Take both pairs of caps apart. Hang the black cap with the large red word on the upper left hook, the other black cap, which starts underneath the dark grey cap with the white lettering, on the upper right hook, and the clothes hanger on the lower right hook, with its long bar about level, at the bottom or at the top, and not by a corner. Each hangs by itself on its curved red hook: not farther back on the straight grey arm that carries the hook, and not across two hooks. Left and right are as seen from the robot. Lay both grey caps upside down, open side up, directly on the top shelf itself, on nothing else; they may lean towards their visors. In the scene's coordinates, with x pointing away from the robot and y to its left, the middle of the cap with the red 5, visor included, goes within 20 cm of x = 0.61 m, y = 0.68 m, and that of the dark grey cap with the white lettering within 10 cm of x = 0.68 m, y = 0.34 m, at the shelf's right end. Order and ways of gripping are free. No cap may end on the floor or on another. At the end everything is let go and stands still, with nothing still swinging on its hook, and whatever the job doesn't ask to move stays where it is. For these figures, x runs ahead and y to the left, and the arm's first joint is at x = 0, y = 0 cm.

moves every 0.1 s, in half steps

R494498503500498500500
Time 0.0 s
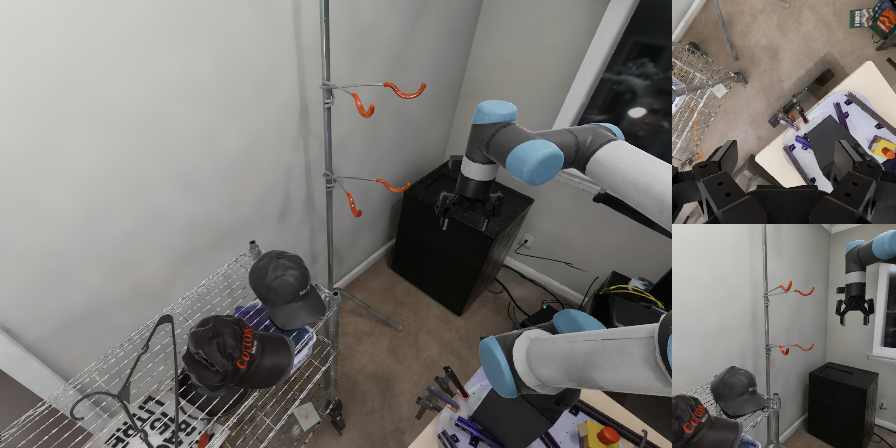C541 R579641402502600496600498494085

R475494511502492500500
R444486523506484499500
R404480536510474497500
R356474543516466496500
R306472541520456498500
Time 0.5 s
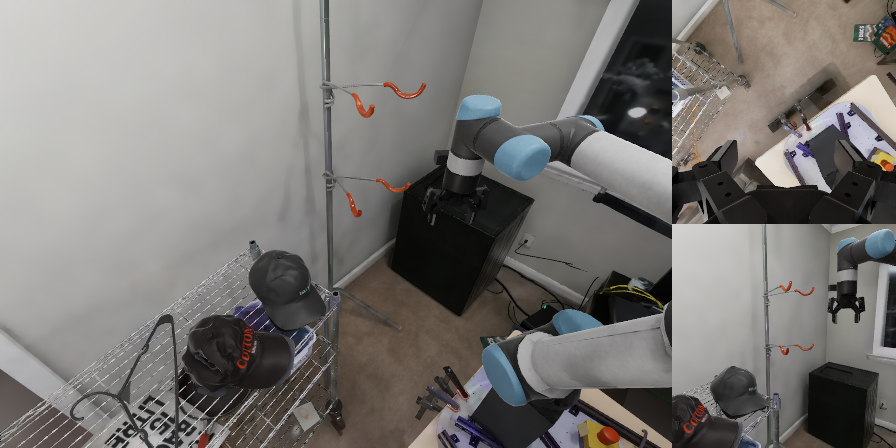C541 R569639406503600500600497503085

R252474530522448499500
R293482517518458500500
R255490493520454502500
R219498459521450506500
R269502457517460504500
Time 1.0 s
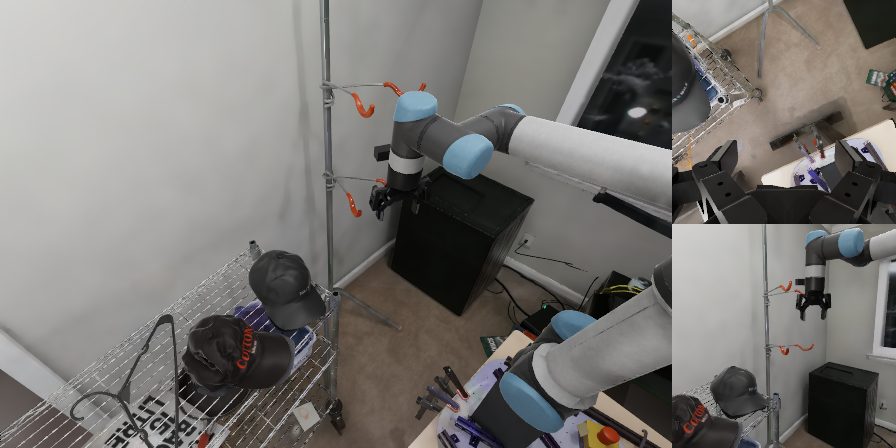C541 R534635408501599512596496527085

R231510420519454508500
R298512430513466507500
R259520388515460508500
R318518407511470507500
R278528361513462509500
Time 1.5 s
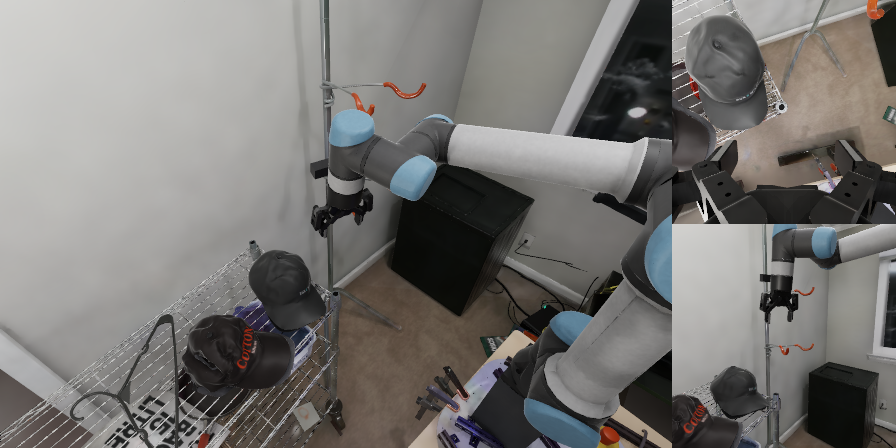C541 R500637396494598519589497545085

R331524387509470507500
R300534341511464511500
R284542298512460513500
R326538327509468511500
R325544301509466511500
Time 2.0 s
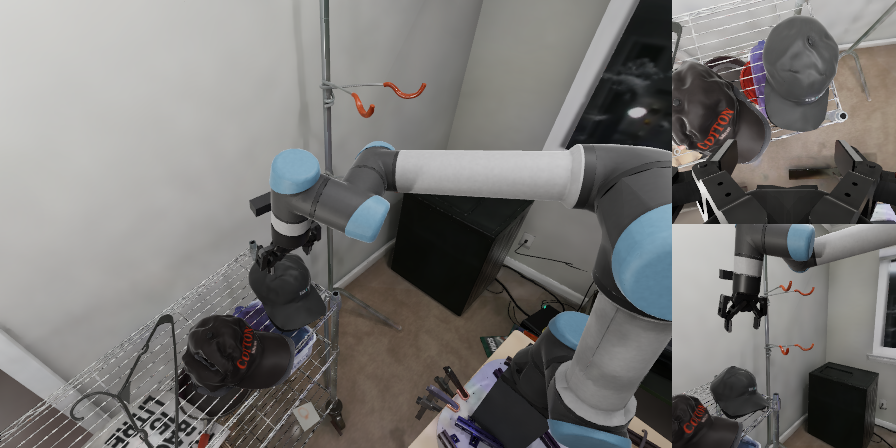C541 R471641373484596523579498561085

R344546295507468511500
R384538339505476509500
R401536347505478507500
R427530382503484506500
R452522417502490504500
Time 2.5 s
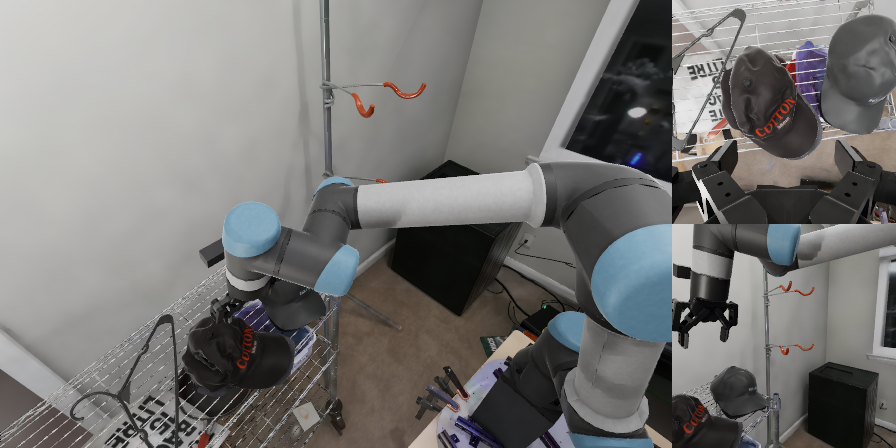C541 R453646349477594524571500570085

R470516447502494502500
R485512472
R492508487
R497508494
R500506496
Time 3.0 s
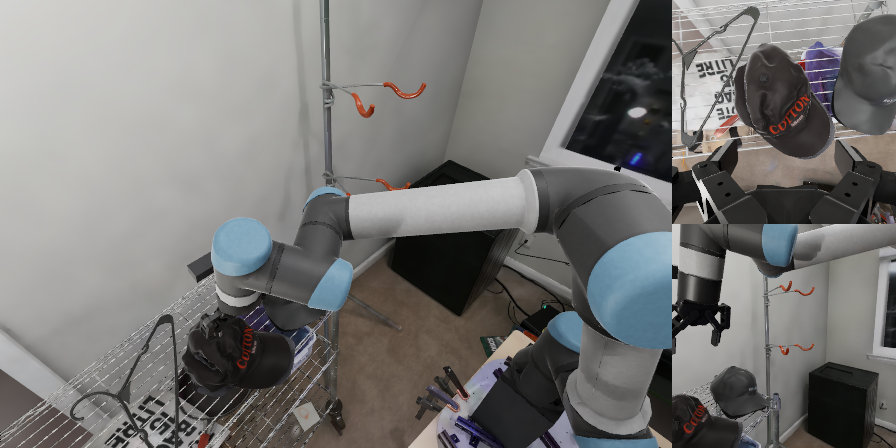C541 R450647344475594524570500572085

R500506498
R500504500
hold
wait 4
R485508494498504500500
R447534478492512499500
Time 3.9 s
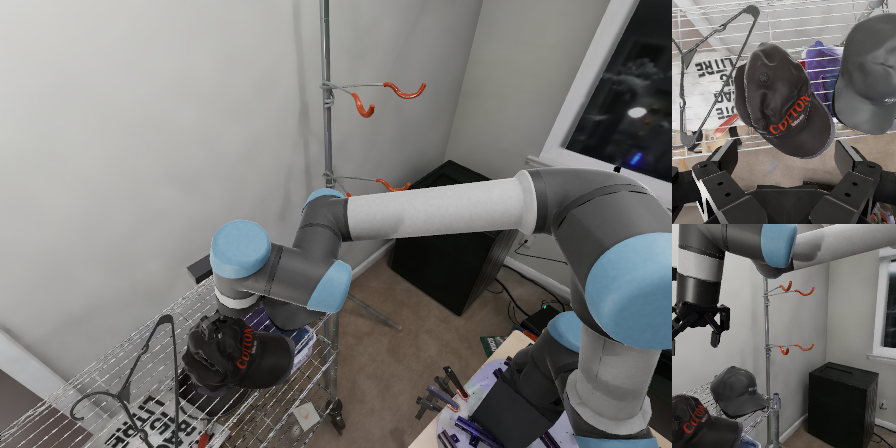C541 R450648344476594524570500572085

R396572454483526496500
R353616429479538492500
R332650407475546491500
R366628421481538492500
R380632422483538490500
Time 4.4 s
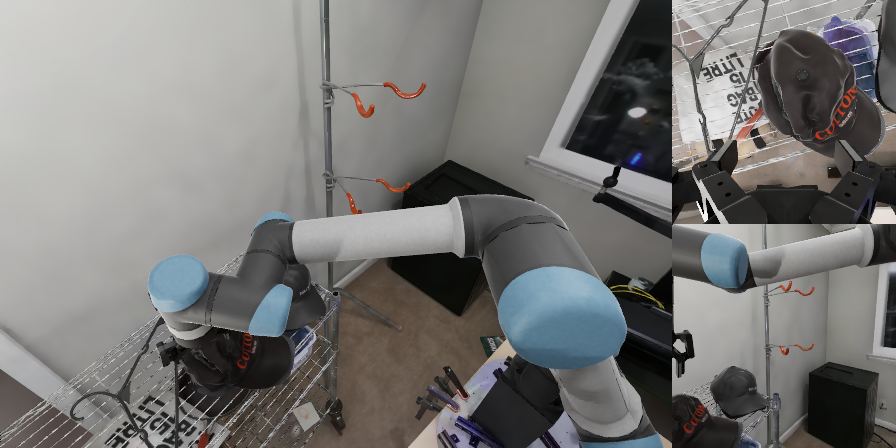C541 R430663335482597518581504558085

R412610434487530491500
R440580453489522493500
R464552468494514497500
R482528482496506498500
R493514489
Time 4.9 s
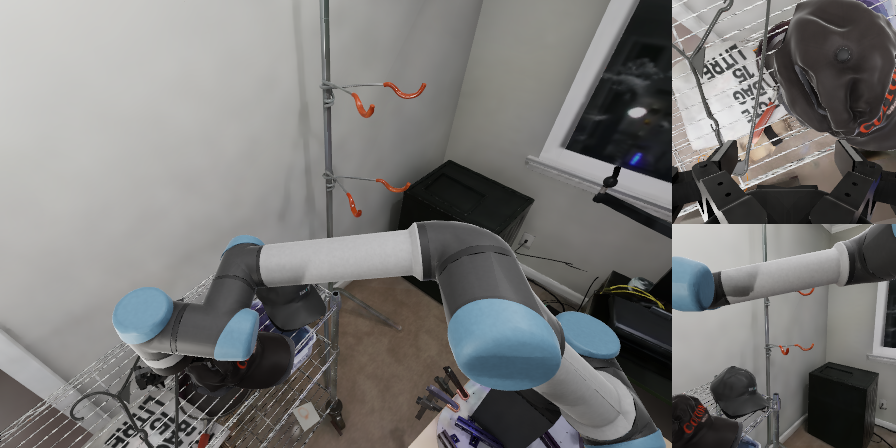C541 R421674328487598515587504549085

R497508494
R500504496
R500502496
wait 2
R492510499500502498500
R469536496498506496500
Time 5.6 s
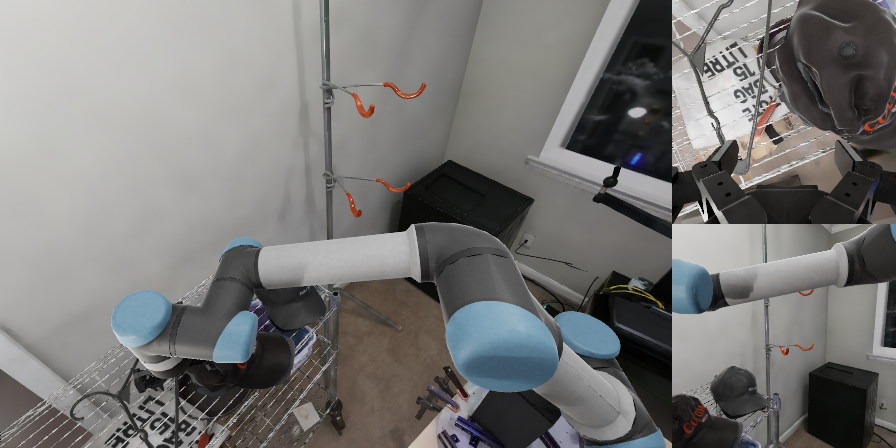C541 R421675327487598514587504548085

R444574491495512493500
R422612485491516489500
R413642480490520487500
R419650479490520487500
R440630483491518489500
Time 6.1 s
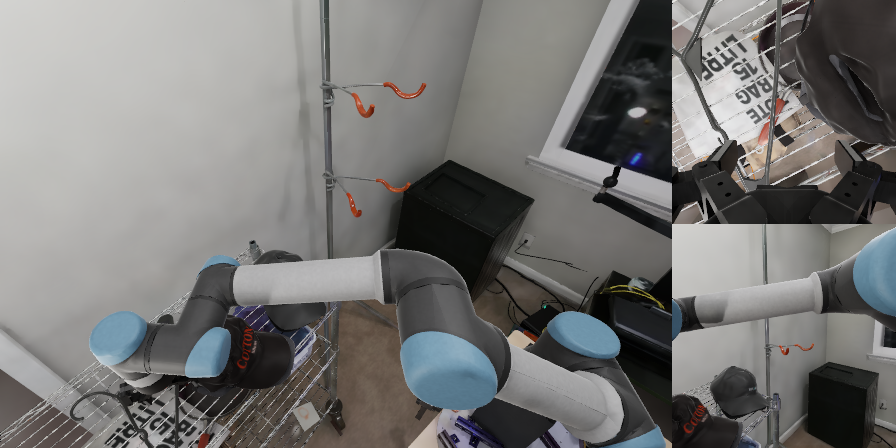C541 R410691325493599511591502541085

R460592489495512493500
R479558492495508495500
R490530497
R496516498
R500508500
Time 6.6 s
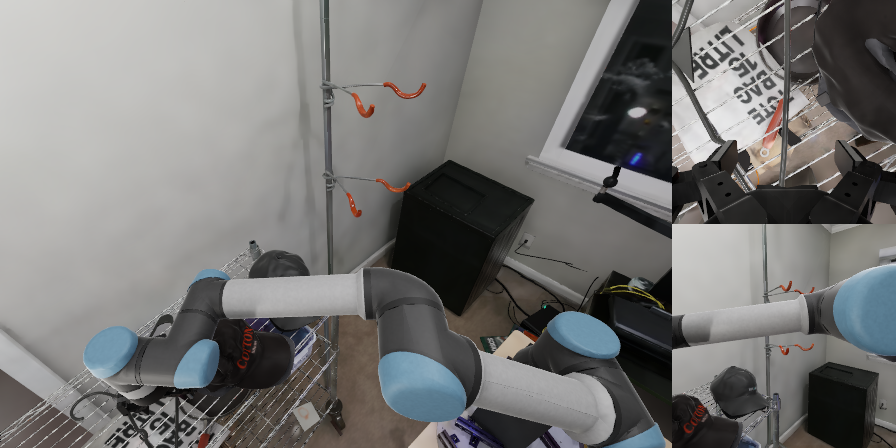C541 R406700324496600509593500537085

hold
hold
hold
hold
hold
R500506502502502500460
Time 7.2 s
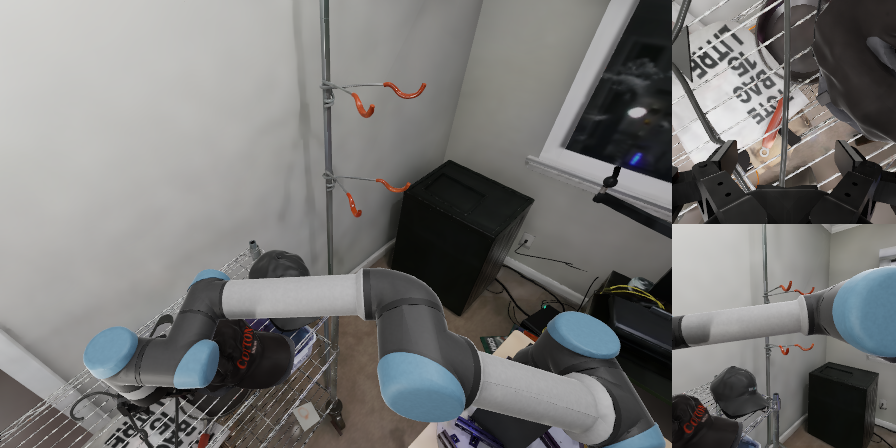C541 R406701324497600509593500537085

R500514500502502500460
R500518500502502500460
R500522498
R502524498500502500460
R502524496500502500463
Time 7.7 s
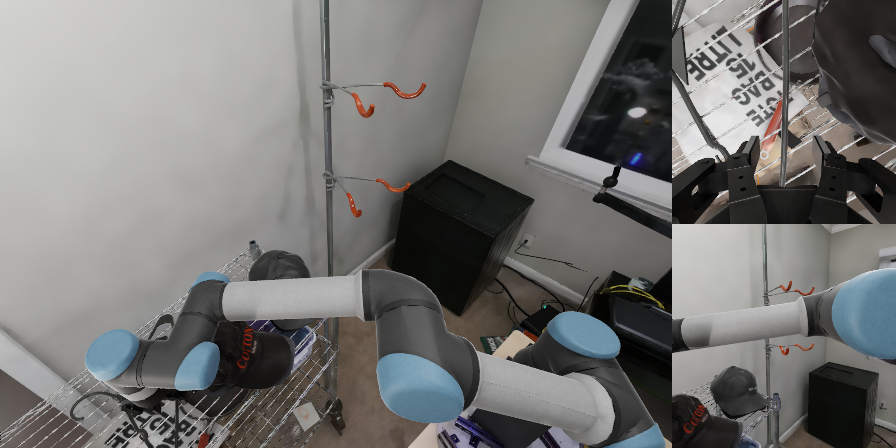C541 R406703324497599510593500536046

R502524496500502500477
R502522496500502500479
R502520496500502500485
R501520494500502500495
R499518494
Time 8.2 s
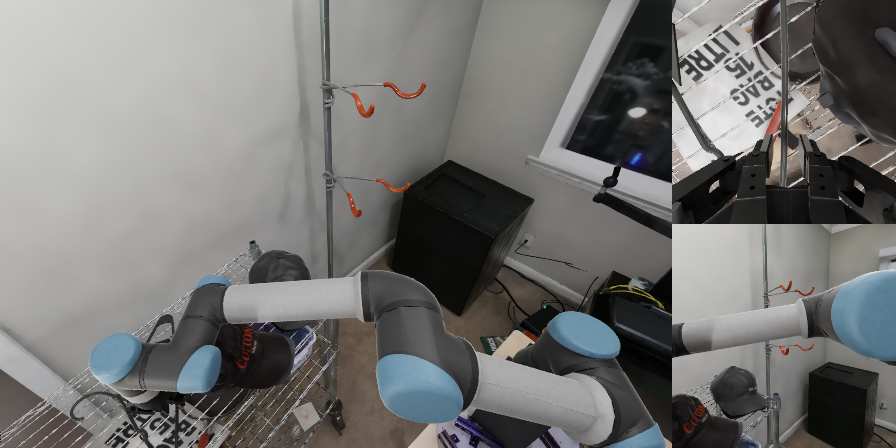C541 R406705324497599510594500535024

R499516494
R500514496
R500512496
R500510496
R502510496
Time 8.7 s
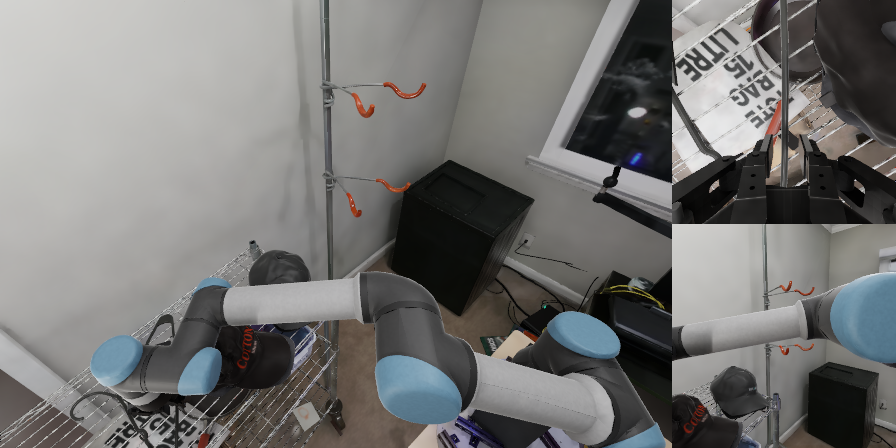C541 R406707324497599510594500534024

R502512496
R502512496
R502512496
R500512496
R500512496
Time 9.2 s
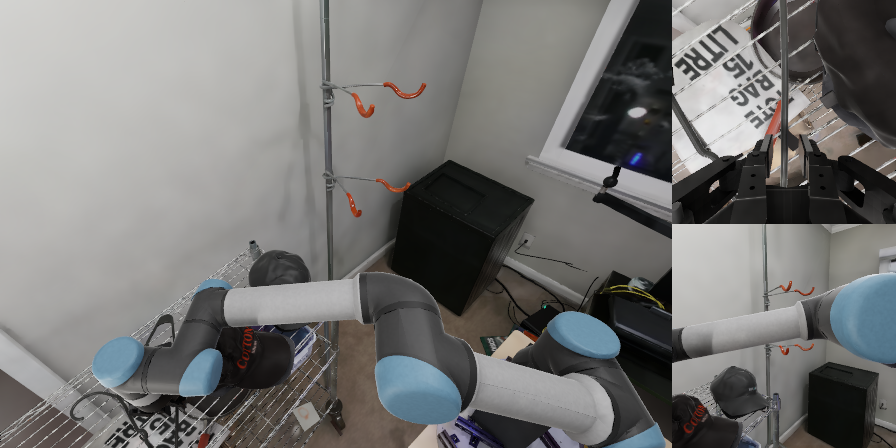C541 R406708324497599510594500534024

R500512496
R500512496
R500510496
R502508496
R502506496
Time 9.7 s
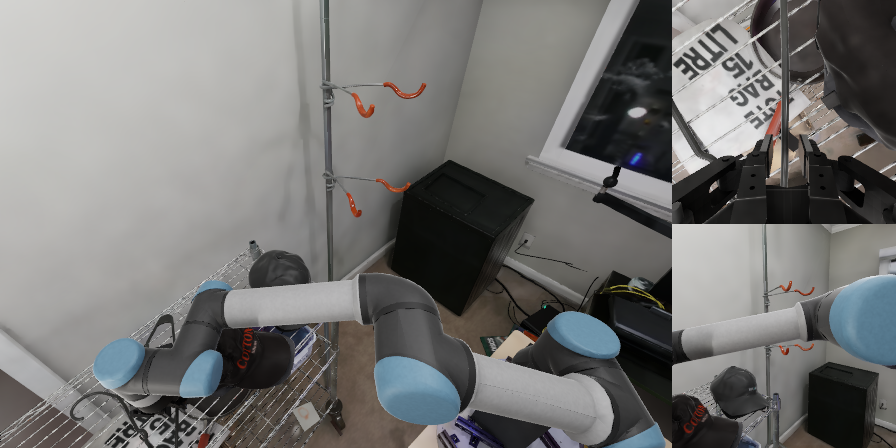C541 R406710324497599510594500534024

R502504496
R502502496
R500502496
hold
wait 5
R500500502500502500476
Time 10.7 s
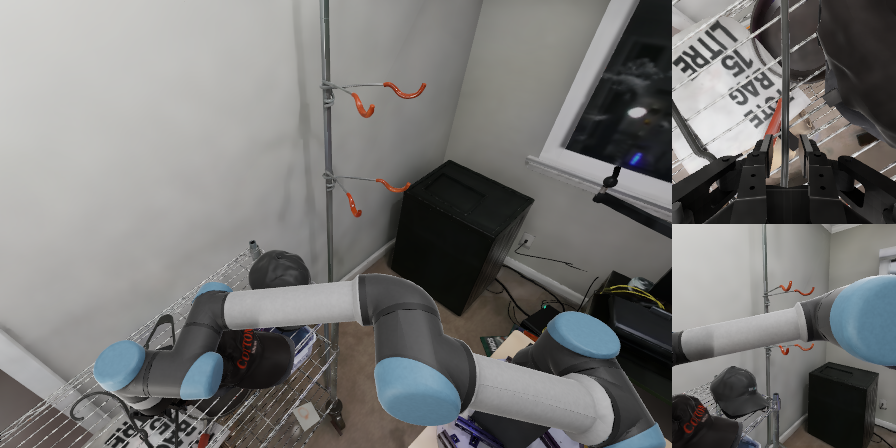C541 R406710323497599510594500534024

R500500502500502500476
R500498502500502500476
hold
R500498500500500500485
R500498500500500500493
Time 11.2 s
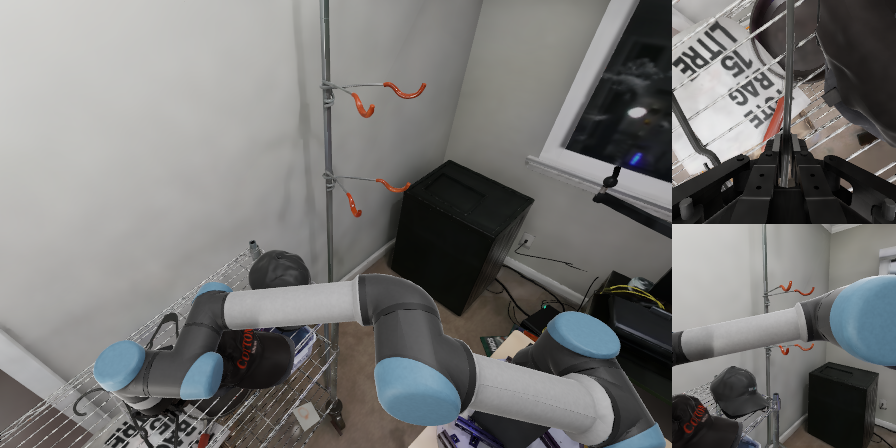C541 R406710323497599510594500534007

R500498500500500500493
R500498500500500500493
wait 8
R500496502500498502493
R500482504500492504493
R501464510501484508493
R504438516502474514493
R511410523502464520493
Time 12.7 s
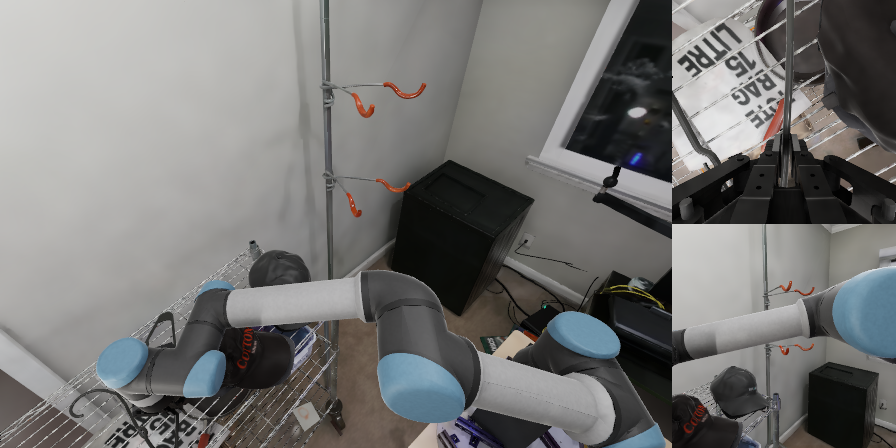C541 R406708324494599510592502539007

R519384528505454526493
R534364532510446531493
R550350534512440535493
R569340534516436536493
R587336534523432538493
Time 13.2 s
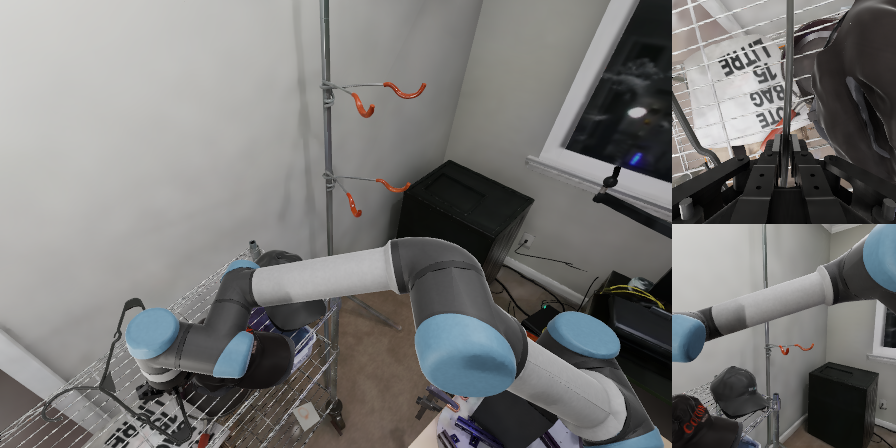C541 R411689329476597510577512563007

R607336532527430539493
R622342530531432539493
R636350526535434538493
R644364521537438536493
R647378517536442534493
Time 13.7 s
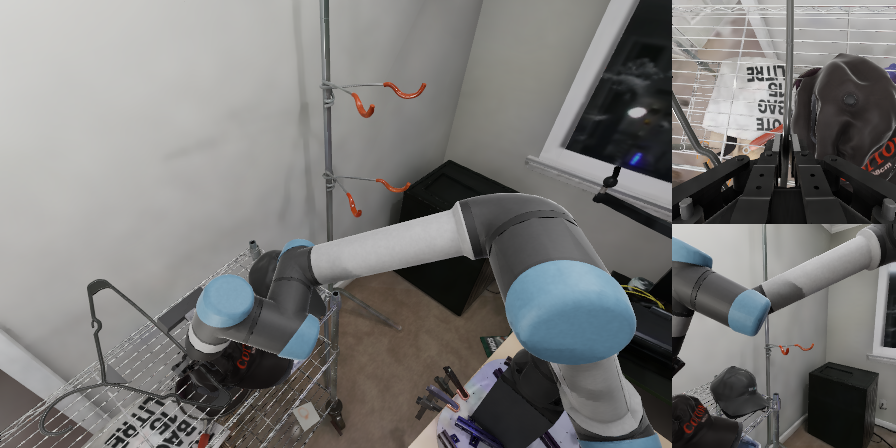C541 R429667333454588512547512587007

R643394513536448532493
R630412509531456526493
R612430507527466523493
R585450504520476516493
R557466503513484510493
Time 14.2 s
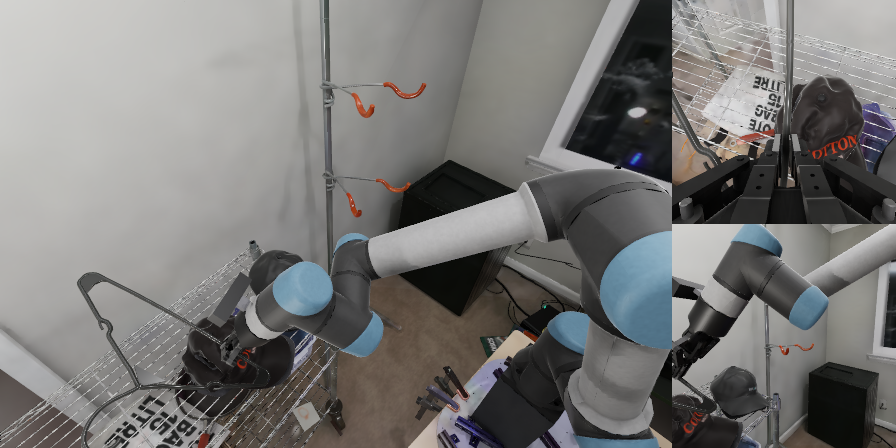C541 R446655335441579514526503596007

R534478502509492507493
R520486500504496503493
R510490501
R506494499
R506494499
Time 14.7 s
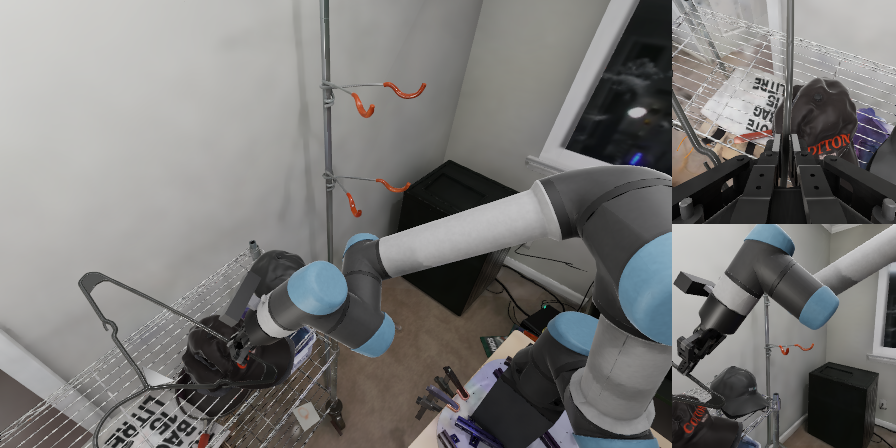C541 R449654335439578514524501597007

R504494500
R504496500
hold
hold
hold
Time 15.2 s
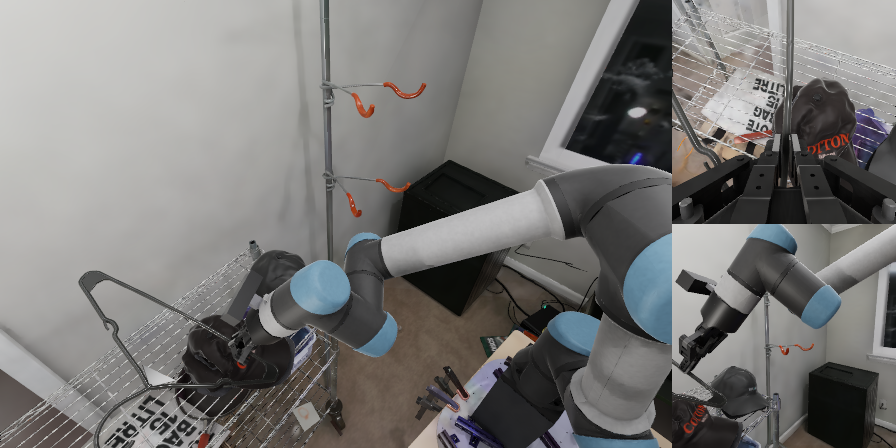C541 R450653335439578514524501597007

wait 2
R499504508
R502512532500498500493
R506522568
R514538613500494500493
R525550658500492502493
R542562700500490502493
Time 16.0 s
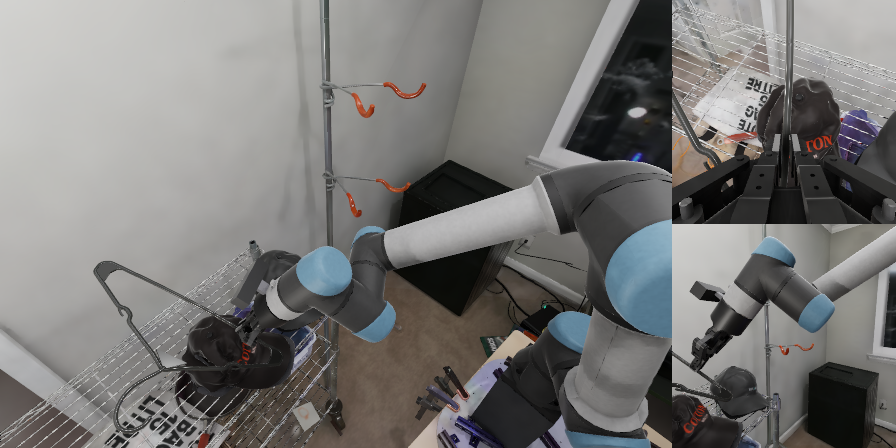C541 R451657347438578513522501598007

R563570736501488506493
R555556691501490506493
R575558709501488508493
R599556724503488512493
R584544679503490510493
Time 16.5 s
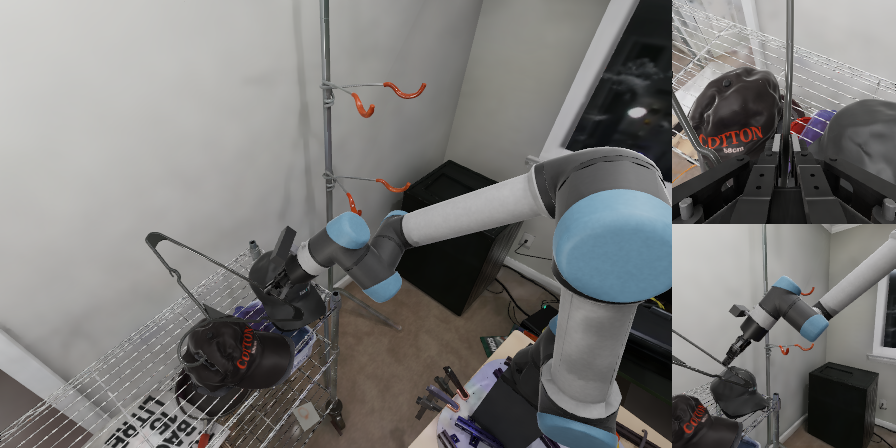C541 R461665379435575510516501599007

R611546702508490515493
R638542713513490521493
R617532669510492517493
R647530684515492520493
R673526685521492524493
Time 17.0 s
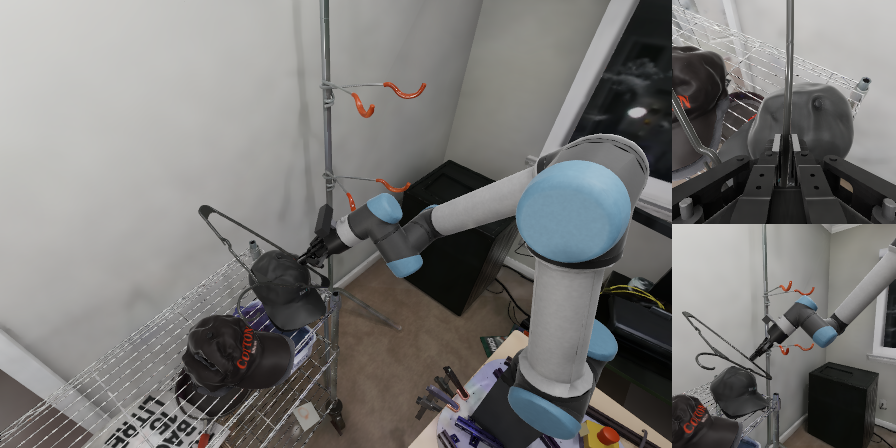C541 R479671408428569510511497599007

R642518646519494520493
R669512649525494525493
R688504643531496526493
R712496640538498530493
R672496606531498524493
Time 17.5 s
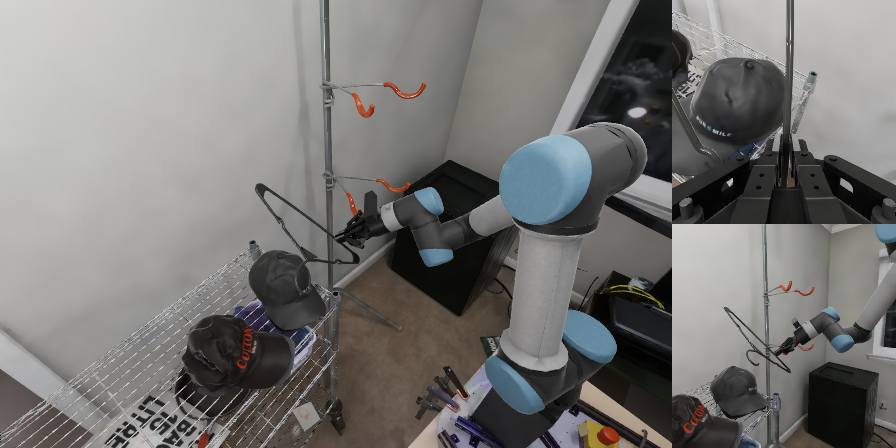C541 R505673431419557517510485598007

R680488593535500524493
R681480579539502524493
R686474570545504523493
R684468558549506522493
R671466546547508521493
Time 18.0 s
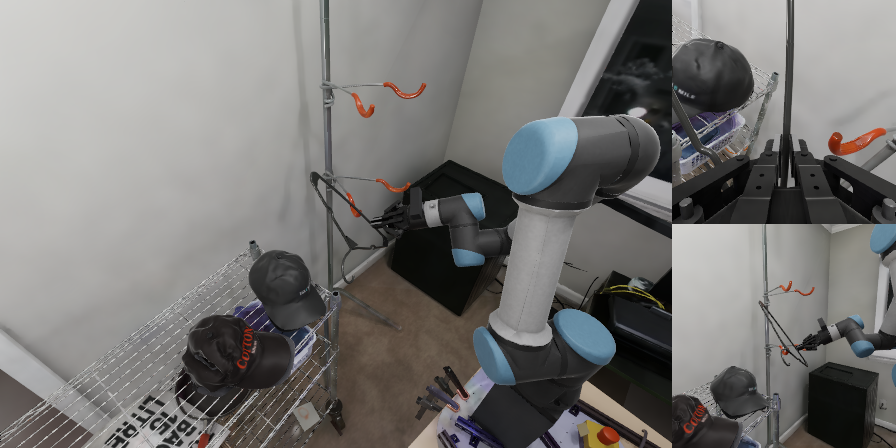C541 R533670443414542528514466593007

R647466533544508517493
R619470520536508512493
R586478512527506509493
R555488505517504506493
R531492502510502503493
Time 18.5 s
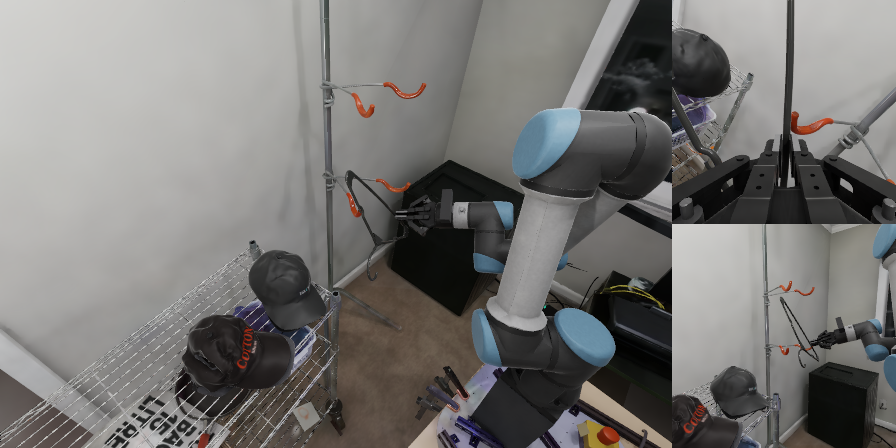C541 R549666447412530538520451585007

R514498502
R506500501
hold
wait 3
R503500512502500500493
R515496541510502499493
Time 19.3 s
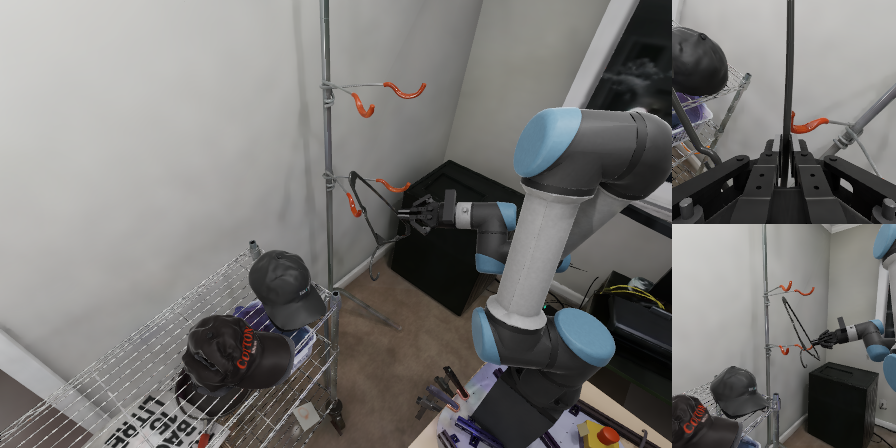C541 R551665447412529539520449584007

R533490587522504497493
R553482639539506493493
R577480686555506489493
R601480724569508486493
R622488745578510483493
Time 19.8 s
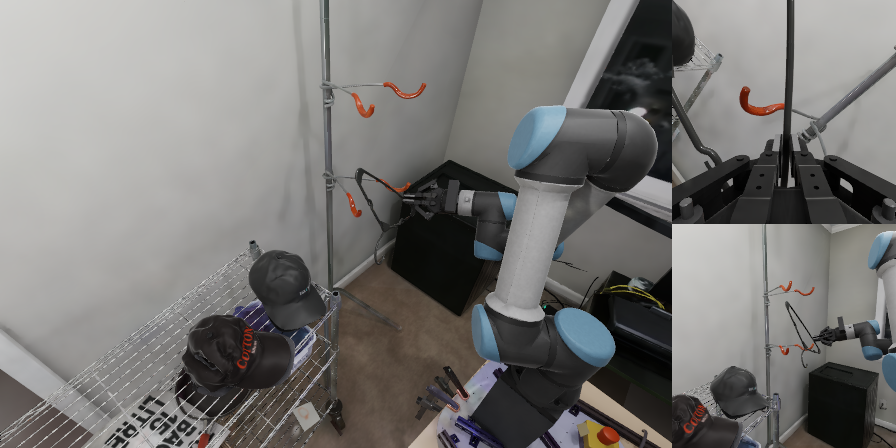C541 R559663468415523547520432571007

R600494694563508486493
R612504692568508482493
R623518687572508479493
R637530687578510475493
R645544682581510472493
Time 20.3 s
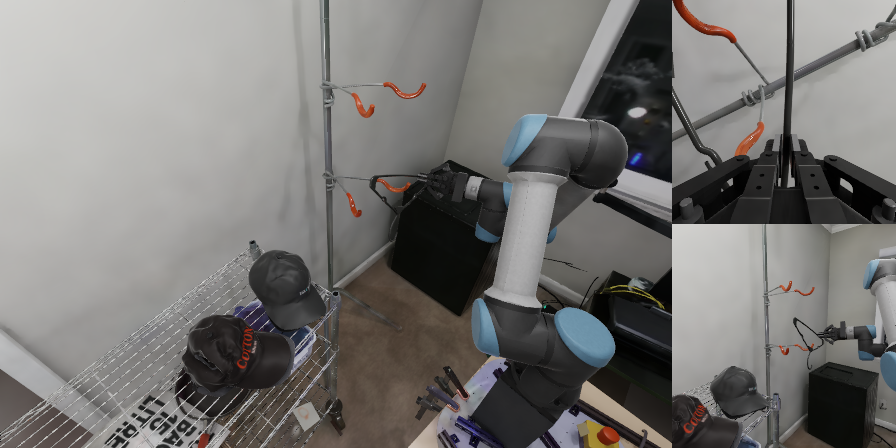C541 R577663498419512557515409539007

R642554662579510470493
R631560633571510473493
R611558604560508477493
R583546573544506481493
R554532544529504486493
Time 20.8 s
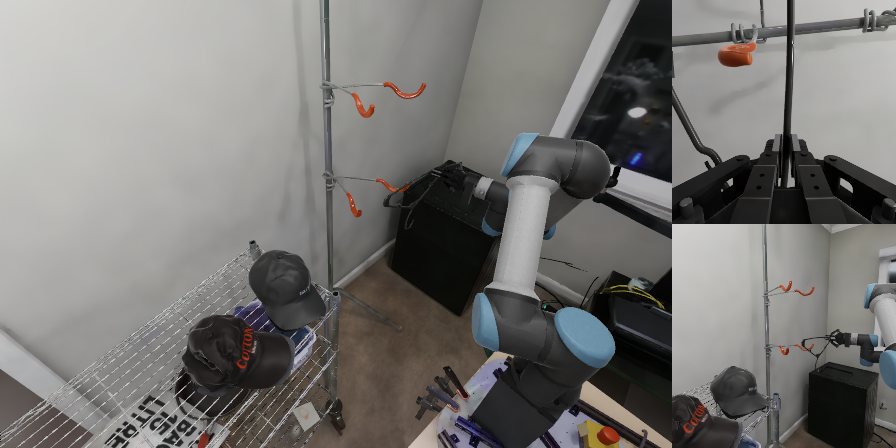C541 R595671517422501563503400506007

R531520526515502492493
R516512514508502497493
R507506507
R502504504
R500502504
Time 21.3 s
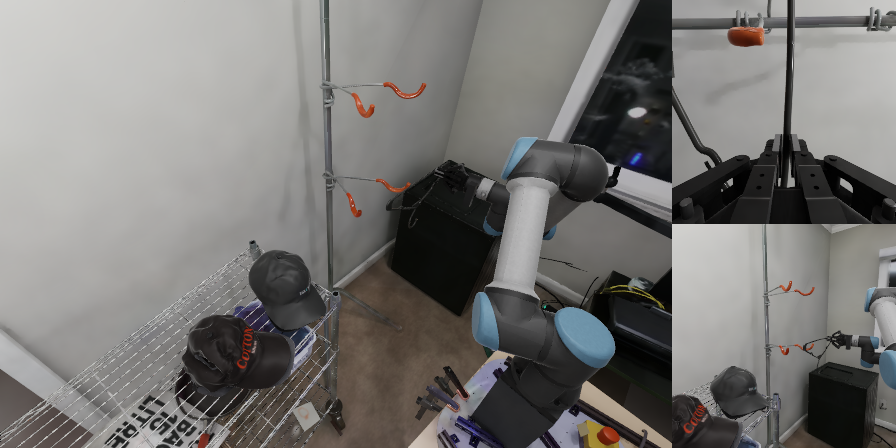C541 R598673520423500564501400500007

hold
hold
hold
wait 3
R488502503
R477502509500498498493
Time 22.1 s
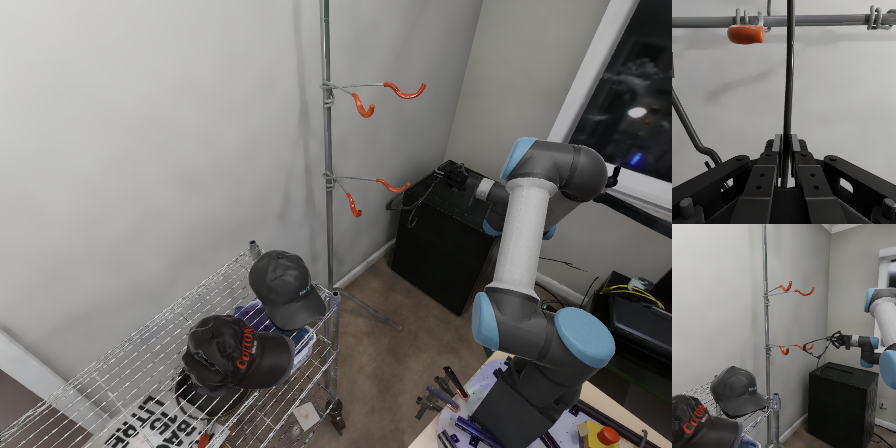C541 R598673520423500564501400500007

R467504514
R462506517502496498493
R458506519
R460506519502496498493
R460512517
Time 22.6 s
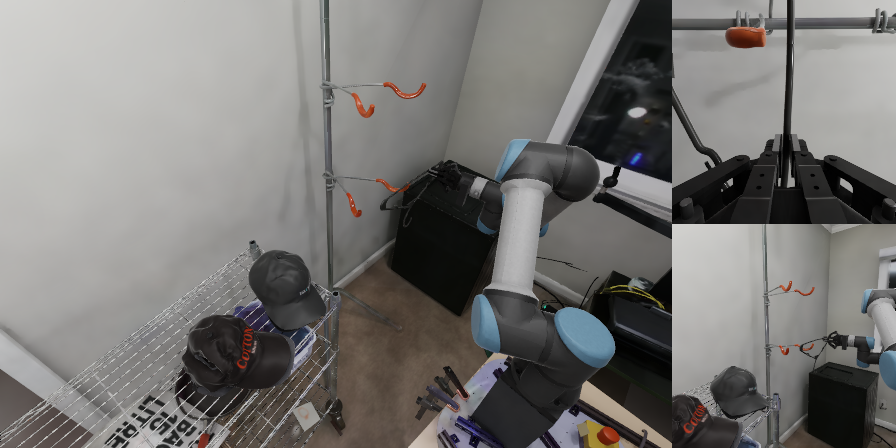C541 R592674523422500563500400500007

R462516517
R464522516
R466524516502498498493
R468526516
R469524514
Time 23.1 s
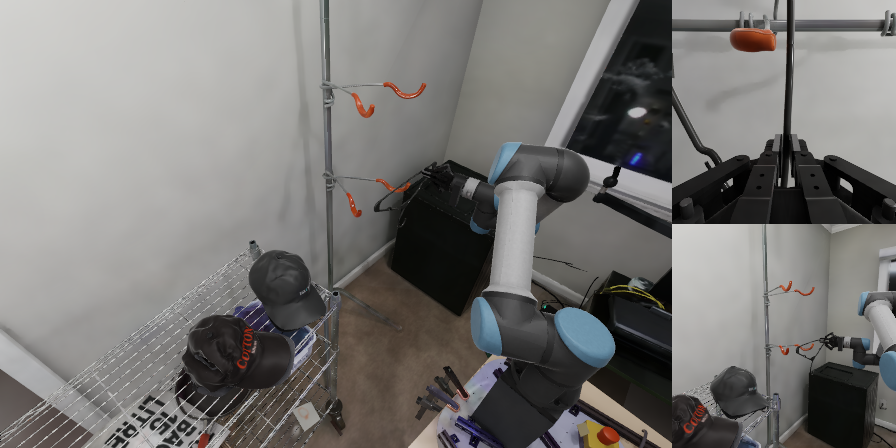C541 R587676525421500562499400499007

R475520511
R479520511
R483520508
R485520508
R487520508
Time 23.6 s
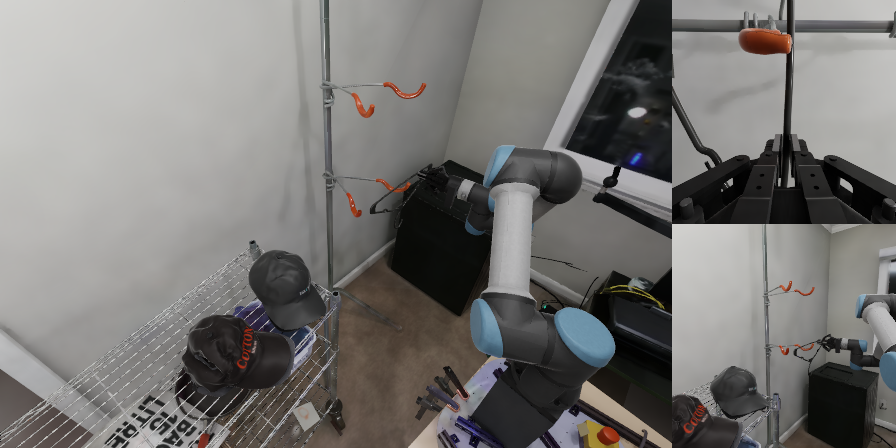C541 R584680526421500562499400499007

R487518506
R489518505
R490516503
R490514503
R492512503
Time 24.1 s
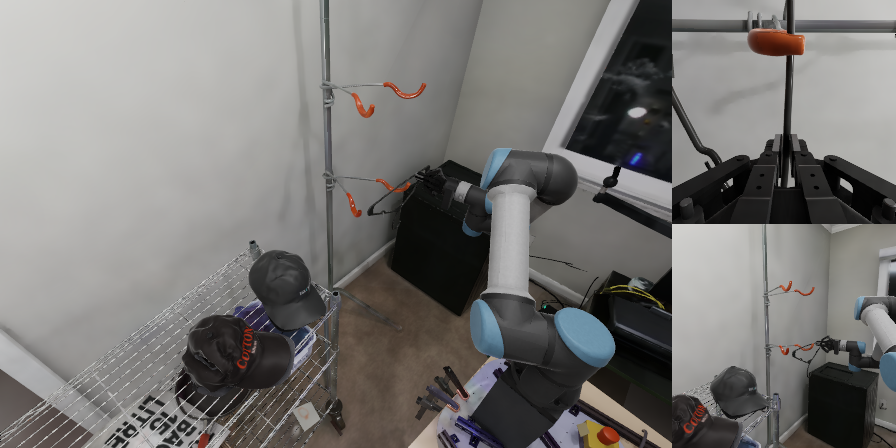C541 R582682527421500562499400499007

R492510503
R494510503
R494510503
R494508503
R494508503
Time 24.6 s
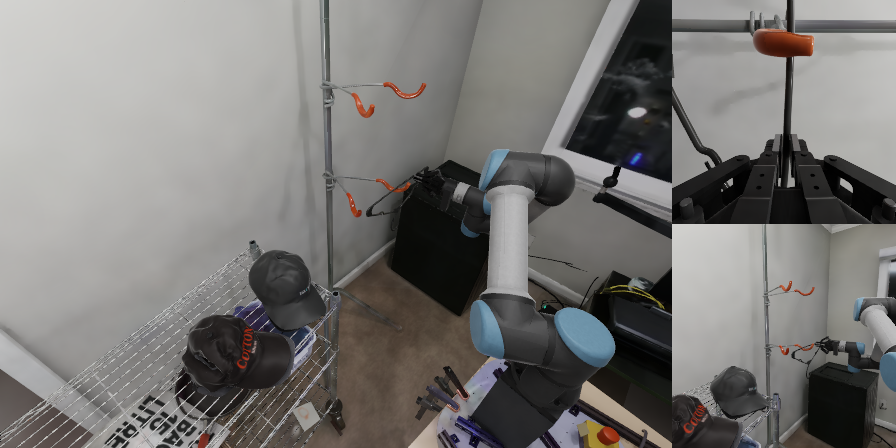C541 R581684528421500562499400499007

R494508503
R496508502
R496506502
R496506502
R496506500
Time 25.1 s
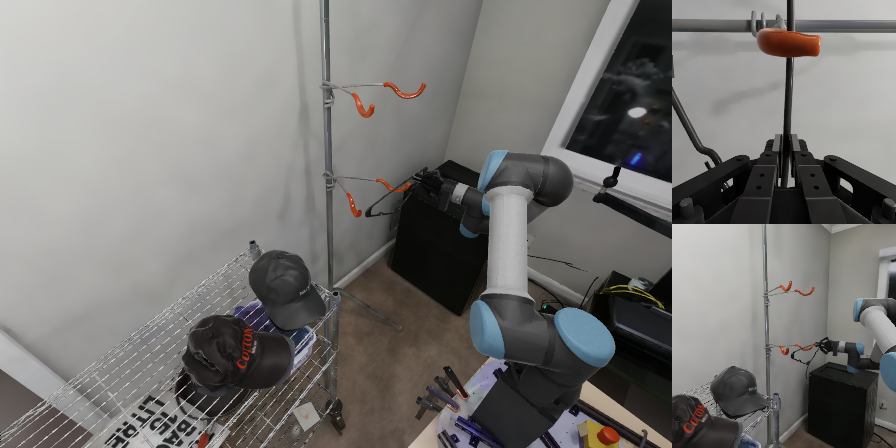C541 R580685528421500562499400499007

R496506500
R496508500
R496506502
R496506502
R498504500
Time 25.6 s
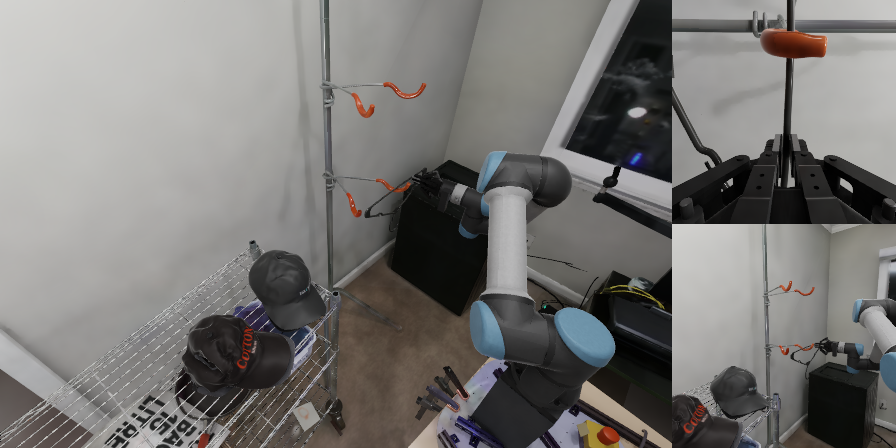C541 R580685528421500562499400499007

hold
hold
R500500500500498500528
R502500498500498500528
R505500495500498500538
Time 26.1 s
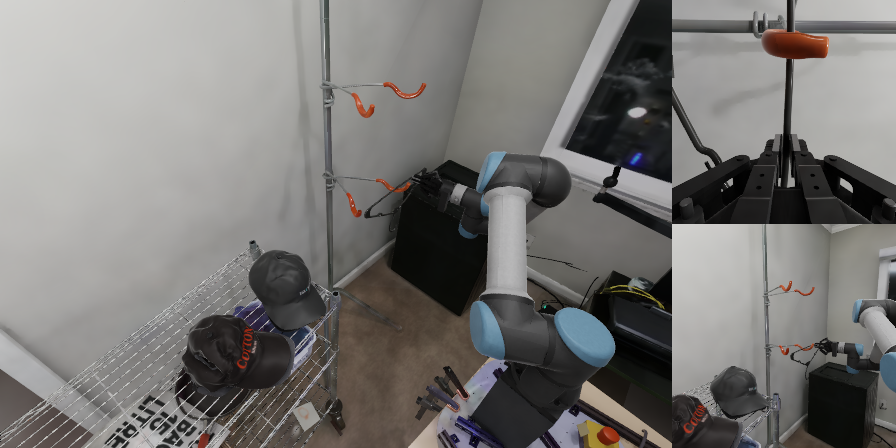C541 R580686528421500561499400499010

R509500493500500500538
R513500492500500500532
R513500490500500500517
R513500490
R513498490
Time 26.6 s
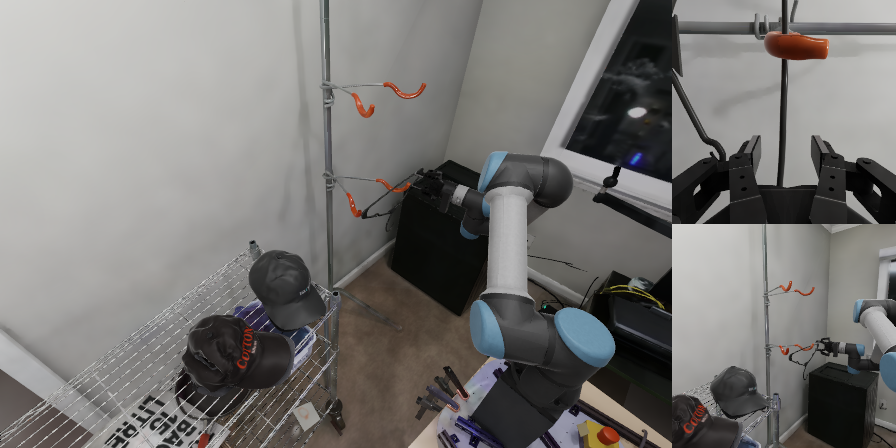C541 R581686527421500561499400499045

R513496492
R511496493
R511494493
R509494493
R509492493
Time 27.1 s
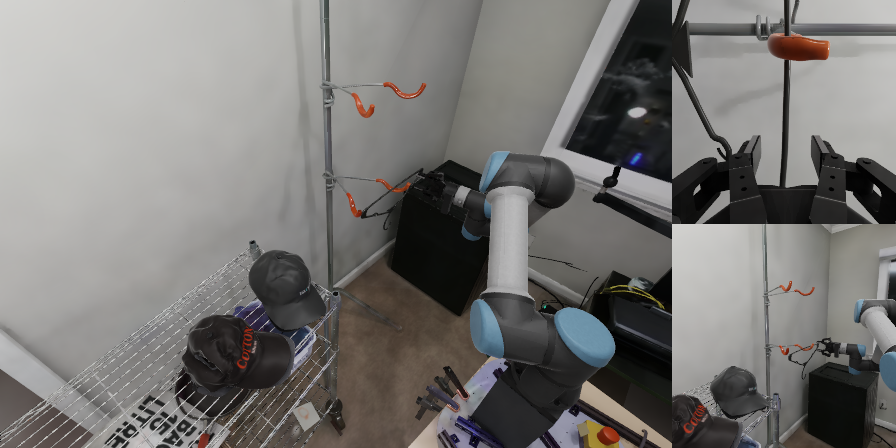C541 R582687526421501561499400500045

R509492495
R509490495
R509490495
R509488495
R509488495
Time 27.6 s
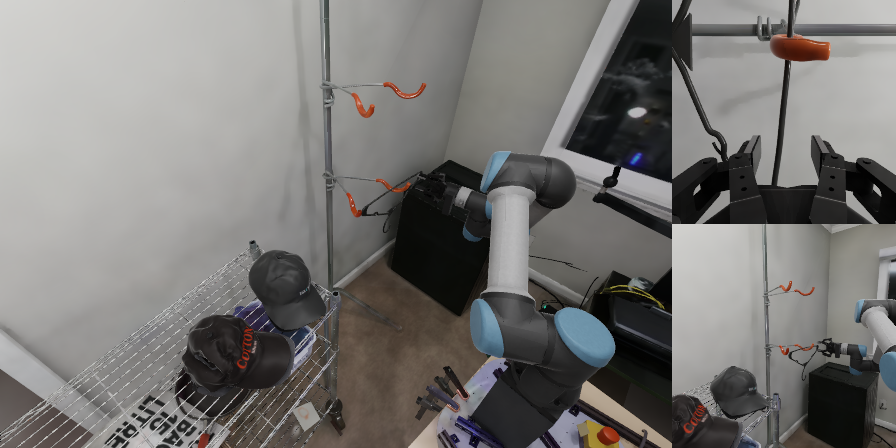C541 R583687525421501561499400500045

R509488495
R509486495
R507486495
R506486497
R506486497
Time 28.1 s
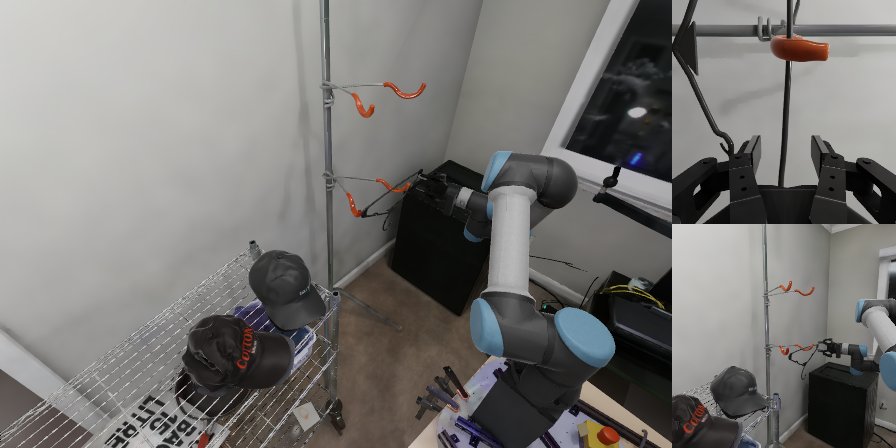C541 R584687525421501561499400500045

R504486500
R504486500
R502488500
R502490500
R500494500
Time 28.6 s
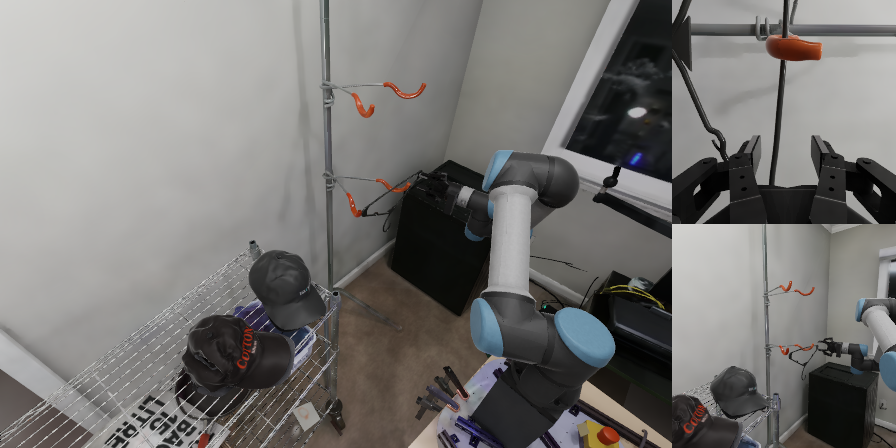C541 R585686525421500561499400499045

hold
hold
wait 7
R498494498496500500500
R495470495490502503500
R490434487479502507500
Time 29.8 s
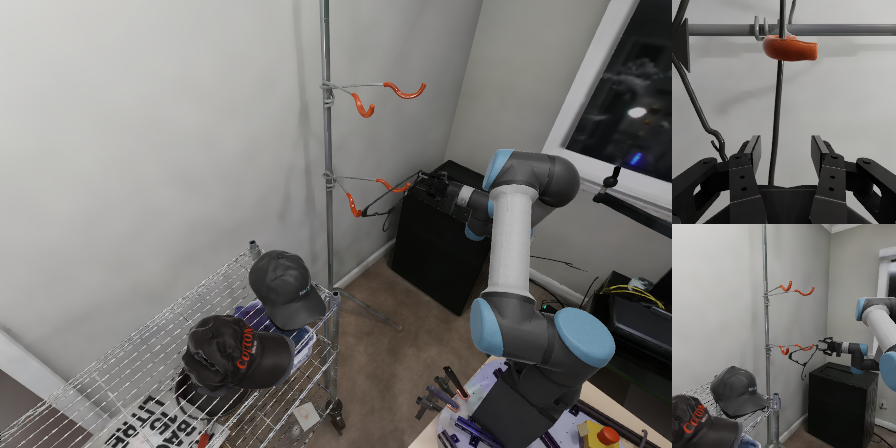C541 R584685524421501561499400501045

R483394472467502508500
R472360451455504511500
R463340424445504513500
R451336393437504516500
R443348362433504516500
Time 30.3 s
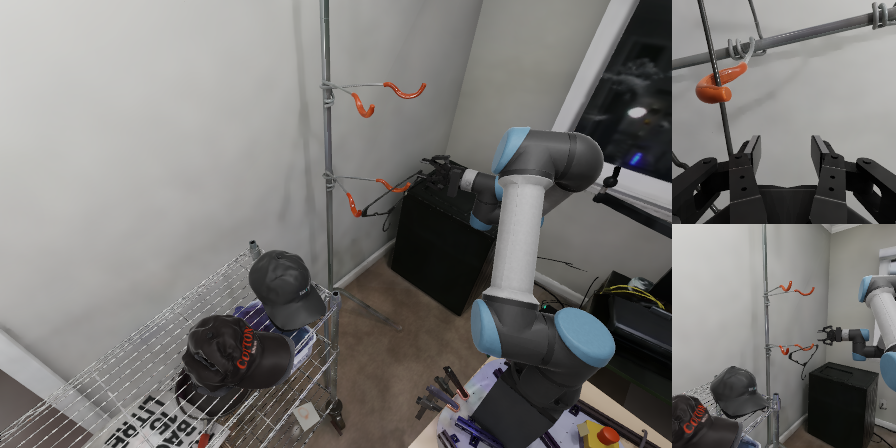C541 R580665517422511561505403524045

R438370336431504514500
R436396320433504514500
R440426320439504511500
R448450335449502508500
R460472370463502507500
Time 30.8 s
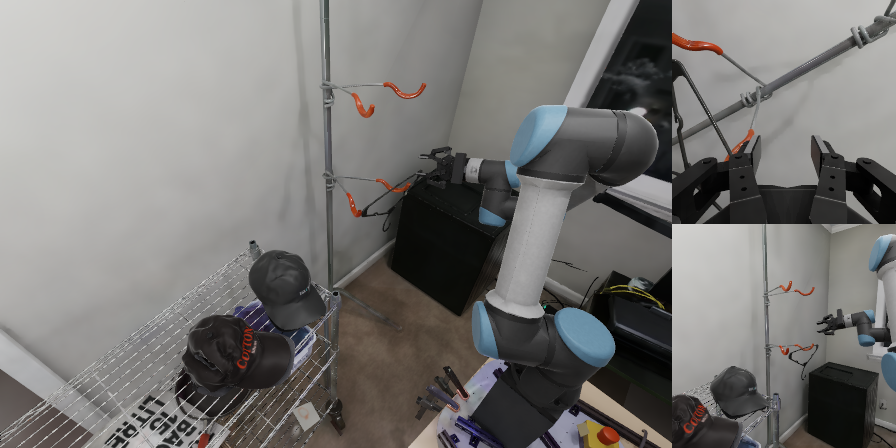C541 R572650493422525557512416554045

R473484411474500503500
R483492446486500502500
R492496471492500501500
R496498484
R497498492
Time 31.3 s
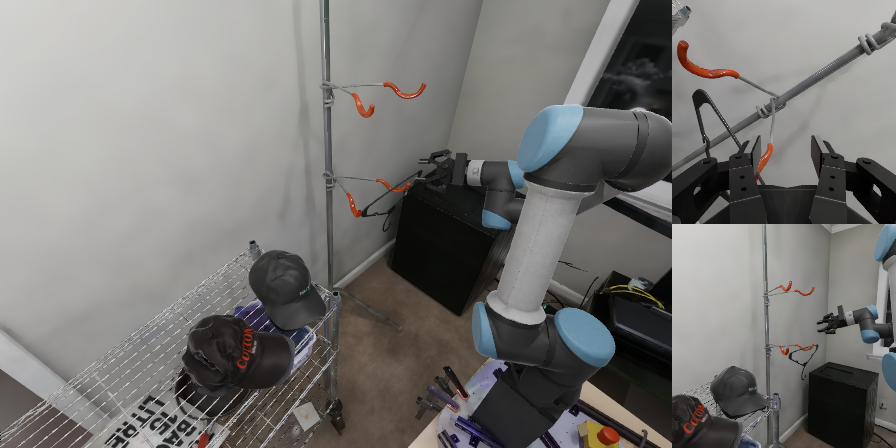C541 R569649484421529555513421560045

R500498496
hold
hold
R494500501498500500500
R475506509492498501500
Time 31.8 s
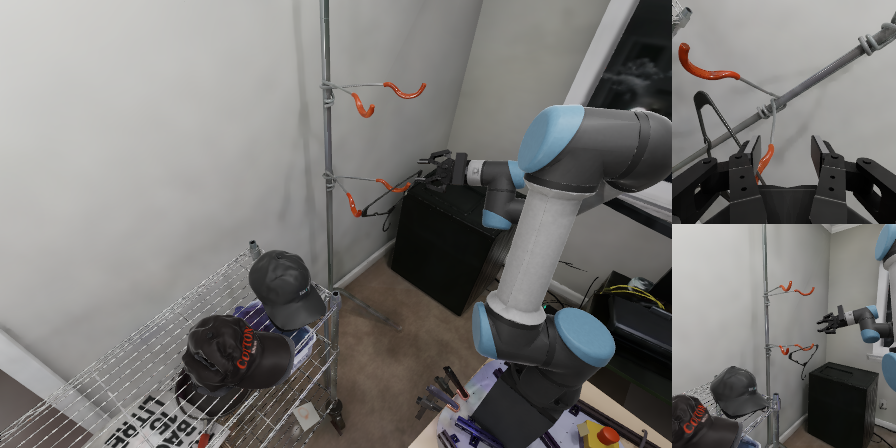C541 R569648484421529554513422561045

R444514517480498502500
R405522528466496504500
R361536533452494504500
R314548530438494501500
R267558520427494497500
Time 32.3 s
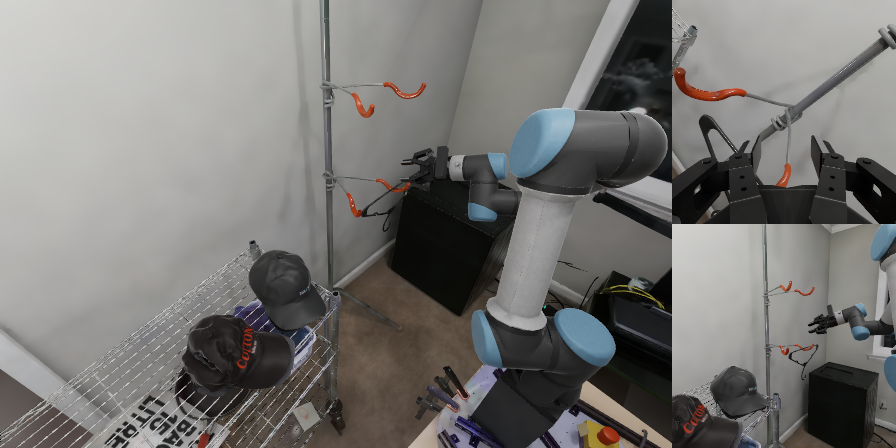C541 R553651487420537546513435575045

R222566497418494490500
R273554491434496490500
R244558462432496484500
R217562427429498476500
R270552433443498479500
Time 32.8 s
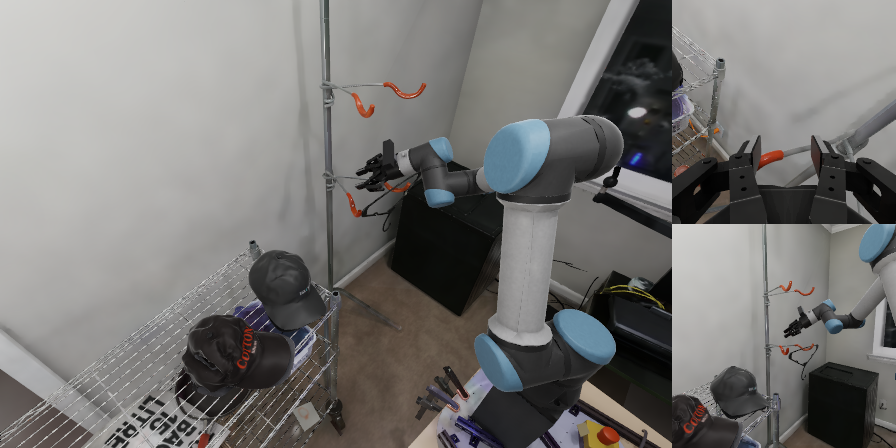C541 R515659484422556527508466594045

R235558393438500469500
R304544413457500475500
R266550367452502468500
R324540392465502474500
R285544338459502463500
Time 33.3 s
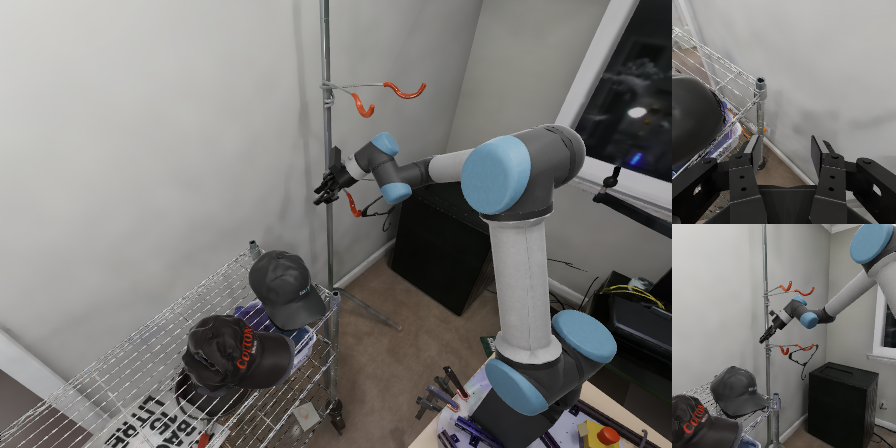C541 R482665468431572510505490599045

R337536370470502471500
R302540314467504460500
R351532351476502469500
R324534293475504457500
R370528336482502466500
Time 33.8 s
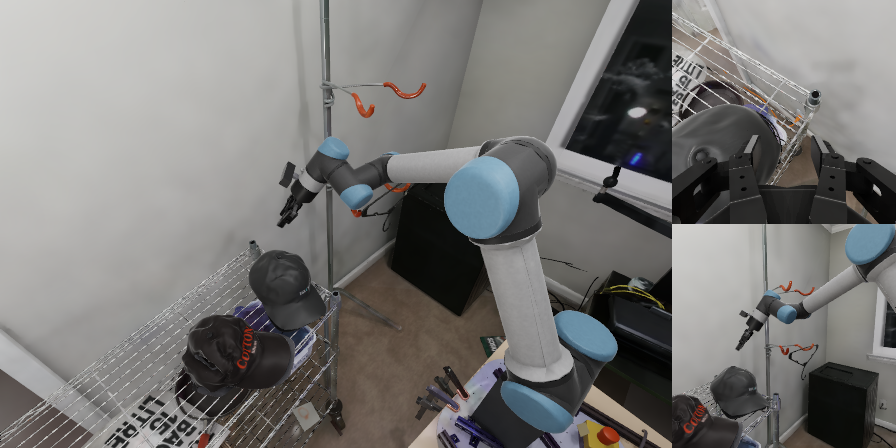C541 R456669443445584499505505600045

R351528280483504458500
R389522328488504467500
R378522275489504459500
R379518232495504454500
R405516278495504462500
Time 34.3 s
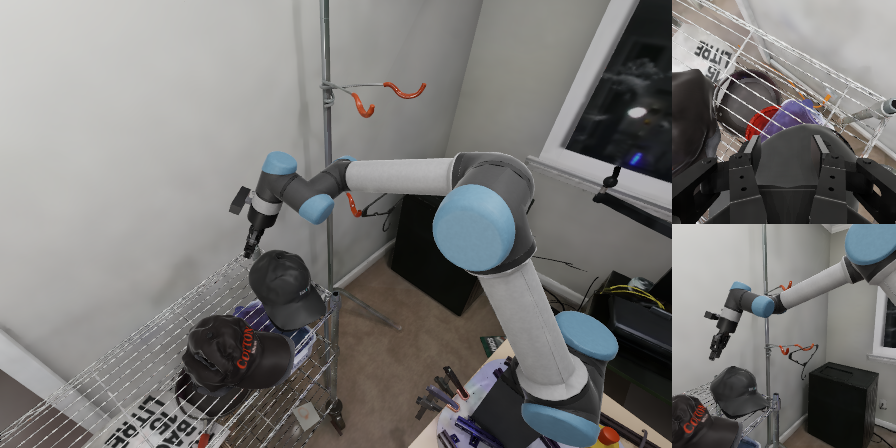C541 R437671411463593494509510599045

R412512251501504460500
R427508243505504461500
R445508297506502469500
R457506294509502471500
R467504309511502473500
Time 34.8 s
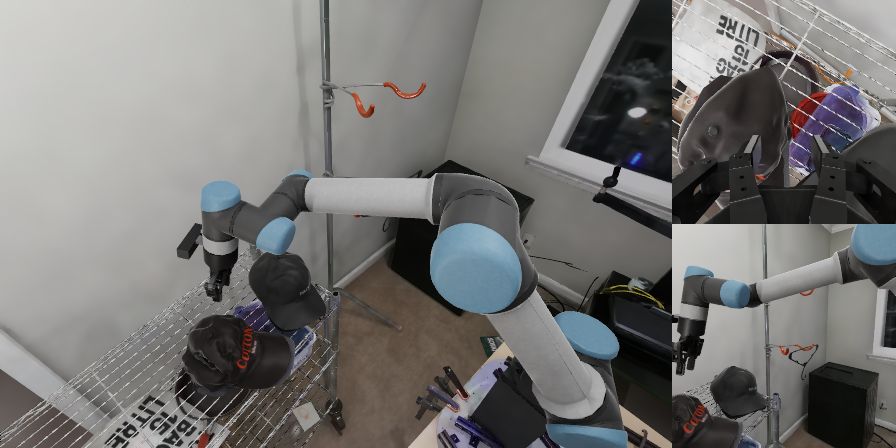C541 R427671377481598497512506599045

R475504326511502476500
R483504361510502481500
R489506407507500487500
R492510447503500494500
R495512472
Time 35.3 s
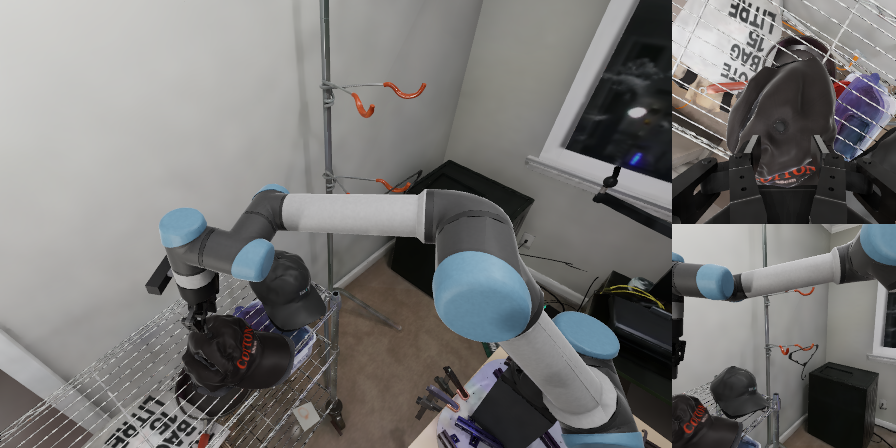C541 R425669358489599501513500599045

R495512489
R495512495
R496512498
R496512500
R496510500
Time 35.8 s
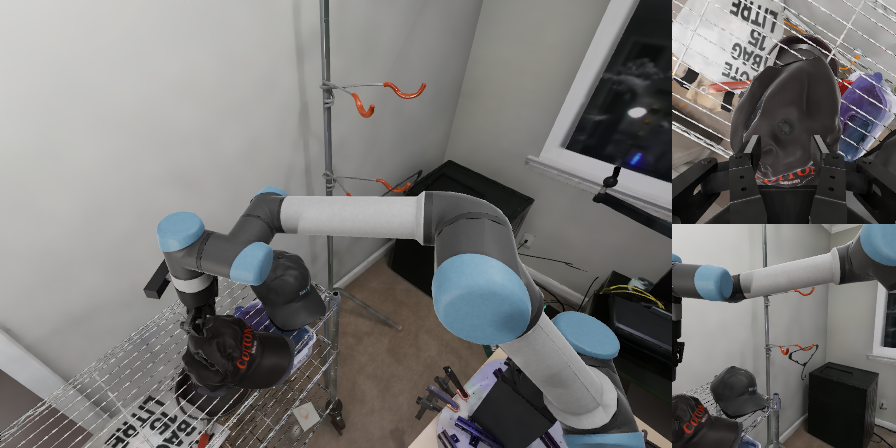C541 R425671356490599501513500599045

R496506500
hold
hold
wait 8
R498528502
R492584503
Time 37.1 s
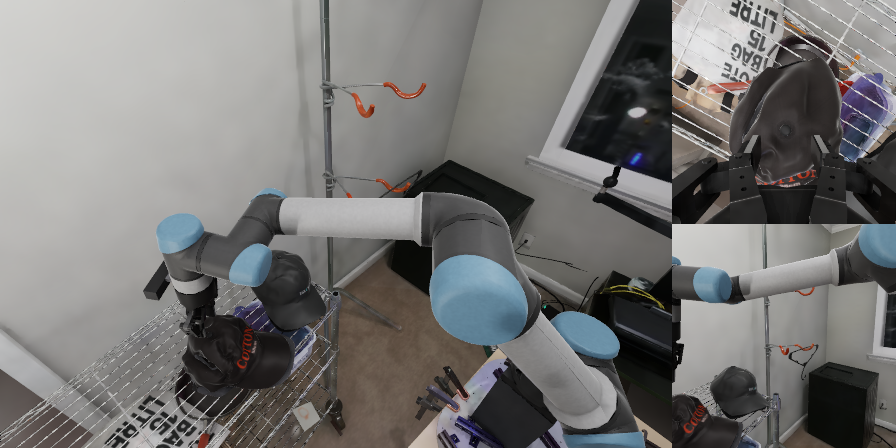C541 R424672356489599501513500599045

R490614503
R492606503
R496582502
R500552500
R502532500
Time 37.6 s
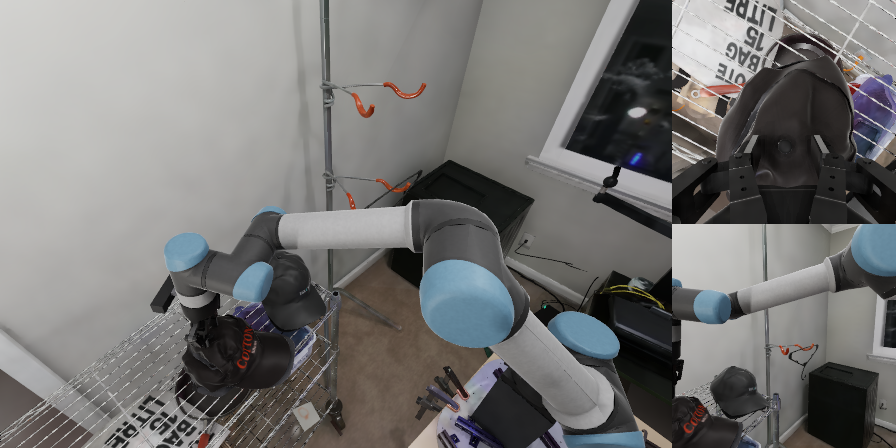C541 R423684357489599501513500599045

R502520500
R502510500
hold
R502496500
R502494500
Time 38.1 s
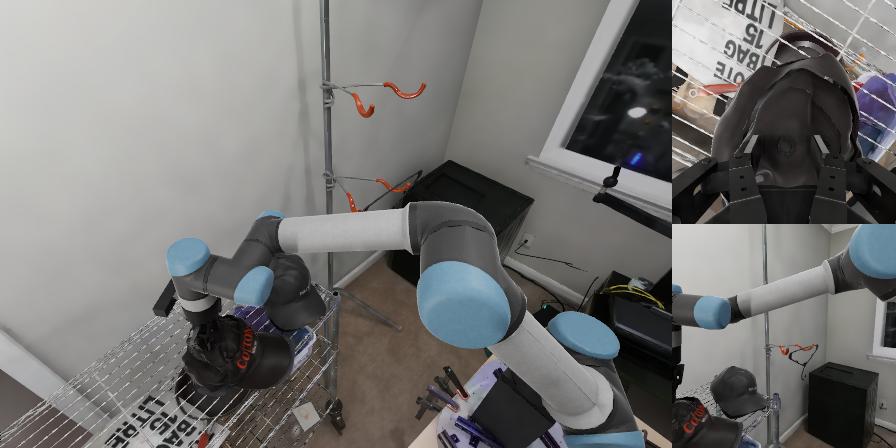C541 R423687357490599501513500599045

R502492500
R500492500
R500492500
R498492500
R498492500
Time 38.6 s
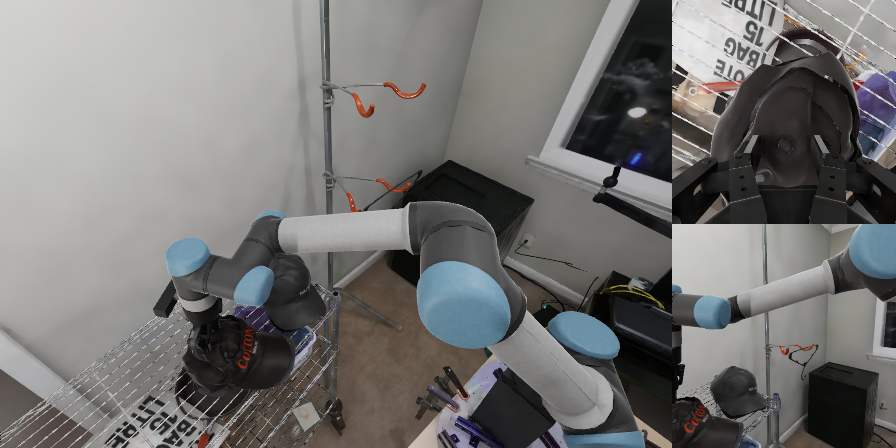C541 R423687357490600501513500599045

R496492500
R496492500500500500460
R498492500500500500460
R498494500500500500460
hold
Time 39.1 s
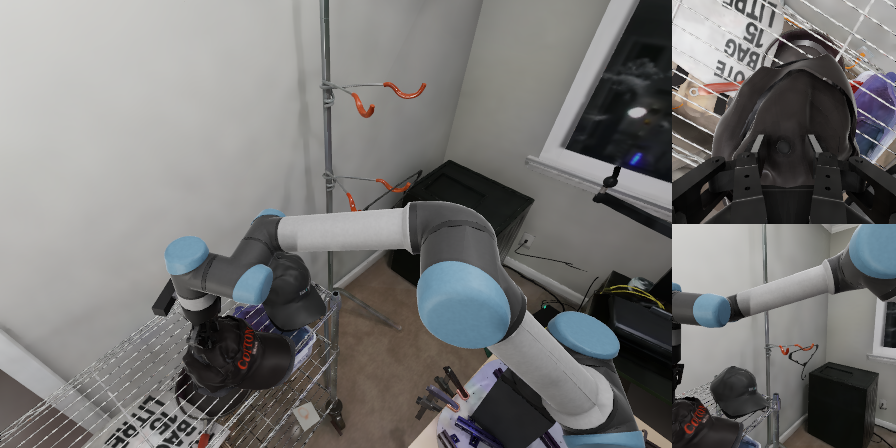C541 R423686357490600501513500599029

R500500500500500500464
R500502500500500500478
R500502500500500500481
R500502500500500500481
R500502500500500500481
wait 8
R504462500
R514376500
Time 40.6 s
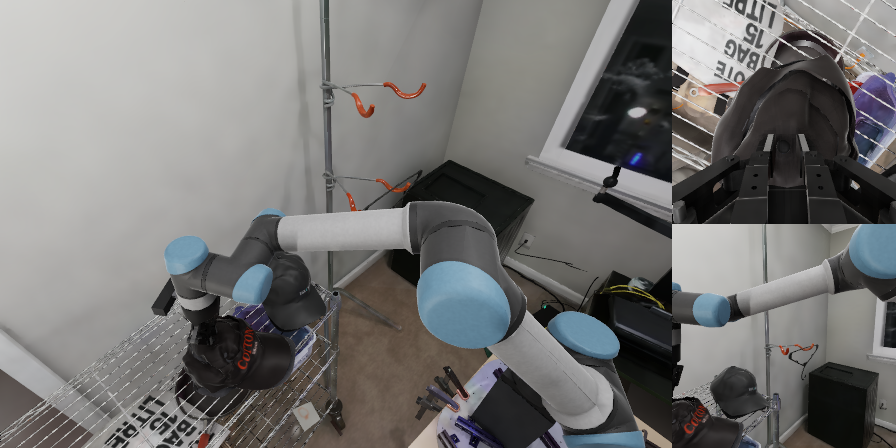C541 R423685357490600501513500599019

R530292498
R536264498
R532304498
R524362499
R514416500
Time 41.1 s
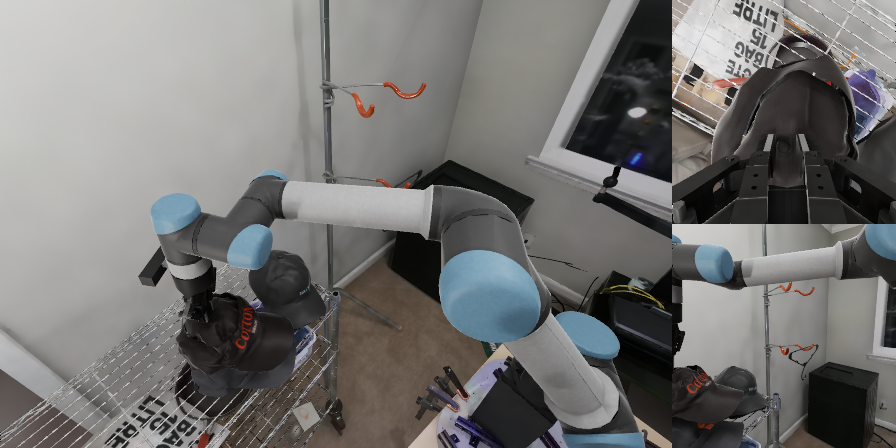C541 R427659356491600501513500599019

R508452501
R504470502
R500480502
R500488502
R498496500
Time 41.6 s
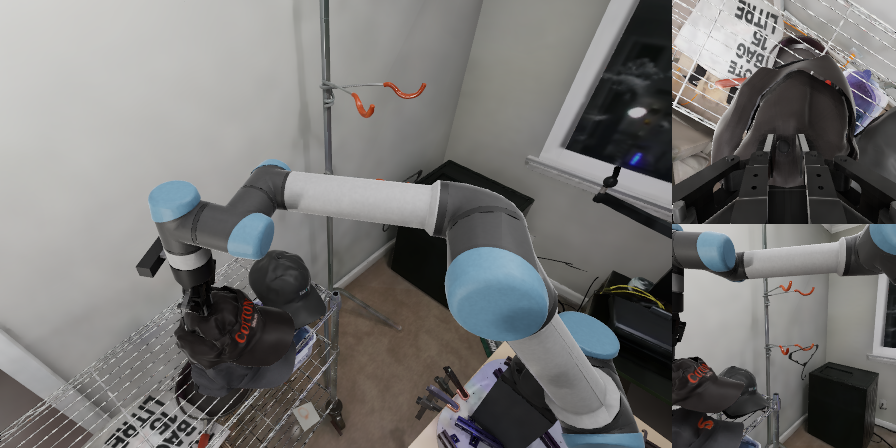C541 R428654356490600501513500599019

hold
R498506500
R498508500
R498508500
R500508500
R500508500
R500508500
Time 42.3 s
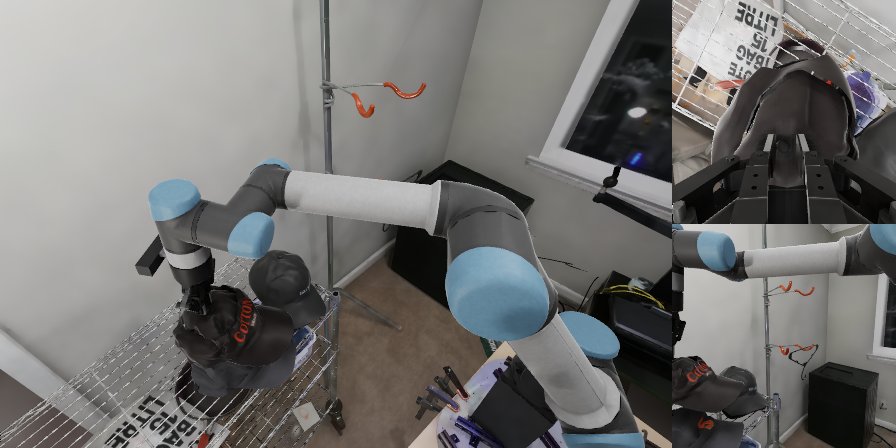C541 R427654357490599501513500599019

R502508500
R502508500
R500504502
R501498506502502504490
R500486516503502510490
R501472528506504517490
R505452542507506525490
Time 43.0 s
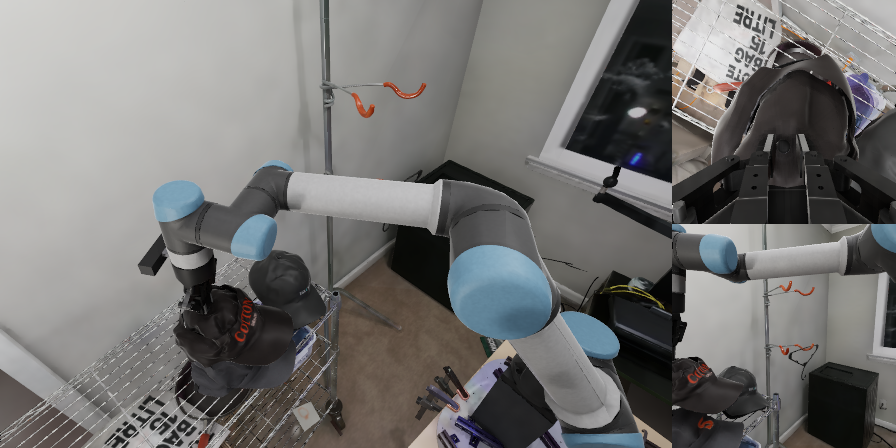C541 R427654358487599502513500599019

R508432553510506533490
R516416563513508539490
R522402570516510546490
R533390575518510550490
R548380579521512556490
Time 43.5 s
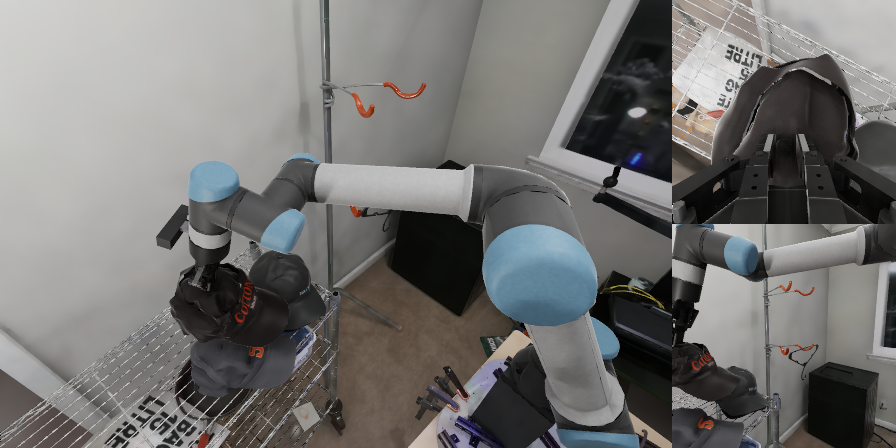C541 R430644367468594509518497598019

R562370579523512560490
R578364577525514561490
R595360573528514565490
R613358567528514565490
R628358559530514567490
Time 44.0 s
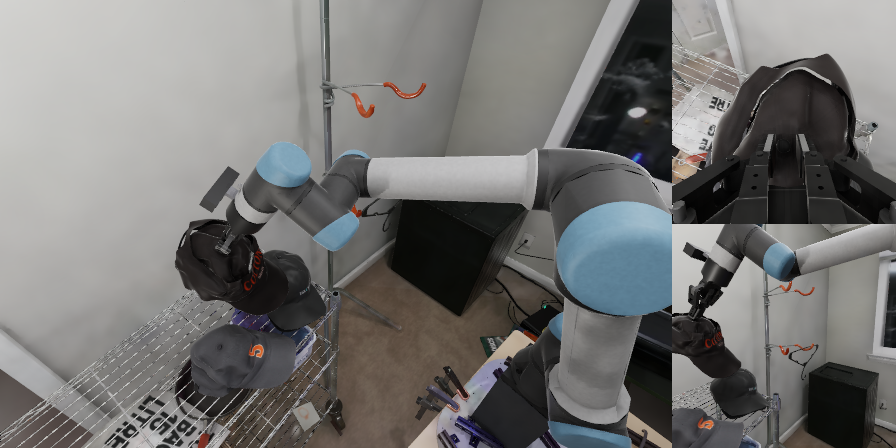C541 R441625379441578523527491596019

R643360551532514565490
R656366540532514565490
R665372529532516563490
R671382516533516560490
R674392505531514557490
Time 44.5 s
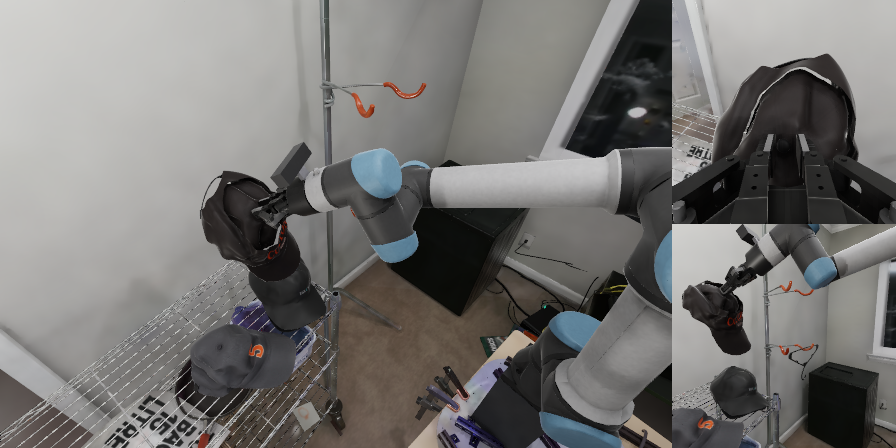C541 R463607385423550539537487592019

R673402495531514555490
R668414488530512549490
R657426483528512545490
R642438479525510539490
R624450479522510534490
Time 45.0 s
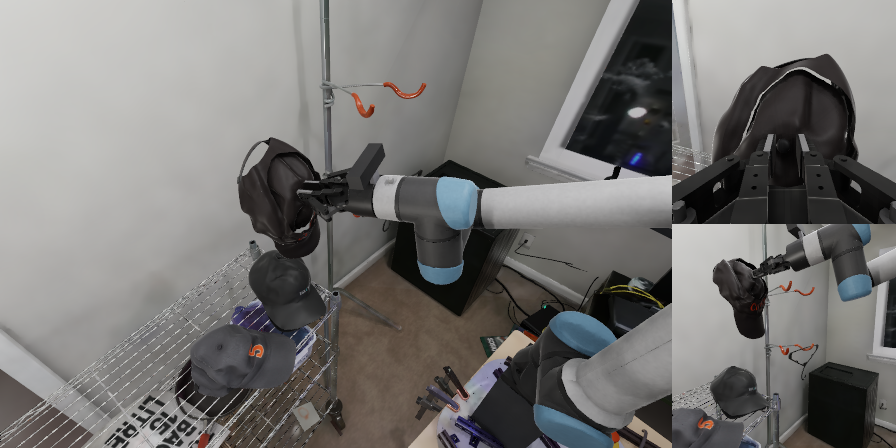C541 R487596384416524549547484587019

R602460480517508526490
R575470485512506519490
R549480490508504513490
R530486494505502507490
R518488496
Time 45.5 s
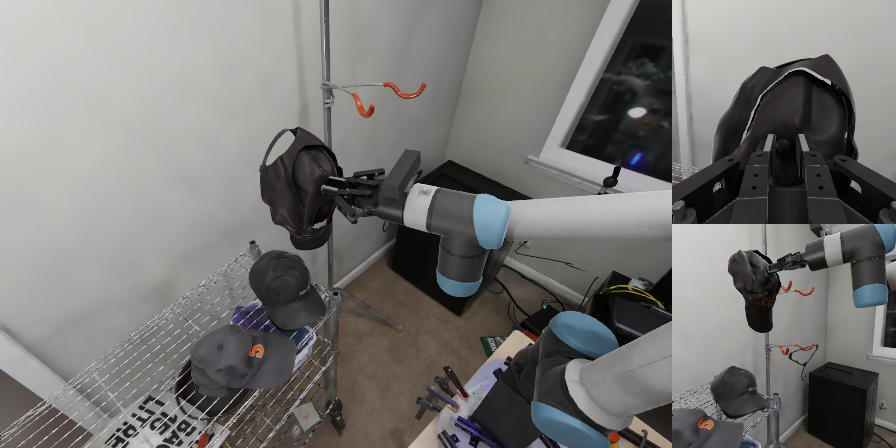C541 R497593382416513553551483585019

R510490497
R506490497
R504492498
R504492500
R502494500
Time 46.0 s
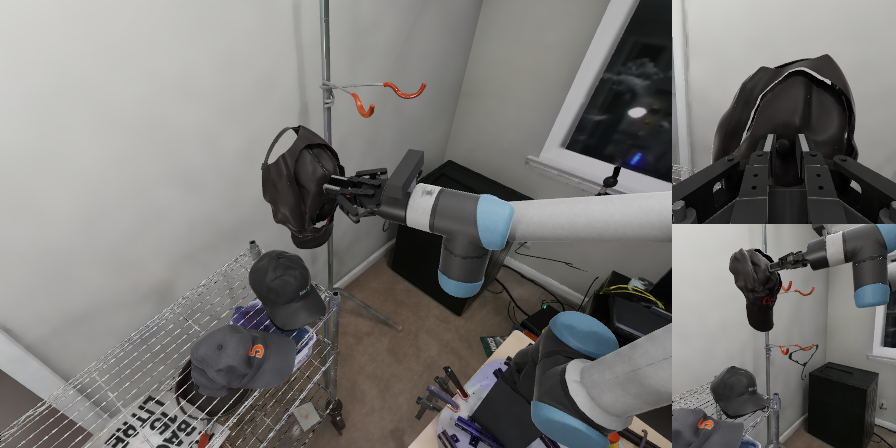C541 R498592381416512553551483584019

hold
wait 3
R499500508500502502490
R499502526503506506490
R501502556505514509490
R505506594508522517490
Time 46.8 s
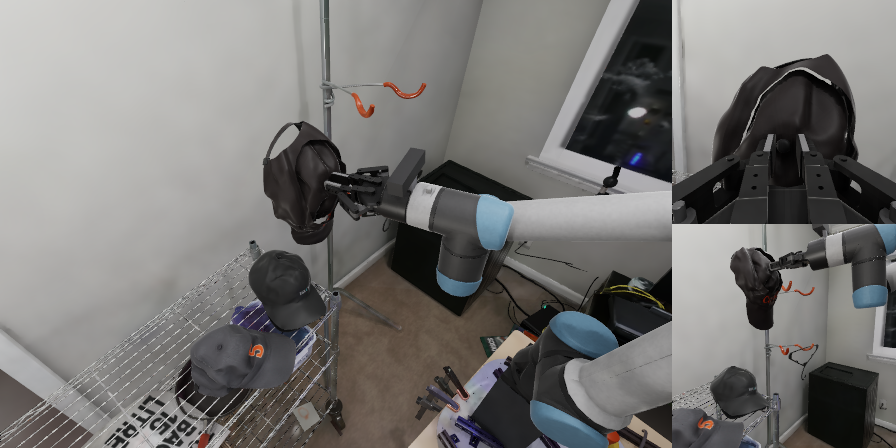C541 R498591384417509555553483583019

R513510629511532523490
R525516658514538529490
R542522680516546534490
R559530692518550536490
R580540696521552540490
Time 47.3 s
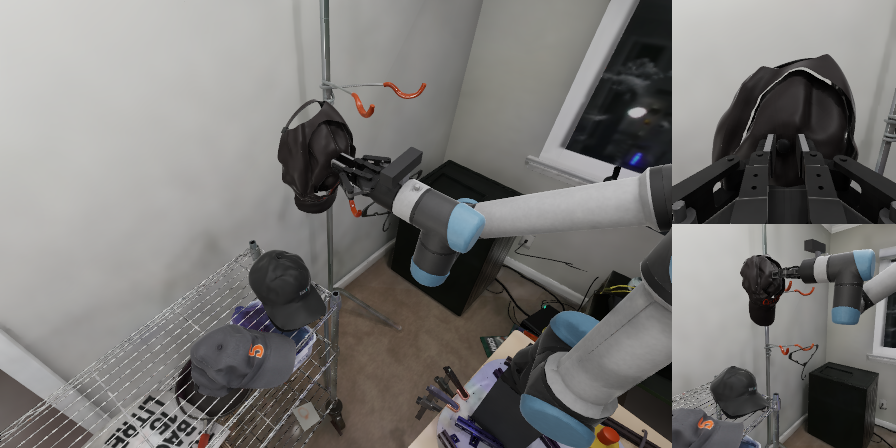C541 R503593407430493571571487569019

R599548690523554540490
R614558676523552542490
R624562656523550540490
R625566634520546536490
R620564610520540532490
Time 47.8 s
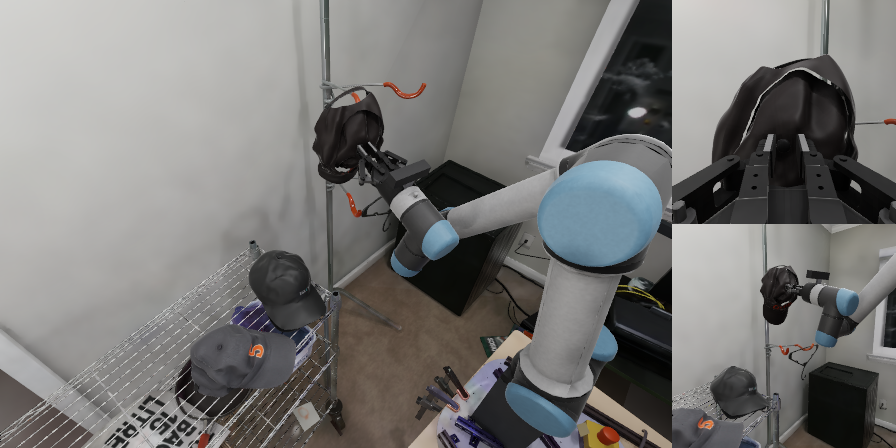C541 R520600432454471584588496547019

R603558584515534526490
R580546559512524519490
R551532538508516513490
R529522523503508508490
R514514514
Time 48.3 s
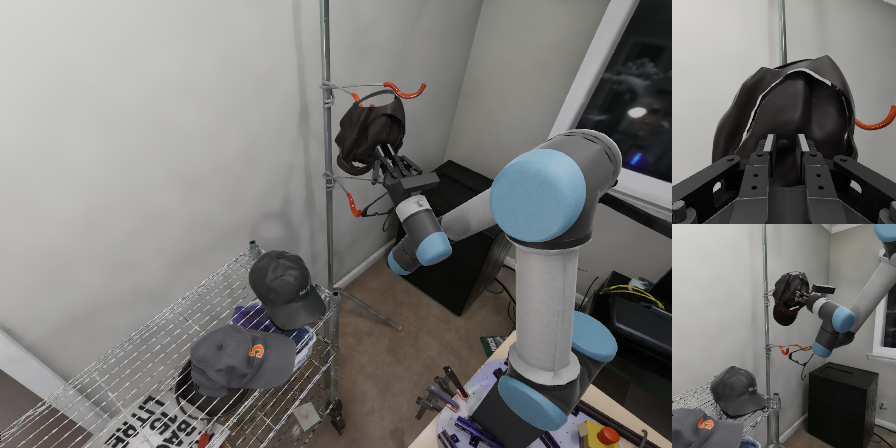C541 R531605440468462587593503536019

R505510507
R501508506
R498508504
R498508504
R498506502
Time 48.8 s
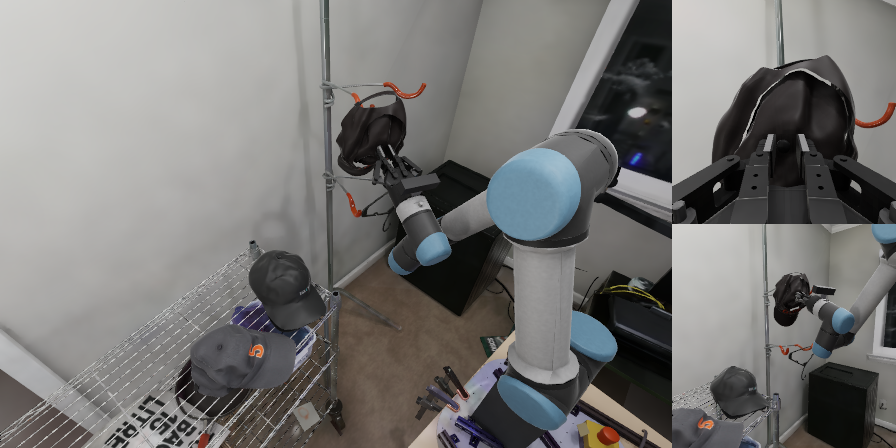C541 R531606441469462587594504535019

R498504502
hold
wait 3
R497502508502502498490
R492504521
R490508531
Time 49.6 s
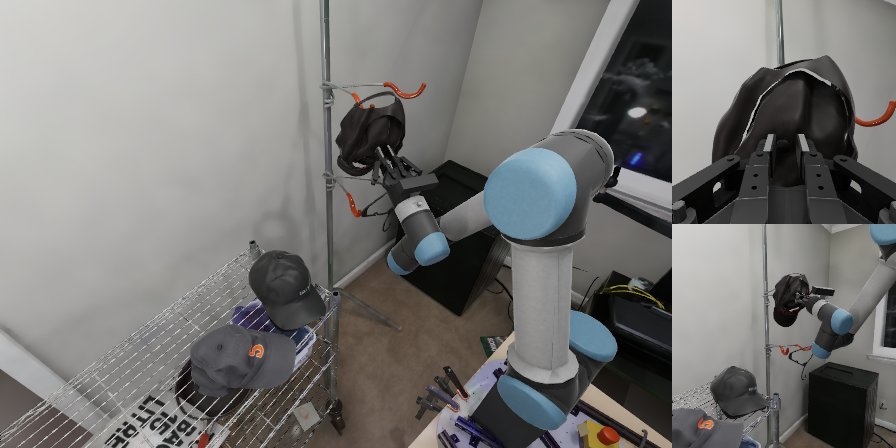C541 R531607442469462587594503535019

R486510538503502496490
R487512542503502496490
R485514544503502494490
R485514544503504494490
R487514540502502496490
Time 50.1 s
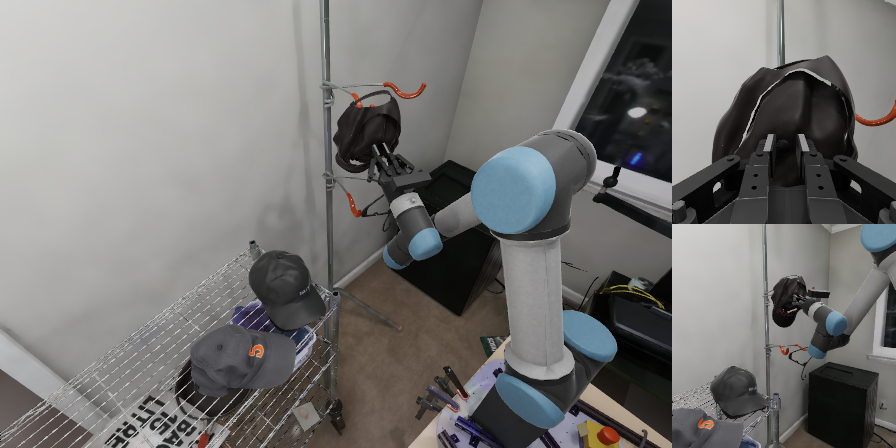C541 R529609448469461587594501534019

R488518534
R491524527
R492526521
R494528517
R496526515
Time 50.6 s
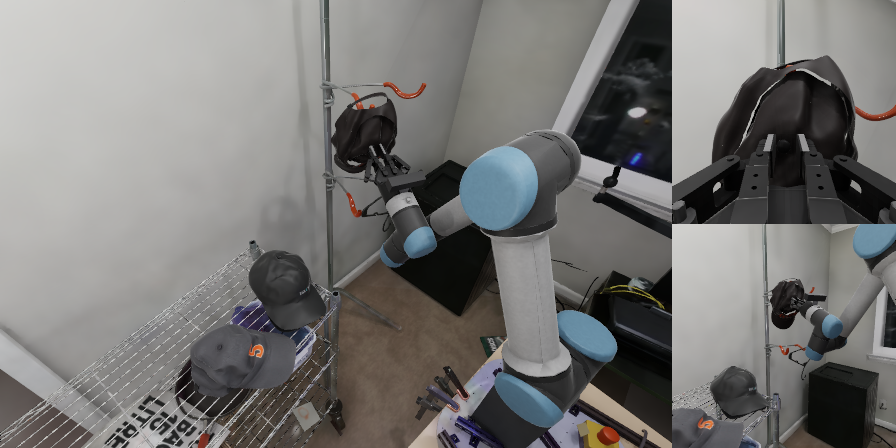C541 R528612452469462587594500533019

R495526513
R495524511
R497522510
R497518508
R497516508
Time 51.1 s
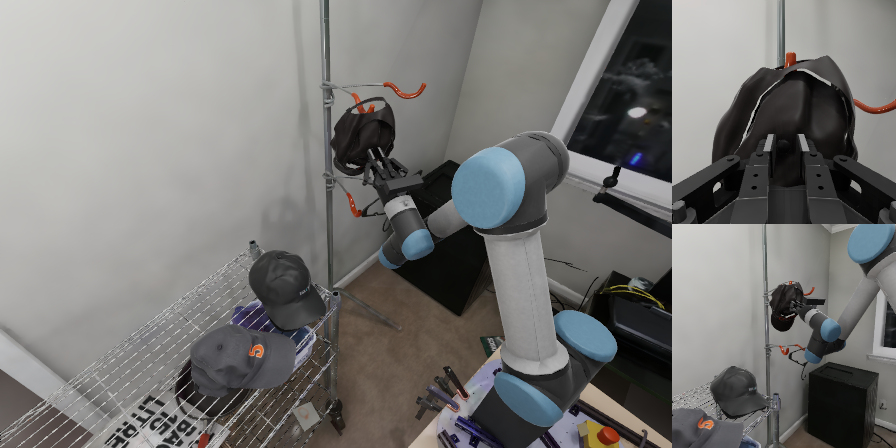C541 R527615454469462587594500533019

R497514506
R497514506
R497512506
R499512506
R498510504
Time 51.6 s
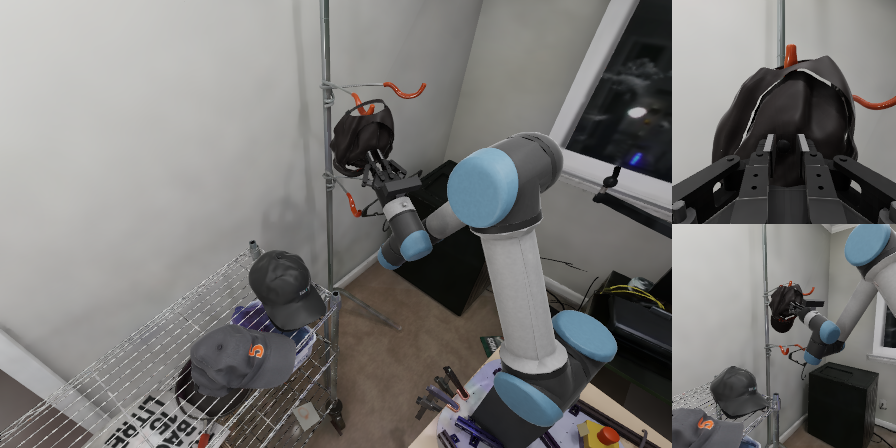C541 R527617455469462587594500533019

R498510504
R498510504
R498510504
R498508504
R498508504
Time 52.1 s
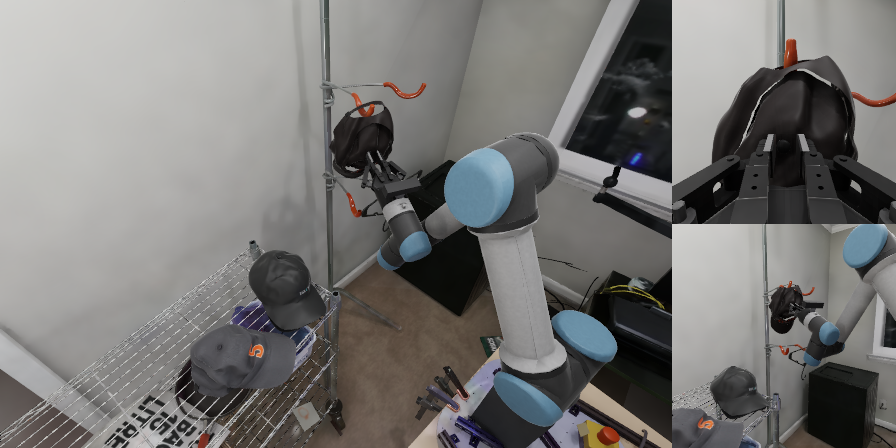C541 R526619456469462587594500533019

R498508504
R498508504
R498508504
R498508504
R498508502
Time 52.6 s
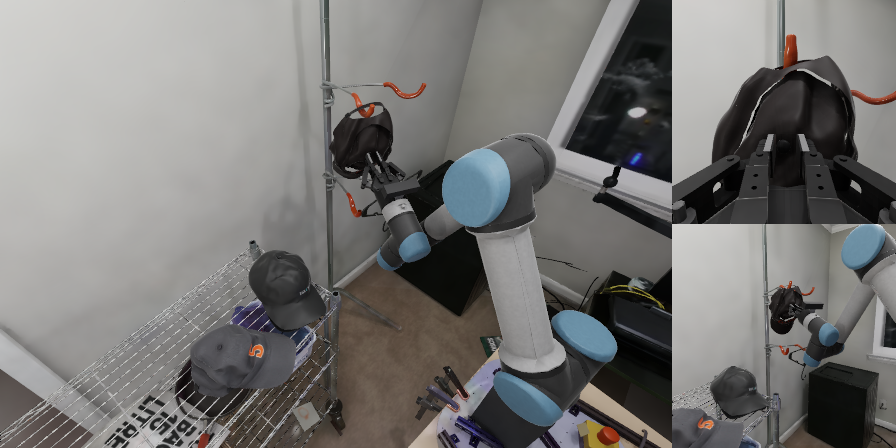C541 R526620456469462587594500533019

R498506502
R500504500
hold
hold
hold
R500502500500500500516
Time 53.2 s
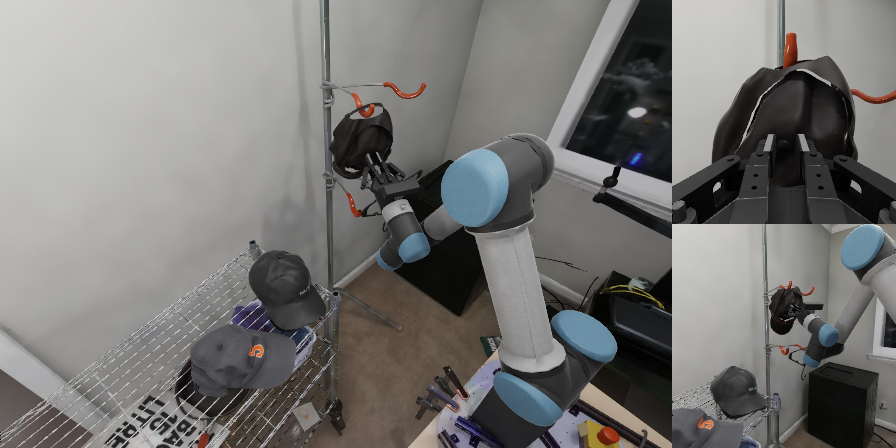C541 R526620456469461587594500533019

R500504498500500500516
R503506492500500500526
R505508487500500500526
R506508483500500498525
R506508481500500498511
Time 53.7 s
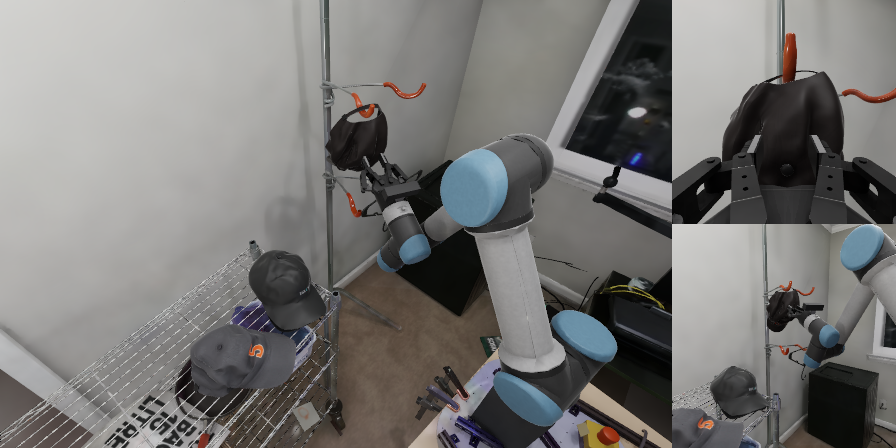C541 R527621455469461587594500533043

R506508481
R506508481
R506506481
R504504483
R504504483
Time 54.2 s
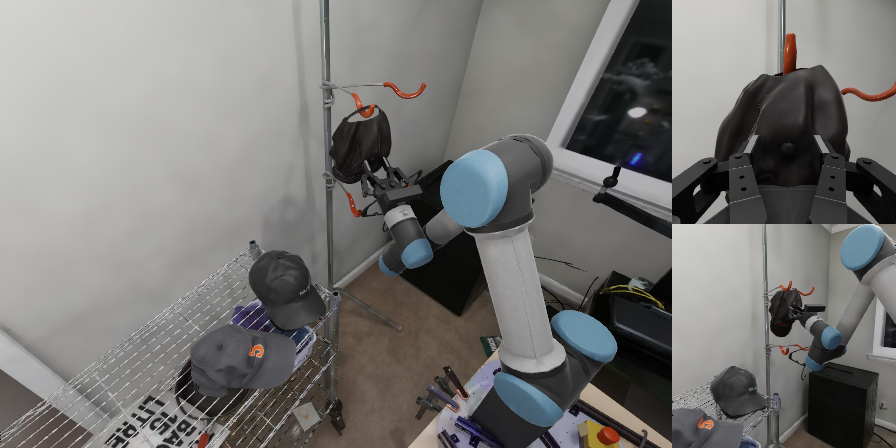C541 R528622453469462587594499533045

R504504485
R502502486
R503502488
R503502490
R503502490
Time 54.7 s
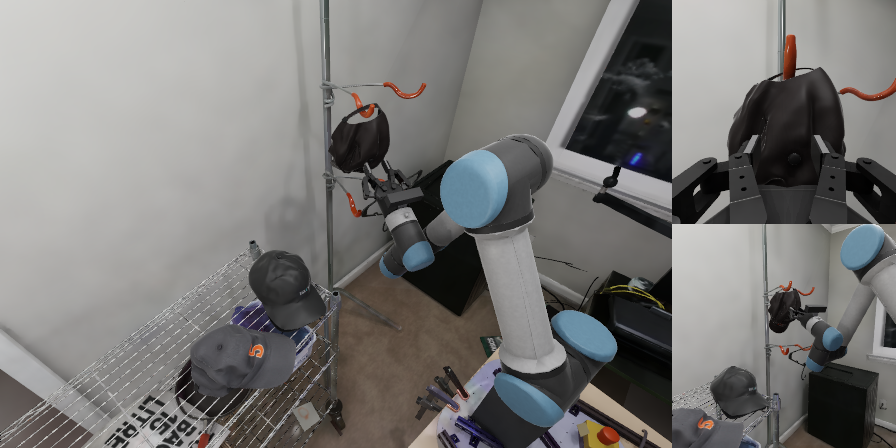C541 R528623451469462587594499533045

R503502490
R503502490
R503502490
R503502490
R501502490
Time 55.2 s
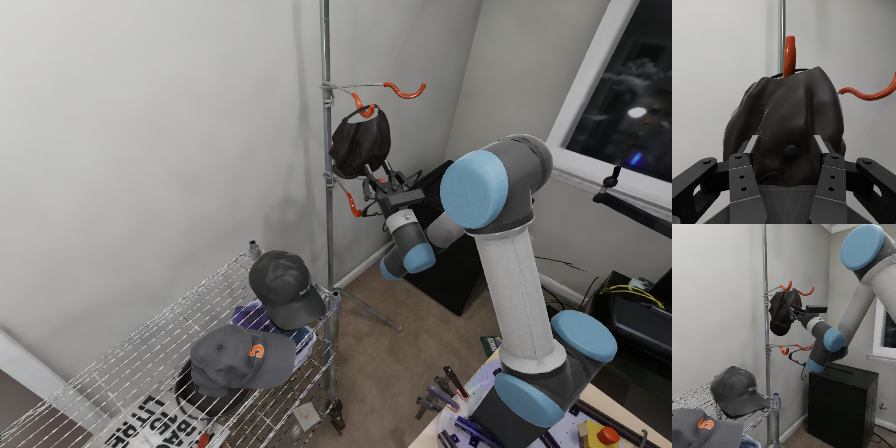C541 R529623450469462587594499533045

R501502490
R501502490
R501502492
R501500494
R502500496
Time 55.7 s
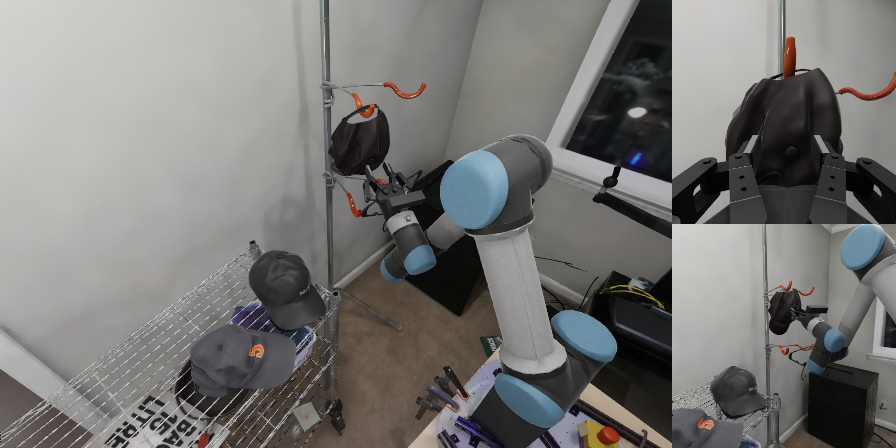C541 R529624449469462587594499533045

R502500496
hold
hold
hold
hold
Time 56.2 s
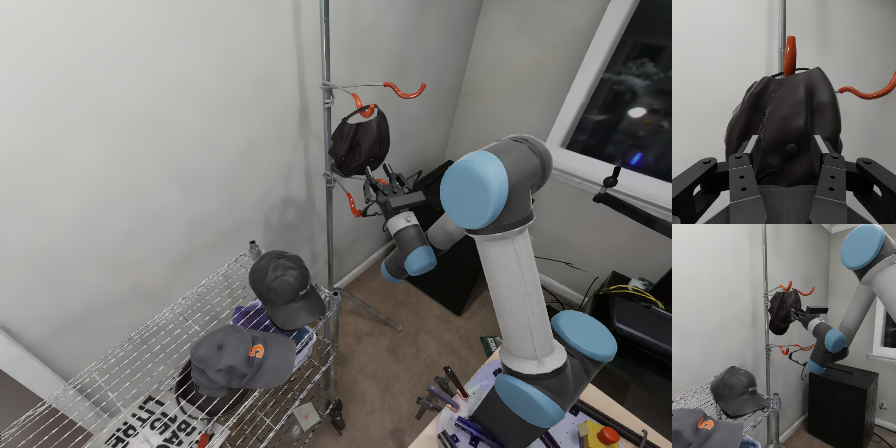C541 R529624449469462587594499533045

R500496500
R500496500
R500496500
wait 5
R494500501
R477504497496498497500
R455512491489494491500
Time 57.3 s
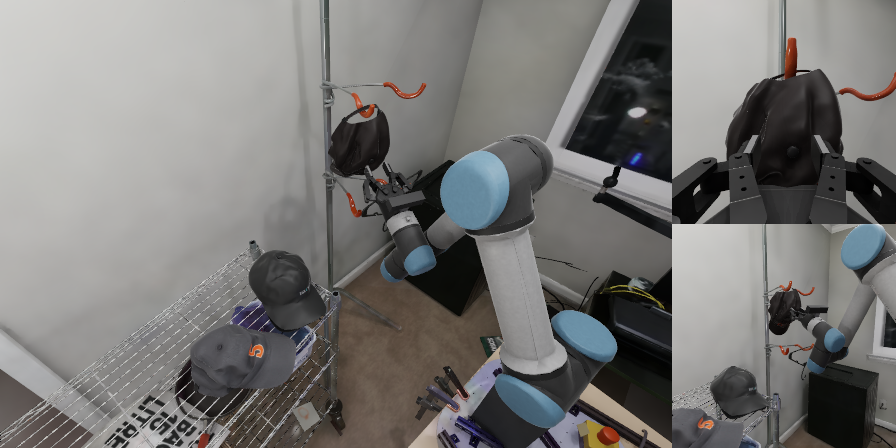C541 R528624449469462587594499534045

R426522485482488482500
R398530472475482475500
R372540459468478468500
R352552441463474460500
R338562423460470454500
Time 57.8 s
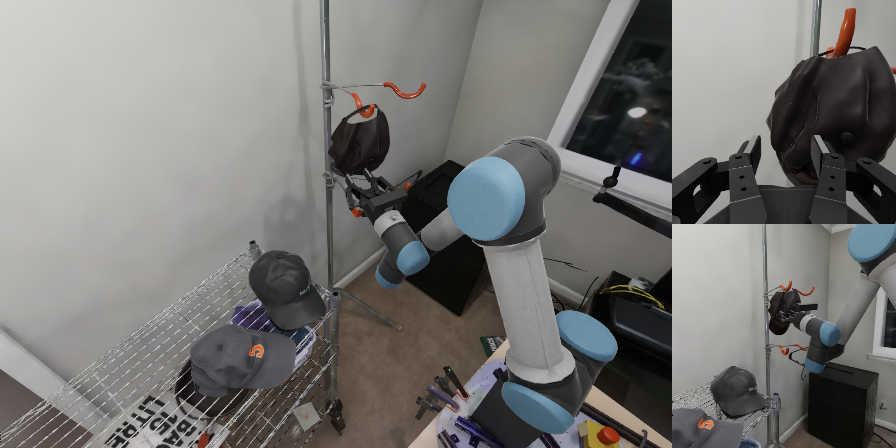C541 R512628444457479588590492543045

R333572401460468448500
R335580383459464444500
R343584366461464442500
R355588352463464440500
R373588344467464442500
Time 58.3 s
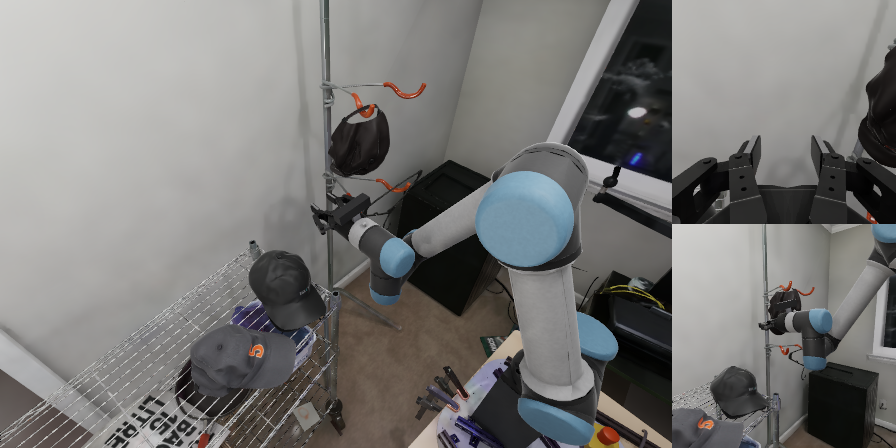C541 R488640427440512579576479561045

R392584342469466443500
R415578349474468449500
R435568363478472454500
R454556385483476462500
R469542413488482471500
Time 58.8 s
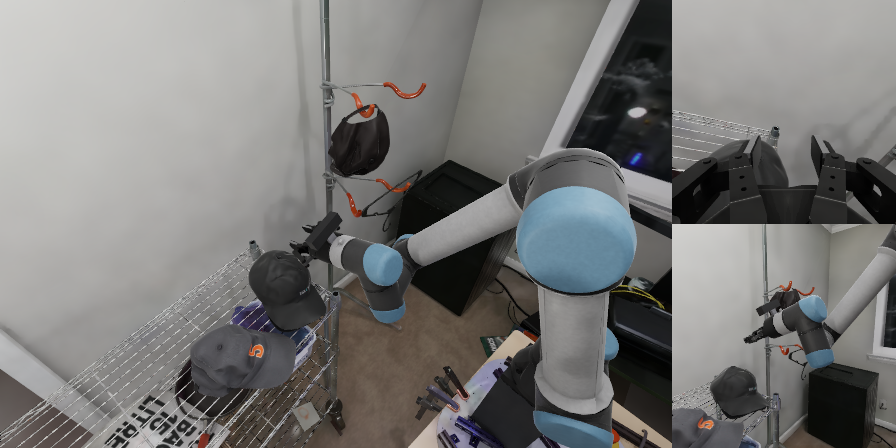C541 R475651406435538566559470575045

R481528444492488481500
R490518467495494489500
R494510483497496494500
R497506492
R498502496
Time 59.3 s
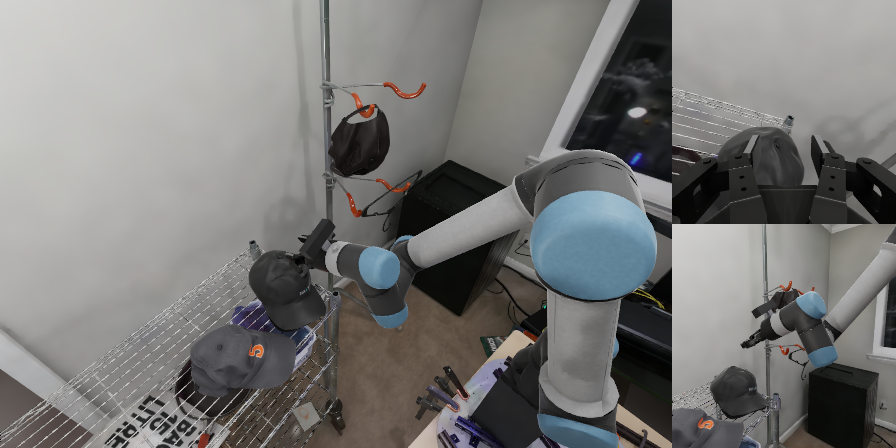C541 R474653400435543562554469578045

hold
R496502498
R486508498498498496500
R469516496497496490500
R451526492494492485500
R430540488491488477500
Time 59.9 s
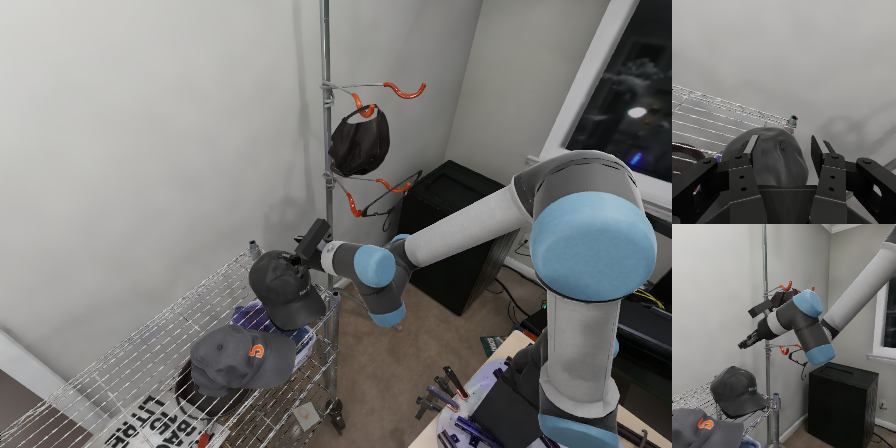C541 R471654400435546561552468579045

R411550482486482471500
R396560474484478466500
R385568465481476460500
R378574456481472456500
R377578446478470452500
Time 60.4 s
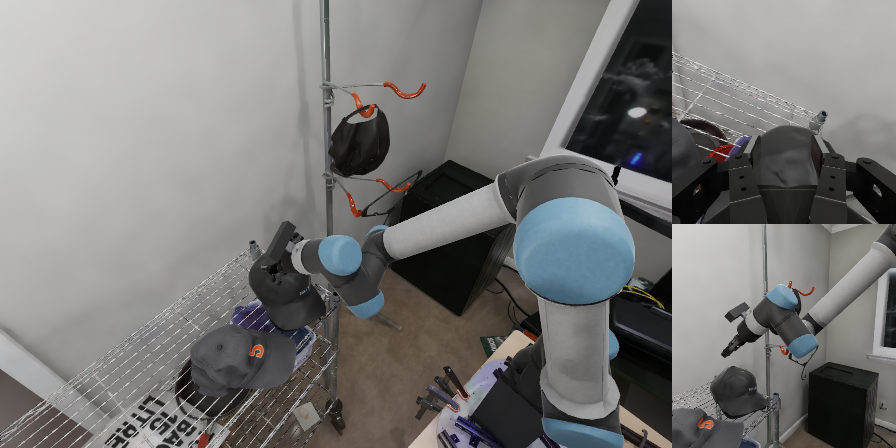C541 R455661396438561549537467587045

R380580436476468451500
R384578425476468449500
R393576414473468447500
R404572407473466445500
R417566399473466445500
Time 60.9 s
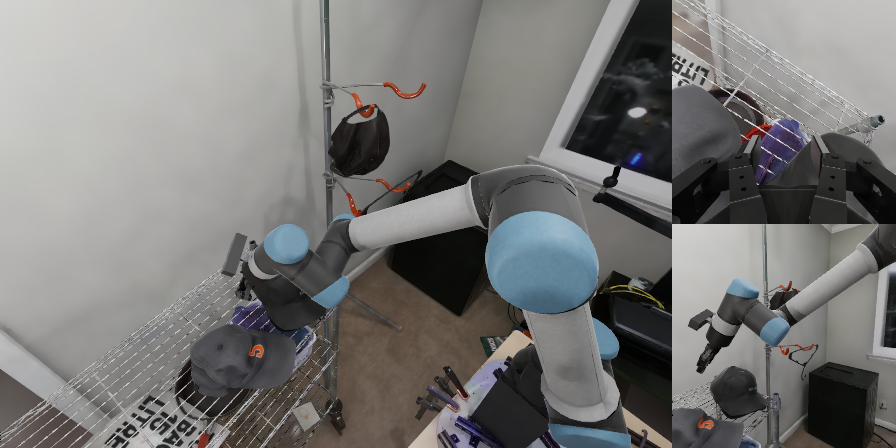C541 R438670384450581531513472595045

R431560395471466447500
R443554392472468449500
R457546392472470451500
R469540393474472453500
R480532398476474454500
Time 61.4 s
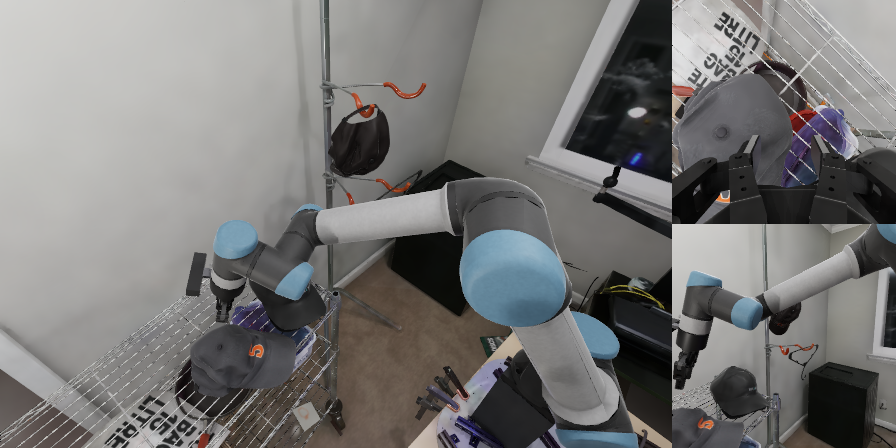C541 R429676369470595512491485598045

R489526405479478458500
R496522416480480464500
R499518428482484470500
R501516441487488475500
R503516457490490481500
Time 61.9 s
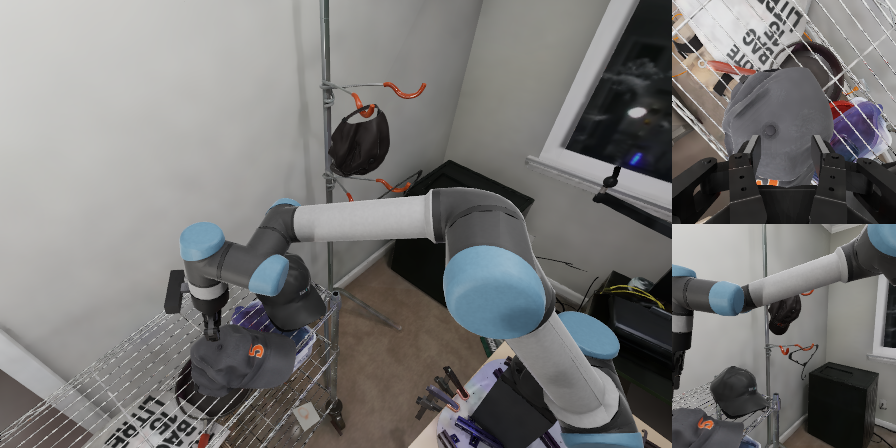C541 R428677356486599500480497598045

R503516473494494487500
R502516486497496492500
R501516494
R500516498
R500516500
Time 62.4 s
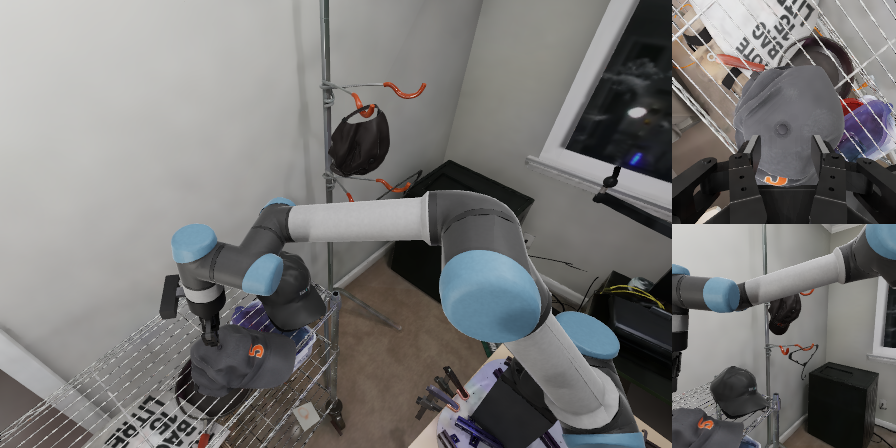C541 R428677354489599498477499597045

R500516500
R500512500
R500508500
hold
hold
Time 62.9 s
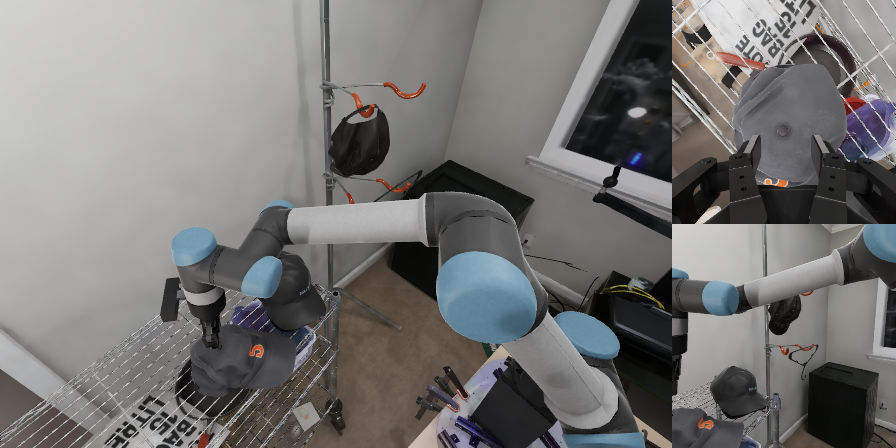C541 R428679354490600498477500597045

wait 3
R498528498
R495584495
R495614493
R495604495
R498576496
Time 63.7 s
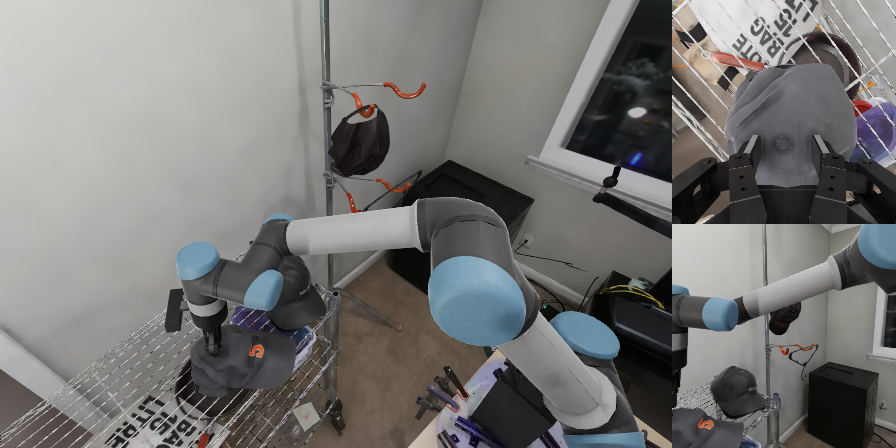C541 R427689353490599498477500597045

R500546498
R502526498
R502514498
R502508500
hold
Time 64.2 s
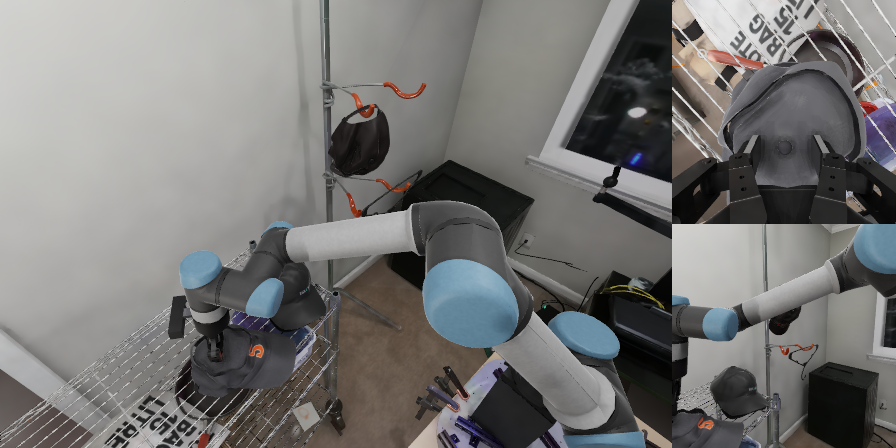C541 R427694353490599498477500597045

hold
hold
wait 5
R498496500
R498496500
R498496500500500500460
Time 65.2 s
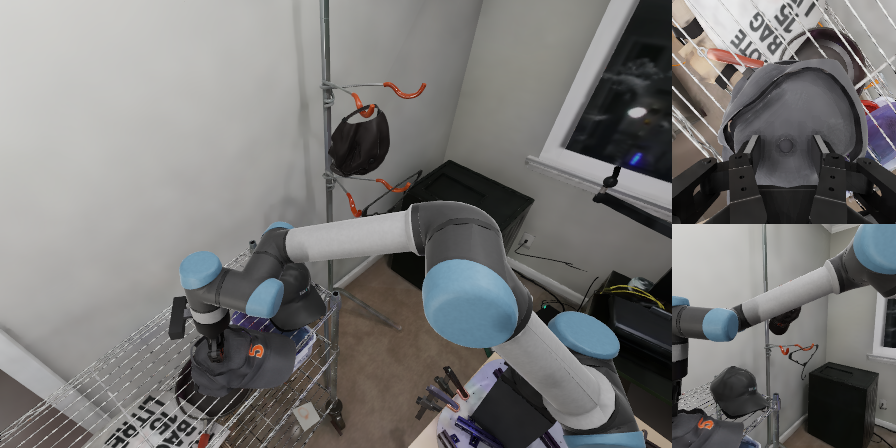C541 R428694353490600498477500597045

R498496500500500500460
R498496500500500500460
hold
R500500500500500500464
R500500500500500500478
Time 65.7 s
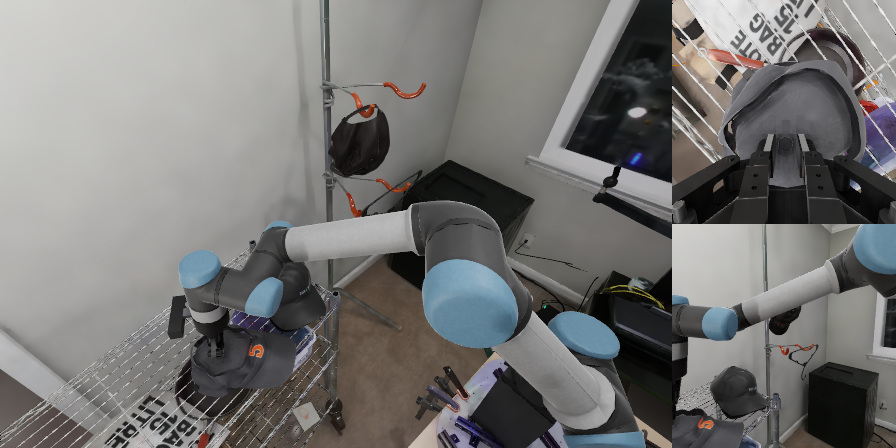C541 R427694353490600498477500597019

R500500500500500500481
R500502500500500500481
R500502500500500500481
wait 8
R498490500498510500490
R494478503498520500490
R490472503498526500490
R485472506500538500490
R481476508500546500490
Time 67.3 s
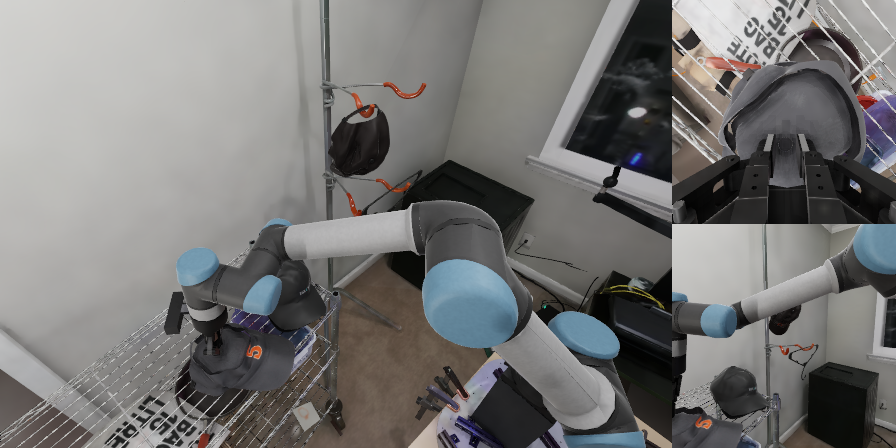C541 R426691353490600498488500599019

R485484506500540500490
R485490506500546498490
R485494506500548498490
R487494506500542498490
R487496506500546500490
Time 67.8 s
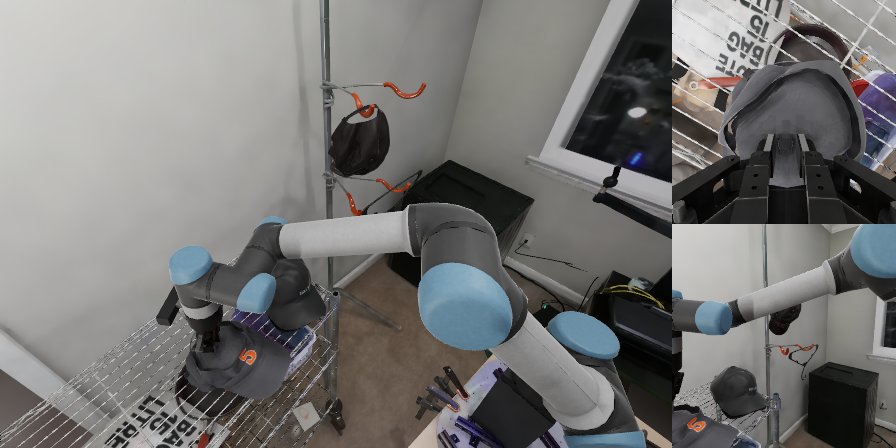C541 R424690354491600501511500599019

R487496508500548500490
R489496505500542500490
R491496505500546500490
R491496505500548498490
R493496505500542498490
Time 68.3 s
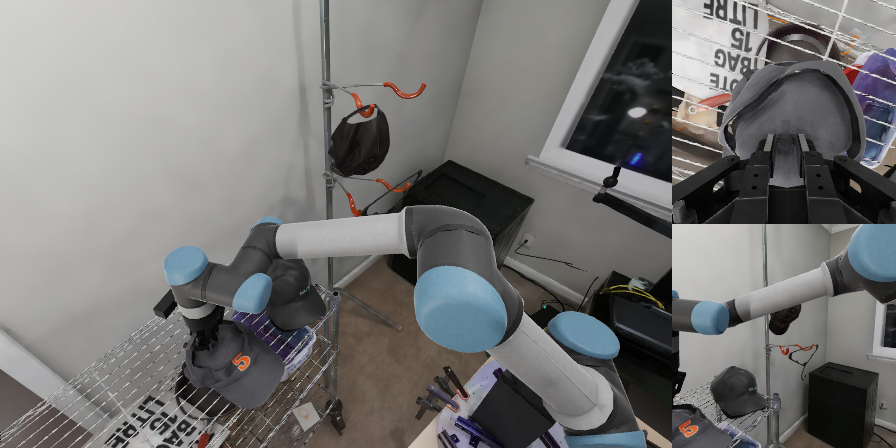C541 R423690356491600503534500594019

R495500505500532498490
R496502502500524500490
R496504500500516500490
R498506500500512500490
R498506500500510500490
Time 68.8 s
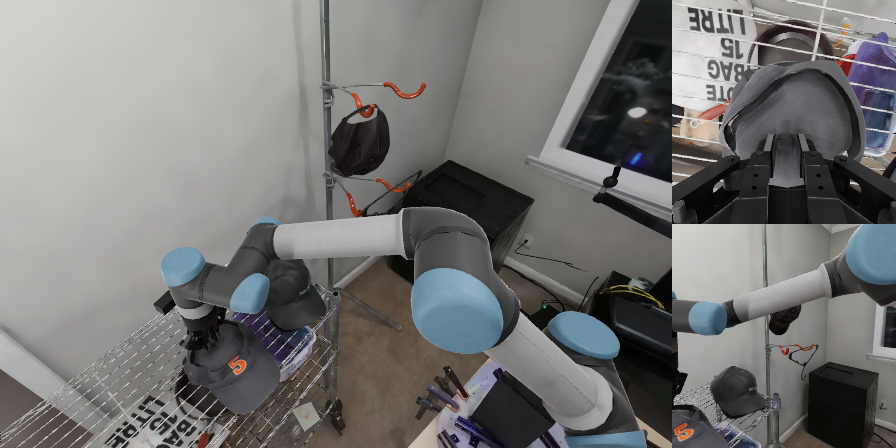C541 R422691356492600504546500589019

R496506500500510500490
R496506500500508500490
R496506500500508500490
R496506500500508500490
R498504498500508500490
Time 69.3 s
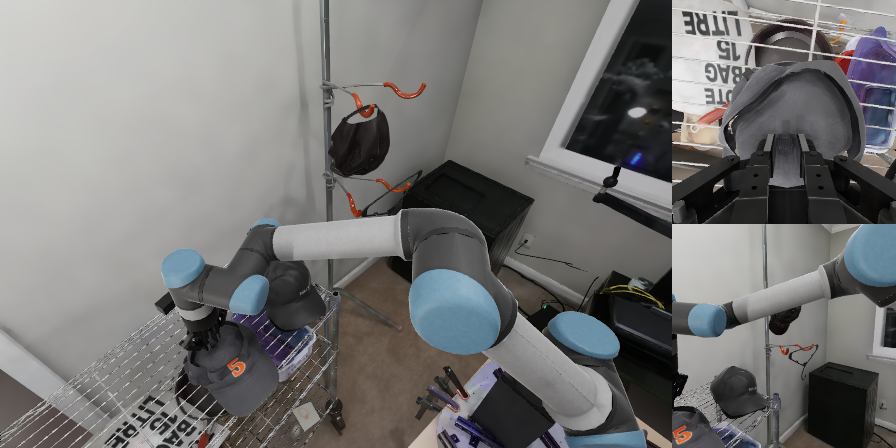C541 R422692356493600504550500587019

R498504498500508500490
R498504498500508500490
R496504500500508502490
hold
hold
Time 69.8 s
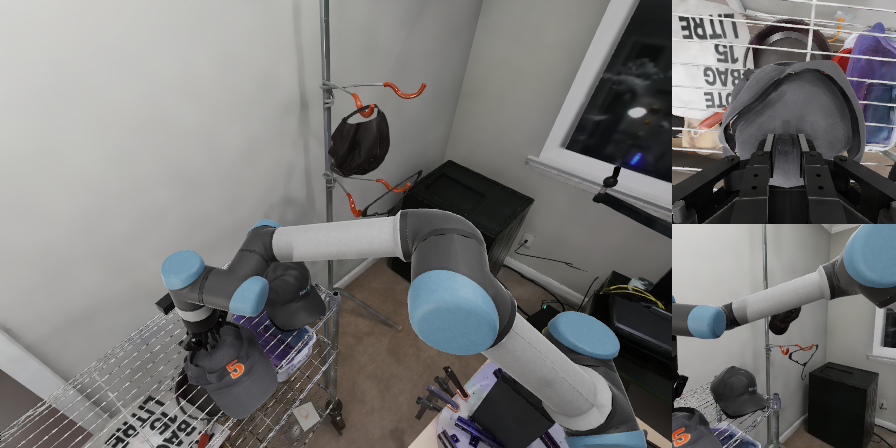C541 R422693356493600504554500584019

hold
hold
R502500498500500498516
R502498498500500498516
R504486498500500498526
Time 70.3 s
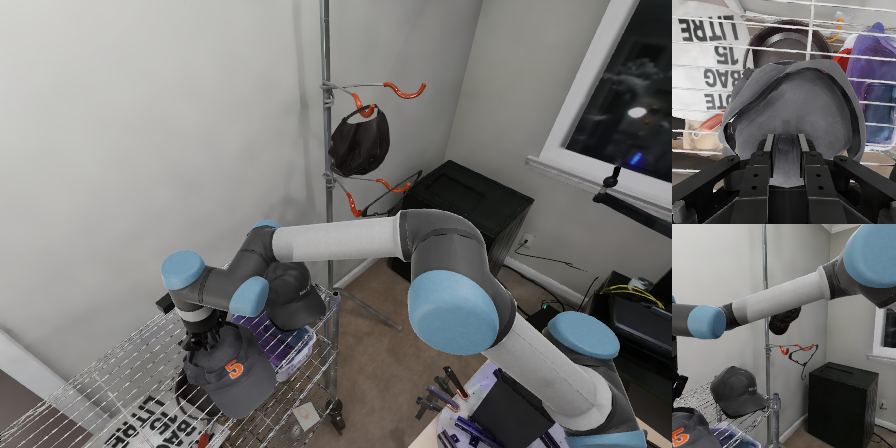C541 R422693356492600504554500584020

R504474498500500500526
R502462498500500500525
R502450498500500500511
R502440498500500502505
R502440498
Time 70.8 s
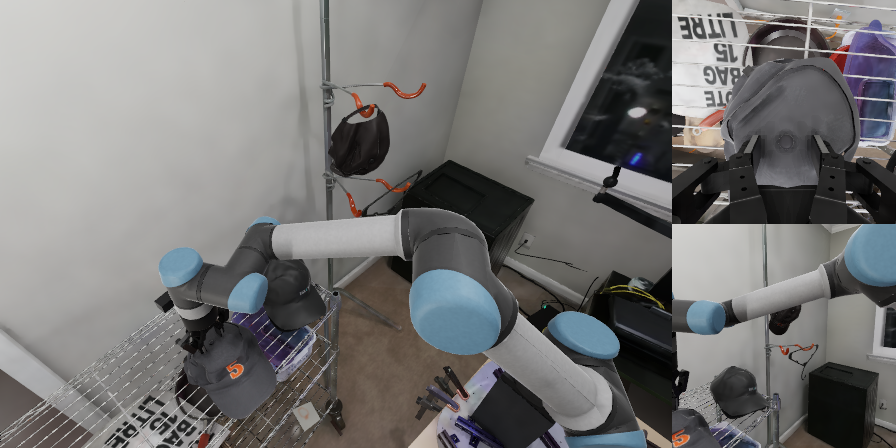C541 R423690356494600504555500584045

R500448498
R498458498
R498466498
R498470498
R498474500
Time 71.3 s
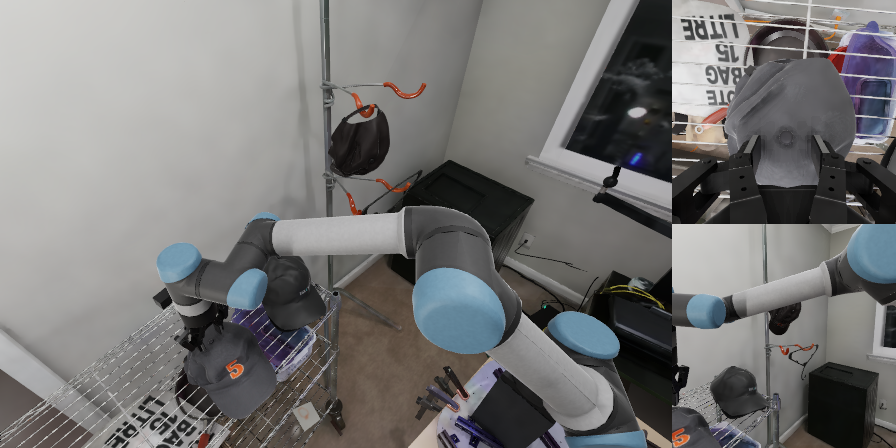C541 R423687356494600504555500584045

R496474500
R496478500
R498482500
R498490500
R500496500
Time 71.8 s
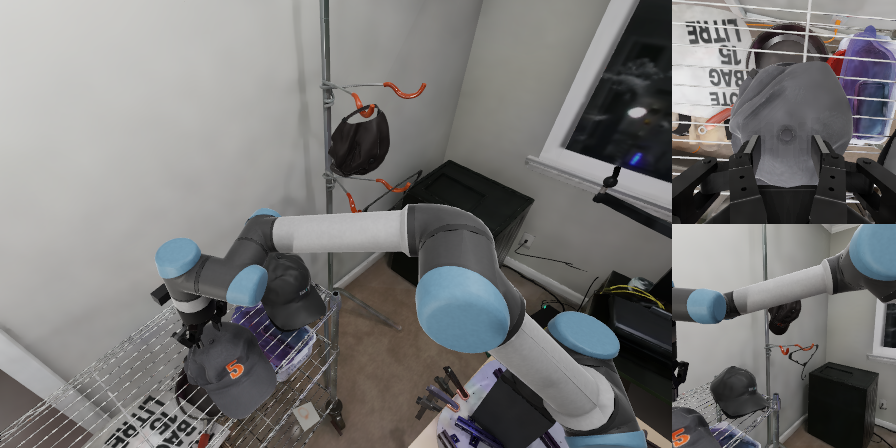C541 R423684356492600504555501584045

hold
R500504500
R500506500
R500506500
R500506500
R500506500
R500506500
R500506500
R500506500
R500506500502498500500
R500504498511492505500
R500502496519486510500
R501496494532478516500
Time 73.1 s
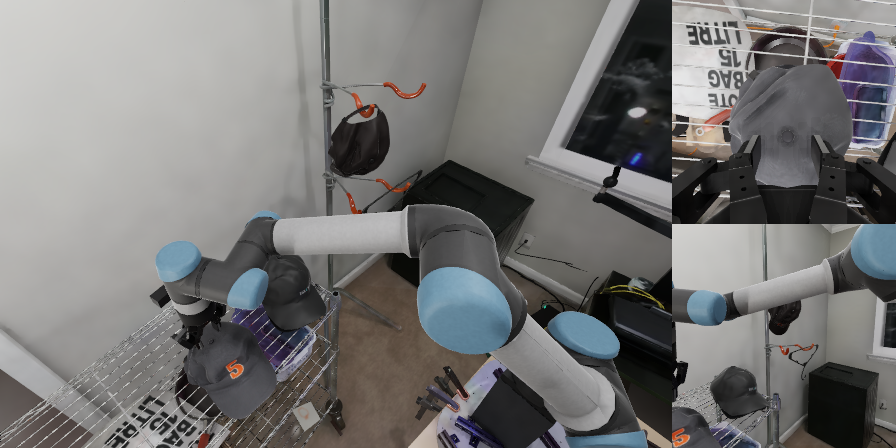C541 R422684356491599508552498585045

R507482491545472525500
R515466488556466530500
R524450485562464533500
R538436481567466534500
R552426478567470534500
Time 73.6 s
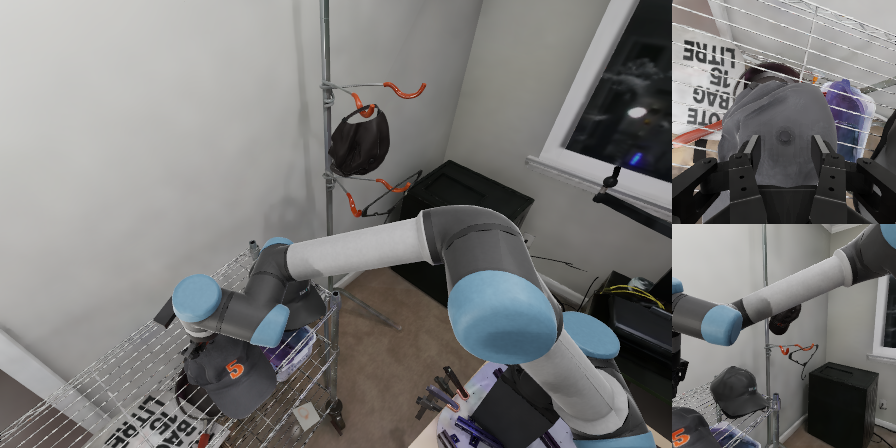C541 R424681354473591531538480590045

R564420476565474535500
R570420478558480531500
R568426480549484526500
R559438485537490520500
R543454491524494513500
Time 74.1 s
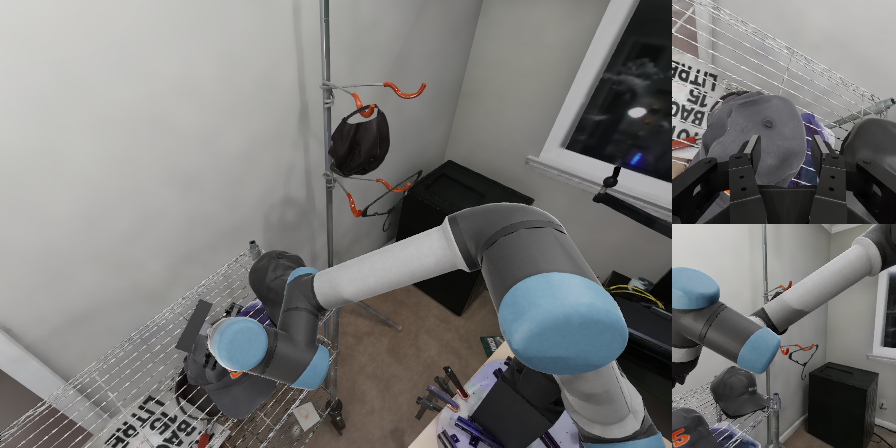C541 R433672351457574551533460585045

R528468495513496509500
R516480498507498505500
R510486499
R506488499
R504488500
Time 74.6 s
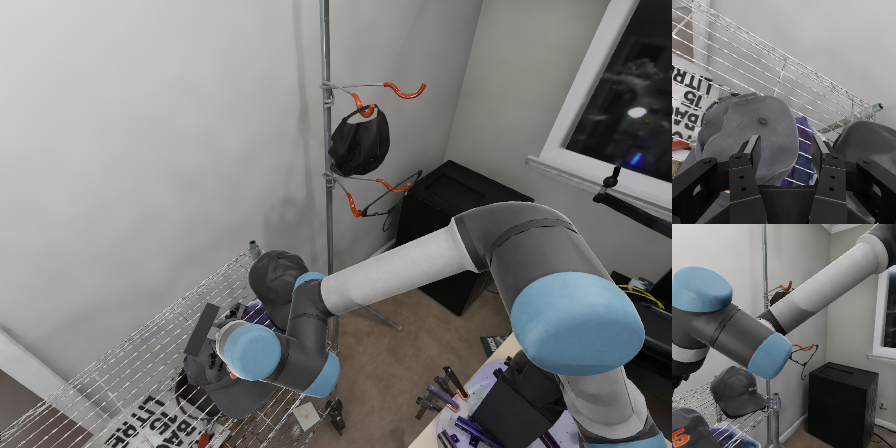C541 R435670350454571554533457584045

R504490500
R502492500
R502496500
hold
hold
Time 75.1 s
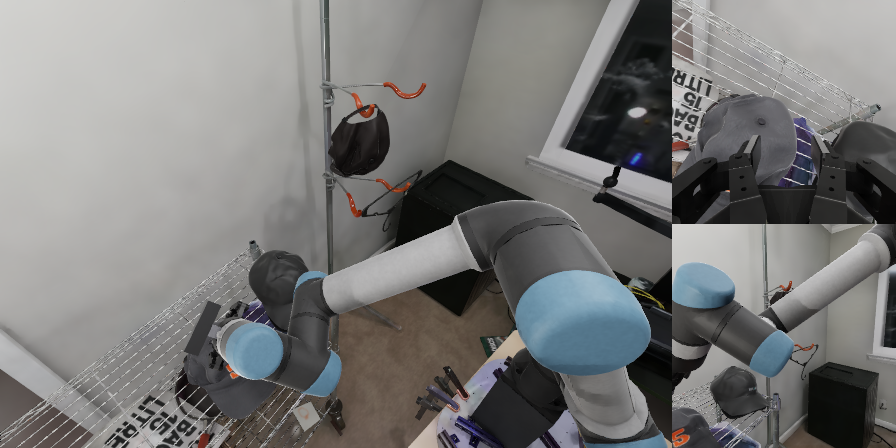C541 R436668350454570554534457584045

R498502498
R496506497504496500500
R491512491510490499500
R488518485518484500500
R485530480526478499500
R485540472534472498500
R488546465540468497500
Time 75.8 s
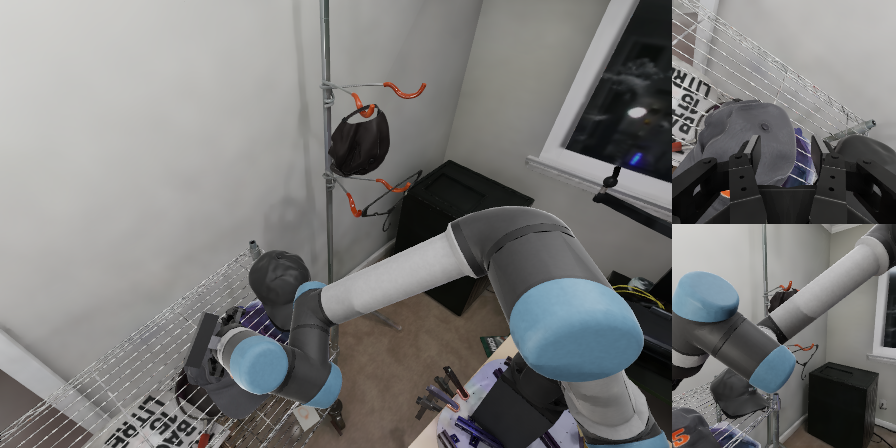C541 R434669348448564556527449582045

R493552459546466498500
R500556454552464498500
R512558450558464497500
R526560447562464497500
R540562445566466494500
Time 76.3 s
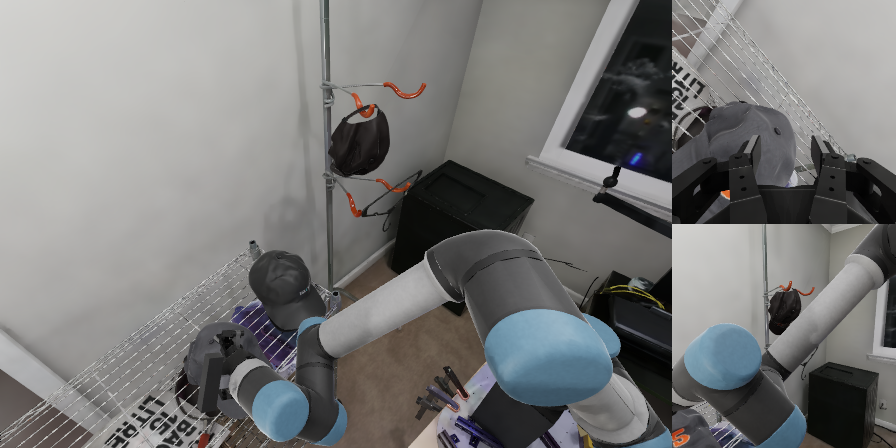C541 R434675341437548561512428569045

R554564443566470494500
R570564445568474494500
R582564446568478494500
R597564450566482492500
R605564455564486492500
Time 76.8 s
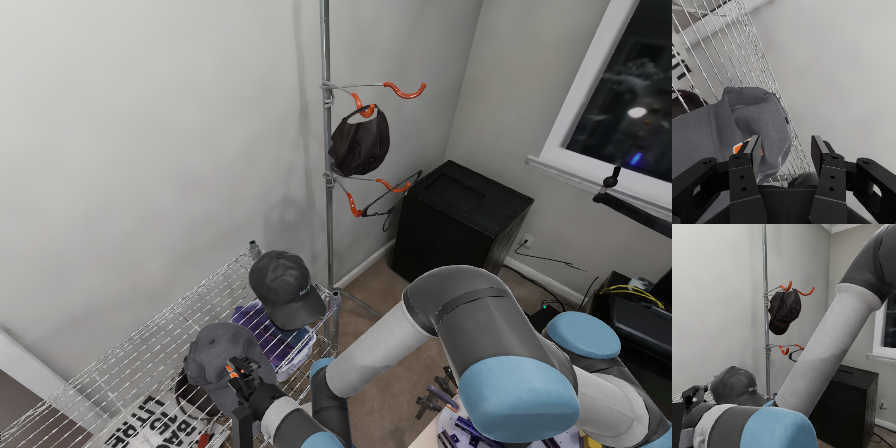C541 R444682333429527565503409541045

R614564460559490491500
R617562466555494491500
R617560472549496492500
R612556476545500493500
R605552481539500491500
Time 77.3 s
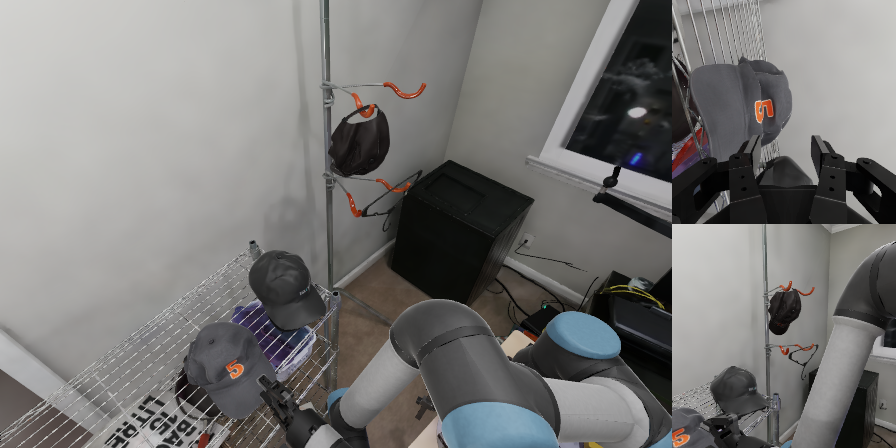C541 R460688327427510568499401514045

R593546487531502492500
R575540491525502493500
R556534493517502494500
R536526496512502497500
R522522497508500497500
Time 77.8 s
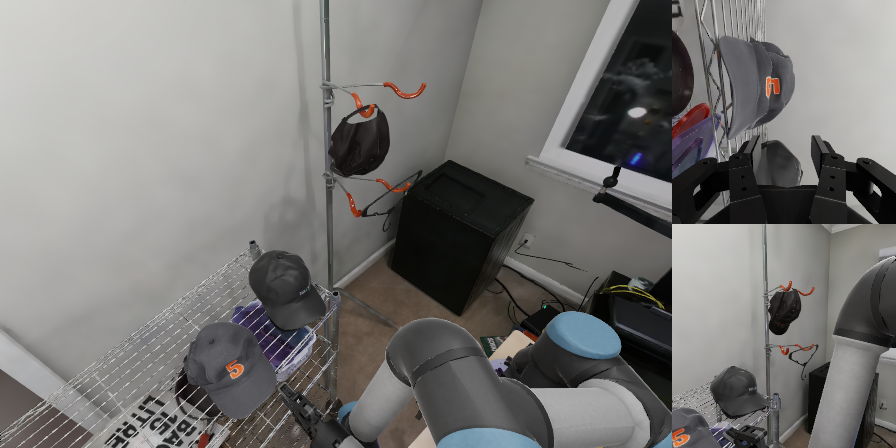C541 R471692326428503570497400502045

R512518499
R508516501
R504514502
R502514502
R502512500
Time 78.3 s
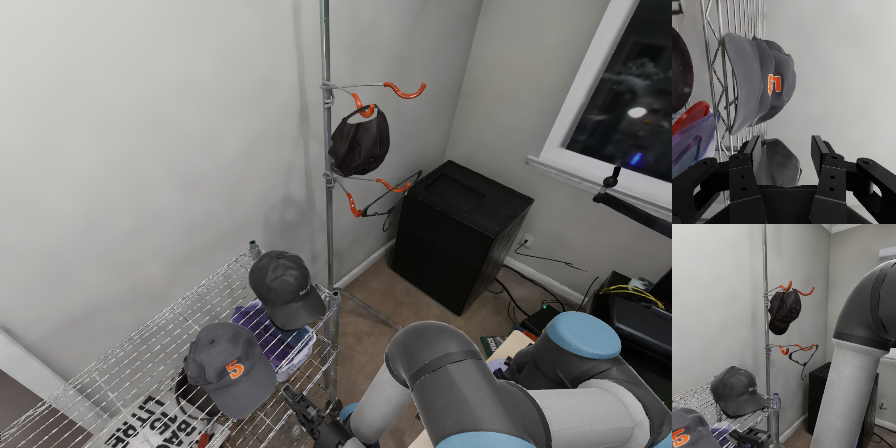C541 R472693326428503569497400500045

R500510500
R500506500
hold
hold
hold
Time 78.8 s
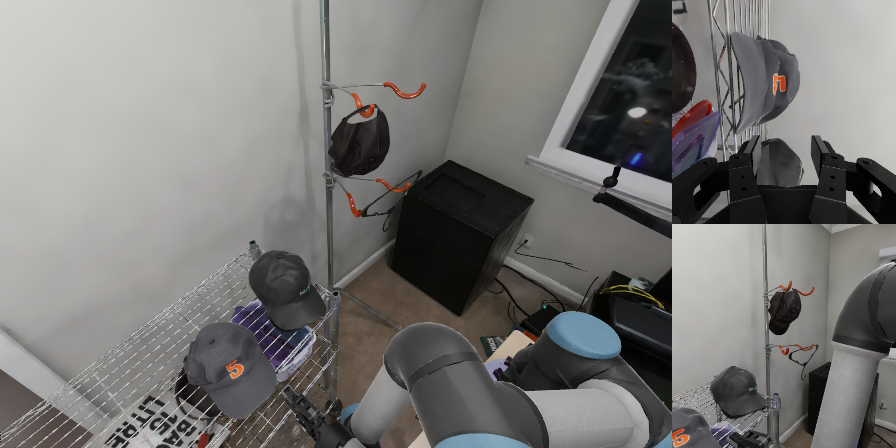C541 R472694326428503569496400500045

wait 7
R494504499500498502500
R480524498501492510500
R465548496506484519500
R457570495511478527500
R461580493514476533500
R473572495514478529500
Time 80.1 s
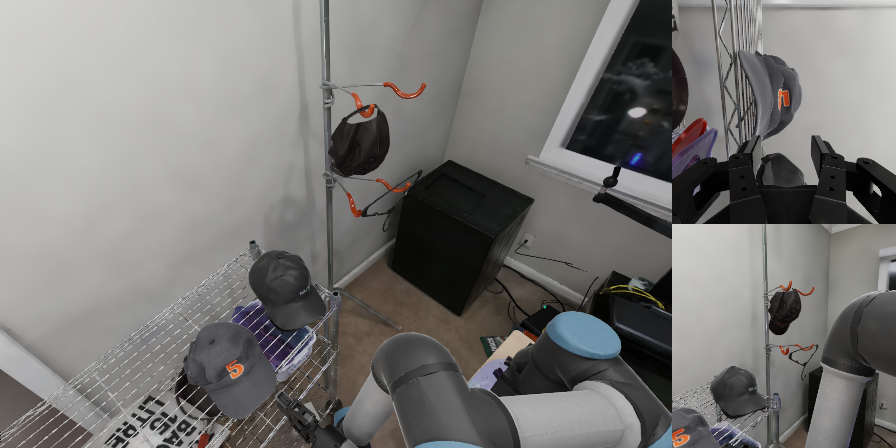C541 R467701325423493563506400497045

R485554496511484521500
R494538499508490513500
R498524500505496505500
R500516500
R502512502
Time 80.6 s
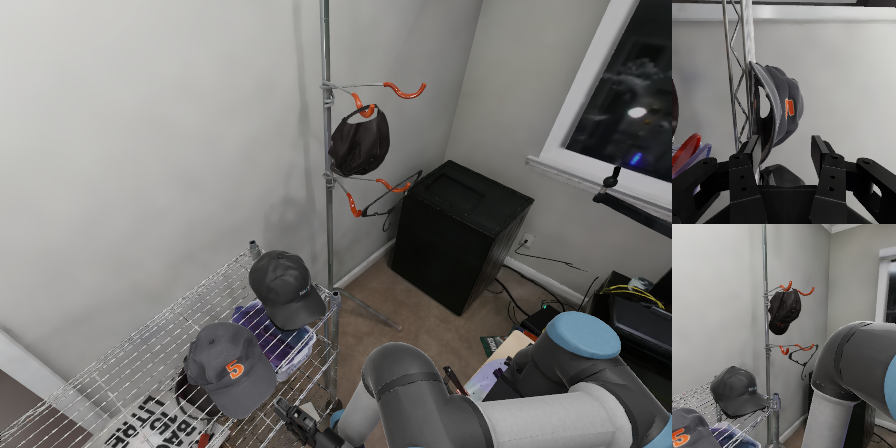C541 R465705324420485559514401494045

R502510502
R502508502
R502506500
hold
hold
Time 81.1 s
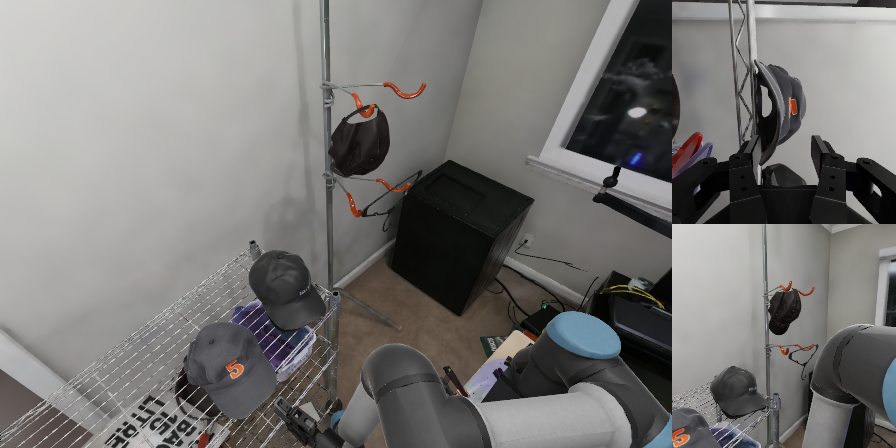C541 R466707325421485559514401494045

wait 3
R478494515
R439486542
R418482558
R426482553
R446486539
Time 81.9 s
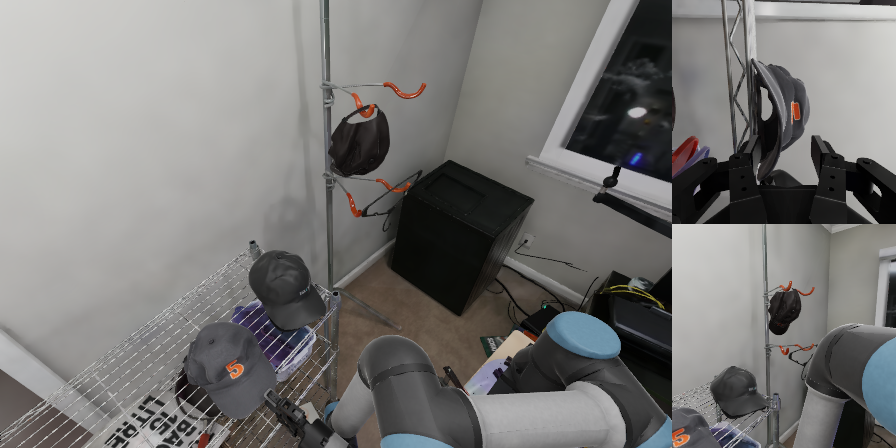C541 R458706330420486559513401494045

R469488524
R483490512
R491492507
R495492505
R496492502
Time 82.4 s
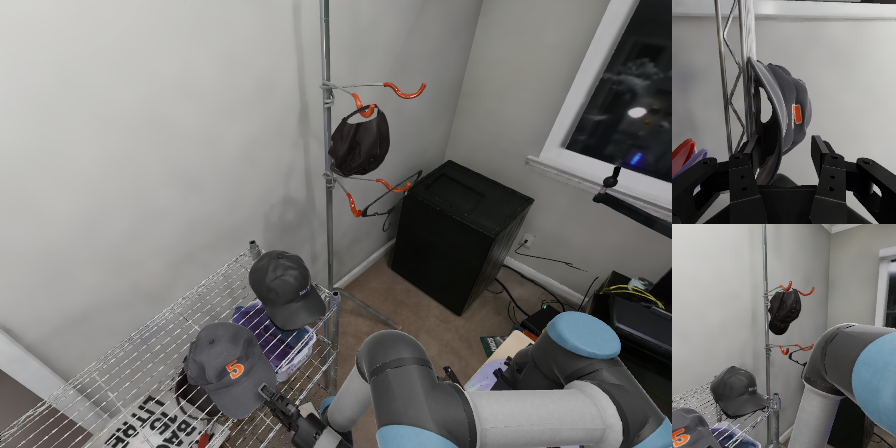C541 R456705332420486559513401494045

R498494500
R498494500
R500494500
R500496500
hold
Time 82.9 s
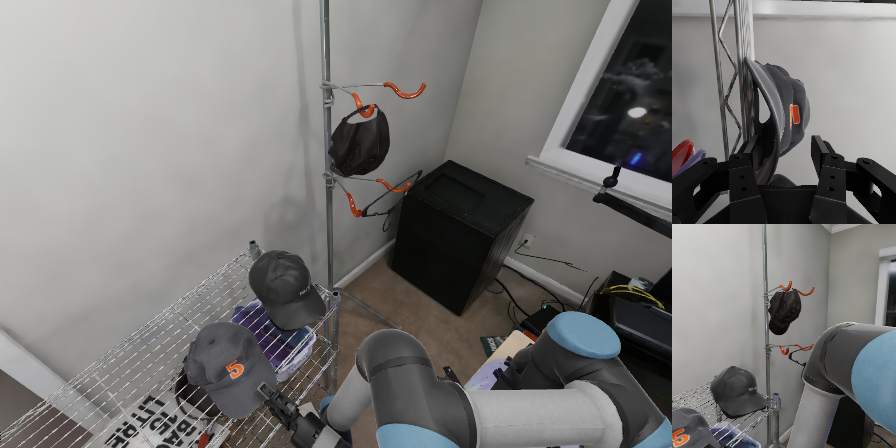C541 R455705332421485559513401494045

hold
hold
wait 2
R502502500500500500460
R502502500500500500460
R500502498500500500460
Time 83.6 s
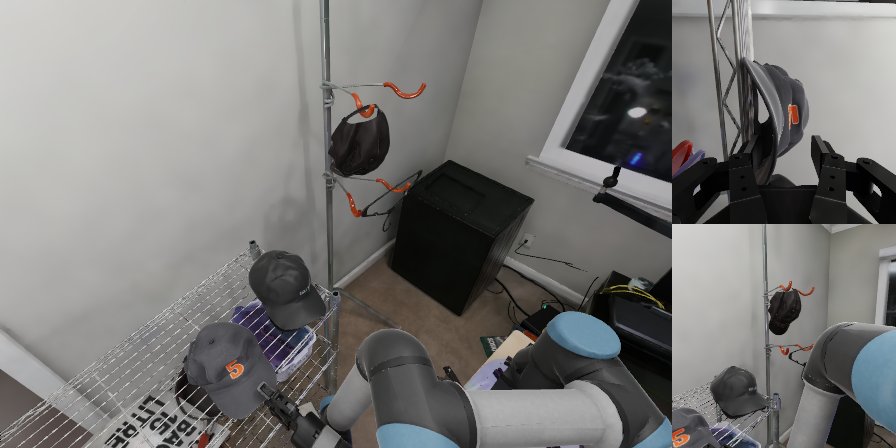C541 R455704332421485559514401494041

hold
R500502498500500500464
R500502498500500500478
R500502500500500500492
R500502500500500500491
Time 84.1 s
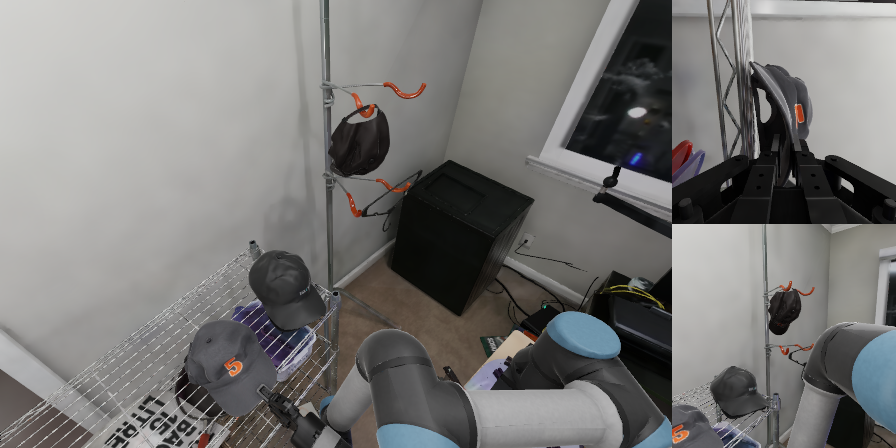C541 R455704332421485559514401494009

R500502500500500500491
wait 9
R498488498499498506491
R494476497499498512491
R491466495498496516491
R489456495496496521491
R489462495496496519491
R487462493485494524491
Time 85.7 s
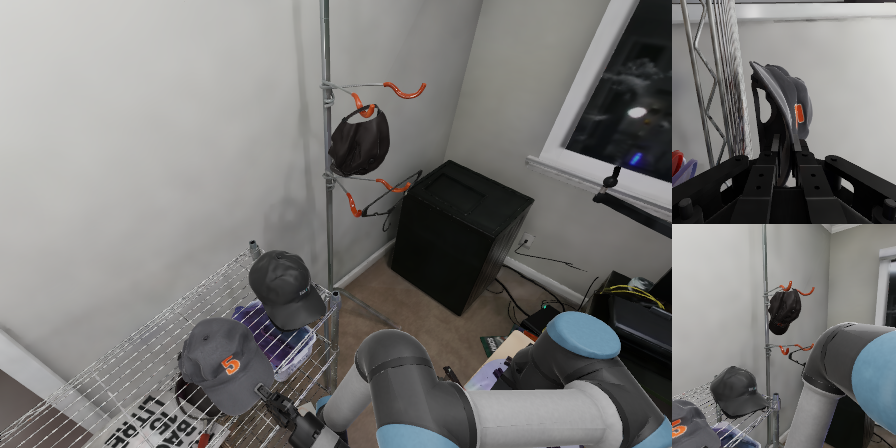C541 R454701331421480558521402495009

R483462492475490529491
R479462490464486537491
R476458489459484541491
R474456487455482544491
R472452487453482544491
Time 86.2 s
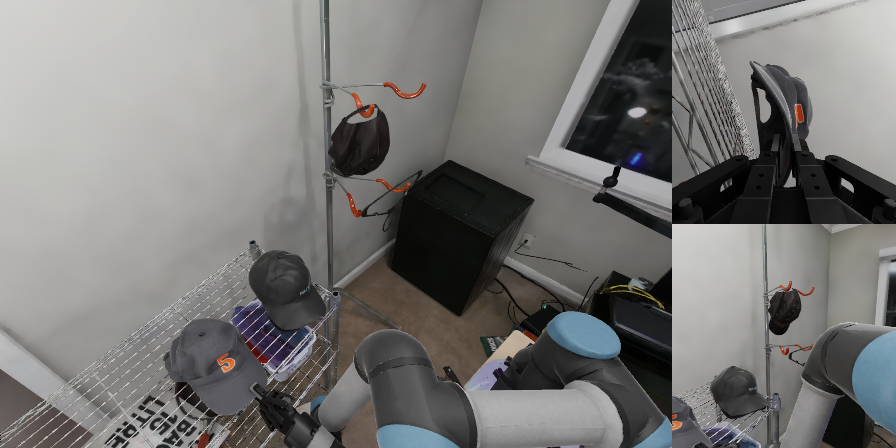C541 R452697330421476557538408514009

R472452485451482544491
R472452485451482544491
R472454485451480544491
R472456485451480544491
R470464485449480544491
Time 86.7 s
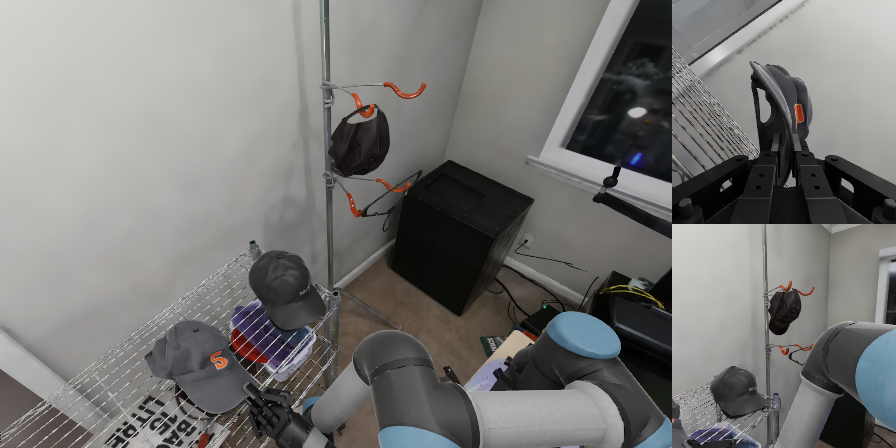C541 R448693328421473555553425540009

R470470485449480542491
R470478485446480541491
R470486485446480539491
R472492485446480539491
R472498485448480536491
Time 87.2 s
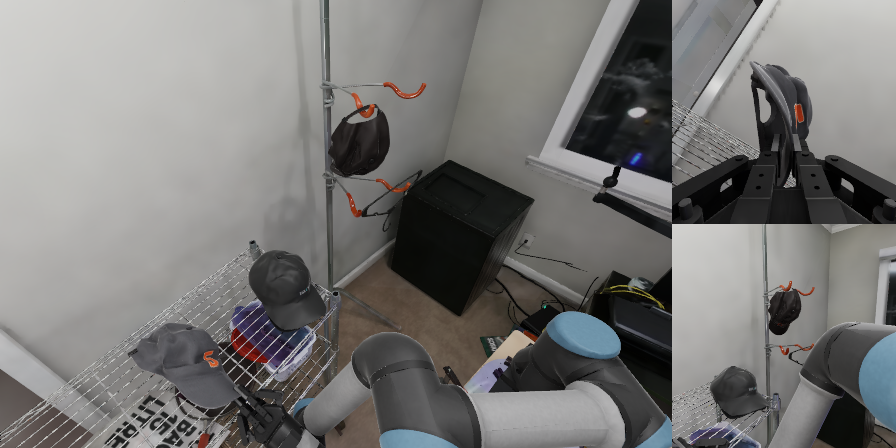C541 R444690326421472555561452563009

R472500483448478536491
R472502483448478536491
R472502483448478536491
R472504485448478536491
R472504485448478536491
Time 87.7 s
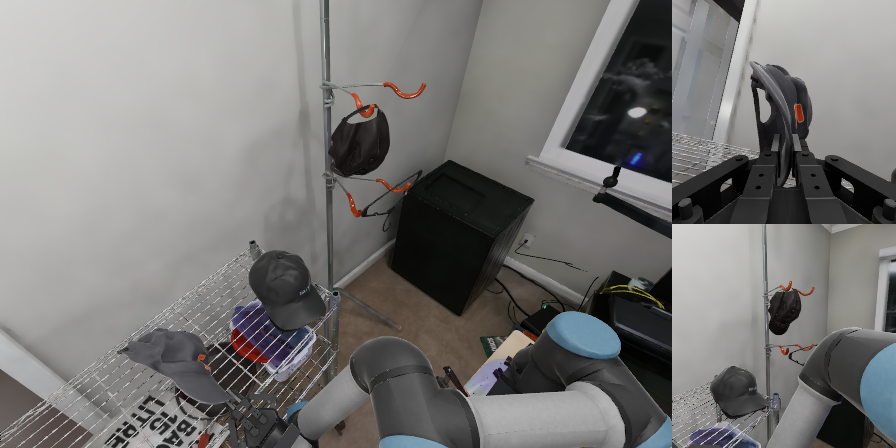C541 R440691324421471554560483578009

R472504485446480537491
R472504485446480537491
R472504483446480537491
R472504485448478534491
R472504485448478534491
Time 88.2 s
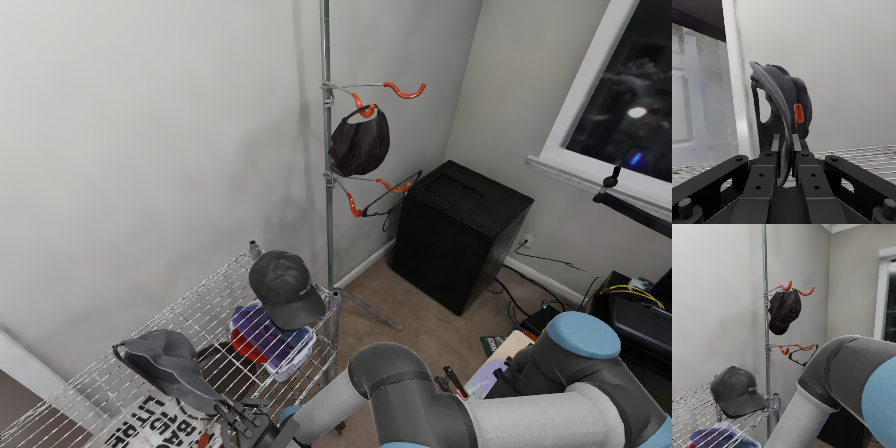C541 R436691321421471554551517584009

R472506485446480535491
R472506485446480533491
R472508485443482531491
R472508485441484529491
R472510485439486525491
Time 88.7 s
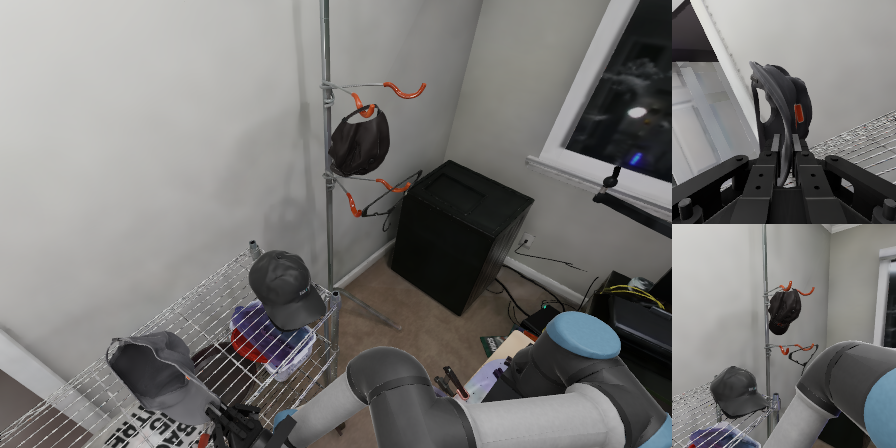C541 R432692319420473554537548579009

R472510485439486525491
R472510485438486524491
R474508485438486524491
R474506485438486524491
R474502485438486524491
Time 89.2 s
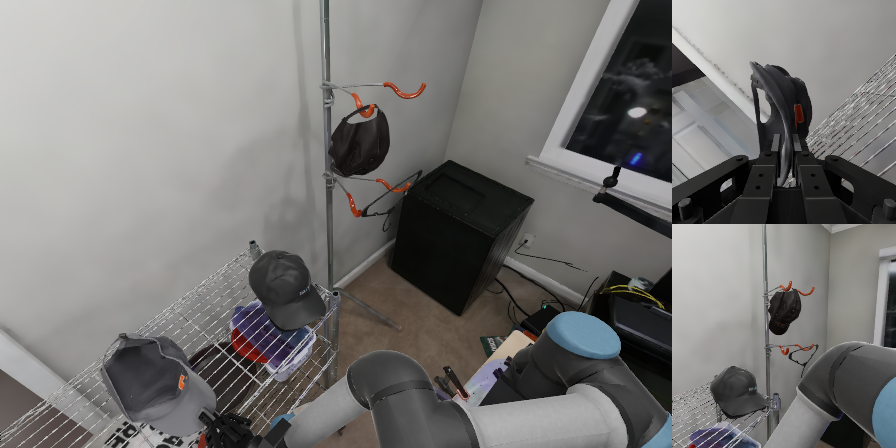C541 R428696317419481555525575562009

R478496488452490520491
R479494490456490517491
R481492490458492517491
R481490490462492517491
R483490490462492517491
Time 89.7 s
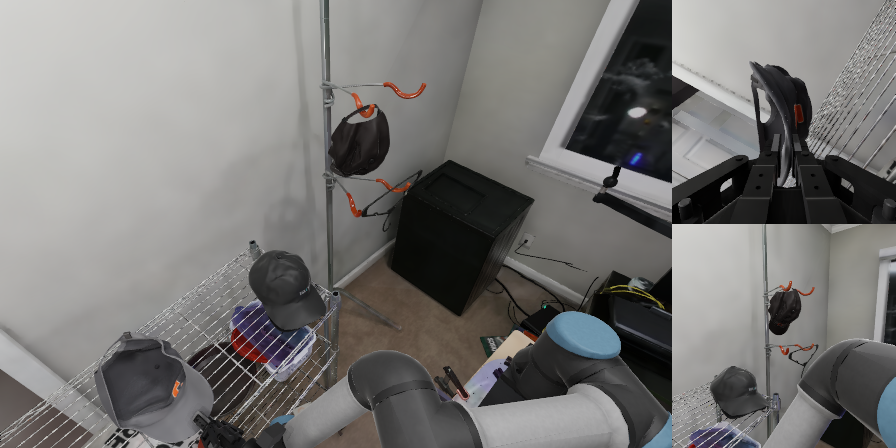C541 R425697315417487555515589543009

R483490490464492516491
R483490492463492514491
R485488492469494512491
R487488493471494512491
R487488493473496509491
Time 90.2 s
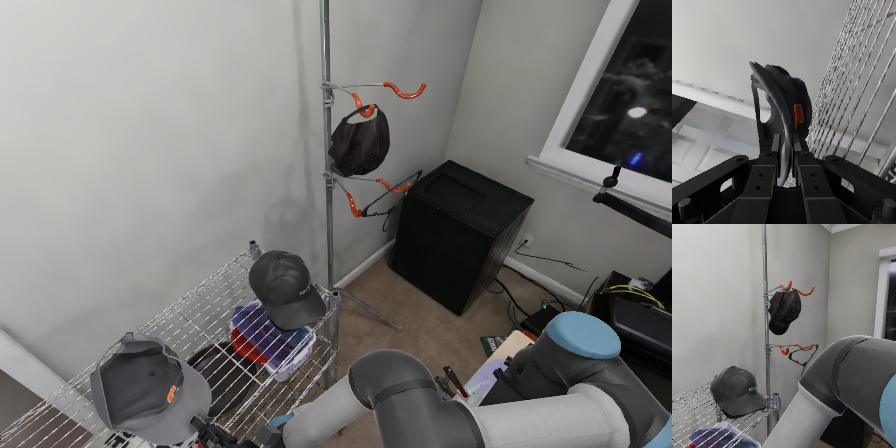C541 R423698314416491554507596527009

R489490493475496509491
R489490493475496509491
R489490493477496507491
R491488495481496506491
R491488495482498504491
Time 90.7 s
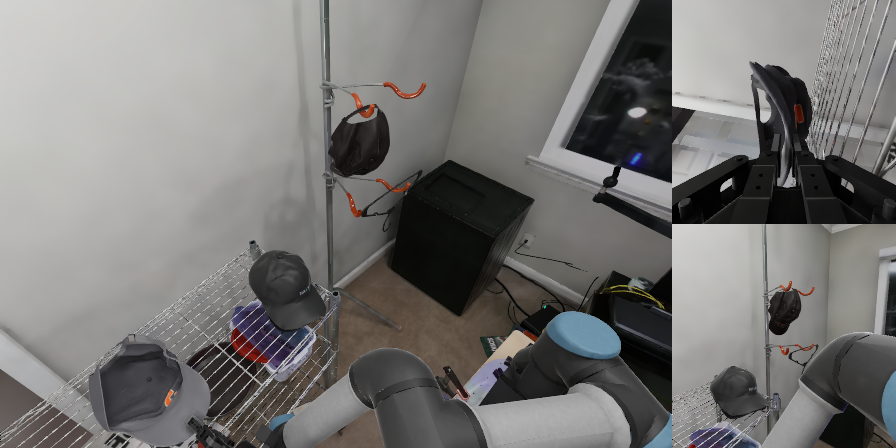C541 R422699313416495553504599515009

R494490497484498504491
R494490497484498502491
R494490497484500502491
R494490497484500500491
R494492499484500500491
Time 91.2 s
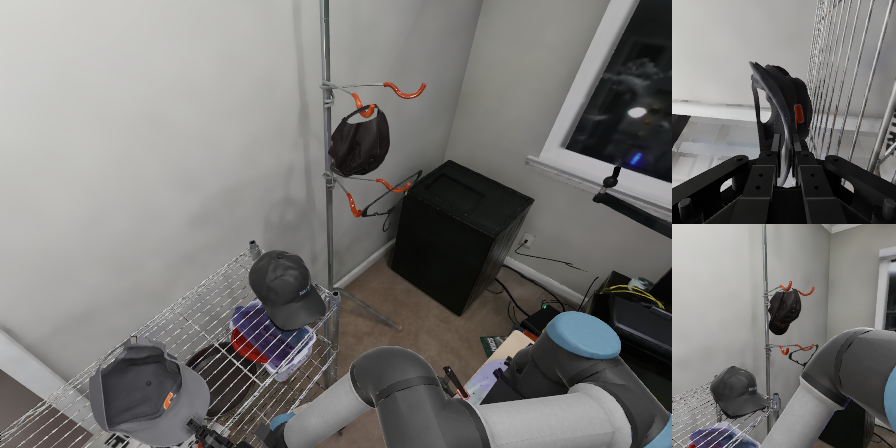C541 R421700313415499553503600507009

R496492498484500500491
R496492498484500500491
R496492498486500502491
R496490498488500501491
R496486498492500501491
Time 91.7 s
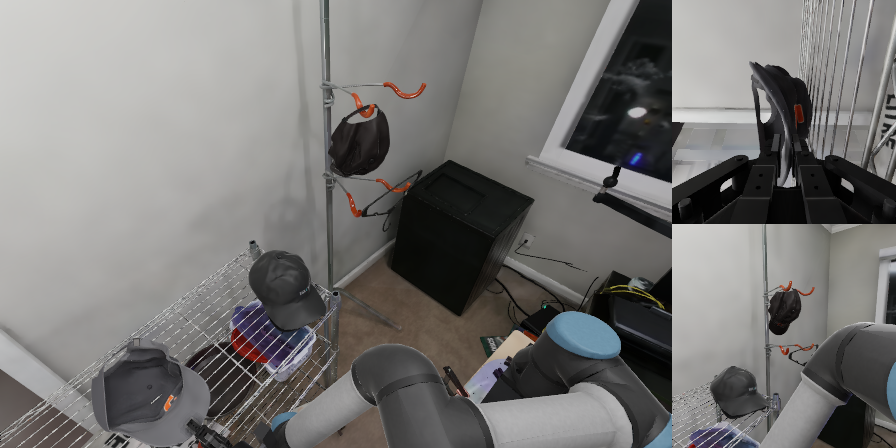C541 R421701313415503553504600500009

R498486498
R498484498
R498484498
R498486498
R498488498
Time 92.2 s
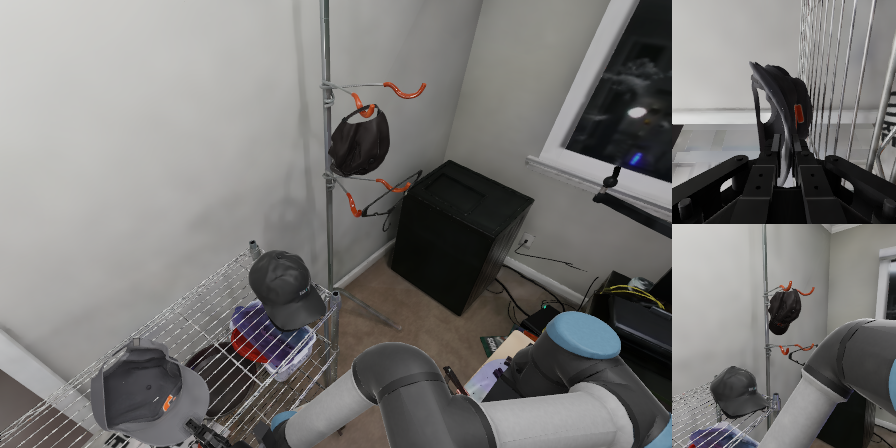C541 R420700313415504553504600498009

R500492500
hold
hold
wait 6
R500504500
R500504500
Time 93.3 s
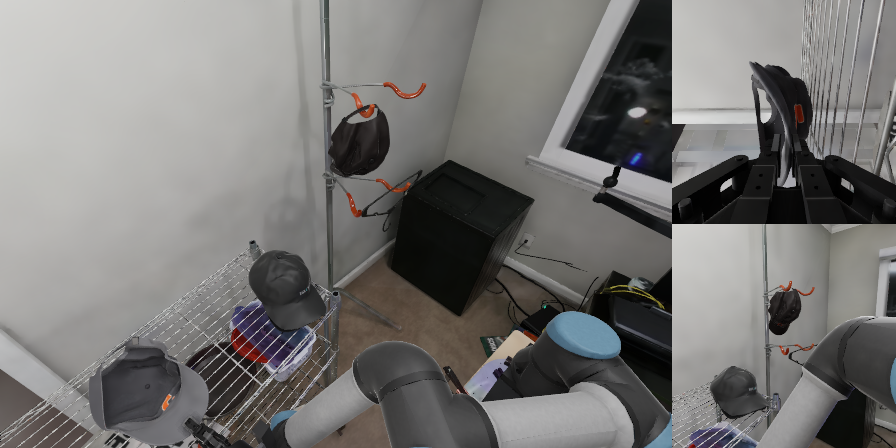C541 R420699313415504553503600498009

R502504500500500500514
R504506498500500500513
R511508493500500500513
R519510488500500500513
R524512485500500500510
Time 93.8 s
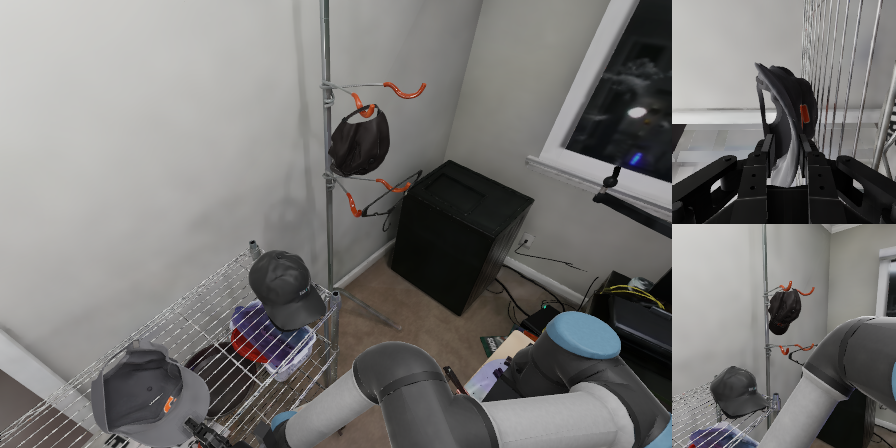C541 R421699312415503553503600498022

R526512483
R526512483
R521508487
R519506488500500500513
R517506488500500500513
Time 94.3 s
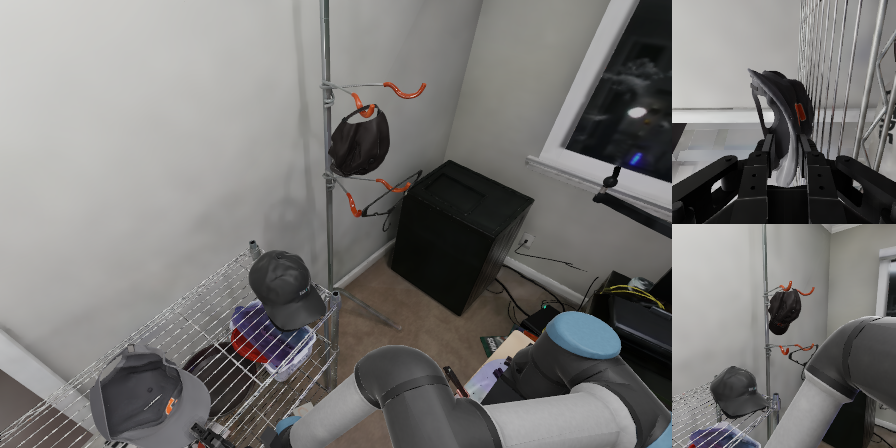C541 R425701310415503553503600498022

R517504488500500500513
R517502488500500500513
R517502490500500500506
R515502490
R515500490
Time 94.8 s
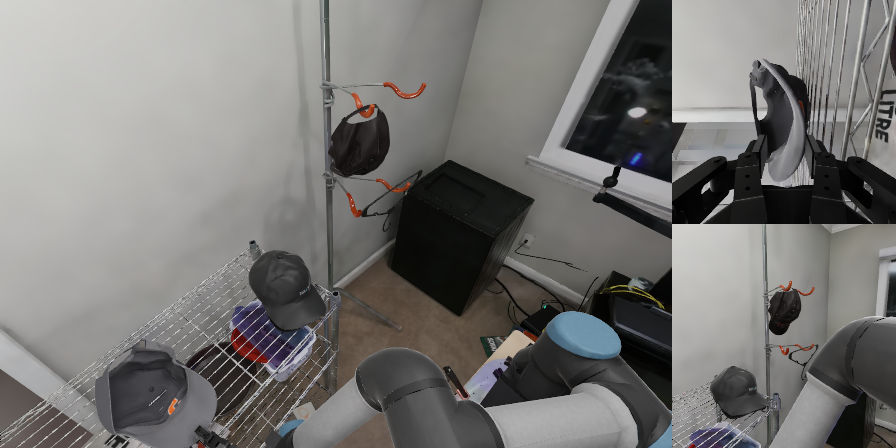C541 R427702309415503553503600498035

R513498490
R511498493
R509496493
R507494493500500500510
R507494493500500500510
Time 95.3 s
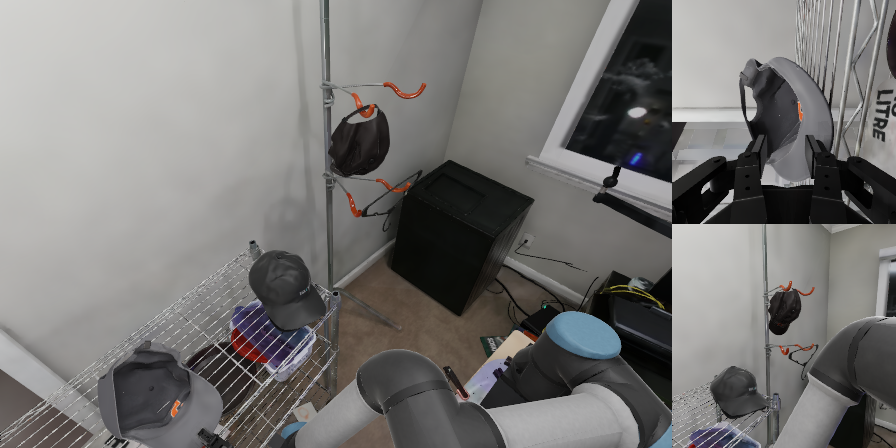C541 R429703308415504553503600498035

R507494493500500500510
R507494493500500500510
R507492493
R507492493
R507492495
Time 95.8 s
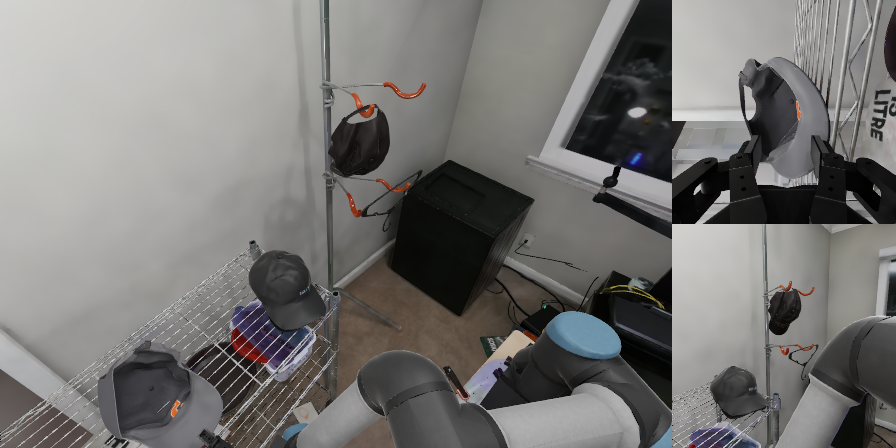C541 R430703307415504553504600498045

R507492495
R507492495
R507492493
R505492493
R503492496
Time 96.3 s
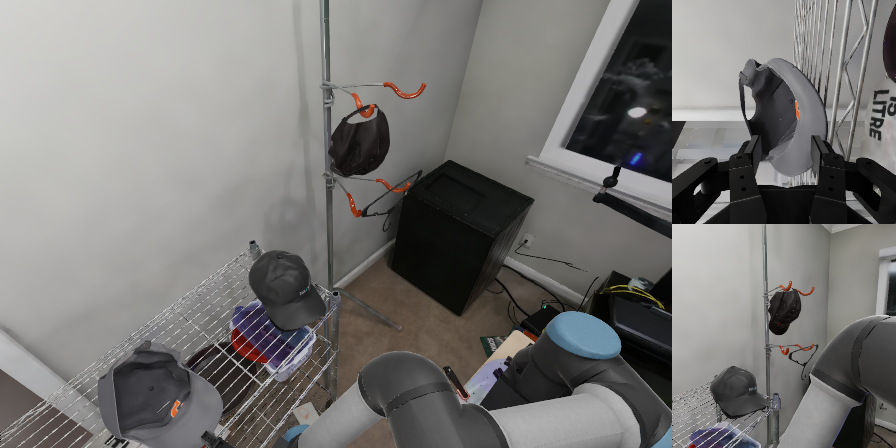C541 R431703306415504553504600499045

R502492496
R502492498
R500492498
R500494498
R500496500
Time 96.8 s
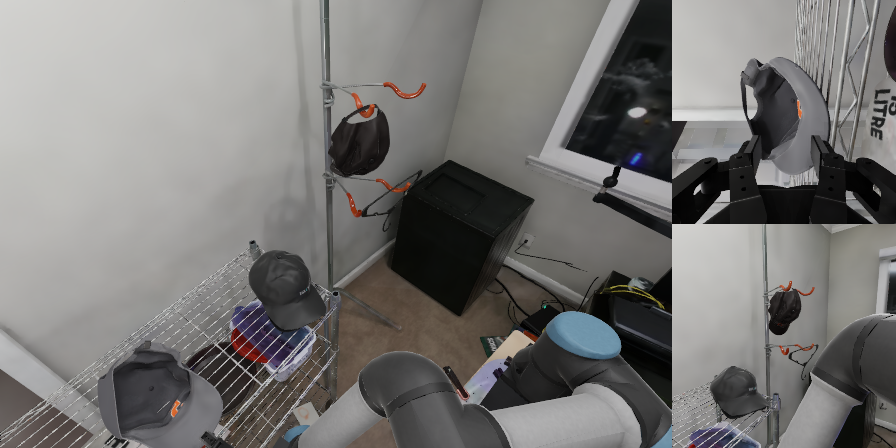C541 R431702306415504553503600498045

hold
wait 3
R494492503502498498500
R485466508509496489500
R472428519517492476500
R462388533525488459500
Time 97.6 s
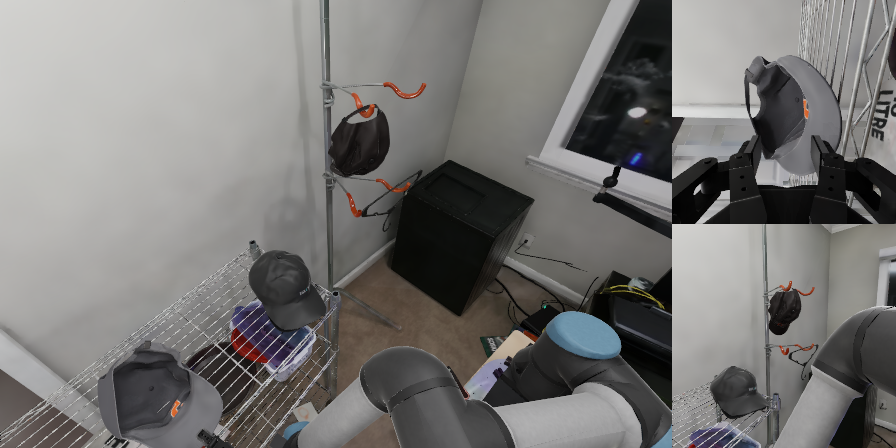C541 R429698307415505552507600501045

R463354547534482446500
R475334559538478433500
R498326569540472427500
R525334572539470423500
R553352570535468425500
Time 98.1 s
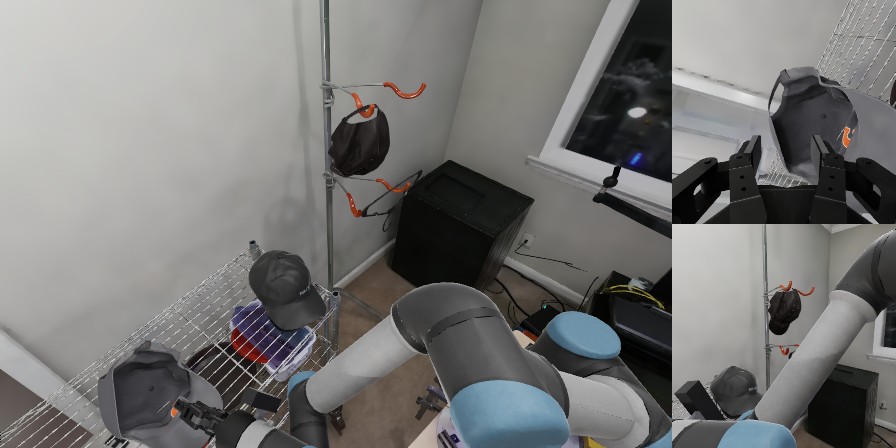C541 R426674315414525545538590522045

R572378564530468432500
R579406555525472441500
R569436540517478456500
R551462526511486471500
R532480516506492483500
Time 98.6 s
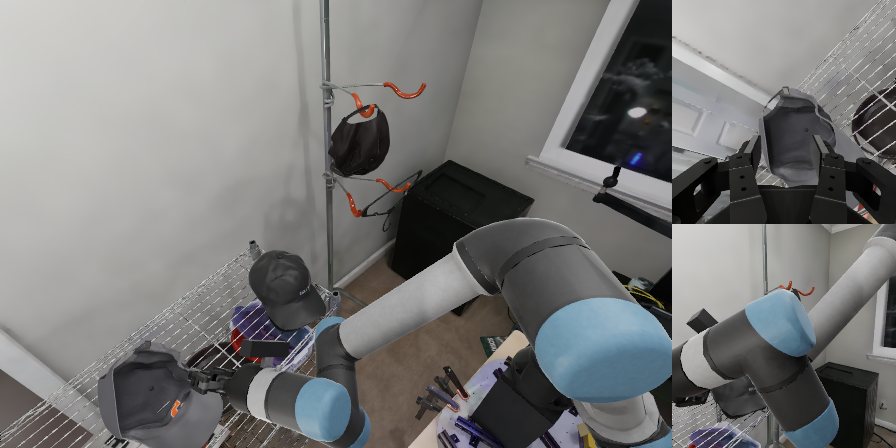C541 R436660322418544538557573538045

R517492510503496492500
R509498505
R502500504
hold
hold
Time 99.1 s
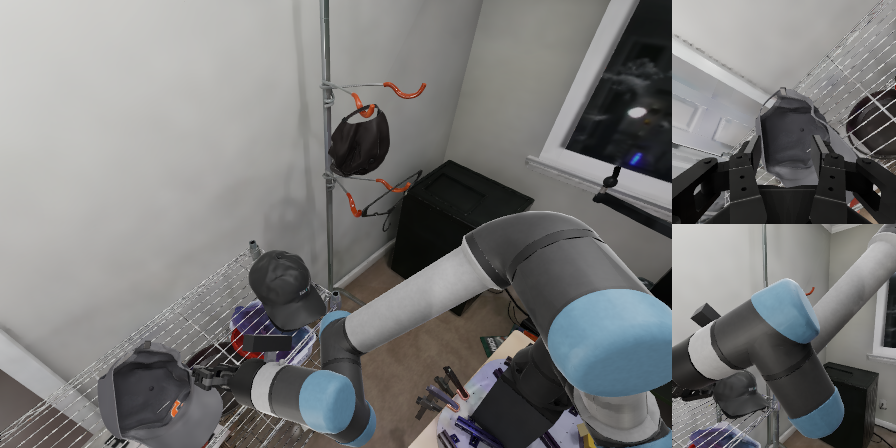C541 R438659323419545537558571540045

R497504506502500496500
R492508519503500492500
R483512540506500485500
R472518568509498477500
R461524597512498466500
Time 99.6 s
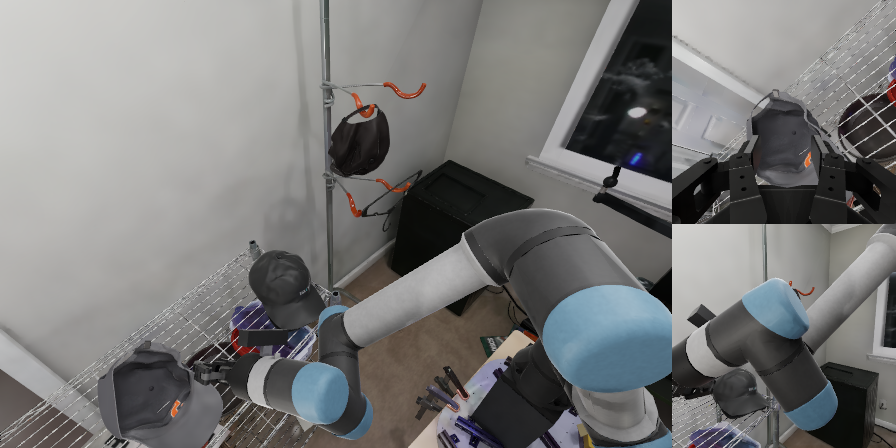C541 R436661327422550538562566542045

R457530628513496456500
R458536656512494448500
R463540680511492440500
R475542698509492437500
R491540715504490431500
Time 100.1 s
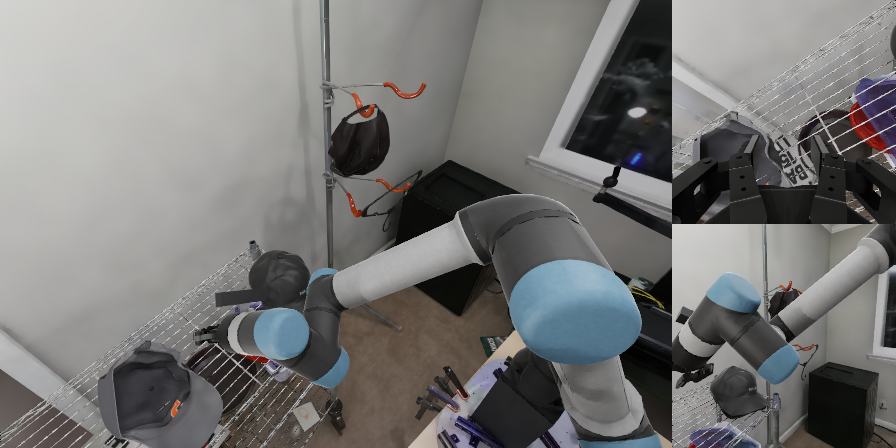C541 R431667351437567539576544547045

R509538725500488430500
R529536728493486428500
R547530726488486431500
R566522718482484434500
R581516706476486438500
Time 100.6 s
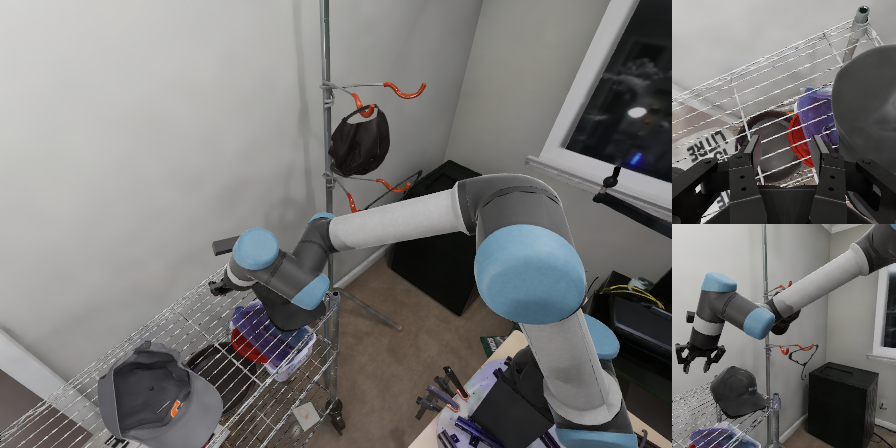C541 R436672385463587533584516552045

R593508690473486443500
R599500673470486449500
R601496651468488455500
R596492629469490463500
R587490606472492469500
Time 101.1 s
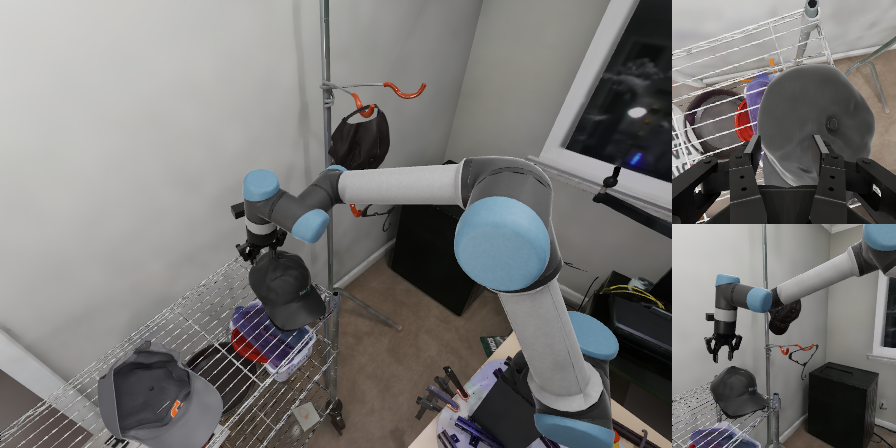C541 R450671410486597517582502557045

R572490582477494477500
R553494558482496484500
R533498536489496489500
R517502522493498495500
R505504511
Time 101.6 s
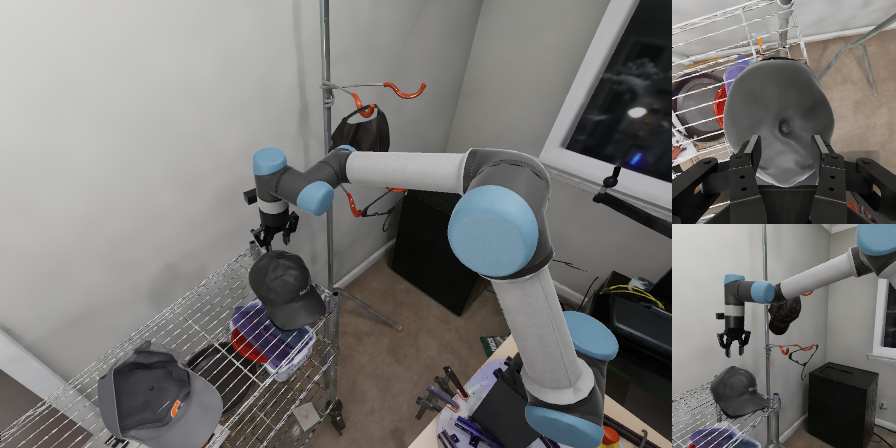C541 R459670418494599509581500559045

R501504506
R497506504
R496506502
R496506502
R496506502
R498506502
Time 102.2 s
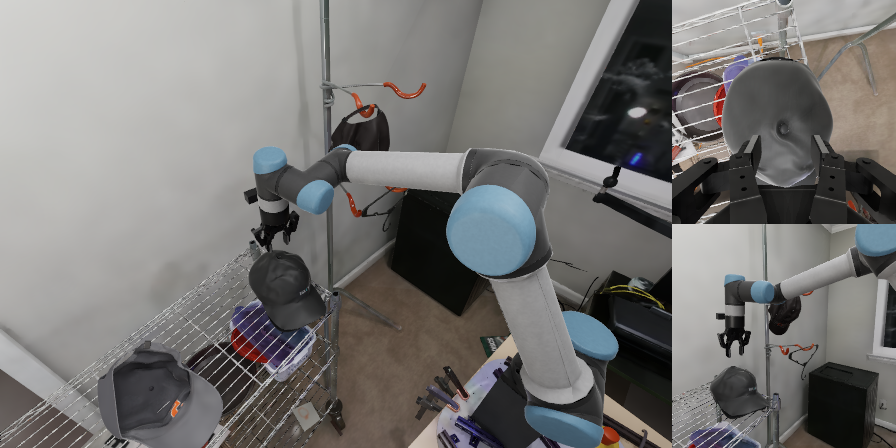C541 R459670419494599508581500559045

R498504500
hold
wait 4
R500528504
R499586510
R501616512
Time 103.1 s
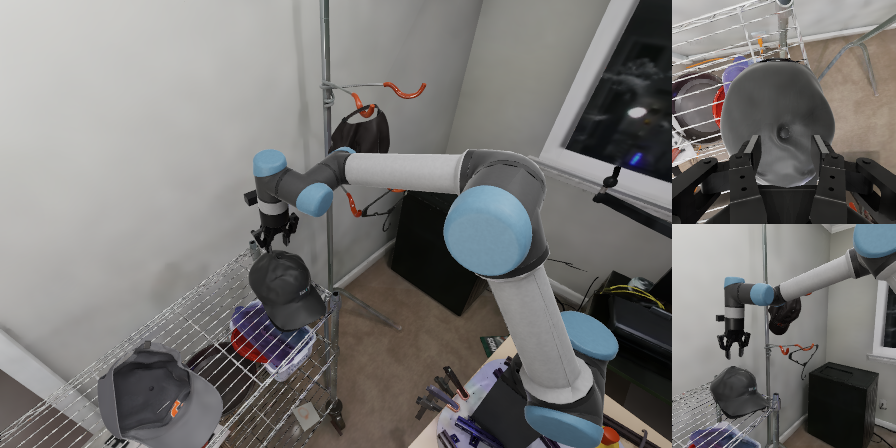C541 R458674419494599508581500559045

R503604510
R505578505
R504546503
R504526502
R504516500
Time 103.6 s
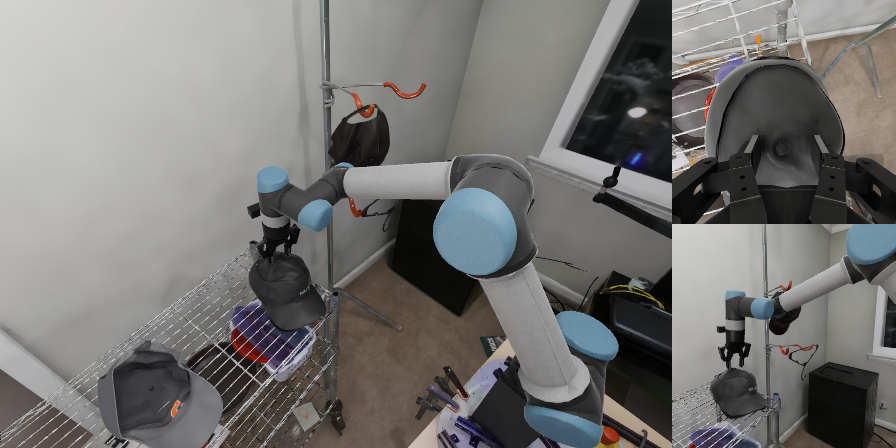C541 R458684420493599509581500559045

R504512500
R504508500
R504506500
R502502500
hold
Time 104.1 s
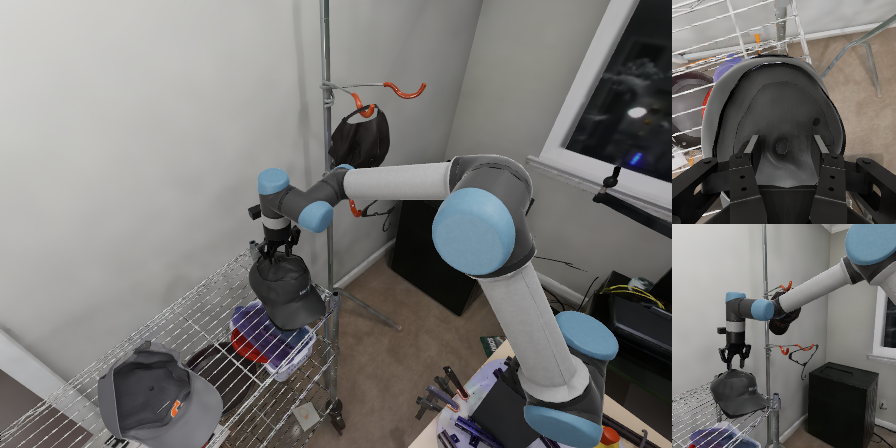C541 R458685420494599508581500559045

hold
hold
R500498498500500500460
R500498500500500500460
R500498500500500500460
hold
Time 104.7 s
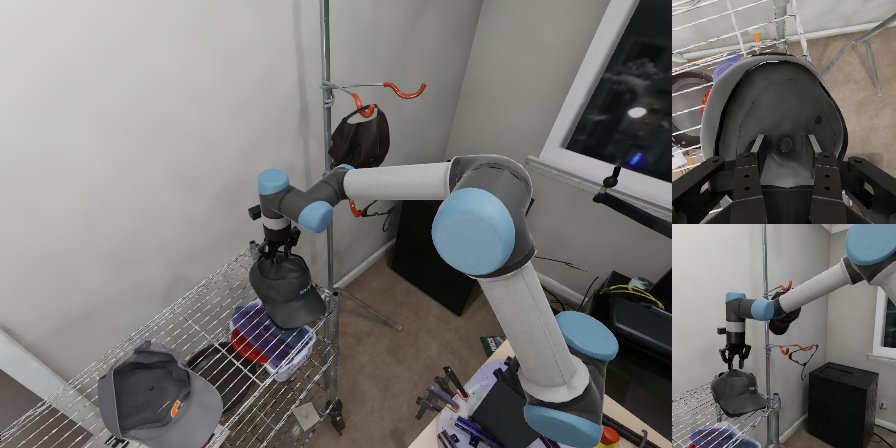C541 R459685420494600508581500559029

R498498500500500500464
R498498500500500500479
R498498500500500500481
R498498500500500500481
R498498500500500500481
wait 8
R496464498
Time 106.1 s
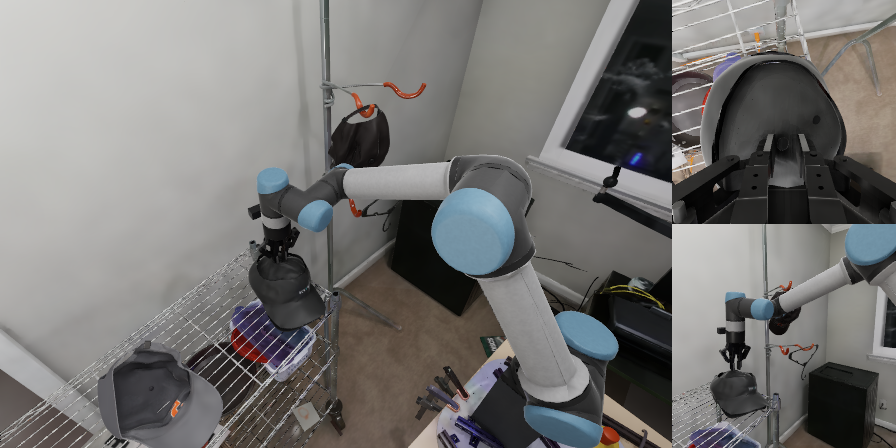C541 R458685420494600508581500559019

R489382491
R488300483
R491272477
R496308480
R500364486
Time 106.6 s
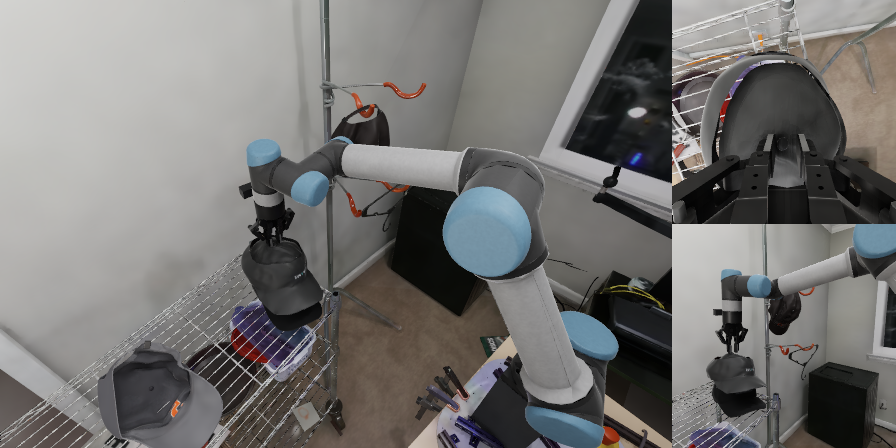C541 R457663418495600507581500559019

R501416492
R502450496
R502470500
R500488502
hold
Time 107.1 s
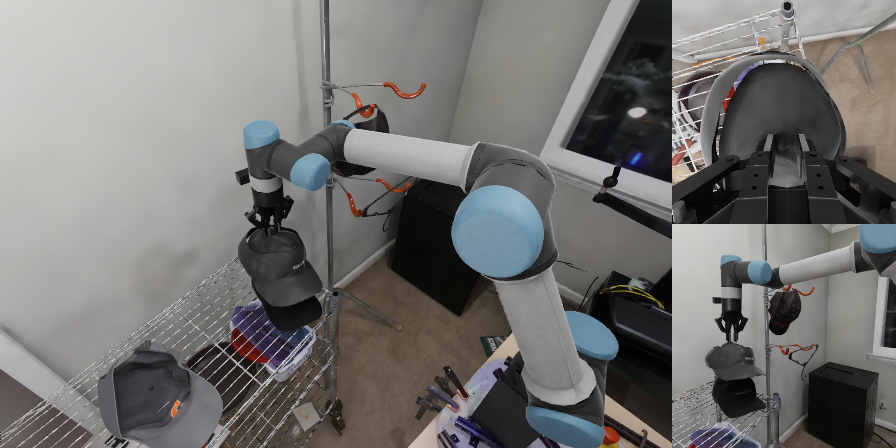C541 R457654417495600508581500559019

R500510502
R500512502
R500514502
R500512502
R500510502
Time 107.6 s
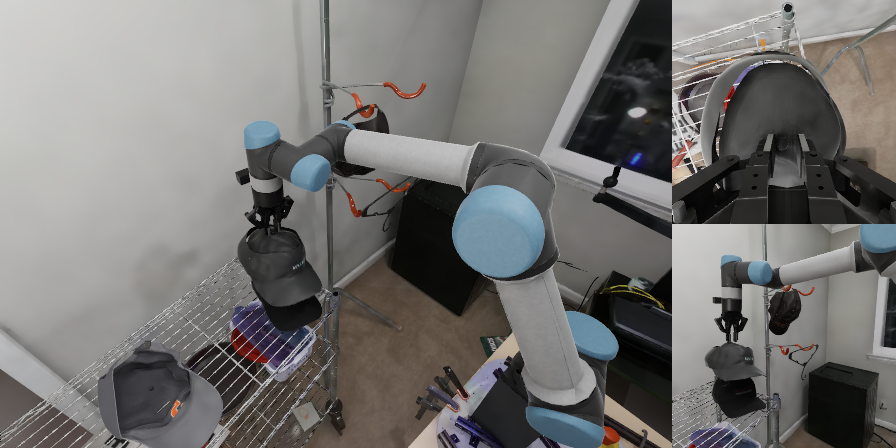C541 R457654417494599508581500559019

R500508500
R502508500
R500506500
R500506500
R481508474502494498490
R439512409505482495490
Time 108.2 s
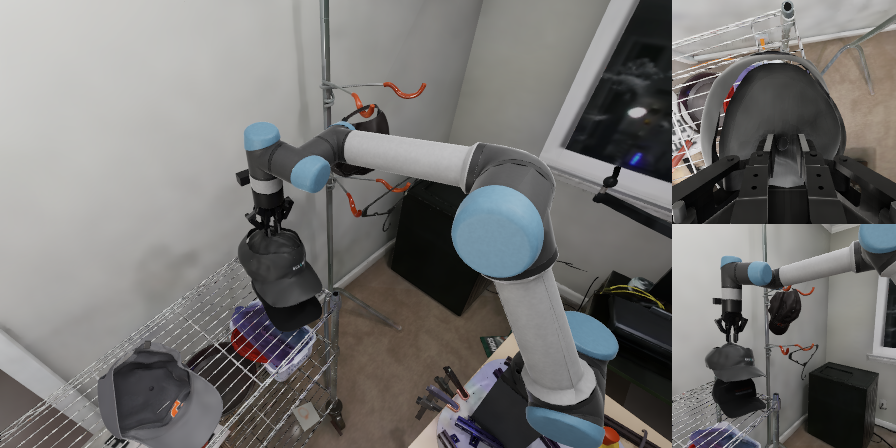C541 R456655417494600508581500559019

R386518320511466493490
R393514332511468495490
R369518268515458492490
R404512318511468495490
R400516286513464494490
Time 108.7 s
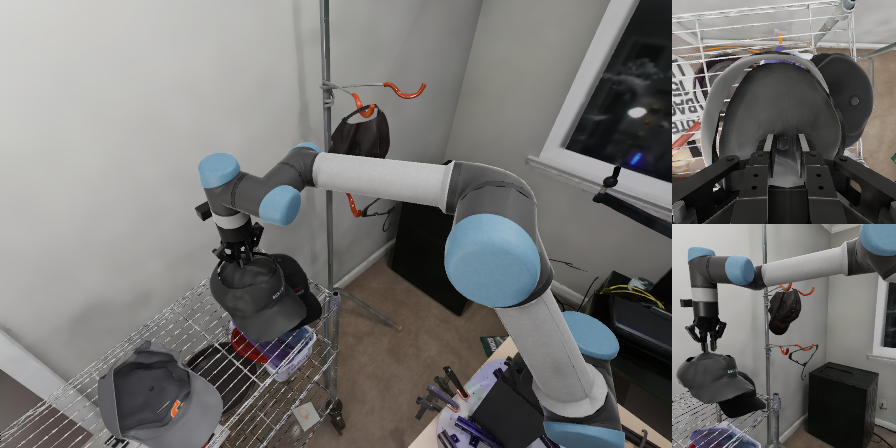C541 R441658391496599513569493572019

R416514307512468497490
R438510350510476497490
R460504400506484499490
R477500442504492500490
R488498471
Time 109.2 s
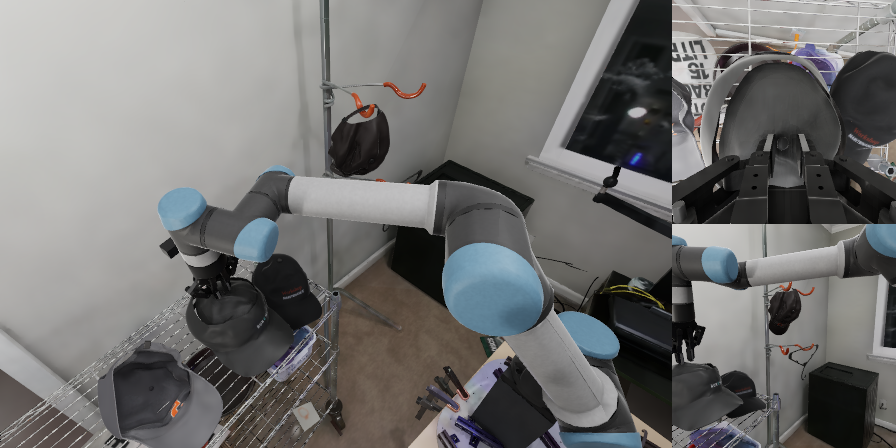C541 R432660371496598517560489579019

R492498485
R495498493
R498498496
R498498498
hold
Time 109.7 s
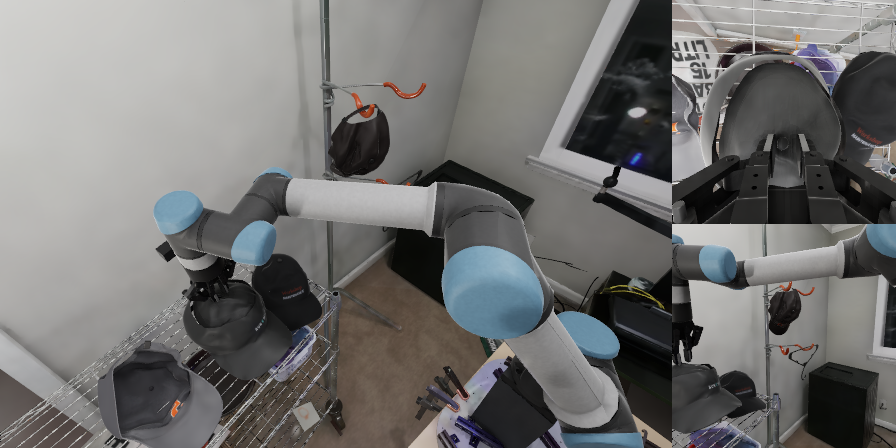C541 R431660369496598517560488579019

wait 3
R493552491500498500490
R480648468502494500490
R479696456502492498490
R483676460502492498490
R490628469
R498576482
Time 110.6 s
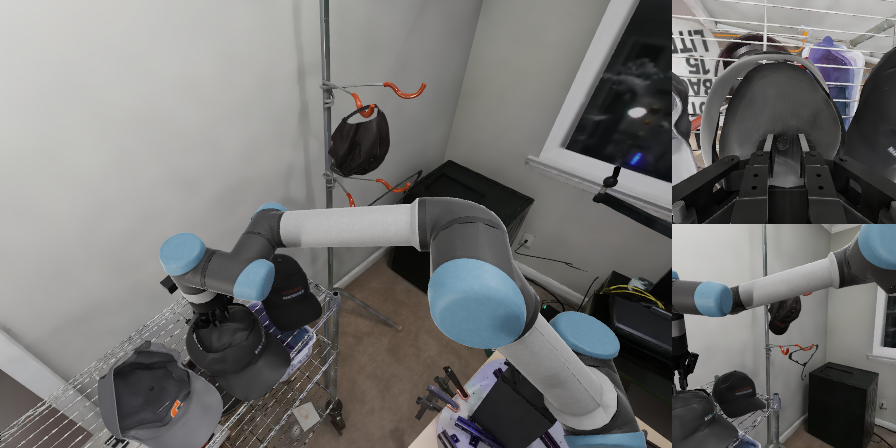C541 R428680365496598518558488581019

R501540490
R501522494
R502514496
R502508498
R502504500
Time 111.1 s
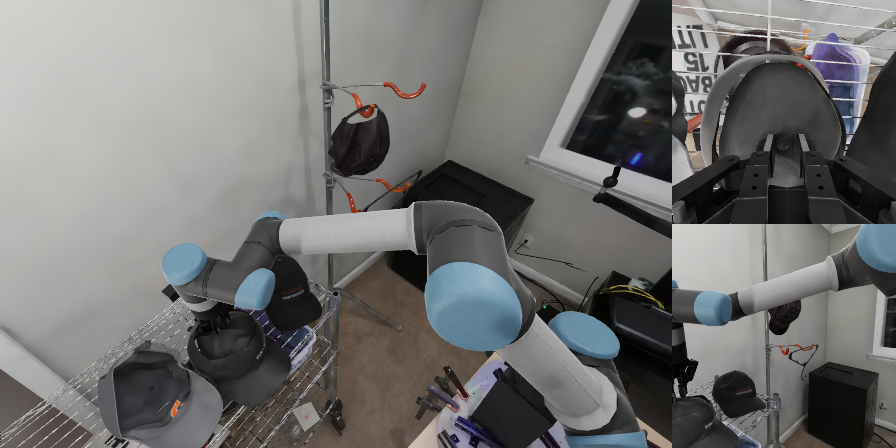C541 R428684364496598518557487581019

hold
hold
hold
hold
R500496502
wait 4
R498494500500502502516
R498492500500502502516
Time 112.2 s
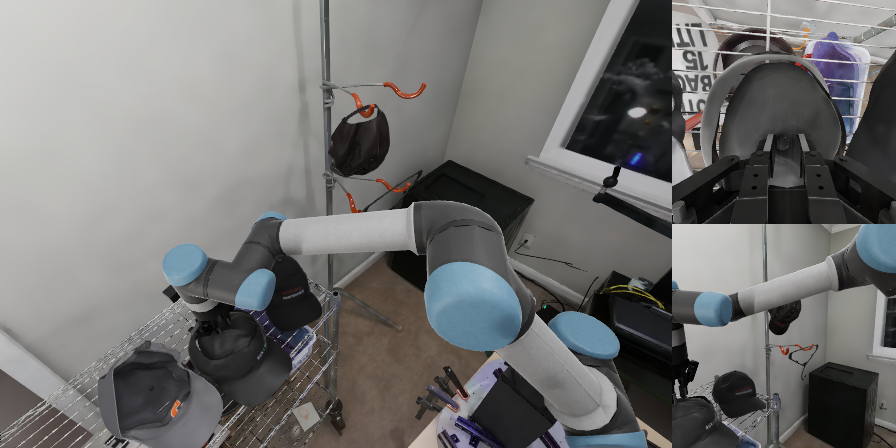C541 R429685364496598518557487581019

R500480496500500502526
R499468494500500502526
R501458492500500502524
R501450490500500500511
R501444488
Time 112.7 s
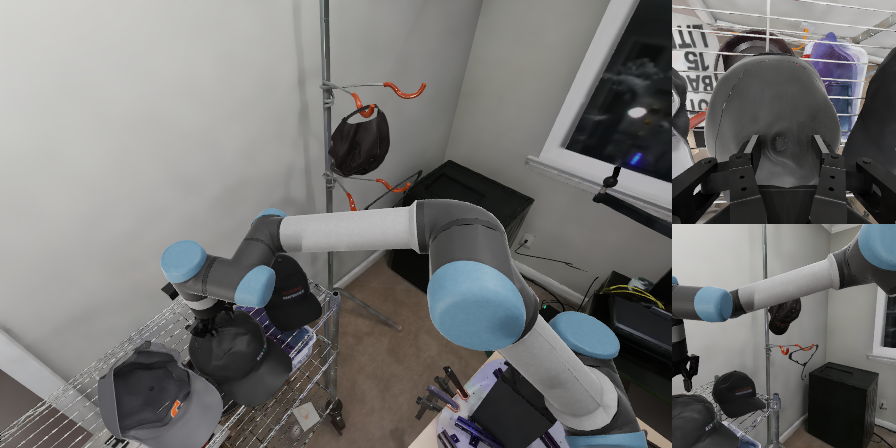C541 R429682363496598518557487581045

R499442488
R499440488
R499450490
R499460492
R499472494
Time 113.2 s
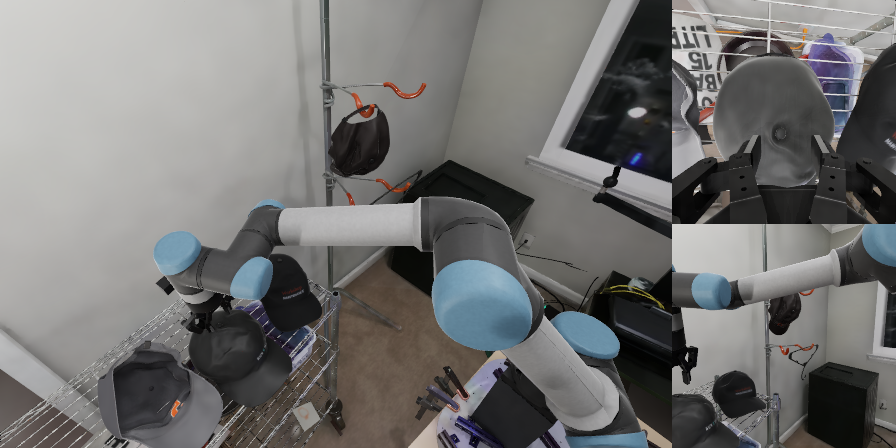C541 R429675362497598518557487581045

R497480494
R498484496
R498488496
R498492498
R500496498
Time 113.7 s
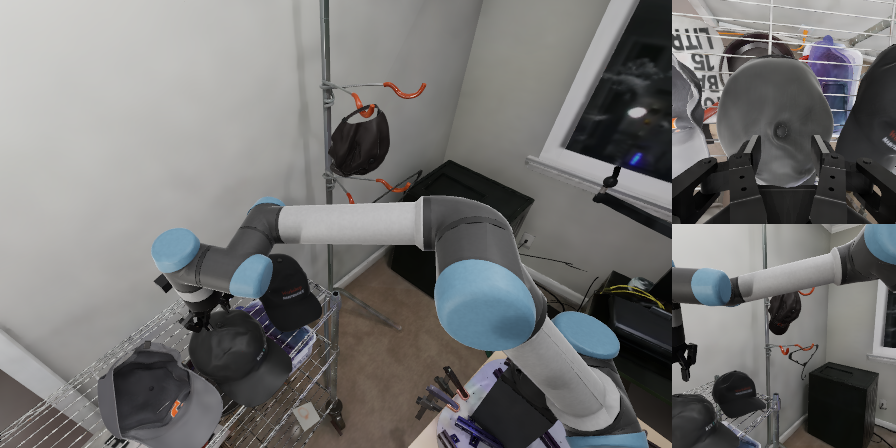C541 R429673362496598518557487581045

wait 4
R500504500
R500504500
R500504500
R500504500
R500504500
R513504539498506500500
R544502632492522503500
R594498745487544506500
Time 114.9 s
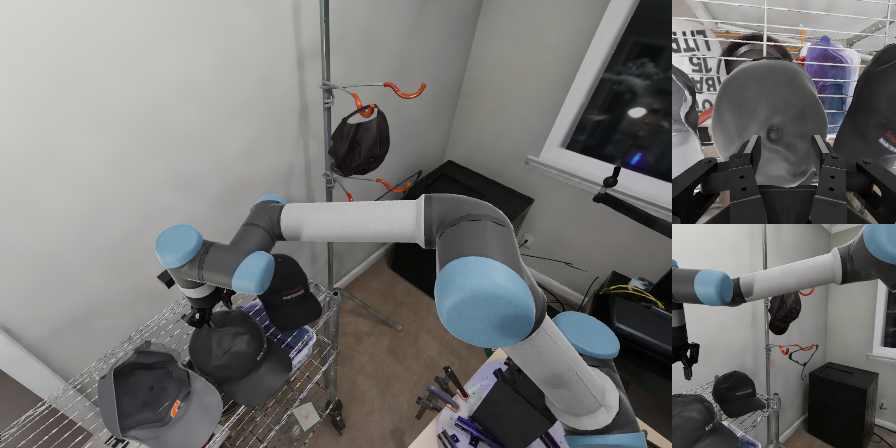C541 R431673367496598517560488579045

R588494727487540506500
R631490788483554510500
R605490717489542507500
R631490736487546510500
R623490701489540509500
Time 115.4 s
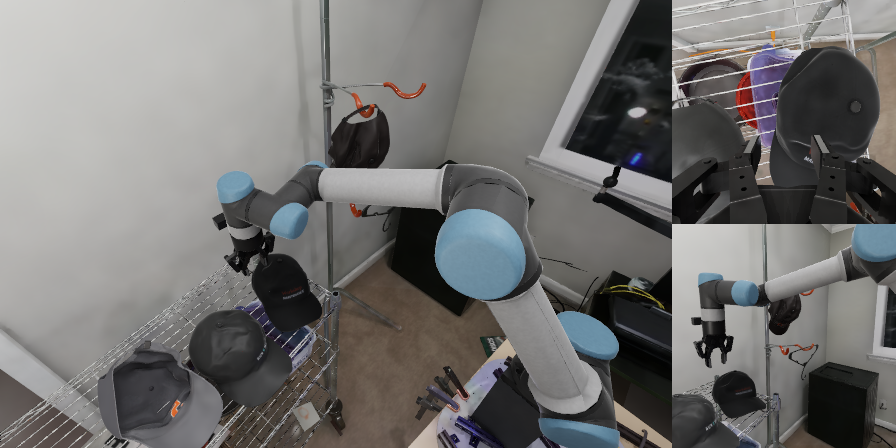C541 R447673404496599511577496564045

R596492650491530507500
R566492599495520505500
R537494554497512504500
R519494526498506502500
R510494513
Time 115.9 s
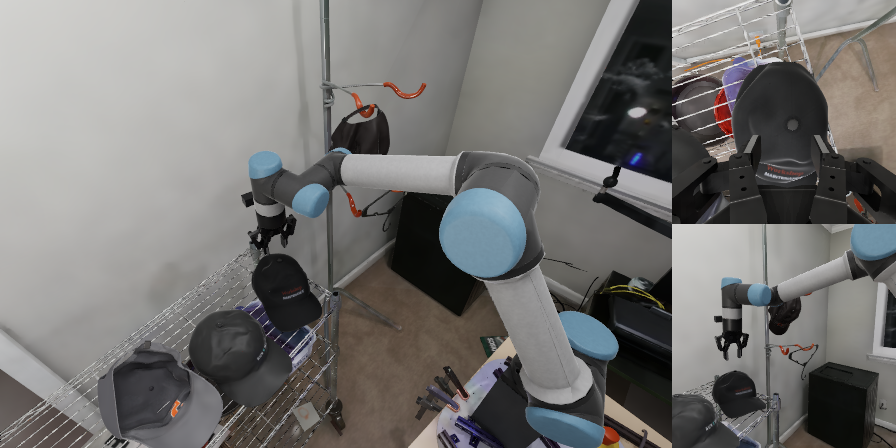C541 R457673419495600508583500555045

R505494505
R502496504
hold
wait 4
R497538504
R497610512
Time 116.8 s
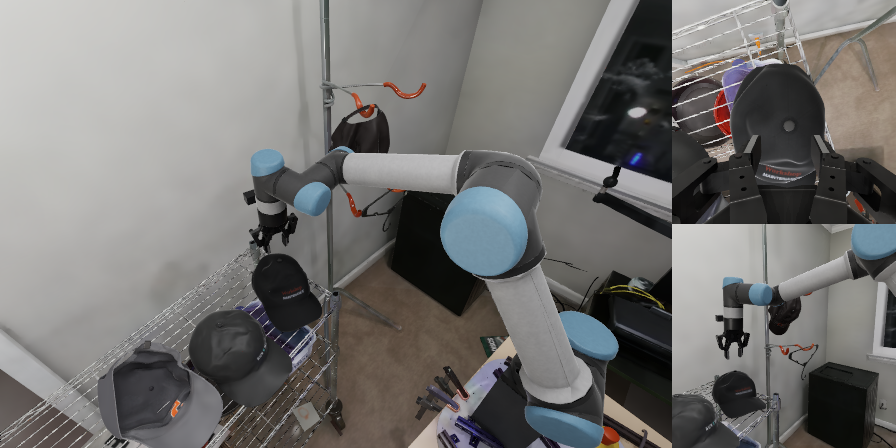C541 R457673420494599508584500555045

R500646514
R502636514
R503604510
R503568506
R502542502
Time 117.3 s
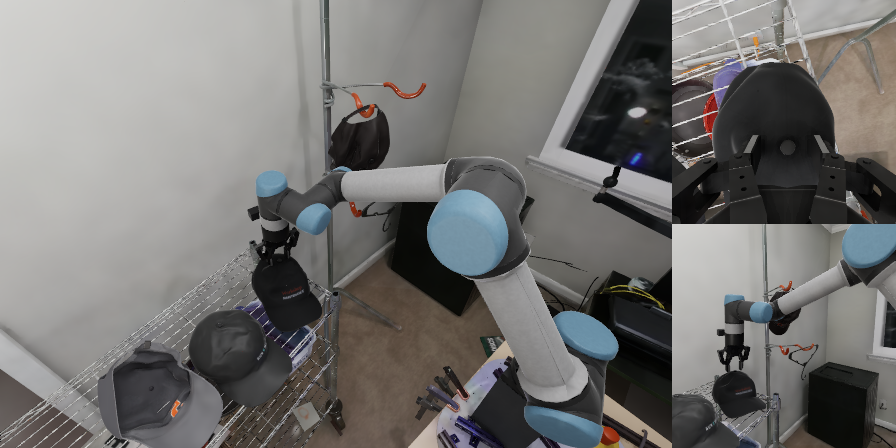C541 R457688421494599509584501555045

R502526500
R502512500
hold
R500494500
R500490498
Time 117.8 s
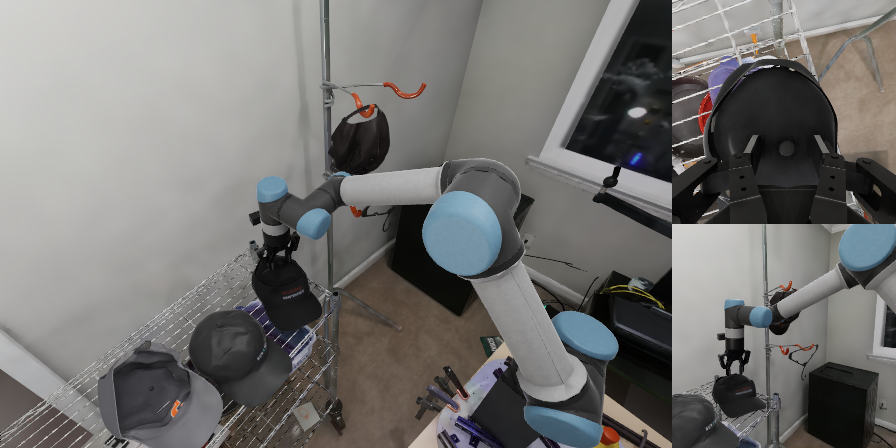C541 R457692421495600508584500555045

R500490500
R498488500
R498488500
R498490500
R498490500
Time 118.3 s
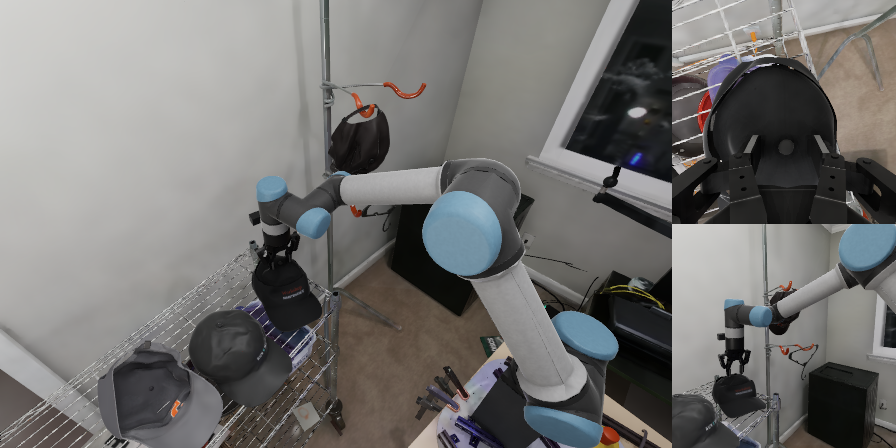C541 R457691421495600508584500555045

R498492500
R498492500
R498494500
R498496500
hold
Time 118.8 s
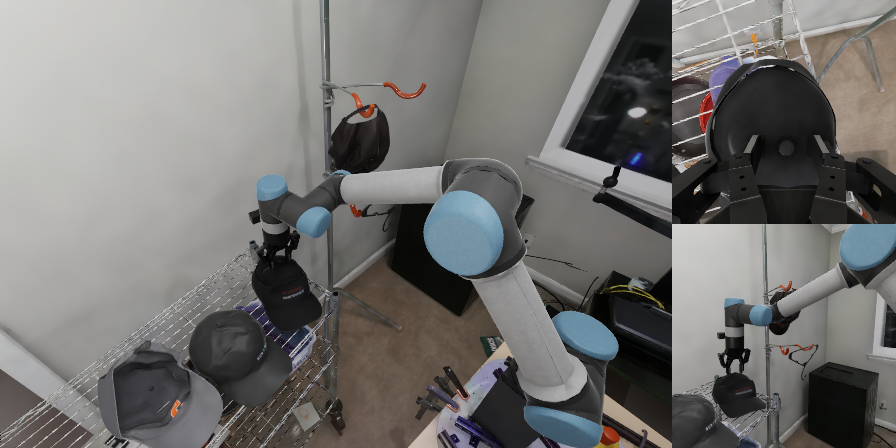C541 R457690421495600508584500555045

hold
hold
hold
R500502500500500500460
R500502500500500500460
R500502500500500500460
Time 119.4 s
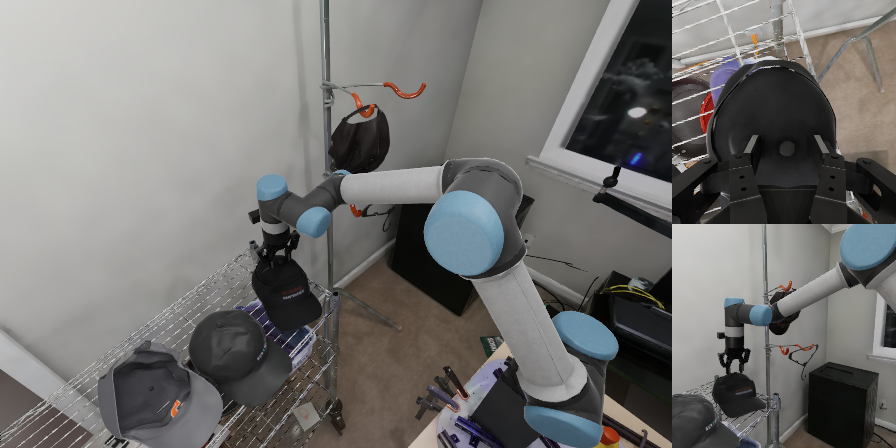C541 R457690421494599508584500555041

hold
R500502500500500500464
R500502500500500500478
R500502500500500500481
R500502500500500500481
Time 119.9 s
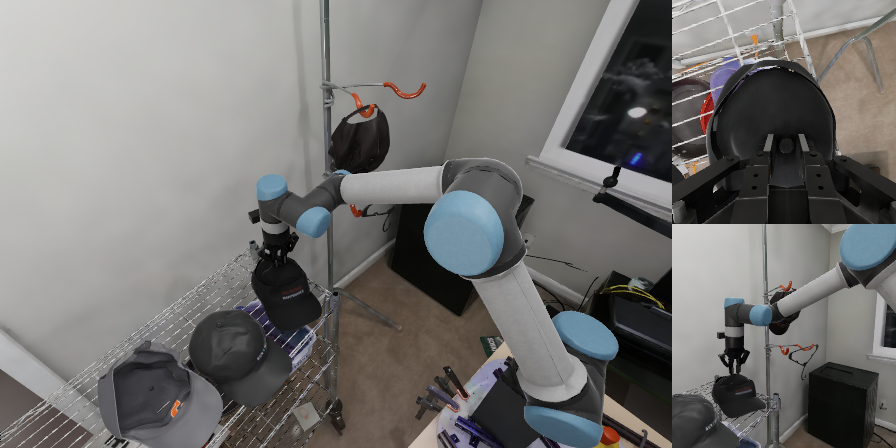C541 R457690421494599508584500555019

R502502500500500500481
hold
hold
hold
hold
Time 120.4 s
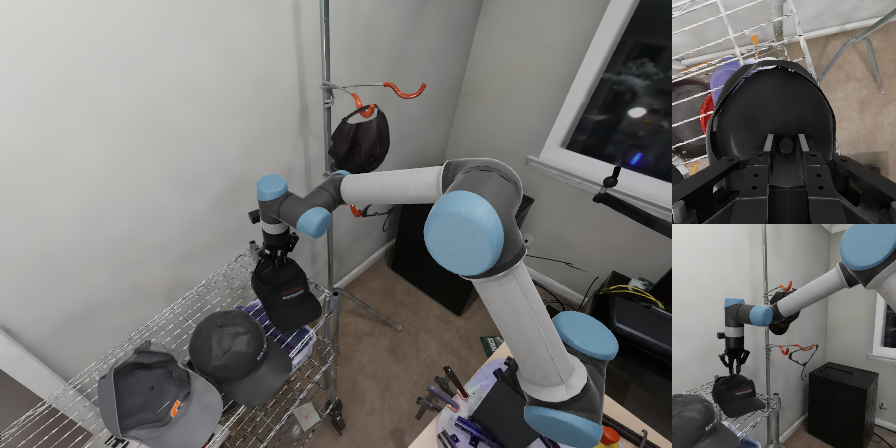C541 R457690421494599508584500555019

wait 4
R504458500
R513380494
R521340489
R517356492
R513392494
R508434497
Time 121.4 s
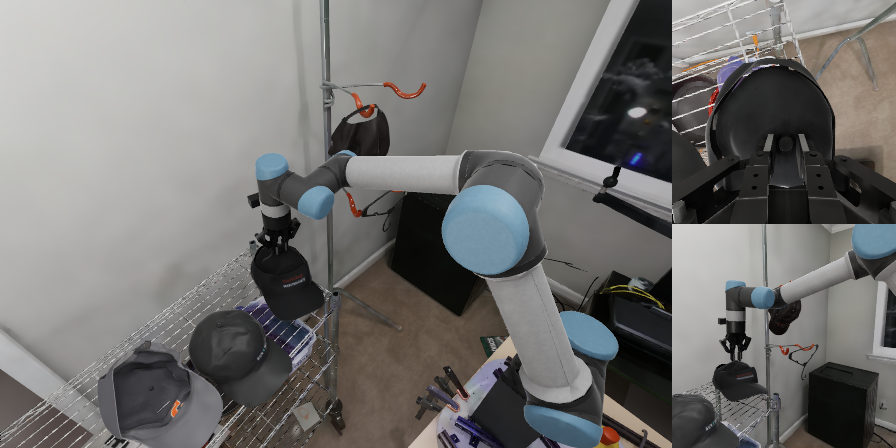C541 R460674420495600508584500555019

R502464500
R500478502
R498486502
R498490504
R498494502
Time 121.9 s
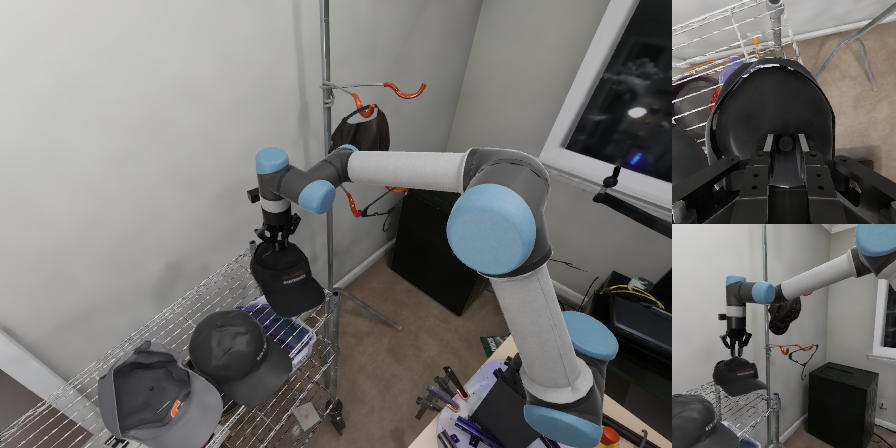C541 R460670420494600508584500555019

hold
hold
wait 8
R504496503498500502490
R518474516497502510490
R540440533497504525490
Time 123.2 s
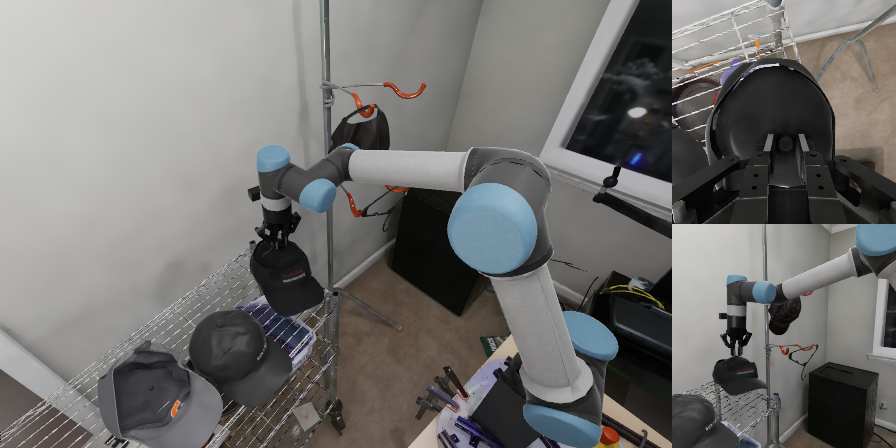C541 R460669421493599508584502555019

R569398552497506543490
R598354565499508561490
R629318569505506576490
R660290561512504587490
R632330543512502569490
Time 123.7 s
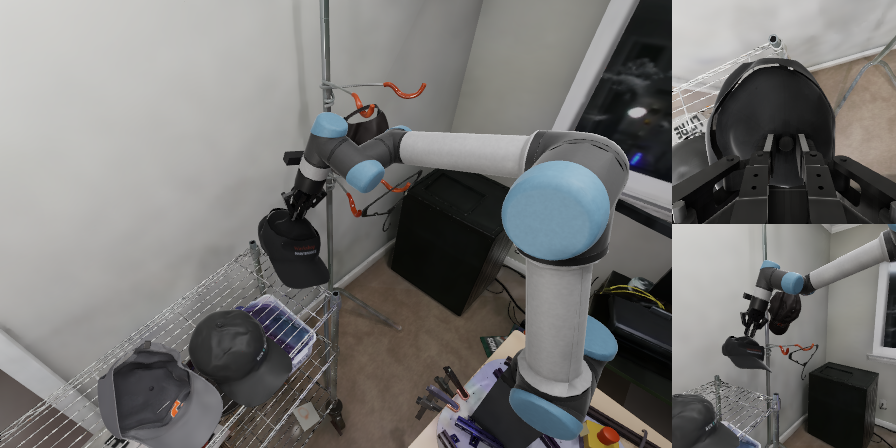C541 R475648430462592509581528552019

R650322522521500574490
R663320499531496575490
R684312472542494580490
R649352468538494562490
R652362443546492561490
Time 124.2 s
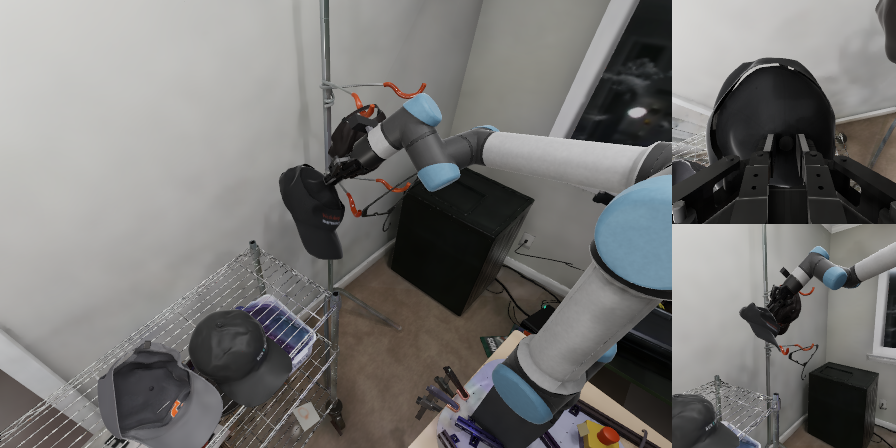C541 R499621431430569520565548559019

R646378422551490556490
R641392402555488554490
R630410394556488548490
R606434397551490538490
R579458416539492526490
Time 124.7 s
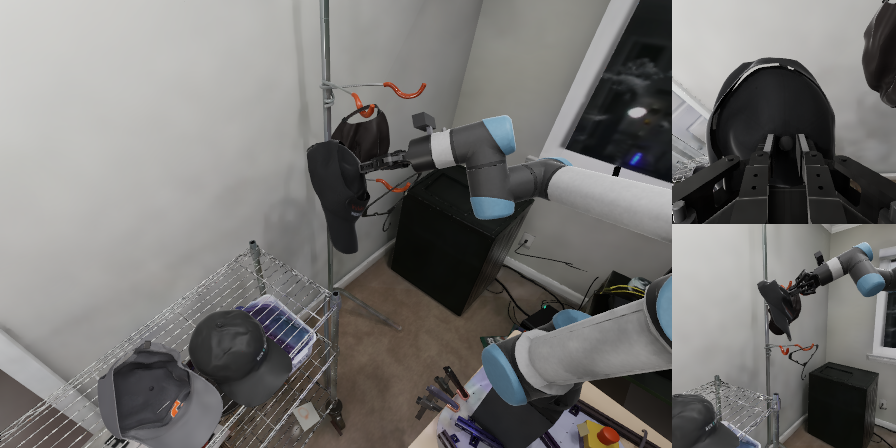C541 R519605418414541531549545575019

R549476442526496517490
R528488464515498508490
R514496482509498505490
R507500491
R503500496
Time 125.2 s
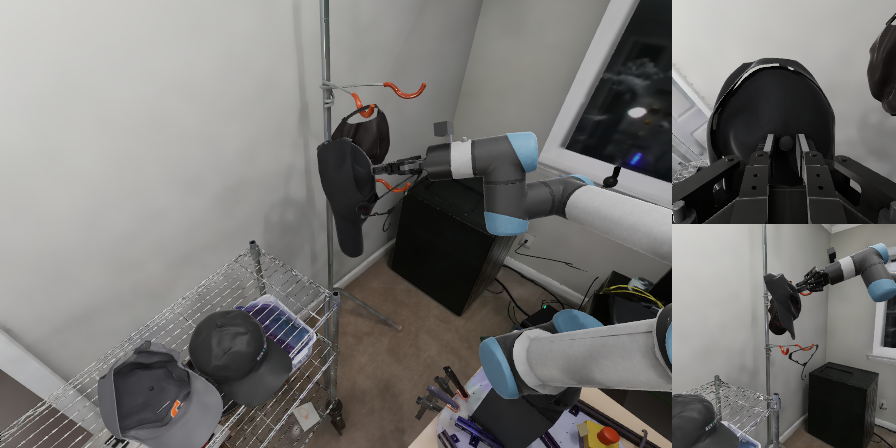C541 R524603412412533533545541579019

hold
hold
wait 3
R507496507504504500490
R531480526518508502490
R568456548538518501490
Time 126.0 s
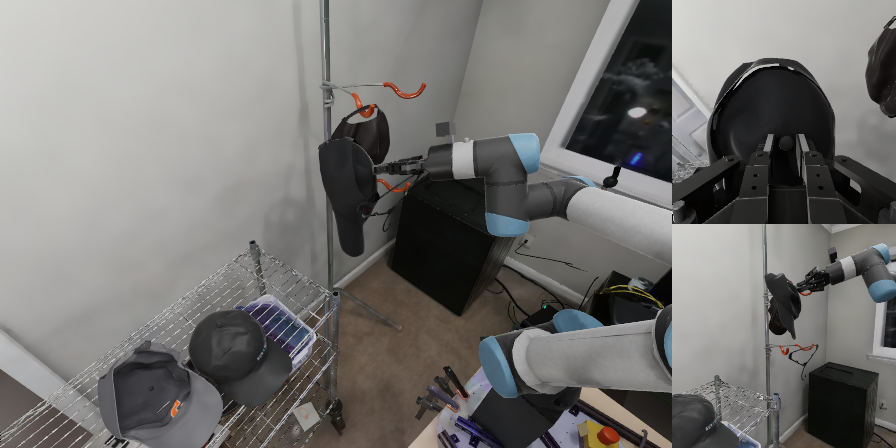C541 R525602413412532535546539580019

R613432569561526501490
R653412580584536496490
R683402579601544488490
R697402565614550476490
R697412547617554464490
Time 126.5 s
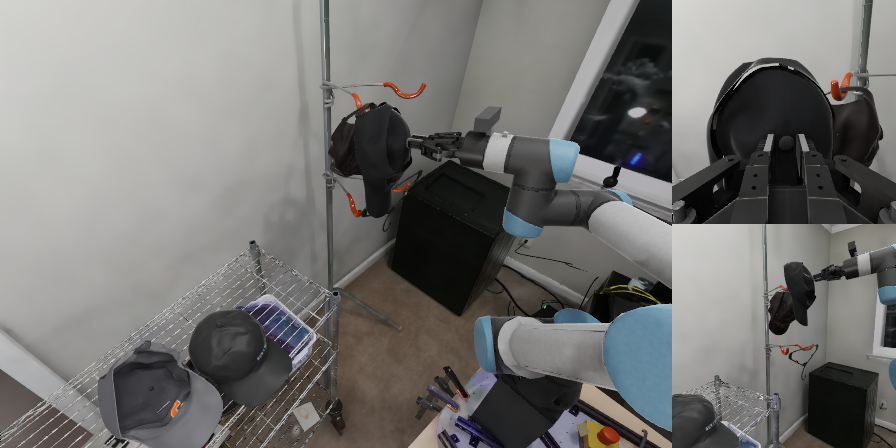C541 R548590424422513561561502579019

R682428526613556454490
R656446511600552448490
R625464501583546450490
R588478497561536458490
R554490498539524471490
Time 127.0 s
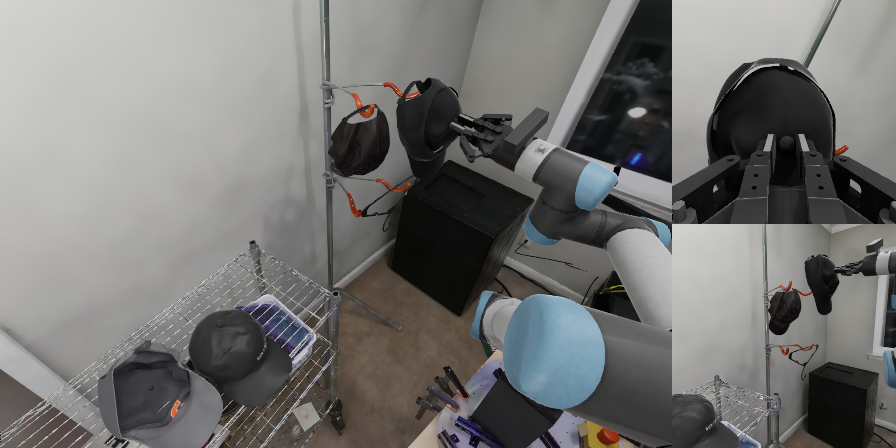C541 R570581426440494580572453550019

R530496498522516481490
R516498500511508491490
R508500499505504495490
R504500500
hold
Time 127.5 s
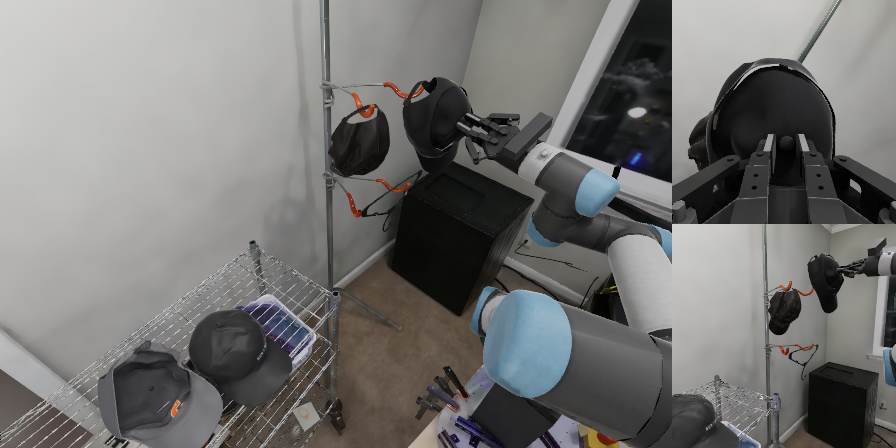C541 R573581426444491582572445543019

hold
hold
R500496504
R506488515498498504490
R514476535495498511490
R525464559494496517490
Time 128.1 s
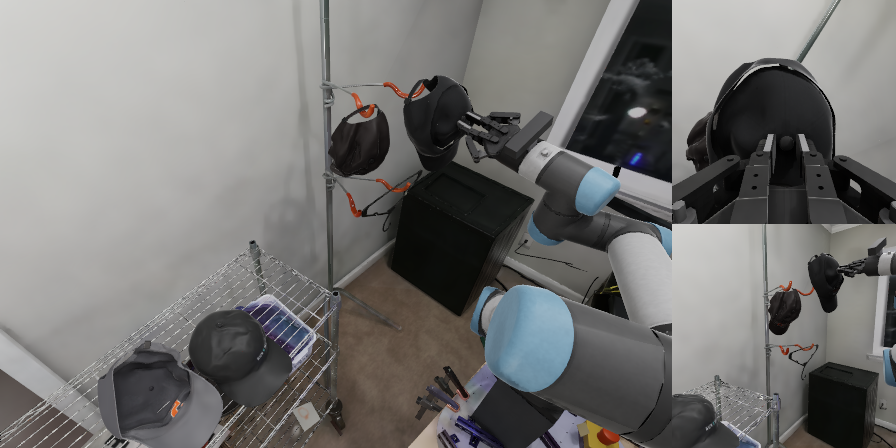C541 R574580428444491582572446543019

R535454587493492525490
R546452613492490531490
R553456639488488536490
R558470662487486540490
R560492684485484544490
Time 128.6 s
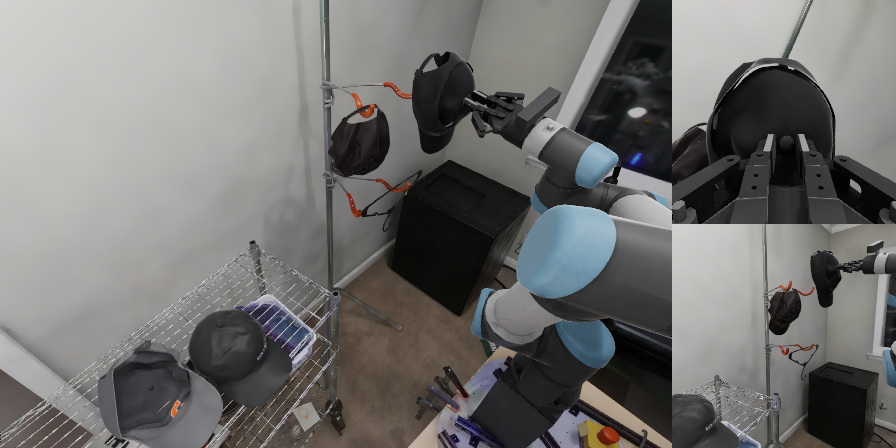C541 R580573444442486580577460549019

R558518699485480546490
R555548707486478548490
R547578708484478548490
R540606701483476546490
R529630688483476544490
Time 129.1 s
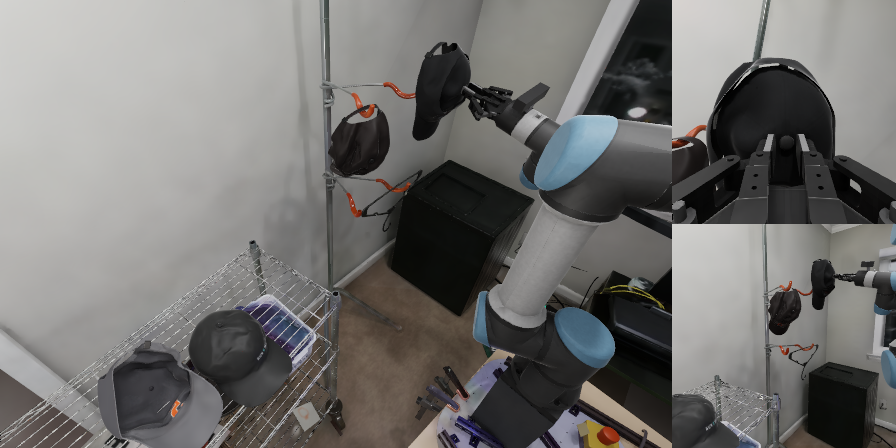C541 R588580474438477575579483560019

R520646669485476542490
R512652648486478538490
R505646622488480532490
R499630595489484527490
R496600567492488519490
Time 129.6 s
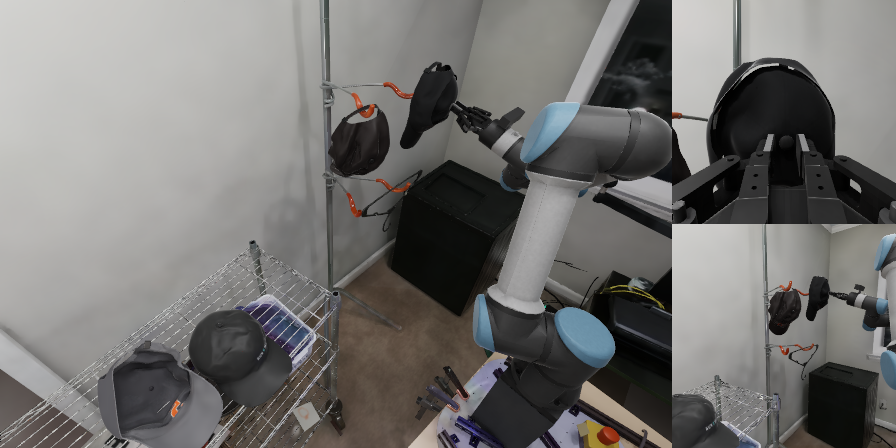C541 R590600494435470570573502568019

R495568543495492513490
R495542527497496508490
R498524516
R497514510
R499508506
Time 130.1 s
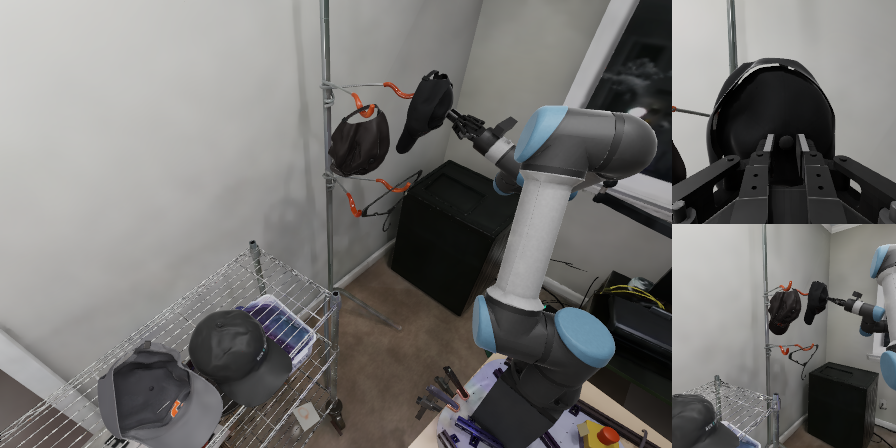C541 R590607498435468569571506570019

R499506506
R498504504
R498504504
hold
hold
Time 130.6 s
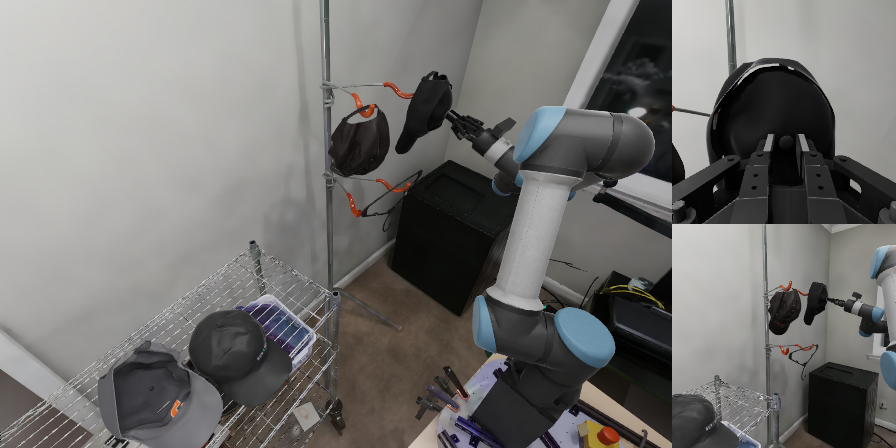C541 R590607499435468569571506570019

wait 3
R490498503500500498490
R479498509502500496490
R467498514501500494490
R462498517503500492490
R458500519503500492490
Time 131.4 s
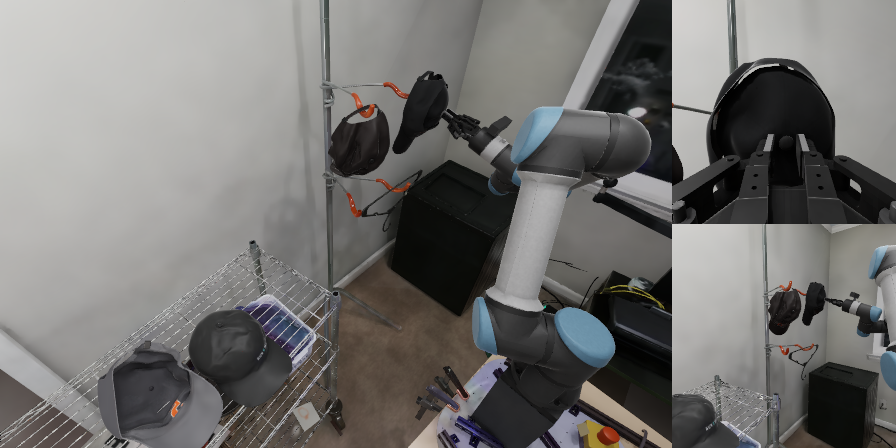C541 R587607500434469569571504570019

R460500519503500494490
R462510517501500494490
R466518516
R468524516
R471528514502500496490
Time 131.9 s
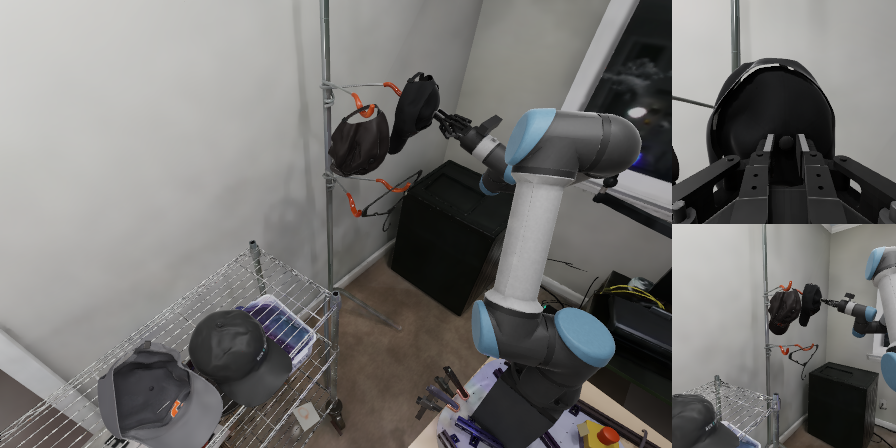C541 R581609503433471569571502570019

R473528513
R477528511
R481522508
R485520508
R487520506
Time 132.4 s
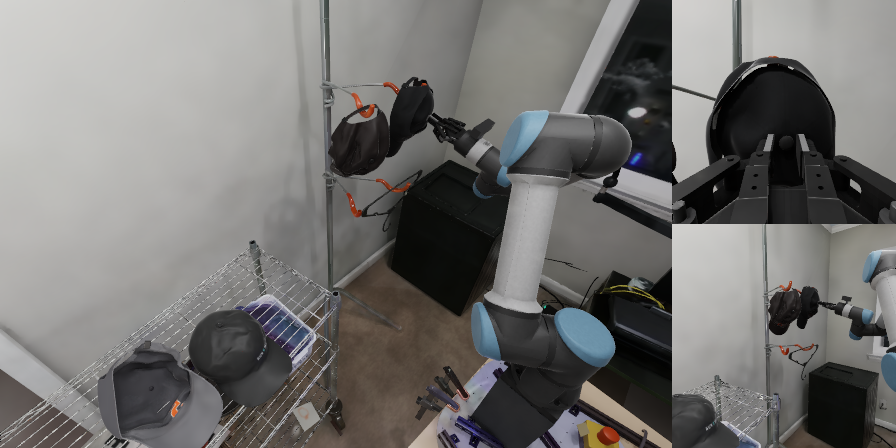C541 R578613504433471569571501570019

R489520505
R489520505
R490518503
R490518503
R490516503
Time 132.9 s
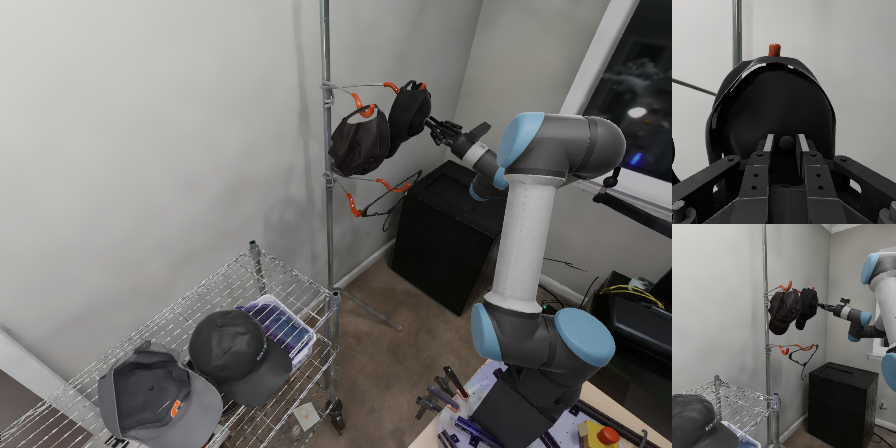C541 R576615505433471569571501570019

R492514503
R492512503
R494512503
R494510503
R494510501
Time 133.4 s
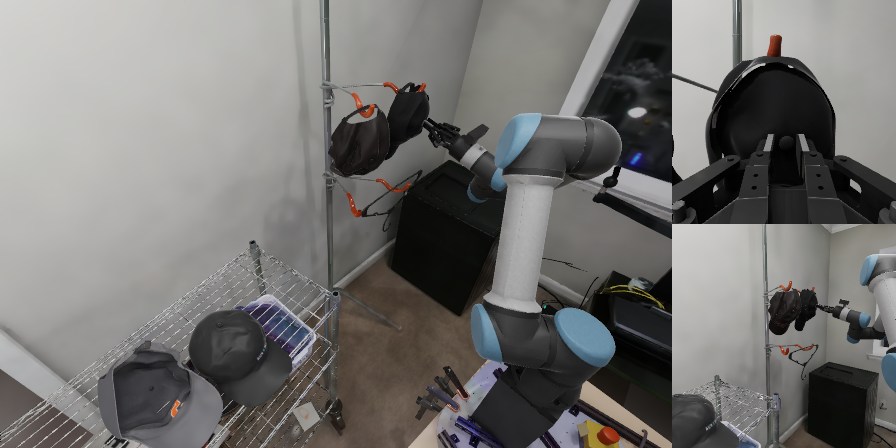C541 R575617506433471569571501570019

R494508501
R494508501
R496508500
R496508500
R496508500
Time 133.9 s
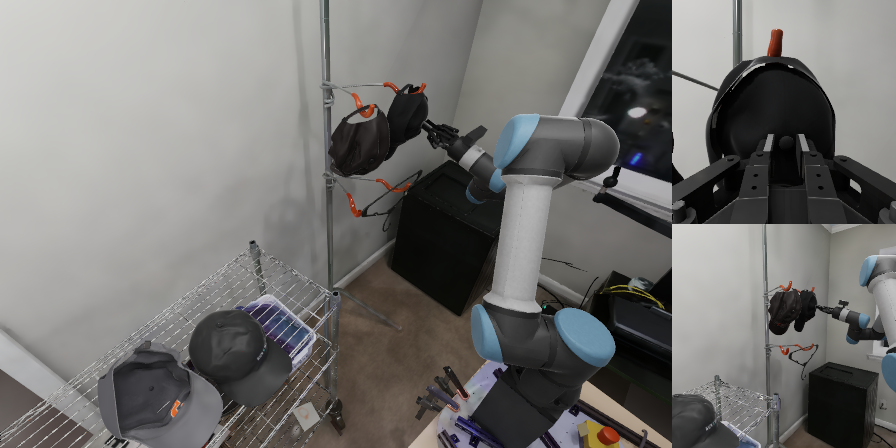C541 R575618506433471569571501570019

R496508502
R496508502
R496508502
R496508500
R496506500
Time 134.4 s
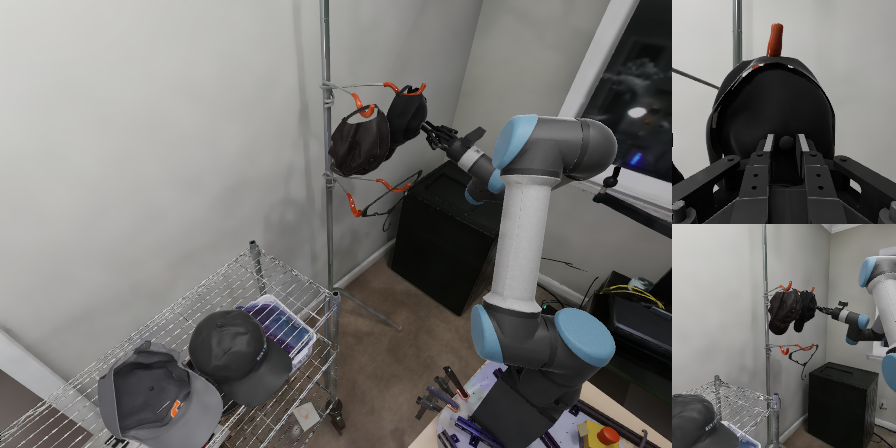C541 R574620506433471569571501570019

R496504500
hold
hold
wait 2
R502500498500502500516
R504502498500500500516
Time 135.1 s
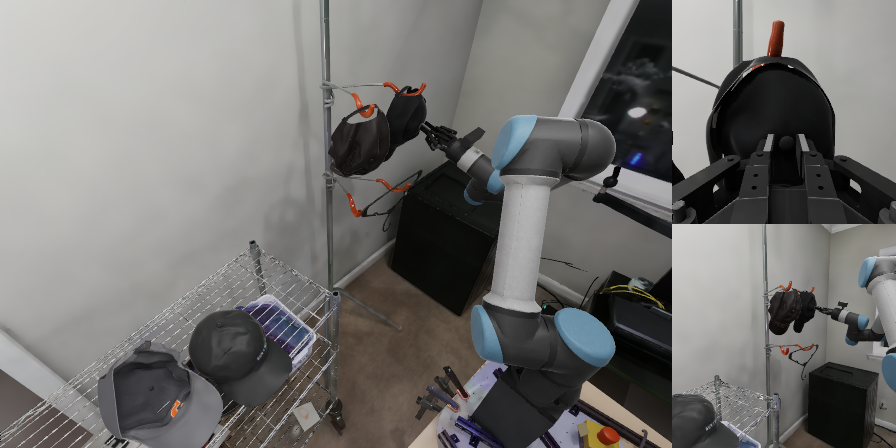C541 R574620506433471569571500570019

R507504493500500500526
R511504489500500500526
R514506484500500500525
R514506484500500500511
R516506484500500500505
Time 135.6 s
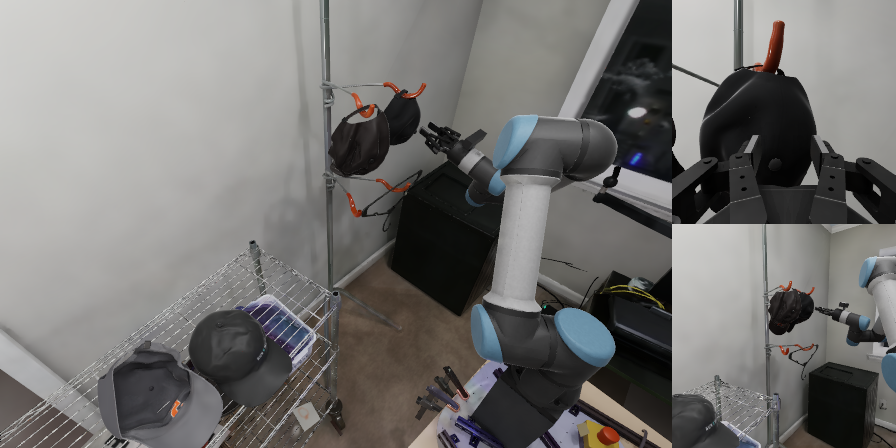C541 R575621505433471569572500570045

R514502484
R514502484
R512500486
R512498486
R510496487
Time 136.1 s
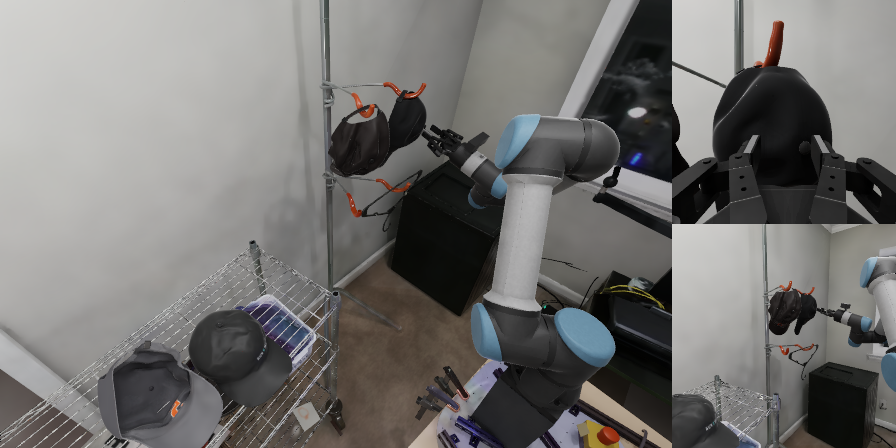C541 R577623504433471569572500570045

R509496487
R509494489
R509494489
R509494489
R507494489
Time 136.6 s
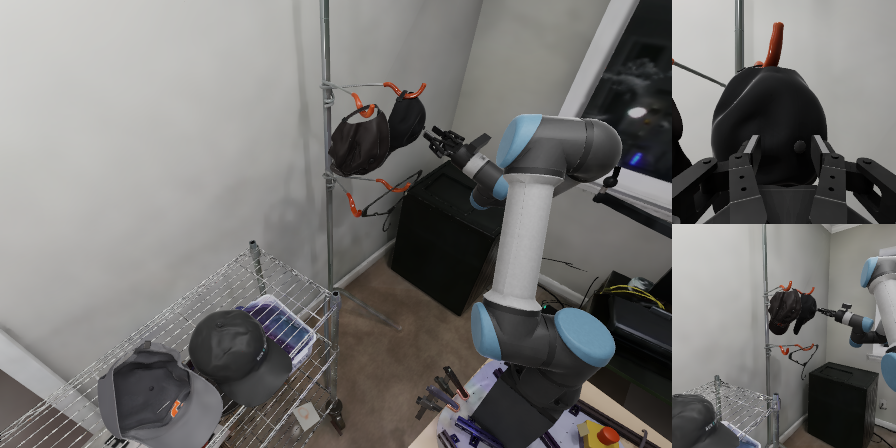C541 R578623502433471569572500570045

R507494489
R507494489
R507494489
R507494489
R507494489
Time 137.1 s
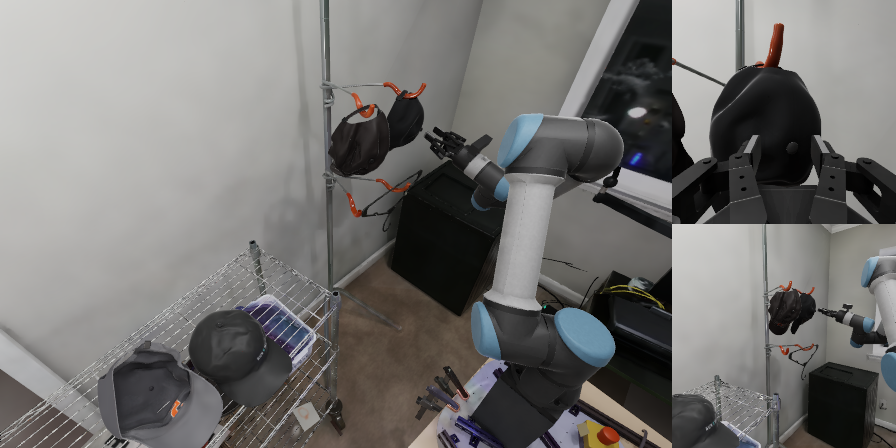C541 R579623502433471569572500570045

R507494491
R507492491
R505492493
R503492494
R503492494
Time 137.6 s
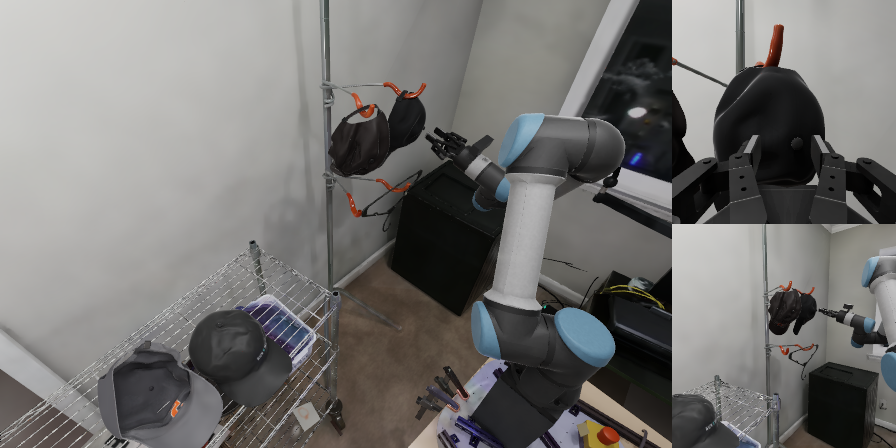C541 R579624501433471569572500570045

R501492494
R502492496
R502494496
R502496498
hold
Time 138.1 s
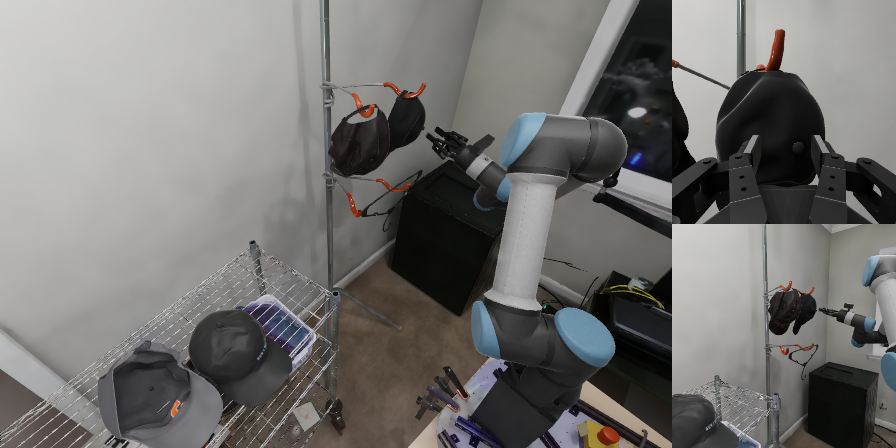C541 R580623500433471568572500570045

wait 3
R489510495502502498500
R465532476511504495500
R433562444525508489500
R398592403538512483500
R371616362550518480500
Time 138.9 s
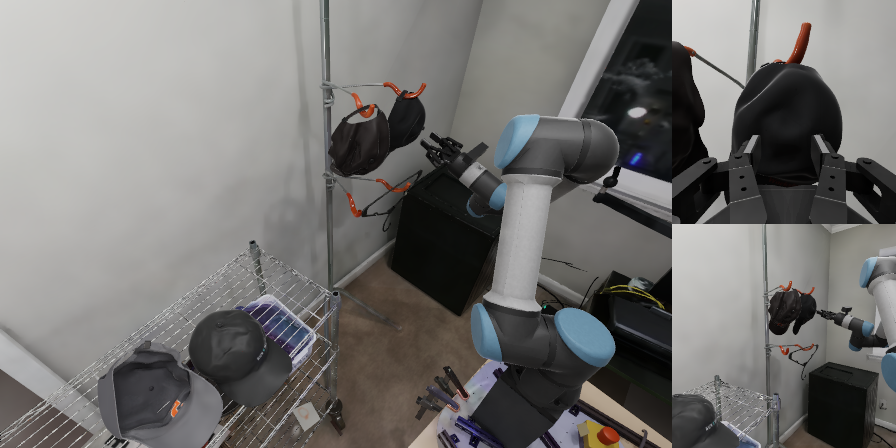C541 R573628494434467568573491567045

R360628323556522477500
R390602352544518483500
R398596335544520483500
R413584331542520485500
R426574334539520485500
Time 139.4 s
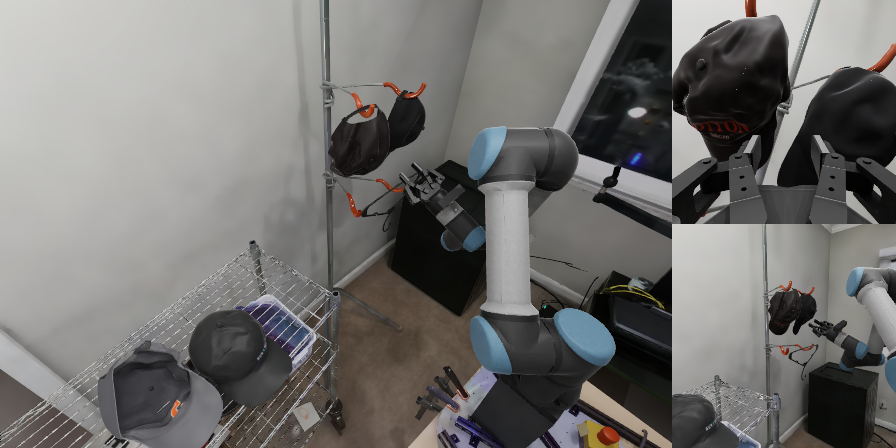C541 R556642470437457564578467554045

R443558358533518488500
R464540400521512491500
R479526440511508495500
R488518469506504497500
R494514487
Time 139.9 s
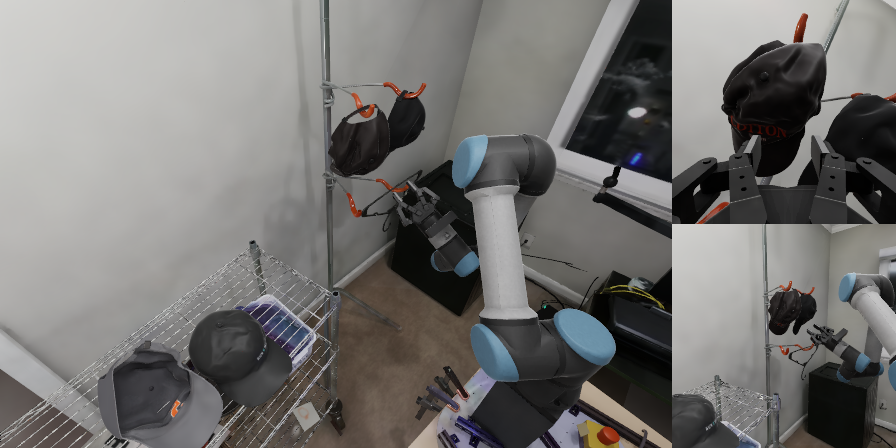C541 R550647456439452563579458545045

R497512494
R498510498
R498510500
R498506500
R500504500
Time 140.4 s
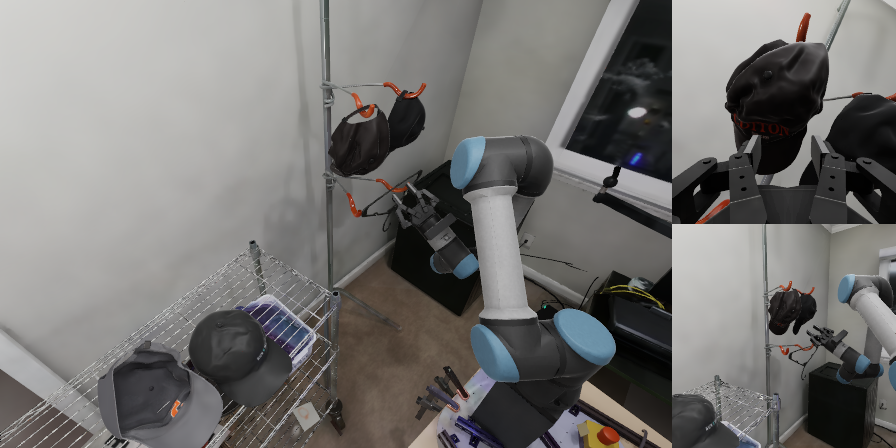C541 R550648455439452563579458544045

hold
hold
R496500498
R479504490
R455512477504502498500
R425524459505504495500
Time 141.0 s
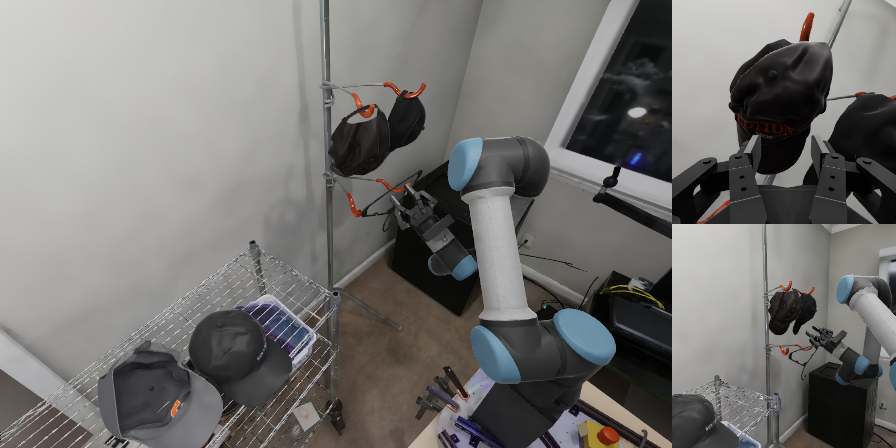C541 R548649454439452563579458544045

R396536438509506491500
R369550415510506487500
R348566389512508480500
R332580361513510476500
R325596334515510470500
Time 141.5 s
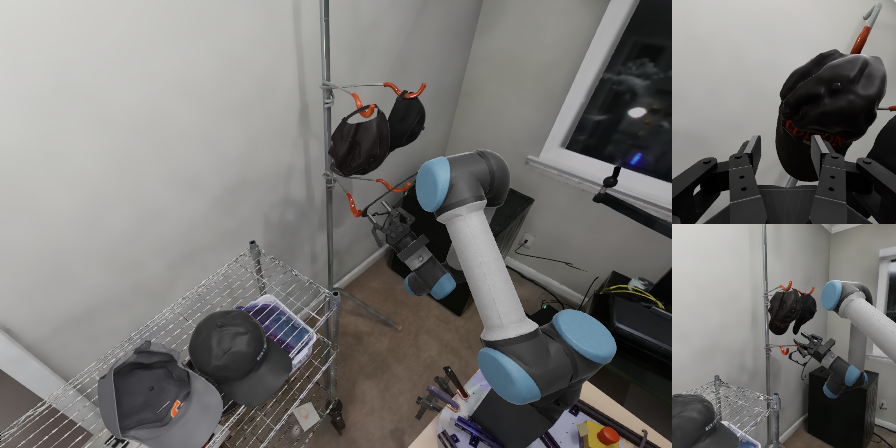C541 R528657440438453563577450539045

R365578363511508475500
R366590343513508470500
R372600322514508464500
R372618290517508456500
R403596326514506464500
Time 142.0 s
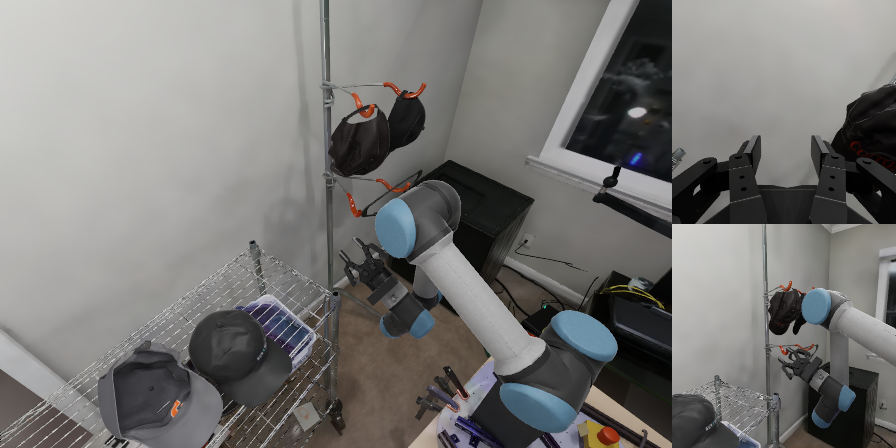C541 R507672415433460563569435532045

R412604307517506460500
R429610295519506455500
R441622273524504449500
R458598320519504459500
R472600316521502457500
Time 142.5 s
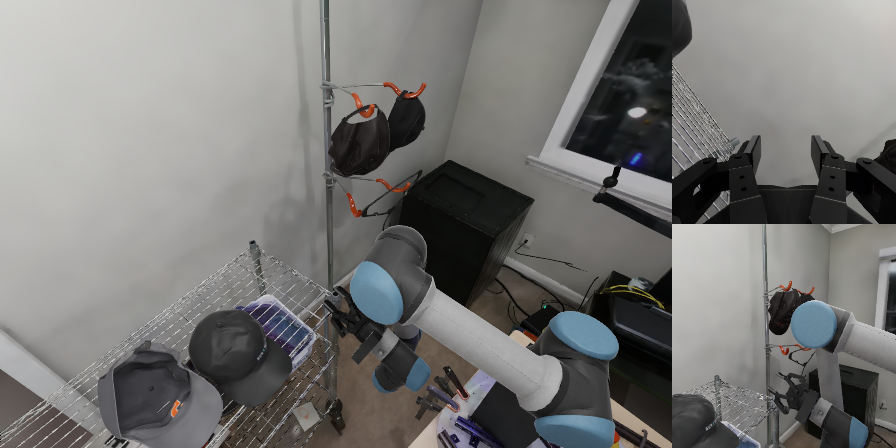C541 R496688385427470561552418523045

R485596323523502457500
R497596323525500457500
R504590332525500459500
R511576358522498465500
R511556394517498474500
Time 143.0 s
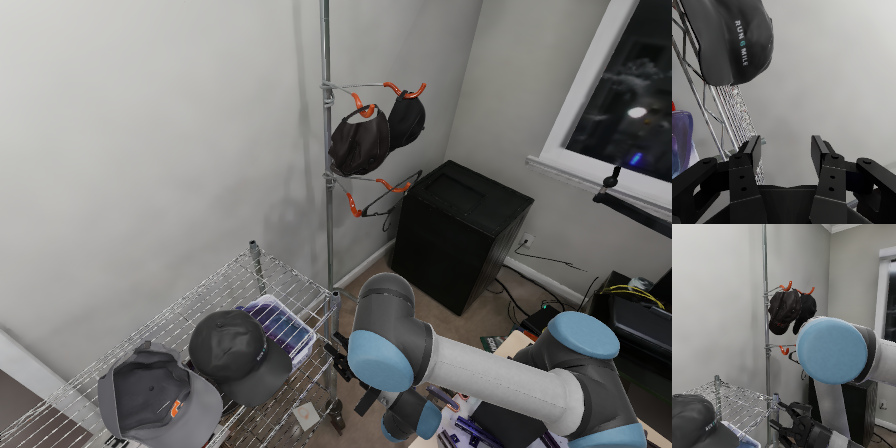C541 R496702360421479558534407512045

R508536433512498482500
R503520461507500489500
R502510480503500496500
R499504490
R498502496
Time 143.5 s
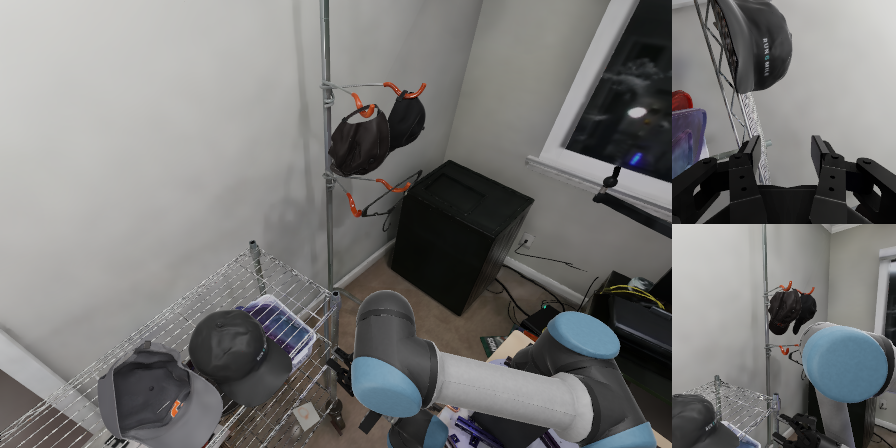C541 R497705353420482557528404509045

hold
hold
hold
R485504492506500497500
R450516468517502494500
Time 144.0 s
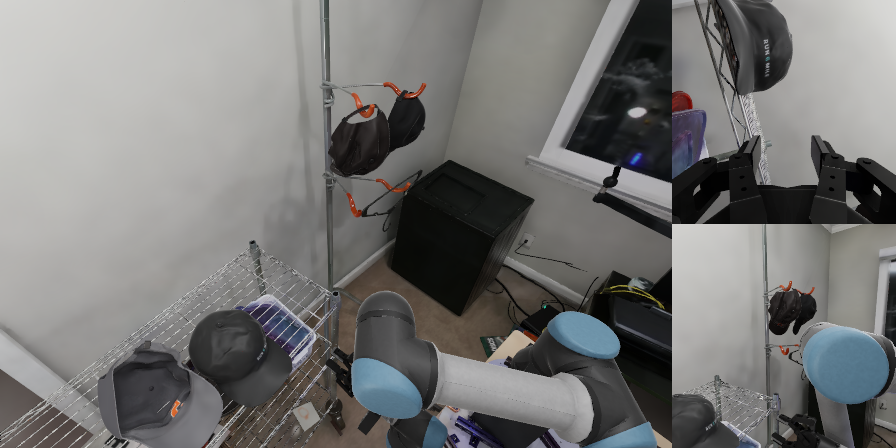C541 R496705353420481557528404508045

R404528435535502488500
R365534399546504484500
R351530379552506484500
R369522385547506486500
R407512414533504490500
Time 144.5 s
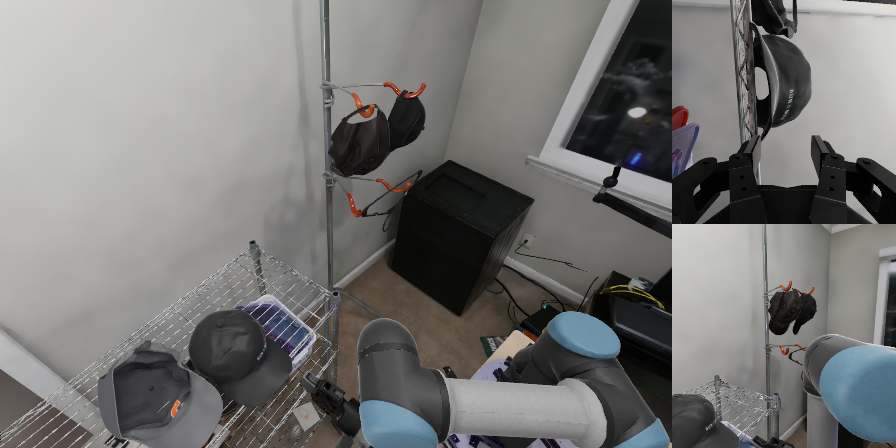C541 R478710339420475554521403487045

R445506444519502494500
R472504469510502497500
R486502486
R495502495
hold
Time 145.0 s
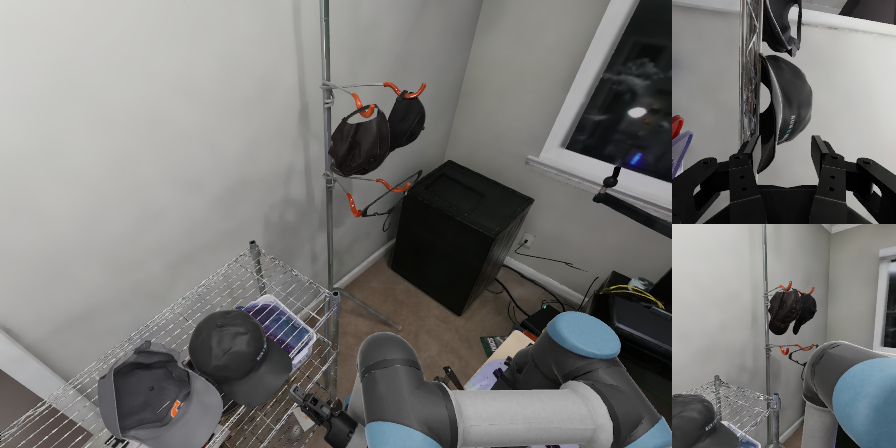C541 R473710334420473553519404480045

hold
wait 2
R477492513
R432480540
R410472555
R419472550
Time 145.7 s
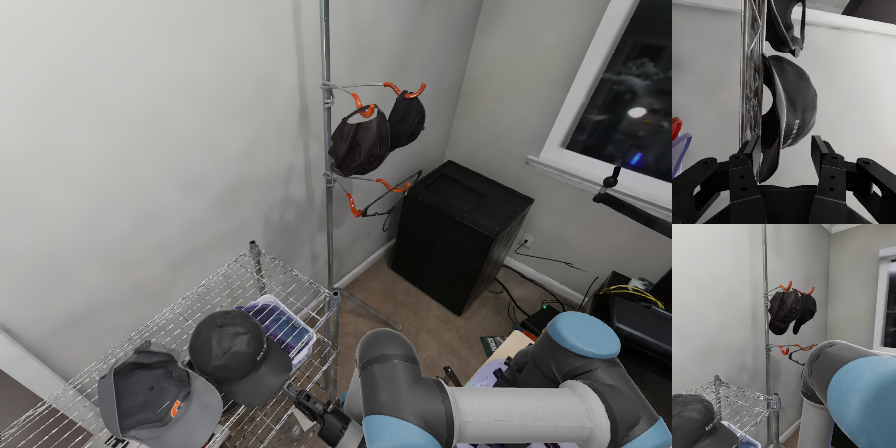C541 R468710337419474553518404480045

R440474537
R464478522
R481482512
R489484507
R493484505
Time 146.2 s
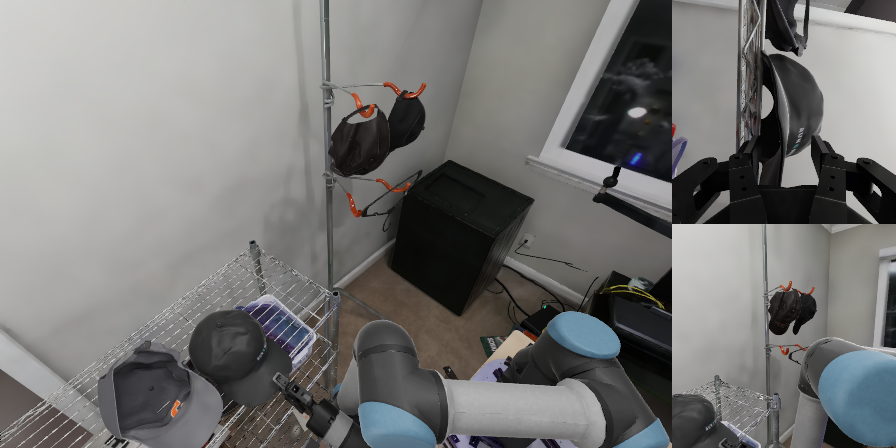C541 R462709341419474553518404480045

R494486503
R496488500
R498492500
hold
hold
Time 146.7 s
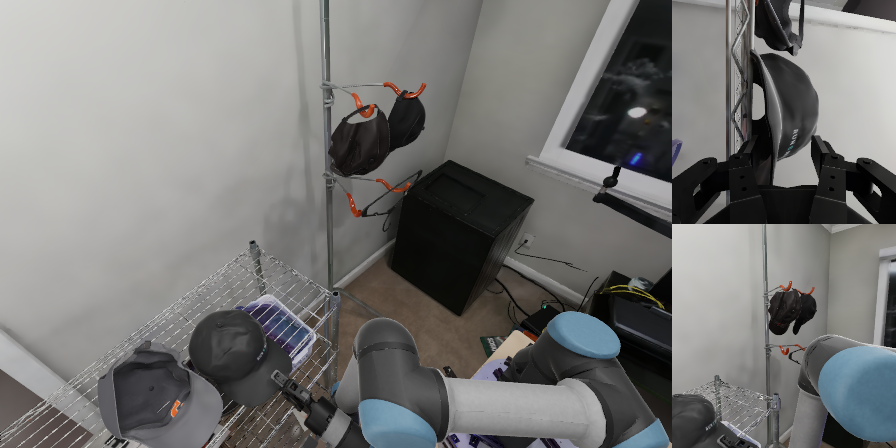C541 R461706341420473553519404480045

hold
R502504500
R502504500
R502504500
R502504500
R502504500
R502504500
R502504500
R502504500500500498460
R502504500500500498460
R502504500500500500460
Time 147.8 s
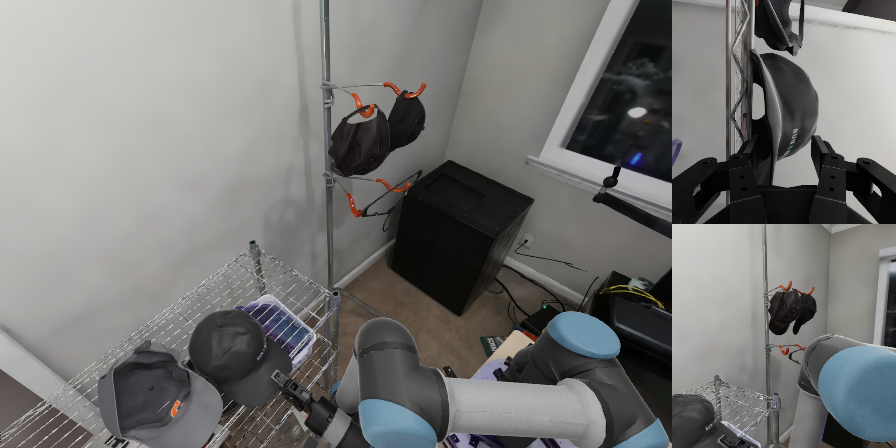C541 R462707341420473553519404480041

hold
R500502500500500500464
R500502500500500500478
R500502500500500500491
R500502500500500500491
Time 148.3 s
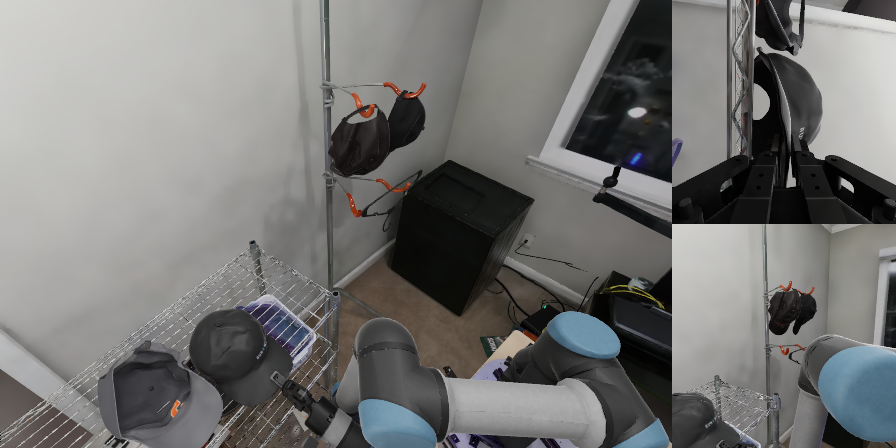C541 R462707341420473553519404480009

R500502500500500500491
R500500500
R498500500
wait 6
R502488504498500504491
R503476508497498510491
R505466511496498515491
R506456513494496519491
R506452513494496519491
R508450517483492522492
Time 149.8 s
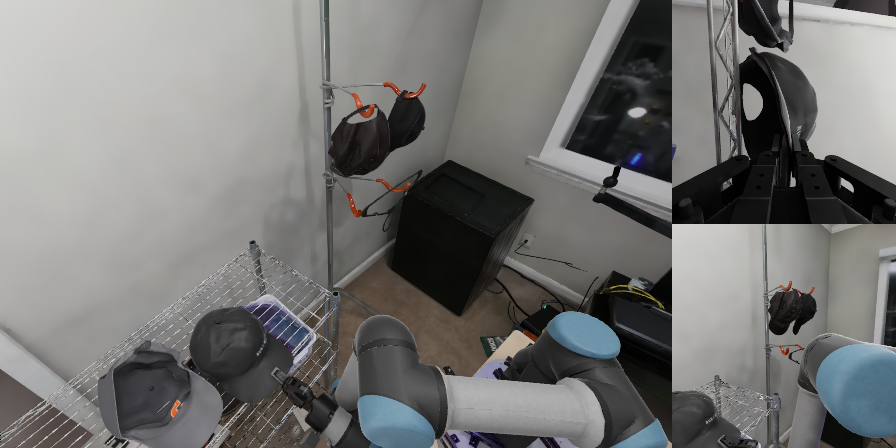C541 R462704342421470553525405483008

R509450521471488528492
R508458519473488523492
R509458523465486526492
R509456525459484527492
R506462519466488522492
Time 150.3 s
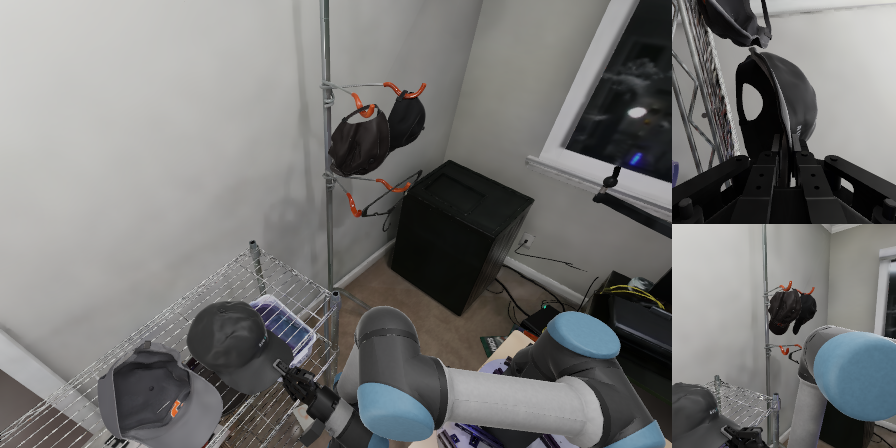C541 R463699345421469553537407500008

R509460523463486525492
R509458525459484527492
R506464519466488522492
R509460523463486525492
R509458523459484527492
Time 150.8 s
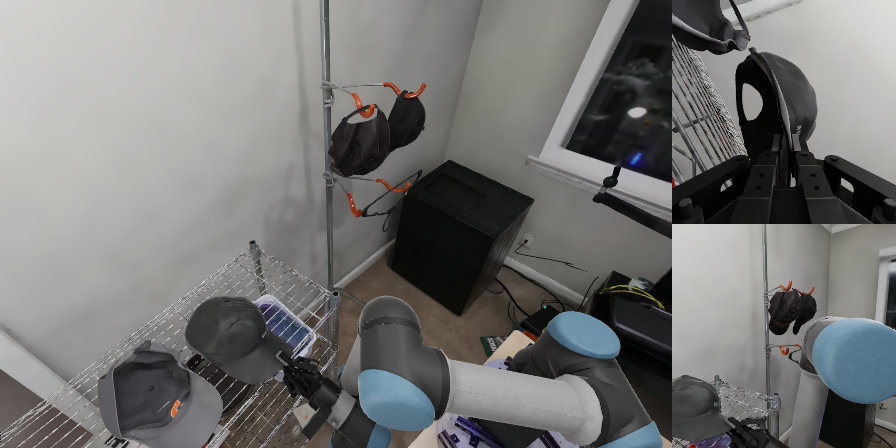C541 R465696349421470553546414520008

R506462519466486522492
R509460523463486525492
R509460525459484527492
R512462529453482530492
R512466533450480534492
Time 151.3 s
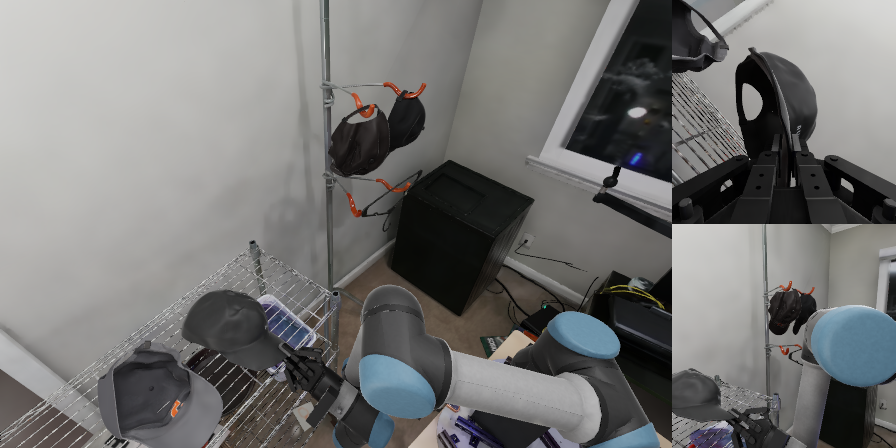C541 R466692352420471553554427541008

R514474535446480537492
R514480537446480537492
R515484539446480537492
R515486539446480539492
R517488540446480539492
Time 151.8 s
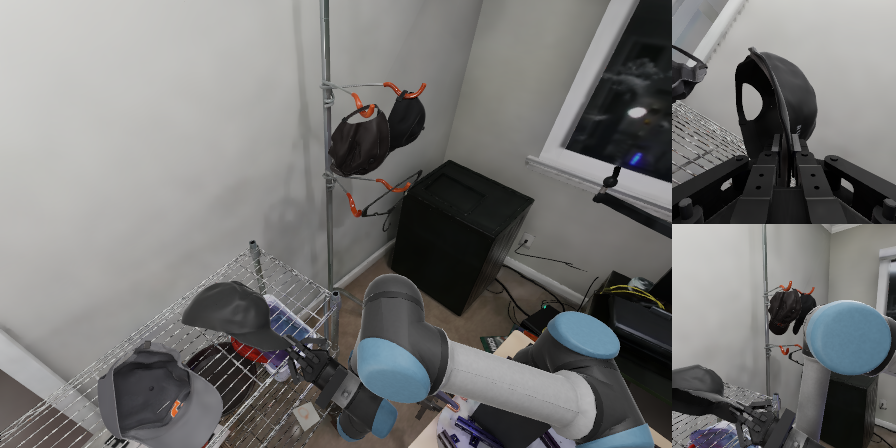C541 R468691358420472553559452565008

R517490540444480539492
R517490540444480539492
R517492540444480539492
R517492538446480539492
R517492538446480539492
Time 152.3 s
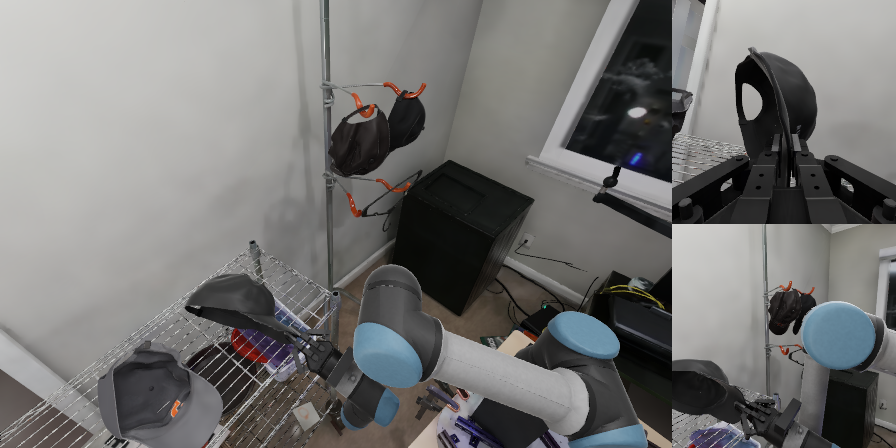C541 R470691364420472553558485580008

R517492538446480539492
R517494538446480539492
R517496540446480539492
R517498540446480537492
R517500540444480537492
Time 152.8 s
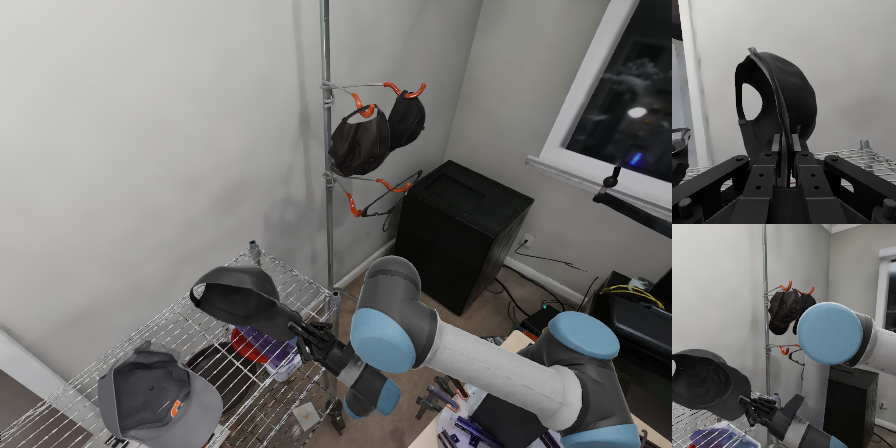C541 R472691369420471552549519585008

R519504538444480535492
R519506538444482533492
R519508538442484533492
R517508538441484531492
R517510538439484529492
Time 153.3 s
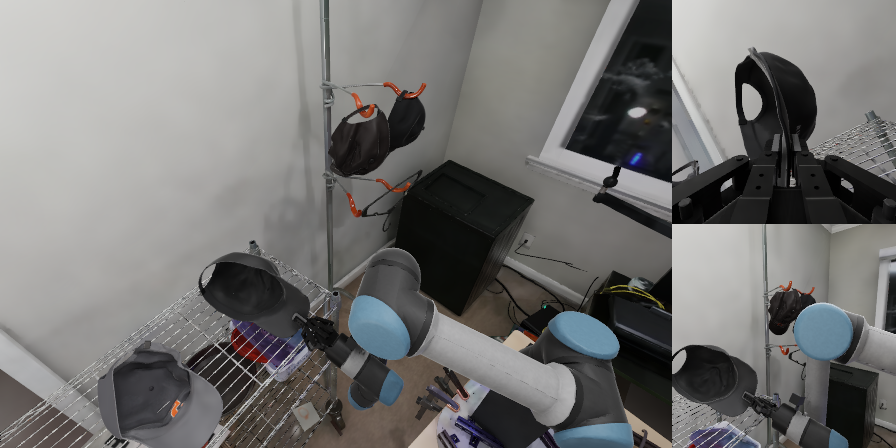C541 R474693375420473553535551578008

R517510538439484529492
R517508538439486529492
R517504538439486529492
R514502537441486529492
R512498529454490524492
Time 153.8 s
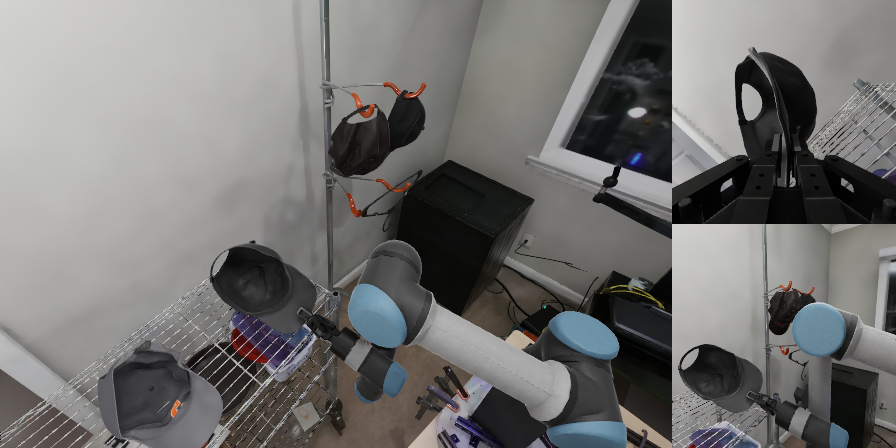C541 R476696381419479555521577560008

R511496527458490521492
R511496525460490521492
R509494523464490518492
R509494523464490518492
R509494523466492518492
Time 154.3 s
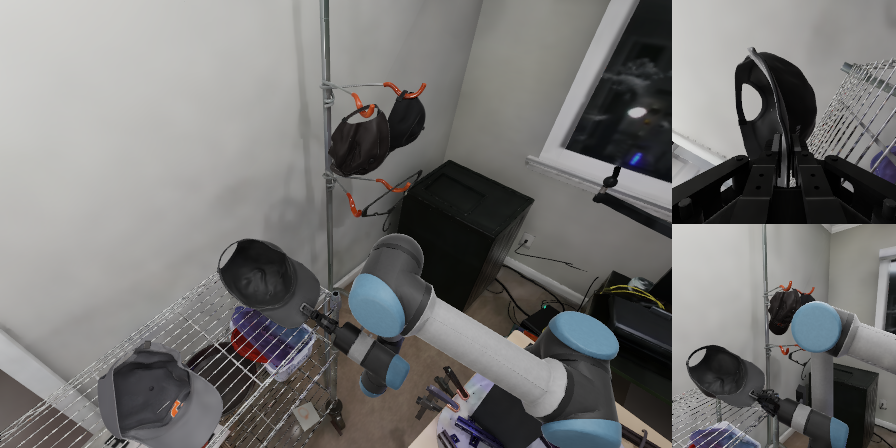C541 R478697384418483555510590543008

R509494521468492518492
R508492519470494518492
R506492517472494515492
R506492515473494513492
R506494513477494511492
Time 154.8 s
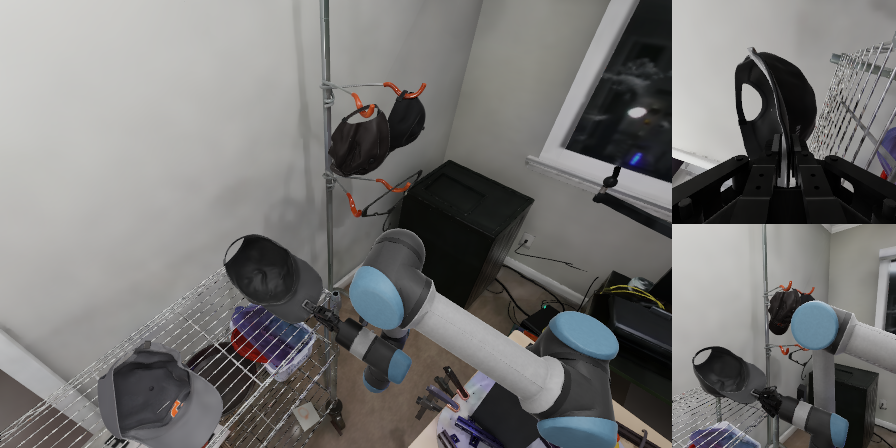C541 R479698387417486555502596528008

R506494513479496511492
R503492512481496508492
R503492512483496508492
R503490510485496508492
R503492508487498506492
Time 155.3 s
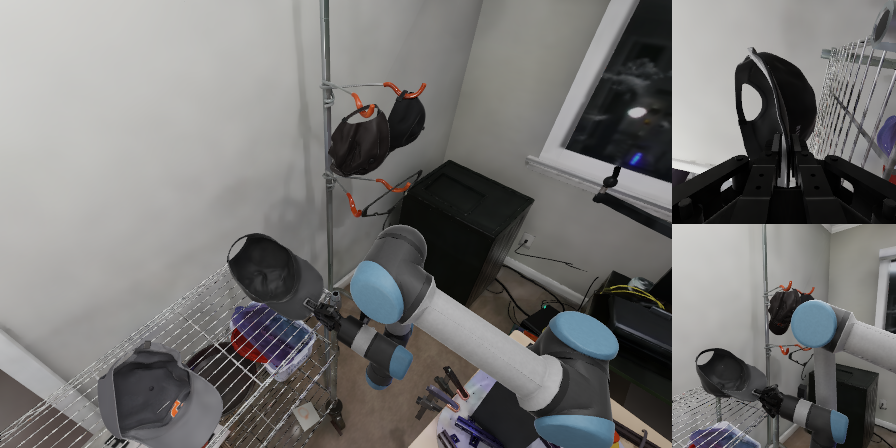C541 R480699389417488554498598518008

R503492506488498503492
R503494506488500501492
R503494506488500501492
R503494506486500502492
R503494506486498502492
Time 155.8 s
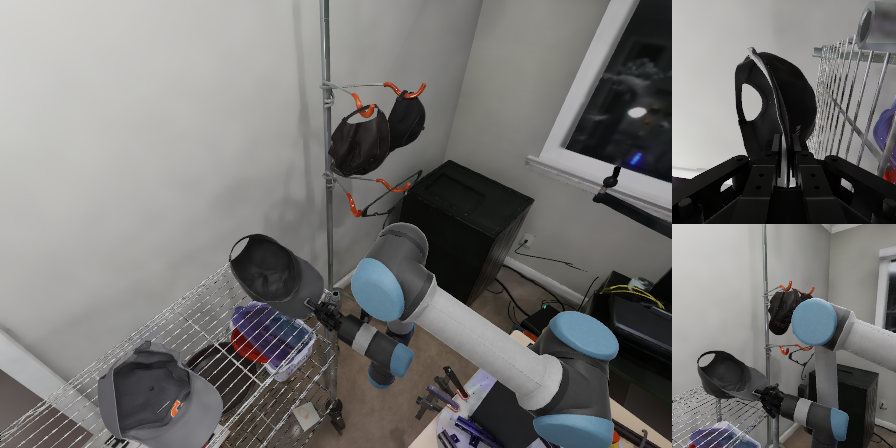C541 R480700389417492554498599511008

R503494506486498502492
R501494506486498502492
R500494504488498501492
R500494504488500501492
R500492504492500501492
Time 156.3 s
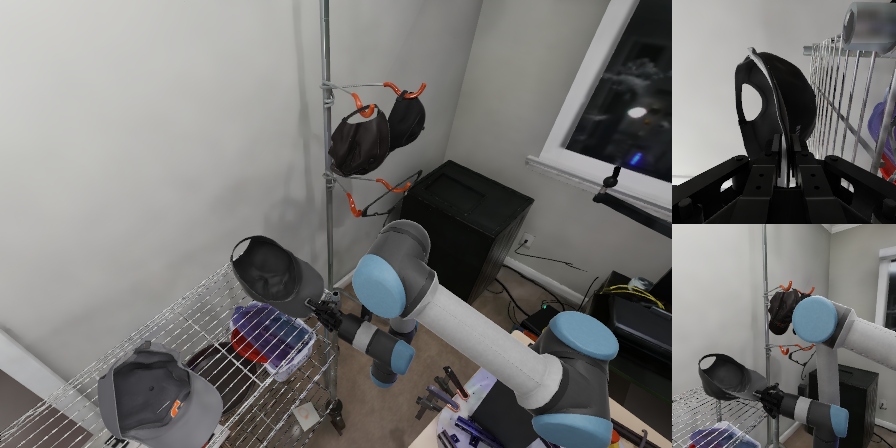C541 R480701390416496554498600504008

R500490502
R500488502
R502488502
R502486502
R502488502
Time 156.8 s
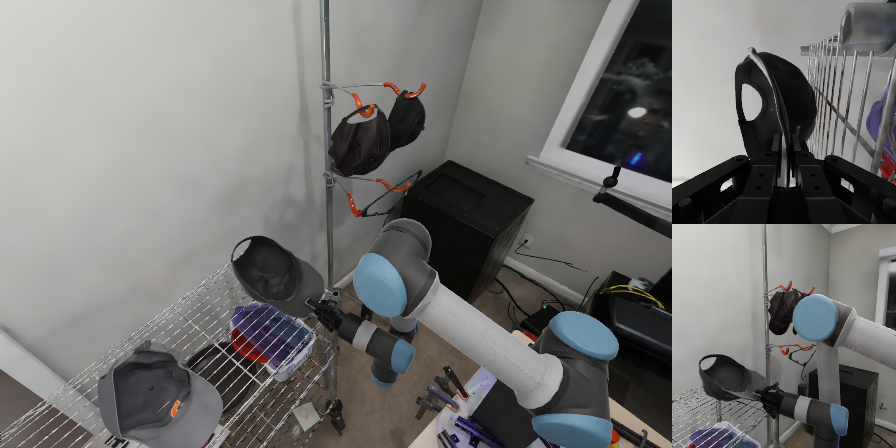C541 R480701390416497554498600502008

R500490500
R500494500
hold
hold
hold
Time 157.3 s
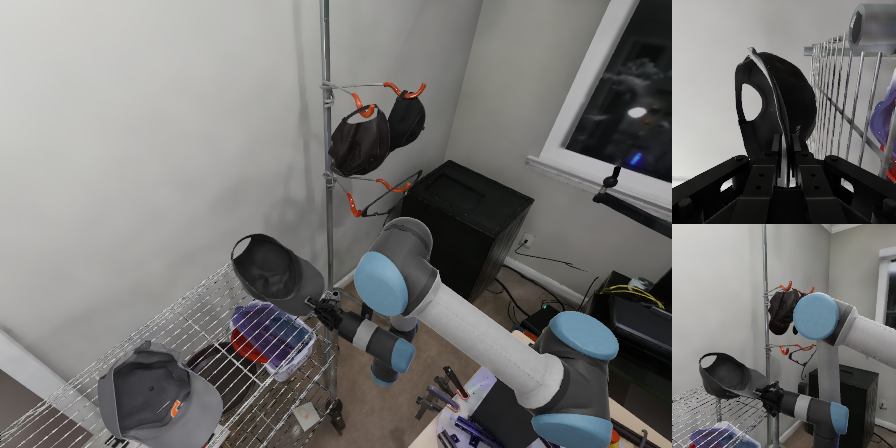C541 R480699390416497554497600502008

R504502498500500500514
R507504495500500500514
R517506488500500500514
R526510483500500500514
R532512478500500500510
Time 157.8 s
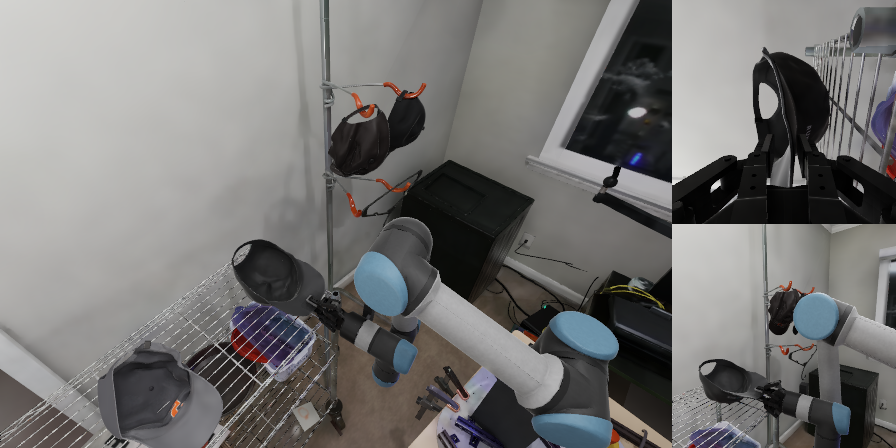C541 R482699389416496554496600503022

R537516473498500498513
R541520473498500498513
R541522471498500498513
R543522471498500498513
R543522471498500498505
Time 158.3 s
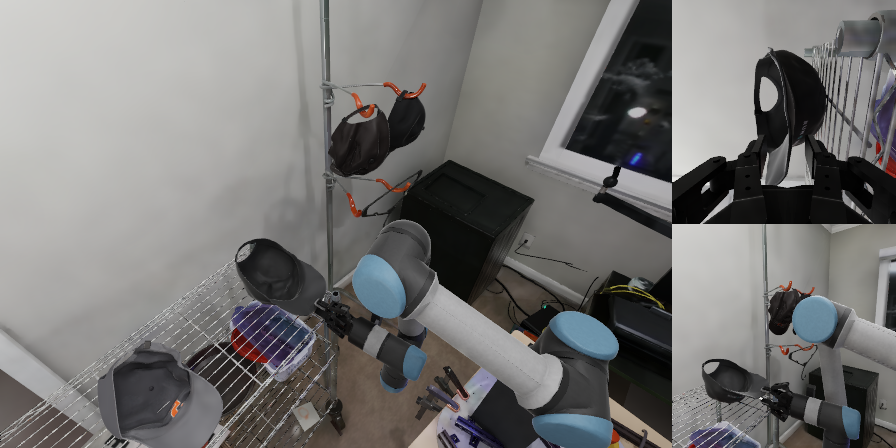C541 R487699386416495555496600502035

R539522473
R537520473500500496540
R533520476500500496540
R532520478500500496540
R530520478500500498540
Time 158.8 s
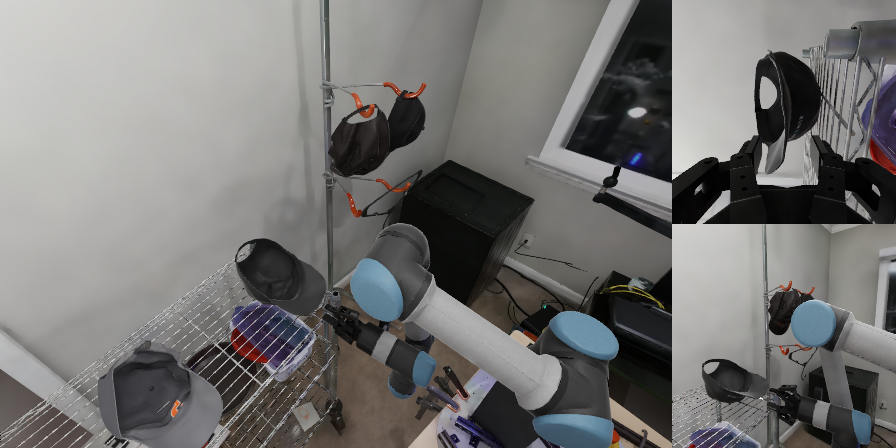C541 R493701382416495555496600503051

R528518481498500498540
R524518483498500498527
R522518483498500498513
R520518485498500496510
R518516486500500496505
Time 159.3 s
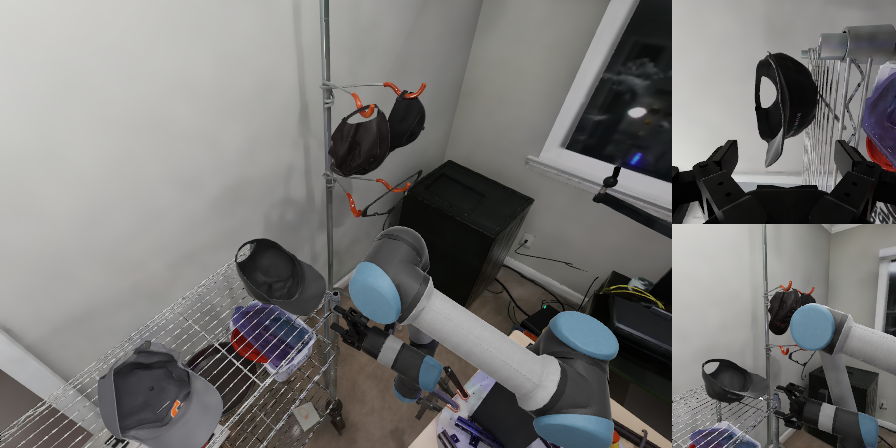C541 R496701380416495555496600502085

R517516488
R517516488
R515516490
R513516490
R513514490
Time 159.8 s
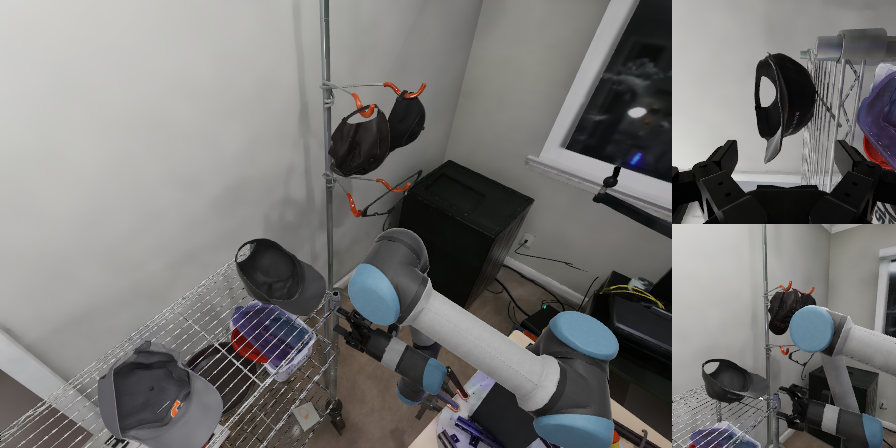C541 R498702379416495555496600503085

R511514491
R511514491
R509514493
R509514493
R509514493
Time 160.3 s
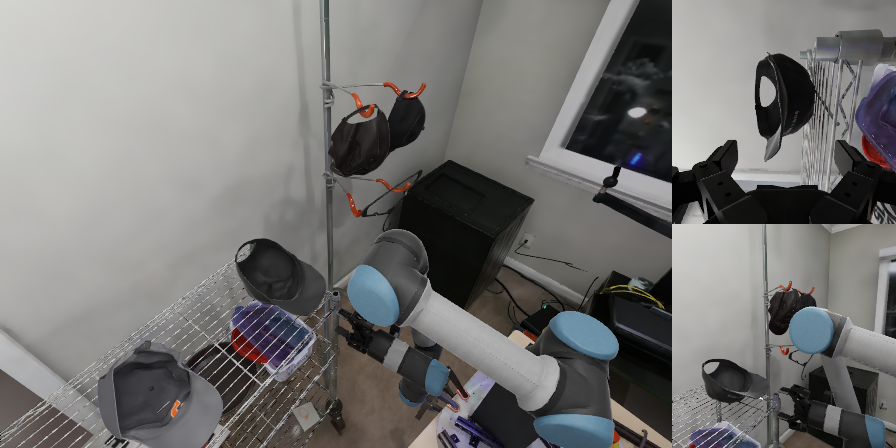C541 R499702378416495555496600503085

R509514493
R509514493
R509514493
R509514493
R509514493
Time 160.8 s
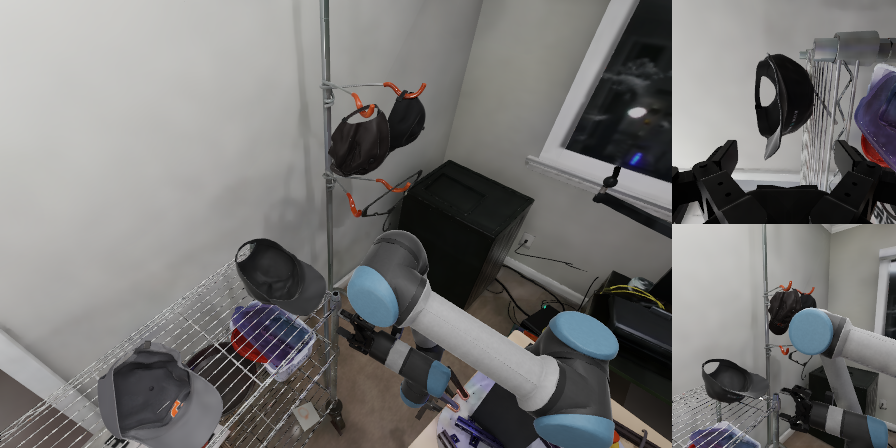C541 R500702378416495555496600503085

R509514493
R507514493
R505514495
R503514496
R503512496
R503512496
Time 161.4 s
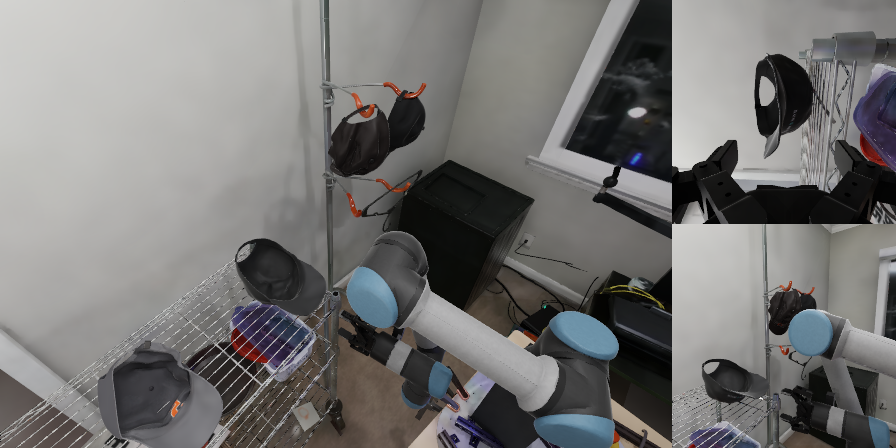C541 R501703377416496555496600503085

R502512498
R502508498
R500506500
hold
hold
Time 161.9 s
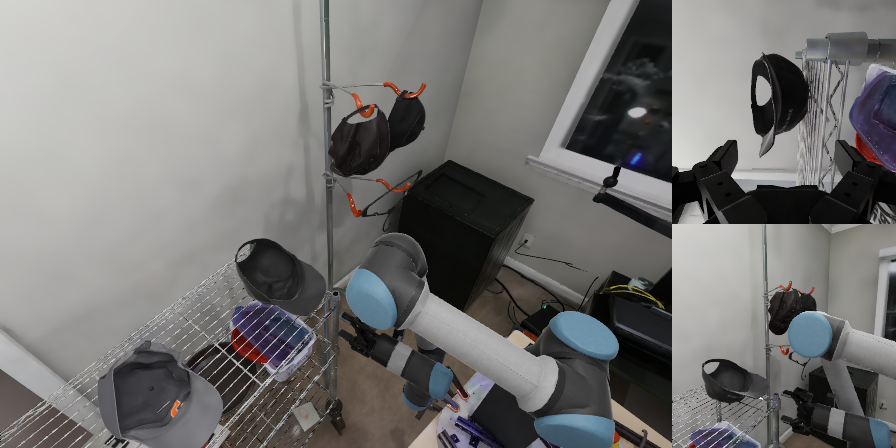C541 R501704377416497555498600502085

hold
hold
hold
hold
hold
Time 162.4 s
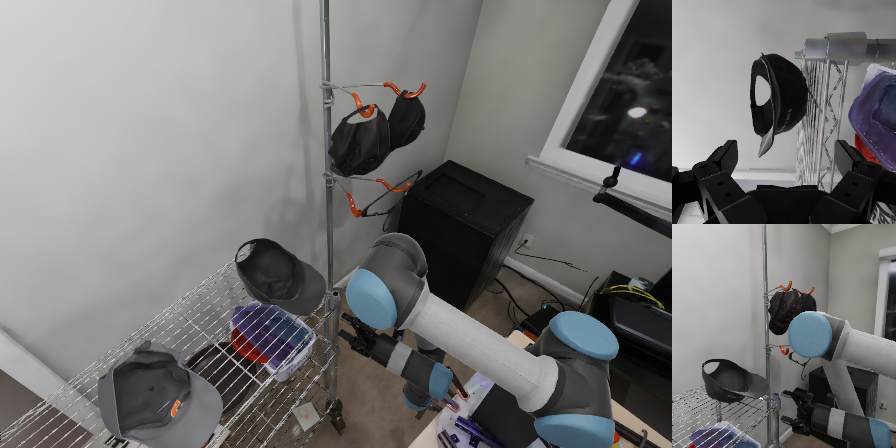C541 R501704377416497555498600502085

hold
hold
hold
hold
hold
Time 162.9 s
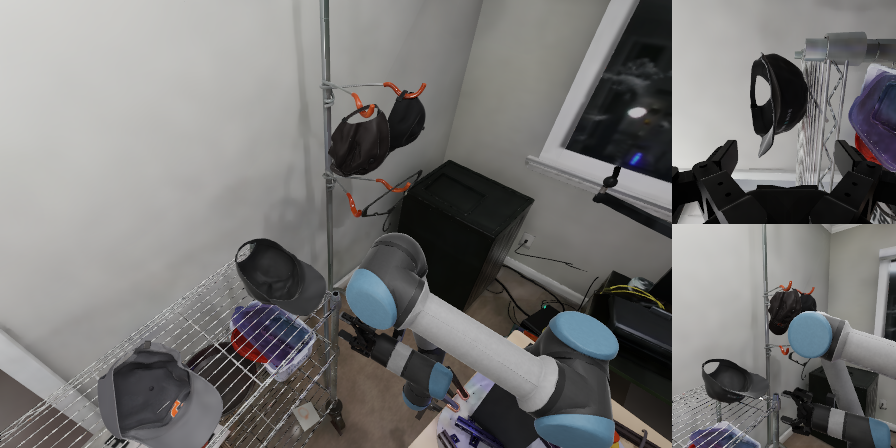C541 R501704377416497555498600502085

hold
hold
hold
hold
hold
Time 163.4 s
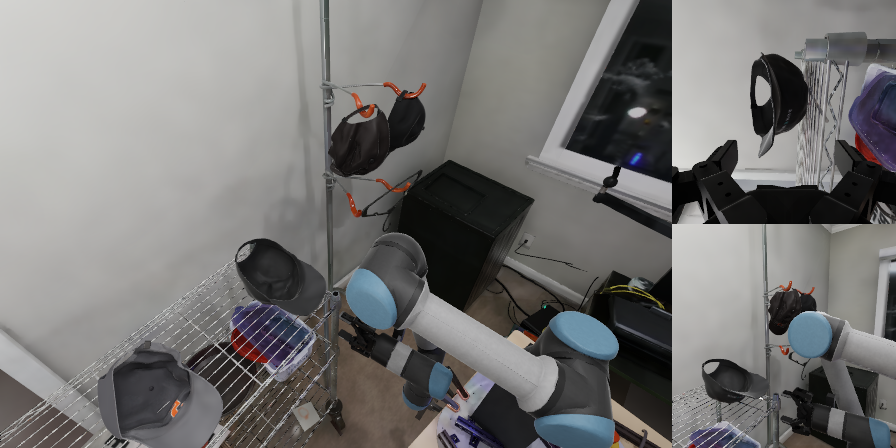C541 R501704377416497555498600502085

done
